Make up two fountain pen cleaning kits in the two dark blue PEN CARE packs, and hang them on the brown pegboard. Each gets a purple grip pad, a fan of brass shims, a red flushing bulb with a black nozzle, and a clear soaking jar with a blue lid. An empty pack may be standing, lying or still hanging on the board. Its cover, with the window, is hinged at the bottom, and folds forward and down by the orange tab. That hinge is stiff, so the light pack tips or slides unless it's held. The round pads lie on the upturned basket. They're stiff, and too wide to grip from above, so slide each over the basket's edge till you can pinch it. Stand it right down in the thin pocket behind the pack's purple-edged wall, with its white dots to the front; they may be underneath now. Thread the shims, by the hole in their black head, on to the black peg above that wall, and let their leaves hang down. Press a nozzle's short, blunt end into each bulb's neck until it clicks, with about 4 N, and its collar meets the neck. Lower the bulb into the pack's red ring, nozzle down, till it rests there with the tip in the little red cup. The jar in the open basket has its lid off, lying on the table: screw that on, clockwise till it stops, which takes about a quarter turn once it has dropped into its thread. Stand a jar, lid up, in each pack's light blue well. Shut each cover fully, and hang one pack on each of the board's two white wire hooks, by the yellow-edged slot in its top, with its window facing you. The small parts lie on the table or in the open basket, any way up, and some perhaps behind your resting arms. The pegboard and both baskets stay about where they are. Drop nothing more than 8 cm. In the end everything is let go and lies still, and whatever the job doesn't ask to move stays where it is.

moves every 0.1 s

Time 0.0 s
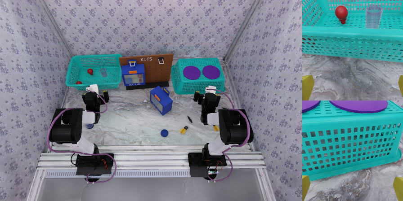C561 R587724388526541587596494474093 L413724390479543588598505521093

L504506477491500500500
L509511453482499500500
L523494437487505499500
L535476434496510498500
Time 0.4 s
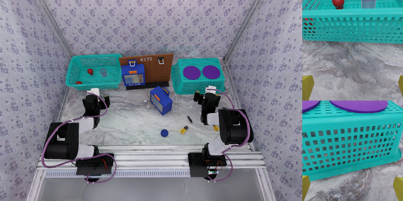C561 R587724388526541587596494474093 L418721378483549585598507516093

L552469442506520496494
L565469451511528494494
L577474465511535493491
L584475474511539493494
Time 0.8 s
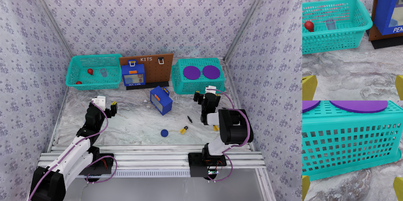C561 R587724388526541587596494474093 L436708365507535593600501492086

L586472484510539493493
L586466489512539493500
L585458497514536493494
L587447503516534492500
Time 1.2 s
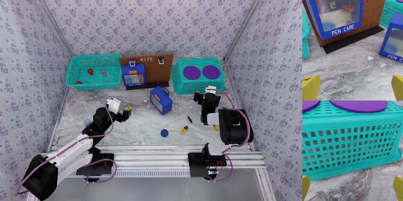C561 R587724388526541587596494474093 L464707360548533581587497450077

L585441509518530490495
L580444511518526489500
L570453513516521490500
L564462514514517491500
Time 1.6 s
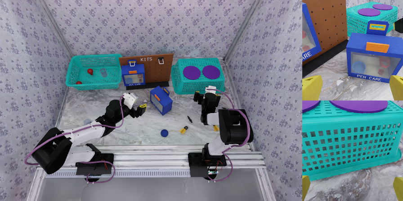C561 R587724388526541587596494474093 L487701363567527569572497430074

L554468514512513492500
L547471514511511492500
L541474514511509493500
L539477515510508493500
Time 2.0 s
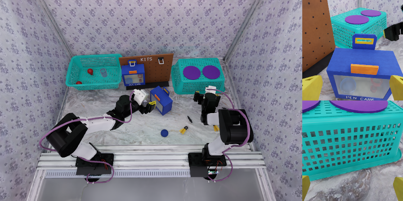C561 R587724388526541587596494474093 L500701368574523563565498424074

L539482515509507494500
L538485516508506494500
L536490516507505495500
L535494517506504496500
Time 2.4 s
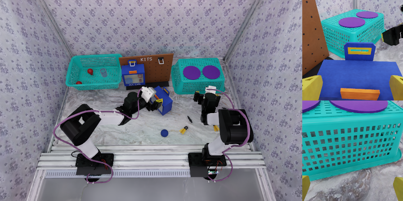C561 R587724388526541587596494474093 L509703373576522561563499422074

L525490512506503496500
L517485506506503495500
L510480502507502495500
L509479502507502495500
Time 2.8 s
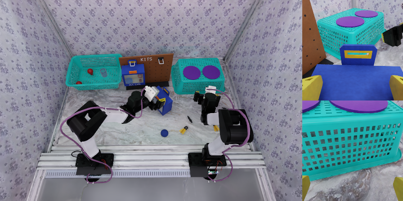C561 R587724388526541587597494474093 L513705375577522560562499421074

L508481502506502496500
L508482502506502496500
L507484501505502496500
L506490500503502497500
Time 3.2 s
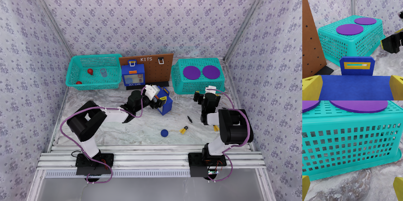C561 R587724388526541587597494474093 L515701376578517560561500421074

L503496499
hold
L500502500
L500502500
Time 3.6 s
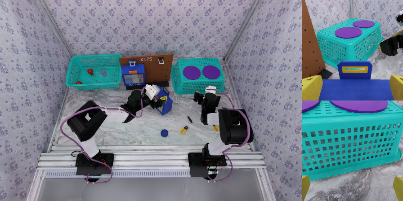C561 R587724388526541587597494474093 L515700376579516559560500420074

L500502500
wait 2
L506503505
L511504509
L513505511499500499500
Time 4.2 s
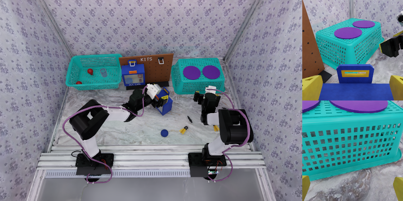C561 R587724388526541587597494474093 L518701377579516559560500420074

L508504506
L506504504499500499495
L506501504500500498495
L508501505
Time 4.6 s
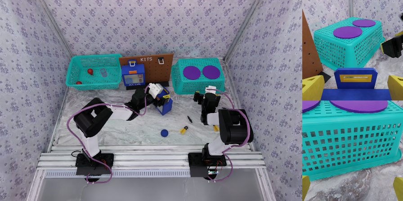C561 R587724388526541587597494474093 L520703379579516559560500420069

L508502505
L507501505
L507500505
L505499504
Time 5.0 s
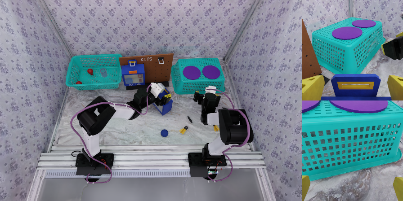C561 R587724388526541587597494474093 L522704381579515559559500420069

L503500502
hold
hold
hold
hold
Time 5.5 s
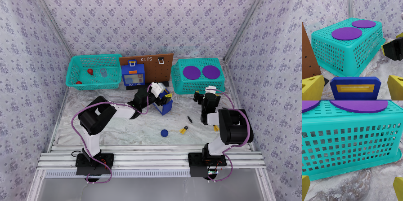C561 R587724388526541587597494474093 L523704381580515559559500419069

L500500500499500499460
L500500500499499499460
L500500500499499499460
L500500500499500500460
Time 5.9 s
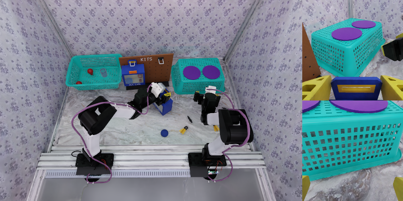C561 R587724388526541587597494474093 L523704381580515559559500419052

L499500500499500500460
L493492506497493501490
L486483511495487502490
L474480514494477503490
L461477514493469503490
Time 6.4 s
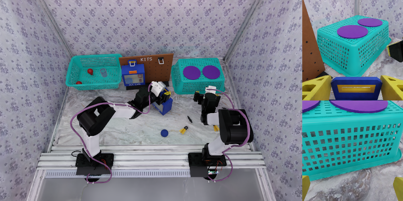C561 R587724388526541587597494474093 L521703383573520566567498426052

L448473512496462501490
L441469509499457499490
L435471504502455498490
L432475501503453498490
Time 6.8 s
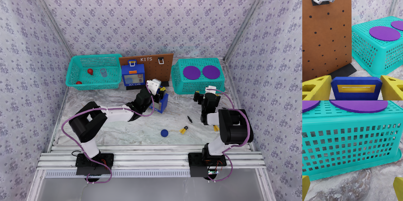C561 R587724388526541587597494474093 L510698385545523586589497454052

L435485498504456499490
L439490495504459499490
L448495493504466500490
L456496493504472501490
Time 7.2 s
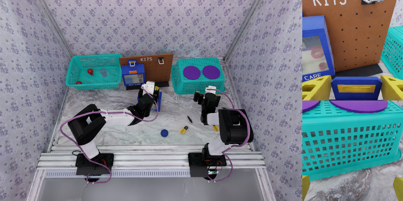C561 R587724388526541587597494474093 L498698384514520597599498486052

L465496494504478501490
L472499495503483501490
L478501496502488502490
L482503497501491502490
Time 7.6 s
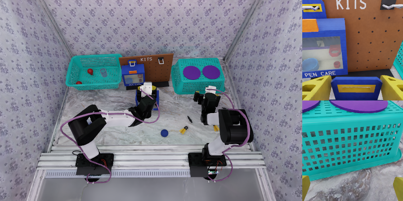C561 R587724388526541587597494474093 L494697383502517598600498499052

L485504497500494503490
L487504497500495503490
L489508498501496501490
L490512498502496500490
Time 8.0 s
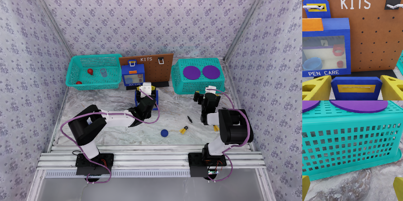C561 R587724388526541587597494474093 L492698383499517599600498501052

L491518498501497501490
L493520499500497502490
L493512499
L494504499
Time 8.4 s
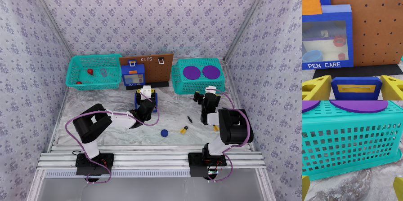C561 R587724388526541587597494474093 L492704383498518598600500502052

L494501499
L494501499
L494501499
L494501499
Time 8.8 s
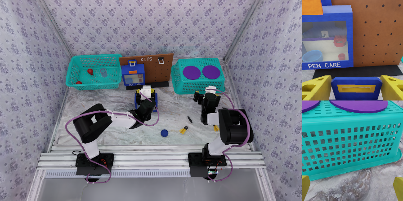C561 R587724388526541587597494474093 L491703383498517599600499502052

L495501499
L496501499
L497501499
L498501499
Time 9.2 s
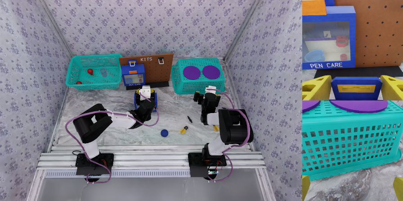C561 R587724388526541587597494474093 L491703382496516599600499504052

L498501499
L499501499
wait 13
L499501500499500501522
L499501500499500501522
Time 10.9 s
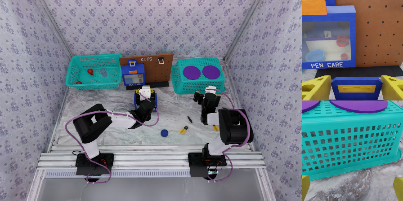C561 R587724388526541587597494474093 L490704382496517598600500504062

L499501500499500500520
L501497501
L502496502
L502496502
L502496502
L502496502
L502496502
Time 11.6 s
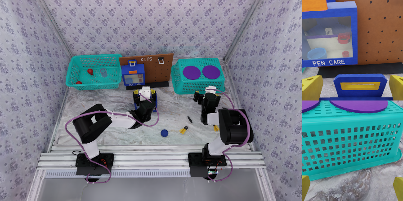C561 R587724388526541587597494474093 L490705382496518598600502504072

L502496501
L499499490500500501500
L496502478498499504500
L500500470494503510500
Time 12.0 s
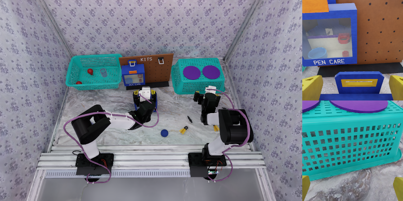C561 R587724388526541587597494474093 L490704379497518598600501503072

L504499467491508515500
L504497479486514523500
L502498489481519530500
L501493497477526535500
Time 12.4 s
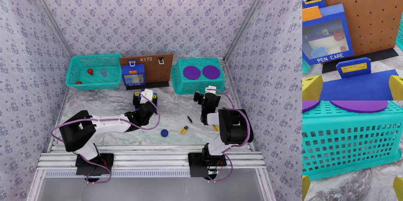C561 R587724388526541587597494474093 L492699372505529595598516490073

L500486500475532536500
R496505487491503503500 L494487496473537535490
R492510474481506505500 L492492489472541534490
R473491477482505507500 L491500480471545530486
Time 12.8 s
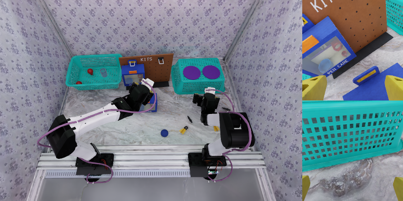C561 R584725384524550583597495475093 L489688375520551583584535458062

R457470487488503508500 L491505475471548526491
R444461494491502507493 L492507475473547519487
R440465491490502506493 L495505476476546512491
R441472483489503504493 L499506481479542505489
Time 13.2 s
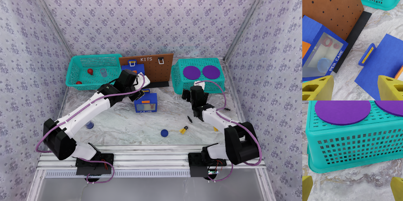C561 R561713384513557581599502483086 L483685373536572559557533425046

R443473478489504502500 L503510485481539501493
R444473474491504500495 L508517490483535498492
R445474473493503498500 L511521492485532496495
R445479471494502496495 L512518494487529493500
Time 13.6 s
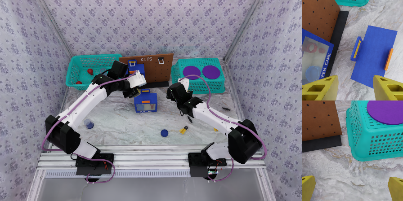C561 R536702377504562578599506490080 L481688372550578537535521409037

R446481470496501495500 L513513497490527490500
R452482471498501495500 L513511502491526487500
R458483473500501495500 L513512504492525486500
R469487478501502495500 L512514507493523484500
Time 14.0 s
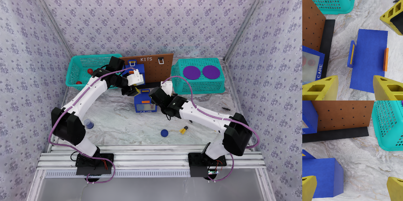C561 R514698368498565576600506498078 L482691375562575521519511403037

R475490481502503495500 L511515507494522482500
R480493484503503495500 L506520511493517484500
R481493486504503496500 L502524516492513486500
R481494487504502496500 L502518512494509489500
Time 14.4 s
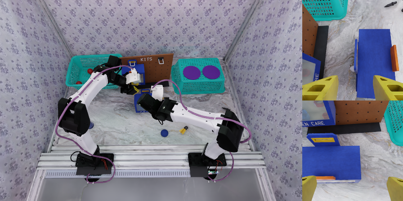C561 R505697362496565576600505501078 L481696379571569511510505401037

R479494489505502497500 L504511504496508492500
R477497490505501498500 L507502498497507493500
R474499492505501498500 L507501497498506494500
R480508496504501496500 L506502498497505495500
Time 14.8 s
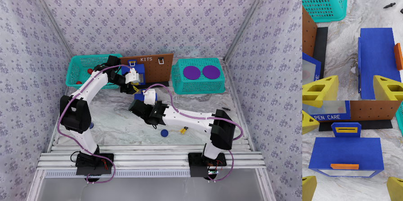C561 R495699358493564576600505505078 L481698380574567508508503400037

R485514500504502495500 L506504498497505495500
R494509502504503495500 L505504498497504496500
R498500504505503497500 L503505498497502498500
R500493504505503499500 L501502499
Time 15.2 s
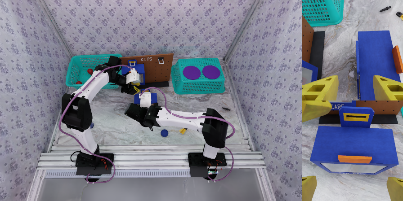C561 R492705356495566575600501506078 L483698380577564504504502400037

R500490505506503500500
R500490504505503499500
R501490504505503499500
R501492503504502499500
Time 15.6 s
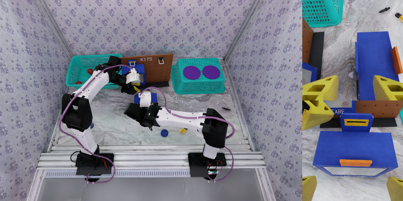C561 R491703357495564577600502505078 L483698380577564503503501400037

R502496502503502498500
R502500501
hold
R502501499
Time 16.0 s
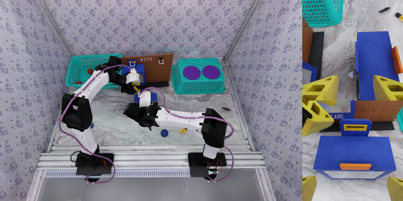C561 R491702358497561579600501503078 L483698380577564503503501400037

R502501499
R502501499
hold
hold
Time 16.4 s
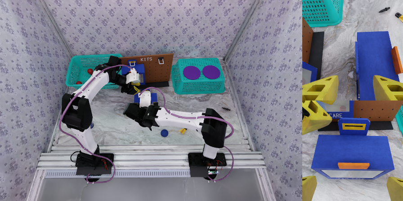C561 R492702358498562579600500503078 L483698380577564503503501400037

hold
R499507508500499501492 L509506504501498499494
R499513515500499501492 L516510507501497499494
R498516519500499501495 L520512508501497498500
R499517515 L520518503500498500495
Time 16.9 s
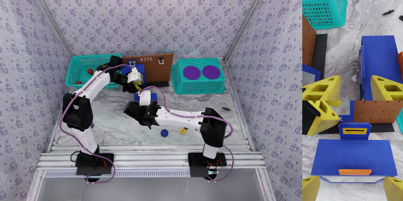C561 R491703361498560580600501502070 L485699382578563505505502400031

R499515508 L517521497498499501495
R498511503498498500500 L513520495
R499510501498498500500 L511518495498500501500
R499510501498498500500 L510516495
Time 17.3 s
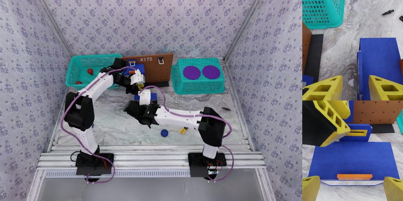C561 R491704362498560580600500502070 L489702381578563504505500400027

R499510501498498500500 L510515495
R499510501497498500500 L509515495499500501500
R500508501 L507513496499500501474
R500504500 L505510497499500501474
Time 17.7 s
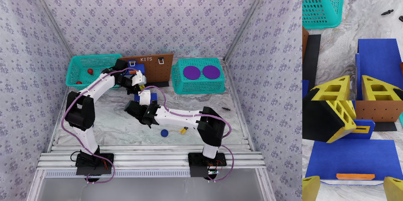C561 R491706362497562579600500504070 L490704380578563503505499400007

L504510497499500501490
L504509497
L504509497
L504509497
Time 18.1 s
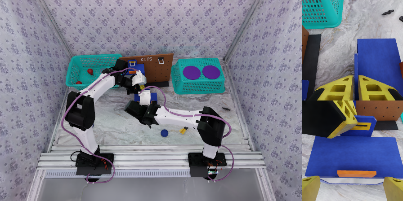C561 R491706362497562578600500504070 L490704381578563503505499400004

L504509497
L503509496
L502509496
L501509496
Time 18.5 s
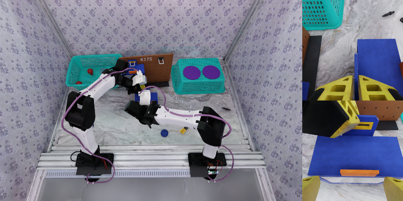C561 R491706362497562578600500504070 L491704381578562504506499400004

L501511496
L500514496
L500514496
L500514496
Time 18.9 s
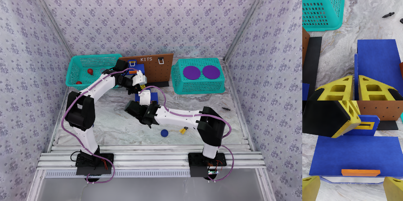C561 R491706362497562578600500504070 L491704381579561504506500400004

L499514495499501503498
L499514495499501504498
L498514495499500504498
L498514495498500504498
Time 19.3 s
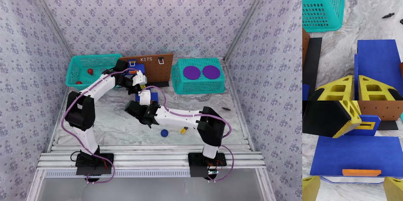C561 R491706362497562578600500504070 L492704381579561504505500400004

L498514495498500504498
L498514496498500504498
L498514496498500504498
R500501505501500501494 L498514496498500504498
R499502510501499501494 L498514496498500504498
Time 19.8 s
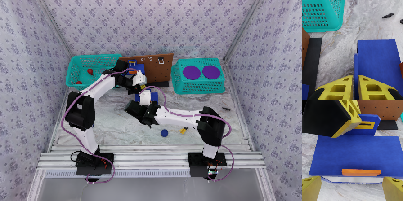C561 R491707362497562578600500504066 L492704381580560504505500400004

R502504513501500501490 L498514496498500504498
R504505515501500501493 L498514496498500504498
R502504511500500501478 L498514496498500504498
R498502506500499501481 L498514496498500504498
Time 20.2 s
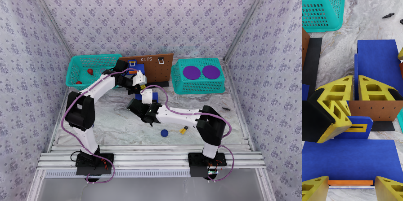C561 R494709365498562578600499503047 L492704381580560504505500400004

R495499503500498502489 L498514496498500504498
R496499503 L497514496498500505498
R496499503 L498514496498500505498
R496499503 L497514496498500504498
R498500493501500501506 L497514496498500504498
R499501482501501502500 L497514496498500505498
R500503474 L497514496498500505498
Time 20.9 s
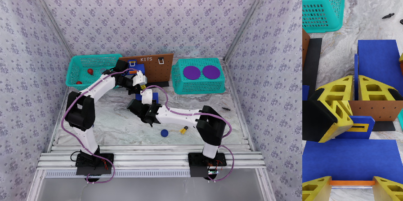C561 R493709365498562579600500502044 L492704381580560504505500400004

R501505468 L497514496498500505498
R501507465 L497514496498500505498
R500509463498500503500 L497514496498500505498
R499513463497499503500 L497514496498500505498
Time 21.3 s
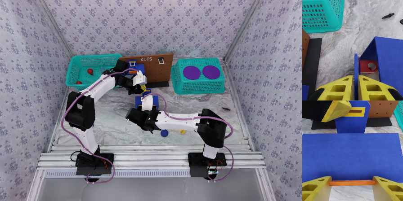C561 R494710357499558581600501500044 L492704381580560504505500400004

R498515463496499502500 L497514496498500505498
R498518464495498502500 L497514496498500505498
R497521465495498502500 L497514496498500505498
R496524466495497502500 L497514496498500505498
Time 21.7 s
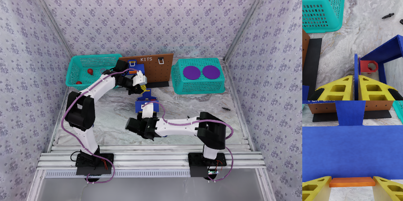C561 R494713349499557582600502500044 L492704381580560504505500400004

R495527467494497502500 L497514496498500505498
R494530469494497501500 L497514496498500505498
R493533471495497501500 L497514496498500505498
R493536474495498501500 L497514496498500505498
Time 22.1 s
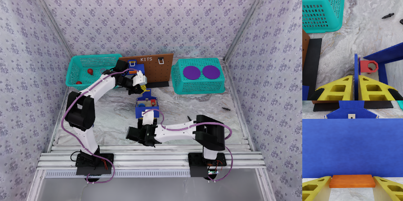C561 R494719342498557582600503501044 L492704381580560504505501400004

R493539476495498501500 L497514496498500505498
R492540480494498501500 L497514496498500505498
R491539483494498501500 L497514496498500505498
R491537487494497501500 L497514496498500505498
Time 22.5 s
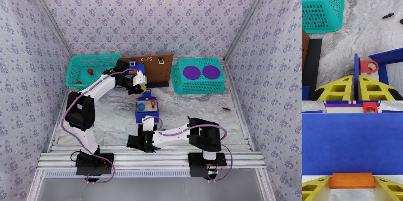C561 R494726336497557582600503501044 L492704381580560504505501400004

R493534491495497500500 L497514496497500505498
R493530493495497500500 L497514496497499505498
R493526495495498499500 L497514496497499505498
R494523496495499499500 L497514496497499505498
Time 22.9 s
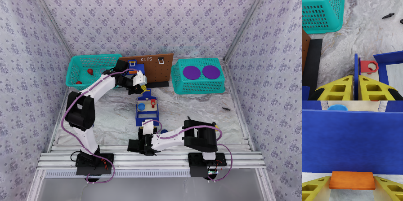C561 R495732334497559581600501503044 L492704381580560505505502400004

R495521497496499500500 L497514496497499505498
R495520497496499500500 L496514495496499505498
R496519497496499500500 L497514495496499505498
R496516498496499500500 L496515495496499505498
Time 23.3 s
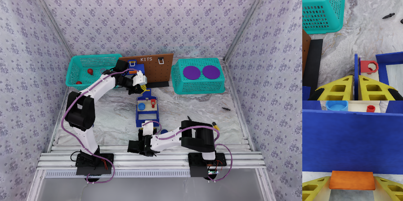C561 R495734333497560580600499504044 L492704381580560505505502400004

R496514498497499500500 L496515495496499505498
R495512499497499500500 L496515495496499505498
R495511499 L497515495496499505498
R495510499 L497515495496499505498
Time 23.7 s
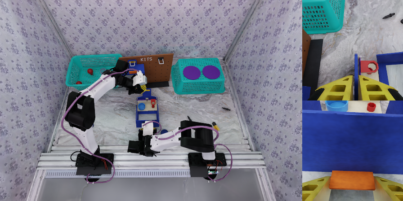C561 R495735333497560580600499504044 L492704381580560505505502400004

R496510499 L496515495496499505498
R496510499 L496515495496499505498
R495508499 L496515495496499505498
R496507500 L496515494496499505498
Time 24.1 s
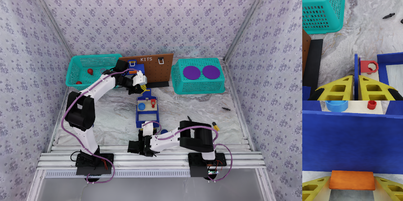C561 R495736333498561579600499504044 L492704381580560505505502400004

R496506500 L497514495496499505498
R496505500 L496515495496499505498
R496505500 L496515495496499505498
R495505500 L496514495496499505498
R496504500 L496514494496499505498
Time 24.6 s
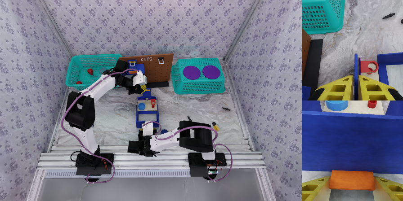C561 R495737333498561579600498504044 L492704381580560505505502400004

R495503500 L496515494496499505498
R496503501 L496515494496499505498
R496503500 L496515495496499505498
R496502501 L496514495496499505498
R496502501 L497515494496499505498
R496502501 L496515494496499505498
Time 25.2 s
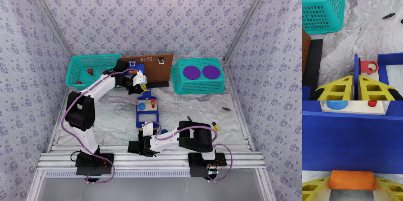C561 R495737333498561579600498504044 L492704381580560505505502400004

R496502501499500502514 L496515495496499505526
R495501501499500502514 L496515495496499505526
R497500501500500501510 L497512495496500504519
R502499500 L497500498
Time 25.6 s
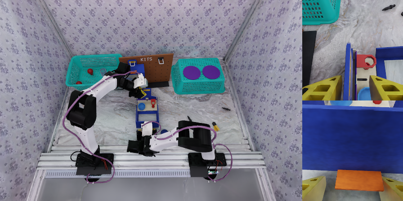C561 R493738333495562578600502504057 L492710380577564502505498400028

R503498500 L498492500
R503498500 L499491501
R502498500 L499490502
R502498501 L500490502503500498500
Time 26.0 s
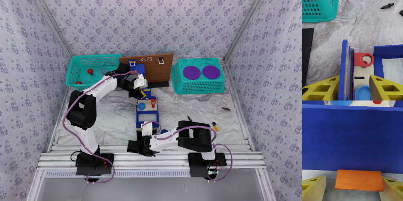C561 R493738333495562578600502505058 L491710379576565501505496400028

R512480486500502495500 L501490502503500498500
R523462472500503491500 L502490503503500498500
R529447468498504491500 L480478501500497501500
R532436469497503494500 L459466499497494503500
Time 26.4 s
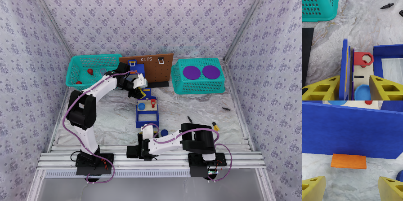C561 R496731326500564577600494504058 L489709379575566501507495400028

R544431480492507496500 L439471493492485508500
R553432486487509497500 L430483485488477512500
R564444493480513496495 L425503469481470517506
R572455499474516496495 L420521458474463519506
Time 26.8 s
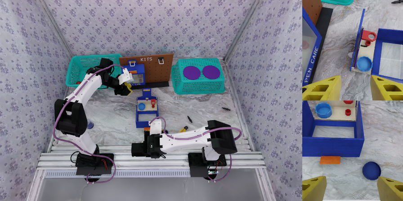C561 R508711323505572569600495497055 L468700377568572513530490405032

R578477506468521497493 L416531453470457520511
R578492507464523498500 L416532453470454520509
R568509504461522504494 L422531452471452520513
R560522500459521508500 L426530451472451520509
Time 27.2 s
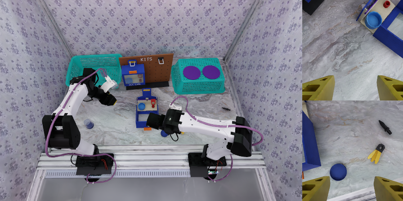C561 R530708331519590540595494468047 L444707365547586519570477432047

R548533500460520516494 L430529450473451519513
R534537502464519524500 L432527451474450519508
R526540507472521530500 L435525452475449519510
R521541512479523533500 L438523452476449520506
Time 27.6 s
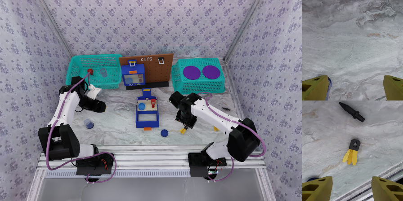C561 R549721336511599501580492440043 L424713353524596517595480478061

R518537510485521528500 L443521455478452519500
R515533506488519523500 L447518457480455518500
R503521502493509516500 L457514464483464514500
R494510499497503512500 L467512470486472511500
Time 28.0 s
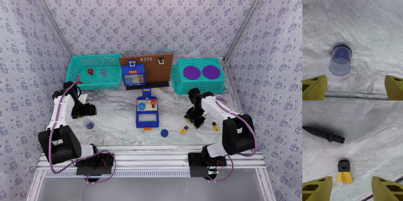C561 R558730338494599488565495424043 L410716345506599508598492520063

R489501499500499509500 L480509477489482508500
R489500498500498507500 L489509481491490506500
R491500496500499506500 L493508483492494504500
R492500496500499505500 L495508484493496503500
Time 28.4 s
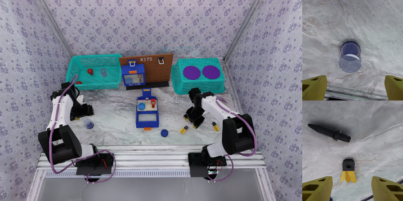C561 R557731339490599489566498425043 L407717344502600506596496529063

R494500496500500504500 L496508485493496503500
R496498498 L496508485493496502500
R497498499 L496507487494497502500
R499498500 L497504492496498501500
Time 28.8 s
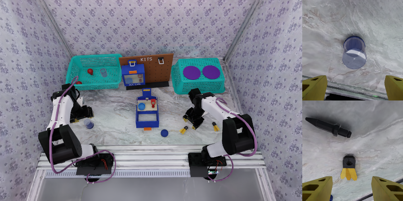C561 R555731338487598488566500425043 L406718341500600501595499532063

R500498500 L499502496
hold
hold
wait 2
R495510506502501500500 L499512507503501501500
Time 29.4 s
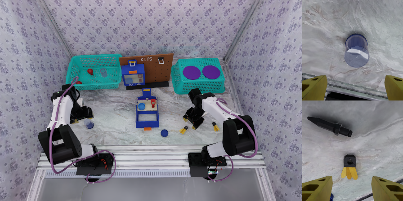C561 R555731338486598489566501425043 L406719340500600500595500532063

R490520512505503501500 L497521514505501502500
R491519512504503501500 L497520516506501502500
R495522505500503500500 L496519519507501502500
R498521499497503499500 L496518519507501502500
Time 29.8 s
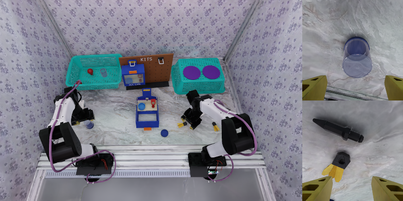C561 R553736339486599492566504425043 L406725340500600500595500532063

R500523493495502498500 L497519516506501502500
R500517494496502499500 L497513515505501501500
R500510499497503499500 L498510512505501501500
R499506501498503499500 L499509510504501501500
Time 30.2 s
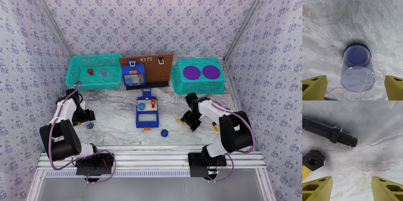C561 R553739337486599490566502425043 L406729341499600501595500532063

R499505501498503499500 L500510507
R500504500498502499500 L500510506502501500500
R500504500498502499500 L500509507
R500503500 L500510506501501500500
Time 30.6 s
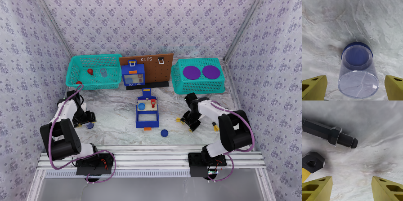C561 R553740337487598489565500424043 L406732339500600499595500532063

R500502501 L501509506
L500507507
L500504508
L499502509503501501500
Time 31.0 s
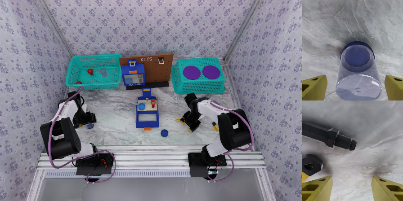C561 R553741337487598488565499424043 L406734339500600498595500533063

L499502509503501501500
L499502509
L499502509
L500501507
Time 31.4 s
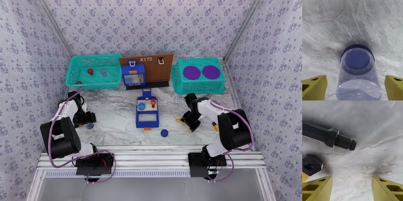C561 R553741337487598488565499424043 L406734340500600499595500532063

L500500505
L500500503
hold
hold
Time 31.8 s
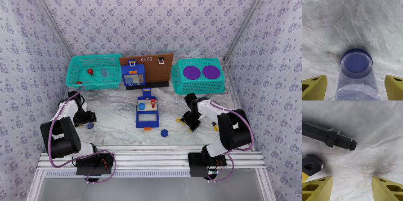C561 R553741337487598488565500424043 L406734341499600501595500532063

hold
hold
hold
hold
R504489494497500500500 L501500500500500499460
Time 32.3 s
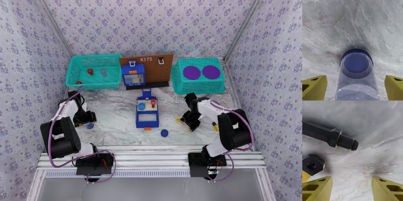C561 R553740338487598489565500424043 L406734341499600501595500532054

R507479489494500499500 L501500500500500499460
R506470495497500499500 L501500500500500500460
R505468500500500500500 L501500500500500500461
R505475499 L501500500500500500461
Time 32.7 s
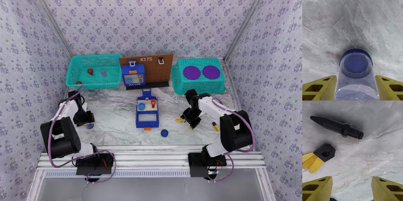C561 R552734339487598488565500424043 L406734341499600501595500532040

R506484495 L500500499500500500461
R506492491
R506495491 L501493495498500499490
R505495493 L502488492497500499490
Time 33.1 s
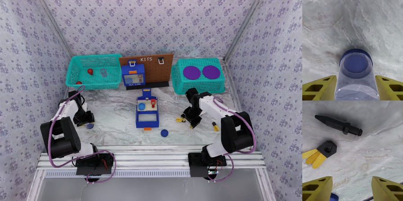C561 R553732340487598489565500424043 L406734341500600500595500532040

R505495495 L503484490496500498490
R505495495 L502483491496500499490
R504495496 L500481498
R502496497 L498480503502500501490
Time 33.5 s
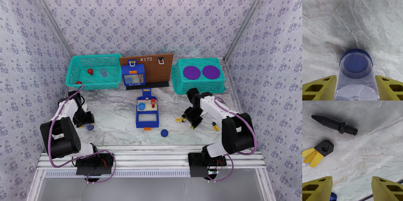C561 R554731339487598488565499424043 L407732338501600496595500532040

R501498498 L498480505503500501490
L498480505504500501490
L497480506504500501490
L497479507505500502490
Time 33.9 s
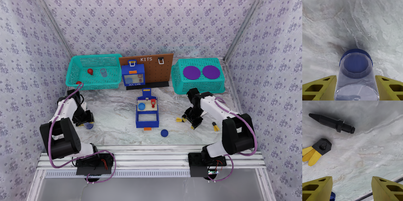C561 R554730338487598487565499424043 L406730339501600497595500532040

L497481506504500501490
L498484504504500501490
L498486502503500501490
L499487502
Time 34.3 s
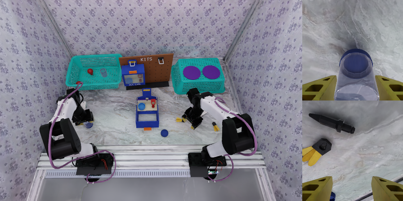C561 R554730338487598487565499424043 L406729340500600498595500532040

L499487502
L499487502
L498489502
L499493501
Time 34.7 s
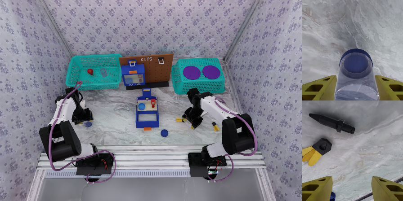C561 R554730338487598488565499424043 L406726341499600501595500532040

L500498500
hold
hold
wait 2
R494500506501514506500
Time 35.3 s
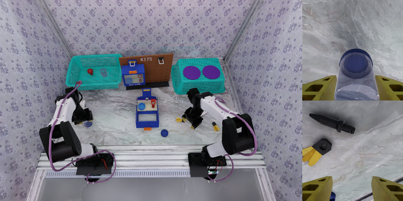C561 R554730338487598488564499423043 L406726340500600500595500532040

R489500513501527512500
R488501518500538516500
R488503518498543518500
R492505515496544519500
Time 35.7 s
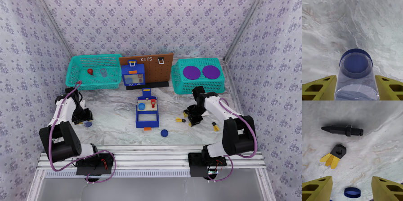C561 R553729343471596496534506406043 L406726340500600500595500532040

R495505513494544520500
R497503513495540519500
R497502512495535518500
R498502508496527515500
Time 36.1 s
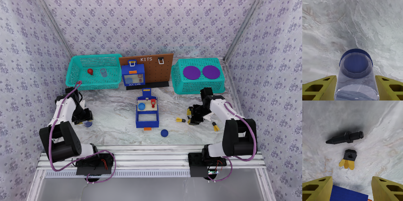C561 R554730347457590506495504400043 L406726340500600500595500532040

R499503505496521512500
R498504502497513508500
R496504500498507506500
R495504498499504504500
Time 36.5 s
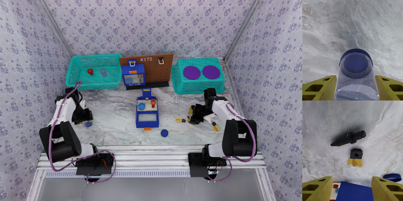C561 R555729349453588510481502402043 L406726340500600500595500532040

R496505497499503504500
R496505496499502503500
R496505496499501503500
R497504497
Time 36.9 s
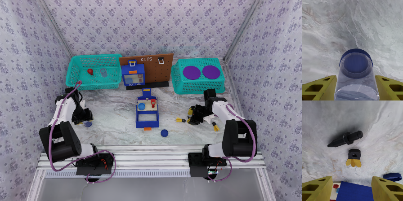C561 R554730348452587510480500402043 L406726340500600500595500532040

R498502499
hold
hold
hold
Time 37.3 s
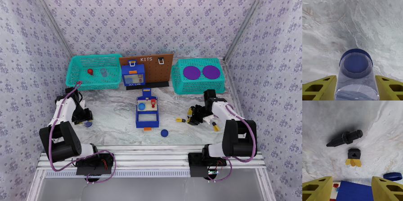C561 R554730348450586511480501402043 L406726340500600500595500532040

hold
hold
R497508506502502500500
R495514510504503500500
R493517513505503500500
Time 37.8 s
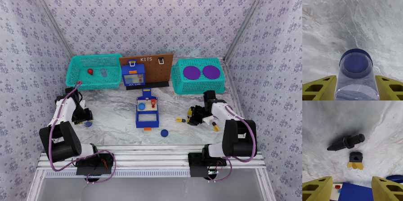C561 R553733349450586514477502403043 L406726341499600501595500532040

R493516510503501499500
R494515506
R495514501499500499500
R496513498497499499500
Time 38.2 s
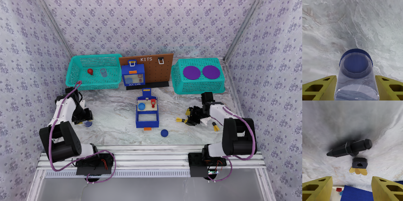C561 R552736350450585516476504403043 L406726341499600501595500532040

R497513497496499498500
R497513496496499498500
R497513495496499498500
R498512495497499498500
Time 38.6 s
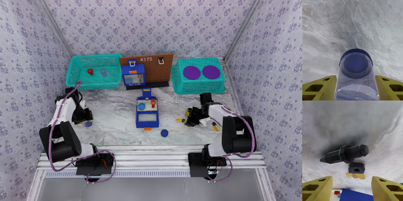C561 R551738349450585514477502403043 L406726341499600501595500532040

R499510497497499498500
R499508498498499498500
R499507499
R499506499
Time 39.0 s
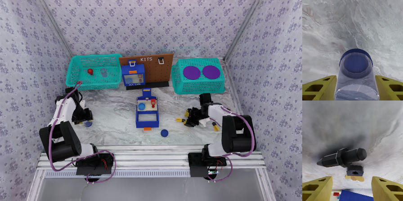C561 R550739349450585513477502403043 L406726341499600500595500532040

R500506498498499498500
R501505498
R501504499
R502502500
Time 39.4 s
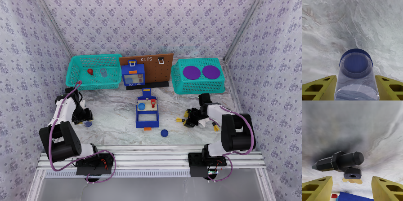C561 R550740348450586512478500403043 L406726341499600500595500532040

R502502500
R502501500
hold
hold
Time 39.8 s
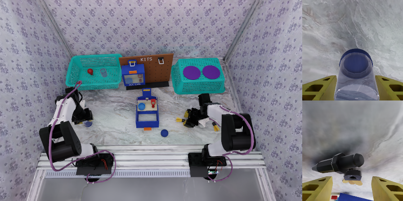C561 R550740348450586512478500403043 L406726341499600500595500532040

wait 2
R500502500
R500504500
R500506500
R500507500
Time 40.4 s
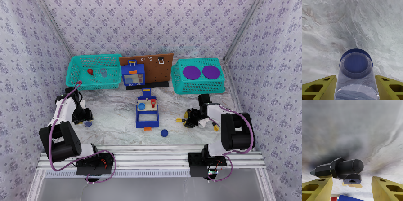C561 R550741348451586511478500403043 L406726341499600500595500532040

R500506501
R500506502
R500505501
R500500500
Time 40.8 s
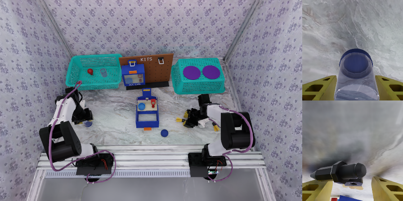C561 R550742349450586512478500403042 L406726341499600500595500532040

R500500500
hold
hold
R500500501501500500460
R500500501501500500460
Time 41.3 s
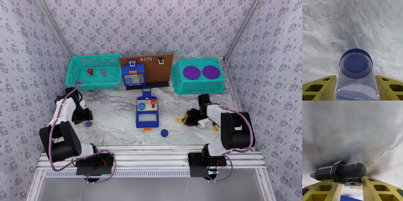C561 R550742349450586512478500403021 L406726341499600500595500532040

R500500501501500500479
R500500501500500500481
R500500501500500500481
R500500501501500500481
R502488495498499499490
R504477489496499497490
R505469492499495493490
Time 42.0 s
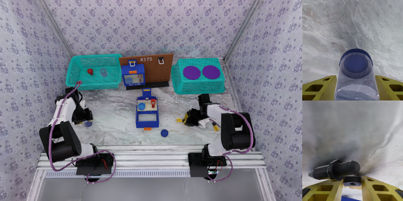C561 R551740348452587510478499403020 L406726341499600500595500532040

R506464497504491491490
R504467498508482486490
R505473494510476481490
R502472494512469476490
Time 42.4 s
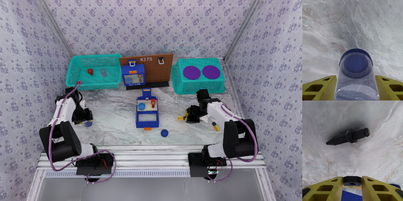C561 R551732348462592511494509401020 L406726341499600500595500532040

R501468497515465473490
R498464502518462471490
R498462504520461471490
R497462505520461470490
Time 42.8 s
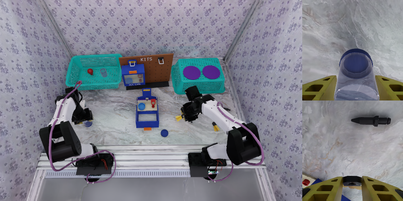C561 R546724349481597516536522410020 L406726341499600500595500532040

R497460508521461470490
R493458511523462469490
R490456513524462469490
R484454516526463470490
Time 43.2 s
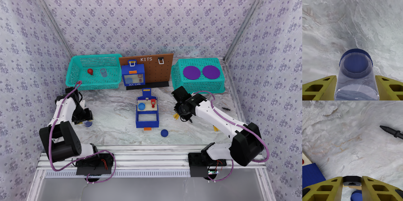C561 R539714351497594533575524438020 L406726341499600500595500532040

R480453519527464470490
R471456518527466472490
R463459517527467472490
R458464517527471475490
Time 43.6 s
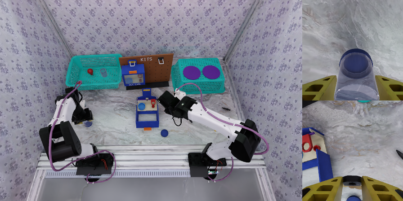C561 R527705352503585553597511477020 L406726341499600500595500532040

R454465520528474479490
R449472520528478484490
R443478518526479487490
R444488516523483490490
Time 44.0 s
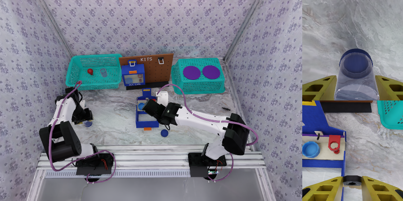C561 R511704354501572569600494505020 L406726341499600500595500532040

R447493517521486493490
R455499518518490497490
R459504519516492499490
R468509520513495500490
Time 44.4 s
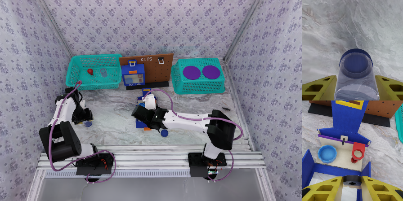C561 R498710357496564577598486516020 L406726341499600500595500532040

R475516519511497499490
R484520518508498499490
R489522517507498498490
R493518520506499499490
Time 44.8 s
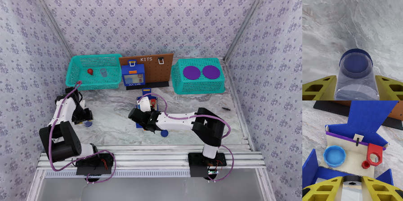C561 R493720360495562579596482520020 L406726341499600500595500532040

R494514523505499499490
R499508528505502500490
R503505530504503500490
R502500522503502501490
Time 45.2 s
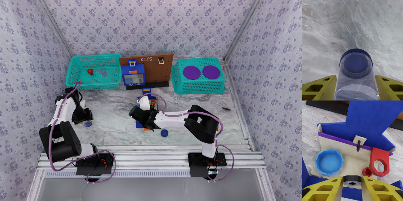C561 R493725365497561580596480519020 L406726341499600500595500532040

R499496515503501501490
R496493509503500502490
R495493507503500502490
R496494507502500502490
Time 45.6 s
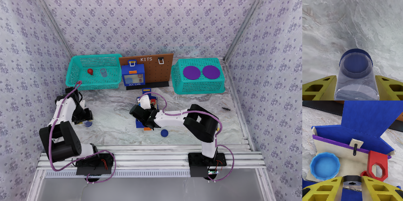C561 R494725367498560580596479518020 L406726341499600500595500532040

R496494507
R497494506
R497495505
R497495504
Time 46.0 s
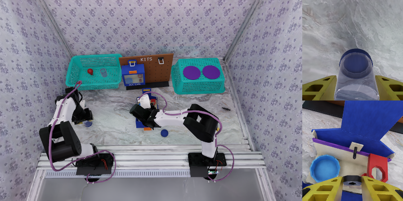C561 R494725368498559581596480518020 L406726341499600500595500532040

R497496503
R498497502
hold
hold
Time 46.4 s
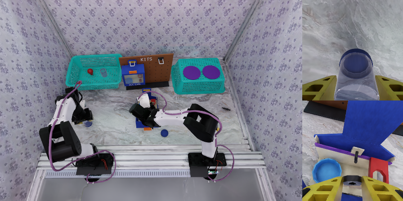C561 R493724369497559581597481518020 L406726341499600500595500532040

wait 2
R500500503
R499501506501499501490
R498501507
R499502507
R500504506500500500490
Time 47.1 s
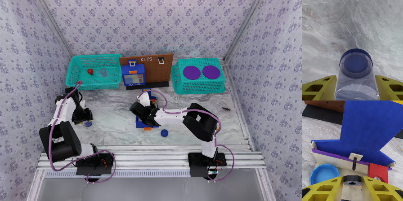C561 R493724371497557582597481517020 L406726341499600500595500532040

R501505505
R500504502
hold
R497500499
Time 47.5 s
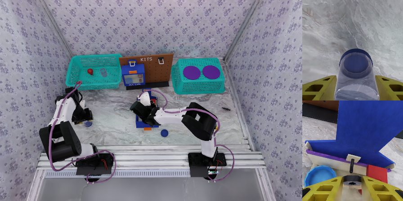C561 R494725373498558582597480516020 L406726341499600500595500532040

R498500499
R498500499
R498500499
R498500499
hold
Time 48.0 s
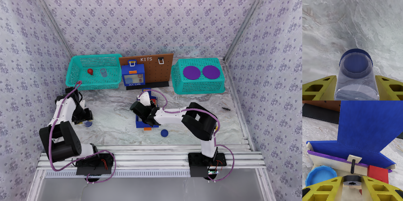C561 R494725373498558582597481516020 L406726341499600500595500532040

hold
hold
hold
R499500502499499501490
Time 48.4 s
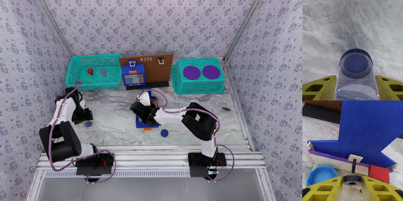C561 R493725372497558581597481517020 L406726341499600500595500532040

R498500504
R498500506
R499499507500499501490
R499500508
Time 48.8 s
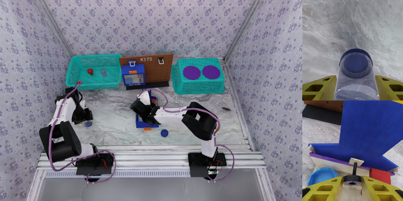C561 R493725374496558581597482518020 L406726341499600500595500532040

R500502508
R500503508
R500503509
R499503509
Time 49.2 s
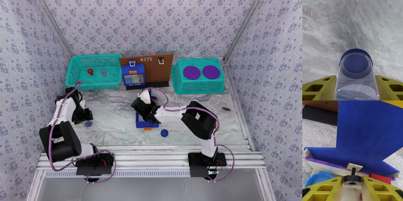C561 R493725376495559581597482519020 L406726341499600500595500532040

R499503509
R499502507
R499502504
R499501503
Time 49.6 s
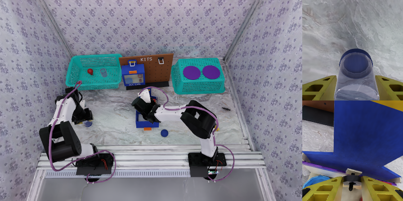C561 R493726377495559581597482519020 L406726341499600500595500532040

R499500502
R500500502
R500501502
R500501502
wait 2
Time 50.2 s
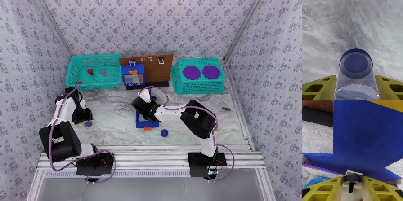C561 R493726378495559581597482519020 L406726341499600500595500532040

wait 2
R500500500500500500517
R500500500500500500517
R500500500500500500515
hold
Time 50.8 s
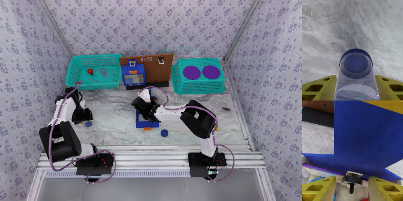C561 R493726378495558581597482519035 L406726341499600500595500532040

hold
hold
R504497492498501498500
R508495484497502496500
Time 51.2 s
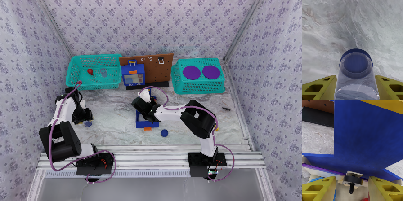C561 R493726378495559581597482519035 L406726341499600500595500532040

R509487476497502496500
R510478471497502496500
R506466468498499498500
R504456470499497500500
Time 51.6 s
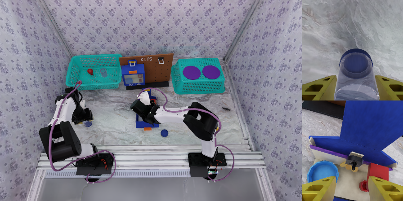C561 R494725372496563578596479521035 L406726341499600500595500532040

R523463485496498499500
R542475497492500497500
R564488506487501494509
R581499512483502492509
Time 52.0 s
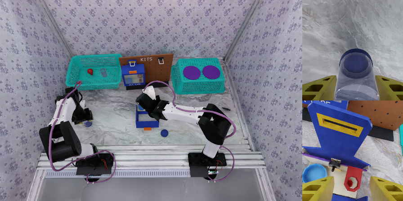C561 R504713373496566575596482521041 L406726341499600500595500532040

R586504512480501492517
R581504512479500494513
R575500516480499497520
R569497520481499499513
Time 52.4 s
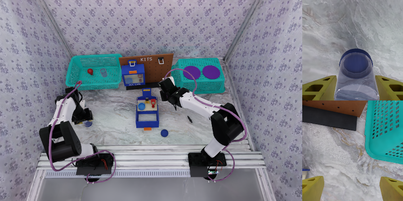C561 R532714384505578562597482515065 L406726341499600500595500532040

R562488528485498503518
R555482534488498505512
R552488536488497506516
R551496535487496505510
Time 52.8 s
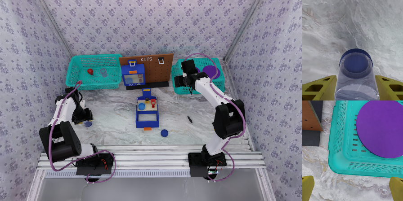C561 R551706399505581558599487509084 L406726341499600500595500532040

R551500533488496506507
R552499533490496507500
R553499532492496507500
R555500532494497507500
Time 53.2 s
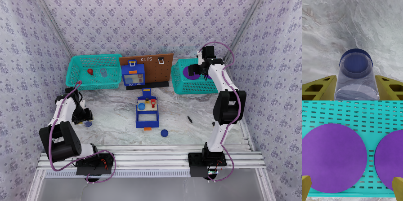C561 R576703418503584554600493505090 L406726341499600500595500532040

R553503527495498507500
R550505523496498507500
R539506515496499506500
R529506510497499505500
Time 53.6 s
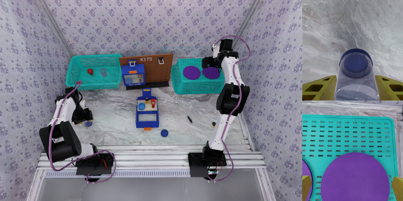C561 R597703429503583556600496501090 L406726341499600500595500532040

R510506501497498504500
R498506496496497504500
R490506494496496504500
R489506495496496504500
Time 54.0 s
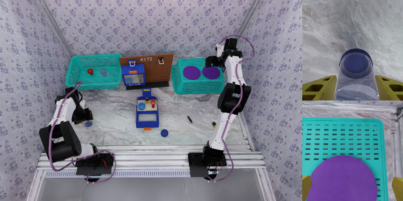C561 R601703430502583556600497501090 L406726341499600500595500532040

R490506495496497503500
R490506495496497503500
R492506495497498502500
R494504497498498502500
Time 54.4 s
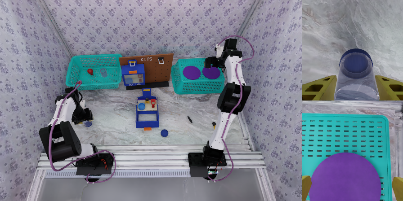C561 R600704429499584554600499502090 L406726341499600500595500532040

R495502498
R496502499
R498501499
hold
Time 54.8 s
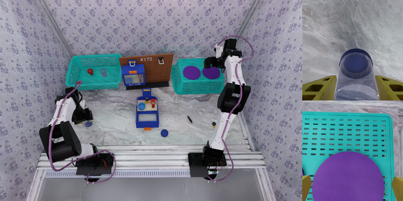C561 R599704429498585553600500503090 L406726341499600500595500532040

hold
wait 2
R497507507498501500500
R494512514497501500500
R493513524499501500500
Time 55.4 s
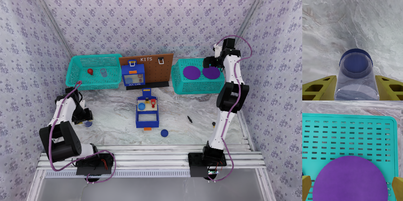C561 R597706432497585552600501505090 L406726341499600500595500532040

R495510526500501499500
R499504522501502499500
R504498513502503499500
R505497504501504499500
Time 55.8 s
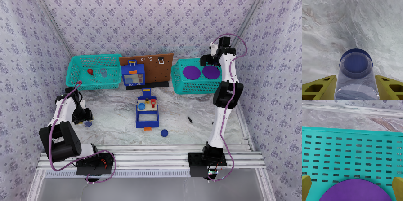C561 R595709439496585553600501507090 L406726341499600500595500532040

R506503500500504499500
R506508500501504499500
R506512500501504499500
R506508500502504499500
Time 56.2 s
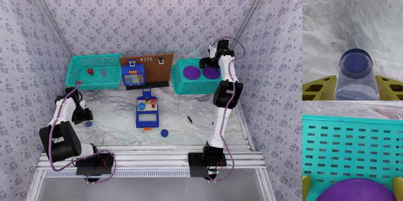C561 R595715438496586550600501507090 L406726341499600500595500532040

R506493505506503498500
R505495501503503499500
R505497499502503499500
R505499498502503499500
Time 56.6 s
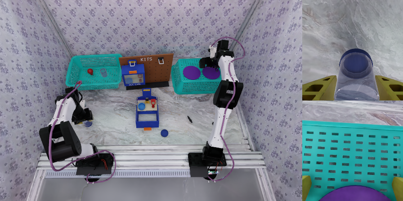C561 R596715439496585553600500507090 L406726341499600500595500532040

R505501497501504500500
R504504495499503500500
R504504495499503500500
R504504495499503500500
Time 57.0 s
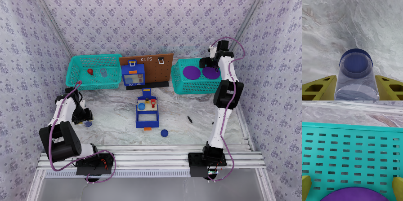C561 R596715439496584554600500507090 L406726341499600500595500532040

R504504495498503500500
R504504494498503500500
R504504494498503500500
R504504494498503500500
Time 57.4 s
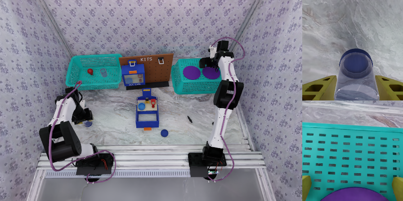C561 R596715439497584555600500507090 L406726341499600500595500532040

R504504494498503500500
R504504494498503500500
R503504495497503500500
R502504495497502500500
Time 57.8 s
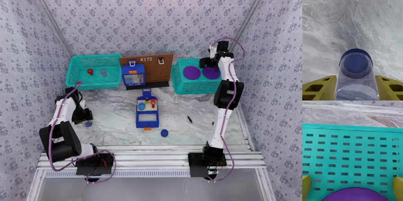C561 R596715439497583555600500506090 L406726341499600500595500532040

R502503495497502500500
R502503496
R504503493499501500500
R505504489500501499500
R505505483
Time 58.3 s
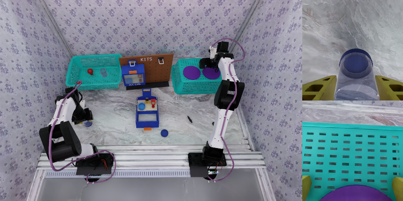C561 R595715438497582556600500505090 L406726341499600500595500532040

R504505479
R505506479
R505506480
R505506483497500500500
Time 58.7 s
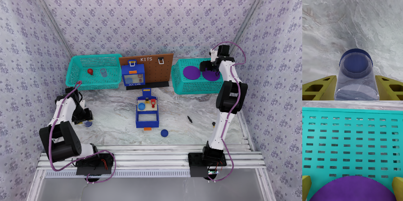C561 R596715432498582557600500504090 L406726341499600500595500532040

R504506487497499500500
R504506488497499500500
R504506486496499500500
R504506484496499500500
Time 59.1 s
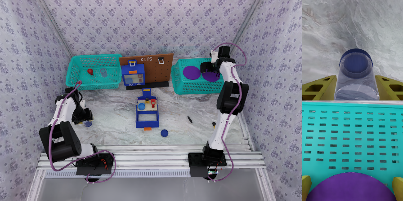C561 R596715430498582557600500503090 L406726341499600500595500532040

R503506484496499500500
R503506484496499500500
R503506488496499500500
R502506491496499500500
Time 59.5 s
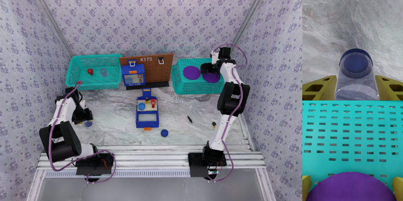C561 R596715428498582557600500503090 L406726341499600500595500532040

R502506492496499500500
R503506492496499500500
R502506492496499500500
R502506492496499500500
R502505492496499500500
R502505493496499500500
R502505493497499500500
R501505494
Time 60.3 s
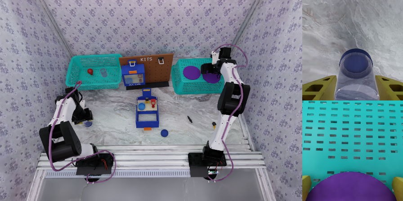C561 R596715427498583556600500504090 L406726341499600500595500532040

R501505495
R500505496
R500505497
R500505497
R498507499495500501500
R495510501492500501500
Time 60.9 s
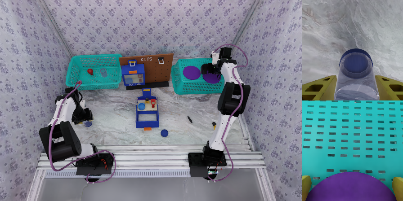C561 R597715426497584554600500504090 L406726341499600500595500532040

R495502505492500501500
R495493514495500501500
R497474520502498499500
R500456526510496496500
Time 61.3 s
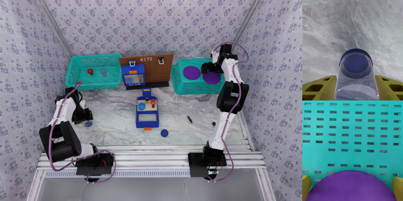C561 R596715425496589545600503504090 L406726341499600500595500532040

R502440533521489491500
R504428542531483486500
R507424532538475480500
R511413523545470475500
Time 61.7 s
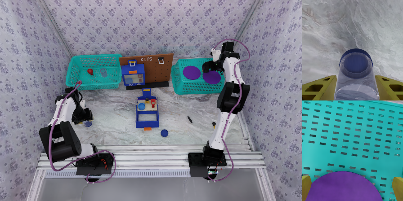C561 R598710425496587549598494519090 L406726341499600500595500532040

R510401504550466469485
R510388499556464464485
R505389494558464458481
R502394491559465453489
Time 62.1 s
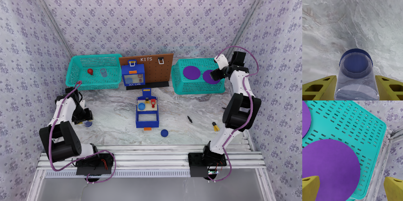C561 R602698412498571570583463541069 L406726341499600500595500532040

R498409487557468450483
R496417484555471448488
R495430485552476450483
R494437486549479451489
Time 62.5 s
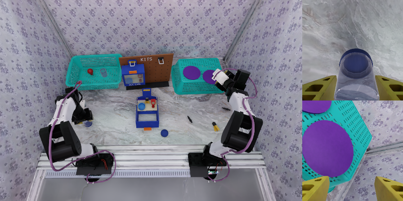C561 R602698398499550587552426543047 L406726341499600500595500532040

R493443492546483456486
R493446496543485459491
R493444502542488463493
R493443504541489465500
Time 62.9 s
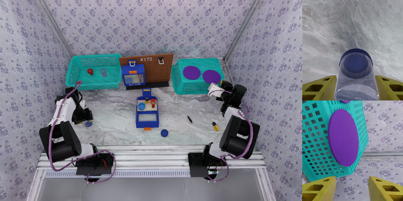C561 R601704391500535594524409534035 L406726341499600500595500532040

R492450508538491470500
R491462510534492474500
R491474512529493479500
R491476513527494482500
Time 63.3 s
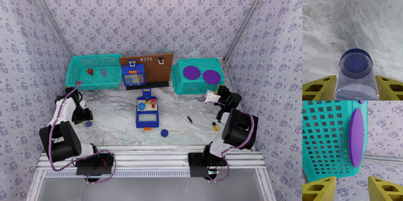C561 R601713390500527596509404527034 L406726341499600500595500532040

R490483515523494487500
R489492516518494490500
R489480516518494492500
R492464516520495491500
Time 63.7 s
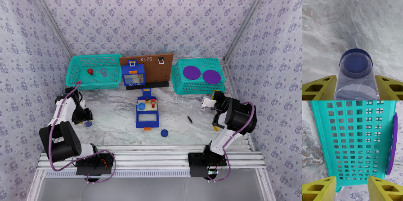C561 R599725389498531595508405531034 L406726341499600500595500532040

R495449516523496491500
R495449516522496491500
R494453515520496492500
R494455514519496493500
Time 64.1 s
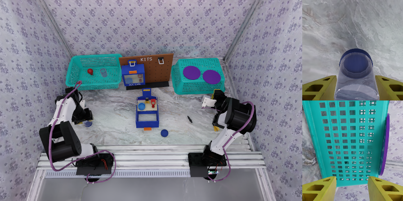C561 R599723390498527596505404527034 L406726341499600500595500532040

R495457513518497493500
R498461512517497494500
R500465510515498495500
R501470508513499496500
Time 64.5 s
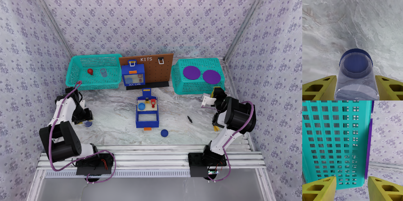C561 R598718392497520598502402520034 L406726341499600500595500532040

R501478505509499497500
R500485503506500498500
R500491502504500499500
R501494501
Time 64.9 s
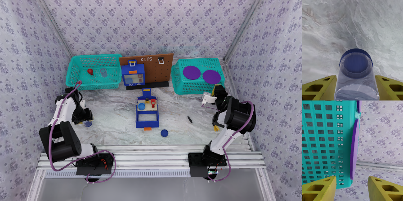C561 R598713394496512599499401512034 L406726341499600500595500532040

R501497500
hold
hold
hold
R501504507
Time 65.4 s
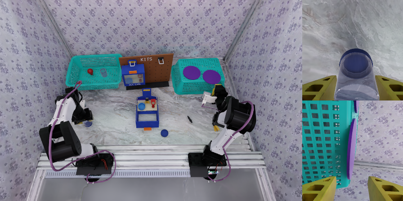C561 R598712394496511599499401511034 L406726341499600500595500532040

R501505513499502501500
R501507517
R501510511498502501500
R504512508497503501494
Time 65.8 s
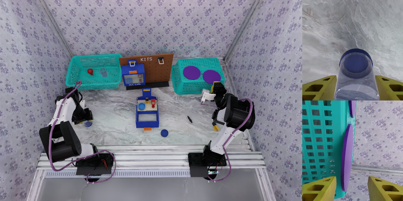C561 R596712398494509599499400509034 L406726341499600500595500532040

R504511507497504501494
R504510509498504500500
R503511509497503500500
R504512509497503500500
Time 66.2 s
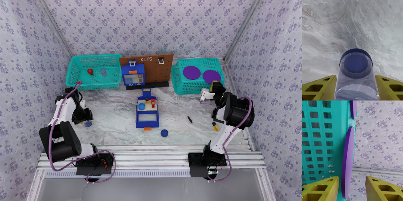C561 R596712401493509599499400509029 L406726341499600500595500532040

R504511509497503500500
R504512506497503500500
R504512503497504501500
R505512501496504501500
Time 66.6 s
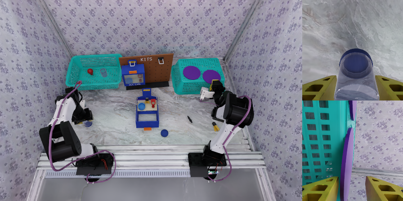C561 R595713403493509599499400509029 L406726341499600500595500532040

R505511500497504501500
R505510500497504500500
R505510500497504500500
R505509500497503500500
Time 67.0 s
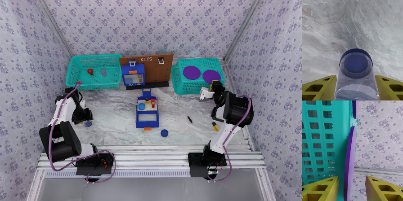C561 R596714403495510599499401510029 L406726341499600500595500532040

R503507500498502500500
R502505500
R501504500
hold
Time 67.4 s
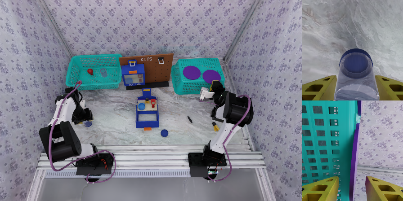C561 R597715403496511599499401511029 L406726341499600500595500532040

hold
hold
hold
R500500500499500500471
R500500500500500500471
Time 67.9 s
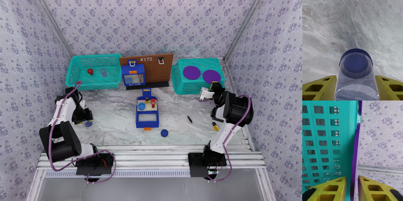C561 R597715403496511599499401511008 L406726341499600500595500532040

R500500500500500500489
R499503498
R499503498
R499504498
R499499494495499502496
R499495490491499503496
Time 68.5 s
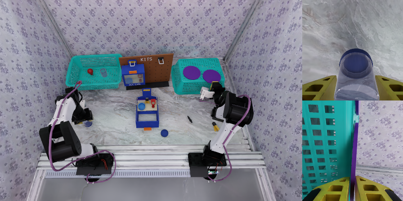C561 R597714403496511599499401511004 L406726341499600500595500532040

R497486485490498503496
R494480480491496503496
R486493462485494507497
R480504446481491510497
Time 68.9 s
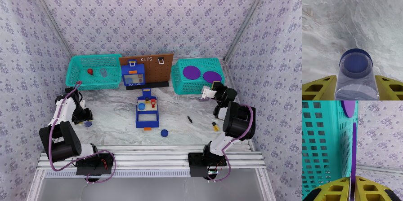C561 R595708397495521598503402521004 L406726341499600500595500532040

R464508430478487515497
R451508423476483519497
R435510429473478524497
R425515436468475529497
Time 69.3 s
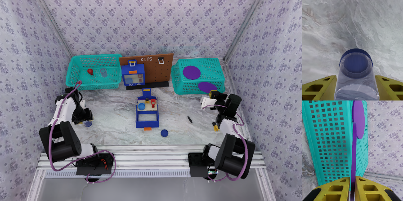C561 R586705379482534592509407536004 L406726341499600500595500532040

R421517445462473532497
R419508450460473534497
R423488456461476533497
R425479458460478533497
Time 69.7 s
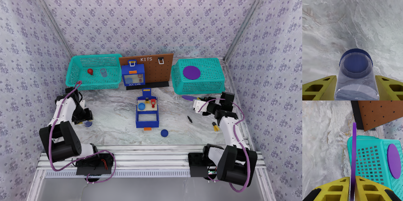C561 R561708365447556564518434573004 L406726341499600500595500532040

R426473465458479530497
R428469472457481528497
R431467483461483523497
R435467492466485519497
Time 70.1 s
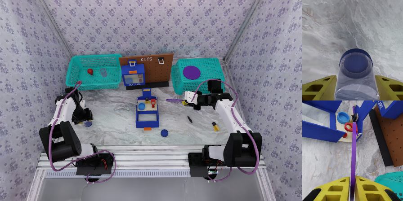C561 R540701362426561528510468594004 L406726341499600500595500532040

R443473498472488515497
R451477501476491512497
R459481503481494510497
R462482505484496509497
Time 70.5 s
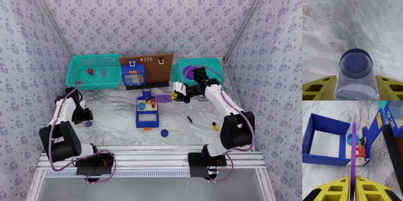C561 R525698366421561509501487599004 L406726341499600500595500532040

R464484507487497509497
R464485509489497509497
R464487512492498509497
R464487514494498509497
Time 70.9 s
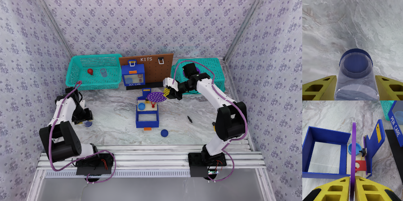C561 R515698369420560501500497600004 L406726341499600500595500532040

R465488517497498509497
R466489520499498509497
R469493518499498508497
R471497516499497507497
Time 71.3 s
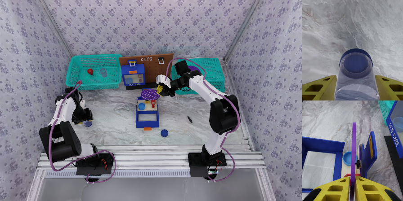C561 R506700375419559499498500600004 L406726341499600500595500532040

R479494511500498506497
R487490507500498506497
R493487503501499506497
R494486503501499506497
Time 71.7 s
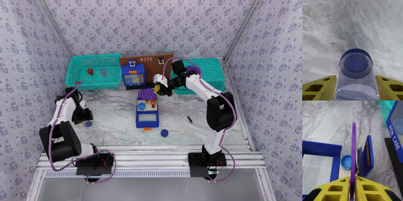C561 R503701376419559498498501600004 L406726341499600500595500532040

R495487502501499506497
R495487502501499506497
R495488501501498506497
R496489500500498505497
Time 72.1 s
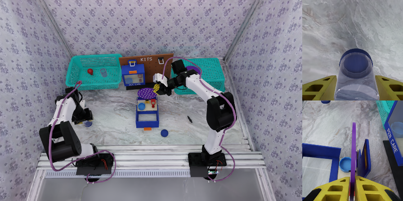C561 R502700377417556498498500600004 L406726341499600500595500532040

R497492500500499504497
R499496500
hold
hold
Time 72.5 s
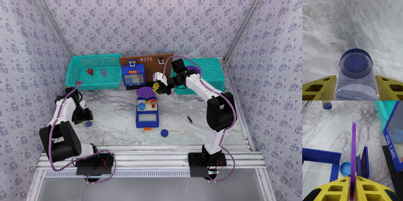C561 R501698377416554497497500600004 L406726341499600500595500532040

R501502499
R501502499
R501502499
R501502499
R501502499
R501502499
R501502499
R501502499
R501502499
R501502499
R501502499
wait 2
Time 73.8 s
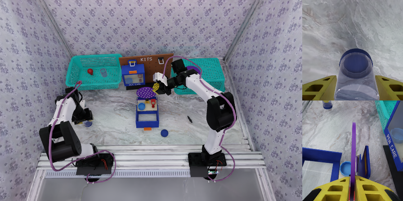C561 R502698377416554497497501600004 L406726341499600500595500532040

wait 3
R500502504502500499497
R501503508503500499497
R501504510504500500497
R501505511504500500497
R501508513504500499497
R502511513
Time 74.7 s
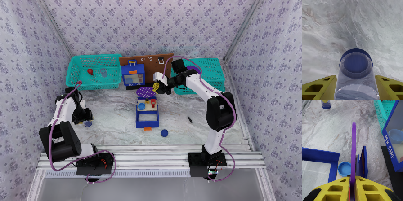C561 R502699378415553498496499600004 L406726341499600500595500532040

R502512513
R502510513
R502506511
R501503510
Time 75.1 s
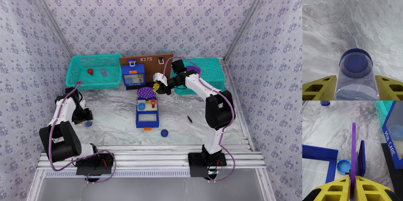C561 R502701379416554497496499600004 L406726341499600500595500532040

R501502509
R501502509
R501502509
R500501508
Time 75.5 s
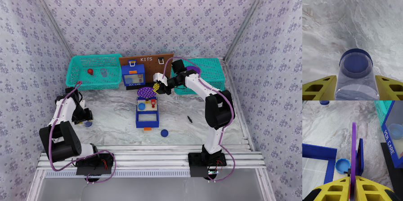C561 R502702380416554498496499600004 L406726341499600500595500532040

R500499506
R500498504
R500498502
hold
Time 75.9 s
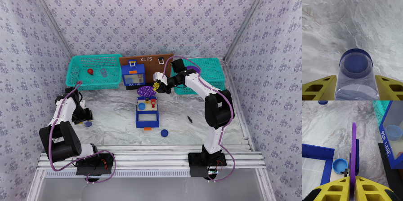C561 R502702381416554498496497600004 L406726341499600500595500532040

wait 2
R500503501
R500506501
R500509501
R500512501499501500497
R500514500
R500514499
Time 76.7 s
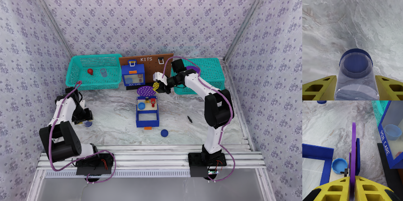C561 R502702382416554499496496600004 L406726341499600500595500532040

R500516498
R500518498
R500519497
R501520497497500500497
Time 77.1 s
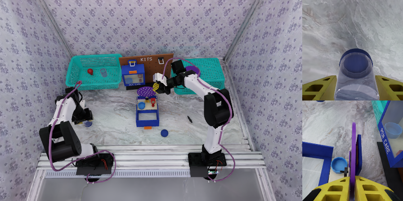C561 R502705382416554500496495600004 L406726341499600500595500532040

R501520496497500500497
R501517496496500500497
R501517495496500500497
R501517495496500500497
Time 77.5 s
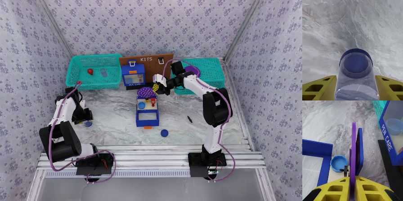C561 R501708383416554499496496600004 L406726341499600500595500532040

R501518494496500500497
R501519494496500500497
R501519494496500500497
R501517494496500500497
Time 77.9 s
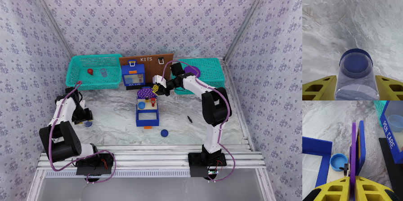C561 R501710383416554499496496600004 L406726341499600500595500532040

R501517493496500500497
R502517493496500500497
R502518493496500500497
R502519493496500500497
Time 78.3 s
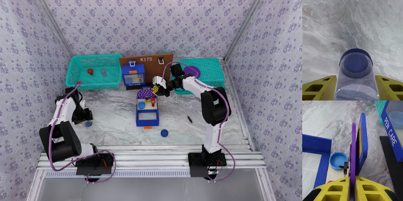C561 R501713383416554499496496600004 L406726341499600500595500532040

R502520493496500500497
R502517493496500500497
R502517493496500500497
R502517492496500500497
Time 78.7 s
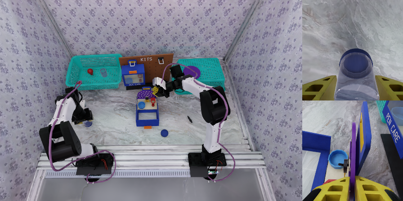C561 R501715383416554499496496600004 L406726341499600500595500532040

R502519492496500500497
R502520492496500500497
R502521492496500500497
R502521492496500499497
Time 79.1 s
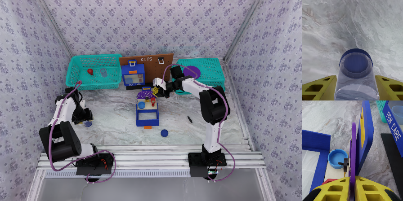C561 R501716383415553499497496600004 L406726341499600500595500532040

R501520492496500499497
R501520492496500498497
R502518492496500498497
R502515491496500498497
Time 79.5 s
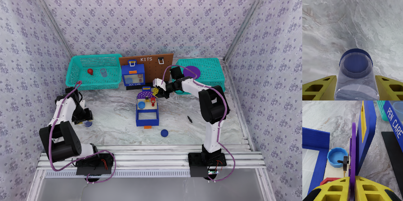C561 R501718383415553499497497600004 L406726341499600500595500532040

R501513491496500499497
R501511491496500499497
R500507493497500500497
R501505494496500499497
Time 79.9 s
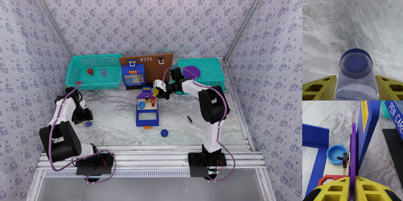C561 R502720383415553500498497600004 L406726341499600500595500532040

R501504495497500499497
R501504495497500499497
R501504495497500499497
R501504495497500499497
R500500500500500500497
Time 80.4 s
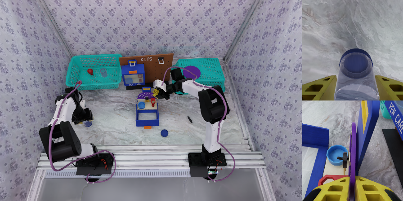C561 R502720383415553500498497600004 L406726341499600500595500532040

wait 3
R500501499499500500531 L509495488502500497490
R500501499499500500531 L519489476504500495490
R500500500500500500522 L533484476518505494490
R499496502 L545482482531509493490
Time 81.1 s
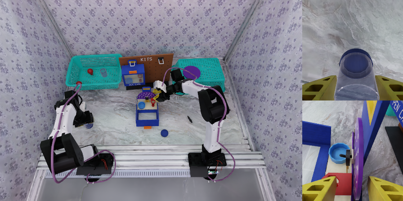C561 R502722382416554499498499600034 L409723337500600507595498531040

R499495503 L552482503540516491490
R499495503 L552483525544520489490
R507491498499499500500 L552476544546523487490
R515487493498498499500 L553468554547525486490
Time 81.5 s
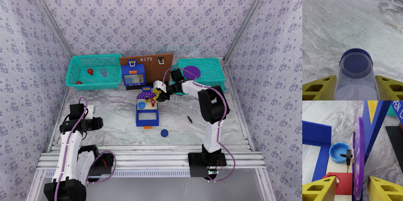C561 R503722381416554497497500600034 L426719337514587547598482504040

R521478493498498500500 L557454555549527485490
R525467496 L561442554550528485490
R527455496499501503500 L565430547551530484490
R527446492497503504500 L567421540552531484490
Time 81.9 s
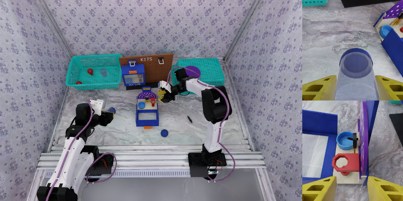C561 R511721380418557495499507600034 L443710349541561568591476467040

R530447474486509504500 L568415530551531483490
R534452458476515503500 L570410521551531483490
R532459451464522502513 L571409513549530482490
R529465450456526502513 L570412507547529482490
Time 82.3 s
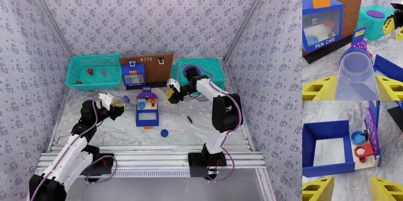C561 R522709371418557497515527595042 L464692355569526568572485433040

R521468458452529502514 L570425505540525482490
R516470463449530501507 L571434504536522482490
R511470468448531501510 L571454508527518485490
R509470472448531501507 L568466514521513486490
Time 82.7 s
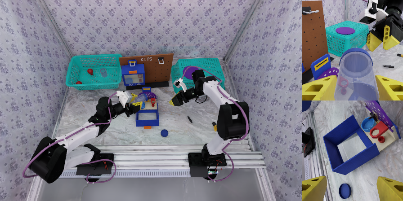C561 R527704362418558494541564565057 L488690357585512550552491415040

R507468476449532501510 L555471516516508488490
R506466479450532501507 L543477516513504489490
R503464483451532501510 L524473511511501490490
R501461487452533501507 L512469508511500490490
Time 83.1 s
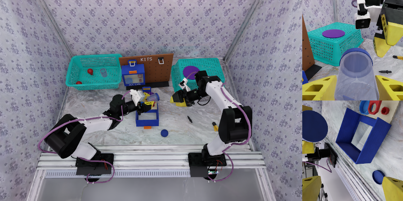C561 R530699356419557491556582512069 L501694360589510544545493411040

R498460491452533500510 L504465505511499490490
R496460493452533500507 L503466505510499491490
R493460499452533500510 L503470505509499491490
R491460504452534500507 L503471504508499492490
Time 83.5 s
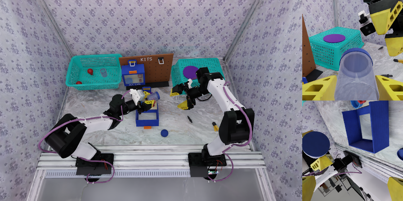C561 R529692357418557492554572458082 L501691361589506545545495411040

R483461514459529501500 L503475503507499493490
R474463522465525502500 L502482502505500495490
R468474524474515502500 L501489500503500497490
R466483524482509503500 L500495500
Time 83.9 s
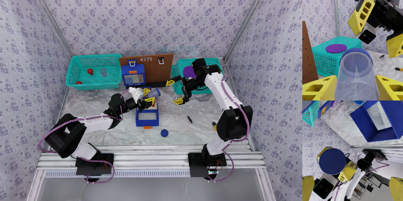C561 R522684363418556492543553427084 L502685362589499546546497411040

R476488517490505503500
R486489510496503503500
R494487506500502504500
R496487504502501504500
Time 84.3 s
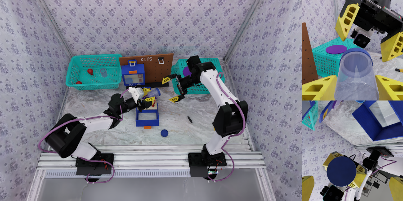C561 R518684365418556490541547422084 L502685362589498546546497411040

R496488504502500504500
R496488503502500504500
R497489503502500503500
R498493501
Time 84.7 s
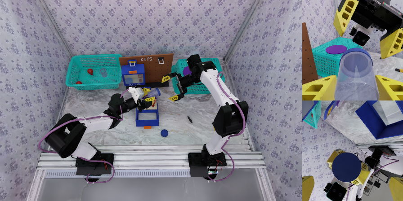C561 R518682366416554491540548422084 L502685362589498546546497411040

R499496501
R499498500
hold
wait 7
R491502505502501501500
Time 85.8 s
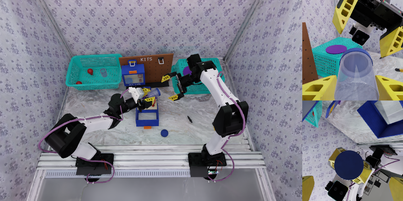C561 R517681366416553491539549422084 L502685362589499546546497411040

R484504509503502502500
R480506511504503502500
R485508508502503501500
R490510503
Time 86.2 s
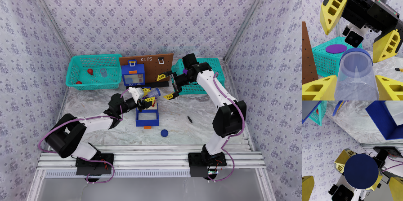C561 R511681368414551493537553424084 L502685362589499546546497411040

R493511500500501499500
R494512497
R495511496499500498500
R496512495
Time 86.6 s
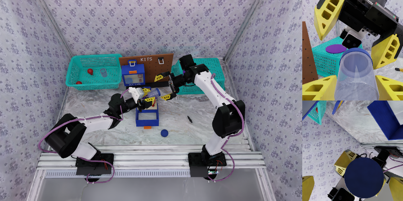C561 R508683368414550492538553424084 L502685362589499546546497411040

R497512495499500497500
R497513495499500497500
R499511496
R501511498499501497500
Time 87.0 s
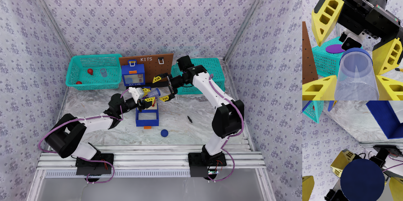C561 R506684366414550490539552424084 L502685362589499546546497411040

R503510499499502497500
R503510499500502497500
R503510499500502497500
R504509499500501497500
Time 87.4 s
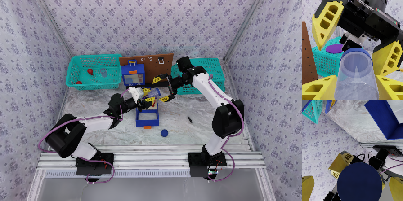C561 R506685366414550490539551423084 L502685362589499546546497411040

R504506499500501497500
R503502500
R502501500
R502500499
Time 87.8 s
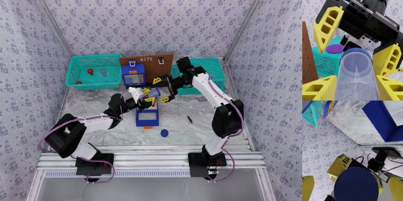C561 R507686366415552491539550423084 L502685362589499546546497411040

R501500499
R501499498
R501499498
R501499498
R501499498
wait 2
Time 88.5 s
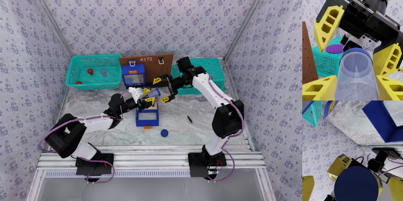C561 R507686366415552491539551423084 L502685362589499546546497411040

hold
hold
R502501498500500500478
R504501497501501500478
R504501498501501501460
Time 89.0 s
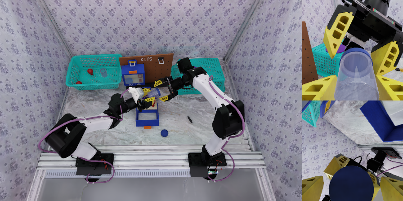C561 R507687365415553491539550423056 L502685362589499545545497411040

R502499500501500501460
R500499502501500501460
R500499502500500500460
R499499502500500501460
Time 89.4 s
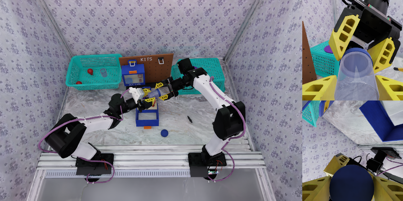C561 R507687364415553491539551423044 L502686361590499545545497411040

R500499502500500501460
R499499502
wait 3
L500499501500499499519
L500500501500499499519
L500500501500499499517
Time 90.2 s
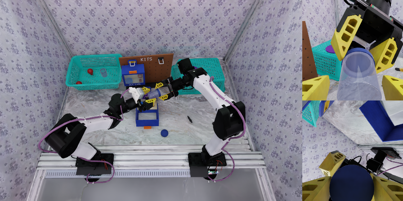C561 R507687364415553491539551423044 L502685362589499546546497411057

hold
hold
L501501498
L501502498
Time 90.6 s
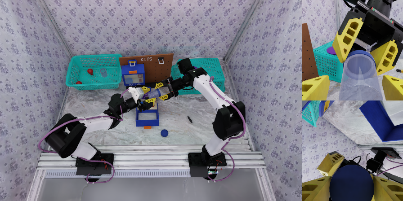C561 R507687364415553491539551423044 L502685362588498547547498412057

L501503498
L501503499
L501504499
R500513505508499486490 L487513490495502504500
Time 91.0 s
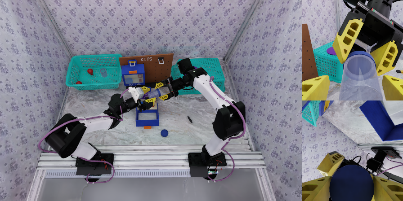C561 R507686365415553492539551423044 L502685362588498547546497411057

R501525510517499472490 L473523482492504506500
R497529513526496463490 L464521481488502508500
R492531512530493458490 L460510486487499508500
R490530513533491458490 L462484503489493507500
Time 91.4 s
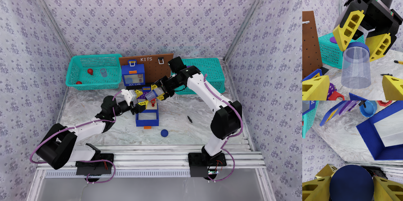C561 R503691366432574501558554439044 L491687359587505549549493413057

R491528516535491458490 L460471518488487507500
R493526516535491460490 L454466538487480508500
R493522516536491462490 L448463551487475509500
R495518517535492465490 L440480558484471510500
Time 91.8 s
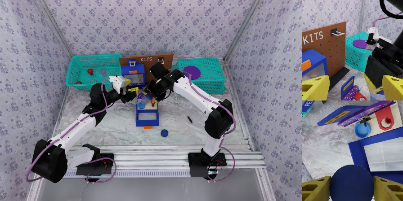C561 R496697365458589517581546464044 L476672372575511565566490426057

R495514519535493468490 L436494559482470511500
R493509520535494471490 L434512560479470511500
R491506520534495474490 L432520558478470512500
R490504518533496477490 L430524554480471511505
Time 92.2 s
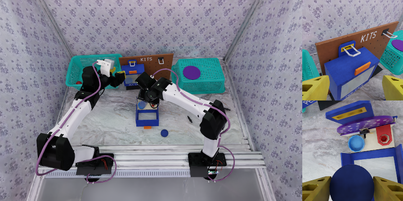C561 R491702365477590536594531484044 L456671393550528582586485452058

R492503516531496479490 L429523551482472511505
R494504514530497480490 L427526547483474511500
R496507511528498480490 L427529544483475511500
R496509508527499481490 L427533540484476511500
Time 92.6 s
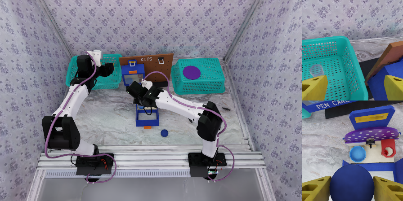C561 R487703365484584552598521495044 L437678408527543586596485477062

R496507507526499482490 L428536537485478511500
R497509502523498484490 L429540535486479510500
R497511497520498485490 L429542534486481510500
R500509500516499488490 L432546532488483509500
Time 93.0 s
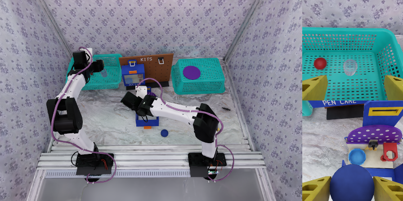C561 R484707362491576564600508505044 L413693423502557582600491504062

R502505504513501491490 L435548531489484508500
R505500508511503493490 L443553528490487507500
R506499509510503494490 L450555528491490506500
R506500508509503494490 L464550523493494505500
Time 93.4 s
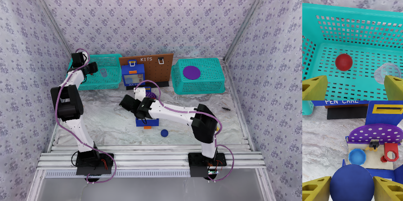C561 R483707362492574566600506506044 L397714432489567573598496519062

R505500507509503494490 L474543519495496504500
R505500506508502495490 L484521512498499504500
R505500504506502496490 L489503510501500504500
R505498504505502497490 L491491508503500505500
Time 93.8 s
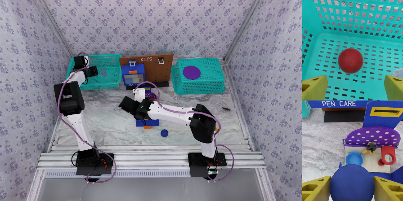C561 R484708363495571570600502505044 L394724434487571569598497521062

R503496504503502499490 L491488508503500505500
R502498502 L491491506502500504500
L492492505501501504500
L493495503500501503500
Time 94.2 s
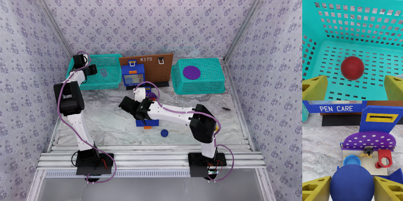C561 R485707363497569572600501504044 L393721436485568572598499521062

L495500500
L498504498
L500506498
L501506498
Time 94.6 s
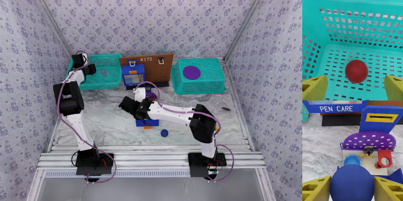C561 R485707363497569572600501504044 L391721436484568572598501521062

L501504498
L502503497
L501502498
hold
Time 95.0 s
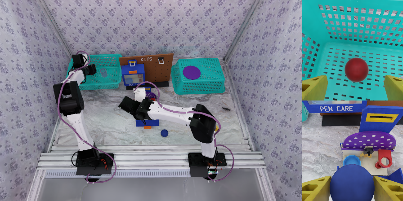C561 R485707363497569572600501504044 L391722436485569571598501521062

hold
hold
hold
hold
R496505510502499502490
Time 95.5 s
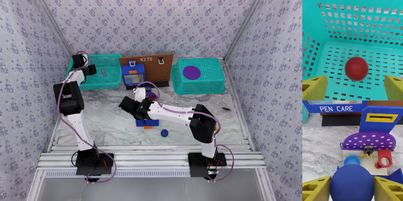C561 R484707363497569572600501504044 L391722436485569571598501521062

R492509520504499504490
R492516526504499504490
R494521529503500503490
R498522528502500502490
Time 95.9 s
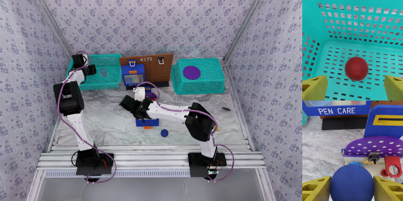C561 R483713369496567574600503503044 L391722436485569571598501521062

R498522525502500501490
R498520518
R497519512
R498516507
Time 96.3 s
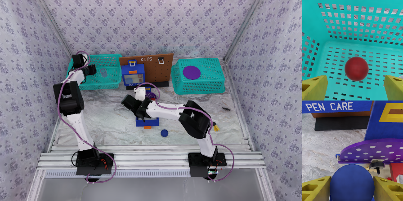C561 R484720374497566575600502502044 L391722436485569571598501521062

R498513506500499501490
R499512504
R500512503498500500490
R500510499
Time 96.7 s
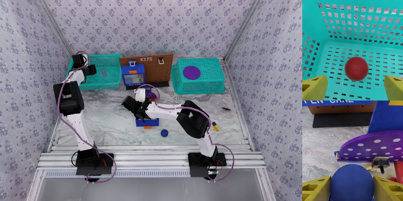C561 R484723374497566575600501503044 L391722436485569570598501521062

R499508497
R499507494497499501490
R500508493495498500490
R501508494495499500490
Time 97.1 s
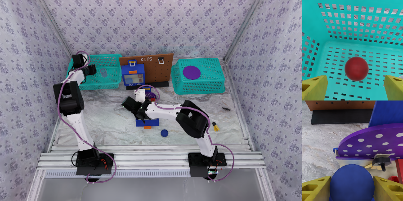C561 R484724373497567574600501503044 L391722436485569570598501521062

R501508496494499500490
R502510498492499500490
R501510501492499500490
R499510502491499501490
R498508502492499501490
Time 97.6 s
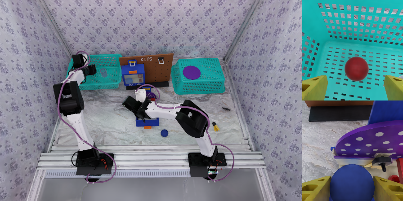C561 R484726374497570572600501503044 L391722436485569570598501521062

R498506501494499501490
R498505500495500501490
R498505500496500501490
R498505500496500501490
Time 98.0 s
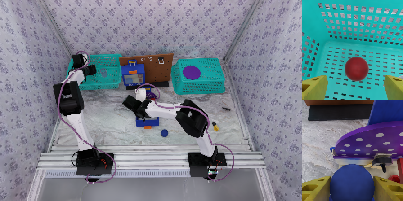C561 R484726374497571571600501503044 L391722436485569570598501521062

R498505500496499500490
R498505500496499500490
R498504499
R498504499
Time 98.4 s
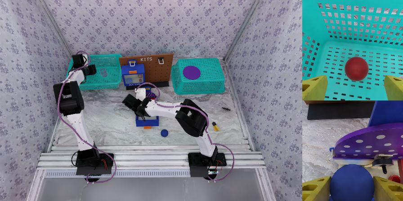C561 R484726374497572569600501503044 L391722436485569570598501521062

R498503499
R498503499
R499503499
R499503499
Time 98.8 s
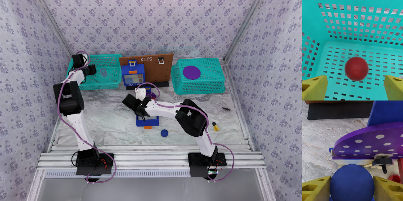C561 R484726375497573569600501503044 L391722436485569570598501521062

R500502498
R500502498
R500502499500500500514 L501506506502500500500
R500502499500500500511 L502513511
R500502499500500500511 L501521515
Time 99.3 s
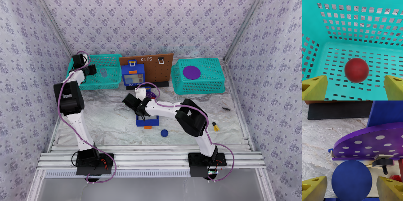C561 R484727375496573568600503502055 L391724437485569571598501521062

R501502499 L501527516
R502501498 L499527515
R502501498 L499524514502500500500
R506495492499501497500 L500512512
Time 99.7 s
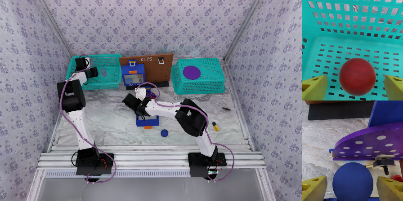C561 R483727375496573568600503502055 L391733439485571569598501521062

R510489486498502495500 L501503510503500500500
R510478479498502496500 L501497508503500500500
R510467471499501496500 L501495508503500500500
R511459469500502499500 L501498506
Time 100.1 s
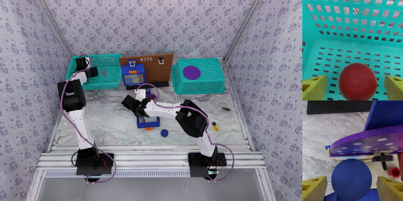C561 R484726370499575566600501501055 L390733440485570570598501521062

R511452471501503503500 L502501504
R533456487501511506500 L501502503
R556463502501518507500 L501502502
R579474510500524506500 L501501502
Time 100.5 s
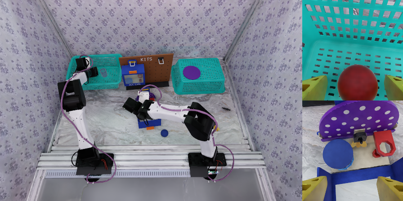C561 R492721364502578562600502495055 L390734441485569570598501521062

R593481514499529505500 L501499501
R595486511499531506500 L501498501
R592487506500532506500
R589489501500533506493
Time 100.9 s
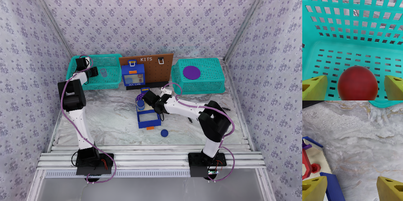C561 R522723367519583553593502464054 L390734441485569571598500521062

R589491499500535506493
R590494496500537506492
R590496493499539506500
R589496492499541506494
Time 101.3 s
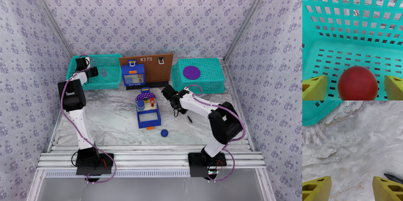C561 R550726367533587537572503430044 L390734441485569571598500521062

R587496491499543505500
R587496492499545505494
R587496493498546505495
R587497496498546504500
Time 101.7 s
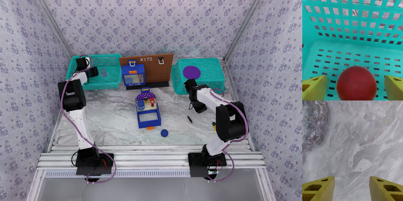C561 R578729366540591514530502405037 L390734441485569571598500521062

R585497501498544504500
R582497507499541503500
R582497508500538502500
R570496505500530501500
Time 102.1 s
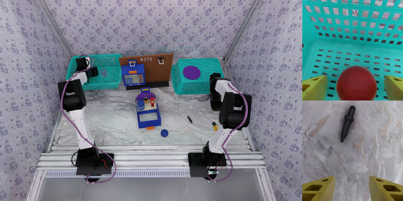C561 R606733369536593494484500401037 L390734441485569571598500521062

R557495501500523499500
R532491498500513498500
R515488498500506497500
R506486497500502497500
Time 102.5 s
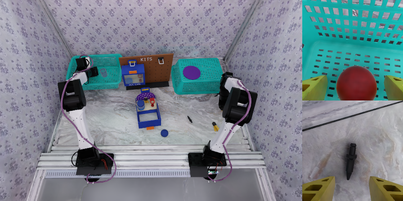C561 R616735369533594489470499405037 L390734441485569571598500521062

R505486497500501497500
R505486498500501497500
R505486498500501497500
R505486498500501496500
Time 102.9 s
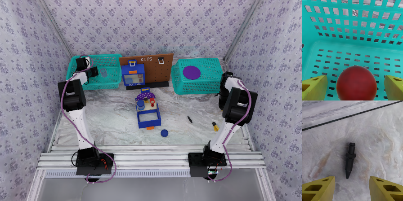C561 R616734369532594488470499405037 L390734441485569571598500521062

R505489498500501496500
R505490498500501497500
R505491499501500497500
R504492501501500497500
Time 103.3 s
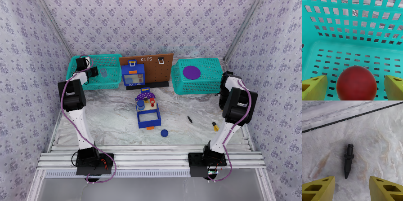C561 R616733368533593487469498405037 L390734441485569571598500521062

R503494501
R502496501
R501498501
hold
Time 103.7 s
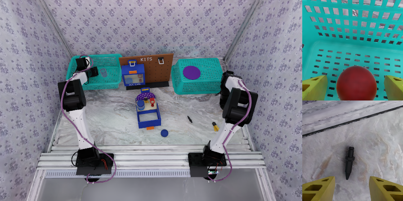C561 R617731368535593487469499405037 L390734441485569571598500521062

hold
hold
R502508504502505500500 L500500500500500500460
R504516508504510500500 L500500500500500500460
R506523509504510500500 L500500500500500500460
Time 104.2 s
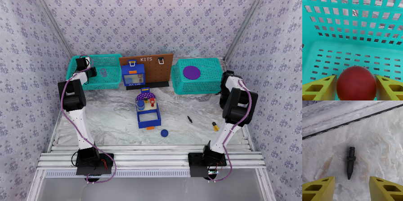C561 R617731369535593488465502406037 L390734441485569571598500521040

R507531510503508500500 L500500500500500500462
R506538504499506501500 L500500500500500500462
R505540497497504502500 L500500500500500500462
R503533495497503502500 L501493497498500500490
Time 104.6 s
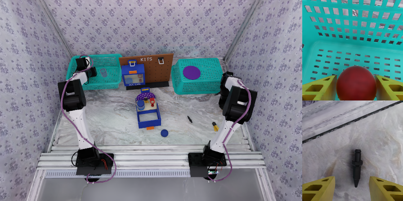C561 R619736371535593488460503408037 L390734441485569571598500521040

R501527495497502502500 L502487494496500499490
R500524495497501502500 L502487494496500499490
R499523494496501502500 L501482496499500500490
R499523494496501502500 L500478498
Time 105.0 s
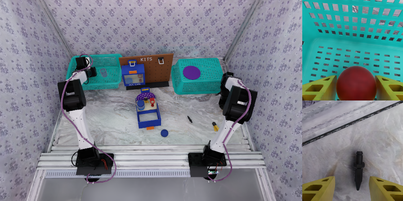C561 R619737371535593488459504409037 L391734440485572568598500521040

R499523494496501502500 L499475500
R499520494496500502500 L499472500503500500490
R499512496 L498469501504500501490
R500504499 L498468502504499501490
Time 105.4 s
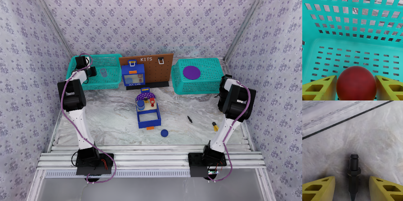C561 R619742369534593484459500409037 L391733440485572568598500521040

R499503500 L497466502505499501490
R499503500 L497466503505499501490
R499503500 L497469501505499501490
R499503500 L497472501504499501490
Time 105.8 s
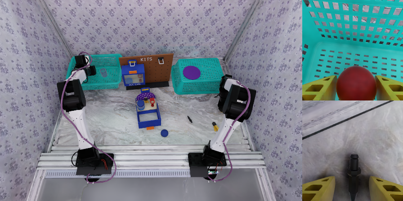C561 R619742369534593484459500409037 L391731441485571568598500521040

R499503500 L497474501504499501490
R499503500 L497475500504499501490
R500502500 L497475501504499501490
R499503500 L497477501504499501490
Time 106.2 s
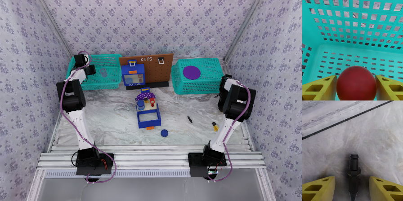C561 R619742369534593484459500409037 L391727441485570570598500521040

R499503500 L498485501
R499502500 L498495500
R499503500 L498503499
R499503500 L499506499
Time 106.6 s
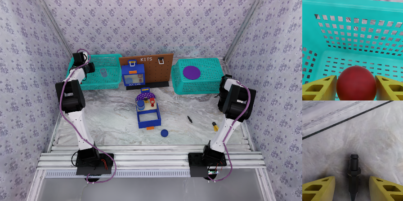C561 R619742369534593484459500409037 L390723441484568572598500521040

R499503500 L499505499
R499503500 L500505499
R499502500 L500505499
R499503500 L500505499
R499503500 L500505499
R499503500 L500505499
R499503500 L501505499
R499502500 L500505499
R499503500 L500505499
R499503500 L500505499
R499503500 L501504499
R499503500 L500504499
R499503500 L500504499
R500503500 L500504499
R499503500 L501504500
R499503500500500501463 L507496488494503499490
R499503500501500501463 L513489476490505498490
R499503500501500501484 L521467465489510499490
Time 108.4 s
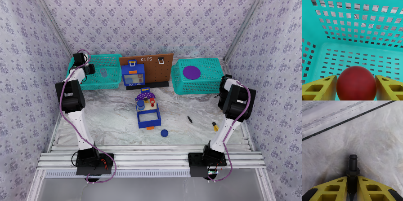C561 R619742369535593484459500409009 L391725438485574566598500521040

R498503500500500501492 L527439460492514499490
R498503500500500501492 L540419457496522500490
R499503500500500501492 L550416455496527500490
R496489498499499503492 L562429452495534499490
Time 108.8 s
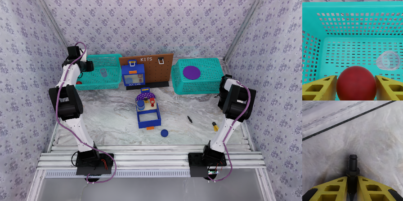C561 R619742369535593484459500409009 L399704426494576564600502507040

R494476497498497504492 L569442450493539498490
R485466509503490507492 L573449448493543497490
R477457523509483509492 L575450446495546496490
R458444538519472512492 L578449443498548495490
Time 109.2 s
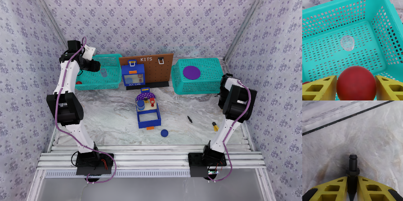C561 R617738371531594488465499406009 L418690414518580557596499470040

R442435548526462513492 L580450440500550493490
R427432552530455513492 L580452437502551491490
R421436550532451512492 L579453436504552489490
R420442544531450510492 L577454433506552486490
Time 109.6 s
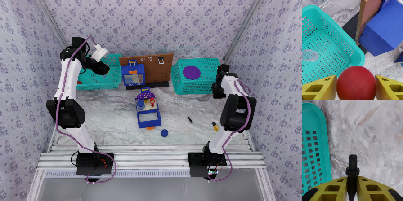C561 R598721383519596522502522403009 L440679400545579542573495432040

R419444542532449509492 L577453431507552483490
R418441541535448507492 L575451430510552480490
R416437539538448505492 L573449429512551477490
R414434534540448504492 L569452431513547475490
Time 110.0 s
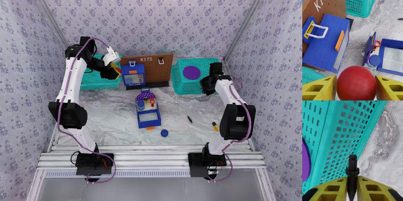C561 R576711392495587548541546421009 L460670385570568520533494406040

R413431531542448503492 L564454433513544474490
R413429525544449502492 L553462444511535477490
R412428520546449501492 L543470455509527480490
R412426513549450501492 L528484464504517485490
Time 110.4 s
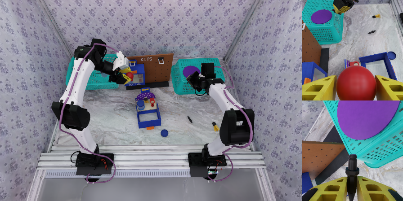C561 R553702398468570564567564463009 L476664373583556501500501400040

R412424507551451501492 L517497467499511489490
R413423498553452501492 L510498475498507492490
R414422492555453502492 L507492484500505492490
R416424483558454503492 L507486488502505492490
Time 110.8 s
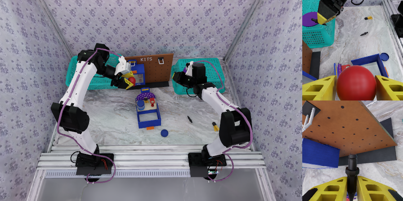C561 R530693398440547564571568517009 L478667369584554496496498400040

R419427476559455503492 L506486488501504492490
R422435467560456504492 L506486487500504492490
R425442461560457505492 L506486487500504493490
R430455452559459506491 L505487488500504493490
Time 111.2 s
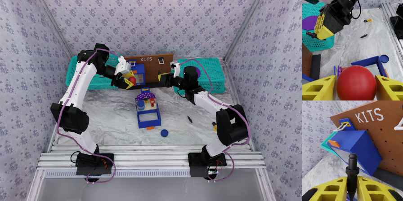C561 R508684391416520550553550569009 L478666368586552495495500400040

R435461444559461507491 L504490490500503495490
R442472439555464508491 L502495494499502497490
R447481437550467509491 L501499496
R459490444539473508491 L500502498
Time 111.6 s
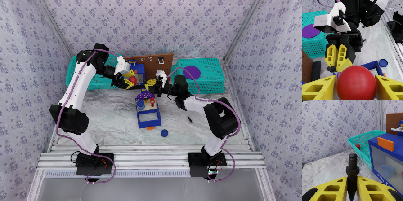C561 R490687377403503525525521595009 L479663366588548494492502400040

R469495452530478507491 L500503498
R483487467523485506491 L500503499
R491480478519489506491 L499503500
R495477485515492506491 L499503501
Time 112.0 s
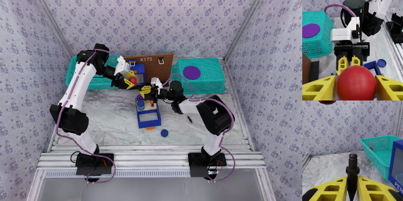C561 R485690370401499514514509599009 L479663366588548493492501400040

R496479486513493505491 L499502501
R496481487511494505491 L499502502
R496483488510494504491 L499502502
R496485490508495504491 L500502502
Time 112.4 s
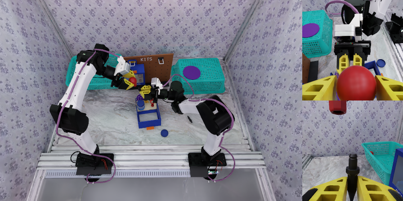C561 R484687368401496511511503599009 L479663365587548493492500400040

R497489492506496502491 L500502502
R498491496504498502491 L500502502
R499494499 L500502502
R499495501 L500502502
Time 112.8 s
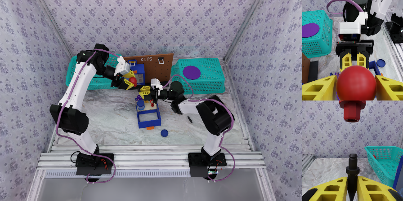C561 R484686366400494507507499600009 L479663365587548493492500400040

R500496501 L500502502
R500497502 L500502502
R500497502 L500502502
R500497502 L500502502
R500497502 L500502502
R500498501 L500502502
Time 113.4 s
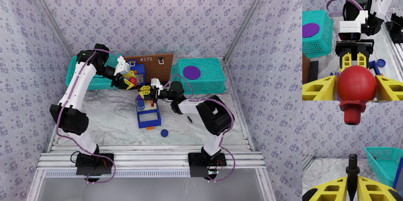C561 R483685366401493507507498600009 L479663365587548493492500400040

L500501502
L500501502
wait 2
L502504504501499500490
L504507505
L505509506502499500490
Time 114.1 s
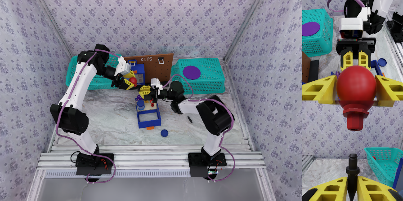C561 R483685366401493507507498600009 L480665366587549493493500400040

L504506504
L504503501
L504503499501500500490
L504503496
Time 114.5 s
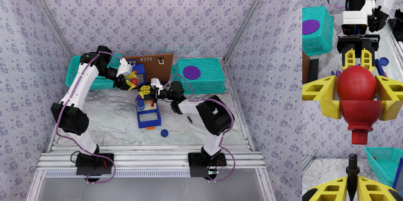C561 R483685366401493507507498600009 L481668367587549493492500400040

L504502494500501500490
L502501495
L501497496
L501496496
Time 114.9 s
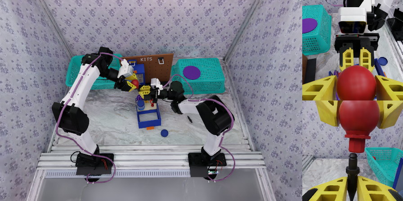C561 R483685366401493507507498600009 L482670367587549492492499400040

L501495496
L500495496
L500495496
L500495496
L500494497
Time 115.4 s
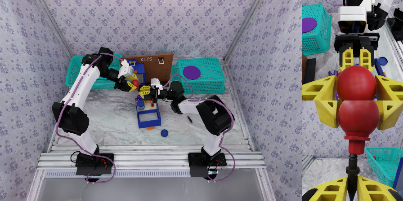C561 R483685366400493507507499600009 L482670367587549492492498400040

L500493497
L500494497
L500496499
L500498500
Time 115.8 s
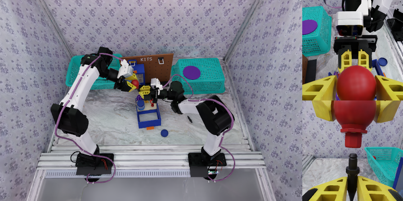C561 R483685366400493507507499600009 L482669366587549493492500400040

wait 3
L500503502
L501505504501500499490
L502508504
L502510503
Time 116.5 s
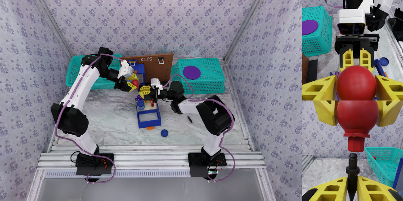C561 R483685366400493507507499600009 L482670367587549493492501400040

L502510500
L502509498499500500490
R500498500 L502508499
R500498500 L501505500
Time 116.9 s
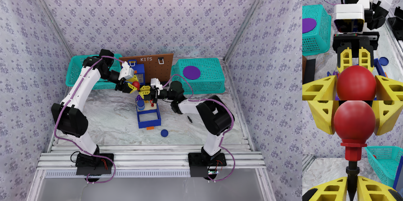C561 R483685366400494507507500600009 L482672366587549493492500400040

R500498500 L500503500
R500498500 L500502500
R500498500 L499502500
hold
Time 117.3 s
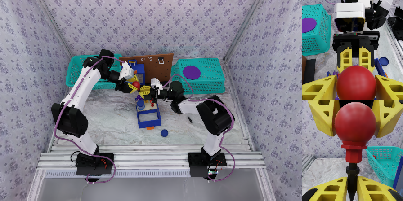C561 R483685366400494507507499600009 L483672366587549493492500400040

L499502500
hold
hold
hold
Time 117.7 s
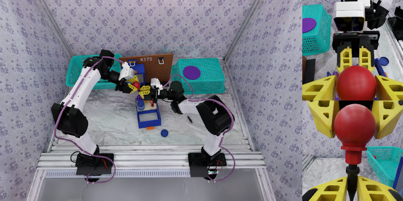C561 R483685366400494507507499600009 L483673366587549493492500400040

L501505503501500500490
L503510505503500499490
L504515505
L504519505
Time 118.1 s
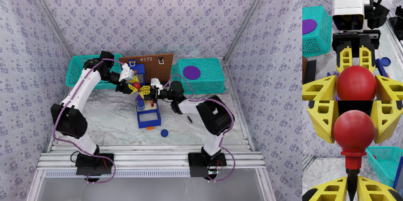C561 R483685366400494507507500600009 L483674366588547494492503400040

L504522503499499501490
R500497499 L505527500496500502490
R499496499 L504526500495500503490
R499494499 L504523500494501504490
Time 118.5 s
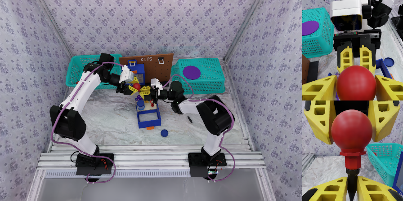C561 R484687367400496508508502600009 L483676366589546496493505400040

R499492499503500502491 L504521500494501504490
R498492499503499502491 L504521500494501504490
R498492499503499502491 L501516498492501505490
R499492499503500502491 L498510496491501505490
R499492499503500502491 L497504496491501505490
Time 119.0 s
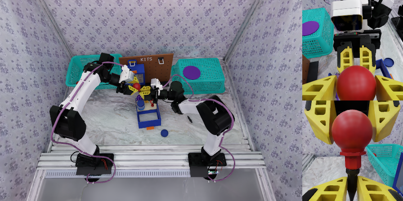C561 R484686366400494508508500600009 L483675366589546496493505400040

R499494499 L496500497491501505490
R499498501 L496497501493500504490
R500503503 L496496506496500504490
R501507503496500497491 L497500505496500503490
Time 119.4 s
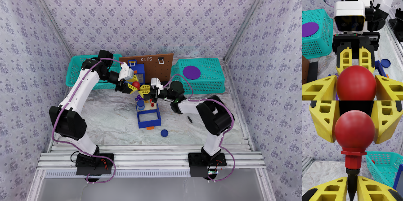C561 R483682366401490506507495600009 L483671365588547495492504400040

R501510502495500496491 L498504505496500503490
R502513502494500496491 L498507504496500502490
R501514501494500496491 L498507505496500502490
R501513502495500496491 L498507504496500502490
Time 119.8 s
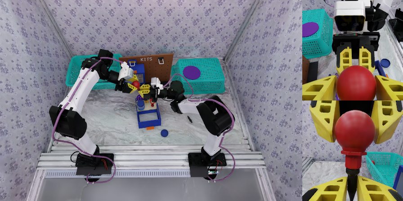C561 R483682366401491506507495600009 L483670365588547494492503400040

R501513501495500497491 L498507504496500502490
R501511501496500497491 L498505504497500502490
R501507500 L498502503
R501506499 L499500502
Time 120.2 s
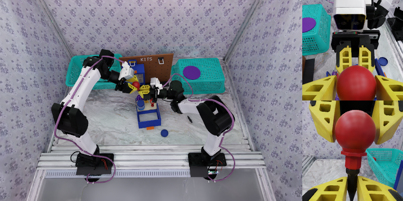C561 R483684366400493507507498600009 L482672366587549492492499400040

R501504499 L499499502
R501504499 L499498501
R501504499 L499498501
R501504499 L499498501
R501504499 L499498501
R501503499 L499498501
R500503499 L499498501
R500503499 L500498501
R501503500499501500525 L500498502
R501503500499501500525 L500498502
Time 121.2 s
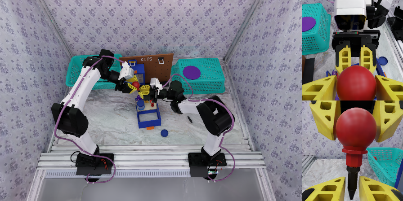C561 R483685366400494507507500600023 L482672366587549493492499400040

R500502500500500500520 L500498501
R499495502 L503502498
R499493502 L504503497
R499494502 L504503497
R499493503 L503503497
R499494503 L502503497
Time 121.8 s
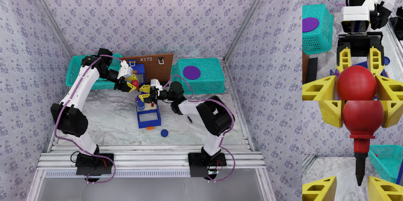C561 R483686365400495507507501600033 L481671367587549494493500400040

R499494503 L502503497
R499496502 L502503498
R500498501 L501503498
R515506500497500498500 L495495500496496504490
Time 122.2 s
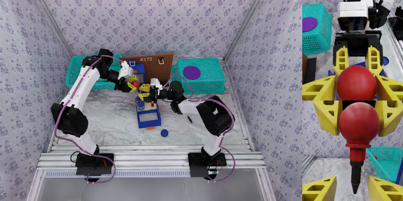C561 R483685366400494507507499600033 L482672367587549493493499400040

R530514499494499496500 L489487502492492509490
R547526502484506490500 L491496504487486517490
R557535500475512485500 L494509504482480524490
R567527492470521481500 L499532501476473530490
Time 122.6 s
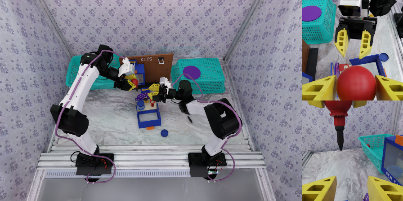C561 R498689369401503517517511598033 L481671367580561498504492400040

R575521485469527479500 L501542500474468535490
R579527476468531476500 L500543504478460536490
R580540473466534473500 L497544509482455536490
R577560467461535469500 L496541513489451533490
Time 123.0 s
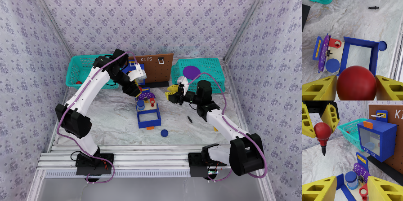C561 R522683365413522544548522585033 L485682364555583501537477410040

R576573461457535467500 L497537516496449530490
R573571455457533465500 L498530519503449525490
R573560451459531464500 L499523521508451521490
R569542452463527463500 L499515525513452516490
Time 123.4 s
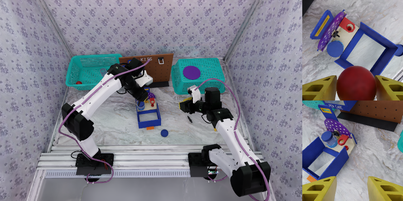C561 R542697355442561554579528554033 L487691363529595516572489432040

R567531452465524462500 L500511527517453513490
R558520459469519463500 L501508527520454508490
R552513466472516465500 L503506526523455505490
R539508477477511471500 L505502526526456501490
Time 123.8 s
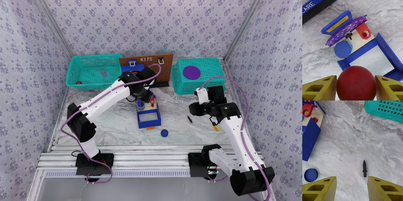C561 R555696349470583548593514534033 L490695364512594532590503457040

R527508485480507477500 L507497527528457498490
R518508487486504485500 L511496526530460494490
R513508487490503490500 L513495525531462492490
R510506486494502493500 L517499521530467490490
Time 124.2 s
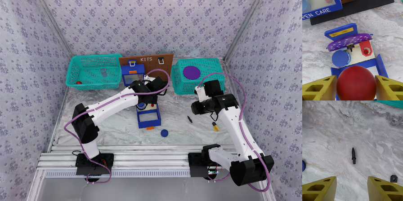C561 R561698348486592537596503528033 L496696366499584555599506492039

R507505488495501495500 L521501519528472490490
R505504490495501496500 L516511518523479493490
R505504490496501496500 L511518518518483497490
R504503492497501497500 L503512518513487499490
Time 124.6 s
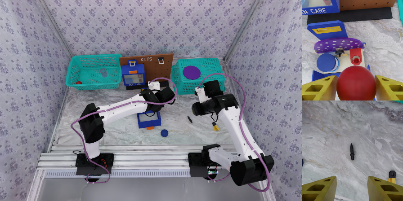C561 R562699347489593534596501528033 L502703366494576565600502507039

R503502495498500498500 L500502517511490499490
R502501497 L498493514511492499490
L497490513510494499490
L496491512509494500490
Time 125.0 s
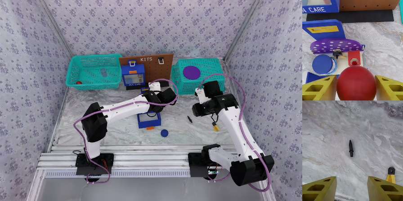C561 R562699345490594533596500527033 L503704368493574567600500510039

L496492511509495501490
L495493509508495501490
L496495507506496501490
L497498505504498501490
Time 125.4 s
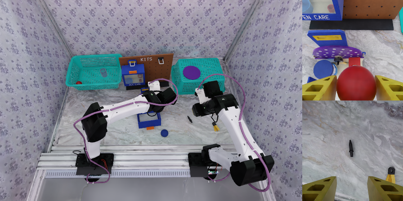C561 R562699345490594533596500527033 L502702370491570571599499514039

L498500503
L498501501
hold
hold
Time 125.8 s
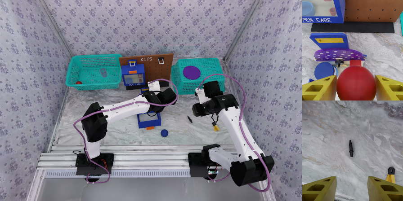C561 R562699345490594533596500527033 L502702370490569572599499514039

hold
L501507510500501499490
L503512518
L504512519
L502515518500501499490
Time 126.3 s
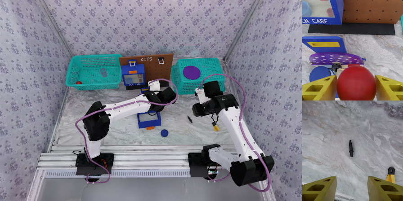C561 R562699345490594533596500527033 L502705374490568573599499515039

L501514514
L501513510
L502509508
L502509505498501499490
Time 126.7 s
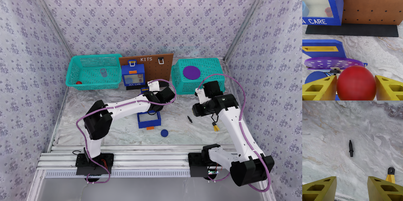C561 R562699345490594533596500528033 L502709376490567573599498515039

L502509503497501499490
L500512502497501500490
L499512501497501500490
L498513501496501501490
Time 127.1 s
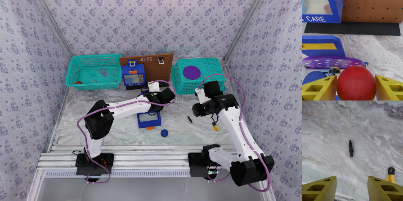C561 R562699345490594533596500528033 L502711376489567573599500515039

L499511501497501500490
L500509502497501500490
L500506501497501499490
L501504502497501499490
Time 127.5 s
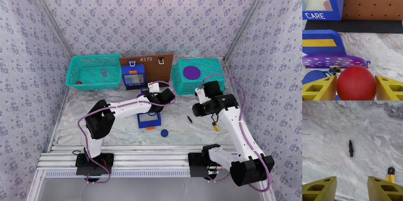C561 R562699345490594533596500528033 L501713376488568573599501516039

L500503502497501499490
L501503502498501499490
L501503501498501499490
L501503501
L501502500
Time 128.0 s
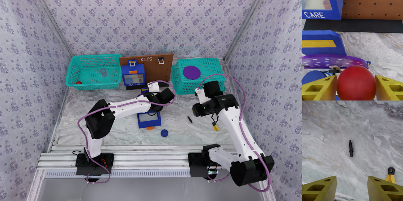C561 R562699345490594533596500528033 L501713377489569572599500516039

hold
hold
hold
hold
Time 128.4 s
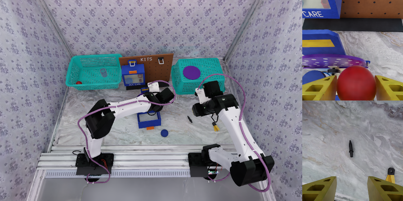C561 R562699346490594533596500528033 L501713377489569571599500515039

hold
L502503500500501499490
L504507499501501499490
L504511498
L503513498
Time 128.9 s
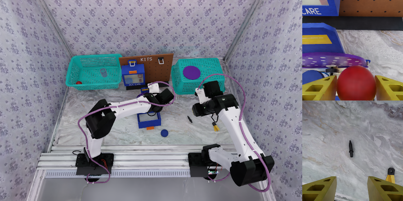C561 R562699346490594533596500528033 L501716377490569571599500514039

L503513499
L503512499
L504511499
L504510499
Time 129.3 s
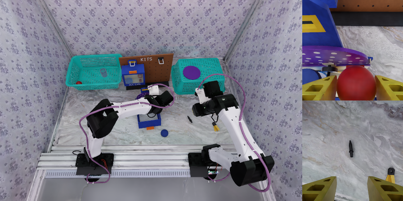C561 R562699346490594533596500528033 L501720377490569571599500514039

L504508499
L503508499
L502507498500500500490
L501508497
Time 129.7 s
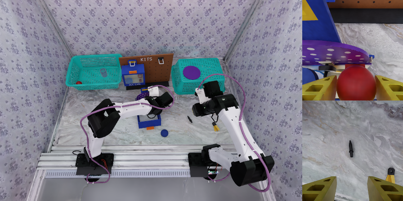C561 R562699346490594533596500528033 L501723377490569571599500514039

L501507497
L501505497
L501504497
L501504497
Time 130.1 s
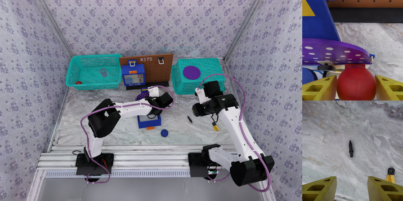C561 R562699346490594533596500528033 L501723377490569571599500514039

L501504497
L500504497
L500504497
L500504497
L500504497
L500504497
L500504498499500501516
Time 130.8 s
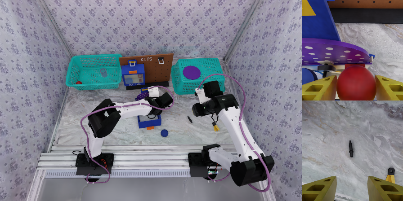C561 R562699346490594533596500528033 L501723377490569572599500514040

L500504498499500501516
L500504498499500501515
L500502498
hold
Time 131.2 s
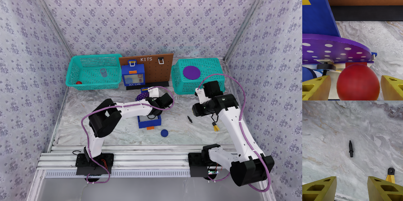C561 R562699346490594533596500528033 L501725377489569571599501514054

L501498499
L501498499
L501498499
L501498499
L501498499
L496493492499499502500
L491487486498497503500
L492479477497499504500
L495469472497500504500
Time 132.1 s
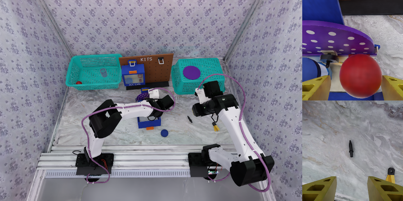C561 R562699346490594533596500528033 L501725373487571569599504515054

L496464462490510508500
L497461456484518510500
L485448466477527509500
L472436478473532507500
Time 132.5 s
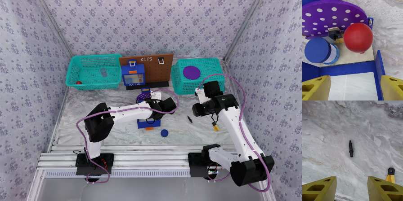C561 R562699346490594533596500528033 L501717361491581559599514496054

R501497496504524491500 L466429485473539502495
R503494492507547483500 L463429489475544498495
R470496486519543483490 L471441487480550493492
R448499485529535486490 L481450486484555489495
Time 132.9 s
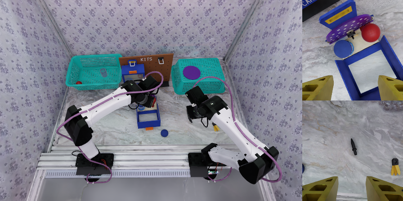C561 R552699341507592539599489510027 L489698361511592538592506460047

R429506480537519493487 L490460493492555485492
R422513476542509499492 L497463502499554481494
R435518479540506506492 L501470509505548479493
R448517487536505512495 L504473514509543477500
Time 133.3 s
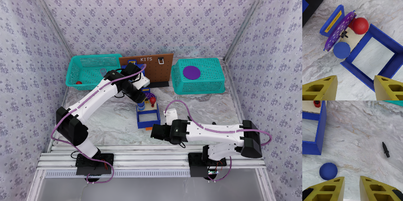C561 R528707329509579561597481512015 L484695363532592522571492430039

R458512495530504515495 L508477517513537478500
R460511496526501516500 L511481519515533478500
R462513496522499515500 L512488520515529480500
R463516496520498514500 L511496520515526482500
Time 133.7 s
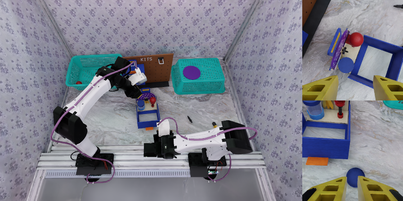C561 R514715324497564577599493510011 L483691370554582517545489411037

R467520497517498512500 L510502521514523484500
R469522497516497510500 L509503522515522484500
R473522500514497508500 L508502523516521483500
R475521502513497508500 L507502523517520483500
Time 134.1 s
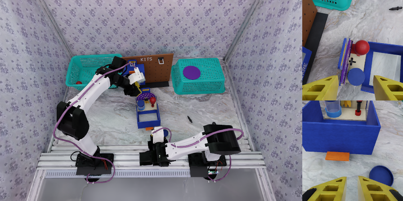C561 R505724321488557581599501514011 L484695376565575514528493404037

R478520506513498507500 L502508521513516486500
R480521509512499505500 L498514518510512488500
R482522512512499503500 L498509512507509490500
R484522515512499502500 L500502507506507492500
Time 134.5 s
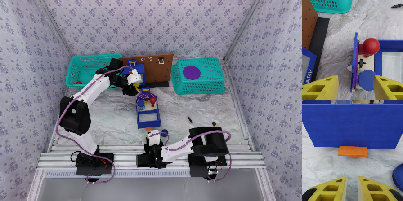C561 R499732322483552583598507516011 L482701380570570512521496402037

R495524518511500497500 L504493504506506493500
R505526522510503494500 L504491503505505494500
R508517518509503494500 L503492502504504494500
R507508512508502495500 L503492502503503494500
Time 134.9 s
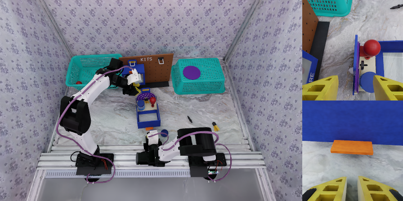C561 R498741326483549586599505516011 L483701381573568512517499402037

R505501507507501496500 L502493502503503495500
R506501506506502495500 L501496501502502497500
R507502507506502494500
R508502507506502494500
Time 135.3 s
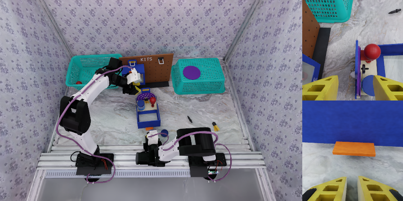C561 R498741327483547587599504517011 L483699381575565512515501401037

R507501506505502495500
R505501504503501497500
R503501502
R502501500
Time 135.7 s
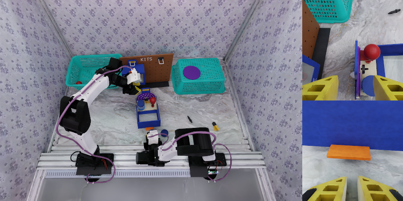C561 R499741328485544588599502516011 L484699381575565512515501401037

hold
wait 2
R496500503500501499500 L507505503500500499495
R492500506 L514508505501501499495
R488499508500502500500 L519510506502501498500
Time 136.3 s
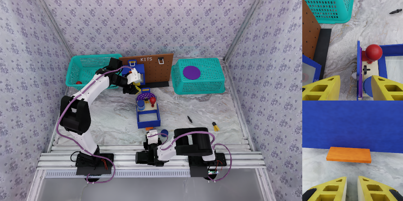C561 R498741329487543589599500514011 L484700382576564513514502401033

R489499505 L517509505
R492499504 L515509501499501499500
R495500503498500500500 L513508501
R496500504 L512510500498501500500
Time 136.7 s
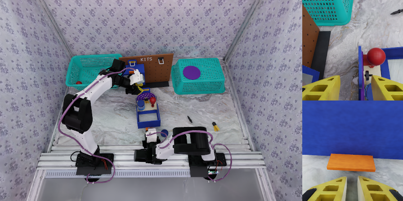C561 R498741331489543590599499513011 L487702383577563512513503401033

R496500503498501501500 L512510498497501500500
R495500502 L512511497497501500500
R495500502498500502500 L511510497497501500500
R496500503498500502500 L511510497497501500500
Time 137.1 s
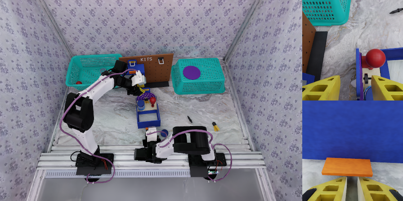C561 R499741332491543590599498511011 L489705382577564510511502401033

R495500502498500502500 L510508498497500500500
R494500500498500503500 L508506498
R493500499497499503500 L506503498
R493500499497499503500 L506503499
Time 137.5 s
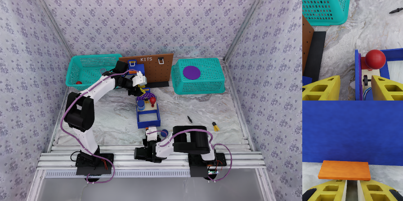C561 R499741333491543590599497511011 L490706382577564509511501401033

R493500498497499503500 L505503499
R493500498498499503500 L505503499
R494500498498499503500 L505502499
R494500499498499503500 L503501499
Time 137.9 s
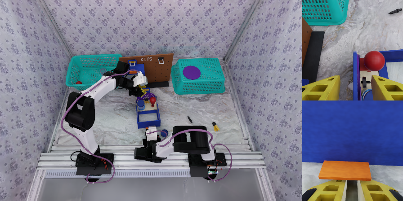C561 R499741333491543590599498511011 L491707382577564508511500401033

R495501499498499502500
R496500499
R497500498
R499501499
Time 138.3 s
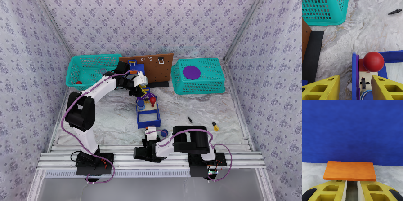C561 R498741333490543590599499511011 L492707382577564508511499401033

R499500499
hold
L500500501500500500468
L500500501500500500468
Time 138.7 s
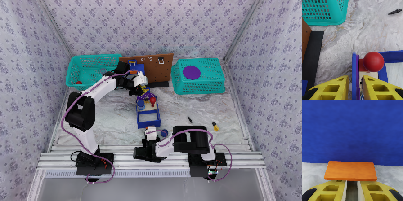C561 R498741333490543590599499511011 L492707382577564508511499401014

L500500501501500500487
hold
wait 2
R500489504499499498500
R499478510499498495500
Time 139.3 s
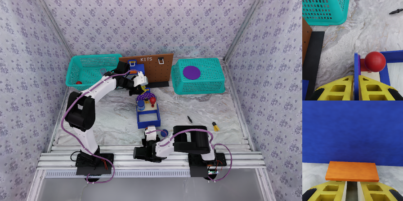C561 R497740333489546588599499513011 L492707382577564509512500401004

R499467516499498496500
R500458522502499496500
R499452526505500498500 L500502499
R498450528506501499500 L500505498
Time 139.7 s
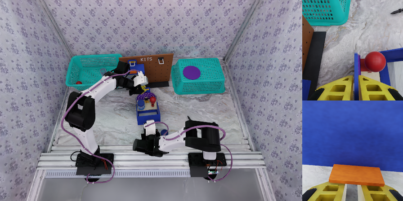C561 R496732337487551585599498516011 L492707383576564510512501401004

R497452531507501499500 L500505498
R496453532507501500500 L500505498
R496456535507501500500 L500505497
R496458537506501501500 L500505498
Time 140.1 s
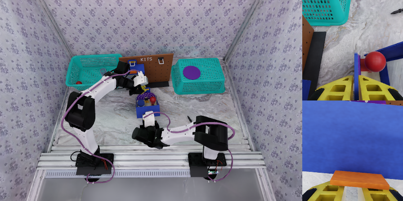C561 R495722346487550585599497517011 L492707383576564510512501401004

R496461539507502502500 L500505498
R496463538507503503500 L500505497
R496467531507503504500 L500505497
R496470528507503505500 L500504497
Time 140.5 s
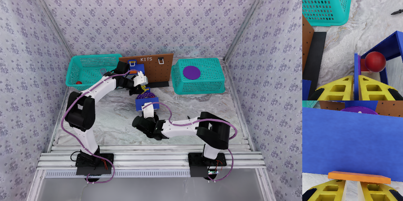C561 R494718355487551585598496517011 L492707383577563510512501401004

R497472526508504505500 L500504497
R497473525508504505500 L500504497
R497474522508505505500 L500504497
R498476521508505506500 L500504497
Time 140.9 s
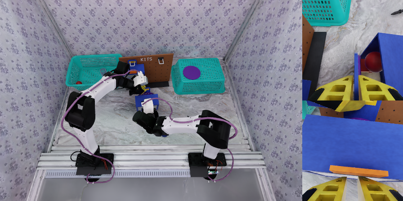C561 R494715359487551585598496518011 L492707383577563510512501401004

R499478520508506505500 L500504497
R500480520507506505500 L500504497
R500480520507506505500 L500504497
R501482520507506505500 L500504497
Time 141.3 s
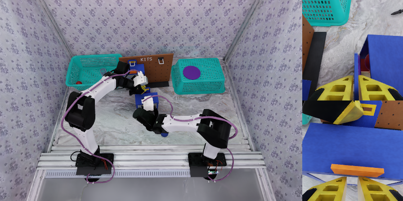C561 R493713362487550585599498517011 L492707383577563510512501401004

R501484517507506504500 L500504497
R500485515507506504500 L500504497
R500486513507506503500 L500504497
R500487512507506503500 L500504497
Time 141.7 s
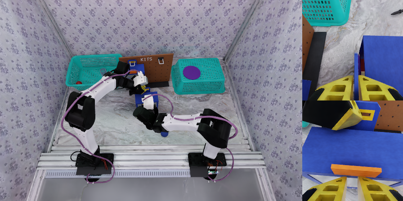C561 R493713363486550586599499516011 L492707383577563510512501401004

R501488511507506503500 L500504497
R501489511507506503500 L500504497
R502489510506505502500 L500504497
R503491508506505501500 L500504497
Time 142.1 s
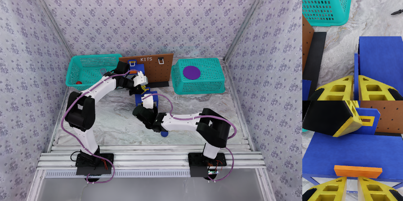C561 R493711365487547587599501515011 L492707383577563510512501401004

R503492506504504501500 L500504497
R503496503503503500500 L500504497
R503497502502502500500 L500504497
R503497502 L500504496
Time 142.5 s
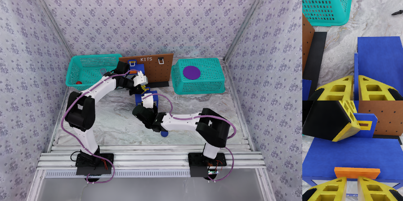C561 R493710365488546588599501513011 L492707383577563510513501401004

R503497502 L500504496
R502497502 L500504496
R502497505 L500504496
R501497507 L499504496
R501497508 L499504496
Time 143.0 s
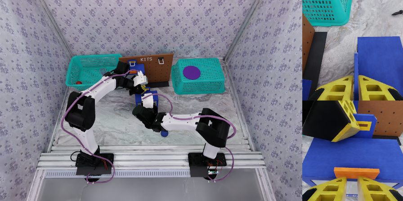C561 R493710366488545588599500513011 L492707383577563511513501401004

R501497508 L499504496
R501497507 L500504496
R501497507 L500504496
R501497507 L500504495
R501497507 L500504496
R501497507 L500504496
R501497507 L500504496
R501497507 L500504496
R501497507 L500504495
R501498507 L500504496499502501526
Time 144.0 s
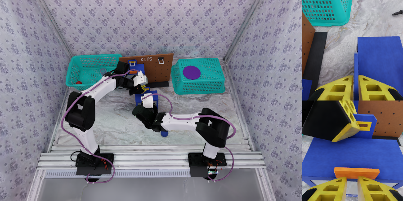C561 R493710366489545589599499513011 L492707383577563511513501401007

R501497507 L500504496499502501526
R500498506 L500503496499502501519
R498504499 L500498499
R498504498 L499498499
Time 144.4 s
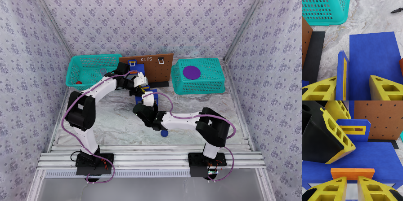C561 R494709368490543590599501511011 L492709383577563509511501401029

R498504498 L499498499
R498504498 L500498499
R498504498 L499498499
R498504498 L499498499
R498504498 L499498499
R498504498 L480485496496497503500
R498504498 L460473493493495505500
R499497487497498497500 L446474482488485509500
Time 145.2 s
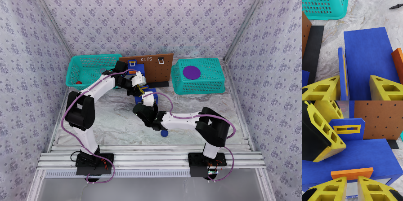C561 R493709368490543590599501511011 L486708382574567507513496401029

R501490477495497495500 L441477471485478513500
R499482484495496495518 L438476460486468517500
R499475494495497497518 L432480455485459521500
R497472507497497501540 L427486457486452523500
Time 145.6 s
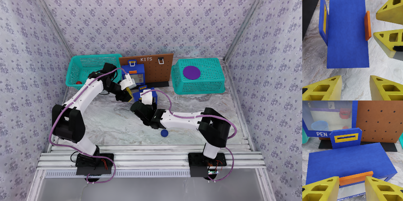C561 R492702369491543590599500510035 L470701367561579510538483409029

R495475513497497502535 L423489462488447524500
R501494517495498500530 L422494463491444524500
R503511515493497497513 L422497463493442524500
R500521505492495495506 L425497464498445522500
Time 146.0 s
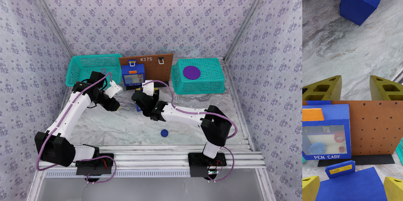C561 R494695378494541591600504505071 L450699351535592520576484437029

R496524496492494494500 L429496467502447520500
R491518490493493496500 L442496476505457515500
R491514489494493497500 L454496484508465512500
R491513488494493497500 L468497497508475508500
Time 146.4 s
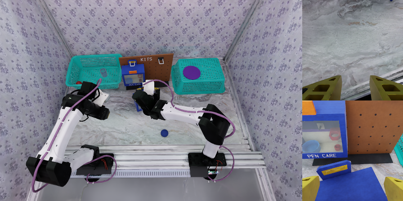C561 R494698379495543590600503505072 L437699339515596525594494466029

R491513488494493497500 L478497505508482506500
R494512490494494497500 L483496511508487505500
R495511491495495497500 L486496513509489504500
R497508493497497498500 L487495513509490504500
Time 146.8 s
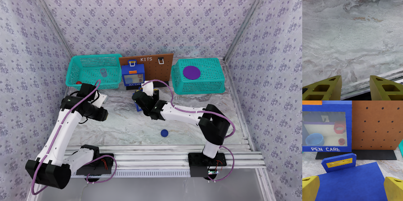C561 R493700377491546588600502509072 L435699338511596525596496472029

R499505496 L488495513509491503500
R501503498 L490494513509492503500
R502502500 L493494513509495502500
R502502500 L497495512507497501500
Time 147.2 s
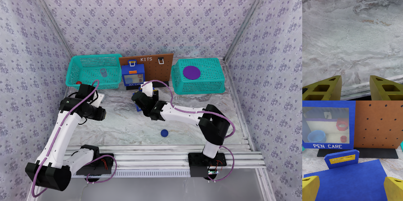C561 R492700376490547588599501510072 L432699339507595530598500478029

R502502500 L499497509505499500500
R502502500 L501498506
R502502500 L501499503
R502502500
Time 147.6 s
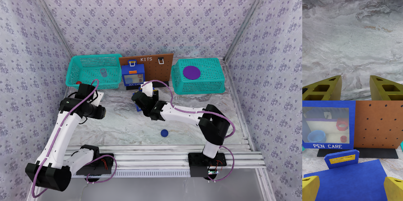C561 R492700376490547588599501510072 L432698342506594534598501479029

R502501500
R502501500
hold
hold
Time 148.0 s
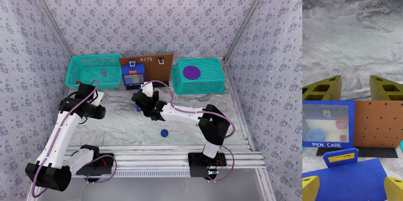C561 R493701376491548587599501510072 L432698342506594534598501479029

hold
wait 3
R487487505502487502500
R474475508504474504500
R482486510503474503500
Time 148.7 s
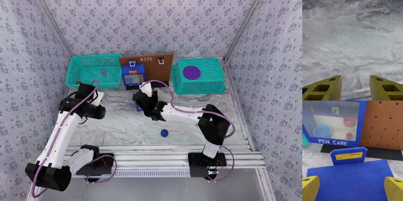C561 R490702377482549585598498521072 L432698342506594534598501479029

R495494510502479503500
R499492506502486504500
R494485503503490505500
R489476501504493507500
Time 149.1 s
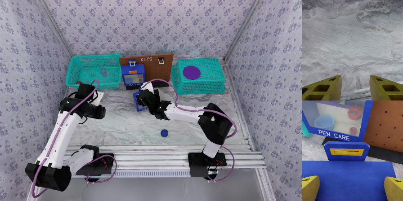C561 R492707378475551582595496532072 L432698342506594534598501479029

R490475501504495508500
R493476501504496507500
R494477502504496507500
R495479501503497506500
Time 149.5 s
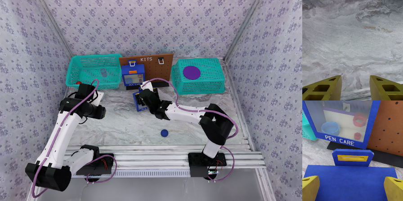C561 R490704378471549582594498534072 L432698342506594534598501479029

R497486501502498504500
R499495502
hold
hold
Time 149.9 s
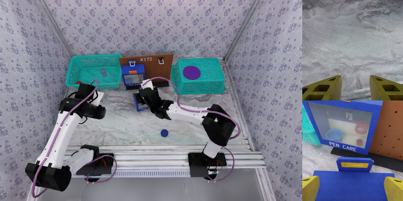C561 R489701379468547582593501536072 L432698342506594534598501479029

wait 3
R499503506
R499505511500501500500
R499505510
R497505507
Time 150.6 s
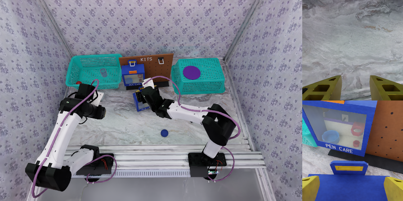C561 R491700380469546583594501535072 L432698341506594534598501479029

R492507509499500500496
R490510511
R490511513
R492512512
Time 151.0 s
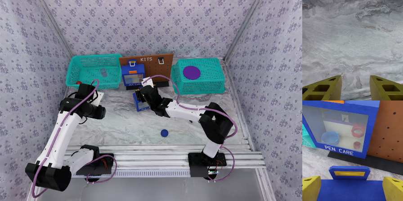C561 R489702383469547583594502535068 L432698341506594534598501479029

R492510511
R492508511
R491508511
R492508511
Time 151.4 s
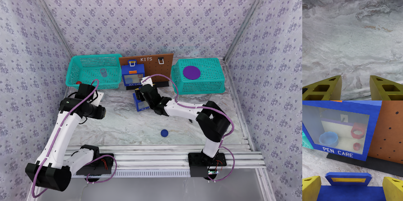C561 R489703385469547583594502535068 L432698341506594534598501479029

R493507508
R494507506
R494506504
R494506504
R494506504
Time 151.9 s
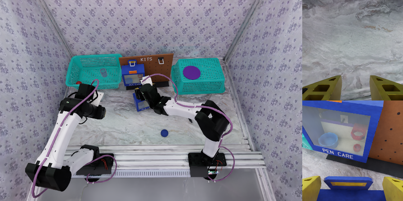C561 R488704386468547583594502535068 L432698341506594534598501479029

R495506504
R496505503
R498503501
hold
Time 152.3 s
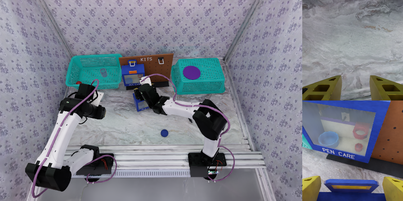C561 R487705387469547582594502535068 L432698341506594534598501479029

hold
hold
hold
hold
R500501500501500500460
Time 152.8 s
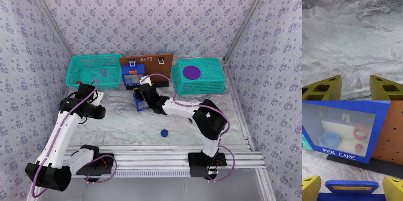C561 R487705387468547582594502535060 L432698341506594534598501479029

R500501500501500500460
R500501500500500500460
R501501500500500500460
R501501500500500500460
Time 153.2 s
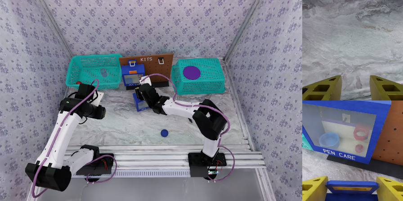C561 R487705387468547582594502535052 L432698341506594534598501479029

R505492498498501498490
R509484496496501496490
R523481497494504494490
R537478497493506494490
R547472501494509495490
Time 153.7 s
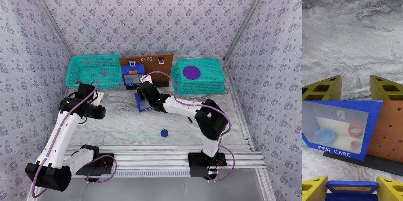C561 R491705388473553580594499533052 L432698341506594534598501479029

R552465504495510496490
R548459506497510498490
R545445514499511501490
R543432522502513504490
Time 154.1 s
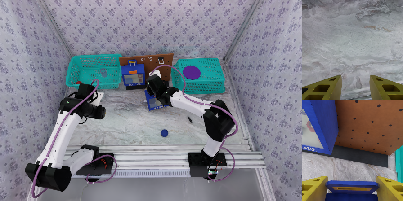C561 R506701392485561578597494523052 L432698341506594534598501479029

R530437517504510506490
R524441515506508506490
R520449512505506506490
R516455514504505505490
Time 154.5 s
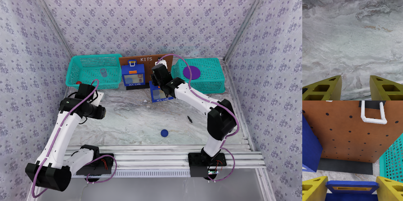C561 R512692398490560579599496516052 L432698341506594534598501479029

R511458517505504505490
R508466517505503504490
R503480513503502503490
R501488510
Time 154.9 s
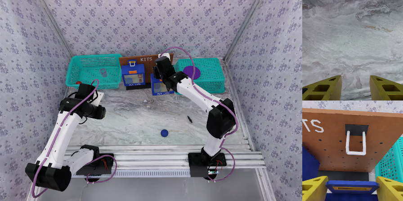C561 R515685405491557581599499512052 L432698341506594534598501479029

R501488509
R501484509502501502490
R501479510504501502490
R501478510504502503490
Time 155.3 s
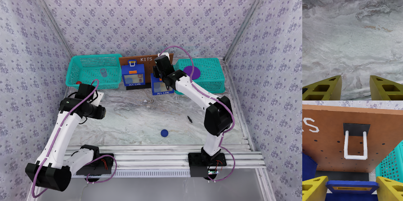C561 R514686407492559580599499511052 L432698341506594534598501479029

R501479507504501502490
R501480505504501502490
R502481502504501502490
R501480501504501502490
R501480501504501502490
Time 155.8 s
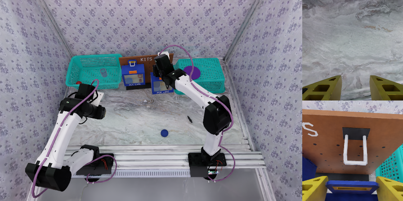C561 R514686409492559581599499511052 L432698341506594534598501479029

R501480501504501502490
R502481501504501502490
R502485501503501502490
R503489500
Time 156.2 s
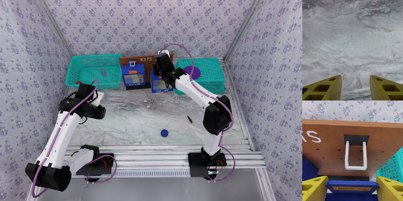C561 R514684409491557582599500511052 L432698341506594534598501479029

R503491499
R503492499
R502493499
R502493499
R502493499
R502493499
R502493499
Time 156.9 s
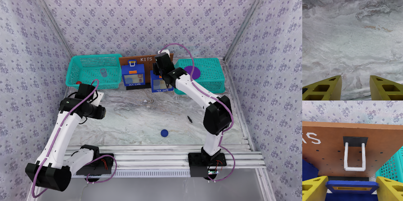C561 R514683409491557582599500511052 L432698341506594534598501479029

R501494499
R501497499
hold
hold
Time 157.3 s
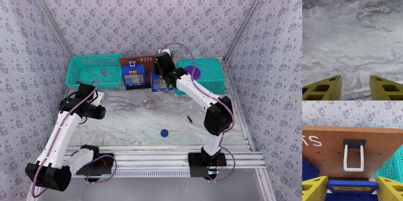C561 R515681409491556582599501511052 L432698341506594534598501479029

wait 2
R500501506
R501500511499500500490
R500500515
R499504517500500501490
R495517514
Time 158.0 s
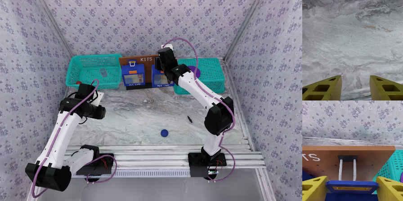C561 R517674412492552585600503508052 L432698341506594534598501479029

R492529511496498498490
R490533510496497498490
R490533510496497498490
R491534509496497498490
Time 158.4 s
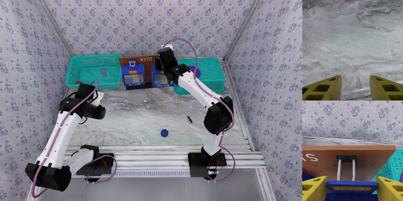C561 R517675412492553585600503508052 L432698341506594534598501479029

R491536509496497498490
R491538509495497498490
R491538508495497498490
R491538507495497497490
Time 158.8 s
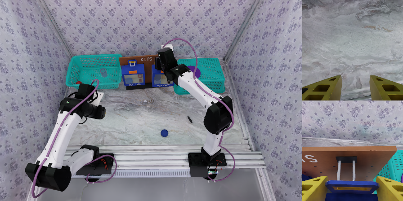C561 R517676413492552585600503508052 L432698341506594534598501479029

R492536507495497498490
R492535507495497498490
R491534507495497498490
R491534507495497498490
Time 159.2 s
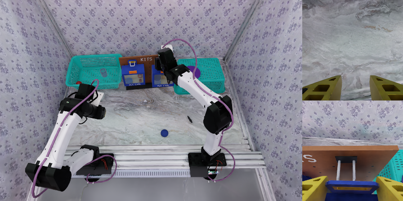C561 R517678414492553584600503508052 L432698341506594534598501479029

R492532505495497498490
R494522503497497498490
R496511502
R497505501
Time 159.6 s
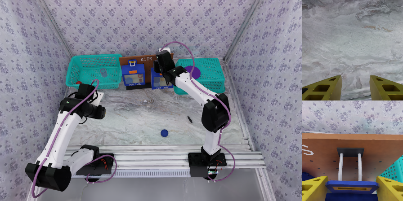C561 R515683414491555583600501509052 L432698341506594534598501479029

R499505500
R500505499
R500505498
R500505498
R500505498
R500505498
R500505498
R500505498
R500505498
R500505498
R500504498
R500504498
R501504498
R501504498
R500504498
R500505501
R500505504
R499505505
R499505508
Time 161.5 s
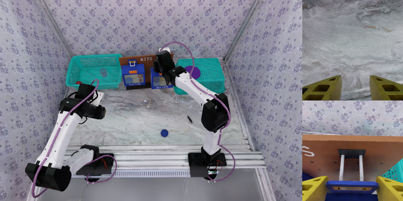C561 R515683415491554584599501510052 L432698341506594534598501479029

R499505511
R499505511
R499504510500499499490
R499502509502499499490
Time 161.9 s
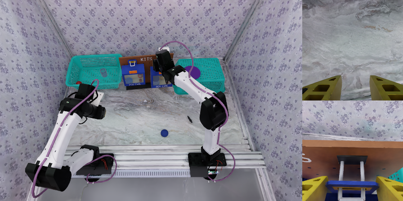C561 R514685418491554584599501510052 L432698341506594534598501479029

R499501509503499500490
R499500510505500500490
R499500512507500500490
R499500512507500501490
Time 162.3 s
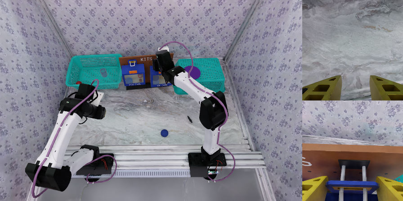C561 R514685419489551585599501512052 L432698341506594534598501479029

R500500510506501500490
R500500508504501500490
R501500506
R501500506
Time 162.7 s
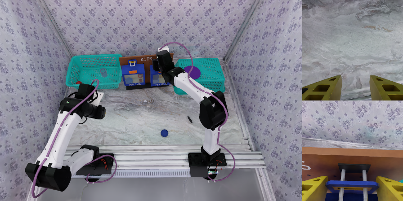C561 R513685420489549587599501512052 L432698341506594534598501479029

R501500506
R501500505
R501500503
hold
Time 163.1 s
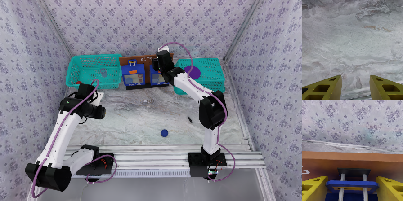C561 R513685422489547588599501512052 L432698341506594534598501479029

hold
hold
hold
R501501500500501500517 L498486519507495504500
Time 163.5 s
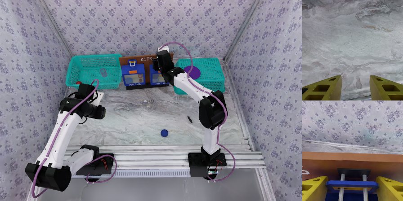C561 R513685422489547588599501512052 L432698341506594534598501479029

R501501500500501500517 L497472539515491507500
R501501500500501500515 L504456560522488508508
R501497499 L511449573527487507508
R502493499 L520447579529486505514
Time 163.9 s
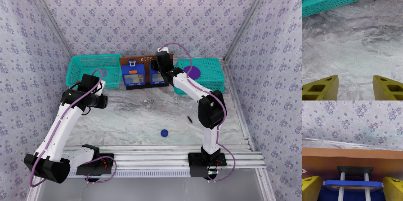C561 R513687422489548587599501512068 L436686356499587550598509485038

R502493499 L524446581531485502510
R504490488499501499500 L532449579531485499515
R506488477497501498500 L537452578532485497510
R507476466497501498500 L542462571529487495514
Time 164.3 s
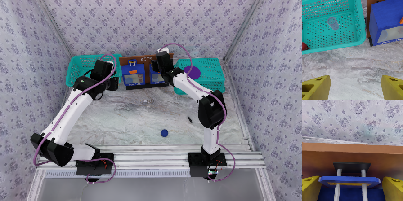C561 R515688421492550586599499510068 L447673378495572570599512495057

R508460459 L544469565526488494510
R505448454502499502500 L539478555523489493511
R506449451502498502500 L534482548521489493506
R517473443497497499500 L528487540518490493506
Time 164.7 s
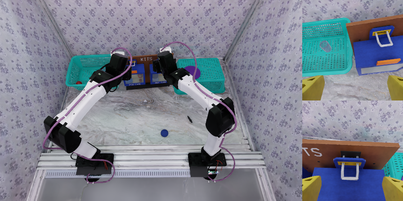C561 R516675409490548587599499512068 L460670392493560580600508502070

R526497436492496495500 L527489537517491493500
R538527433485495490492 L526494535516492493500
R543542434481493487492 L526499533515493493500
R543555439477491486488 L524505532513494494500
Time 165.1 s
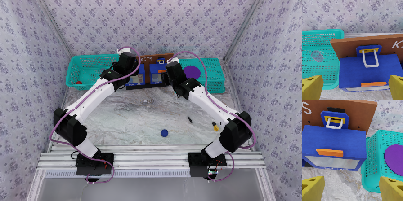C561 R528682390493560580599492514059 L467671401493552585600504506072

R541563443473489486492 L523510530511495494500
R540567445469488487489 L516520526507495497500
R537569444466487488493 L511529523504495499500
R534568439462486490489 L506524516503495500500
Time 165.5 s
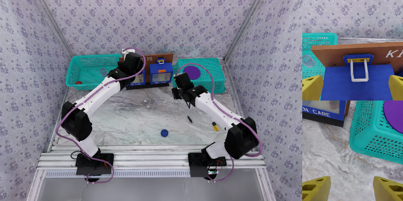C561 R543704377500581559596483524045 L472676407493549587600501507072

R533566434459485493492 L503519510503496500500
R532561432457487497493 L500512506503496500500
R531560432455490499500 L500509505503496500500
R524552441458493501500 L500508505502496500500
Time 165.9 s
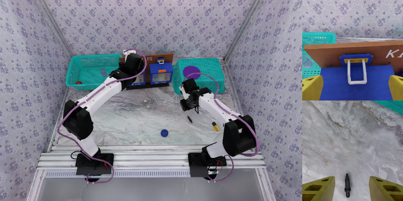C561 R554720364503595531593486534037 L472677408493549587600501508072

R519543450463496503500 L499509504502496500500
R508524463474497504500 L500510504501496500500
R501511471483497504500 L501509502
R496503476488497504500 L502505501
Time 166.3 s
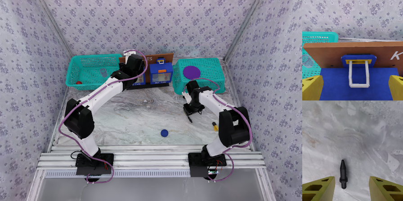C561 R560730358503600509593494536037 L472679409489548587599501511072

R495501478490497504500 L502501499
R495501478490498503500
R496501479490498503500
R497501481491498502500
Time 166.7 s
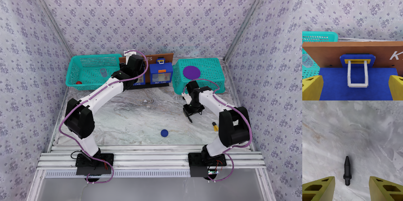C561 R559731355501600505593497538037 L472679409489547587599501512072

R499501485493499501500
R500501490496499501500
R500500495
R501500498
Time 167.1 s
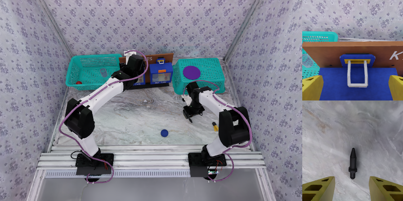C561 R559731352500600500592500539037 L472679409489547587599501512072

hold
hold
hold
R499508505503500500500 L502504509502502500500
R499514508505500500500 L503507517504502499500
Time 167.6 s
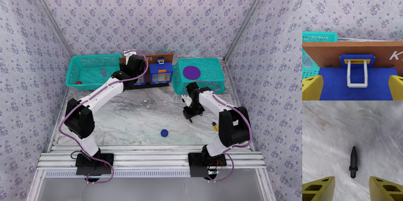C561 R559732351500600498592501539037 L472680410489547588599500512072

R499514510506500500500 L503507518504502499500
R499515513506501501500 L503510519502503500494
R499515514506501501500 L499510518501502500494
R499516512505501500500 L497509517
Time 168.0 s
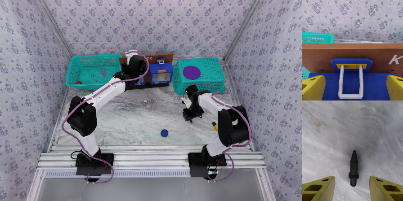C561 R559736351500600500592500539037 L473683413490545589599499512067

R499514509503500500500 L498507515
R499512509 L499505512
R500511508502501500500 L499503511
R500511505 L498502511
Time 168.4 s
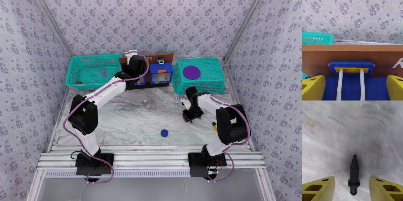C561 R559739351500600499592500539037 L473685415490545589599499512067

R500510505501500499500 L497503511500502501500
R500509504 L498503510
R499507507 L499501509
R500505507 L499499508
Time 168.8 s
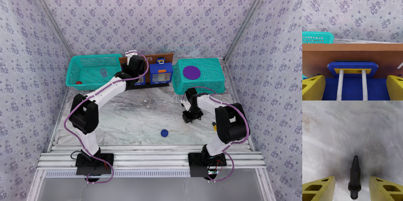C561 R559741350500600498592501539037 L473686416490546588599499512067

R500503508 L499497508
R500503508 L499497508
R500503507 L499497508
R500503507 L499496507
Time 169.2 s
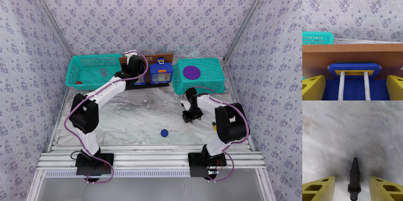C561 R559742350500600499592501539037 L472687417490546588599500511067

R500503506 L501494505
R500502504 L503493503
R500501503 L503493502
R501500502 L501496501
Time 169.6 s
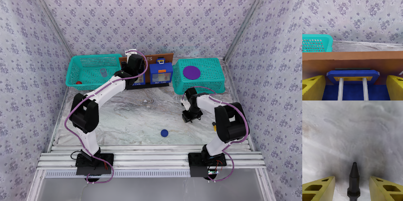C561 R559742351500600499592500539037 L472686418491545589599500510067

hold
hold
hold
R500500501500500500463 L498500501500499500492
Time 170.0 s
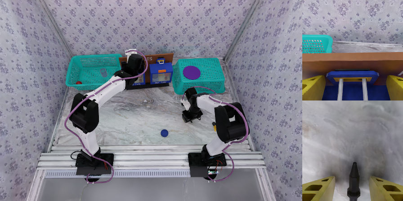C561 R559742351500600500592500539026 L473685418491545589600499510065

R501500500500500500463 L497500501500499500492
R500500500500500500484 L497501501500499500460
R500500499499500500487 L497501501500500501460
R500500499499500500488 L499501500500500500460
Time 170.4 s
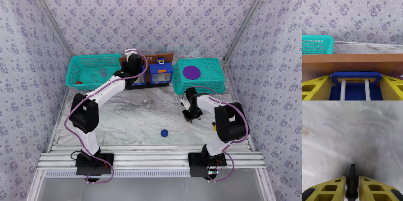C561 R559742352500600500592500539013 L472685418491545589599500511052

R500500499499500500487 L499501500500500500460
L499501500500500500460
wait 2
R501487496498497500490
R501474493497493499490
R501470496499485500490
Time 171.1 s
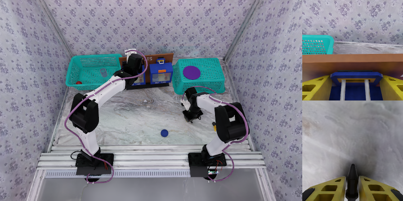C561 R559741350501600498591501542013 L472685418491545589599500511052

R500469502502477501490
R502475504504468502490
R503481504503461502490
R506485504503454502490 L501501496
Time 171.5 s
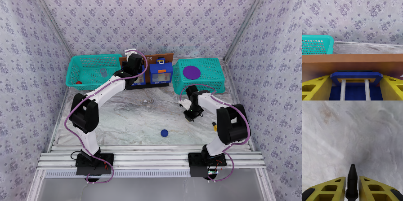C561 R560738351500600498575501566013 L472685418491545589599500511052

R506486505503449503490 L502501491
R507486506504446503490 L503501487
R507486506505444503490 L503502483
R506486506505446504490 L502502484
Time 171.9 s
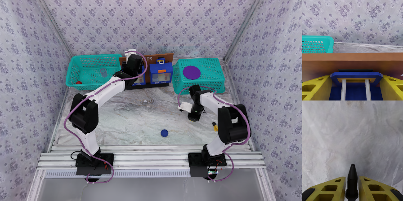C561 R563737352500600498536502593013 L472685418491543590599499511052

R505486506505449504490 L502502485
R503487506505456504490 L502502486
R502487506505461504490 L501502486497500501490
R500487510507469504490 L501502486497500501490
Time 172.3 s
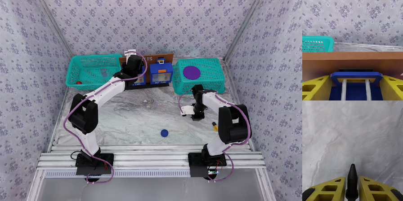C561 R566737352500600498496502600013 L472685418491543590599499511052

R499487515509476504490 L502502486497500501490
R497496514509483505490 L501502487497500501490
R496504512508488505490 L500502490
R496511504504493504490 L500502493
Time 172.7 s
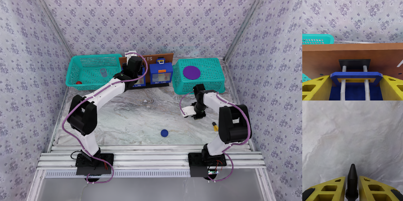C561 R566738355499600503480497598013 L472685415491544589599500510052

R497516495500496503490 L499502496
R497512495499498503490 L499502498
R496506497500498503490
R496500501501498503490
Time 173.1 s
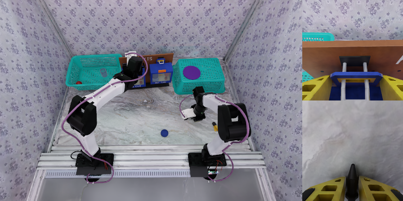C561 R567742353499600501478499598013 L472685414491545589599500510052

R496499501501499503490
R496499501501499503490
R496499501501499503490
R496499501501499503490
R496499501501499503490
R496499501501499503524 L499501500499500500514
R496499501501499503524 L499501500500500500513
R496499500501499503519 L499501500500500501512
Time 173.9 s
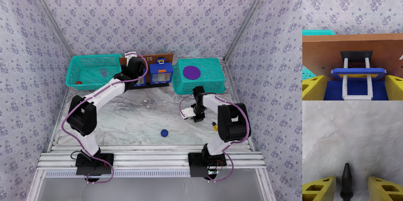C561 R566742355499600503478497597035 L472687413490547588599501511063

R497500495499499503500 L501496503
R497500495499499503500 L502491505503500498500
R497500495499499503500 L502490505504500498500
R497500495499499503500 L502490505504500498500
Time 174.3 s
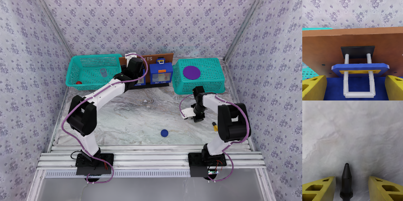C561 R566742355499600503477497597035 L472688413490548587599502511064

R497500495499500503500 L503491505504500498500
R497500495499500503500 L502491505503500498500
R497499495499500503500 L502492504503500499500
R498490487495500502500 L500493507
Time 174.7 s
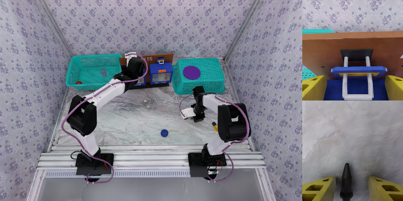C561 R566742355499600503477497597035 L472687414490546588599501511064

R499482480492500502500 L499494510
R499479477490500502500 L498495510
R498473488495500502500 L499500508
R497470499501500503500 L498505506
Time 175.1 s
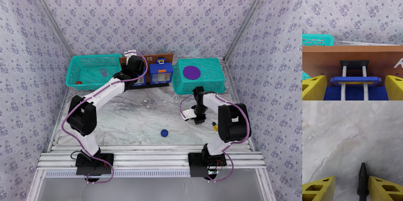C561 R567740350499600495477505597035 L472684415491544589599498511064

R497470505504500503500 L498508505
R497473505504500503500 L499508505
R498476504504500503500 L499508505
R498478504504500503500 L499508505
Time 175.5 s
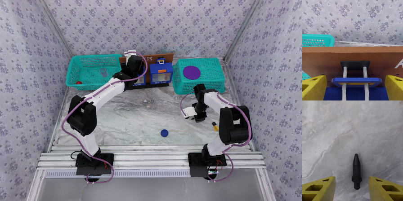C561 R567736351499600497478502597035 L472684415491544589599498511064

R498478504504500503500 L499508505
R497477506504499503500 L500508504
R497477506504499503500 L501507502
R497480504504499503500 L501504500
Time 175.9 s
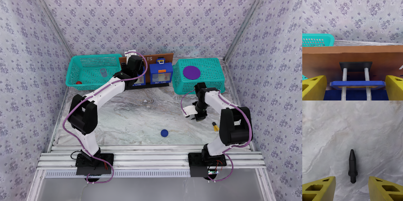C561 R567733353498600499477501597035 L472685416491545589599500510064

R497483502503500502500
R497485501503500502500
R497485501503500502500
R497485501503500502500
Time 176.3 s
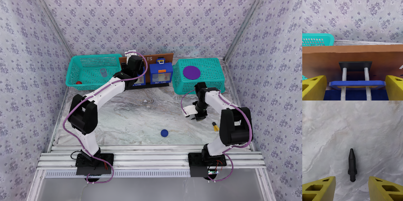C561 R567732353498600499477500597035 L472686416491545589599500510064

R497485501503500502500
R497487501503500502500
R498493501
R498498499
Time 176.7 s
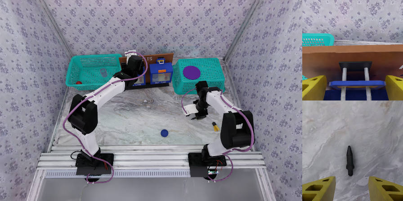C561 R566729353497600502477497597035 L472686416491545589599500510064

hold
hold
hold
hold
L500500500500500500460
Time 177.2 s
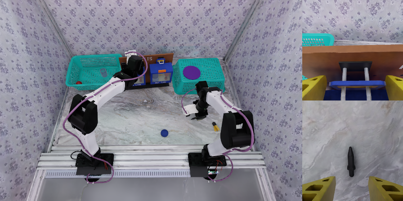C561 R566729353496600502477498597035 L472686416491545589599500510058

L500500500500500500460
L500500500500500500460
L500500500500500500460
L500500500500500500460
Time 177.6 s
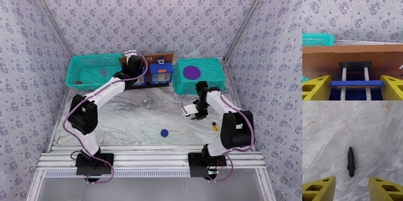C561 R566729353496600502477498597035 L472686416491545589599500510052

L500505490492500500490
L500511480485500501490
L501505479485499500490
L500499481487499498490
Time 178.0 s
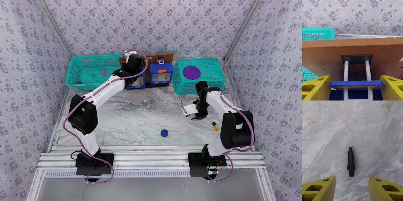C561 R566729353496600502477498597035 L472686413491553584599502510052

L501496481492498498490
L501495480495497498490
L502495479497498498490
L502495478
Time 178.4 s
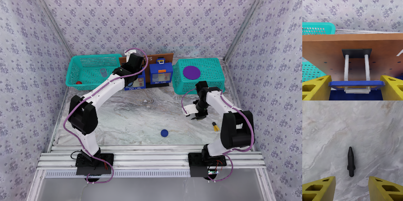C561 R566729353496600502477498597035 L472685411490556582599501512052

L502496476
L501496474497501500490
L501497474
L498496476
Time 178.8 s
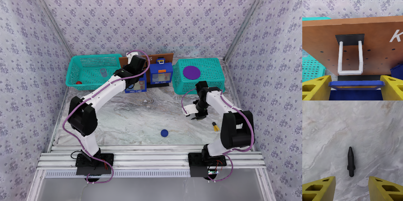C561 R566729353496600502477498597035 L474687407491559580600503509052

L497490481
L496486485502499497490
L495483488503499497490
L495484490504498497490
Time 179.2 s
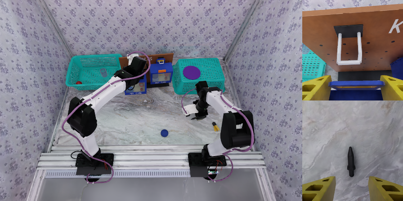C561 R566729353496600502477497597035 L475687405491560579600504509052

L495486490503498497490
L495487490503498497490
L495486491503498497490
L496486493503499497490
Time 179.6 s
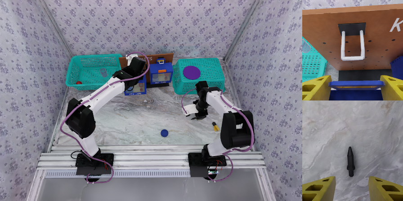C561 R566729353496600502477497597035 L474686404491559580600502509052

L498489496503499498490
L499496498
hold
L500503502
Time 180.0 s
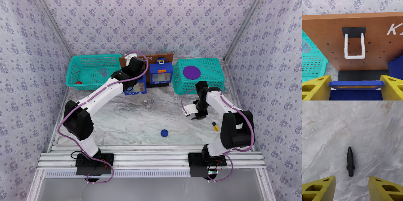C561 R566729353496600502477497597035 L474683402492558581600500509052

L499501503
L499501503
L500501503
L500501503
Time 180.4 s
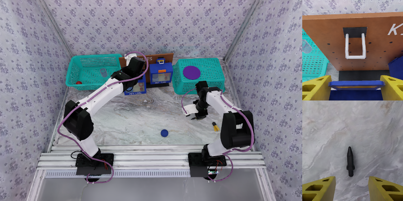C561 R566729353496600502477497597035 L473683402492558581600500510052

L500501502
L500501502
L501501502
L501501502
L500501502
L500502502
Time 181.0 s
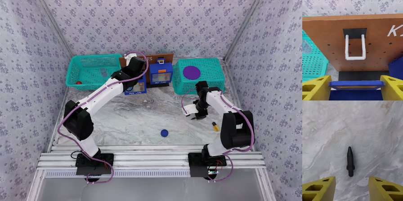C561 R566729353496600502477497597035 L473683402492558581599500510052

L500502501
L501502501
L501503500
L501503500
L501502493501499499490
L500503485504497498490
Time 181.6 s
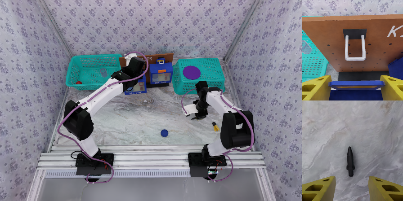C561 R566729353496600502477497597035 L473684402491557581599500511052

L507510475504499498490
L515509466505500496490
L515494472506501494490
L516491475507501494490
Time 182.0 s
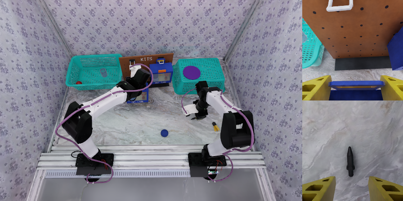C561 R566729353496600502477497597035 L478694393492559581600503508052

L515495477506501495490
L514502475505501497490
L515506475503502497490
L513505478503502497490
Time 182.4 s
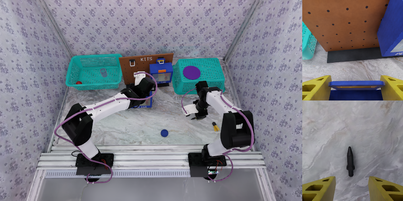C561 R566729353496600502477497597035 L484699386495558581600503504052

L506496486503500496490
L504493489503500497490
L503492491503500497490
L502493491503500498490
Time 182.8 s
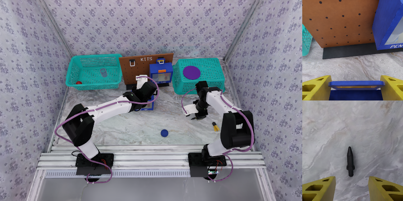C561 R566729353496600502477497597035 L486702383497557582600503502052

L501494491502500498490
L500491493502499498490
L498490495502499497490
L499494497503499496490
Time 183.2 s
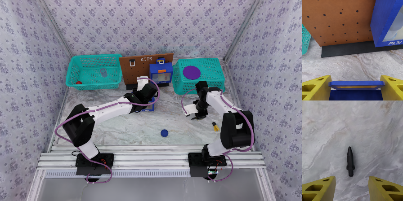C561 R566729353496600502477497597035 L487702382497557582600503502052

L501497499504499496490
L500497499504499496490
L500497498503499497490
L499499497
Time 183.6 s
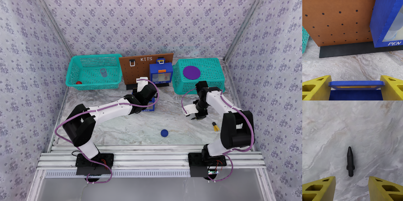C561 R566729353496600502477497597035 L487704383498556583600501502052

L498501496
L498503496500499500490
L498504496
L498502496
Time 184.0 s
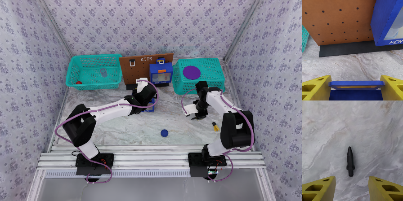C561 R566729353496600502477497597035 L487705382498555583600501502052

L498503496
L499501496
L499500497
L499500497
L499500497
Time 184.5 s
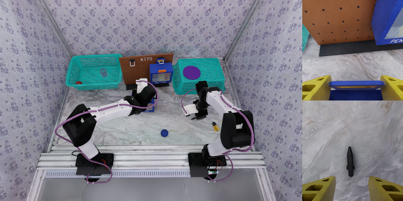C561 R566729353496600502477497597035 L487706382498556583600501502052

L499500497
L499499498
L499498499
L499498499
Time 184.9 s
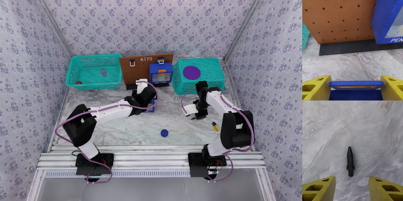C561 R566729353496600502477497597035 L487706382497555583600500503052

L499498499
L499498499
L499498499
hold
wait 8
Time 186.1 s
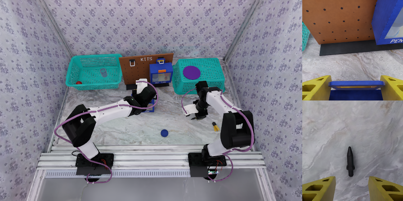C561 R566729353496600502477497597035 L487706382498555583600500503052

hold
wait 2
L500503500
L500505500
L501504500500500500521
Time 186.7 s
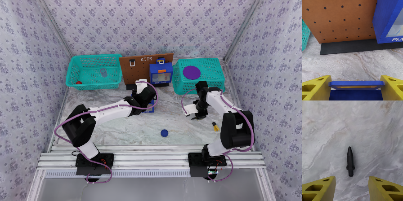C561 R566729353496600502477497597035 L486706381497556583600501503052

L501503501500500500521
L501503501500500500520
L502503501
L502504501
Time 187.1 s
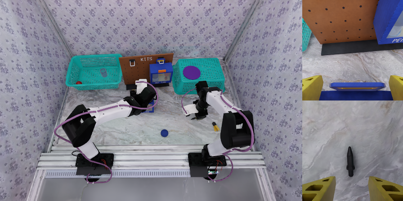C561 R566729353496600502477497597035 L486706381496555583600501503072

L503504501
L503504501
R499498501504519494500 L502504500
R498495502508539488500 L502505500
R488491503514549487500 L502505500
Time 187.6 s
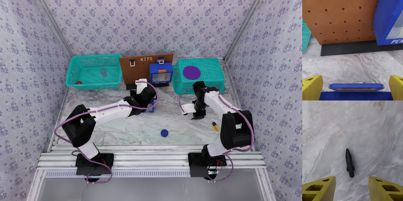C561 R564729353502600504494496600035 L486705382497555584600500504072

R481486502521553487500 L502505500
R474482503527554492511 L501497480493507506500
R472480503531554496511 L500488461488513512500
R469478505534553502512 L495486459481521517500
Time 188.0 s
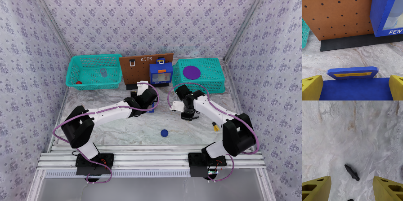C561 R553724353514597519529477593046 L487706378498558582600504500072

R467476507537552507507 L490482467478527519500
R462472508539549514510 L485481477475533519495
R457467510541546520506 L481486479473539520495
R452463511539540525509 L481487476473545517488
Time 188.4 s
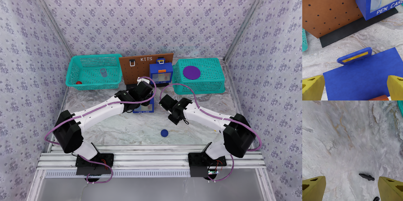C561 R538719350519589542566456561059 L484699371510575566593516468066

R449462511536535528506 L486486473475550513491
R453466510531530528508 L491485473479553506486
R457471509527527526505 L495484475482554500491
R461475508523523524506 L497486483486549495487
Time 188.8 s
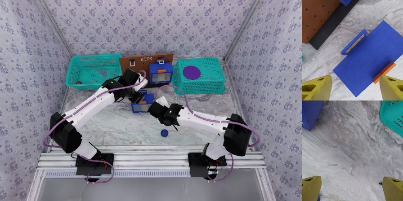C561 R522711350511580559587464533068 L479695369528586543571512431050

R462476508521520524500 L499487489489545492491
R463476508519518523505 L504493492492539490491
R463477508518516522500 L507501493493534490495
R462478508516514520500 L509505493494531490495
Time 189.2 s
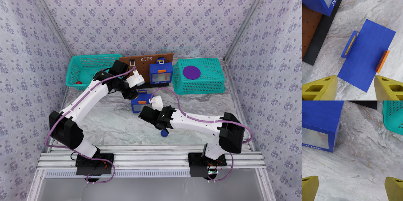C561 R511707349505573568596478517073 L478693370545585527547504412039

R463479508515512519500 L510501495496528488500
R463481510514510517500 L509498499498526487500
R463482512513509516500 L509498501499524485500
R463485515511507513500 L508499503500523484500
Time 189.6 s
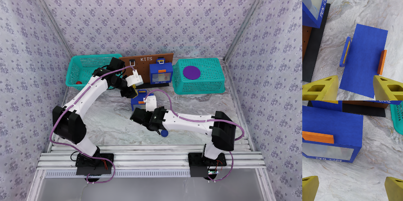C561 R499704350499569573599491509073 L479694372557580517528501404037

R463486518510506511500 L508500505501522484500
R467490522509505509500 L508499508503521482500
R471492525509506507500 L508498511505521481500
R482493521508505505500 L504502513504517483500
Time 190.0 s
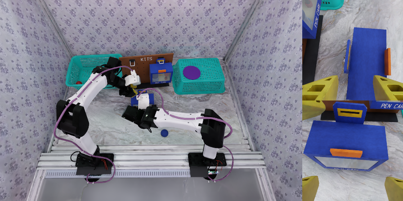C561 R489704354496567574600498507073 L479698376567573509513500401037

R490492515507505503500 L500505515502512485500
R498491512507504503500 L501502510501509488500
R500490511506504502500 L503497505500507490500
R501492510506504502500 L505492501500506491500
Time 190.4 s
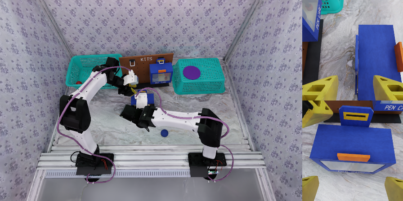C561 R487704355496566575600499506073 L478701379572569506507501400037

R501492510506504501500 L505491500500504492500
R500493508506503502500 L504493500499503493500
R499495506504502501500 L503494500498503494500
R499497503 L502495499498502495500
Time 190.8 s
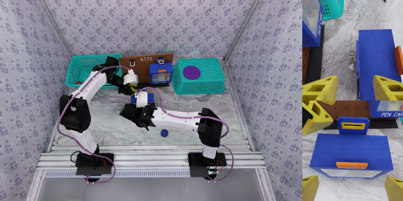C561 R488702357497562578600500504073 L479699380575566505505503400037

L501497498498502496500
L501499495497501498500
L501500496
L500502497
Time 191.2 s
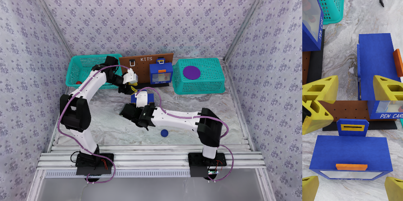C561 R488702357498562579600500503073 L479698380577564504503502400037

L500502498
L499501498
hold
hold
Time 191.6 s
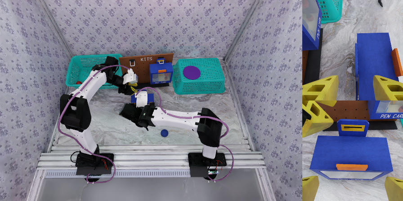C561 R487702357498562579600500503073 L479698379577564503503501400037

hold
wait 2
R499509507 L509505505501499500494
R498515513 L516509508502498499494
R497517515 L518512509503497499500
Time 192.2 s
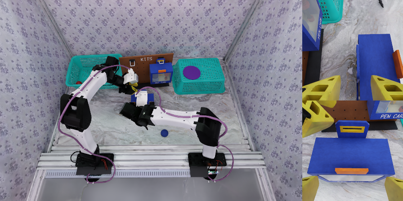C561 R487703360499561579600500501073 L481698380577563504504501400032

R497514510 L518516505501498499495
R497510502499497500500 L514520500499499501495
R497508498499496500500 L510520499
R499508497498497499500 L508520498498499502500
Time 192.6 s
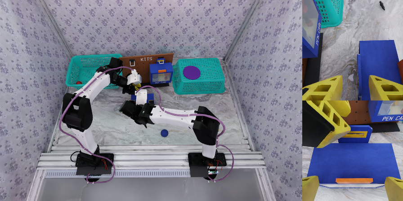C561 R486704362498560580600502501073 L484700380578562504503502400027

R500509496498497498500 L507519497498499502500
R501509496498497498500 L507519497497499502500
R501509496498497498500 L506518497498499502500
R500505497498498499500 L504516498498499502474
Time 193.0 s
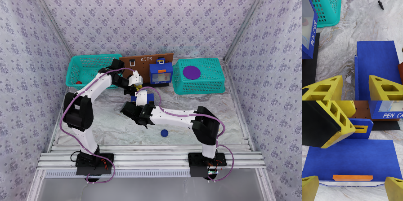C561 R487707362498561579600499503073 L486703379578562502503500400019

R499500499 L503514499499499502474
R498498499 L502512499499499502490
R499498500 L502512499
R500497500 L502512499
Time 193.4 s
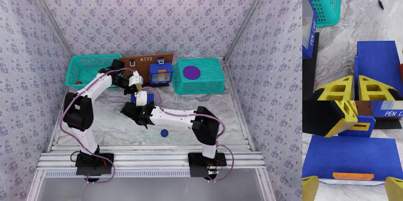C561 R487707361498562578600499504073 L486703379578562502503500400004

R500497500 L502512499
R500497500 L501512498
R500497500 L501512498
R500497500 L501512498
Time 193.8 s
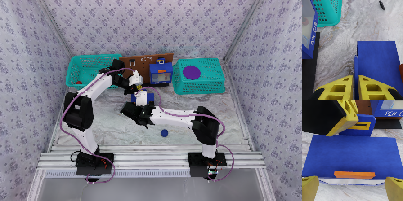C561 R487707361498562578600499504073 L486703380578562503504499400004

R500498500 L501512497
R500498500 L501514498
R500498501 L501517497
R500498501 L501517497
R500498500 L500517497
R500498500 L500517497499500504498
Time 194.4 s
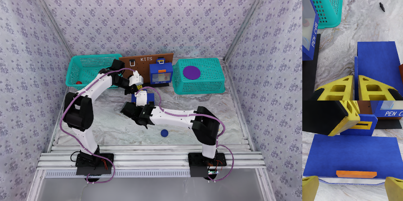C561 R487707361498562578600499504073 L487703380579561503504500400004

R500498500 L499517497499500504498
R500498501 L499517497499500504498
R500498500 L499517497499500504498
R500498500 L499517497499500504498
R500498500 L499517497499500504498
R500498500 L499517497499500504498
L499517497499500504498
R500498500 L499517497499500504498
R500498500 L499517497499500504498
L499517497499500504498
L499517496499500504498
L499517496499500504498
L499517497499500504498
L499517496499500504498
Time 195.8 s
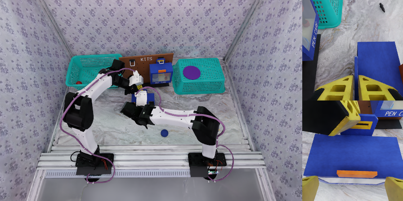C561 R487707361498562578600499504073 L487703380579561503504500400004

L499517496499500505498
L499517496499500505498
L498517496499500505498
L498517496499500505498
R499500504500500501490 L498517496499500505498
R499502508501499501490 L498517496499500505498
R500504510501500501488 L498517496499500505498
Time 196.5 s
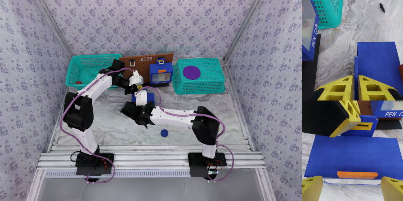C561 R487707362497562579600500503063 L487703380579561503504500400004

R502507512500500500494 L498517496499500505498
R503508509500500500478 L498517496499500505498
R501509505499499499481 L498517496499500505498
R500510502499499499489 L498517496499500505498
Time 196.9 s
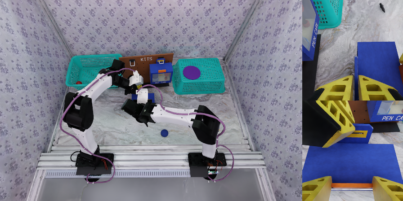C561 R488706365499561579600500502044 L487703380579561503504500400004

R497509501 L498517496499500505498
R497509501 L498517496499500505498
R497509501 L498517496499500505498
R499510490499499500506 L498517496499500505498
R501511479499501501500 L498517496499500505498
R501513471 L498517496499500505498
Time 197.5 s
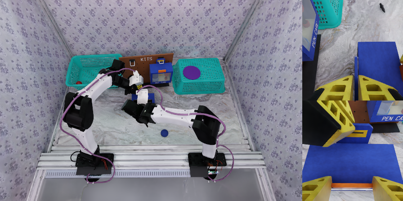C561 R488706364498560580600500502044 L487703380580561503504500400004

R502514465 L498517496499500505498
R502517461497501501500 L498517496499500505498
R502520459496500501500 L498517496499500505498
R502523458495500501500 L498517496498500505498
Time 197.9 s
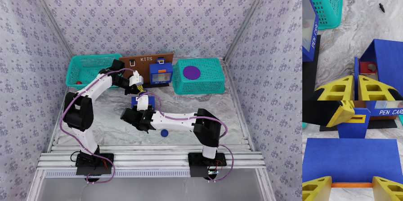C561 R488708356499557582600501501044 L487703380580560503503500400004

R501526459494500501500 L498517497498500505498
R500529461494500501500 L498517497498499505498
R500531463494500501500 L498517497498499505498
R499534464494500502500 L498517497498499505498
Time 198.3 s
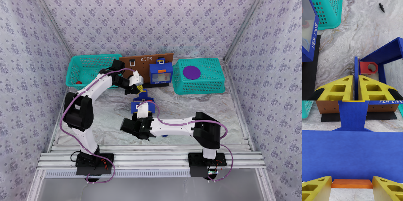C561 R488711347498557582600501502044 L487703380580560503503501400004

R499537466494500502500 L498517497498499505498
R498540469495500502500 L498517497498499505498
R497542471495501502500 L498517497498499505498
R496544474495501502500 L498517497498499505498
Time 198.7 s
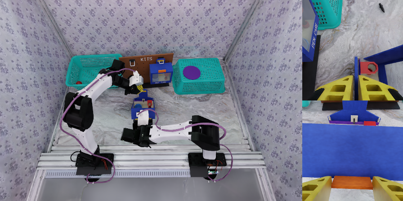C561 R488717340497558581600501503044 L487703380580560503503501400004

R496547477495501502500 L498517497498499505498
R495548480495501503500 L498517497498499505498
R495547484495501503500 L498517497498499505498
R494542489495502504500 L498517497498499505498
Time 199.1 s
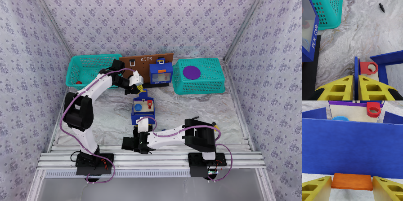C561 R489725334497559581600499505044 L487703380580560503503501400004

R494537491496502504500 L498517496498499505498
R495532493496502504500 L498517496497499505498
R496530494496502503500 L497517495497499505498
R497528494496502503500 L497517495497499505498
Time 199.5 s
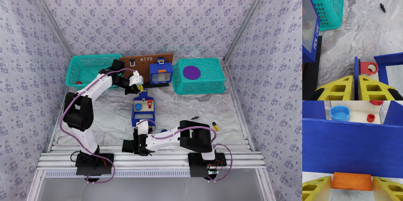C561 R489730333497559581600497505044 L487703380580560504503502400004

R497528495496502503500 L497518494497499505498
R498528494496502503500 L497518494496499505498
R499526495496502502500 L497518494496499505498
R499523495496502503500 L497518494496499505498
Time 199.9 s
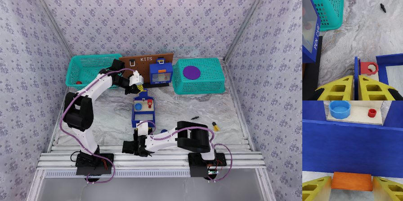C561 R489732333497559581600497506044 L487703381580560504503502400004

R498521496496502503500 L497518494496499505498
R499519496496502503500 L497518494496499505498
R499518496497502503500 L497518494496499505498
R499518496497502503500 L497518494496499505498
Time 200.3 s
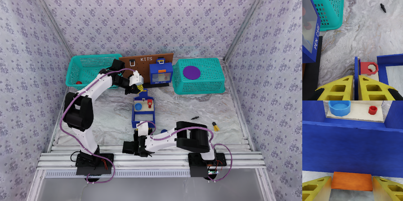C561 R489734332497560580600497506044 L487703381580560504503503400004

R499516497497502503500 L497518494496499505498
R499513497497502503500 L497518494496499505498
R499511498497502502500 L497518494496499505498
R499509498498502502500 L497518494496499505498
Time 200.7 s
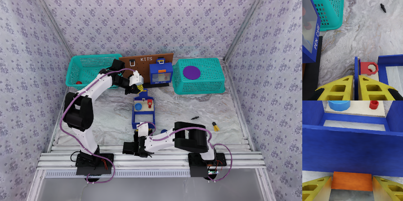C561 R489736332498561579600497505044 L487703381580560504503503400004

R499506498498502502500 L497518494496499505498
R499502499 L497518494496499505498
L497518494496499505498
L497518494496499505498
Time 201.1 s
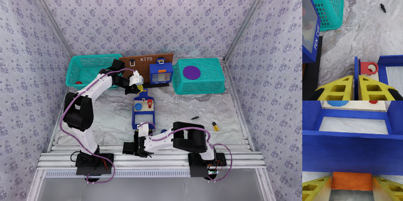C561 R489738332498562578600499503044 L487703381580560504503503400004

R499498500 L497518494496499506498
R499498500 L497518494496499505498
R499498500 L497518494496499505498
R499498500 L497518494496499505498
R499498500 L497518494496499505498
R499498500 L497518494496499505498
R499498500 L497518494496499505498
R499498500 L497518494496499505498
R499498500 L497518494496499505498
R499498501 L497518494496499505498
R499498501 L497518494496499505498
R499498501 L497518494496499505498
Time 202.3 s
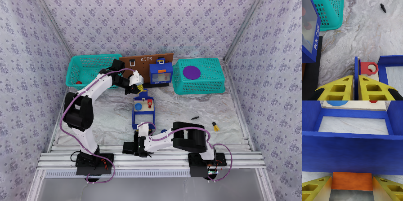C561 R489738332498563578600499503044 L487703381580560504503503400004

R501495501 L497518494496499506498
R502493503501500499500 L497518494496499506498
R501490503 L497518494496499505498
R500488503 L497518494496499505498
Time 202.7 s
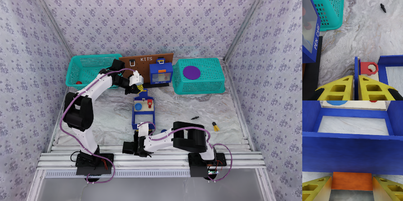C561 R489738332499563577600499502044 L487703381580560504503503400004

R500488502 L497518494496499506498
R500488503 L497518494496499506498
R500489503503499500500 L497518494496499506498
R500489503503499500500 L497518494496499506498
R500489503503499500500 L497518494496499506498
R500489503503499500500 L497517494496499505498
R500489503503499500500 L497517494496499505498
R500489502503499500500 L497517494496499505498
R500489502 L497517494496499506498
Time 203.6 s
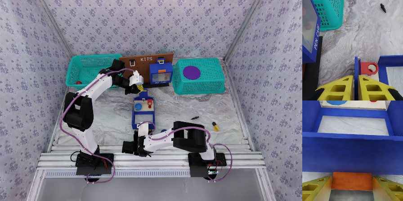C561 R489738332499564577600499502044 L487703381580560504503503400004

R500490503 L497517494496499506498
R501491503 L497517494496499505498
R501494503 L497517494496499505498
R501496502 L497517494496499505498
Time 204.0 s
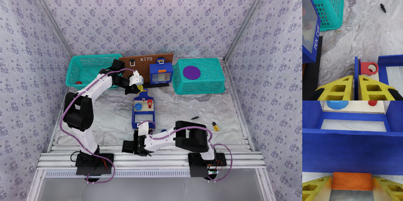C561 R489736332498564577600500502044 L487703381580560504503503400004

R501498502 L497517494496499505498
R501499502 L497517494496499506498
R501499503 L497517494496499505498
R501499503502500499514 L497517494496499505526
R501499502502500499514 L497517494496499506526
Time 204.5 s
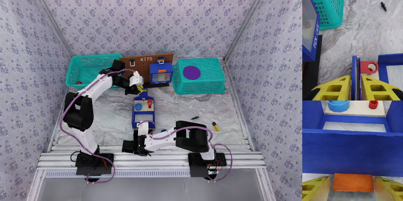C561 R488734333497562579600501503052 L487705380579562503503501400019

R502501500501500499510 L497514494496499505519
R504507498 L498502498
R505509497497501498500 L499494501
R505509497497501498500 L500492501
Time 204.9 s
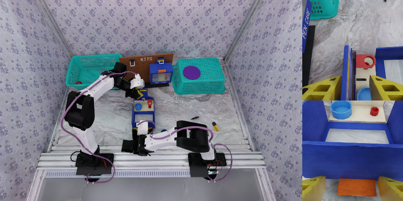C561 R487733333496560580600502503057 L487709379576565502504498400028

R505509497497500498500 L500492501
R505509497497500498500 L500492501
R510498488497501495500 L500492501
R515487479496501493500 L501492500
R519476471496501491500 L502492500
R515475474496500494500 L502492500
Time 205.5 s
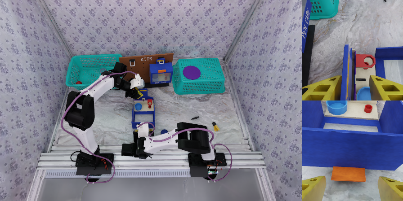C561 R490730328500561579600496503057 L487709379576565502504498400028

R518473480494500495500 L490482500
R523476485492500494500 L479472500
R525477485490500494500 L470463501502500498500
R519481486491499495500 L473465501504501498500
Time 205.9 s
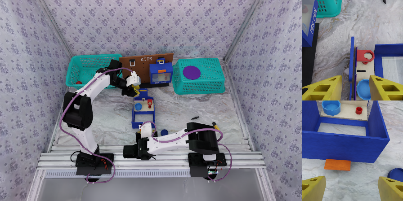C561 R495723325502565576600493503057 L481704380576565503507497400028

R525481489486500496500 L484476497504503498500
R533480492480500496500 L495488493502504499500
R532482494481500496500 L499495495501504500500
R538491500479501496506 L500495498502503499500
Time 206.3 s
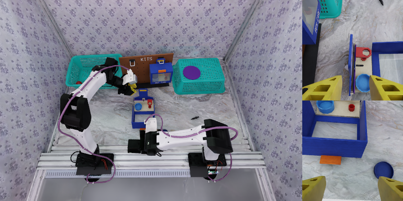C561 R500715323500574567600497503057 L478701379576565502506496400028

R542505502476501493506 L500494500503503499500
R540516501474500493506 L500495500503502499500
R533518497474498494500 L500496501503502499500
R523520492474495498500 L500497501
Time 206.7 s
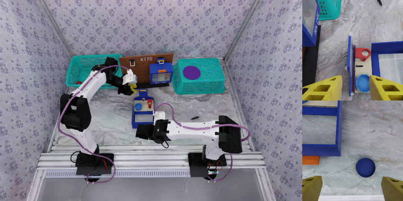C561 R511716327505587549600495499065 L478700379577564502504498400028

R517521490475494500500 L500497501
R511522491475494503500 L500498501
R504521492477493507500
R498516492483493507500
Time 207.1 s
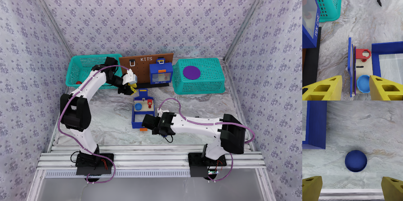C561 R517722328505595530600495501065 L478699379577564502503499400028

R498512493487495506500
R497509494491496505500
R500509496492498504500
R503509498493499503500
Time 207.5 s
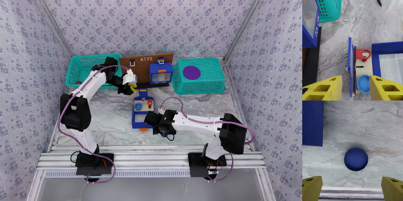C561 R517724328502597523600497502065 L478699379577564502503499400028

R503509498494500503500
R503509498494500503500
R503508498494500503500
R501506497495499503500
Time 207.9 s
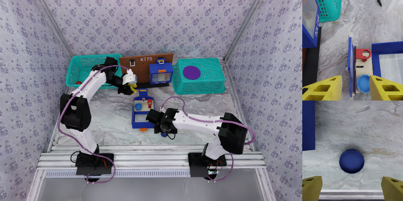C561 R519726329503598520600497500065 L478699379577564502503499400028

R499504496496498503500
R497504495497498503500
R497503495497498503500
R498503495497498503500
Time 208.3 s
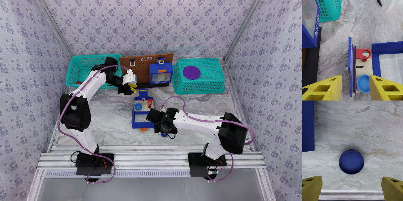C561 R519726329502598520600498500065 L478699379577564502503499400028

R498503495497498503500
R498502496497499503500
R498500498
hold
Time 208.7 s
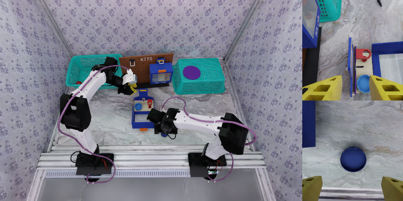C561 R519726328500599517600500502065 L478699379577564502503499400028

hold
hold
hold
hold
R496510504502500502500
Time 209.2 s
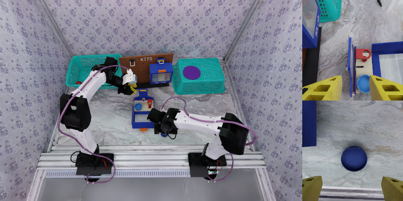C561 R519727328499599517600501502065 L478699379577564502503499400028

R491520508503500504500
R491518508503499504500
R491519508503500503500
R493521507
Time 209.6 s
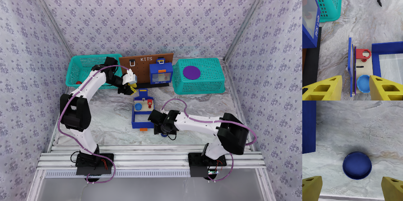C561 R518731329495598519600505502065 L478699379577564502503499400028

R496524505
R500523504500500497500
R501519503499500497500
R502516502499500497500
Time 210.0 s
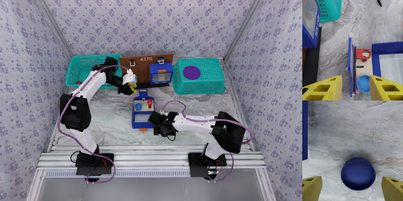C561 R518736329495598519600504502065 L478699379577564502503499400028

R504516500499500496500
R504515499499500496500
R505516499498500495500
R505515499498500495500
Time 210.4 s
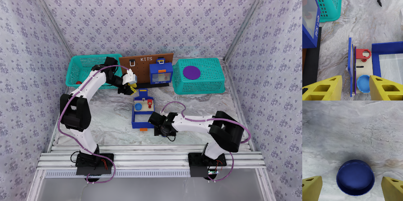C561 R519739329497598518600503502065 L478699379577564502503499400028

R504513499499500496500
R504510499499500497500
R503508500499500497500
R502507500499500497500
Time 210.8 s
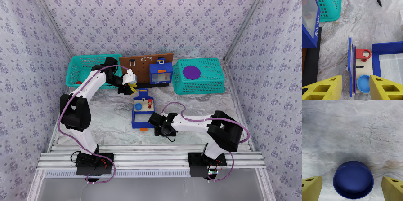C561 R519740329497598518600502502065 L478699379577564502503499400028

R502507500499500497500
R501507500
R501506500
R500503501
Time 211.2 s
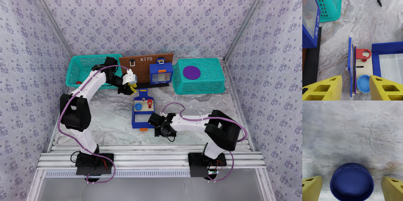C561 R519742329499599517600500502065 L478699379577564502503499400028

hold
R499499501
R499499501
R499499501
R499499501
R499499501
R499499501
R499499501
R499499501
R499499501
R499499501
R499499501
R499499501
R499499501
R499499501
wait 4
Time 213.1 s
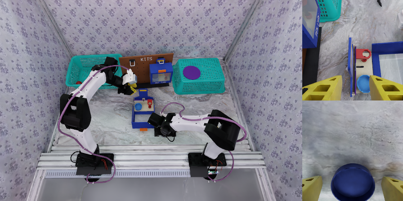C561 R519742329499599517600500502066 L478699379577564502503499400028

R501500501501500500460 L492486483489496501500
R500500501501500500460 L485472466477492502500
R500500500500500500460 L479450460471484500509
R500500500500500500460 L478436459468477499509
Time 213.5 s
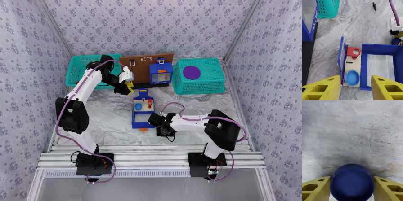C561 R519742329499599517600500502044 L474689373576565501513485402035

R501500500500500500460 L482442461463472497515
R500500500500500500460 L487455464458469496511
R508487495498500496490 L492475469452468495515
R516473490496501493490 L495487475450467495509
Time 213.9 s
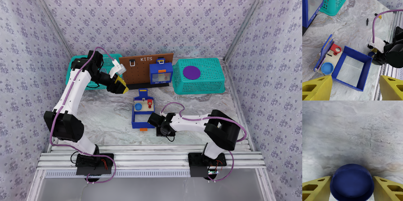C561 R519741329500599517600499502044 L469674364578562503539455420053

R516457488496501494490 L498492481450467495512
R515446486497501497490 L499494485451467495508
R495428491503501512490 L501497487451468495512
R476415496508501525490 L501502490450468495508
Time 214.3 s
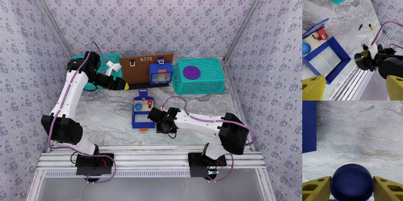C561 R518723329495598520600505501044 L468670361580560503556427461068

R455405509514500542490 L502507492449468495511
R440401520518500554490 L503511493448468495508
R431412531520499559490 L504513496449469496508
R421417541522498562490 L506513498451469496500
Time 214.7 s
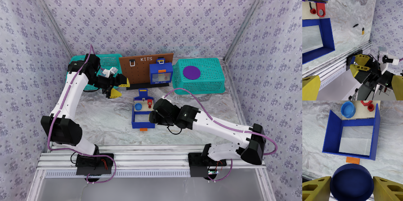C561 R502697336452579538587549507044 L468672359582558501557420517079

R425424547525496562490 L507515501454471496500
R431426546528494562490 L508517502456473496500
R445432541531493559490 L508518503461477496500
R456436537533493556490 L508519503465480497500
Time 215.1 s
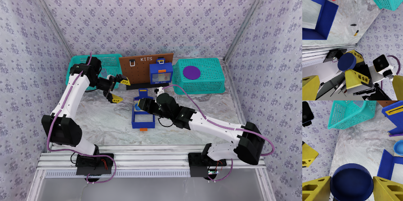C561 R486686351425541552557580519044 L469676359583556500544435562080

R472450528532493551490 L508518501473485498500
R484460522532493546490 L508518499479490498500
R492481514525494536490 L507513498487495499500
R496498508519494526490 L506509498492498499500
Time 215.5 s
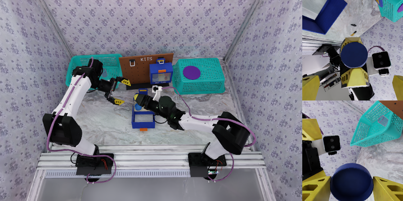C561 R480689361418511557535587534044 L470679360584555499535448578080

R499492499515494520490 L506506498496500499500
R500475493513494516490 L506506498497501499500
R500462490512494515490 L505506498
R501468490509494512490 L505507498
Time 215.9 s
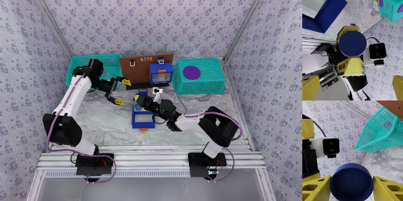C561 R480690362418499557527588540044 L470679360584554499534449579080

R501478490507494508490 L504507498
R501482490505494506490 L503506499
R501486492504495505490 L501504500
R501489494503497504490 L500502501
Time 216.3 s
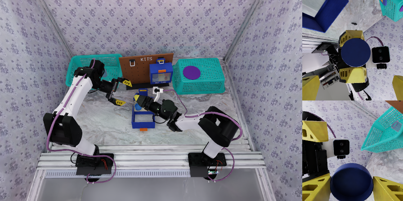C561 R480688361416494553522587544044 L471680359584554497535449579080

R501490496502498503490 L500503501
R501492498 L500502501
R501495499 L500502501
R502497500 L500502501
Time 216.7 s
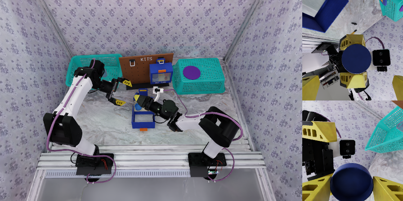C561 R480686360415491552519587545044 L471680359584554497535449579080

L500502501
L500502501
L500502501
L500502501
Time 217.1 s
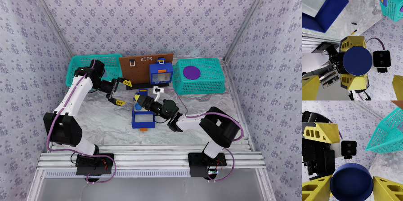C561 R480685360415491552519587545044 L471681359584554497535450579080

hold
hold
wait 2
L508503506501497500500
L515506510501495500500
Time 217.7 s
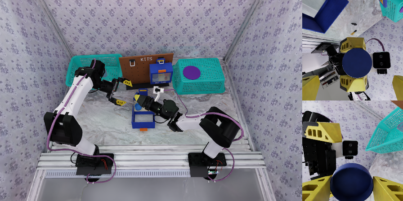C561 R480685360415491552518587546044 L472682360584554497534451580080

L519508513502494500500
L514502512503494500500
L509500509504496501500
L507500504504497502500
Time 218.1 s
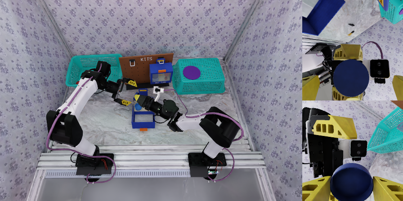C561 R480685360415491552518587546044 L478685362585552498532452582080

L507502499503499502500
L506503497502499503500
L504501498503499502500
L503500498503499502500
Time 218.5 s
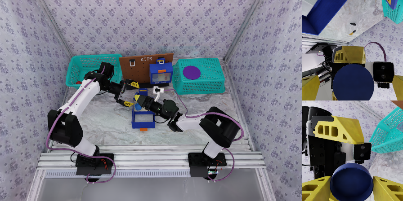C561 R480685360415491552519587545044 L480687360585553496533453582080

L503501497503499502500
L503500498504499502500
L502498499504499502500
L499496501505498502500
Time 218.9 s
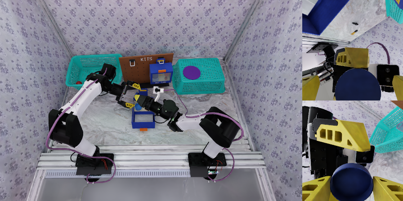C561 R480686360415492552519587545044 L482688359585553494534455582080

L498494502505498502500
L498495501505498502500
L498495501505498502500
L498494501505499502500
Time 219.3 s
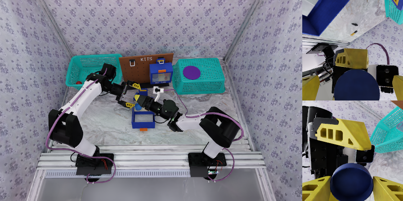C561 R480686360415492552519587545044 L482688360584553496533454582080

L498494500504499502500
L498495500503499501500
L499496500
L500498500
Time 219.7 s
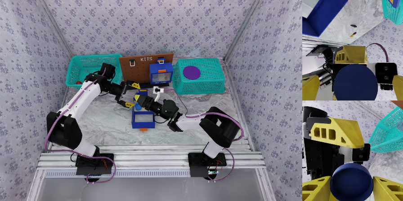C561 R480686360415492552519587545044 L481687359584555498533452581080

hold
hold
hold
L500500501500500500460
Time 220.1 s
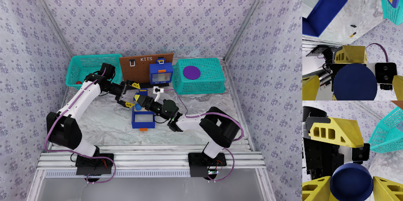C561 R480686360415492552519587545044 L481687359584555498533452581072

L500500500500500500460
L500500500500500500460
L500500501500500500460
L500500501500500500460
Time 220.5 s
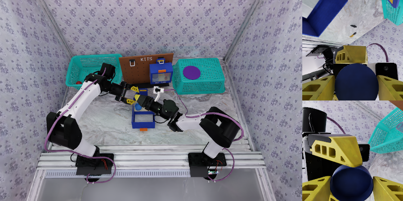C561 R480685360415491552519587545044 L481687359584555498533452581044

L500500501500500500460
hold
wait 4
R499500500500500500518
R499500500500500500518
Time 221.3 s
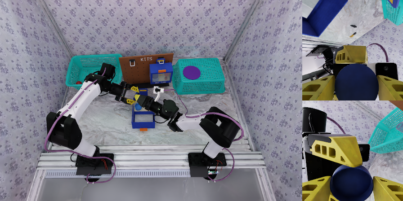C561 R480685360415491552519587545044 L481687359584555498533452581044

R499500500500500500517
hold
hold
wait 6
R512514493498500495500 L491508506516505505490
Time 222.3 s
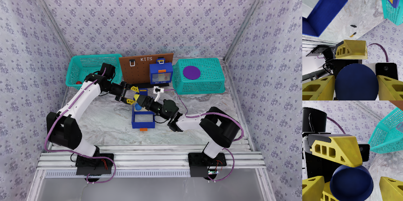C561 R480686360415492552519587545061 L481687359583555498534451581044

R525529485496501489500 L481515512532509511490
R538545490494504477500 L472523512543512517490
R545551501494507468500 L464529510548513520490
R553539522495512461500 L459531507549515523490
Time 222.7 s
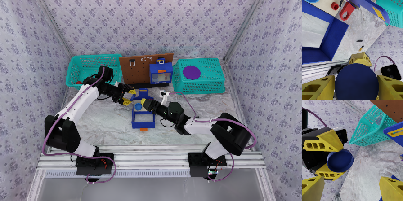C561 R492695358418510557538584539061 L475694362576565510549434557044

R561534533495514455500 L458532509550516526490
R572529532493514452500 L457534513549518529490
R579521528492513451500 L456536514548518532490
R586526513488511450493 L455536516547519535490
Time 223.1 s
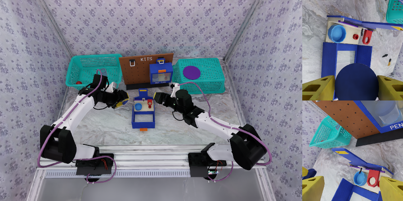C561 R513697370439541567572563527060 L463705362561574528572434519044

R591531502484509449493 L454536517546519537490
R593535488479505450493 L453535518544519539490
R593535480476503452500 L452534519542519541490
R591533470472499455494 L454536513535517540490
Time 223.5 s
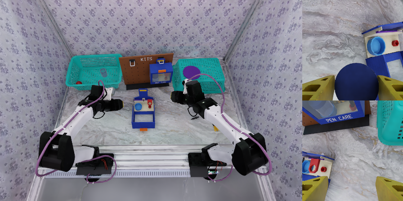C561 R540704371469572562595530511051 L451719363541579545591461484044

R588531464469496458500 L455537507530516538490
R585532459464493462494 L463529507526511531490
R582535455460491465500 L470520509523508525490
R578537452455488471495 L480516511518506517490
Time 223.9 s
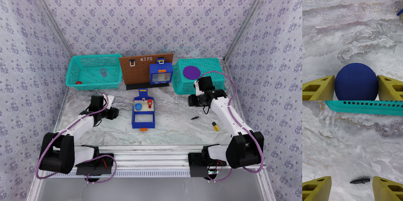C561 R565711363496593536600501508044 L441732362526580554594491468044

R575536451451485476500 L485518509514503512490
R569538453450486485500 L489525502507501508490
R565539454450487492500 L490532495500500506490
R552536456456491498500 L492521496500500504490
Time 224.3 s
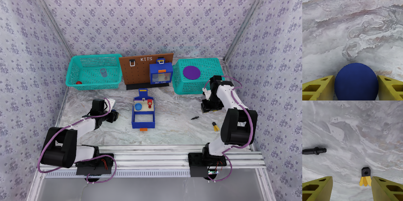C561 R587725354508599493598493516042 L440739361523580556594497466044

R540531461462494502500 L494510500502500503490
R522516471474494502500 L494503502504500503490
R511505478483495501500 L494503501503499503490
R504497482488495500500 L494504499502499503490
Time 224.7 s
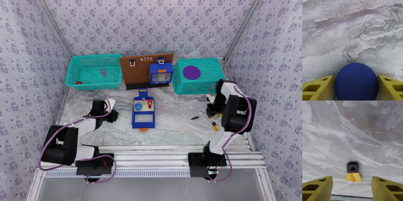C561 R594732350506597475598499519042 L440740362523579557594498465044

R502495484490497500500 L494505498501499503490
R501495484490497499500 L495505497
R501495484490498499500 L496503499
R501497485491498500500 L497502500
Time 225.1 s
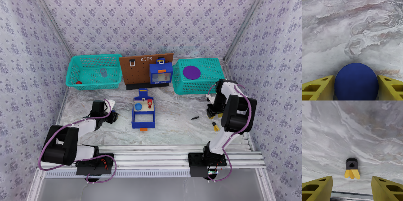C561 R595731349507596472598499521042 L438741361521579558594500466044

R501498487492499500500
R500500490494500500500
R499500494496500500500
R499499498
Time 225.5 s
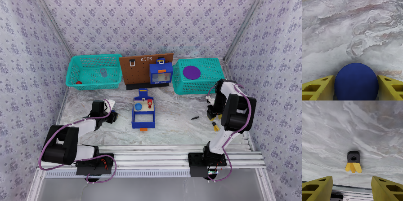C561 R595731346508594467598500522042 L438741362520579558594501466044

hold
hold
hold
hold
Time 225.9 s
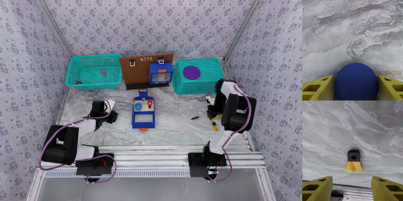C561 R595730346508594466598500522042 L438741362520579558594501466044

R502510503503499500500 L500500499500500500523
R504519505504498499500 L500500499500500500523
R505526504504498499500 L500500499500500500521
R504531500503498500500
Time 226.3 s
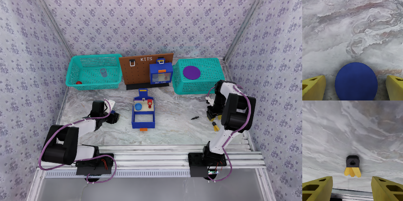C561 R595734346508594467597500523042 L438741361520579558594501466066

R503530496501498500500
R502527492500499500500
R502520495 L499496487494501500500
R502513498 L497494474489501501500
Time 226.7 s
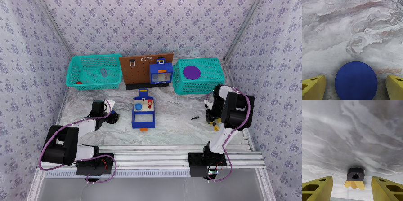C561 R595740344508593465597501524042 L438741360520580556594501466066

R502509501 L495479475492500501500
R502507501 L495464482497499500500
R502507500 L495456499499498500500
R502507499 L495455510498496500500
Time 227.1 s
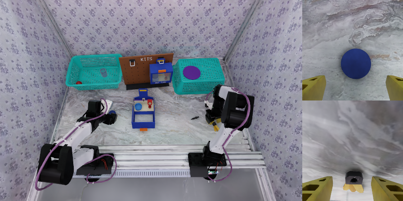C561 R596741344508594466597500524042 L436731357519580556595501467066

R501505499 L494454527495494500500
R501503499 L492453539494492500500
L489454552493490500500
L487456558493488500500
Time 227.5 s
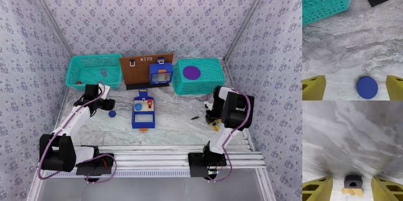C561 R596742344508594467597500524042 L434715373515581557596501473066

L484463562493487500500
L483469564492486499500
L480480566492485499500
L478487567492485499500
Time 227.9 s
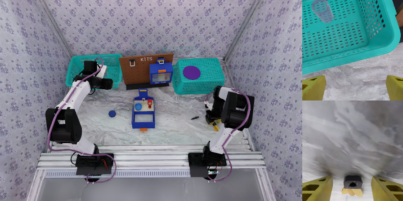C561 R596742344508594467597500524042 L429705398508583556599501484066

L475499567493485499500
L473507568494485499500
L472518565496486499500
L473526563497487499500
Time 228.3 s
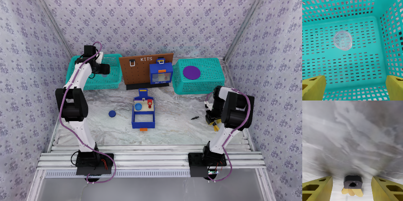C561 R596742344508594467597500524042 L420707423501584555600501496066

L479533543496489499500
L484536527494491499500
L491525509495494499500
L495510505497496499500
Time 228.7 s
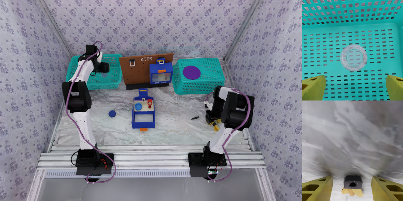C561 R596742344508594467597500524042 L416718432498586551600501502066

L498500502499496499500
L498498502499497499500
L498499502499497499500
L499499502499497499500
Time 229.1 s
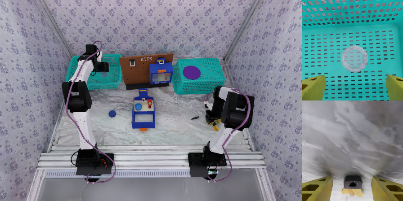C561 R596742344508594467597500524042 L416717432498586552600501503066

L499501501499497499500
L499505498498498499500
L499507497
L500504498
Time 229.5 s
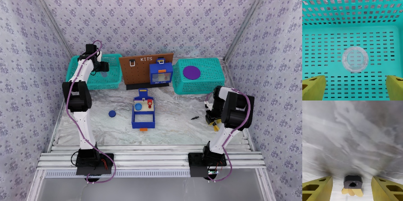C561 R596742344508594467597500524042 L415717432497586551600500505066

hold
hold
hold
hold
R500500500500500500460 L500505506
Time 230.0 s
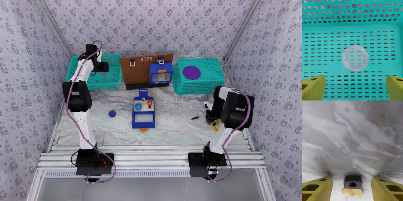C561 R596742344508594467597500524032 L415718432497586550600500505066

R500500500500500500460 L499510512
R500499501501500500479 L499509511
R500499502501500500481 L499506507
R500499502501500500481 L499505508502500501500
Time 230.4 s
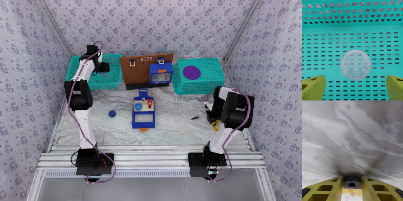C561 R596742343508594466597500524020 L415722434497587549600500505066

R500499502501500500481 L500508513504500501500
R501484497499501499490 L500515515504500501500
R501469493497503498490 L500519516504501500500
R501459500501504491490 L500521514503501500500
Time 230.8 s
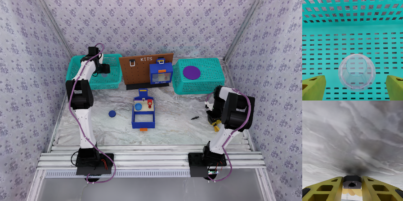C561 R596739342509593465597500523020 L415727436497587549600501506066

R501454511506505484490 L500522512
R485452526515500476490 L501515510
R467450536522495472490 L501508508503501500500
R449449542531493473490 L501504505
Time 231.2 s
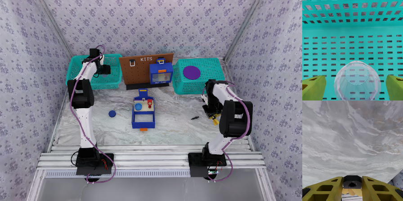C561 R589726350530594481593476528020 L415731438497587549600501506066

R443447545538494476490 L501504504
R438449542543496483490 L501504504
R434450541546497489490 L501503504
R428452536547498497490 L501503503
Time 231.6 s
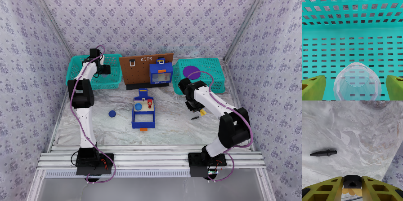C561 R566713358545587519583451529020 L415731439497586550600501506066

R421452536549499504490 L501502502
R415454530549499513490 L501503500
R411455525548498519490 L501503499
R407459518544498524490 L501503498
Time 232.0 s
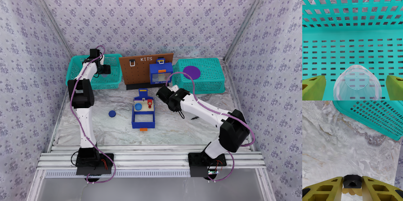C561 R541705361536576554583448519020 L414732439497586551600501506066

R403461513542497528490 L501502499
R404470508536497530490
R407481503530496529490
R418493502524498525490
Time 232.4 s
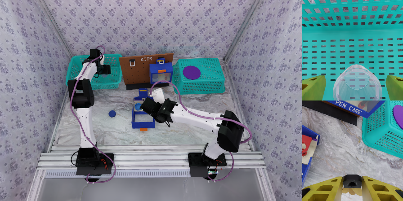C561 R515701359515564575591461515020 L414732439497586551600501506066

R427498502520498523490
R439502505516500521490
R446504506514500519490
R453508507512500517490
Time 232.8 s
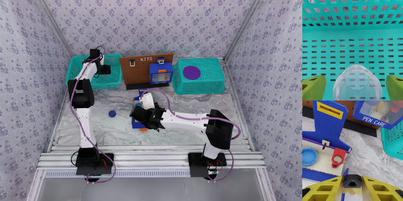C561 R500705358504557582595471516020 L414732439497586551600501506066

R457512507511500515490
R462517508510500513490
R466521509509500512490
R471524510507500509490
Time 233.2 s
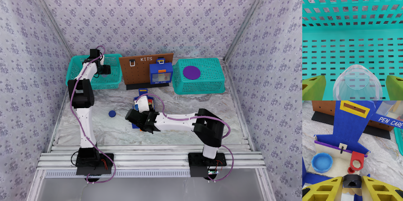C561 R492713360499554584596477515020 L414732439497586551600501506066

R475526512506499507490
R479522516506499505490
R484520520505499504490
R489514524505501504490
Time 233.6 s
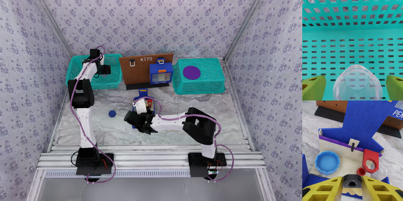C561 R489720362498553585596476517020 L414732439497586551600501505066

R493511527504502504490
R492507520503501505490
R489504512503500505490
R486502505502499505490
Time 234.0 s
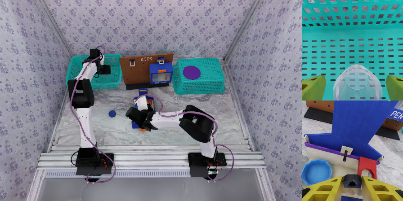C561 R491723368501551586596476513020 L414732439497586551600501505066

R486502503502498505490
R487502503502498505490
R487502503502498505490
R488502502502499504490
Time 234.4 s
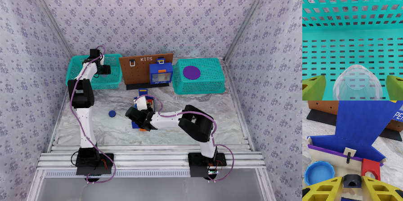C561 R490723368500551586596477513020 L414732439497586551600501505066

R491501501501499503490
R494498501
R495495502
R497495501
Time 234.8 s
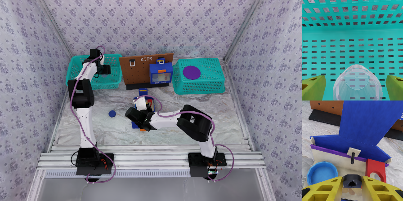C561 R489724369499550586597478514020 L414732439497586551600501505066

R498496501
R498496501
R498497501
R498497501
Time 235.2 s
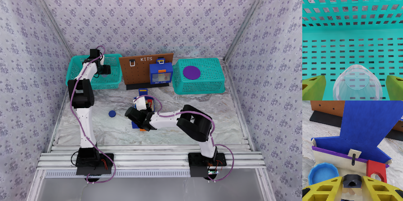C561 R488724369499550587597479514020 L414732439497586551600501505066

R499498500
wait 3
R499500503
R498500506500499501490
R498501507
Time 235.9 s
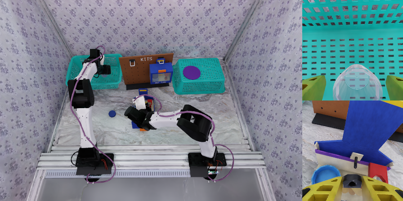C561 R487723369497550587597480514020 L414732439497586551600501505066

R499504507
R502505509
R503506508
R503507506
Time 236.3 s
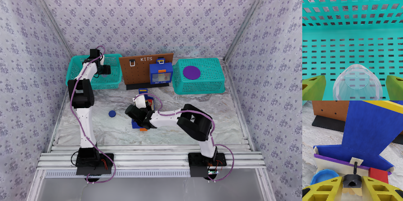C561 R487723371497550587597481515020 L414732439497586551600501505066

R502507503
R502507501
R502508501
R503508501
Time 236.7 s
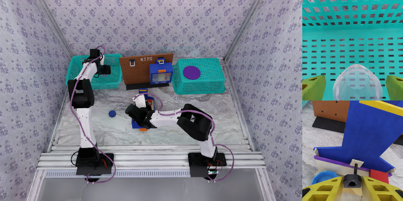C561 R487723372496549587597481515020 L414732439497586551600501505066

R503508501
R503507501
R503505500
R503504499
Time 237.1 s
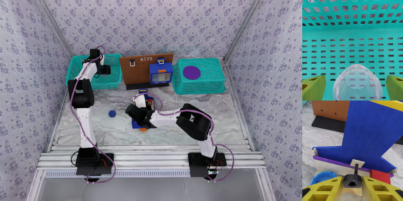C561 R487724372496550587597481515020 L414732439497586551600501505066

R503504499
R503503499
R502502499
hold
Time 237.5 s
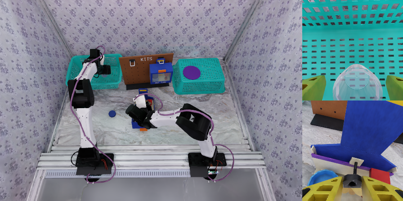C561 R487724372497550587597481515020 L414732439497586551600501505066

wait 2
R502501501501501500490
R503503501
R503502501
R502501502
R501499502
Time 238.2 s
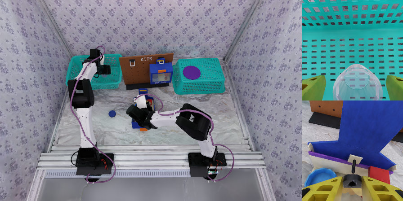C561 R488725372497550587597480515020 L414732439497586551600501505066

R500498502
hold
hold
R500499502
R500500504500501499490
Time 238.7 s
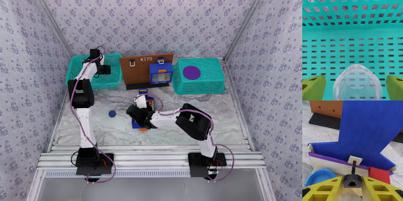C561 R488725372497550587597481515020 L414732439497586551600501505066

R500499506
R499498507
R497495508
R495494508
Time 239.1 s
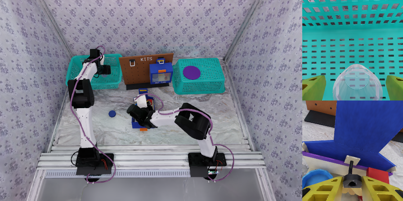C561 R489727373498550587597479514020 L414732439497586551600501505066

R494495510
R494495510
R495496510
R495497510
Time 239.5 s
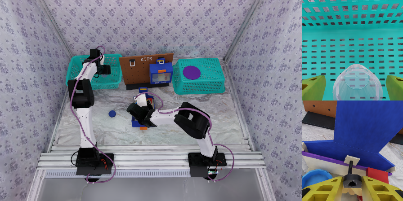C561 R489727376499550587597478513020 L414732439497586551600501505066

R495497508
R495497506
R494497504
R494497503
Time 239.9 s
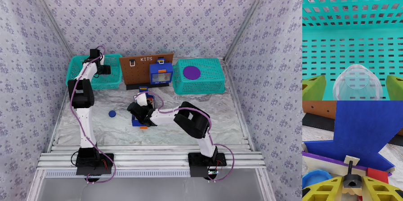C561 R489726377499549587597478513020 L414732439497586551600501505066

R494497503
R494497503
R495497503
R496497501
R497497500
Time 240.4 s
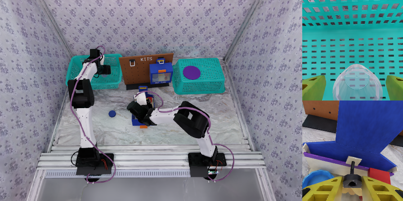C561 R488726378498550587597480514020 L414732439497586551600501505066

R498498500
R500499499
hold
hold
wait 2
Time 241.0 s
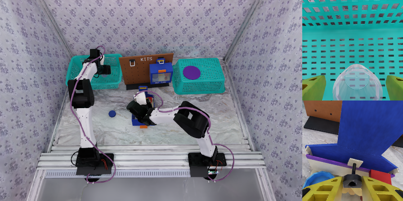C561 R488726378498550587597480514020 L414732439497586551600501505066

R502499491499501500490
R503498484
R504497485
R503494482
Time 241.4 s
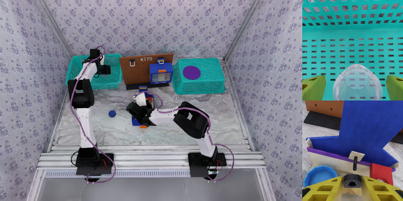C561 R488727375498552586597479515020 L414732439497586551600501505066

R505491481
R507489482502503501490
R508487487502503501490
R508484490503503502490
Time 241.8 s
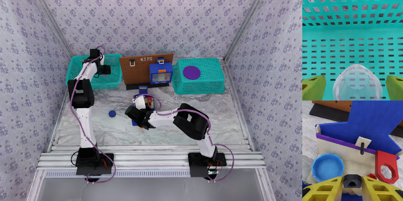C561 R487729371498553584596479516020 L414732439497586551600501505066

R507483491504503502490
R506482489504502502490
R505482487504501502490
R506483488504501502490
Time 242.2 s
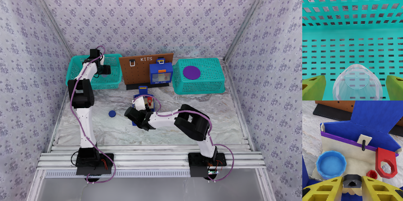C561 R486727369497553584596479517020 L414732439497586551600501505066

R507483492504502502490
R508485495504503502490
R508486496504503501490
R508486496504503501490
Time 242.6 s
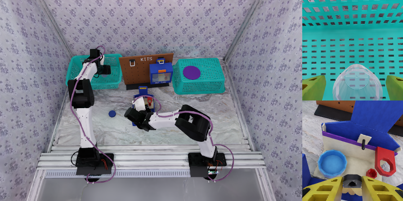C561 R486727368497553585596479517020 L414732439497586551600501505066

R507486496504503501490
R507486496504502501490
R506488497503502501490
R504492499
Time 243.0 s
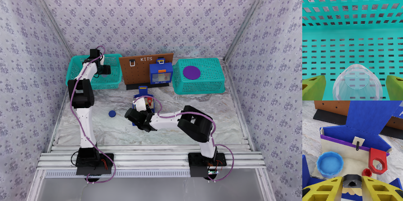C561 R488724367497551586597480515020 L414732439497586551600501505066

R502497500
R502501500
R501502500
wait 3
R499502505
R498502509500499501490
R497502512
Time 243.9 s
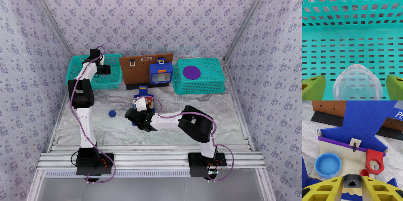C561 R488723367498550587597480514020 L414732439497586551600501505066

R495502512
R496504513
R496505514
R495506514
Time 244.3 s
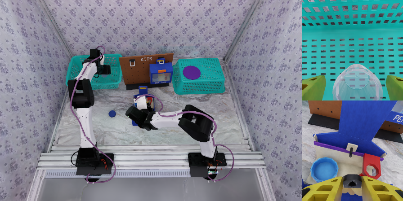C561 R489722370499549587597480513020 L414732439497586551600501505066

R495508514499499501490
R494509511
R492510508498498501490
R491510507498497501490
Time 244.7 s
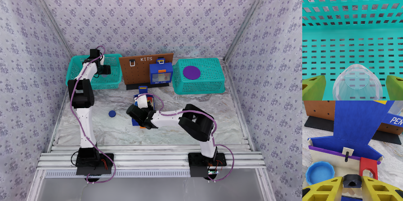C561 R490722371500549587597480511020 L414732439497586551600501505066

R491510506498497501490
R491510506498497501490
R491510506498497501490
R492509505498498501490
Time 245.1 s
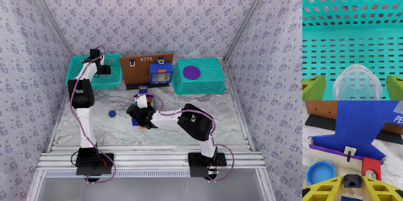C561 R490724372499550587597479513020 L414732439497586551600501505066

R493505504
R494499503
R496496502
R499497501
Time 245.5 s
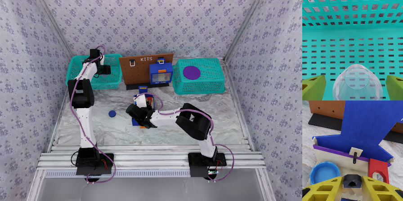C561 R488725373497550586597481514020 L414732439497586551600501505066

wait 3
R500499504
R499499508501500499490
R499500509
R500503509
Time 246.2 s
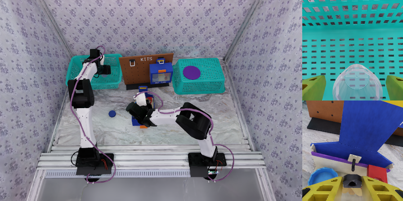C561 R488724375498549587597481514020 L414732439497586551600501505066

R500504506
R499504505
R498503505
R497503505
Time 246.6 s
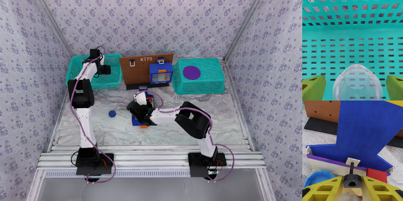C561 R488724377498549587597480514020 L414732439497586551600501505066

R497503505
R498502505
R498503505
R498503506
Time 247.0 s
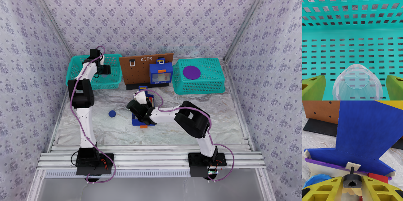C561 R488725379498549587597480514020 L414732439497586551600501505066

R498504507
R498503507
R499503507
R499503506
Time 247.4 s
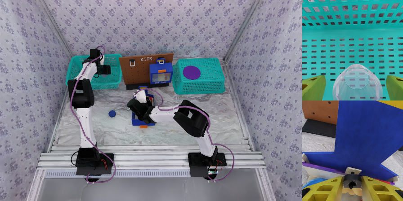C561 R488725381498550587597480514020 L414732439497586551600501505066

R499503505
R499502503
R499502501
R499502500
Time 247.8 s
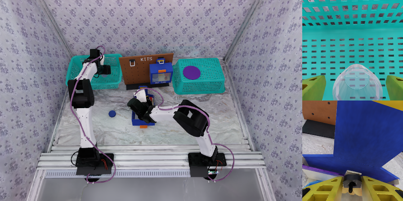C561 R488726381498550587597480514020 L414732439497586551600501505066

R499502500
R499502500
hold
hold
hold
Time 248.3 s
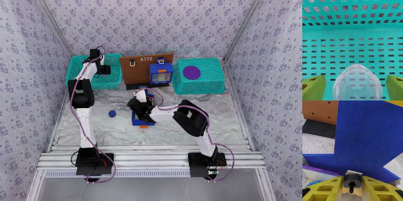C561 R488726382498550587597480514020 L414732439497586551600501505066

hold
hold
R500500500500500500517 L500499500500500500460
R500500500500500500517 L500499500500500500460
R500500500500500500515 L500499500500500500460
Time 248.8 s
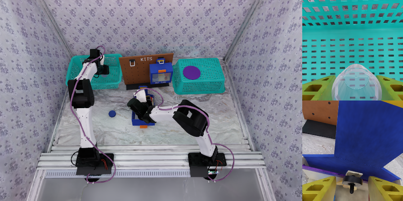C561 R488726382497549587597480514035 L415732439497586551600501505042

L500499500500500500460
L500499500500500500460
L500499500500500500460
L500500500
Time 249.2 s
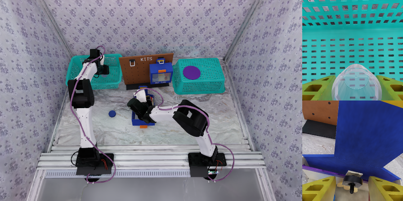C561 R488726382497549587597480514035 L415732439497586551600501505042

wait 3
R504498492499501498500 L500493496498500500490
R508495484497502496500 L500487492496500500490
R510486475497502495500 L500477496498500500490
R511475469497502495500 L500466503502500500490
R513464464497501495500 L500469507504500501490
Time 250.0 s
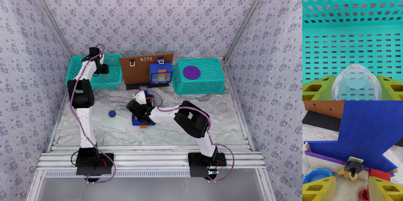C561 R488726376499553584596476516035 L415729438497588548600501505042

R515453464498501495500 L500477505504500501490
R523444470497501493500 L499485502
R529439474494501491500 L498487501
R539430487491502492508 L499487502
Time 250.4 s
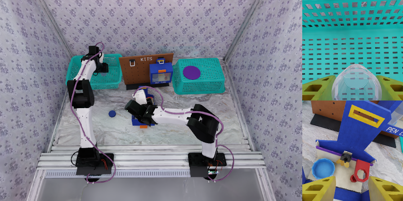C561 R490710369499557582594473519037 L415727438497588548600501505042

R546424496488503493508 L499486503503500500490
R554428508484503495514 L499487503503500500490
R563435517481504495510 L499487503503500500490
R569451523478503495516 L500487503503500500490
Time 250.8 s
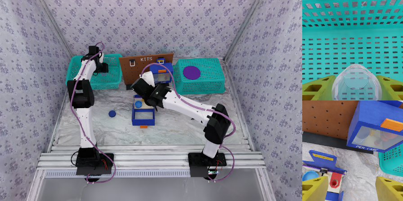C561 R503685378503564576596478515054 L415727438497588548600501505042

R569461523476501496511 L500487503503500500490
R569474526477499499515 L500488503
R566486529477498501510 L500490502
R565504534479499502515 L500491501
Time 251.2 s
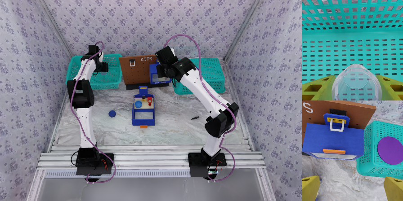C561 R526670394505574567598485510074 L415726439497587549600501505042

R564512539481500504510 L500493500
R554518532484499505511 L500496500
R542518526488498506507
R530519517490496505507 L500502500
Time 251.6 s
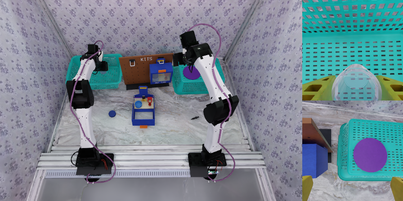C561 R548674409506581558599491504088 L415723439497586551600501505042

R523519515492496505500 L500503500
R519518515494496505500 L500503500
R518518515495497505500 L500503500
R517519516497498505500 L500503500
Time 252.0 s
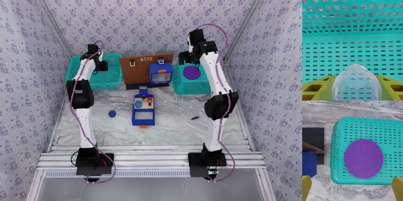C561 R556680415503585553600494504090 L415723439497586551600501505042

R514518518498498505500 L500503500
R512519519500498505500 L500503500
R511522521500498504500 L500503500
R510524521501498504500 L500503500
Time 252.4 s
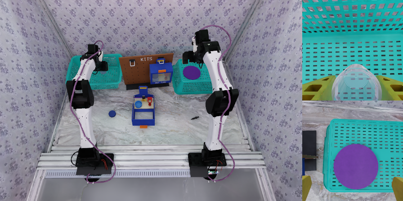C561 R563686421501585553600497503090 L415723439497586551600501505042

R509529520500499504500 L500503500
R506534517499499503500 L500503500
R504538516498499503500 L500502500
R502542510496498502500 L500502500
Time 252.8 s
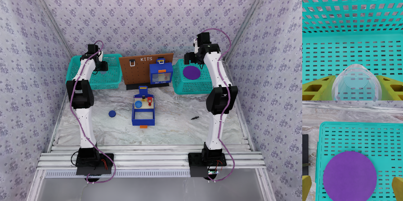C561 R566693426500585553600498502090 L415723439497586551600501505042

R501545505494498502500 L500502500
R499534501495498502500 L500502500
R498521499497499502500 L500503499
R497511499 L500502500
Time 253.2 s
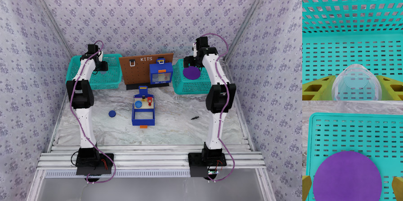C561 R567703428500587549600498503090 L415723439497586551600501505042

R497506498 L500502500
R497506497 L500502500
R497507496498499502500 L500502500
R497505496 L500502500
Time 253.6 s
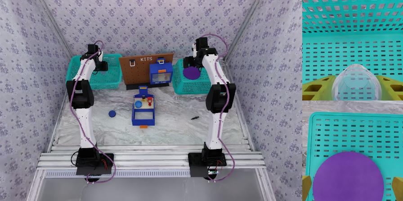C561 R566704428499587549600499503090 L415723439497586551600501505042

R498502497 L500502500
R499499498 L500502500
R500498499 L500502500
R500497499
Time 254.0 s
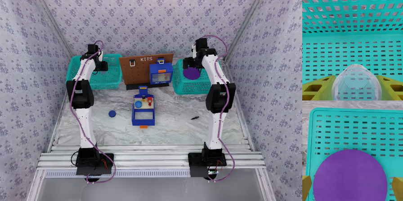C561 R566705427498588548600500504090 L415723439497586551600501505042

R500496500 L500502499
R500496500 L500502499
R501496500 L500503499
R500496500 L500503499
R500497500 L500502499
R500497500 L500502499
R500497500 L500502499
R500497500 L500502499
R500497500 L500502499
R500497500 L500502499
R500497500 L500502499
R501497500 L500502499
R501497500 L500502499
R500497500 L500502499
R498503505498500500500 L500502499
R497508511496499499500 L500502499
R496509522498499499500 L500502499
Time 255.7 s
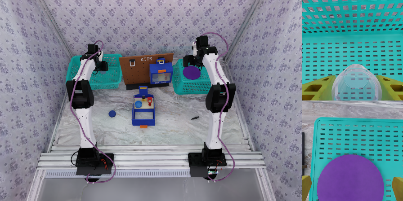C561 R566700431498585552600500504090 L415723439497586551600501505042

R495522525497499499500
R495535520494499499500
R496535509492499499500
R497528502492499499500
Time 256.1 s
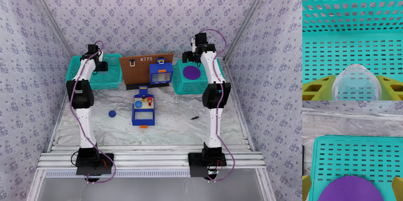C561 R565702438498584554600501504090 L415724439497586550600501505042

R498529498494499500500
R498532498495499500500
R498536498495499500500
R497523500
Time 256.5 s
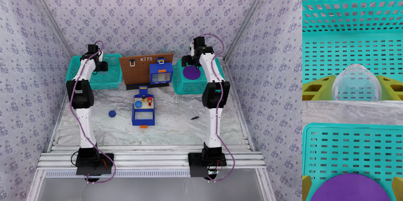C561 R565710436498588548600500504090 L415724439497586550600501505042

R496510504
R496506504
R497508502
R497506501
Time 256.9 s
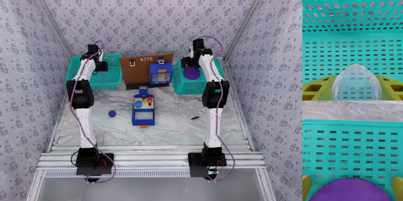C561 R565714437498588548600500504090 L415724439497586550600501505042

R497503501
R497503500501499500500
R497502499
R497501499
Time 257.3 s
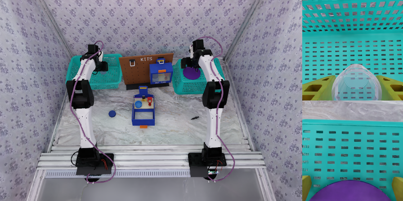C561 R565715437498587549600500504090 L415724439497586550600501505042

R497502499
R497502498
R497501498
R497502498
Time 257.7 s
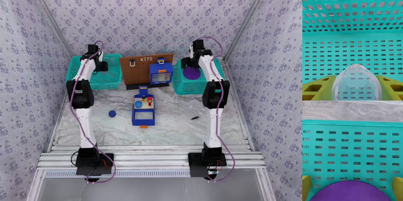C561 R565715437498587549600500504090 L415724439497586550600501505042

R497502498
R498502499
R499502499
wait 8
R500502495500500500500
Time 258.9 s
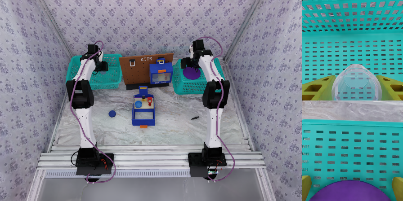C561 R565715437498587549600500504090 L415724439497586550600501505042

R500502492502500500500
R500503485
R500503482500501500500
R500503483
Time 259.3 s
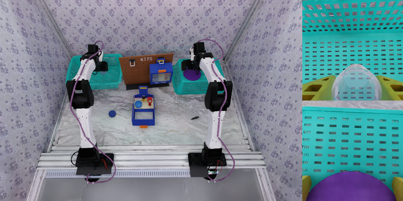C561 R566715432498587550600500505090 L415724439497586550600501505042

R500504485
R500504486
R500505490
R499505491499501500500
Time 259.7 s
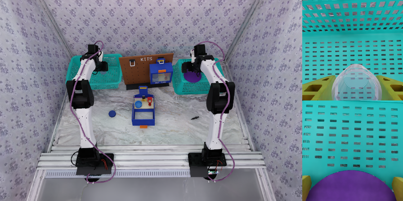C561 R566714428498586551600500505090 L415724439497586550600501505042

R499505491
R499505488497501500500
R500505487497501500500
R499505487497501500500
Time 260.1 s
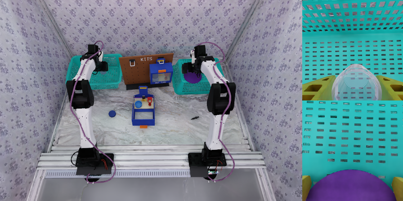C561 R566714427498586551600500505090 L415724439497586550600501505042

R499505489497501500500
R499506492497501500500
R499506494
R499506494
R499506494
R499506494
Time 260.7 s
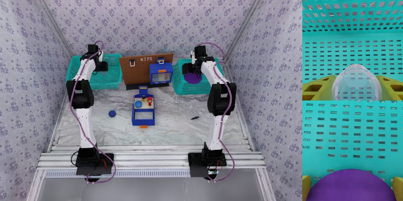C561 R566714425498586550600500505090 L415724439497586550600501505042

R499506494
R499505495
R499505496
R499505496
R499505497
R499505497
R499504498
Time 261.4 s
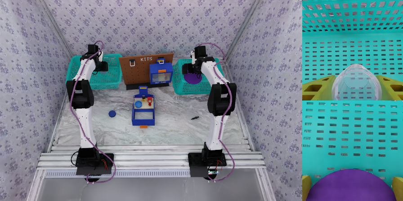C561 R566714425498586550600500504090 L415724439497586550600501505042

R499504498
R499504498
R499504498
R500504498
R500504498
R500504498
R500503498
R500506500496500499500
R500508501493500499500
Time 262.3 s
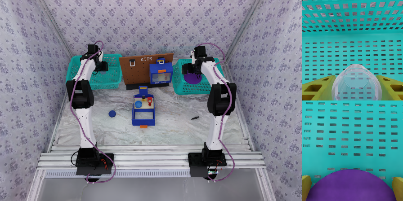C561 R566714424498587549600500504090 L415724439497586550600501505042

R502499505492500499500
R503491512494500499500
R504473518501498499500
R503454523509496498500
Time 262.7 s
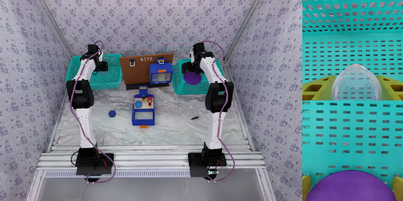C561 R565713424499591540600500504090 L415724439497586550600501505042

R503441530519490495500
R503438535526484492500
R504444529529477485500
R505436526536471480500
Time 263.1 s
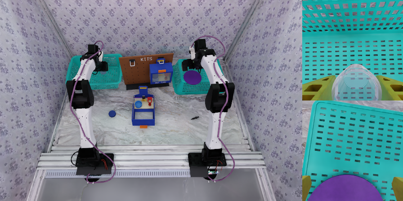C561 R565708427498588547598493517090 L415724439497586550600501505042

R507425513541466473488
R507414507547463469488
R508411500550464465482
R509412497552465462489
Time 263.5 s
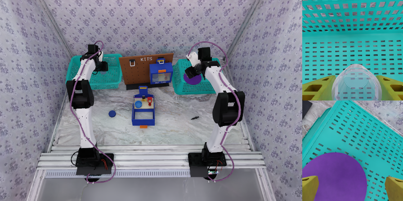C561 R566701417497576565582464545071 L415724439497586550600501505042

R510426490550469461483
R510436484548473460488
R510447484545478463485
R510450487543482466491
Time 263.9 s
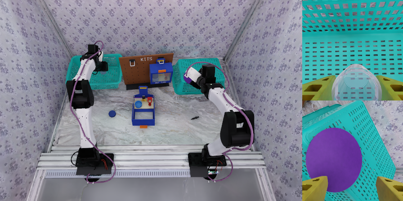C561 R567701402496559580550432553051 L415724439497586550600501505042

R509449496541486471489
R508447500539489474493
R507444504539491476490
R507443503539493478493
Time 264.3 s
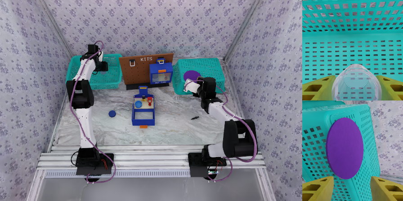C561 R568705396495548588528416547040 L415724439497586550600501505042

R507445503539494479494
R508447502540496480500
R508457503536497482500
R508467504533498485500
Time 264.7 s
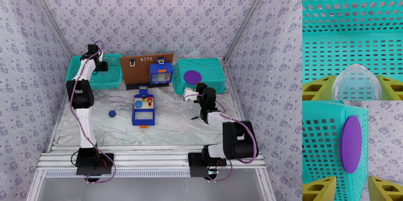C561 R568709391495533594508406533034 L415724439497586550600501505042

R507488509523499488500
R507507511514500491500
R507492514514501494500
R507471516518501496500
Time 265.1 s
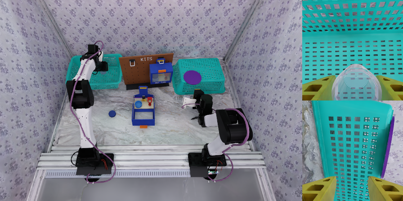C561 R568723389495537593501407538034 L415724439497586550600501505042

R506454518521501497500
R506453518521501498500
R507459516518501498500
R507461515517501498500
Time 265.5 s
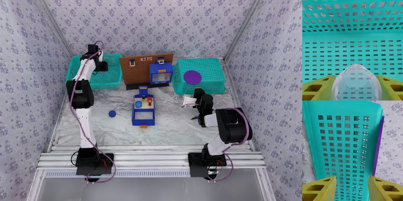C561 R569720390495532595500405532034 L415724439497586550600501505042

R506465513515501498500
R503469512513501499500
R500473511511500500500
R500478509509500500500
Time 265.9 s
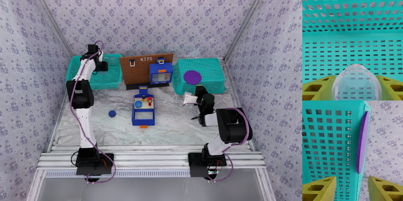C561 R570714392496524597499403524034 L415724439497586550600501505042

R500486505506500500500
R501494502
hold
hold
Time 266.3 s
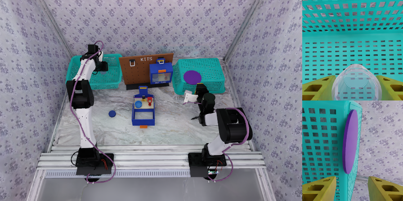C561 R570711393496519598499402519034 L415724439497586550600501505042

R500502499
R499502499
hold
hold
R499502499
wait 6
R499503507
R498505514500500501500
R497505518
R497504517501500501494
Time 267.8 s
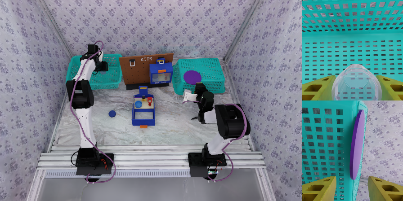C561 R570714397496522597498403522033 L415724439497586550600501505042

R497499514503500501494
R497497512504500501500
R497497511503500501500
R497496511503500501500
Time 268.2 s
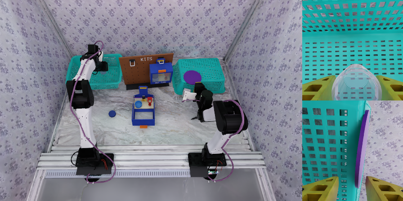C561 R570716400496523597498403523029 L415724439497586550600501505042

R497496511503500501500
R497498509
R497498506
R497496504
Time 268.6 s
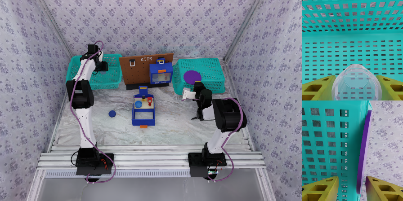C561 R570717401496523597498403523029 L415724439497586550600501505042

R497493504503500501500
R498493504503500501500
R498494503
R500497502
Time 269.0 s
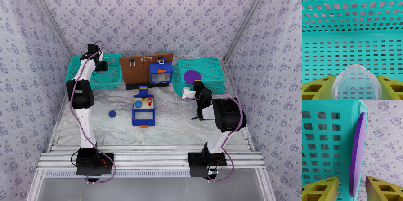C561 R569715402496521598499402521029 L415724439497586550600501505042

hold
hold
hold
hold
R504500500500501500493
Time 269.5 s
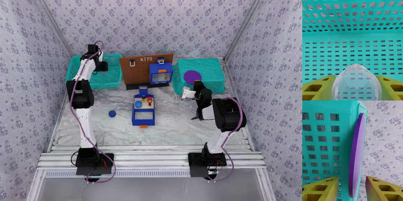C561 R569715402495520598499402520027 L415724439497586550600501505042

R506500500500501500493
R506501500500501500474
R504501500500501500477
R503501500500500500492
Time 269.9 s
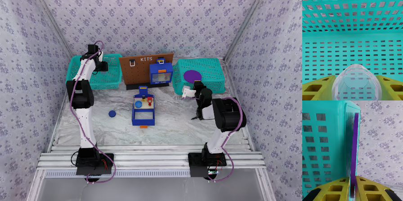C561 R569712403495516599500401516004 L415724439497586550600501505042

R504511497496500499500
R504513496495500499500
R504513496495500499500
R502510491490500499497
R500507486486500499497
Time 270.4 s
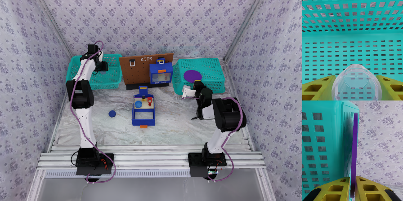C561 R569711403495517598500401517004 L415724439497586550600501505042

R499500480484500499497
R498495476484500499497
R495505457479498501497
R492514439474496503497
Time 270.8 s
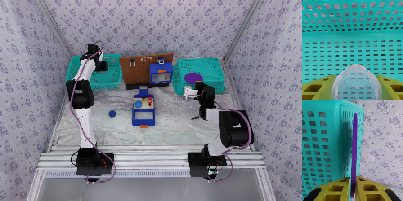C561 R569708396496529595499404529004 L415724439497586550600501505042

R480514418471491508497
R467512406468486512497
R452510409463481517497
R444509417458479519497
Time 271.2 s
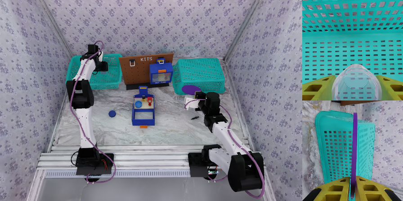C561 R561704373482549585504414550004 L415724439497586550600501505042

R441504430452480520497
R441492437450481521497
R441481448450485520497
R440477455449487519497
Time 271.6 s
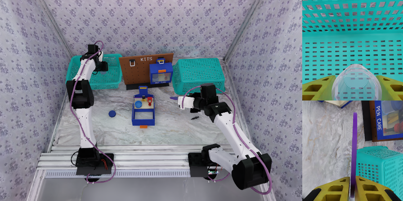C561 R544698361459574554505443582004 L415724439497586550600501505042

R437474471452489516497
R436473483455491514497
R437477496463493511497
R439483503468495509497
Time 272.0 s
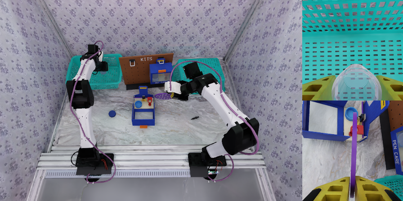C561 R524691366447583520502478598004 L415724439497586550600501505042

R443492507475496506497
R446497511480496505497
R453500510486496505497
R459500508489497504497
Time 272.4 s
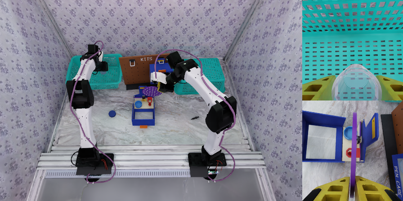C561 R509692375445583507500492600004 L415724439497586550600501505042

R467502506492497504497
R470503506495497504497
R475508504495497504497
R478511504495497503497
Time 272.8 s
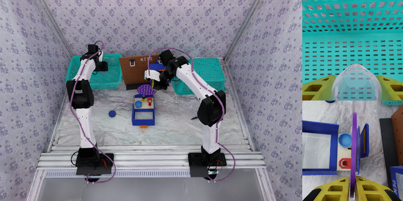C561 R501696380445584503500496600004 L415724439497586550600501505042

R482505500496497504497
R486498497497497504497
R489491493498497505497
R489489492499496505497
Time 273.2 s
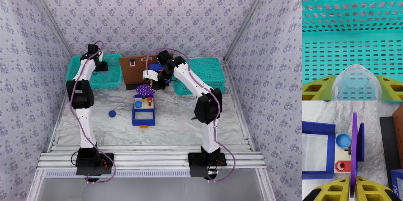C561 R499700383446584502501499600004 L415724439497586550600501505042

R490491491498496505497
R490491490498496505497
R491492491498497504497
R495495493499498502497
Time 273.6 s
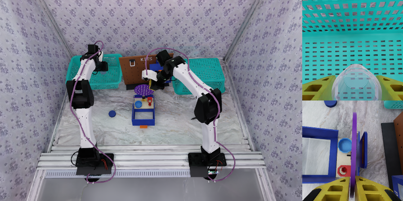C561 R497698382443583500499499600004 L415724439497586550600501505042

R498497495
R501498497
R502499498
R502499499
R502499499
R502499499
R502499499
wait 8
R498502504501500500497
R496505507502501501497
R495506510503501501497
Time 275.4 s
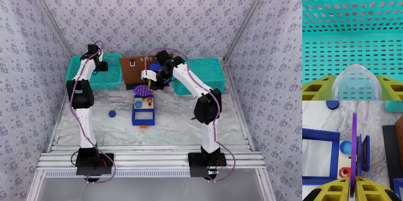C561 R496698381443582499498500600004 L415724439497586550600501505042

R494508511503501501497
R493508512503501501497
R493511511
R493515510
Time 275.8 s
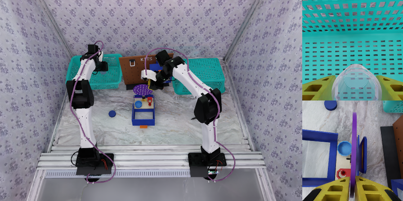C561 R496698382442581500498498600004 L415724439497586550600501505042

R493518510
R494517509
R494514509
R494513509
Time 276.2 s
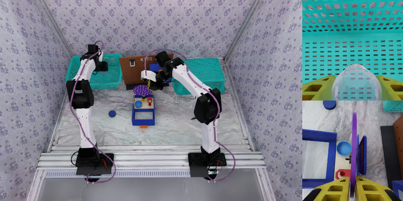C561 R495700382442581501498498600004 L415724439497586550600501505042

R495512508
R495512508
R495512508
R496512507
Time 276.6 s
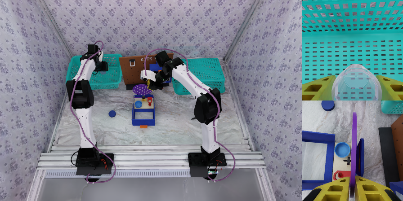C561 R494700383441581502498497600004 L415724439497586550600501505042

R497512505
R499510504
R500506502
hold
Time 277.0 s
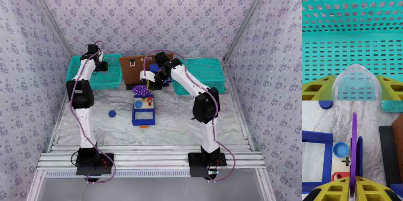C561 R494703384442581501499497600004 L415724439497586550600501505042

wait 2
R501504501499500499497
R500507501
R500509501
R500510501
R500513500
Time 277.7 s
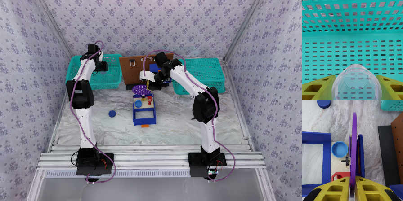C561 R494703385442581502499497600004 L415724439497586550600501505042

R501512500
R501514498498499498497
R502515497497499498497
R502518497496499498497
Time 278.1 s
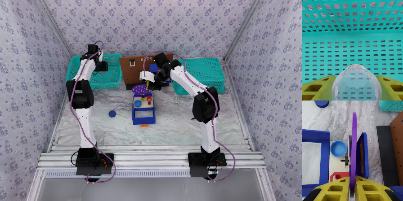C561 R493705386441581503499495600004 L415724439497586550600501505042

R502519497496499498497
R502520496496499498497
R502519495495499498497
R500500500500500500497
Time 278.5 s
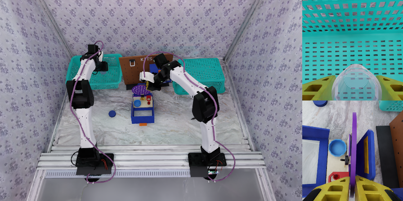C561 R493706386441580504498494600004 L415724439497586550600501505042

R500500500
hold
hold
R503493493496500498497
R507485487492500497497
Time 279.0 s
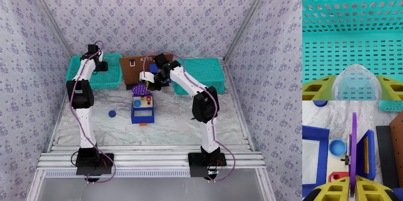C561 R493706386441581503498495600004 L415724439497586550600501505042

R505479484493500497497
R503474482495499499497
R502480484496499499497
R501483486497499500497
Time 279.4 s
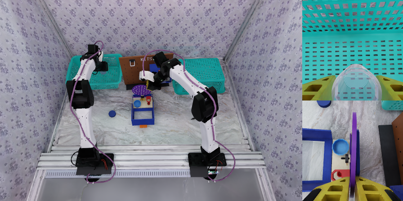C561 R493704385443582501499498600004 L415724439497586550600501505042

R501484488
R501484489
R501484490
R501484490
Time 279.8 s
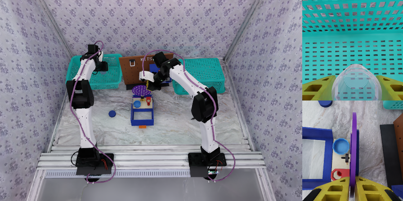C561 R493704384443582500499499600004 L415724439497586550600501505042

R501485490
R501486492
R501487495
R500488496
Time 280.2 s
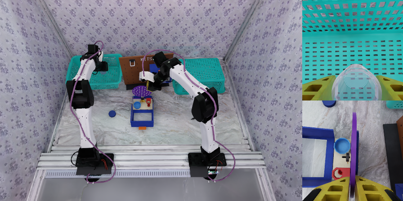C561 R494702382444583499498500600004 L415724439497586550600501505042

R499490498
R498494500
R498497502
R498499503
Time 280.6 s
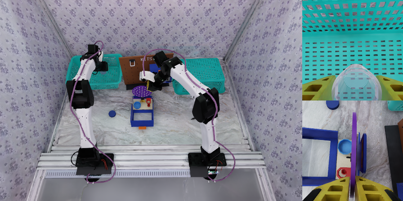C561 R494700381443582498498501600004 L415724439497586550600501505042

R499500504
R499500504
R499500504
R499500504
R499500504
R499500503
R499500503
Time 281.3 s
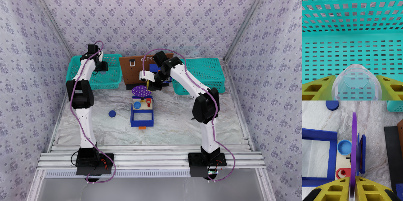C561 R494700381443582498498501600004 L415724439497586550600501505042

R500500502
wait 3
R499503502
R497506503501501500497
R496508504
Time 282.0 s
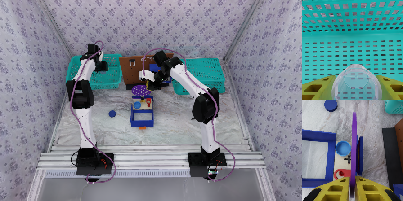C561 R493699382442581500498499600004 L415724439497586550600501505042

R495511504
R496514502500502499497
R497514500
R498515500
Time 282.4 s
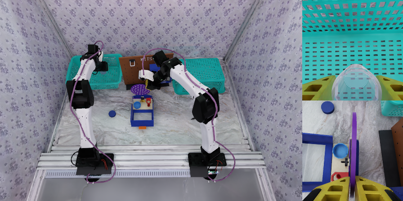C561 R492700383441581501499498600004 L415724439497586550600501505042

R499512499
R500512499
R500512499
R500512499
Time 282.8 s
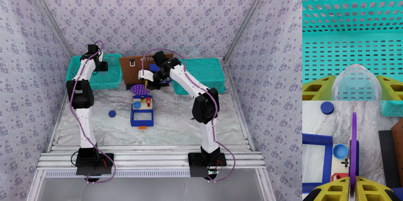C561 R491700383440580501499498600004 L415724439497586550600501505042

R501510499
R502508499
R502506499
R502506499
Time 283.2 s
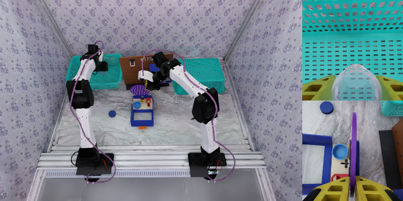C561 R491701383440580502499498600004 L415724439497586550600501505042

R502506499
R502509499
R502512499499500497497
R502514499499500497497
R502517499498499497497
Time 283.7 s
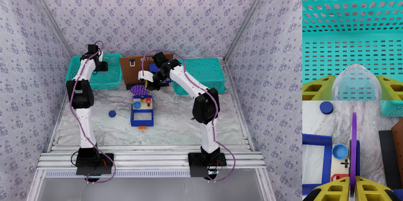C561 R491702383441581502500497600004 L415724439497586550600501505042

R502519499498499496497
R501514501
R500516500
R500518500497499498497
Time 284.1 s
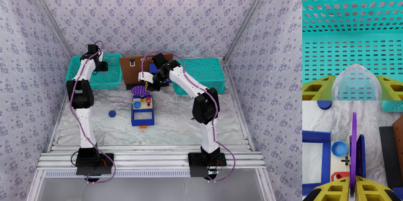C561 R492704383442582503500496600004 L415724439497586550600501505042

R500520499497499499497
R500521498496499499497
R500523498496499498497
R501519496495499498497
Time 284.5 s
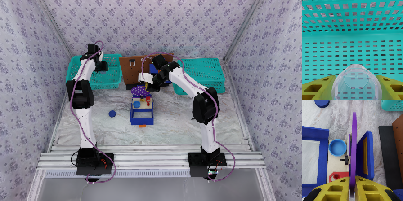C561 R492706384442581504500495600004 L415724439497586550600501505042

R501521496495499498497
R501524496494499498497
R502526495494499498497
R502528495494499497497
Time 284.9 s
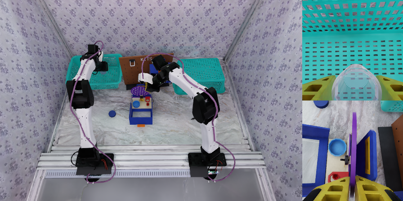C561 R491707384441581505500494600004 L415724439497586550600501505042

R503530494493499497497
R503531494493499496497
R504532495493499496497
R501525498495499498497
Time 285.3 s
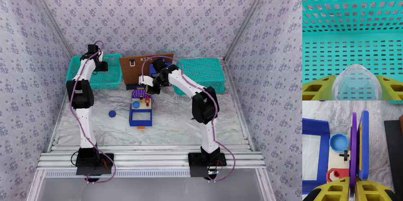C561 R492712383443582502500497600004 L415724439497586550600501505042

R499520499496499500497
R499520499496499500497
R499520499496499500497
R499519499496499500497
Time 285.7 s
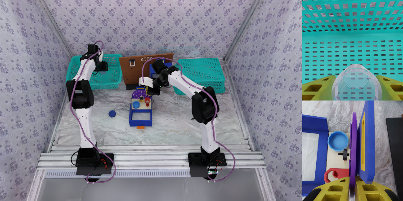C561 R492715383444582502500497600004 L415724439497586550600501505042

R499519499496499500497
R499520500496499500497
R500521500496499500497
R500521500496499500497
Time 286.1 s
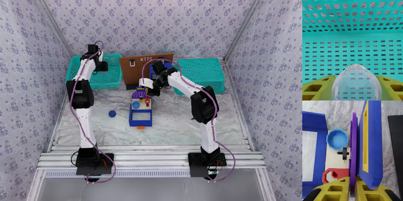C561 R492717383444583502500497600004 L415724439497586550600501505042

R500521500496499500497
R500519501496499500497
R500516501496499500497
R500514500496499501497
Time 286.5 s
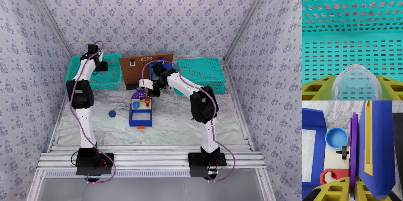C561 R492719383444583502500497600004 L415724439497586550600501505042

R500513500496499501497
R500513500496499500497
R500513500496499500497
R500513500496499500497
R500513500496499500497
R500512500496499500497
R500512500497499499497
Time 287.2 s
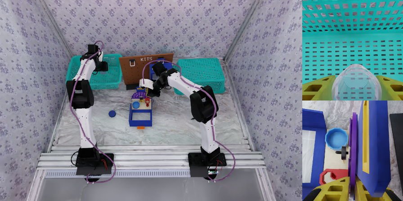C561 R492719383443582501500498600004 L415724439497586550600501505042

R500512500497499499497
R500512499497499499497
R500512499497499499497
R500512499497499499531 L505490490499498495490
R500512499497499499531 L511479480497496490490
R500511499497499499522 L519458467498492481490
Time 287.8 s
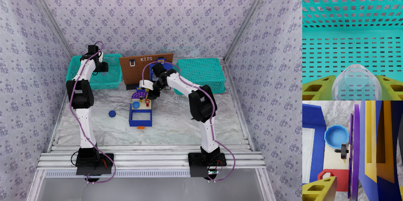C561 R492723383444583499500501600033 L416724436499588548600497507042

L526435458500489474490
R500495500 L532419451502485466490
R500495500 L536416448502483460490
R505489498500500500500 L540427443497482454490
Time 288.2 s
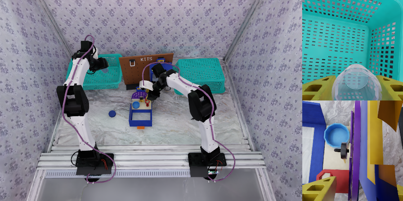C561 R492724383444583498499502600033 L424701424518583553593468518042

R510483495500499499500 L542441441492483451490
R514476493499499498500 L544451440487484449490
R517469491 L545455439485485448490
R514454498502501502500 L545456439482487448490
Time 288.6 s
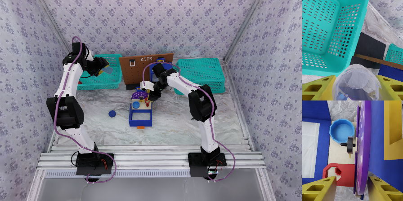C561 R495723381446584495498505600033 L435687407544573552566434536042

R509440507506503506500 L544454439481489448490
R498420515513506518500 L541456440480491449490
R489407518517509528500 L540459440478493450490
R491406496515510538511 L536466442478496454490
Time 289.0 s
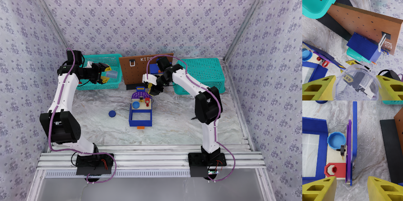C561 R496707384436577505503496600036 L445677389568556546526422556042

R494410476512511545511 L532471445479499458490
R489417463507506549524 L525481453483500467490
R479414464507502552518 L519489460486501475490
R463414478506496550525 L512490475492502484490
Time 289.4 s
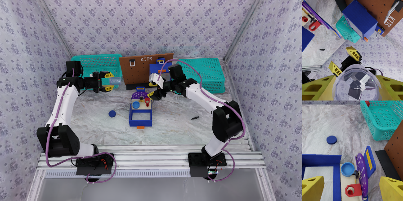C561 R495692373412546514515497599065 L452675375581542540503429570042

R454417485505491547516 L508490486496502489490
R442426492504487540510 L505490493499502493490
R438442496502485533500 L504492494500502495490
R446464501500487523500 L503493494500502496490
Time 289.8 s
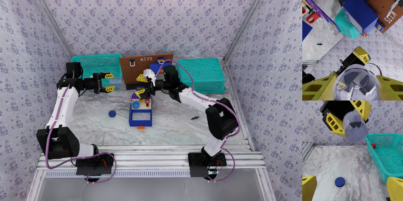C561 R477680371401515504504502600078 L453674374583539539500430572042

R455468504502490518500 L503494494500502496490
R475467501504494514500 L502495494500501497490
R488467499505497511500 L502496496
R497472498505499508500 L501497498
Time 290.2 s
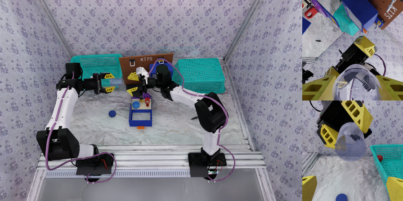C561 R469678373400506497498504600078 L454672372585537538498430572042

R498476498505499506500
R498478499504499505500
R498479499504500505500
R498482499504500505500
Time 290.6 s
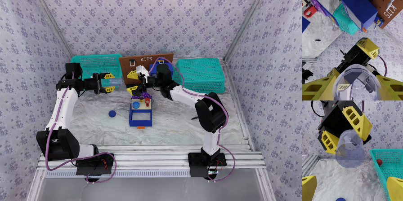C561 R469674373400503497497502600078 L454672372585537538498430571042

R499488498503500503500
R499492498
R500495499
R501496500
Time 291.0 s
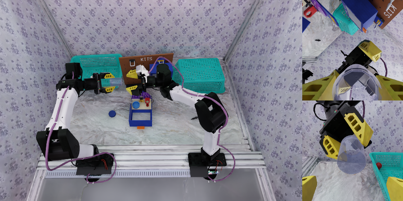C561 R468673372400501497497500600078 L454672372585537538498430571042

R501497500
R501497500
R501497500
R501497500
R501497500
R501497500
R501498500
R501498499
R501498499
R501498499
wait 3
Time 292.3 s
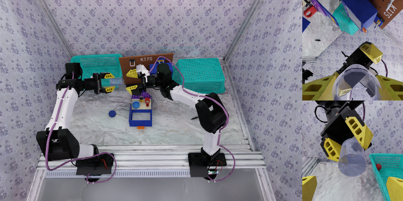C561 R468671372400501496496499600078 L454672372585537538498430571042

R500502500
R500502500
R491503502498502499500
R483504503497503498500
R478505504497504498500
R483509506497505498500
R486516508496505497500
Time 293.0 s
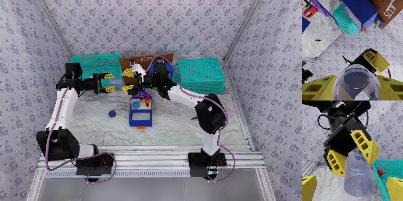C561 R464667370400499496496497600078 L454672372585537538498430571042

R487520510495504496500
R485519509495503497500
R484519508496502497500
R484523508495502497500
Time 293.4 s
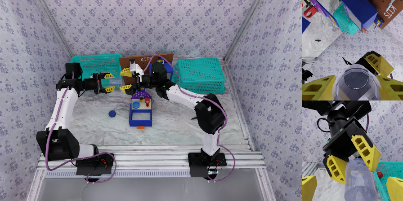C561 R461665369400499496496497600078 L454672372585537538498430571042

R485525509495502496500
R485524509495503496500
R487523509495503496500
R490523509495503497500
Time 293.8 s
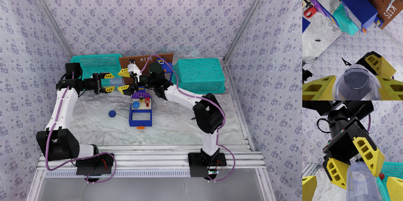C561 R459665368400499495495497600078 L454672372585537538498430572042

R492524511495503497500
R493525512495503496500
R493525511495503496500
R493524511495503497500
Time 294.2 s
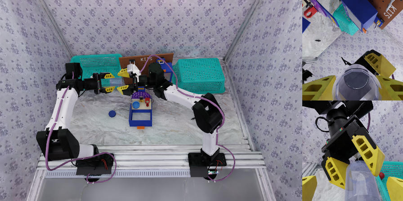C561 R458667369400500496496498600078 L454672372585537538498430572042

R495521509496503497500
R497513506497502498500
R499503502
hold
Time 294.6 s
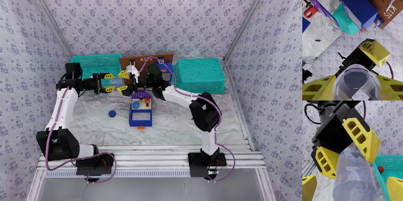C561 R457672371400502498498501600078 L454672372585537538498430571042

hold
hold
R500499499500499500460
R500499499500499500460
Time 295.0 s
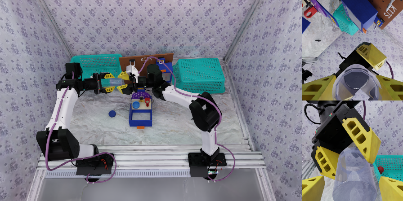C561 R457672371400502499499502600061 L454672372585537538498430572042

R500499499500499500460
R500500498500499500460
R500500497500498500461
R500500497500498500461
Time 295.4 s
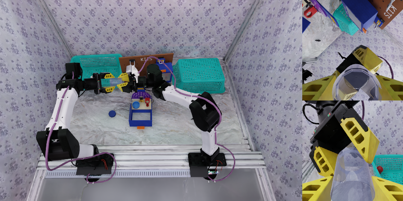C561 R457672372400502499499502600040 L454672372585537538498430572042

R500500498500499500461
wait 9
L500500500500500500518
L500500500500500500518
L500500500500500500517
hold
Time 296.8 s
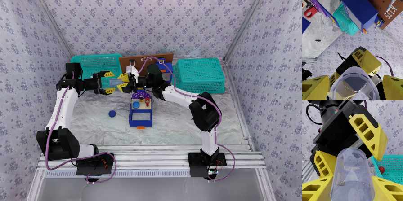C561 R457672371400502498498502600040 L454672373585537538498430572058

hold
R501500502
R501500502
R501500502
R500500502
hold
R511500515500504500490 L487498489501502502500
R521500529500507500490 L473496479502504505500
R532500542500511500490 L466502484508504514500
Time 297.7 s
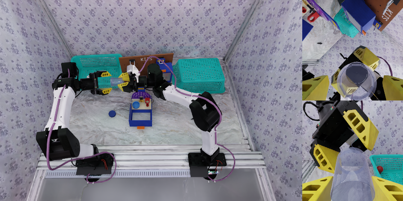C561 R459672374400502500500502600040 L448671372582539541500428569058

R542499554500514500490 L469510490513505521500
R540500548500513500490 L487530488517511529500
R533499538500510500490 L497543487519514537500
R519499521500506500490 L500552486522517542500
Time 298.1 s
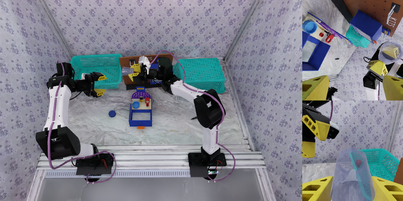C561 R472672389401502514514502599040 L443678370573554542526421556058

R509499510501503500490 L501554484524519546500
R503499503 L494549488528519547500
R502499502 L489546493530520549500
R502499502 L484545497531520549505
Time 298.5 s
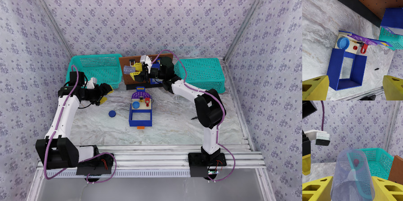C561 R473672390401502515515502599040 L444694365555572543567432530059

R502499502 L481543500531520550505
R501499502 L478539504532519550505
R501499502 L477534507532518550500
L480537505530517546500
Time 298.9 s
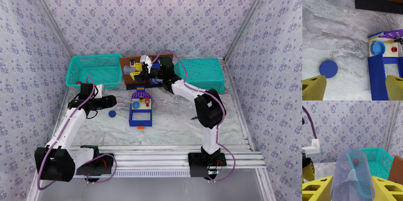C561 R473672390401502515515502599040 L441709362531579553594465498065

L484541501527516541500
L486550491517513532500
L487554484508510524500
L489533491506505516500
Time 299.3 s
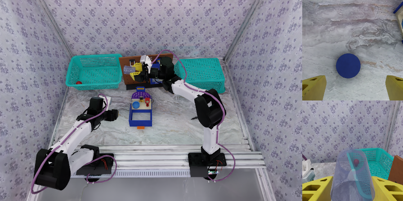C561 R473672390401502515515502599040 L439727356517581556598493482065

L492513499506503510500
L495498507507502506500
L496496506506501504500
L497499503504501503500
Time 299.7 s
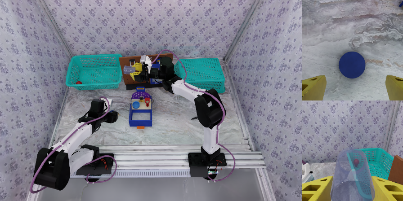C561 R473672390401502515515501599040 L438729356514580559598498480065

L497500501503501503500
L497501500502500502500
L498501499
hold
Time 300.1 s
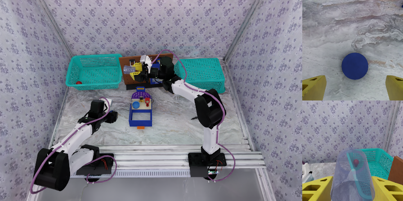C561 R473671390401502515515501599040 L437729357513579561598500480065

hold
hold
hold
L502504510504500499500
L504506521508500498500
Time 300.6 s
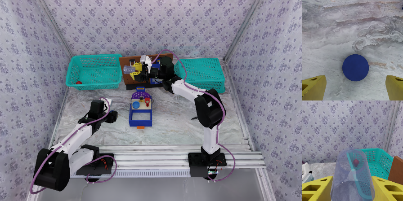C561 R473671390401502515515501599040 L437729358513577562598500480065

L504515523507500498500
L504519521505500499500
L503513516504500499500
L502509511503500499500
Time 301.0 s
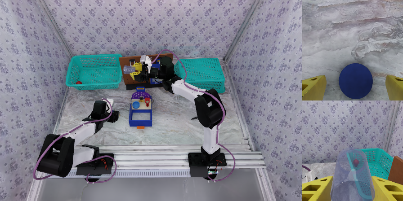C561 R473671390401502515515501599040 L438735362513576564598501480065

L501508507501500499500
L500512502498500500500
L499515499496500500500
L499515498496500500500
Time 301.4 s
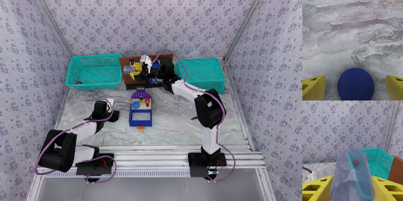C561 R473671390401502515515501599040 L438737363513575564598501480065

L499514497496500500500
L499514497496500500500
L499514497496500500500
L499512498496500500500
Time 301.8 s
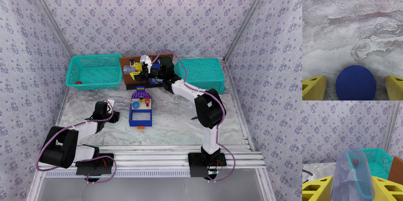C561 R473671390401502515515501599040 L438740362513577563598501480065

L500509498497500500500
L500506499
L500506499
L499506498
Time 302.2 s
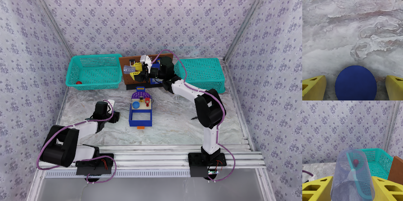C561 R473671390401502515515501599040 L438741362513577563598501480065

L499506498497500500500
L499506498
L500504498
L500503498
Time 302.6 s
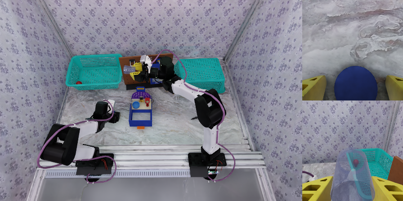C561 R473671390401502515515501599040 L438741362512577563598501479065

L499503497
L499503497
L499503497
L499503497
L499503497
L499503497
L499503497
L499503498
L499503498
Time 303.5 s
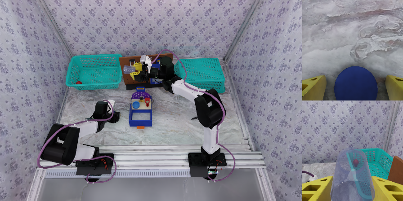C561 R473671390401502515515501599040 L438741362513577562598501479065

R506492492503498497490 L499504496498500501494
R513483485506497494490 L499506493498500501494
R524457473520495494490 L498506493498499501460
R534427462535494497490 L498506493498499501460
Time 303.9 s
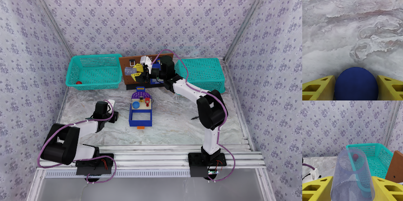C561 R476670389402508516515495599040 L438741363513577562598501479044

R536421458549492499490 L498506493498499501460
R532435456556490499490 L499506493498499500460
R522468464556490497490 L499496488495499499460
R515495471554490494490 L499487482491498498490
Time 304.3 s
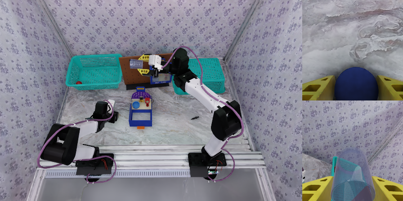C561 R485648379401500513511444582040 L438741361513578561598500479044

R510513477553491494490 L505473488494494491490
R509517479554491495490 L512460501499490483490
R507516480556491497490 L521450513504485471490
R506513481559491499490 L527445519505481462490
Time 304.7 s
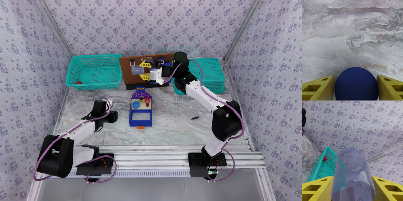C561 R486655377400502507502411546040 L440735358518581556598487488044

R504516484559491500490 L531438521505478455490
R503521486557491500490 L534431523504477450490
R500528489549491500490 L536422524503479447490
R497536491542491499490 L536416524502480444490
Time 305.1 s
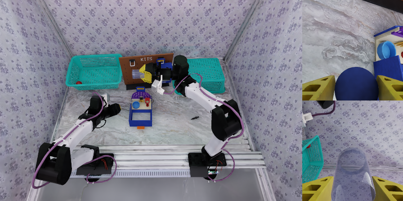C561 R486659374400500502500400496040 L447722362536571561585449509044

R496541494529493499490 L536412522499483443490
R497540494520493498490 L537408520497486443490
R499528493512494499490 L537402519495489443490
R500516492507495500490 L537396518494491444490
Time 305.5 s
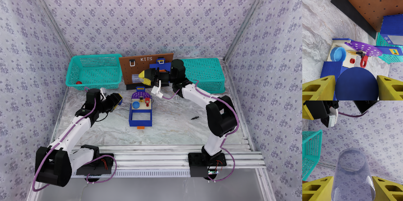C561 R485668375400502500498403476040 L456704366555555562548418530044

R501510490503495500490 L535396517494495448490
R501511490501496500490 L534398516495499452490
R502512491499496499490 L529413514497502462490
R502512491498496499490 L524426512500503471490
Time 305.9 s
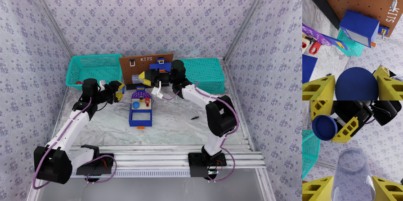C561 R485669375400502499499404473040 L463684372570538561511410542044

R501508493498496499490 L517444507503503480490
R500504495 L512455504507503487490
R500502497 L509462501509503491490
R500502499 L508464501510503493490
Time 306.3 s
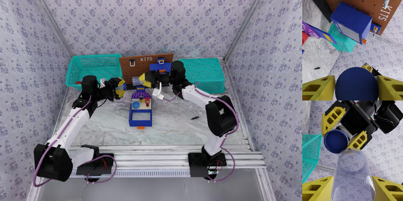C561 R485670373400502495499404474040 L465680372573534560503412547044

R500502500 L508464502511503494490
L507464502511503494490
L507467502511502495490
L505475501509502497490
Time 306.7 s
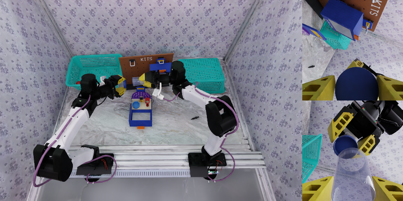C561 R485670373400502495500404474040 L467675373575528560500409542044

L503484500507501498490
L500490500505500499490
L500494499
L499497498
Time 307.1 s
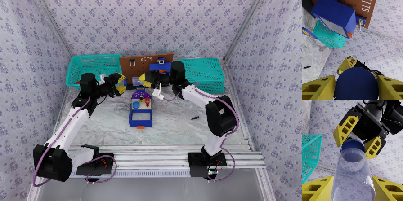C561 R485670373400502495499403474040 L467672374576524560499408538044

L499499498
hold
L499503500
L499504500
L499504500
R497499500500501501490 L499504500
R494498500500502501490 L499504500
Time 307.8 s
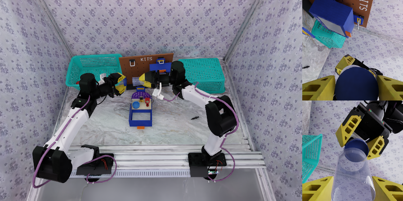C561 R485670373400502495499403474040 L467670373576523561499407537044

R493497501 L499504500
R491495499 L499504500
R489495498 L499504500
R489494498500502502490 L499504500
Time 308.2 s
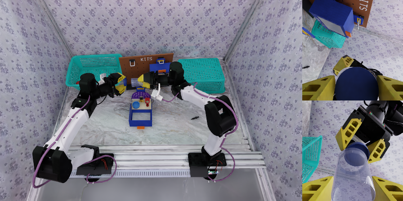C561 R483671372400502494500403475040 L467670373576523561499407537044

R491493500 L499504500
R494493502 L499504500
R496494503 L499504500
R497493503 L500503500
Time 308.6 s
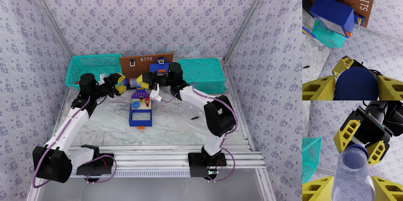C561 R482671371400502494500403475040 L467671373576523561499407537044

R497494503 L500502500
R497494502
R498495502
R499496501
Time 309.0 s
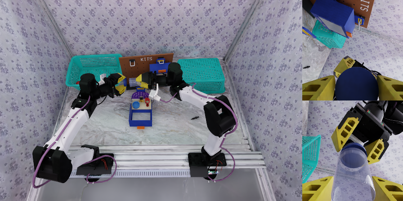C561 R481670372400501496500403475040 L467671373576524561499407537044

R500497501
R500497501
R500497500
R500498500
R500498500
R500498500
R500497500
R500498500
hold
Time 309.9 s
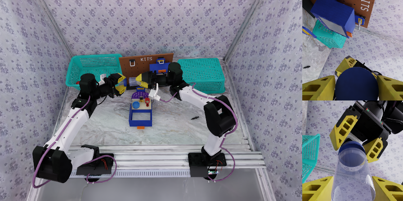C561 R481669372400500497501403475040 L467671373576524561499407538044

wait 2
R496500500
R493501500
R493502500
R492503500
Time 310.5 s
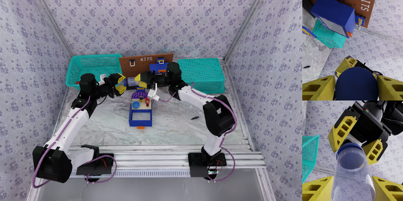C561 R479669371400500496501403474040 L467671373576524561499407538044

R492503501
R493502502
R493502501
R493502500500500500490
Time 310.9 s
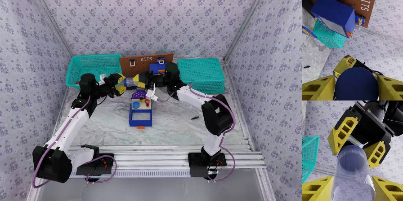C561 R477670371400500495501403474040 L467671373576524561499407538044

R494501500
R496501501
R498500501
hold
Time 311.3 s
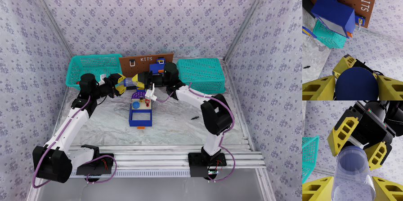C561 R476670372400500495501403474040 L467671373576524561499407538044

hold
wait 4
R499501499489500500490
R499501499478500500490
R499501499469500499490
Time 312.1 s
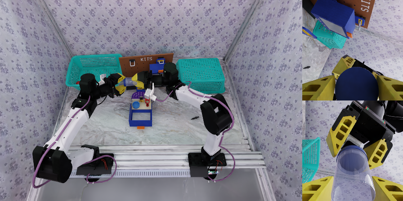C561 R476670372400500496501401485040 L467671373575524561499407538044

R499501499464499499490
R499502499461499499490
R498501499460499499490
R498501498460499499490
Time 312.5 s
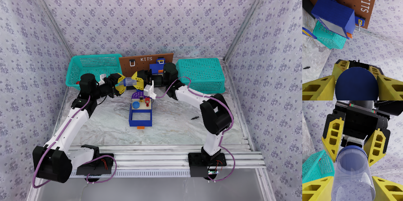C561 R476670372400500496499402520040 L467671373575524561499407538044

R498501498459499498490
R498501498459499498490
R498501498459499498490
R498501498459499499490
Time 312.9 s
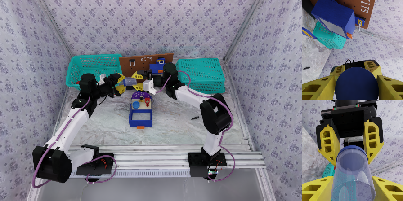C561 R475671372400500496498417555040 L467671373575524562499407538044

R498501498459499499490
R498501498459499499490
R498500497459499499490
R498500497459499499490
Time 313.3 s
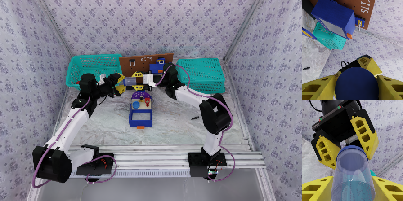C561 R475671372400500496497444583040 L467671373575524562499407538044

R498500497459499499490
R498500497460499499490
R498500497460499499490
R498500498460500499490
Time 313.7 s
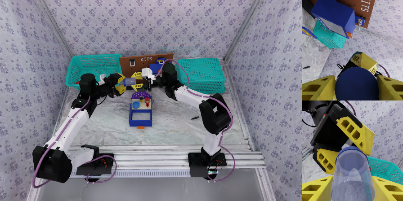C561 R475671372400500496496480598040 L467671373575524561499407538044

R498500499460500498490
R498500498460500499490
R498500498460500499490
R498500498460500499490
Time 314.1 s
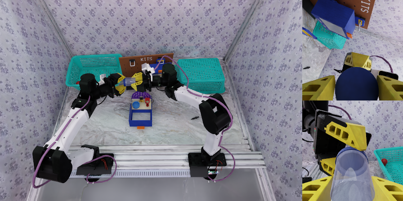C561 R474671372400500496496519598040 L467671373575524561499407538044

R498499498460500499490
R498499498461500499490
R498499498459500499490
R498499498460499499490
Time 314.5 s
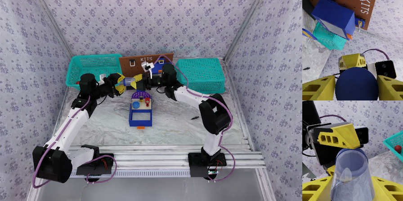C561 R474672372400500496497555584040 L467671374574524562499407538044

R499499497460499499490 L502499499
R499499498460500499490 L502499499
R500499498460500499490 L502499499
R500499498460500499490 L502499499
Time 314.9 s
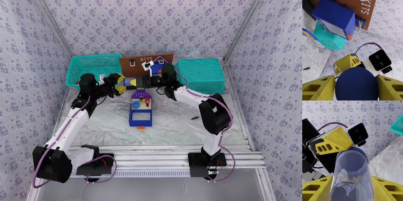C561 R474672371400500496498578562040 L466672374574525562499408538044

R501499498459500498490 L502499499
R501498498458500498490 L502498499
R501498498458500498490 L502498499
R502498498457500498490 L502498499
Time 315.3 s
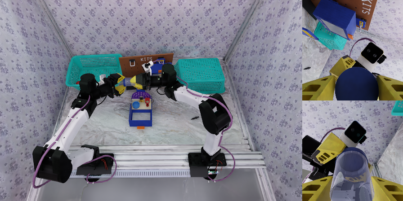C561 R474672371400501495499597526040 L466672373574525562499408539044

R502498498456500498490 L502497499
R502498498455500498490 L502497499
R503497499455500498490 L502497499
R500500500500500500490 L502496500503502501490
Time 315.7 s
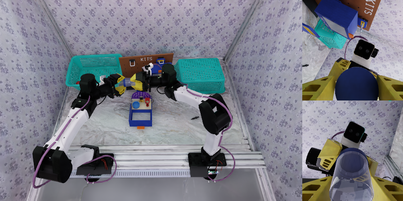C561 R474672371400500495501600498040 L466672373575526561495410543044

R500500500500500500490 L502496500506502503490
L502496500507503503490
L502496500505502502490
L502496500505502502490
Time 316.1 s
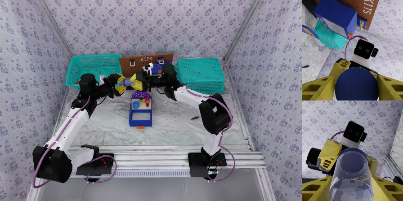C561 R474671371400500495500600500040 L466672373575525562497409541044

R500501500493500499490 L502497500504502502490
R500501500486500499490 L501498500503502501490
R501501500480500498490 L501498500503502501490
R501501500474500498490 L501498500503502501490
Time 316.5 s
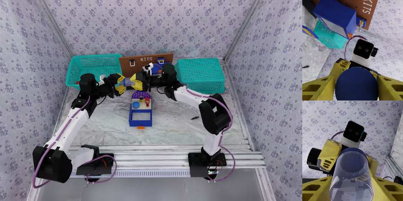C561 R474671371400500495500600497040 L466672373575525561497409540044

R501501500469500498490 L502498500503501501490
R501501500466500498490 L502498500503501501490
R502501500465500498490 L501498500503501501490
R500500500500500500490 L501498501503501501490
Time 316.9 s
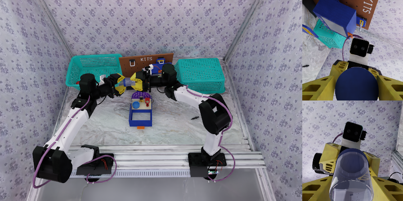C561 R474671371400500495501599483039 L467672373575525561497409541044

R500500500500500500490 L501498501503501502490
L501498501503501502490
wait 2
R500501500493500499490
R500501500488500499490
R500500500482500499490
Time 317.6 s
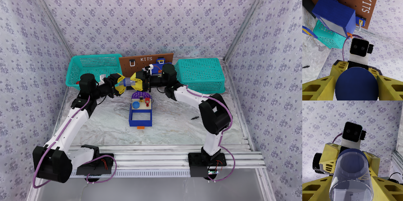C561 R474671371400499495500599484039 L467672373575524561498408540044

R500500500477500499490
R501500500472499498490
R500500500500500500490
R500500500500500500490 L501499501503501502490
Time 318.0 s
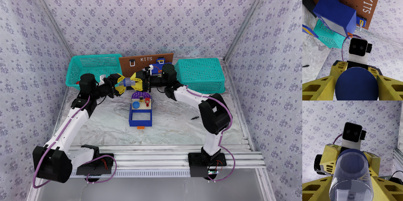C561 R474671371400499495500598480040 L467672373575525561497409540044

L501498501503501502490
hold
R503500500
R506500500
R509500500
R512500501
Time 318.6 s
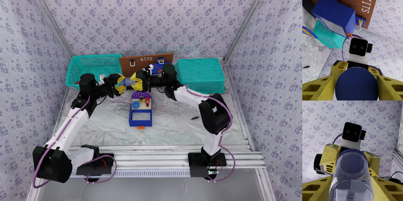C561 R474671371400499495500598482040 L467671373575524561498408539044

R514501501
R514501500
R513502500
R513502500497500499490
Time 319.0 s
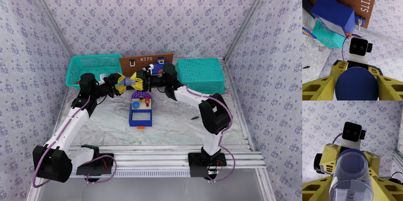C561 R474670371400499495500598483040 L467671373576524561499408538044

R512503500497500499490
R512503500497500499490
R512503499497500499490
R512503499497500499490
R511503500496500499490
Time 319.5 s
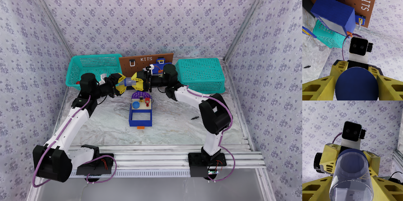C561 R475671371400498495499599483040 L468671373576524560500407538044

R509502500497500499490 L497500500
R507502501497501499490 L496500501
R506502503497501499490 L495500502499497500490
R505502504497501499490 L494500503500497500490
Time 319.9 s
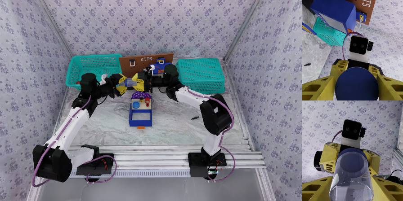C561 R476671370400498494500598482040 L469671372578524558500408538044

R505502504497501499490 L493500503500496500490
R505502504497501499490 L493500504500496500490
R505502504497502499521 L494500503500496500490
R505502504497502499521 L494500504500496500490
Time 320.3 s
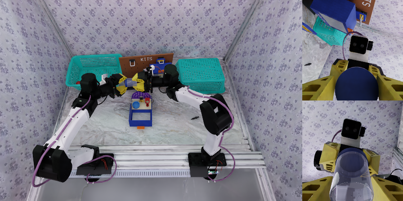C561 R477671371400499494500598479049 L469671372578524558501407537044

R504502505498502499519 L493500504499496500490
R498496498 L494500504496495498490
R493493493506498501500 L494501503495495497490
R492492492506498501500 L495500503495495497490
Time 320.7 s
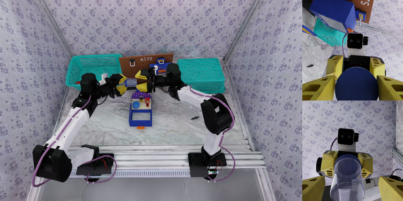C561 R479673373400501497502597474059 L469671372578524558503406535044

R494492493506498502500 L495500503495495497490
R496492496506499502500 L496500503496496497490
R499492500505500502500 L496500502498497498490
R500493501504500502500 L498500501
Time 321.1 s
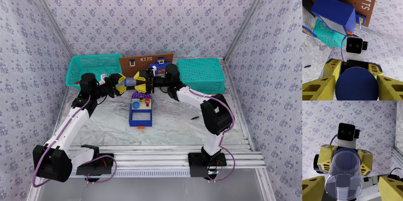C561 R478673371400501495502597477059 L468671373576524560500407538044

R516496501502500501500
R532499501500500499500
R545512506494507495500 L495522503502493517490
R554529512486514489500 L489543507505487533490
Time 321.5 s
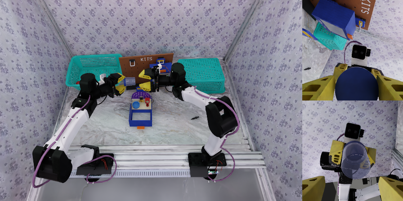C561 R487670373400501500501598479059 L466673374572527564502407537044

R561548506477523482500 L493557502506488545490
R567560497471529478500 L498563495505493551490
R573573489469534473495 L497563491505498553490
R576581486469536470494 L494562491504500555490
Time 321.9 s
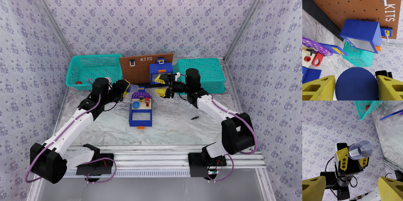C561 R507679370405519524509591461056 L469685372553548570538413531044

R575593482467535467491 L491559492504502556490
R575602478465534464494 L490556492503504557490
R576604471464532461492 L490546492504507557490
R579601465463530458495 L491537493505509556490
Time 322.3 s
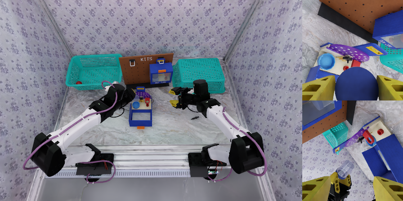C561 R527700365428554543517575436046 L470699368528566570577441525044

R582593459463527455492 L495526495505510552490
R584586454463525453494 L499517497506511548490
R583573452463521451494 L500511498506510542490
R583560452464518450500 L500509498505509538490
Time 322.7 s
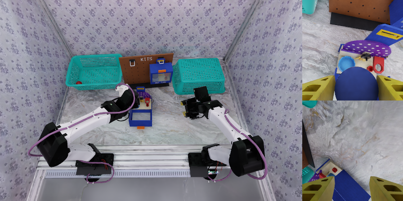C561 R547719356466587536525545414037 L472704366509569572596474512044

R574546462465513452500 L501508499503508531490
R565531473468509455500 L504507499502507526490
R549521484473505464500 L502506499501505519490
R538516489477503471500 L500506499500504514490
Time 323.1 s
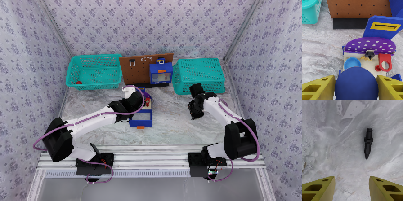C561 R562727355502599517529515405037 L474705366502567574599491506044

R527513485482502480500 L497505499499502511490
R520510482486502486500 L497505499499502510490
R516508480488502490500 L498505499499502509490
R514507481489502492500 L499505499498502508490
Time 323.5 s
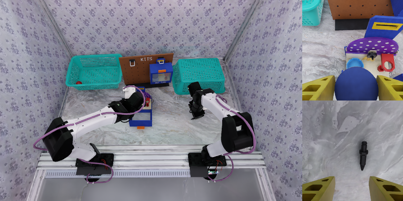C561 R565728355511599512529508405037 L474706366500567574600495505044

R512507482489502493500 L499505499498501507490
R511507482489502493500 L499503499499501505490
R510507484490502494500 L499502499
R507505487493502496500
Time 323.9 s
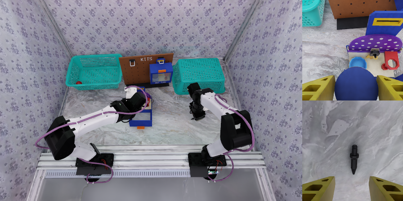C561 R567729352515599506529501404037 L474706366497568573600500504044

R505502491496501497500
R502501495
R501501497
hold
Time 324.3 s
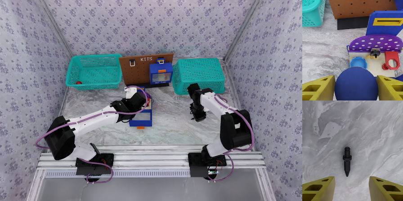C561 R568729351518598503528498404037 L473706366497568573600501504044

hold
hold
L506504511503501497490
L511508522506503495490
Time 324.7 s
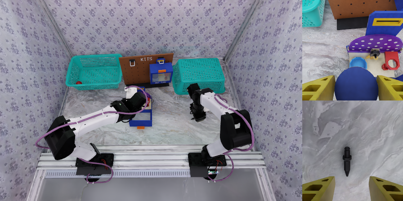C561 R568729351518598503528498404037 L474707366497567574600500503044

L511515528506503495490
L508521528505503496490
L504526524503503497490
L503527521502503497490
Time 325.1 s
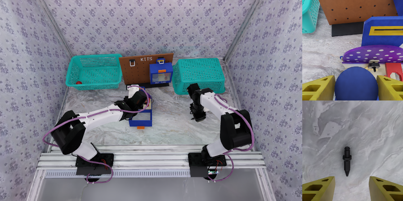C561 R568729351518598503528498404037 L476713374498565576600501502044

L502525515501502496490
L502523511501502496490
L502519506500502496490
L501518504500501496490
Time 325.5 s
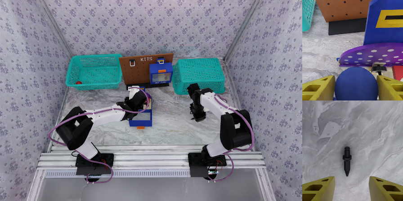C561 R568729351518598503528498404037 L475719376498565576600501502044

L500517502499501497490
L498517500499500497490
L499514497498501497490
L500512495498501497490
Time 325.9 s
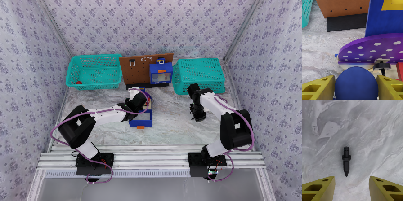C561 R568730350518598503528497404037 L475723376498565576600502501044

L501511493497502497490
L502512491496502497490
L501511492496502497490
L501512495494501497490
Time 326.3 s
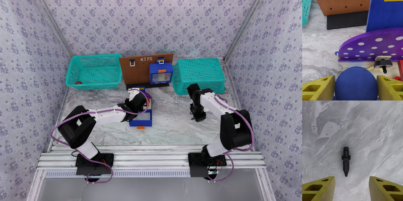C561 R568730350518598503528497404037 L475723375498566575600502501044

L499514496493501497490
L499514499492500497490
L500511503493500497490
L501508504494499496490
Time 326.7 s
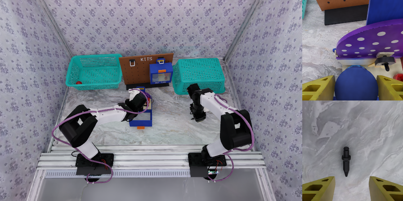C561 R568730350518598503528498404037 L475726375498569572600503500044

L501505503495499496490
L501503501497499496490
L501503501497499496490
L501503501498499496490
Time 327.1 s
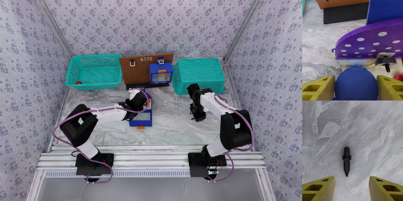C561 R568730350518598503528498404037 L475726375498570571600503500044

L501503501498499496490
L501503501498499496490
L501503501498499497490
L501503500
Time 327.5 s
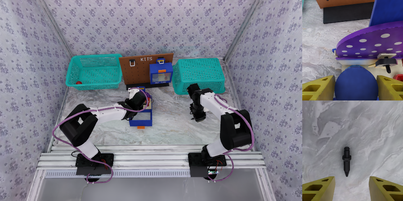C561 R568730350518598503528498404037 L475726376499571571600500501044

L501503499
L501503499
L501503499
L500503499
R496509508503500502500 L500503499499501500514
R492517516506499504500 L500502499499501500513
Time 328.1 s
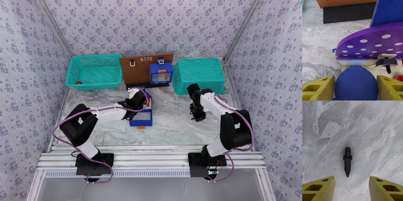C561 R567731351517598504528499404037 L475726376500571570600499501050

R492525515506499503500 L500502499499501500512
R492527514505499503500 L498503498
R496527506502500502500 L498503498
R500526500499501502500 L497503498
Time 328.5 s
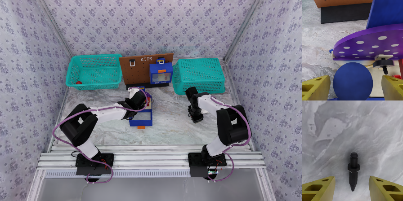C561 R567740352517598505529500404037 L476726376501571570600498501055

R500517500 L494498491498499504500
R499509502 L490494485496499505500
R497503504 L489486478495498505500
R497503504 L487479474496497505500
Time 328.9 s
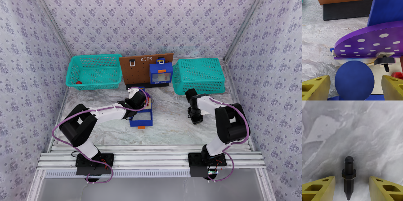C561 R567742351517598504529499404036 L474726374499574568600500502055

R498503504 L489477476498498504500
R498503504 L495473482
R498503504 L500470489505500500500
R497503504 L504466494507500498500
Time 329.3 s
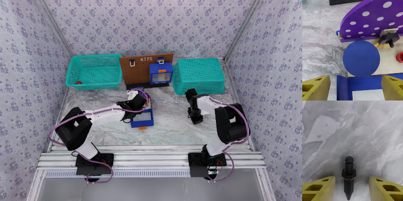C561 R567742351517598504529499404036 L473725367496578563600504502055

R497503504 L506463498509500496500
R497503504 L505463500509500496500
R498503504 L505464501510500497500
R498503504 L506465501510500497500
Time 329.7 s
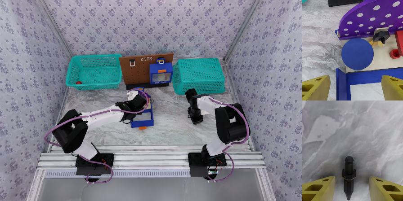C561 R567742351517598504529499404036 L474722365498577563600503500055

R498503504 L506465501510500497500
R497503504 L505465502510499496500
R497503504 L503467504510499497500
R497503504 L502469505509499497500
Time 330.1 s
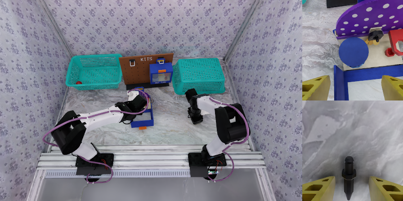C561 R567742351517598504529499404036 L475721364499577564600502500055

R498503504 L502471506509499498500
R498503504 L502471506509499498500
R498503504 L502471506509499497500
R498503504 L502472505509499497500
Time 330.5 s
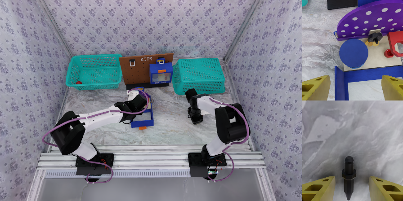C561 R567742351517598504529499404036 L475719365499576565600501500055

R497503504 L502475505508499498500
R497503504 L501484503506499499500
R497503504 L499494502
R498503504 L498501500
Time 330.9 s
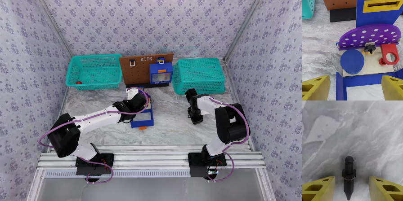C561 R567742351517598504529499404036 L475713366500571570600499501055

R498503504 L499502500
R498503504 L500502499
R497503504 L500502499
R497503504 L500502499
R497503504 L500502499
R498503504 L500502499
R498503504 L500502499
R498503504 L500502499
R498503504 L500502499
R497503504 L500502499
R497503504 L500502499
R497503504 L500502499
R498503504 L500502499
R498503504 L500502499
R498503504 L500502499
R497503504501500502464 L485493486494499508500
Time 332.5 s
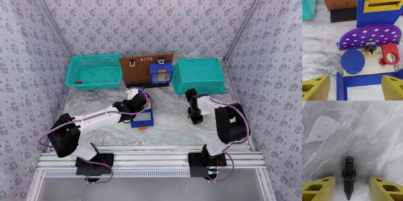C561 R567742352517598505529499404026 L475713365499572570600500501055

R497503504501500502464 L471483474490498515500
R498503501500500502484 L464454476491496517500
R499503501499501502492 L462427486495494515500
R499503501499500502492 L455417504497490516500
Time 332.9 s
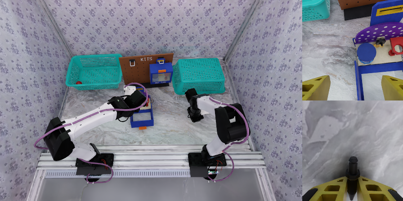C561 R567742352517598505529500404009 L469699361491575565599510502056

R498503501500500502492 L444422513496487520500
R500492493496500501492 L431441527492484525500
R502481485493500499492 L428459536488483529500
R500471491496500500492 L426482543483483529500
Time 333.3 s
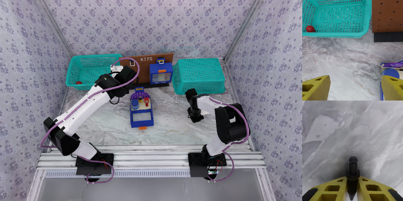C561 R567741350518598502529497404009 L452676373470573561595522521056

R498462500500500501492 L426493547481484528500
R497466506503500502492 L425505547479485525500
R498476503 L426513547479486522500
R500486498 L429524542479488518500
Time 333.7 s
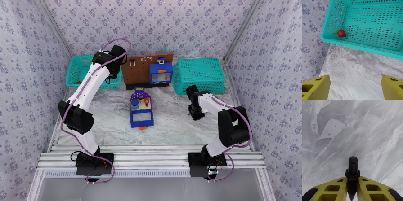C561 R567735352517598504529499404009 L430677391445573542584543534056

R500489497 L431530537479489515500
R499489499 L438534530480491512500
R499489499 L444535526482493510500
R499490501 L455532518484495509500
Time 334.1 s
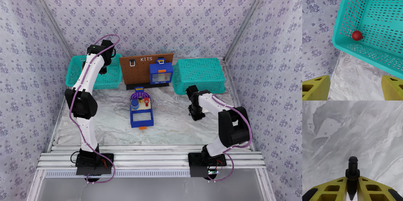C561 R567734351517598503529498404009 L412687402435572524575555536056

R499492501 L463529513486497507500
R499496501 L468526511488497506500
L469525511489497506500
L469528511489497505500
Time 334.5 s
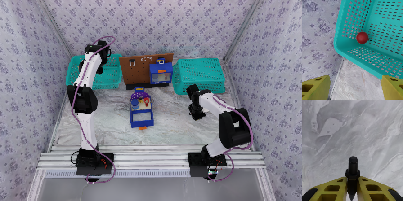C561 R567732351517599503529498404009 L404693405433572517572560534056

L468531510489497505500
L470533509489497504500
L470533511490497504500
L472534511491498504500
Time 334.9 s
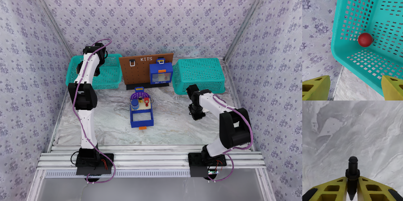C561 R567732351516599503529498404009 L396703408431572508570564531056

L473536511491498504500
L474539510492498503500
L475541511492498503500
L477542508492498503500
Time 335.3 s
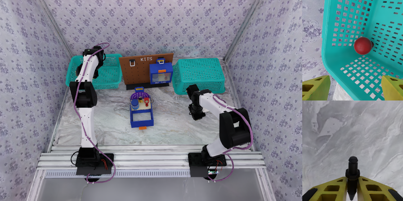C561 R567732351516599503529498404009 L391713411430572502569566529056

L479542507491499503500
L484531504493499503500
L487519502495500503500
L489510501497500502500
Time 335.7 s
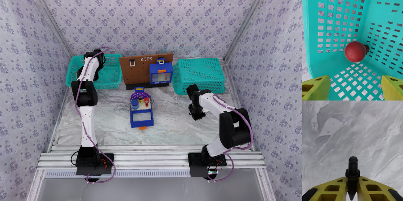C561 R567732351516599503529498404009 L389720412430571499569568526056

L490507500497499502500
L490507498496499502500
L490507498496499502500
L491508497495499502500
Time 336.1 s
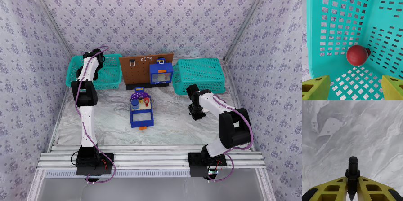C561 R567732351516599503529498404009 L387720413429571500568568528056

L494508496495500502500
L498506496496500501500
L501501496
L501501497
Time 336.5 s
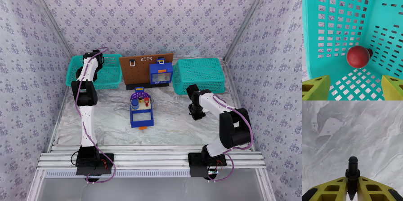C561 R567732351516599503529498404009 L386722413429570498567570525056

L501500498
hold
hold
hold
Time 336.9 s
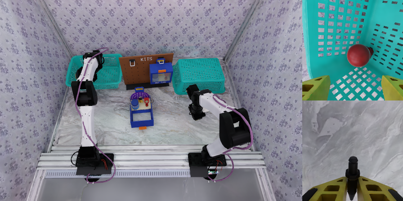C561 R567732351516599503529498404009 L386722412428570497567570525056

hold
L496508505502501500500
L490516510504501500500
L485522508504501500500
L482521507504500500500
L484514506504500500500
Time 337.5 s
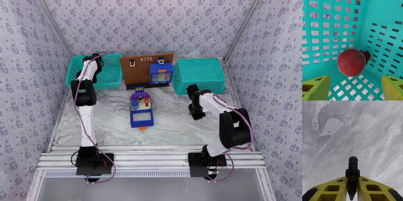C561 R566732351516599504529499404009 L382729412428570496567570523056

L487507508506500500500
L490507508506501500500
L491506507505501500500
L491502506505500500500
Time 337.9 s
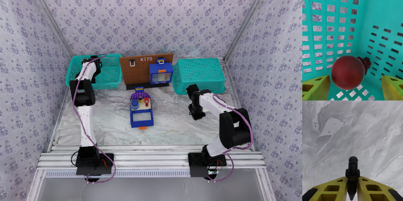C561 R566732351516599504529499404009 L380733412428569496567571522056

L491500505505499499500
L491502503504499499500
L492504501503499499500
L493504501503499499500
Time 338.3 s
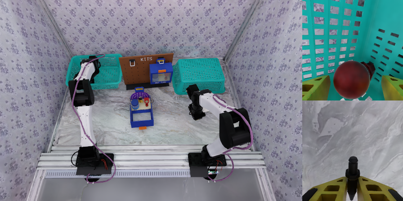C561 R566732351516599504529499404009 L378733412428569495567571523056

L495502502503499499500
L497500503504500499500
L498500504504500499500
L498500504504500499500
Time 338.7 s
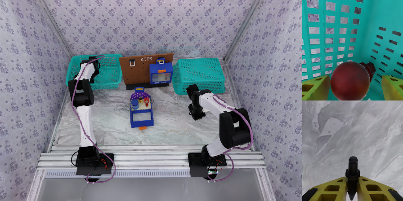C561 R566732351516599504529499404009 L377735411428569495567571522056

L498497505504500499500
L498497505504500499500
L499497504504500499500
L499497503503500499500
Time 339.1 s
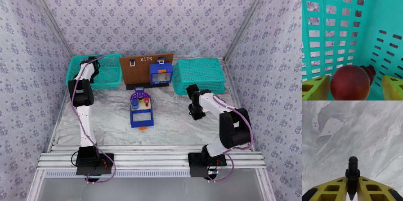C561 R566732351516599504529499404009 L376735412428569496567571523056

L500496502
L501495501
L501495501
L501495501
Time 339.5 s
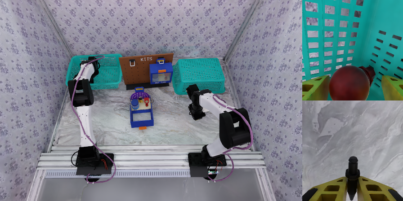C561 R566732351516599504529499404009 L376735412428569496567571523056

L501495501
L501495501
L501495501
L501495501
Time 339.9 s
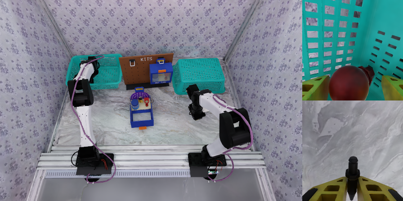C561 R566732351516599504529499404009 L377735412429570497568570524056

L500495500
L500497500
L500498500
hold
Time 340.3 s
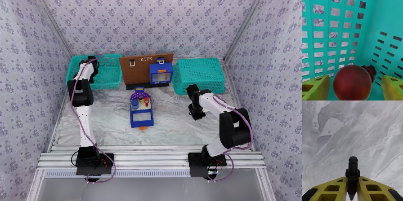C561 R566732351516599504529499404009 L377734412429570497568569525056

hold
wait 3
L500500500500500500460
L500500500500500500460
L501502500500500499461
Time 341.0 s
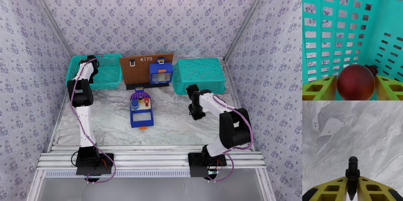C561 R566732351516599504529499404009 L376732412428569498567570525040

L501506500499500499462
L501505500499500499462
L508498493496499499490
L515490487494499499490
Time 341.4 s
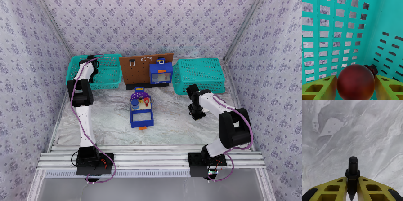C561 R566732351516599504529499404009 L377733411429570497568570525040

L521479486493498499490
L526468488494499500490
L529459502500500500490
L529461508503501501490
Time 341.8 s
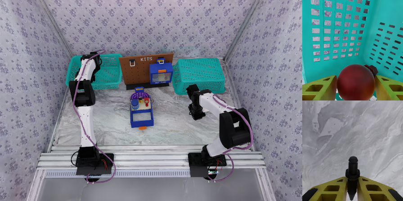C561 R566732351516599504529499404009 L383722412429571498568569525040

L520475505
L510497497
L503515490492499501490
L501519491492499501490
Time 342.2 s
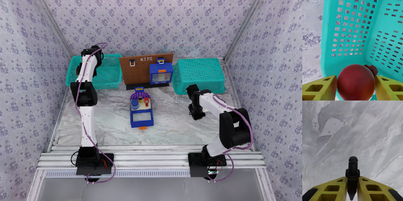C561 R566732351516599504529499404009 L387714414429571502568567528040

L501518493493499501490
L500517493494499501490
L499515494494499501490
L500511496496499501490
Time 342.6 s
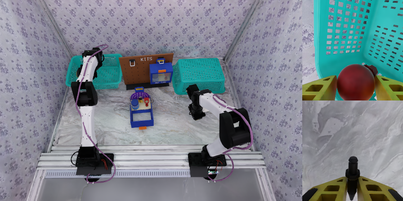C561 R566732351516599504529499404009 L387717413429571499568568526040

L499505498
hold
L500494501
L499494501
L500494501
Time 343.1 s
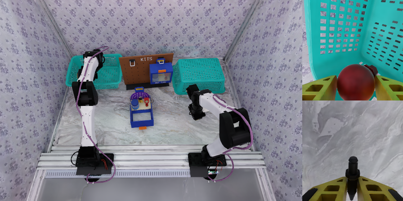C561 R566732351516599504529499404009 L387720412429571497568569524040

L500494501
L500494501
L500495501
L500495501
L501495501
L501496501
L501496501
L501496501
L500496501
L500496501
L500496501
L500496501
R481492515508488509491 L505480501503502499490
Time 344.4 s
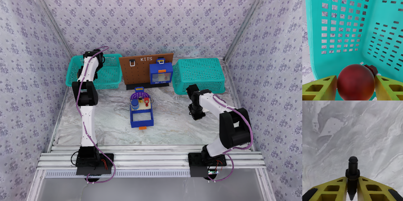C561 R566732351516599504530499405009 L387720412429570497567570524040

R461485530515476518491 L510463500505503497490
R445471542524467524491 L520440501508508495490
R435458548531461527491 L527422502511512493490
R430447549537459527491 L537418500510519490490
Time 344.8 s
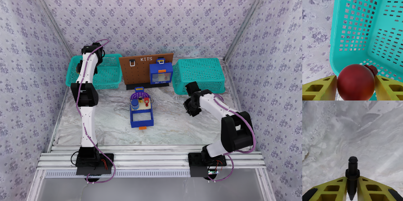C561 R554727360494597522552522417009 L392703414430571509570566527040

R429442548539458525491 L544422498507524489490
R428438544541458523491 L553434493502532488490
R429435540542457521491 L559443492498539488490
R430431535545458519491 L566451488494546490490
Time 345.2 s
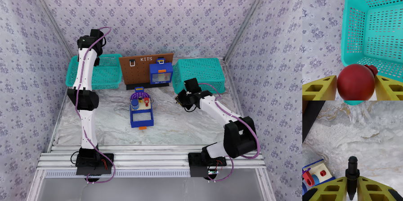C561 R537716371465583543570554453009 L408678411442575533581558511040

R430426531548458518491 L570454487494550491490
R432423525551459517491 L572460487495553494490
R434422519553459517491 L573464486495555495490
R437425512554461515491 L571469483496557498490
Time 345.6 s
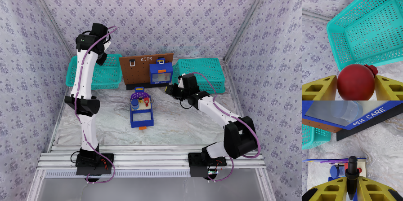C561 R520700379437557553569572504009 L428663405466579552579554469040

R439431505554462514491 L571473484498557499490
R442440496554463512491 L570478482499558501490
R446446490555465511491 L572477485503558501490
R450450482557467511491 L572481485505559501490
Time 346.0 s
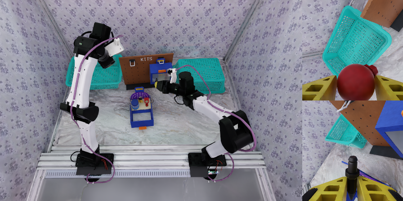C561 R504688381417528547553565555009 L445655395492581559551554433040

R453451476559468512491 L572483484507559501490
R458459470559470513491 L571485480509559501490
R463466465558472513491 L570484478512559500490
R469479462553475512491 L569486474514558500490
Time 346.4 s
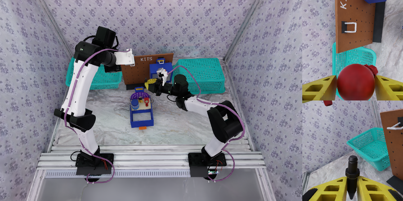C561 R490682377405503530529535589009 L462653385519580556508556417040

R473488460548477511491 L567487472516558499490
R479497464537482509491 L562496468516554498490
R485504468528486507491 L556504465514551496490
R492500475519490505491 L546508471512541495490
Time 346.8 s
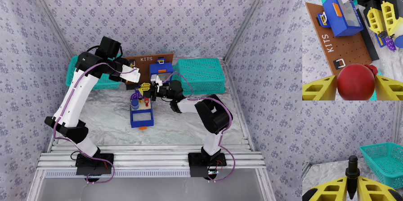C561 R483686371401492514514510599009 L475656371540579547469560426040

R498495481514493505491 L539506479512532493490
R501491485511495504491 L530511489508522493490
R501493486509496503491 L522518494504516494490
R501496487507496502491 L518511500503511494490
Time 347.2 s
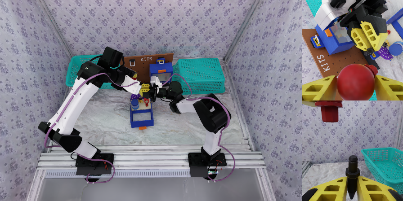C561 R482685370401490512511504599009 L478663365546579541456560433040

R501496488506496502491 L518503504503509493490
R501496489505497502491 L518494505504508492490
R500496492504498502491 L518493504504508492490
R500497495502499501491 L517494503504508492490
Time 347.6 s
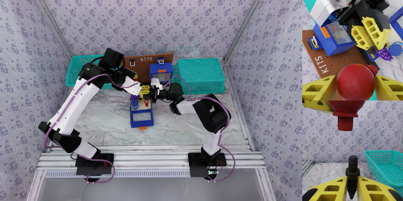C561 R482684367401488508508500600009 L479664366547578541455561434040

R500497499 L517495503503508492490
L515495502503507493490
L511495502502505494490
L507496501501503496490
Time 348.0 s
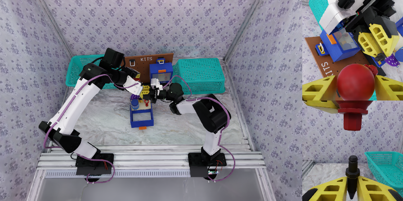C561 R482684366401487507507500600009 L482663366553575540455565438040

L504498500
hold
hold
L498501500
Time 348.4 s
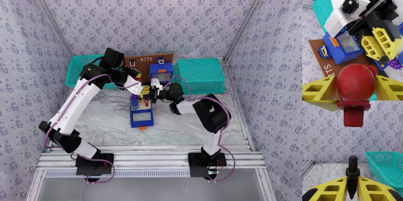C561 R482684366401488507507500600009 L483662366555573539456566439040

L498502501
L498502500
L498502500
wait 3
L501504502501500501490
L502507503502500500490
L502506504
R500498500 L502503504
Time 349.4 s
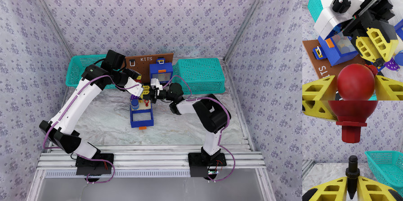C561 R482685366401488507507500600009 L483666366554575538455564438040

R500498500 L502499503503499500490
R500498500 L501501502
R501498500 L501503500
R500498500 L501503500502500501490
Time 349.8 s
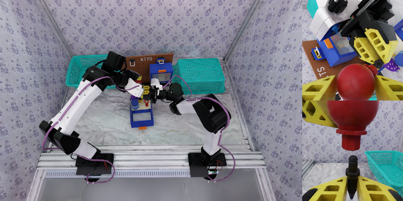C561 R482685366401488507507500600009 L484668366554575538454564438040

R500498500
R500498500 L501496503
L501496503
L501496503
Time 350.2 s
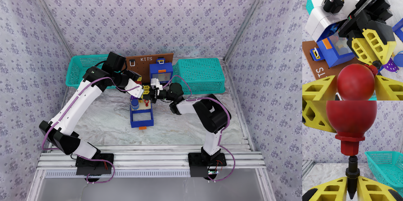C561 R482684366401488507507500600009 L484668366554575538454564438040

L501496503
L500497502
L500497502
L500497501
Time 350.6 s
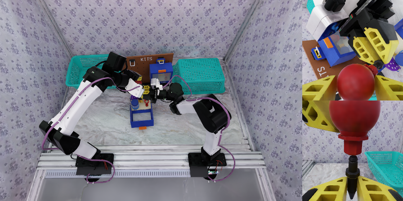C561 R482684366401488507507500600009 L484668366554575539454565439040

L500498500
L500498500
L500498500
L500498500
L500498500
L500498500
L500498500
L500498500
L500498500
L500498500
hold
L500498500
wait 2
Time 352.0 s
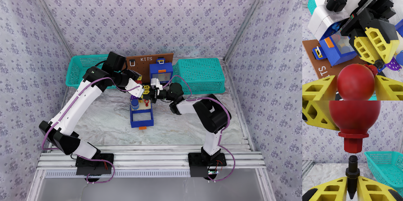C561 R482684366401488508508500600009 L484667366554574540454565439040

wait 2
L502502501
L503503502501500499490
L503506502
L503509501
L500515500
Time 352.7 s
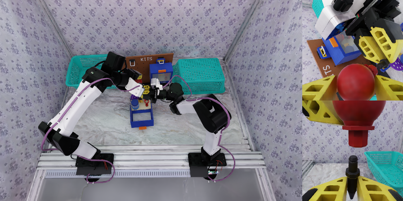C561 R482684366401488508508500600009 L484666367555572542456568441040

L499520499497500502490
L499520499497500503490
L499517499497499502490
L499515500497499502490
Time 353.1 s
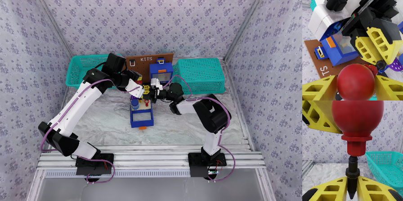C561 R482684366401488508508500600009 L484668367555573541455567441040

L499513499497499502490
L499512499498500502490
L499512500498500502490
L499513500498500502490
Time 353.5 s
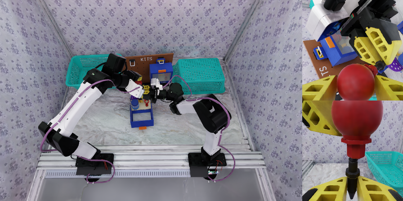C561 R482684366401488508508500600009 L484669367555573541455567441040

L499511500
L499508500
L499506500
L499503500
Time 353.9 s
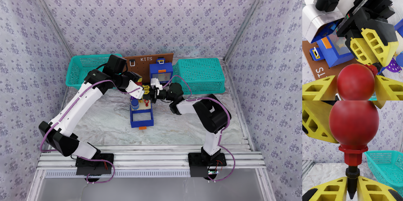C561 R482684367401488508508501600009 L484671367554574540455566440040

L499502500
hold
hold
L501505502501499500490
L502509504502500499490
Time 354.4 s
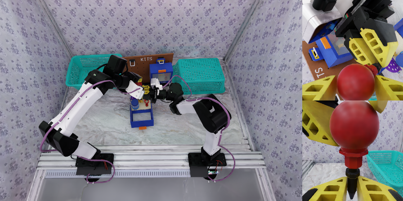C561 R482684367401488508508501600009 L484672367554574540454566440040

L501513504
R501498499 L501515503
R501498499 L500521501499500500490
R501496499 L499527498497500501490
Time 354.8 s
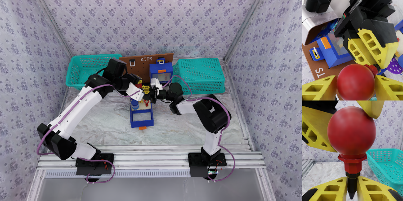C561 R482686367401490509508503600009 L484674367556571543456569443040

R501495499503499502491 L499526499495500502490
R500493499504499503491 L499524499494500503490
R500492499504499503491 L499523499493500504490
R500492498504499503491 L499523498493500504490
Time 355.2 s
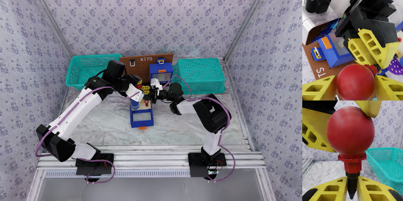C561 R483686367401490509509502600009 L484674367557569544457571444040

R500493498503499503491 L498519496492500505490
R500493498503499503491 L496515494490500506490
R499493498502499502491 L497510494490500506490
R499495499 L498505493490500506490
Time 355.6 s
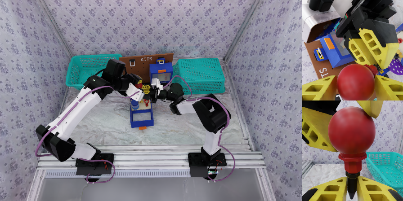C561 R483684367401486508509499600009 L484672366557569544456571445040

L499502496491500506490
R498504501498500498491 L500497500493499504490
R498507502497500497491 L499500501494499504490
R499510502496500496491 L499504501495499503490
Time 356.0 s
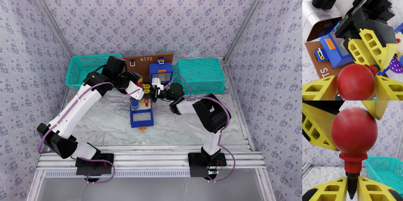C561 R483681366402483507508496600009 L485669366556571542455569443040

R499512501495500496491 L499505501496499503490
R499512502495500496491 L499506501496499503490
R499511502495500496491 L499505501496499502490
R500510502495500497491 L499504502497499502490
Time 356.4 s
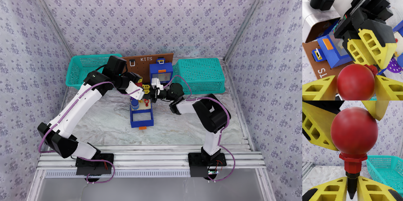C561 R482682366401485506507497600009 L484670366555573541454567442040

R500508502496501497491 L500503502
R500506502498501498491
R501504502
R501502501 L501497500
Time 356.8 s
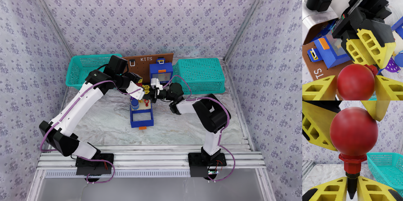C561 R482684366401487507507499600009 L484672366553575540453565440040

R501502501 L501496500
R501502501 L501496500
R501502501 L501497500
R501503501 L501497500
R500503501 L501497500
R501503501 L501497500
R501503501 L502497500
R500503501 L501497500
R500503501 L501497500
R500503501 L501498500
R500503501 L502498500
R500503501 L501498500
R500503501 L501498500
R500503501 L501498500
R500503501 L501498500
R500503501 L501498500500500499524
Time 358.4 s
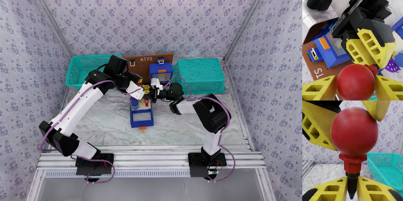C561 R482683366401487507507498600009 L484671366553575540453565440040

R500502501 L501498500500500499524
R500503501 L501498500500500499522
R500496501 L500503499
R500494500502500502491 L499506499
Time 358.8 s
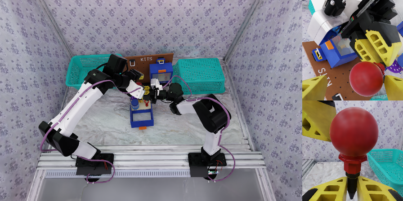C561 R482686366401489508507502600009 L485669366555573540455567441062

R500494500502500502491 L499506499
R500494500503500502491 L499506499486483492500
R500494500502500502491 L499506499473466482500
R500494500502500502491 L499506499467457478500
R500494500 L499507500466456477500
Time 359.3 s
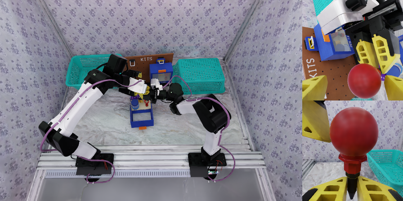C561 R482685366401489508508501600009 L485669366555573541484557419062

R500495500 L499507500467457478500
R500496500 L499507500467458478500
R500498501 L499508500467459478500
L500508500468459478500
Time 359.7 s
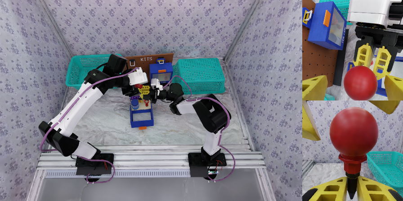C561 R482684366401487507508500600009 L485669367555573541529529409062

L500509500472465482500
L500510500477471486500
L499509500484481492500
L499509500490489496500
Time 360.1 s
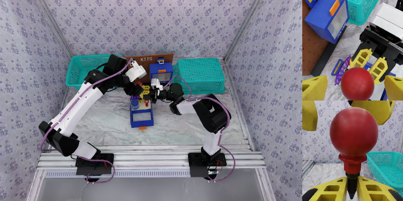C561 R482684366401487507508500600009 L485669367555573541555505417062

L499509500495494499500
L499509500497497501500
L499509500
L499509500
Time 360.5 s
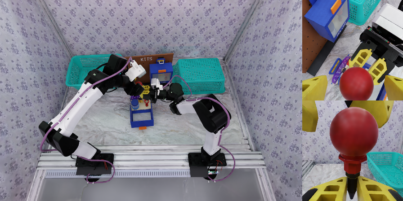C561 R482684366401487507507500600009 L485670367555573541558502419062

L499508500
L499506501
L499503501
L499502501
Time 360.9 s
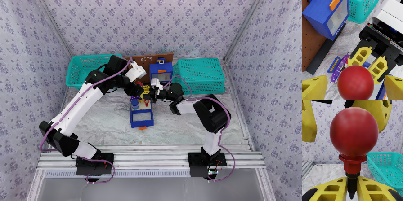C561 R482684366401487507507499600009 L485671366554574540558501419062

L499502501
L500502501
hold
hold
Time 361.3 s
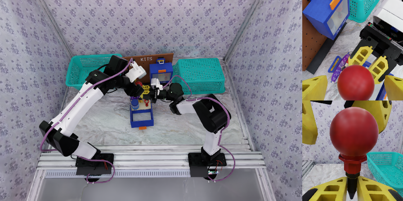C561 R482684366401487507507500600009 L485671366553574540558502419062

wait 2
L501503501
L502505501
L502505501
L502503501
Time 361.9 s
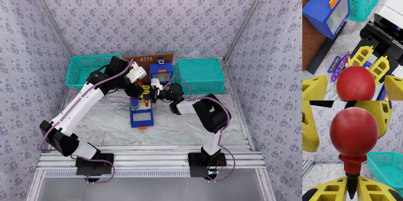C561 R482684366401487507507500600009 L485672367553574540558502419062

L501500501500500499460
L501500501500500499460
L501500500500500499460
L501500500500500499462
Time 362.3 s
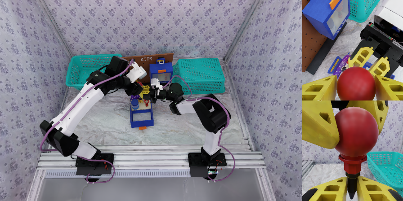C561 R482684366401487507507500600009 L485673367553574541558502419039

L501500500500500499462
L501499500500500499462
hold
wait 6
R500499499501500500525
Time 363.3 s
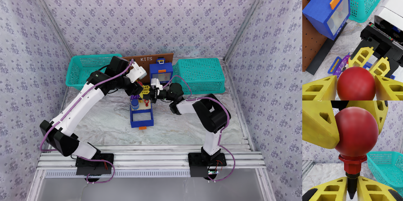C561 R482684367401487508508500600011 L485673367553574541559502419039

R500499499501500500525
R500499499501500500520
hold
hold
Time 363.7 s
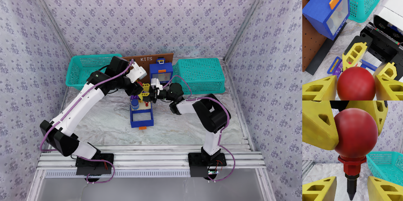C561 R482684367401487508508500600033 L485673367554574540559502419039

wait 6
R515508500497500498500 L495488502498494501490
R529516500493499496500 L490477505497488501490
R546529504482506490500 L489481510495476501490
R558538508473512484500 L487496514493465502490
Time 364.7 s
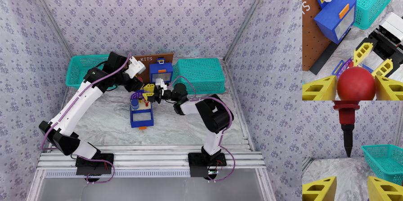C561 R491689369401493514514507599033 L485665369552572546567499426039

R569529501469520481500 L491523514490455503490
R576521494467526479500 L494537516490448503490
R580527485466531476500 L498546518495443500490
R580539480464533473500 L500552521501440498490
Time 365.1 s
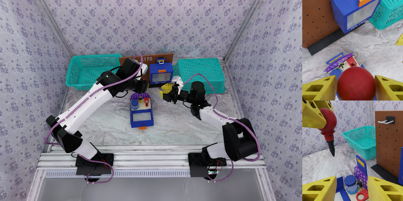C561 R514684368409512540541521589033 L488675369530577555591493459039

R578560472459533470500 L504561518506444499490
R577574465455533467500 L509565515511450499490
R575573456455531465500 L506561508511462502490
R573561451457529464500 L502554503510472505490
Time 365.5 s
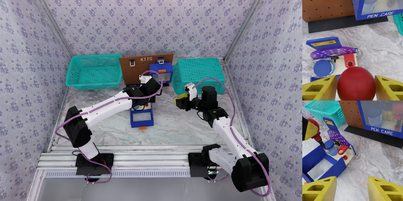C561 R536695360434550556574530560033 L495697369506577563600495496039

R571541449461525463500 L495529505510481504490
R569529448463522463500 L491511508509487504490
R561518454467518465500 L489500509508491504490
R553510460470514467500 L489499508506493505490
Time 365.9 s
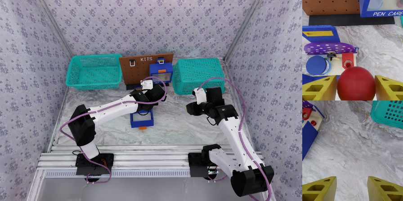C561 R554698350468581550592515535033 L496702369501575567600494506039

R538506473475509473500 L489501506505494506490
R527503484480506479500 L489502505504495506490
R516507487485503486500 L490503504503496506490
R510508488489502492500 L492503502502498506490
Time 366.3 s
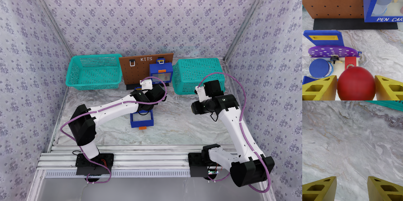C561 R561697348487592538596502528033 L494702370497572569599495510039

R507506489493501495500 L494503501501499505490
R504505492495501497500 L495502500500500503490
R503503494496500498500 L497502498
R502503494496500499500 L498503498
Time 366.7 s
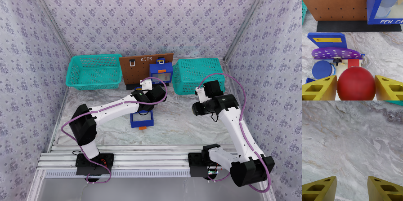C561 R562698347489593536596501527033 L493702371494571570599497511039

R501503495496500499500 L498502498
R501503497 L499501498
R500502498 L499501498
hold
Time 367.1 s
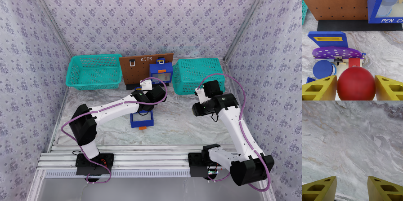C561 R562699346490594533596501527033 L493702371494571570599498511039

hold
hold
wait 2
L502504510501500498490
L503508518502500497490
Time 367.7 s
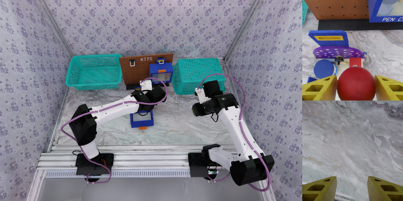C561 R562699346490594533596501528033 L493703371494572570599499510039

L504509521502500496490
L505513521502500496490
L505514518502500496490
L506514515502500496490
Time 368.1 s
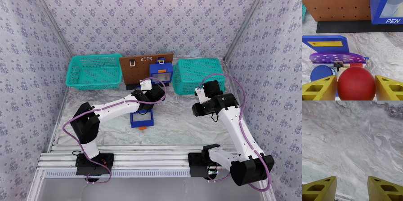C561 R562699346490594533596501528033 L492707374493571570599499511039

L506512512501500496490
L505510510501500496490
L504509508500500497490
L503510507
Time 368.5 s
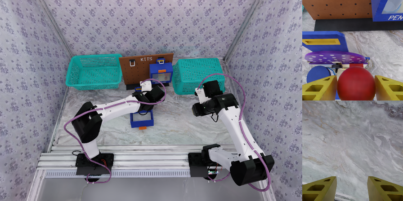C561 R562699346490594533596501528033 L492710375493571570599500510039

L503510507
L502510507500499497490
L503507507
L503506506
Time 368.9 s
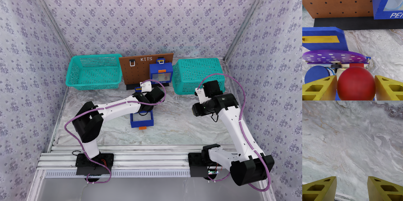C561 R562699346490594533596501528033 L492712375493571570599500510039

L503504506
L503504506
L503504506
L503504506
L502503505
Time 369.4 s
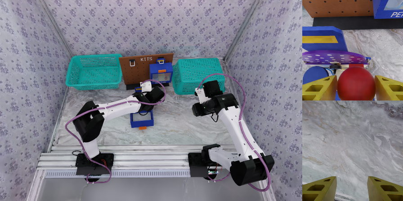C561 R562699346490594533596501528033 L492713376493572569599499511039

L502501504
L502499502
L502499501
hold
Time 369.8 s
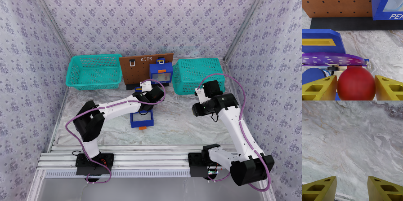C561 R562699346490594533596501528033 L492713377494571570599498511039

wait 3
L501503500
L504506500502500499490
L504510500
L503513499
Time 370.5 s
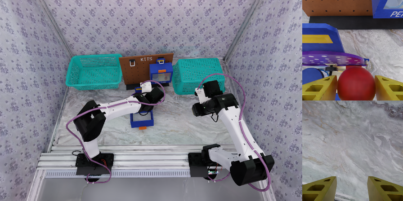C561 R562699346490594533596501528033 L493715377494571570599497511039

L502512500
L502511500
L503510501
L503509500
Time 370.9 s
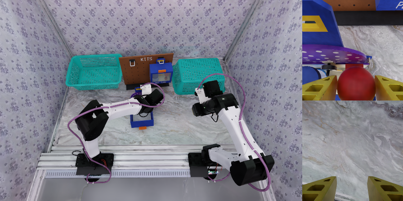C561 R562699346490594533596501528033 L493719377494571570599497511039

L503507500
L502507500501500500490
L502507499
L501507499500500501490
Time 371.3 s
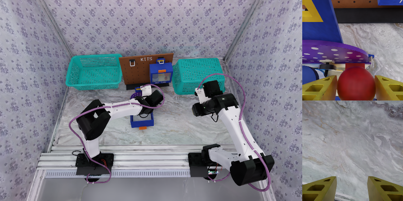C561 R562699346490594533596501528033 L492722377494571570599498511039

L500507498
L500505498
L500504498
L501504497
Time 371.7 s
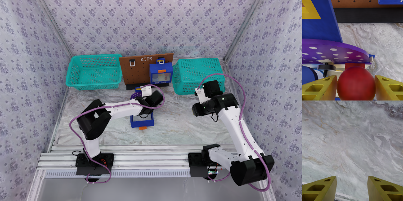C561 R562698346490594533596501528033 L492723377494571570599498511039

L500504497
L500504497
L500504497
L500504497
L500504497
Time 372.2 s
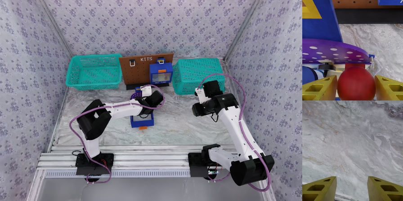C561 R562698346490594533596501528033 L493723377494570571599497511039

L500504497
L499504497499500501516
L499503497499500501516
L500503497499500501515
L501499499
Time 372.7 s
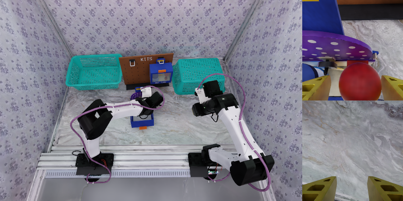C561 R562698346490594533596501528033 L492725376493571570599499511054

L502495500
L501495501
L501495501
L501495501
R480495507503483505500 L501495501
R459490514505466510500 L501495501
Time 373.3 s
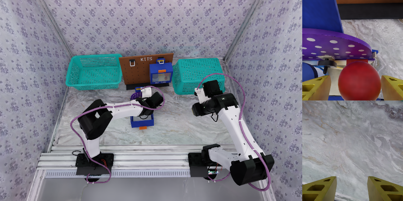C561 R561698346488594533594501533033 L492725376493571570599499511054

R440486524507453515500 L497490494499499501500
R429483529509446518500 L492484487498497503500
R423484531511444520500 L492475479498496503500
R420484530513444521500 L493465474500496502500
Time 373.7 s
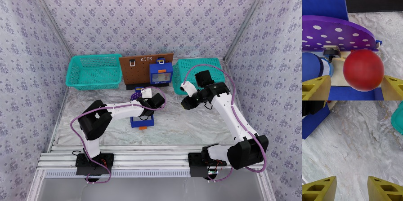C561 R545696355466590527573508568033 L491725373490574567599503512054

R417486530514445523500 L490457468503494501500
R415486530515447524500 L486453466506491502500
R415491531514451525500 L487454461509489502494
R416495530513455524500 L489456457512489503494
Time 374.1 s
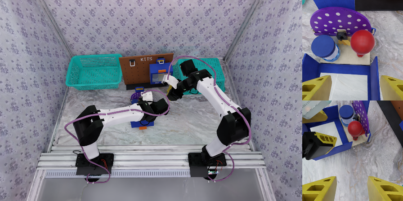C561 R518695369439578510524507597033 L493713359487572568599502516051

R420502532509463522500 L493464452514492503483
R424506533506470519500 L494470451516495503486
R437505529504478515500 L492479459517496501483
R448503524503485512500 L492484467517497500490
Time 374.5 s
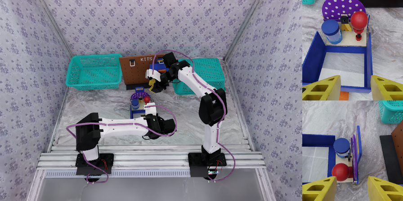C561 R495699383428570498497500600033 L496708342487564576599501516029

R469499510501490509500 L490495475516497499486
R484496501499494507500 L489506478515499501491
R493497494497495506500 L488518482514500503488
R495499493496496505500 L490524485513501503493
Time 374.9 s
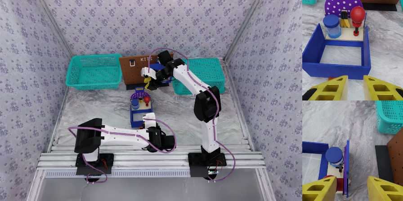C561 R491699386426568497493497600033 L497709334490557582599496515015

R496499494496496505500 L491530489511501504495
R496499494497496505500 L493532492510501502500
R497500495497497504500 L494532495509501501500
R498502496497498502500 L494533496508501500500
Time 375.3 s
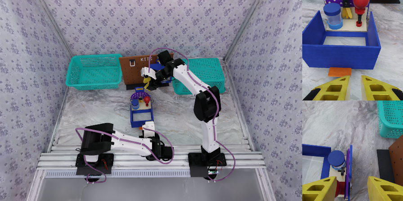C561 R489698385424565494490498600033 L495721328490551585599498513010

R500503498497499501500 L493533498508502500500
R500503499 L492533499507502500500
L490533500506502500500
R501499499 L490533501506501500500
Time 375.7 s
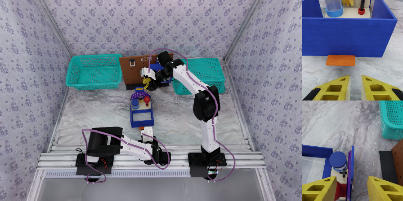C561 R489699385423564492489499599033 L493732327492549587599497512010

R502499499 L485532502506501503500
R502499499 L480531502506501507500
R501499499 L482520503505501507500
L488509503505501505500
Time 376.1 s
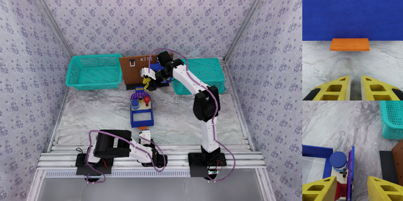C561 R489699384423564492489500599033 L490741326490548587599500511010

L492501504504501503500
L492501503504501503500
L491501503504501504500
L491501503503501504500
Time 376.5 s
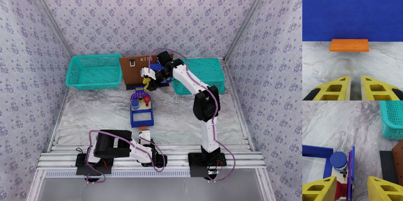C561 R489698384423564492489500599033 L490741327491547588599499511009

L492501503503501504500
L495501502502501503500
L497501501
L498501500
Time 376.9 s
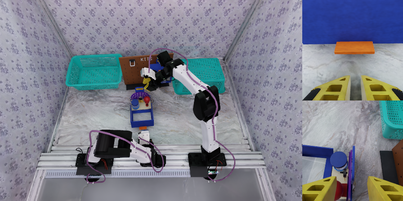C561 R489698384424564492489500599033 L488741327490544589599501510009

hold
hold
hold
R494505503501501501500 L502501507
R488508505502502501500 L503502513500502500500
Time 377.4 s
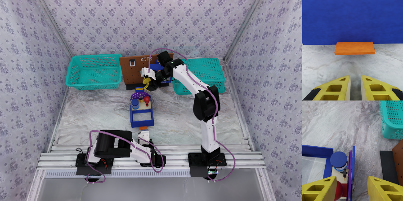C561 R489698385423564492490500599033 L488741328491543590600502509009

R485511507502502502500 L505502516
R486512505 L505502513498502498500
R488518502500501500495 L504502509496500497500
R491523500499501498495 L502502506494499496500
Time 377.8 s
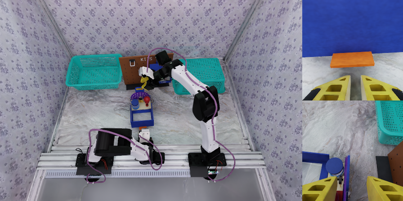C561 R486697385422562494490497599030 L488741331493539592600503507009

R492526499498501498500 L500502506494498497500
R492526499498501497500 L499502506494497497500
R493525499498501497500 L498502506494497497500
R493524499498501497500 L497502506494497497500
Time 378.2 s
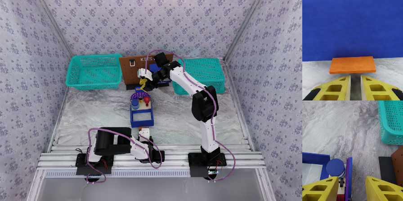C561 R484700385422562493490498599029 L488741333492539592600503508009

R494524499498500497500 L496502505494497497500
R495522500498500497500 L497502503493498497500
R496520500 L499502502493498497500
R497517501 L499502501493498498500
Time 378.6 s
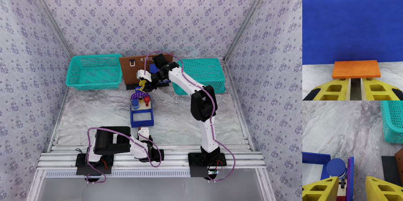C561 R483702384423563492489500599029 L487741334491539592600503508009

R497514501 L500502501493498498500
R497513500 L500502501493498497500
R498513501 L500502500494498497500
R498512501 L501502499496499498500
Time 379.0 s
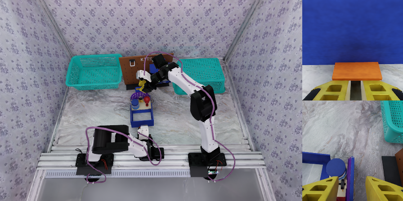C561 R482703384423563492489500599029 L487741335491543590600501510009

R499511501 L501502499
R500507500 L501502499
R500503500 L501502499
hold
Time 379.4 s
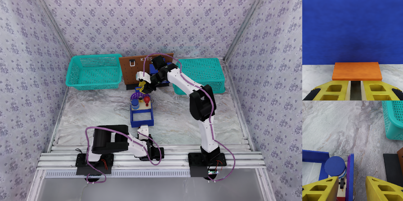C561 R482706384424564492490501599029 L487741335490543590599501510009

hold
hold
hold
R500499499500500501471
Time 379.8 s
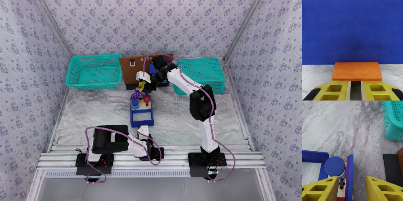C561 R482706384424564492490500599020 L487741335490543590599501510009

R500499499500500501471
R500499499500500501489
hold
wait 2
L501489505499502502500
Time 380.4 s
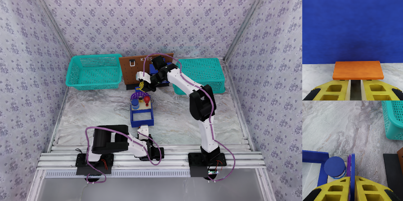C561 R482706384424564492490501600004 L487741335490543590600502510009

L501477511498503505500
L500467517499503504500
L500457522503503503500
R501501498 L501451526507503502500
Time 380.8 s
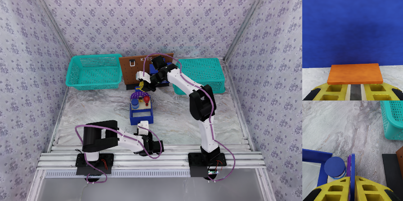C561 R482706385423564493491501600004 L486735338491552585600504508009

R501504497 L503450527509502501500
R501504497 L503451530509502501500
R501504497 L504452532509502500500
R501504498 L505452536510501498500
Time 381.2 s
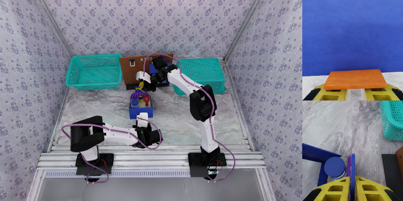C561 R482706385423563493491500600004 L485726345492552585600506506009

R501504498 L506452539510501497500
R501504497 L506455540510500496500
R501504497 L506458539510499496500
R501504497 L507461533510498495500
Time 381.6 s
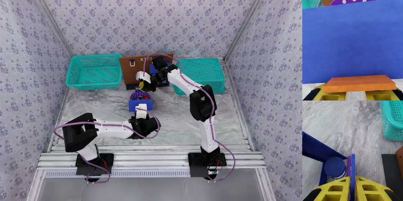C561 R482706385423563493491500600004 L484721355492552585600507505009

R501504497 L508462530511498494500
R501504497 L508463527511498493500
R501504497 L507464526511497493500
R501504497 L508464523512497493500
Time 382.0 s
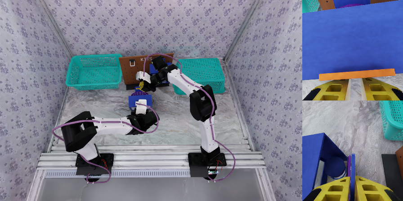C561 R482706385423563493491500600004 L483719360492553585600508504009

R501504497 L507465521512496493500
R501504497 L506466520512495492500
R501504497 L505466521512494492500
R501504497 L504466522512494492500
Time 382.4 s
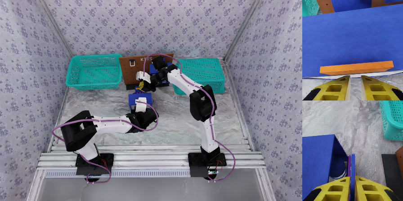C561 R482706385423563493491500600004 L483718363492553585600508504009

R501504497 L503467522512494493500
R501504497 L503468519512494493500
R501504497 L504469516511494493500
R501504497 L505470514511495493500
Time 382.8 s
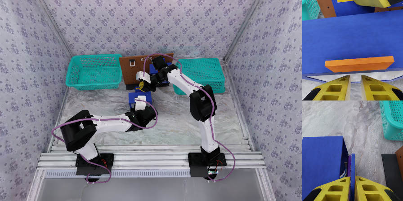C561 R482706385423563493491500600004 L483718365492552585600507505009

R501504497 L505471513511495494500
R501504497 L505471512511495494500
R501504497 L505471512511495494500
R501504497 L504473511511495494500
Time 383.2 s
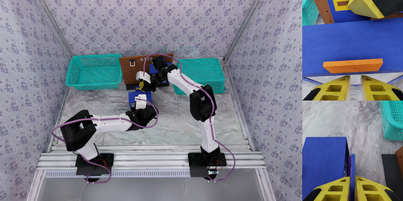C561 R482706385423563493492500600004 L484715366493550586600504506009

R501504497 L500479509509495496500
R501504497 L497485506507496498500
R501504497 L496490503504497500500
R502504497 L497494501503498500500
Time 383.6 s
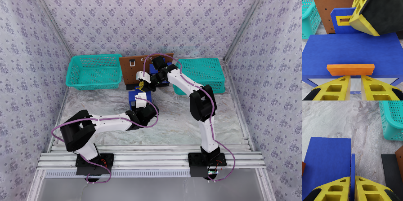C561 R482706385423563494492500600004 L484711367492546589600501508009

R502504497 L497495501
R502504496 L498497501
R502504496 L499498500
R502504496
R502504496
R502504496499498499525
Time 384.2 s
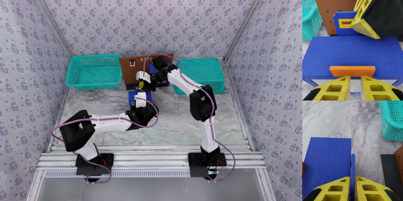C561 R482706385423563494492500600006 L484710368491544589600501509009

R502504496499498499525
R502503496499499499518
L501506498497501501500
L502509498496502501500
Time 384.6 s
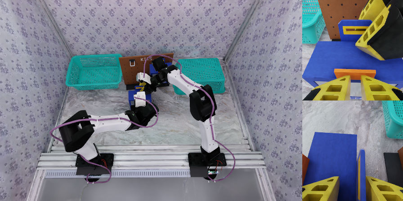C561 R483708384423564492490500600027 L484708368490541591599499511009

R499497500 L502509498496502501500
R499497500 L502509498496502502500
R499497501 L502509498496502502500
R499497501 L499500483494503504500
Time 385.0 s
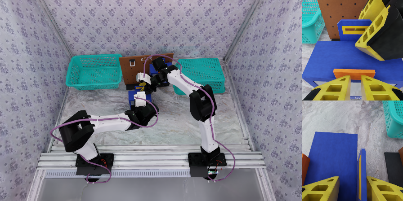C561 R483708384424564492490501600027 L484708368490542590599500511009

R499497501 L496492469493503507500
R517481503 L496479475494503504521
R536465505500501500500 L497468487497503500521
R549465495498506496500 L495469508499501498537
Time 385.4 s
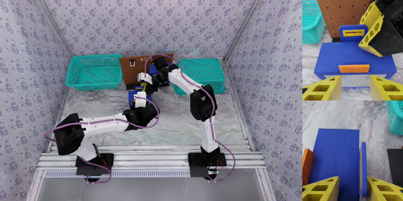C561 R487707384425565491491504600027 L484701364493545589600501508035

R556467487497511494500 L497476519499500498526
R567472467494519488500 L500487528499500499530
R577479455490526483500 L505495531499501499517
R586485454488536479500 L506513528498501502511
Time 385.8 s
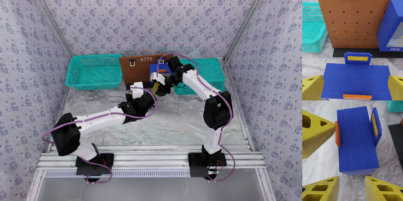C561 R503700376429571496504510599027 L482693371491545589599496511070

R591489458488544476500 L508528525496501505500
R592495462488550475500 L508527514496502505500
R590499463489553475500 L509516507498503502500
R587504465490555477500 L509505503
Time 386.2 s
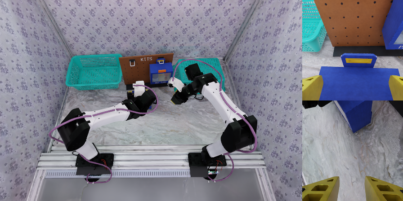C561 R531696360450585515552516584027 L482700377488548587599501512072

R586506466492556478500 L508502503
R580508469495554480500 L507503502
R575507470498551482500 L506504502
R560508475500541485500 L505504501
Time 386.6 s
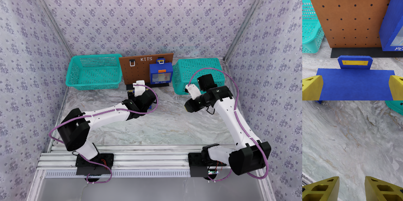C561 R552697349474593528587509549027 L483699377490547588599500511072

R549507480501533488500 L503505501
R533505489501522491500 L502505500
R523503496501514493500 L501504499
R517501500502509494500 L500503499
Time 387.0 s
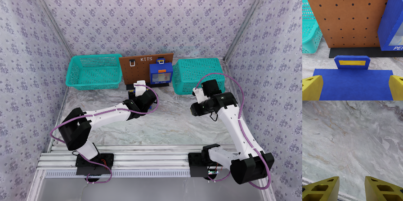C561 R559698346484594530594505533027 L484700378491547588599500510072

R514501500502507495500 L499502499
R513501500502506495500 L499502499
R513501500502505496500 L499502499
R511500500503504496500 L499502499
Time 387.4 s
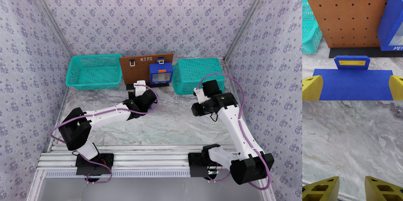C561 R561699345488594531596503529027 L484700378491547588599500510072

R507499501502502497500 L499502499
R503498501 L499502499
R500499502 L499502499
L499502499
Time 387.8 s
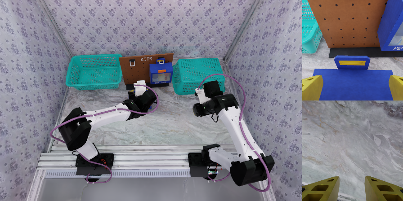C561 R562699345491594533596500527027 L484700378491547588599500510072

L499502499
R499499501 L499502499
L499502499
hold
R498499501
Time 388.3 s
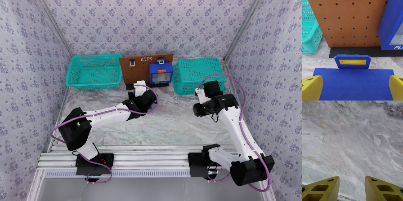C561 R562699345491594532596500527027 L484701378491547588599500510072

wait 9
L497504507500501500500
L495507513500502500500
L495506513
L498503510
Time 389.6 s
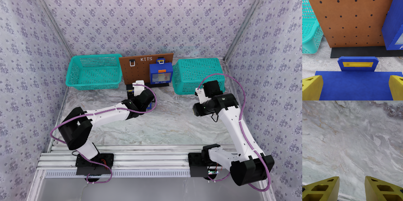C561 R562699346491594533596500527027 L482703380491548587600501510072

L503499505
L503501508501502499496
L501504511
L500506514
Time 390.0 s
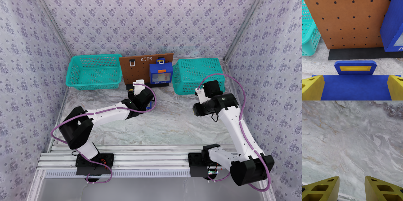C561 R562699346491594533596500527027 L482704382492548588600501508069

L500506513
L501504512
L501502512
L501501512
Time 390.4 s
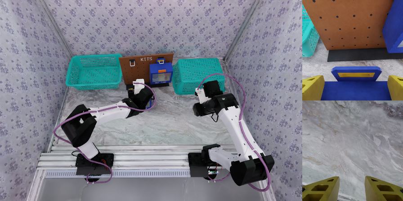C561 R562699346491594533596500527027 L482706384492548587600502508069

L501501512
L502499509
L502497507
L502495505
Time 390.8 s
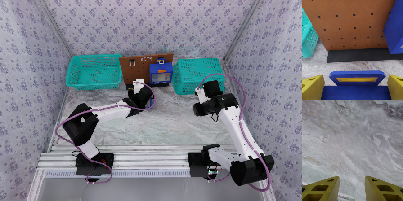C561 R562699346491594533596500527027 L482707386492548587600502508069

L502495505
L502495505
L501496505
L501496504
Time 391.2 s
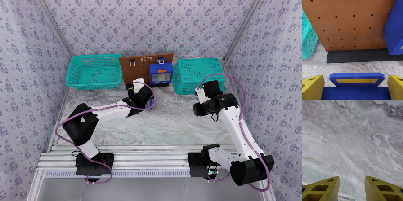C561 R562699346491594533596500527027 L482707386492548587600502508069

L502496504
L502497502
L502497502
L502496502
L502496501
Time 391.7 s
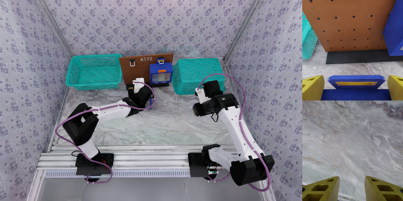C561 R562699346491594533596500527027 L482707387493548588600501508069

L501497501
L501498501
hold
hold
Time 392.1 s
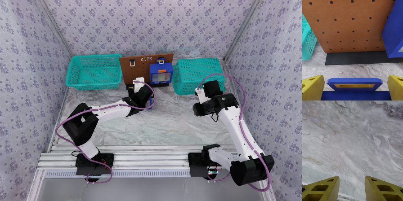C561 R562699346491594533596500527027 L482706387493547588600500508069

hold
hold
hold
L499501499500500500460
L499501499500500500460
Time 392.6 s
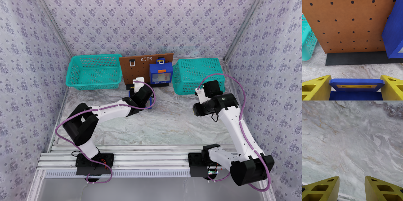C561 R562699346491594533596500527027 L482706387493547588600500508052

L500501499500500500460
L500501499500500500460
L499501499500500500460
L496494496496501503490
L494487492493502506490
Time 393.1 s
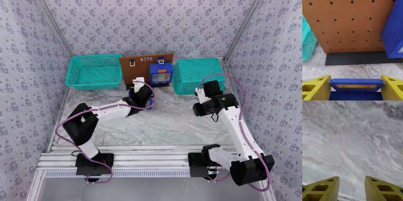C561 R562698346491594533596500527027 L482706387493548587600501508052

L488478494490502506490
L481469496488501506490
L475451506492499502490
L473432513496497498490
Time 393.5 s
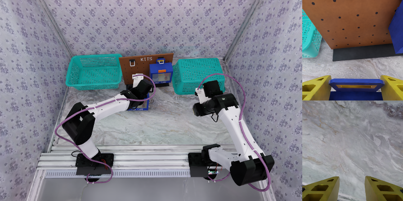C561 R562698346491594533596500527027 L478702389490559580599508507052

L481425521502497494490
L489425524506498493490
L495445521506500494490
L497466518504501497490
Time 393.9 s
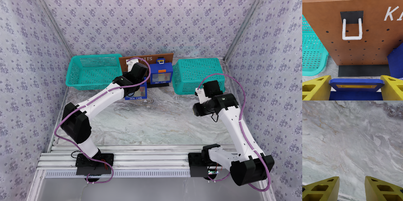C561 R562698346491594533596500527027 L475685397491557582599501510052

L498483515
L500491511
L500489510
L499484510503500498490
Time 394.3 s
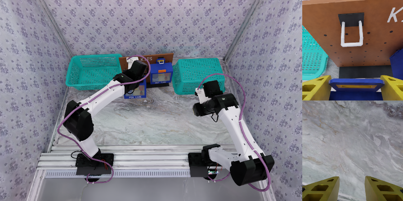C561 R562698346491594533596500527027 L475687400491559580600504509052

L498479512505499497490
L497479513505499497490
L498481513505499497490
L499482513505499498490
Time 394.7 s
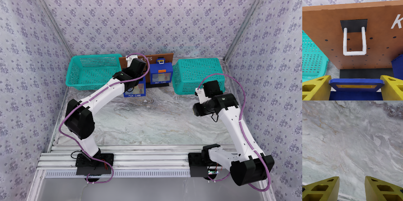C561 R562698346491594533596500527027 L473687403490559580599503510052

L500481510505499498490
L500480508506499497490
L500478506506499497490
L500478505506499497490
L500478505506499497490
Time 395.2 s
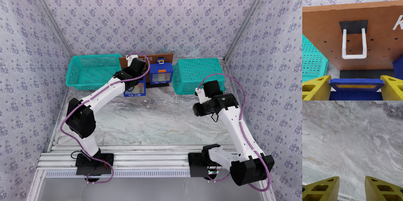C561 R562698346491594533596500527027 L473687404490560580599504510052

L500478505506499497490
L500480504505499497490
L499484503504499498490
L499489502503500499490
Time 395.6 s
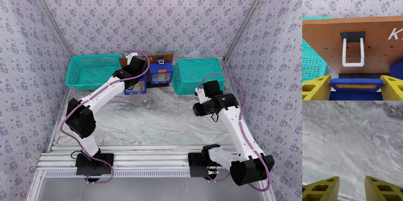C561 R562698346491594533596500527027 L474684405490558581599502511052

L499492500
L499494500
L499494500
L499494500
L499494500
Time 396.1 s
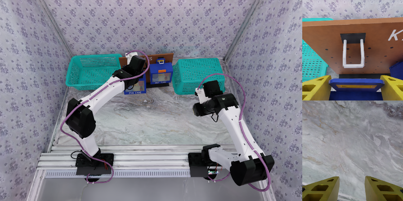C561 R562698346491594533596500527027 L474684405491557581599502510052

L499495500
L499495499
L499496499
L499496499
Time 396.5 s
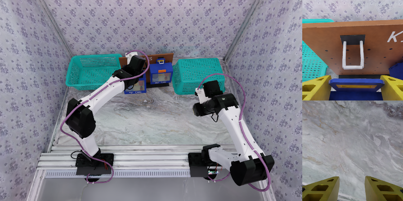C561 R562698346491594533596500527027 L474683405491557582599501510052

L499497499
L499498499
hold
hold
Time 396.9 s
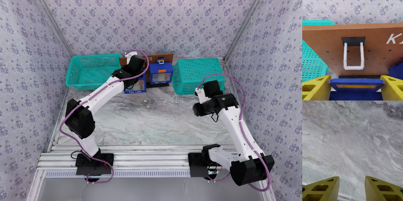C561 R562698346491594533596500527027 L474682405491556582599501510052

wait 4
L498501505500499500490
L497501510
L497501514500498499490
L499501516
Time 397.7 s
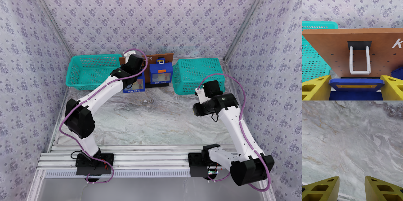C561 R562698346491594533596500527027 L471680407490555583599500512052

L503505515
L506514512499501500490
L507522510
L508526509497501501490
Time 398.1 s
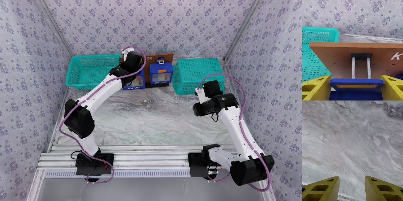C561 R562698346491594533596500527027 L471677409490552585599498513052

L507531508495501502490
L506535507494501502490
L505538506493501503490
L505537505493501503490
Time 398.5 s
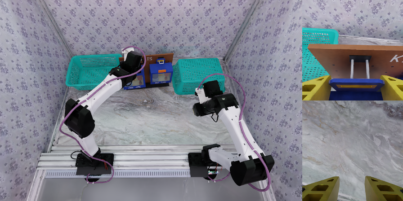C561 R562698346491594533596500527027 L471677409490552585599497513052

L505535505493501503490
L506534505494501503490
L505533505494501503490
L505533504494501503490
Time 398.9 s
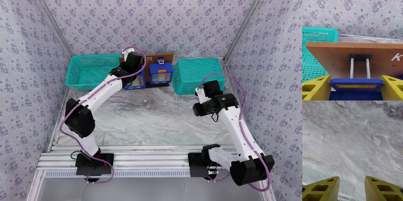C561 R562698346491594533596500527027 L471679409490552585599498513052

L505530504494501502490
L504522503496501501490
L503512502
L501506500
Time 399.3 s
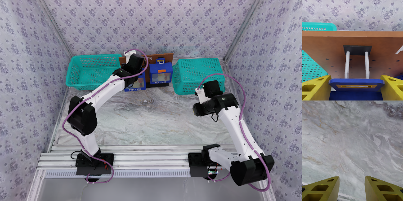C561 R562698346491594533596500527027 L472684411489554583599500513052

L501506498
L501506498497501501490
L501506498497501501490
L501506498497501501490
L500505498
L501505498
L501505498
L500505498
L500505498
L500505498
L500505498
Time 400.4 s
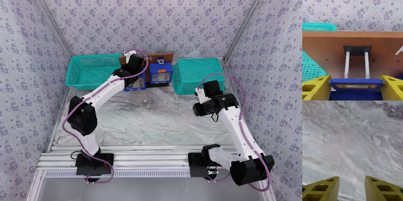C561 R562698346491594533596500527027 L472684411489554583599499513052

L500505498
L500504498
L500504498
L500504498
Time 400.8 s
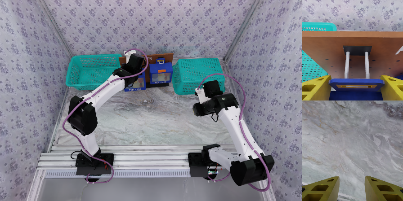C561 R562698346491594533596500527027 L472684411489555583599500513052

L500504498
L500505501
L500505504
L500505506
L500505508499501500490
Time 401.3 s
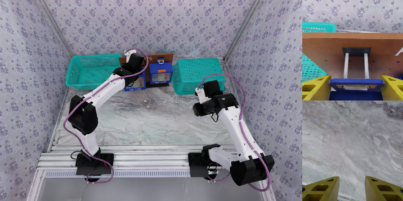C561 R562698346491594533596500527027 L472685412489555583599500513052

L499505509
L499504507500502501490
L500502508502502501490
L500501509505501501490
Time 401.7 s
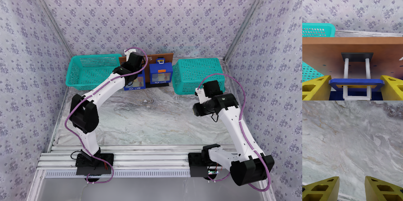C561 R562698346491594533596500527027 L472686414490556582599500512052

L500500509506501501490
L500500510508500501490
L499500512509500501490
L498500512509499501490
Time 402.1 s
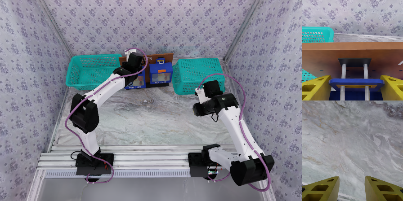C561 R562698346491594533596500527027 L472686416491552585599500511052

L499500509507499501490
L499500507506499501490
L499501506505499501490
L499500505505499500490
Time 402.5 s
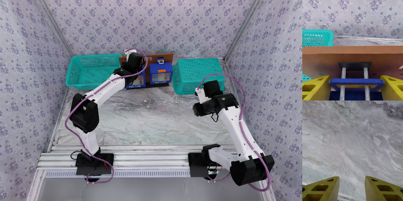C561 R562698346491594533596500527027 L472686417491550586599500511052

L499500505504499500490
L499500504503499500490
L499501502
hold
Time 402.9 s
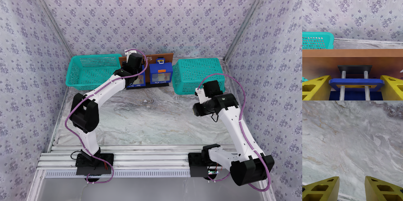C561 R562698346491594533596500527027 L472686418490548587599500511052

hold
hold
hold
hold
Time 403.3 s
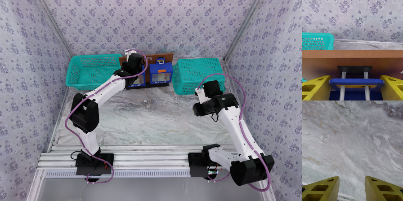C561 R562698346491594533596500527027 L472686418490547588599500511052

L500501500500500500518
L500501500500500500517
L500501500500500500516
L500494500
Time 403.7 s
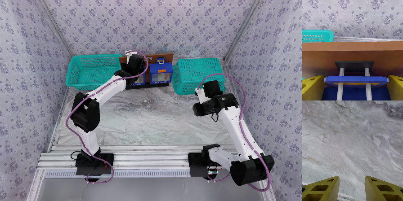C561 R562698346491594533596500527027 L472689418490549587599501511068

L500489499
L500490499
L498487488500499500500
L497484477498498502500
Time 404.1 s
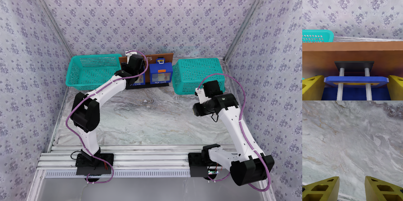C561 R562698346491594533596500527027 L472689418490549587599501511068

L499474466497499502500
L499465457497500502500
L499458452497503501500
L496456451497504501500
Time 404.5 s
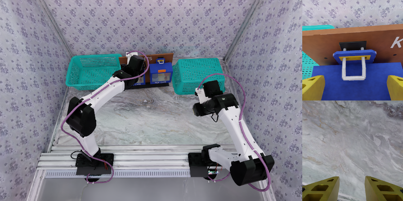C561 R562698346491594533596500527027 L473683408491553584600505508068

L476471446493505503500
L460488441488505506500
L448504432482507507500
L443511428479509508500
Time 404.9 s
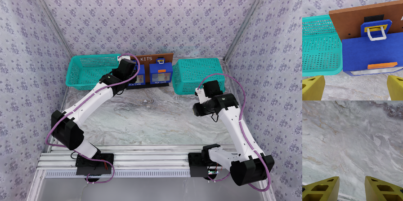C561 R562698346491594533596500527027 L462679391492562578600509503068

L445518424477511507500
L450523420476513506500
L458529416474515503500
L463533414472516501500
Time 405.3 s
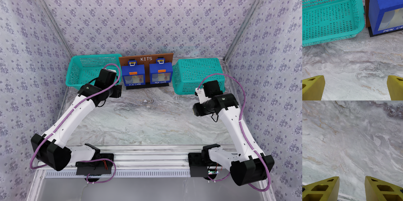C561 R562698346491594533596500527027 L444686369495578563599513492068

L470533416471516498500
L475533418472515495500
L479529432476510494500
L481524445480506493500
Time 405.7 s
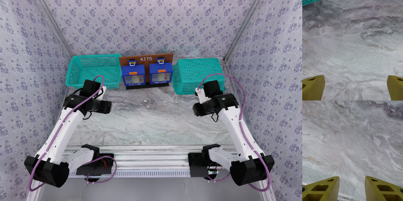C561 R562698346491594533596500527027 L433696349501591542598507483068

L491514464487505495500
L499507477492505496500
L505501484496505497500
L505499488498504498500
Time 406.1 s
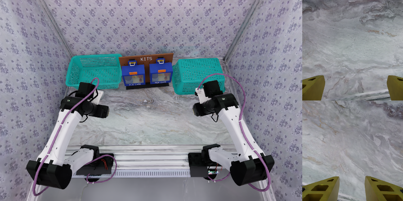C561 R562698346491594533596500527027 L431699344504594535598502482068

L504499489499503498500
L503498489499503499500
L502499491
L502500494
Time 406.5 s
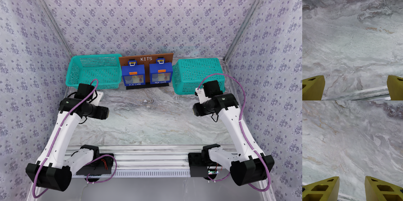C561 R562698346491594533596500527027 L432698342506594534598501480068

L501501497
L501500499
hold
hold
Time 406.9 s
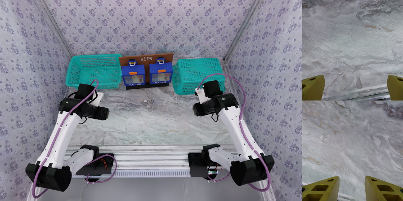C561 R562698346491594533596500527027 L432698341506594533598501480068

hold
hold
hold
hold
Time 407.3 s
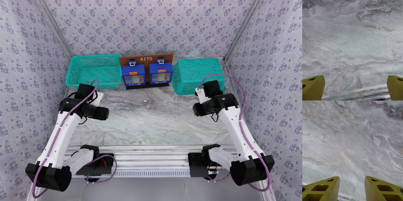C561 R562698346491594533596500527027 L432698341506594533598501480068

hold
hold
hold
hold
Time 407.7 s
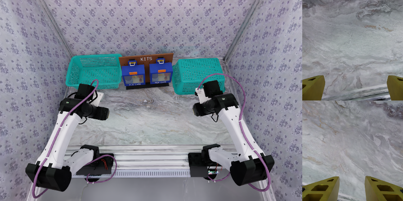C561 R562698346491594533596500527027 L432698341506594533598501480068

hold
hold
hold
hold
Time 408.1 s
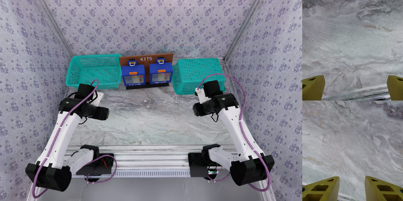C561 R562698346491594533596500527027 L432698341506594533598501480068

done
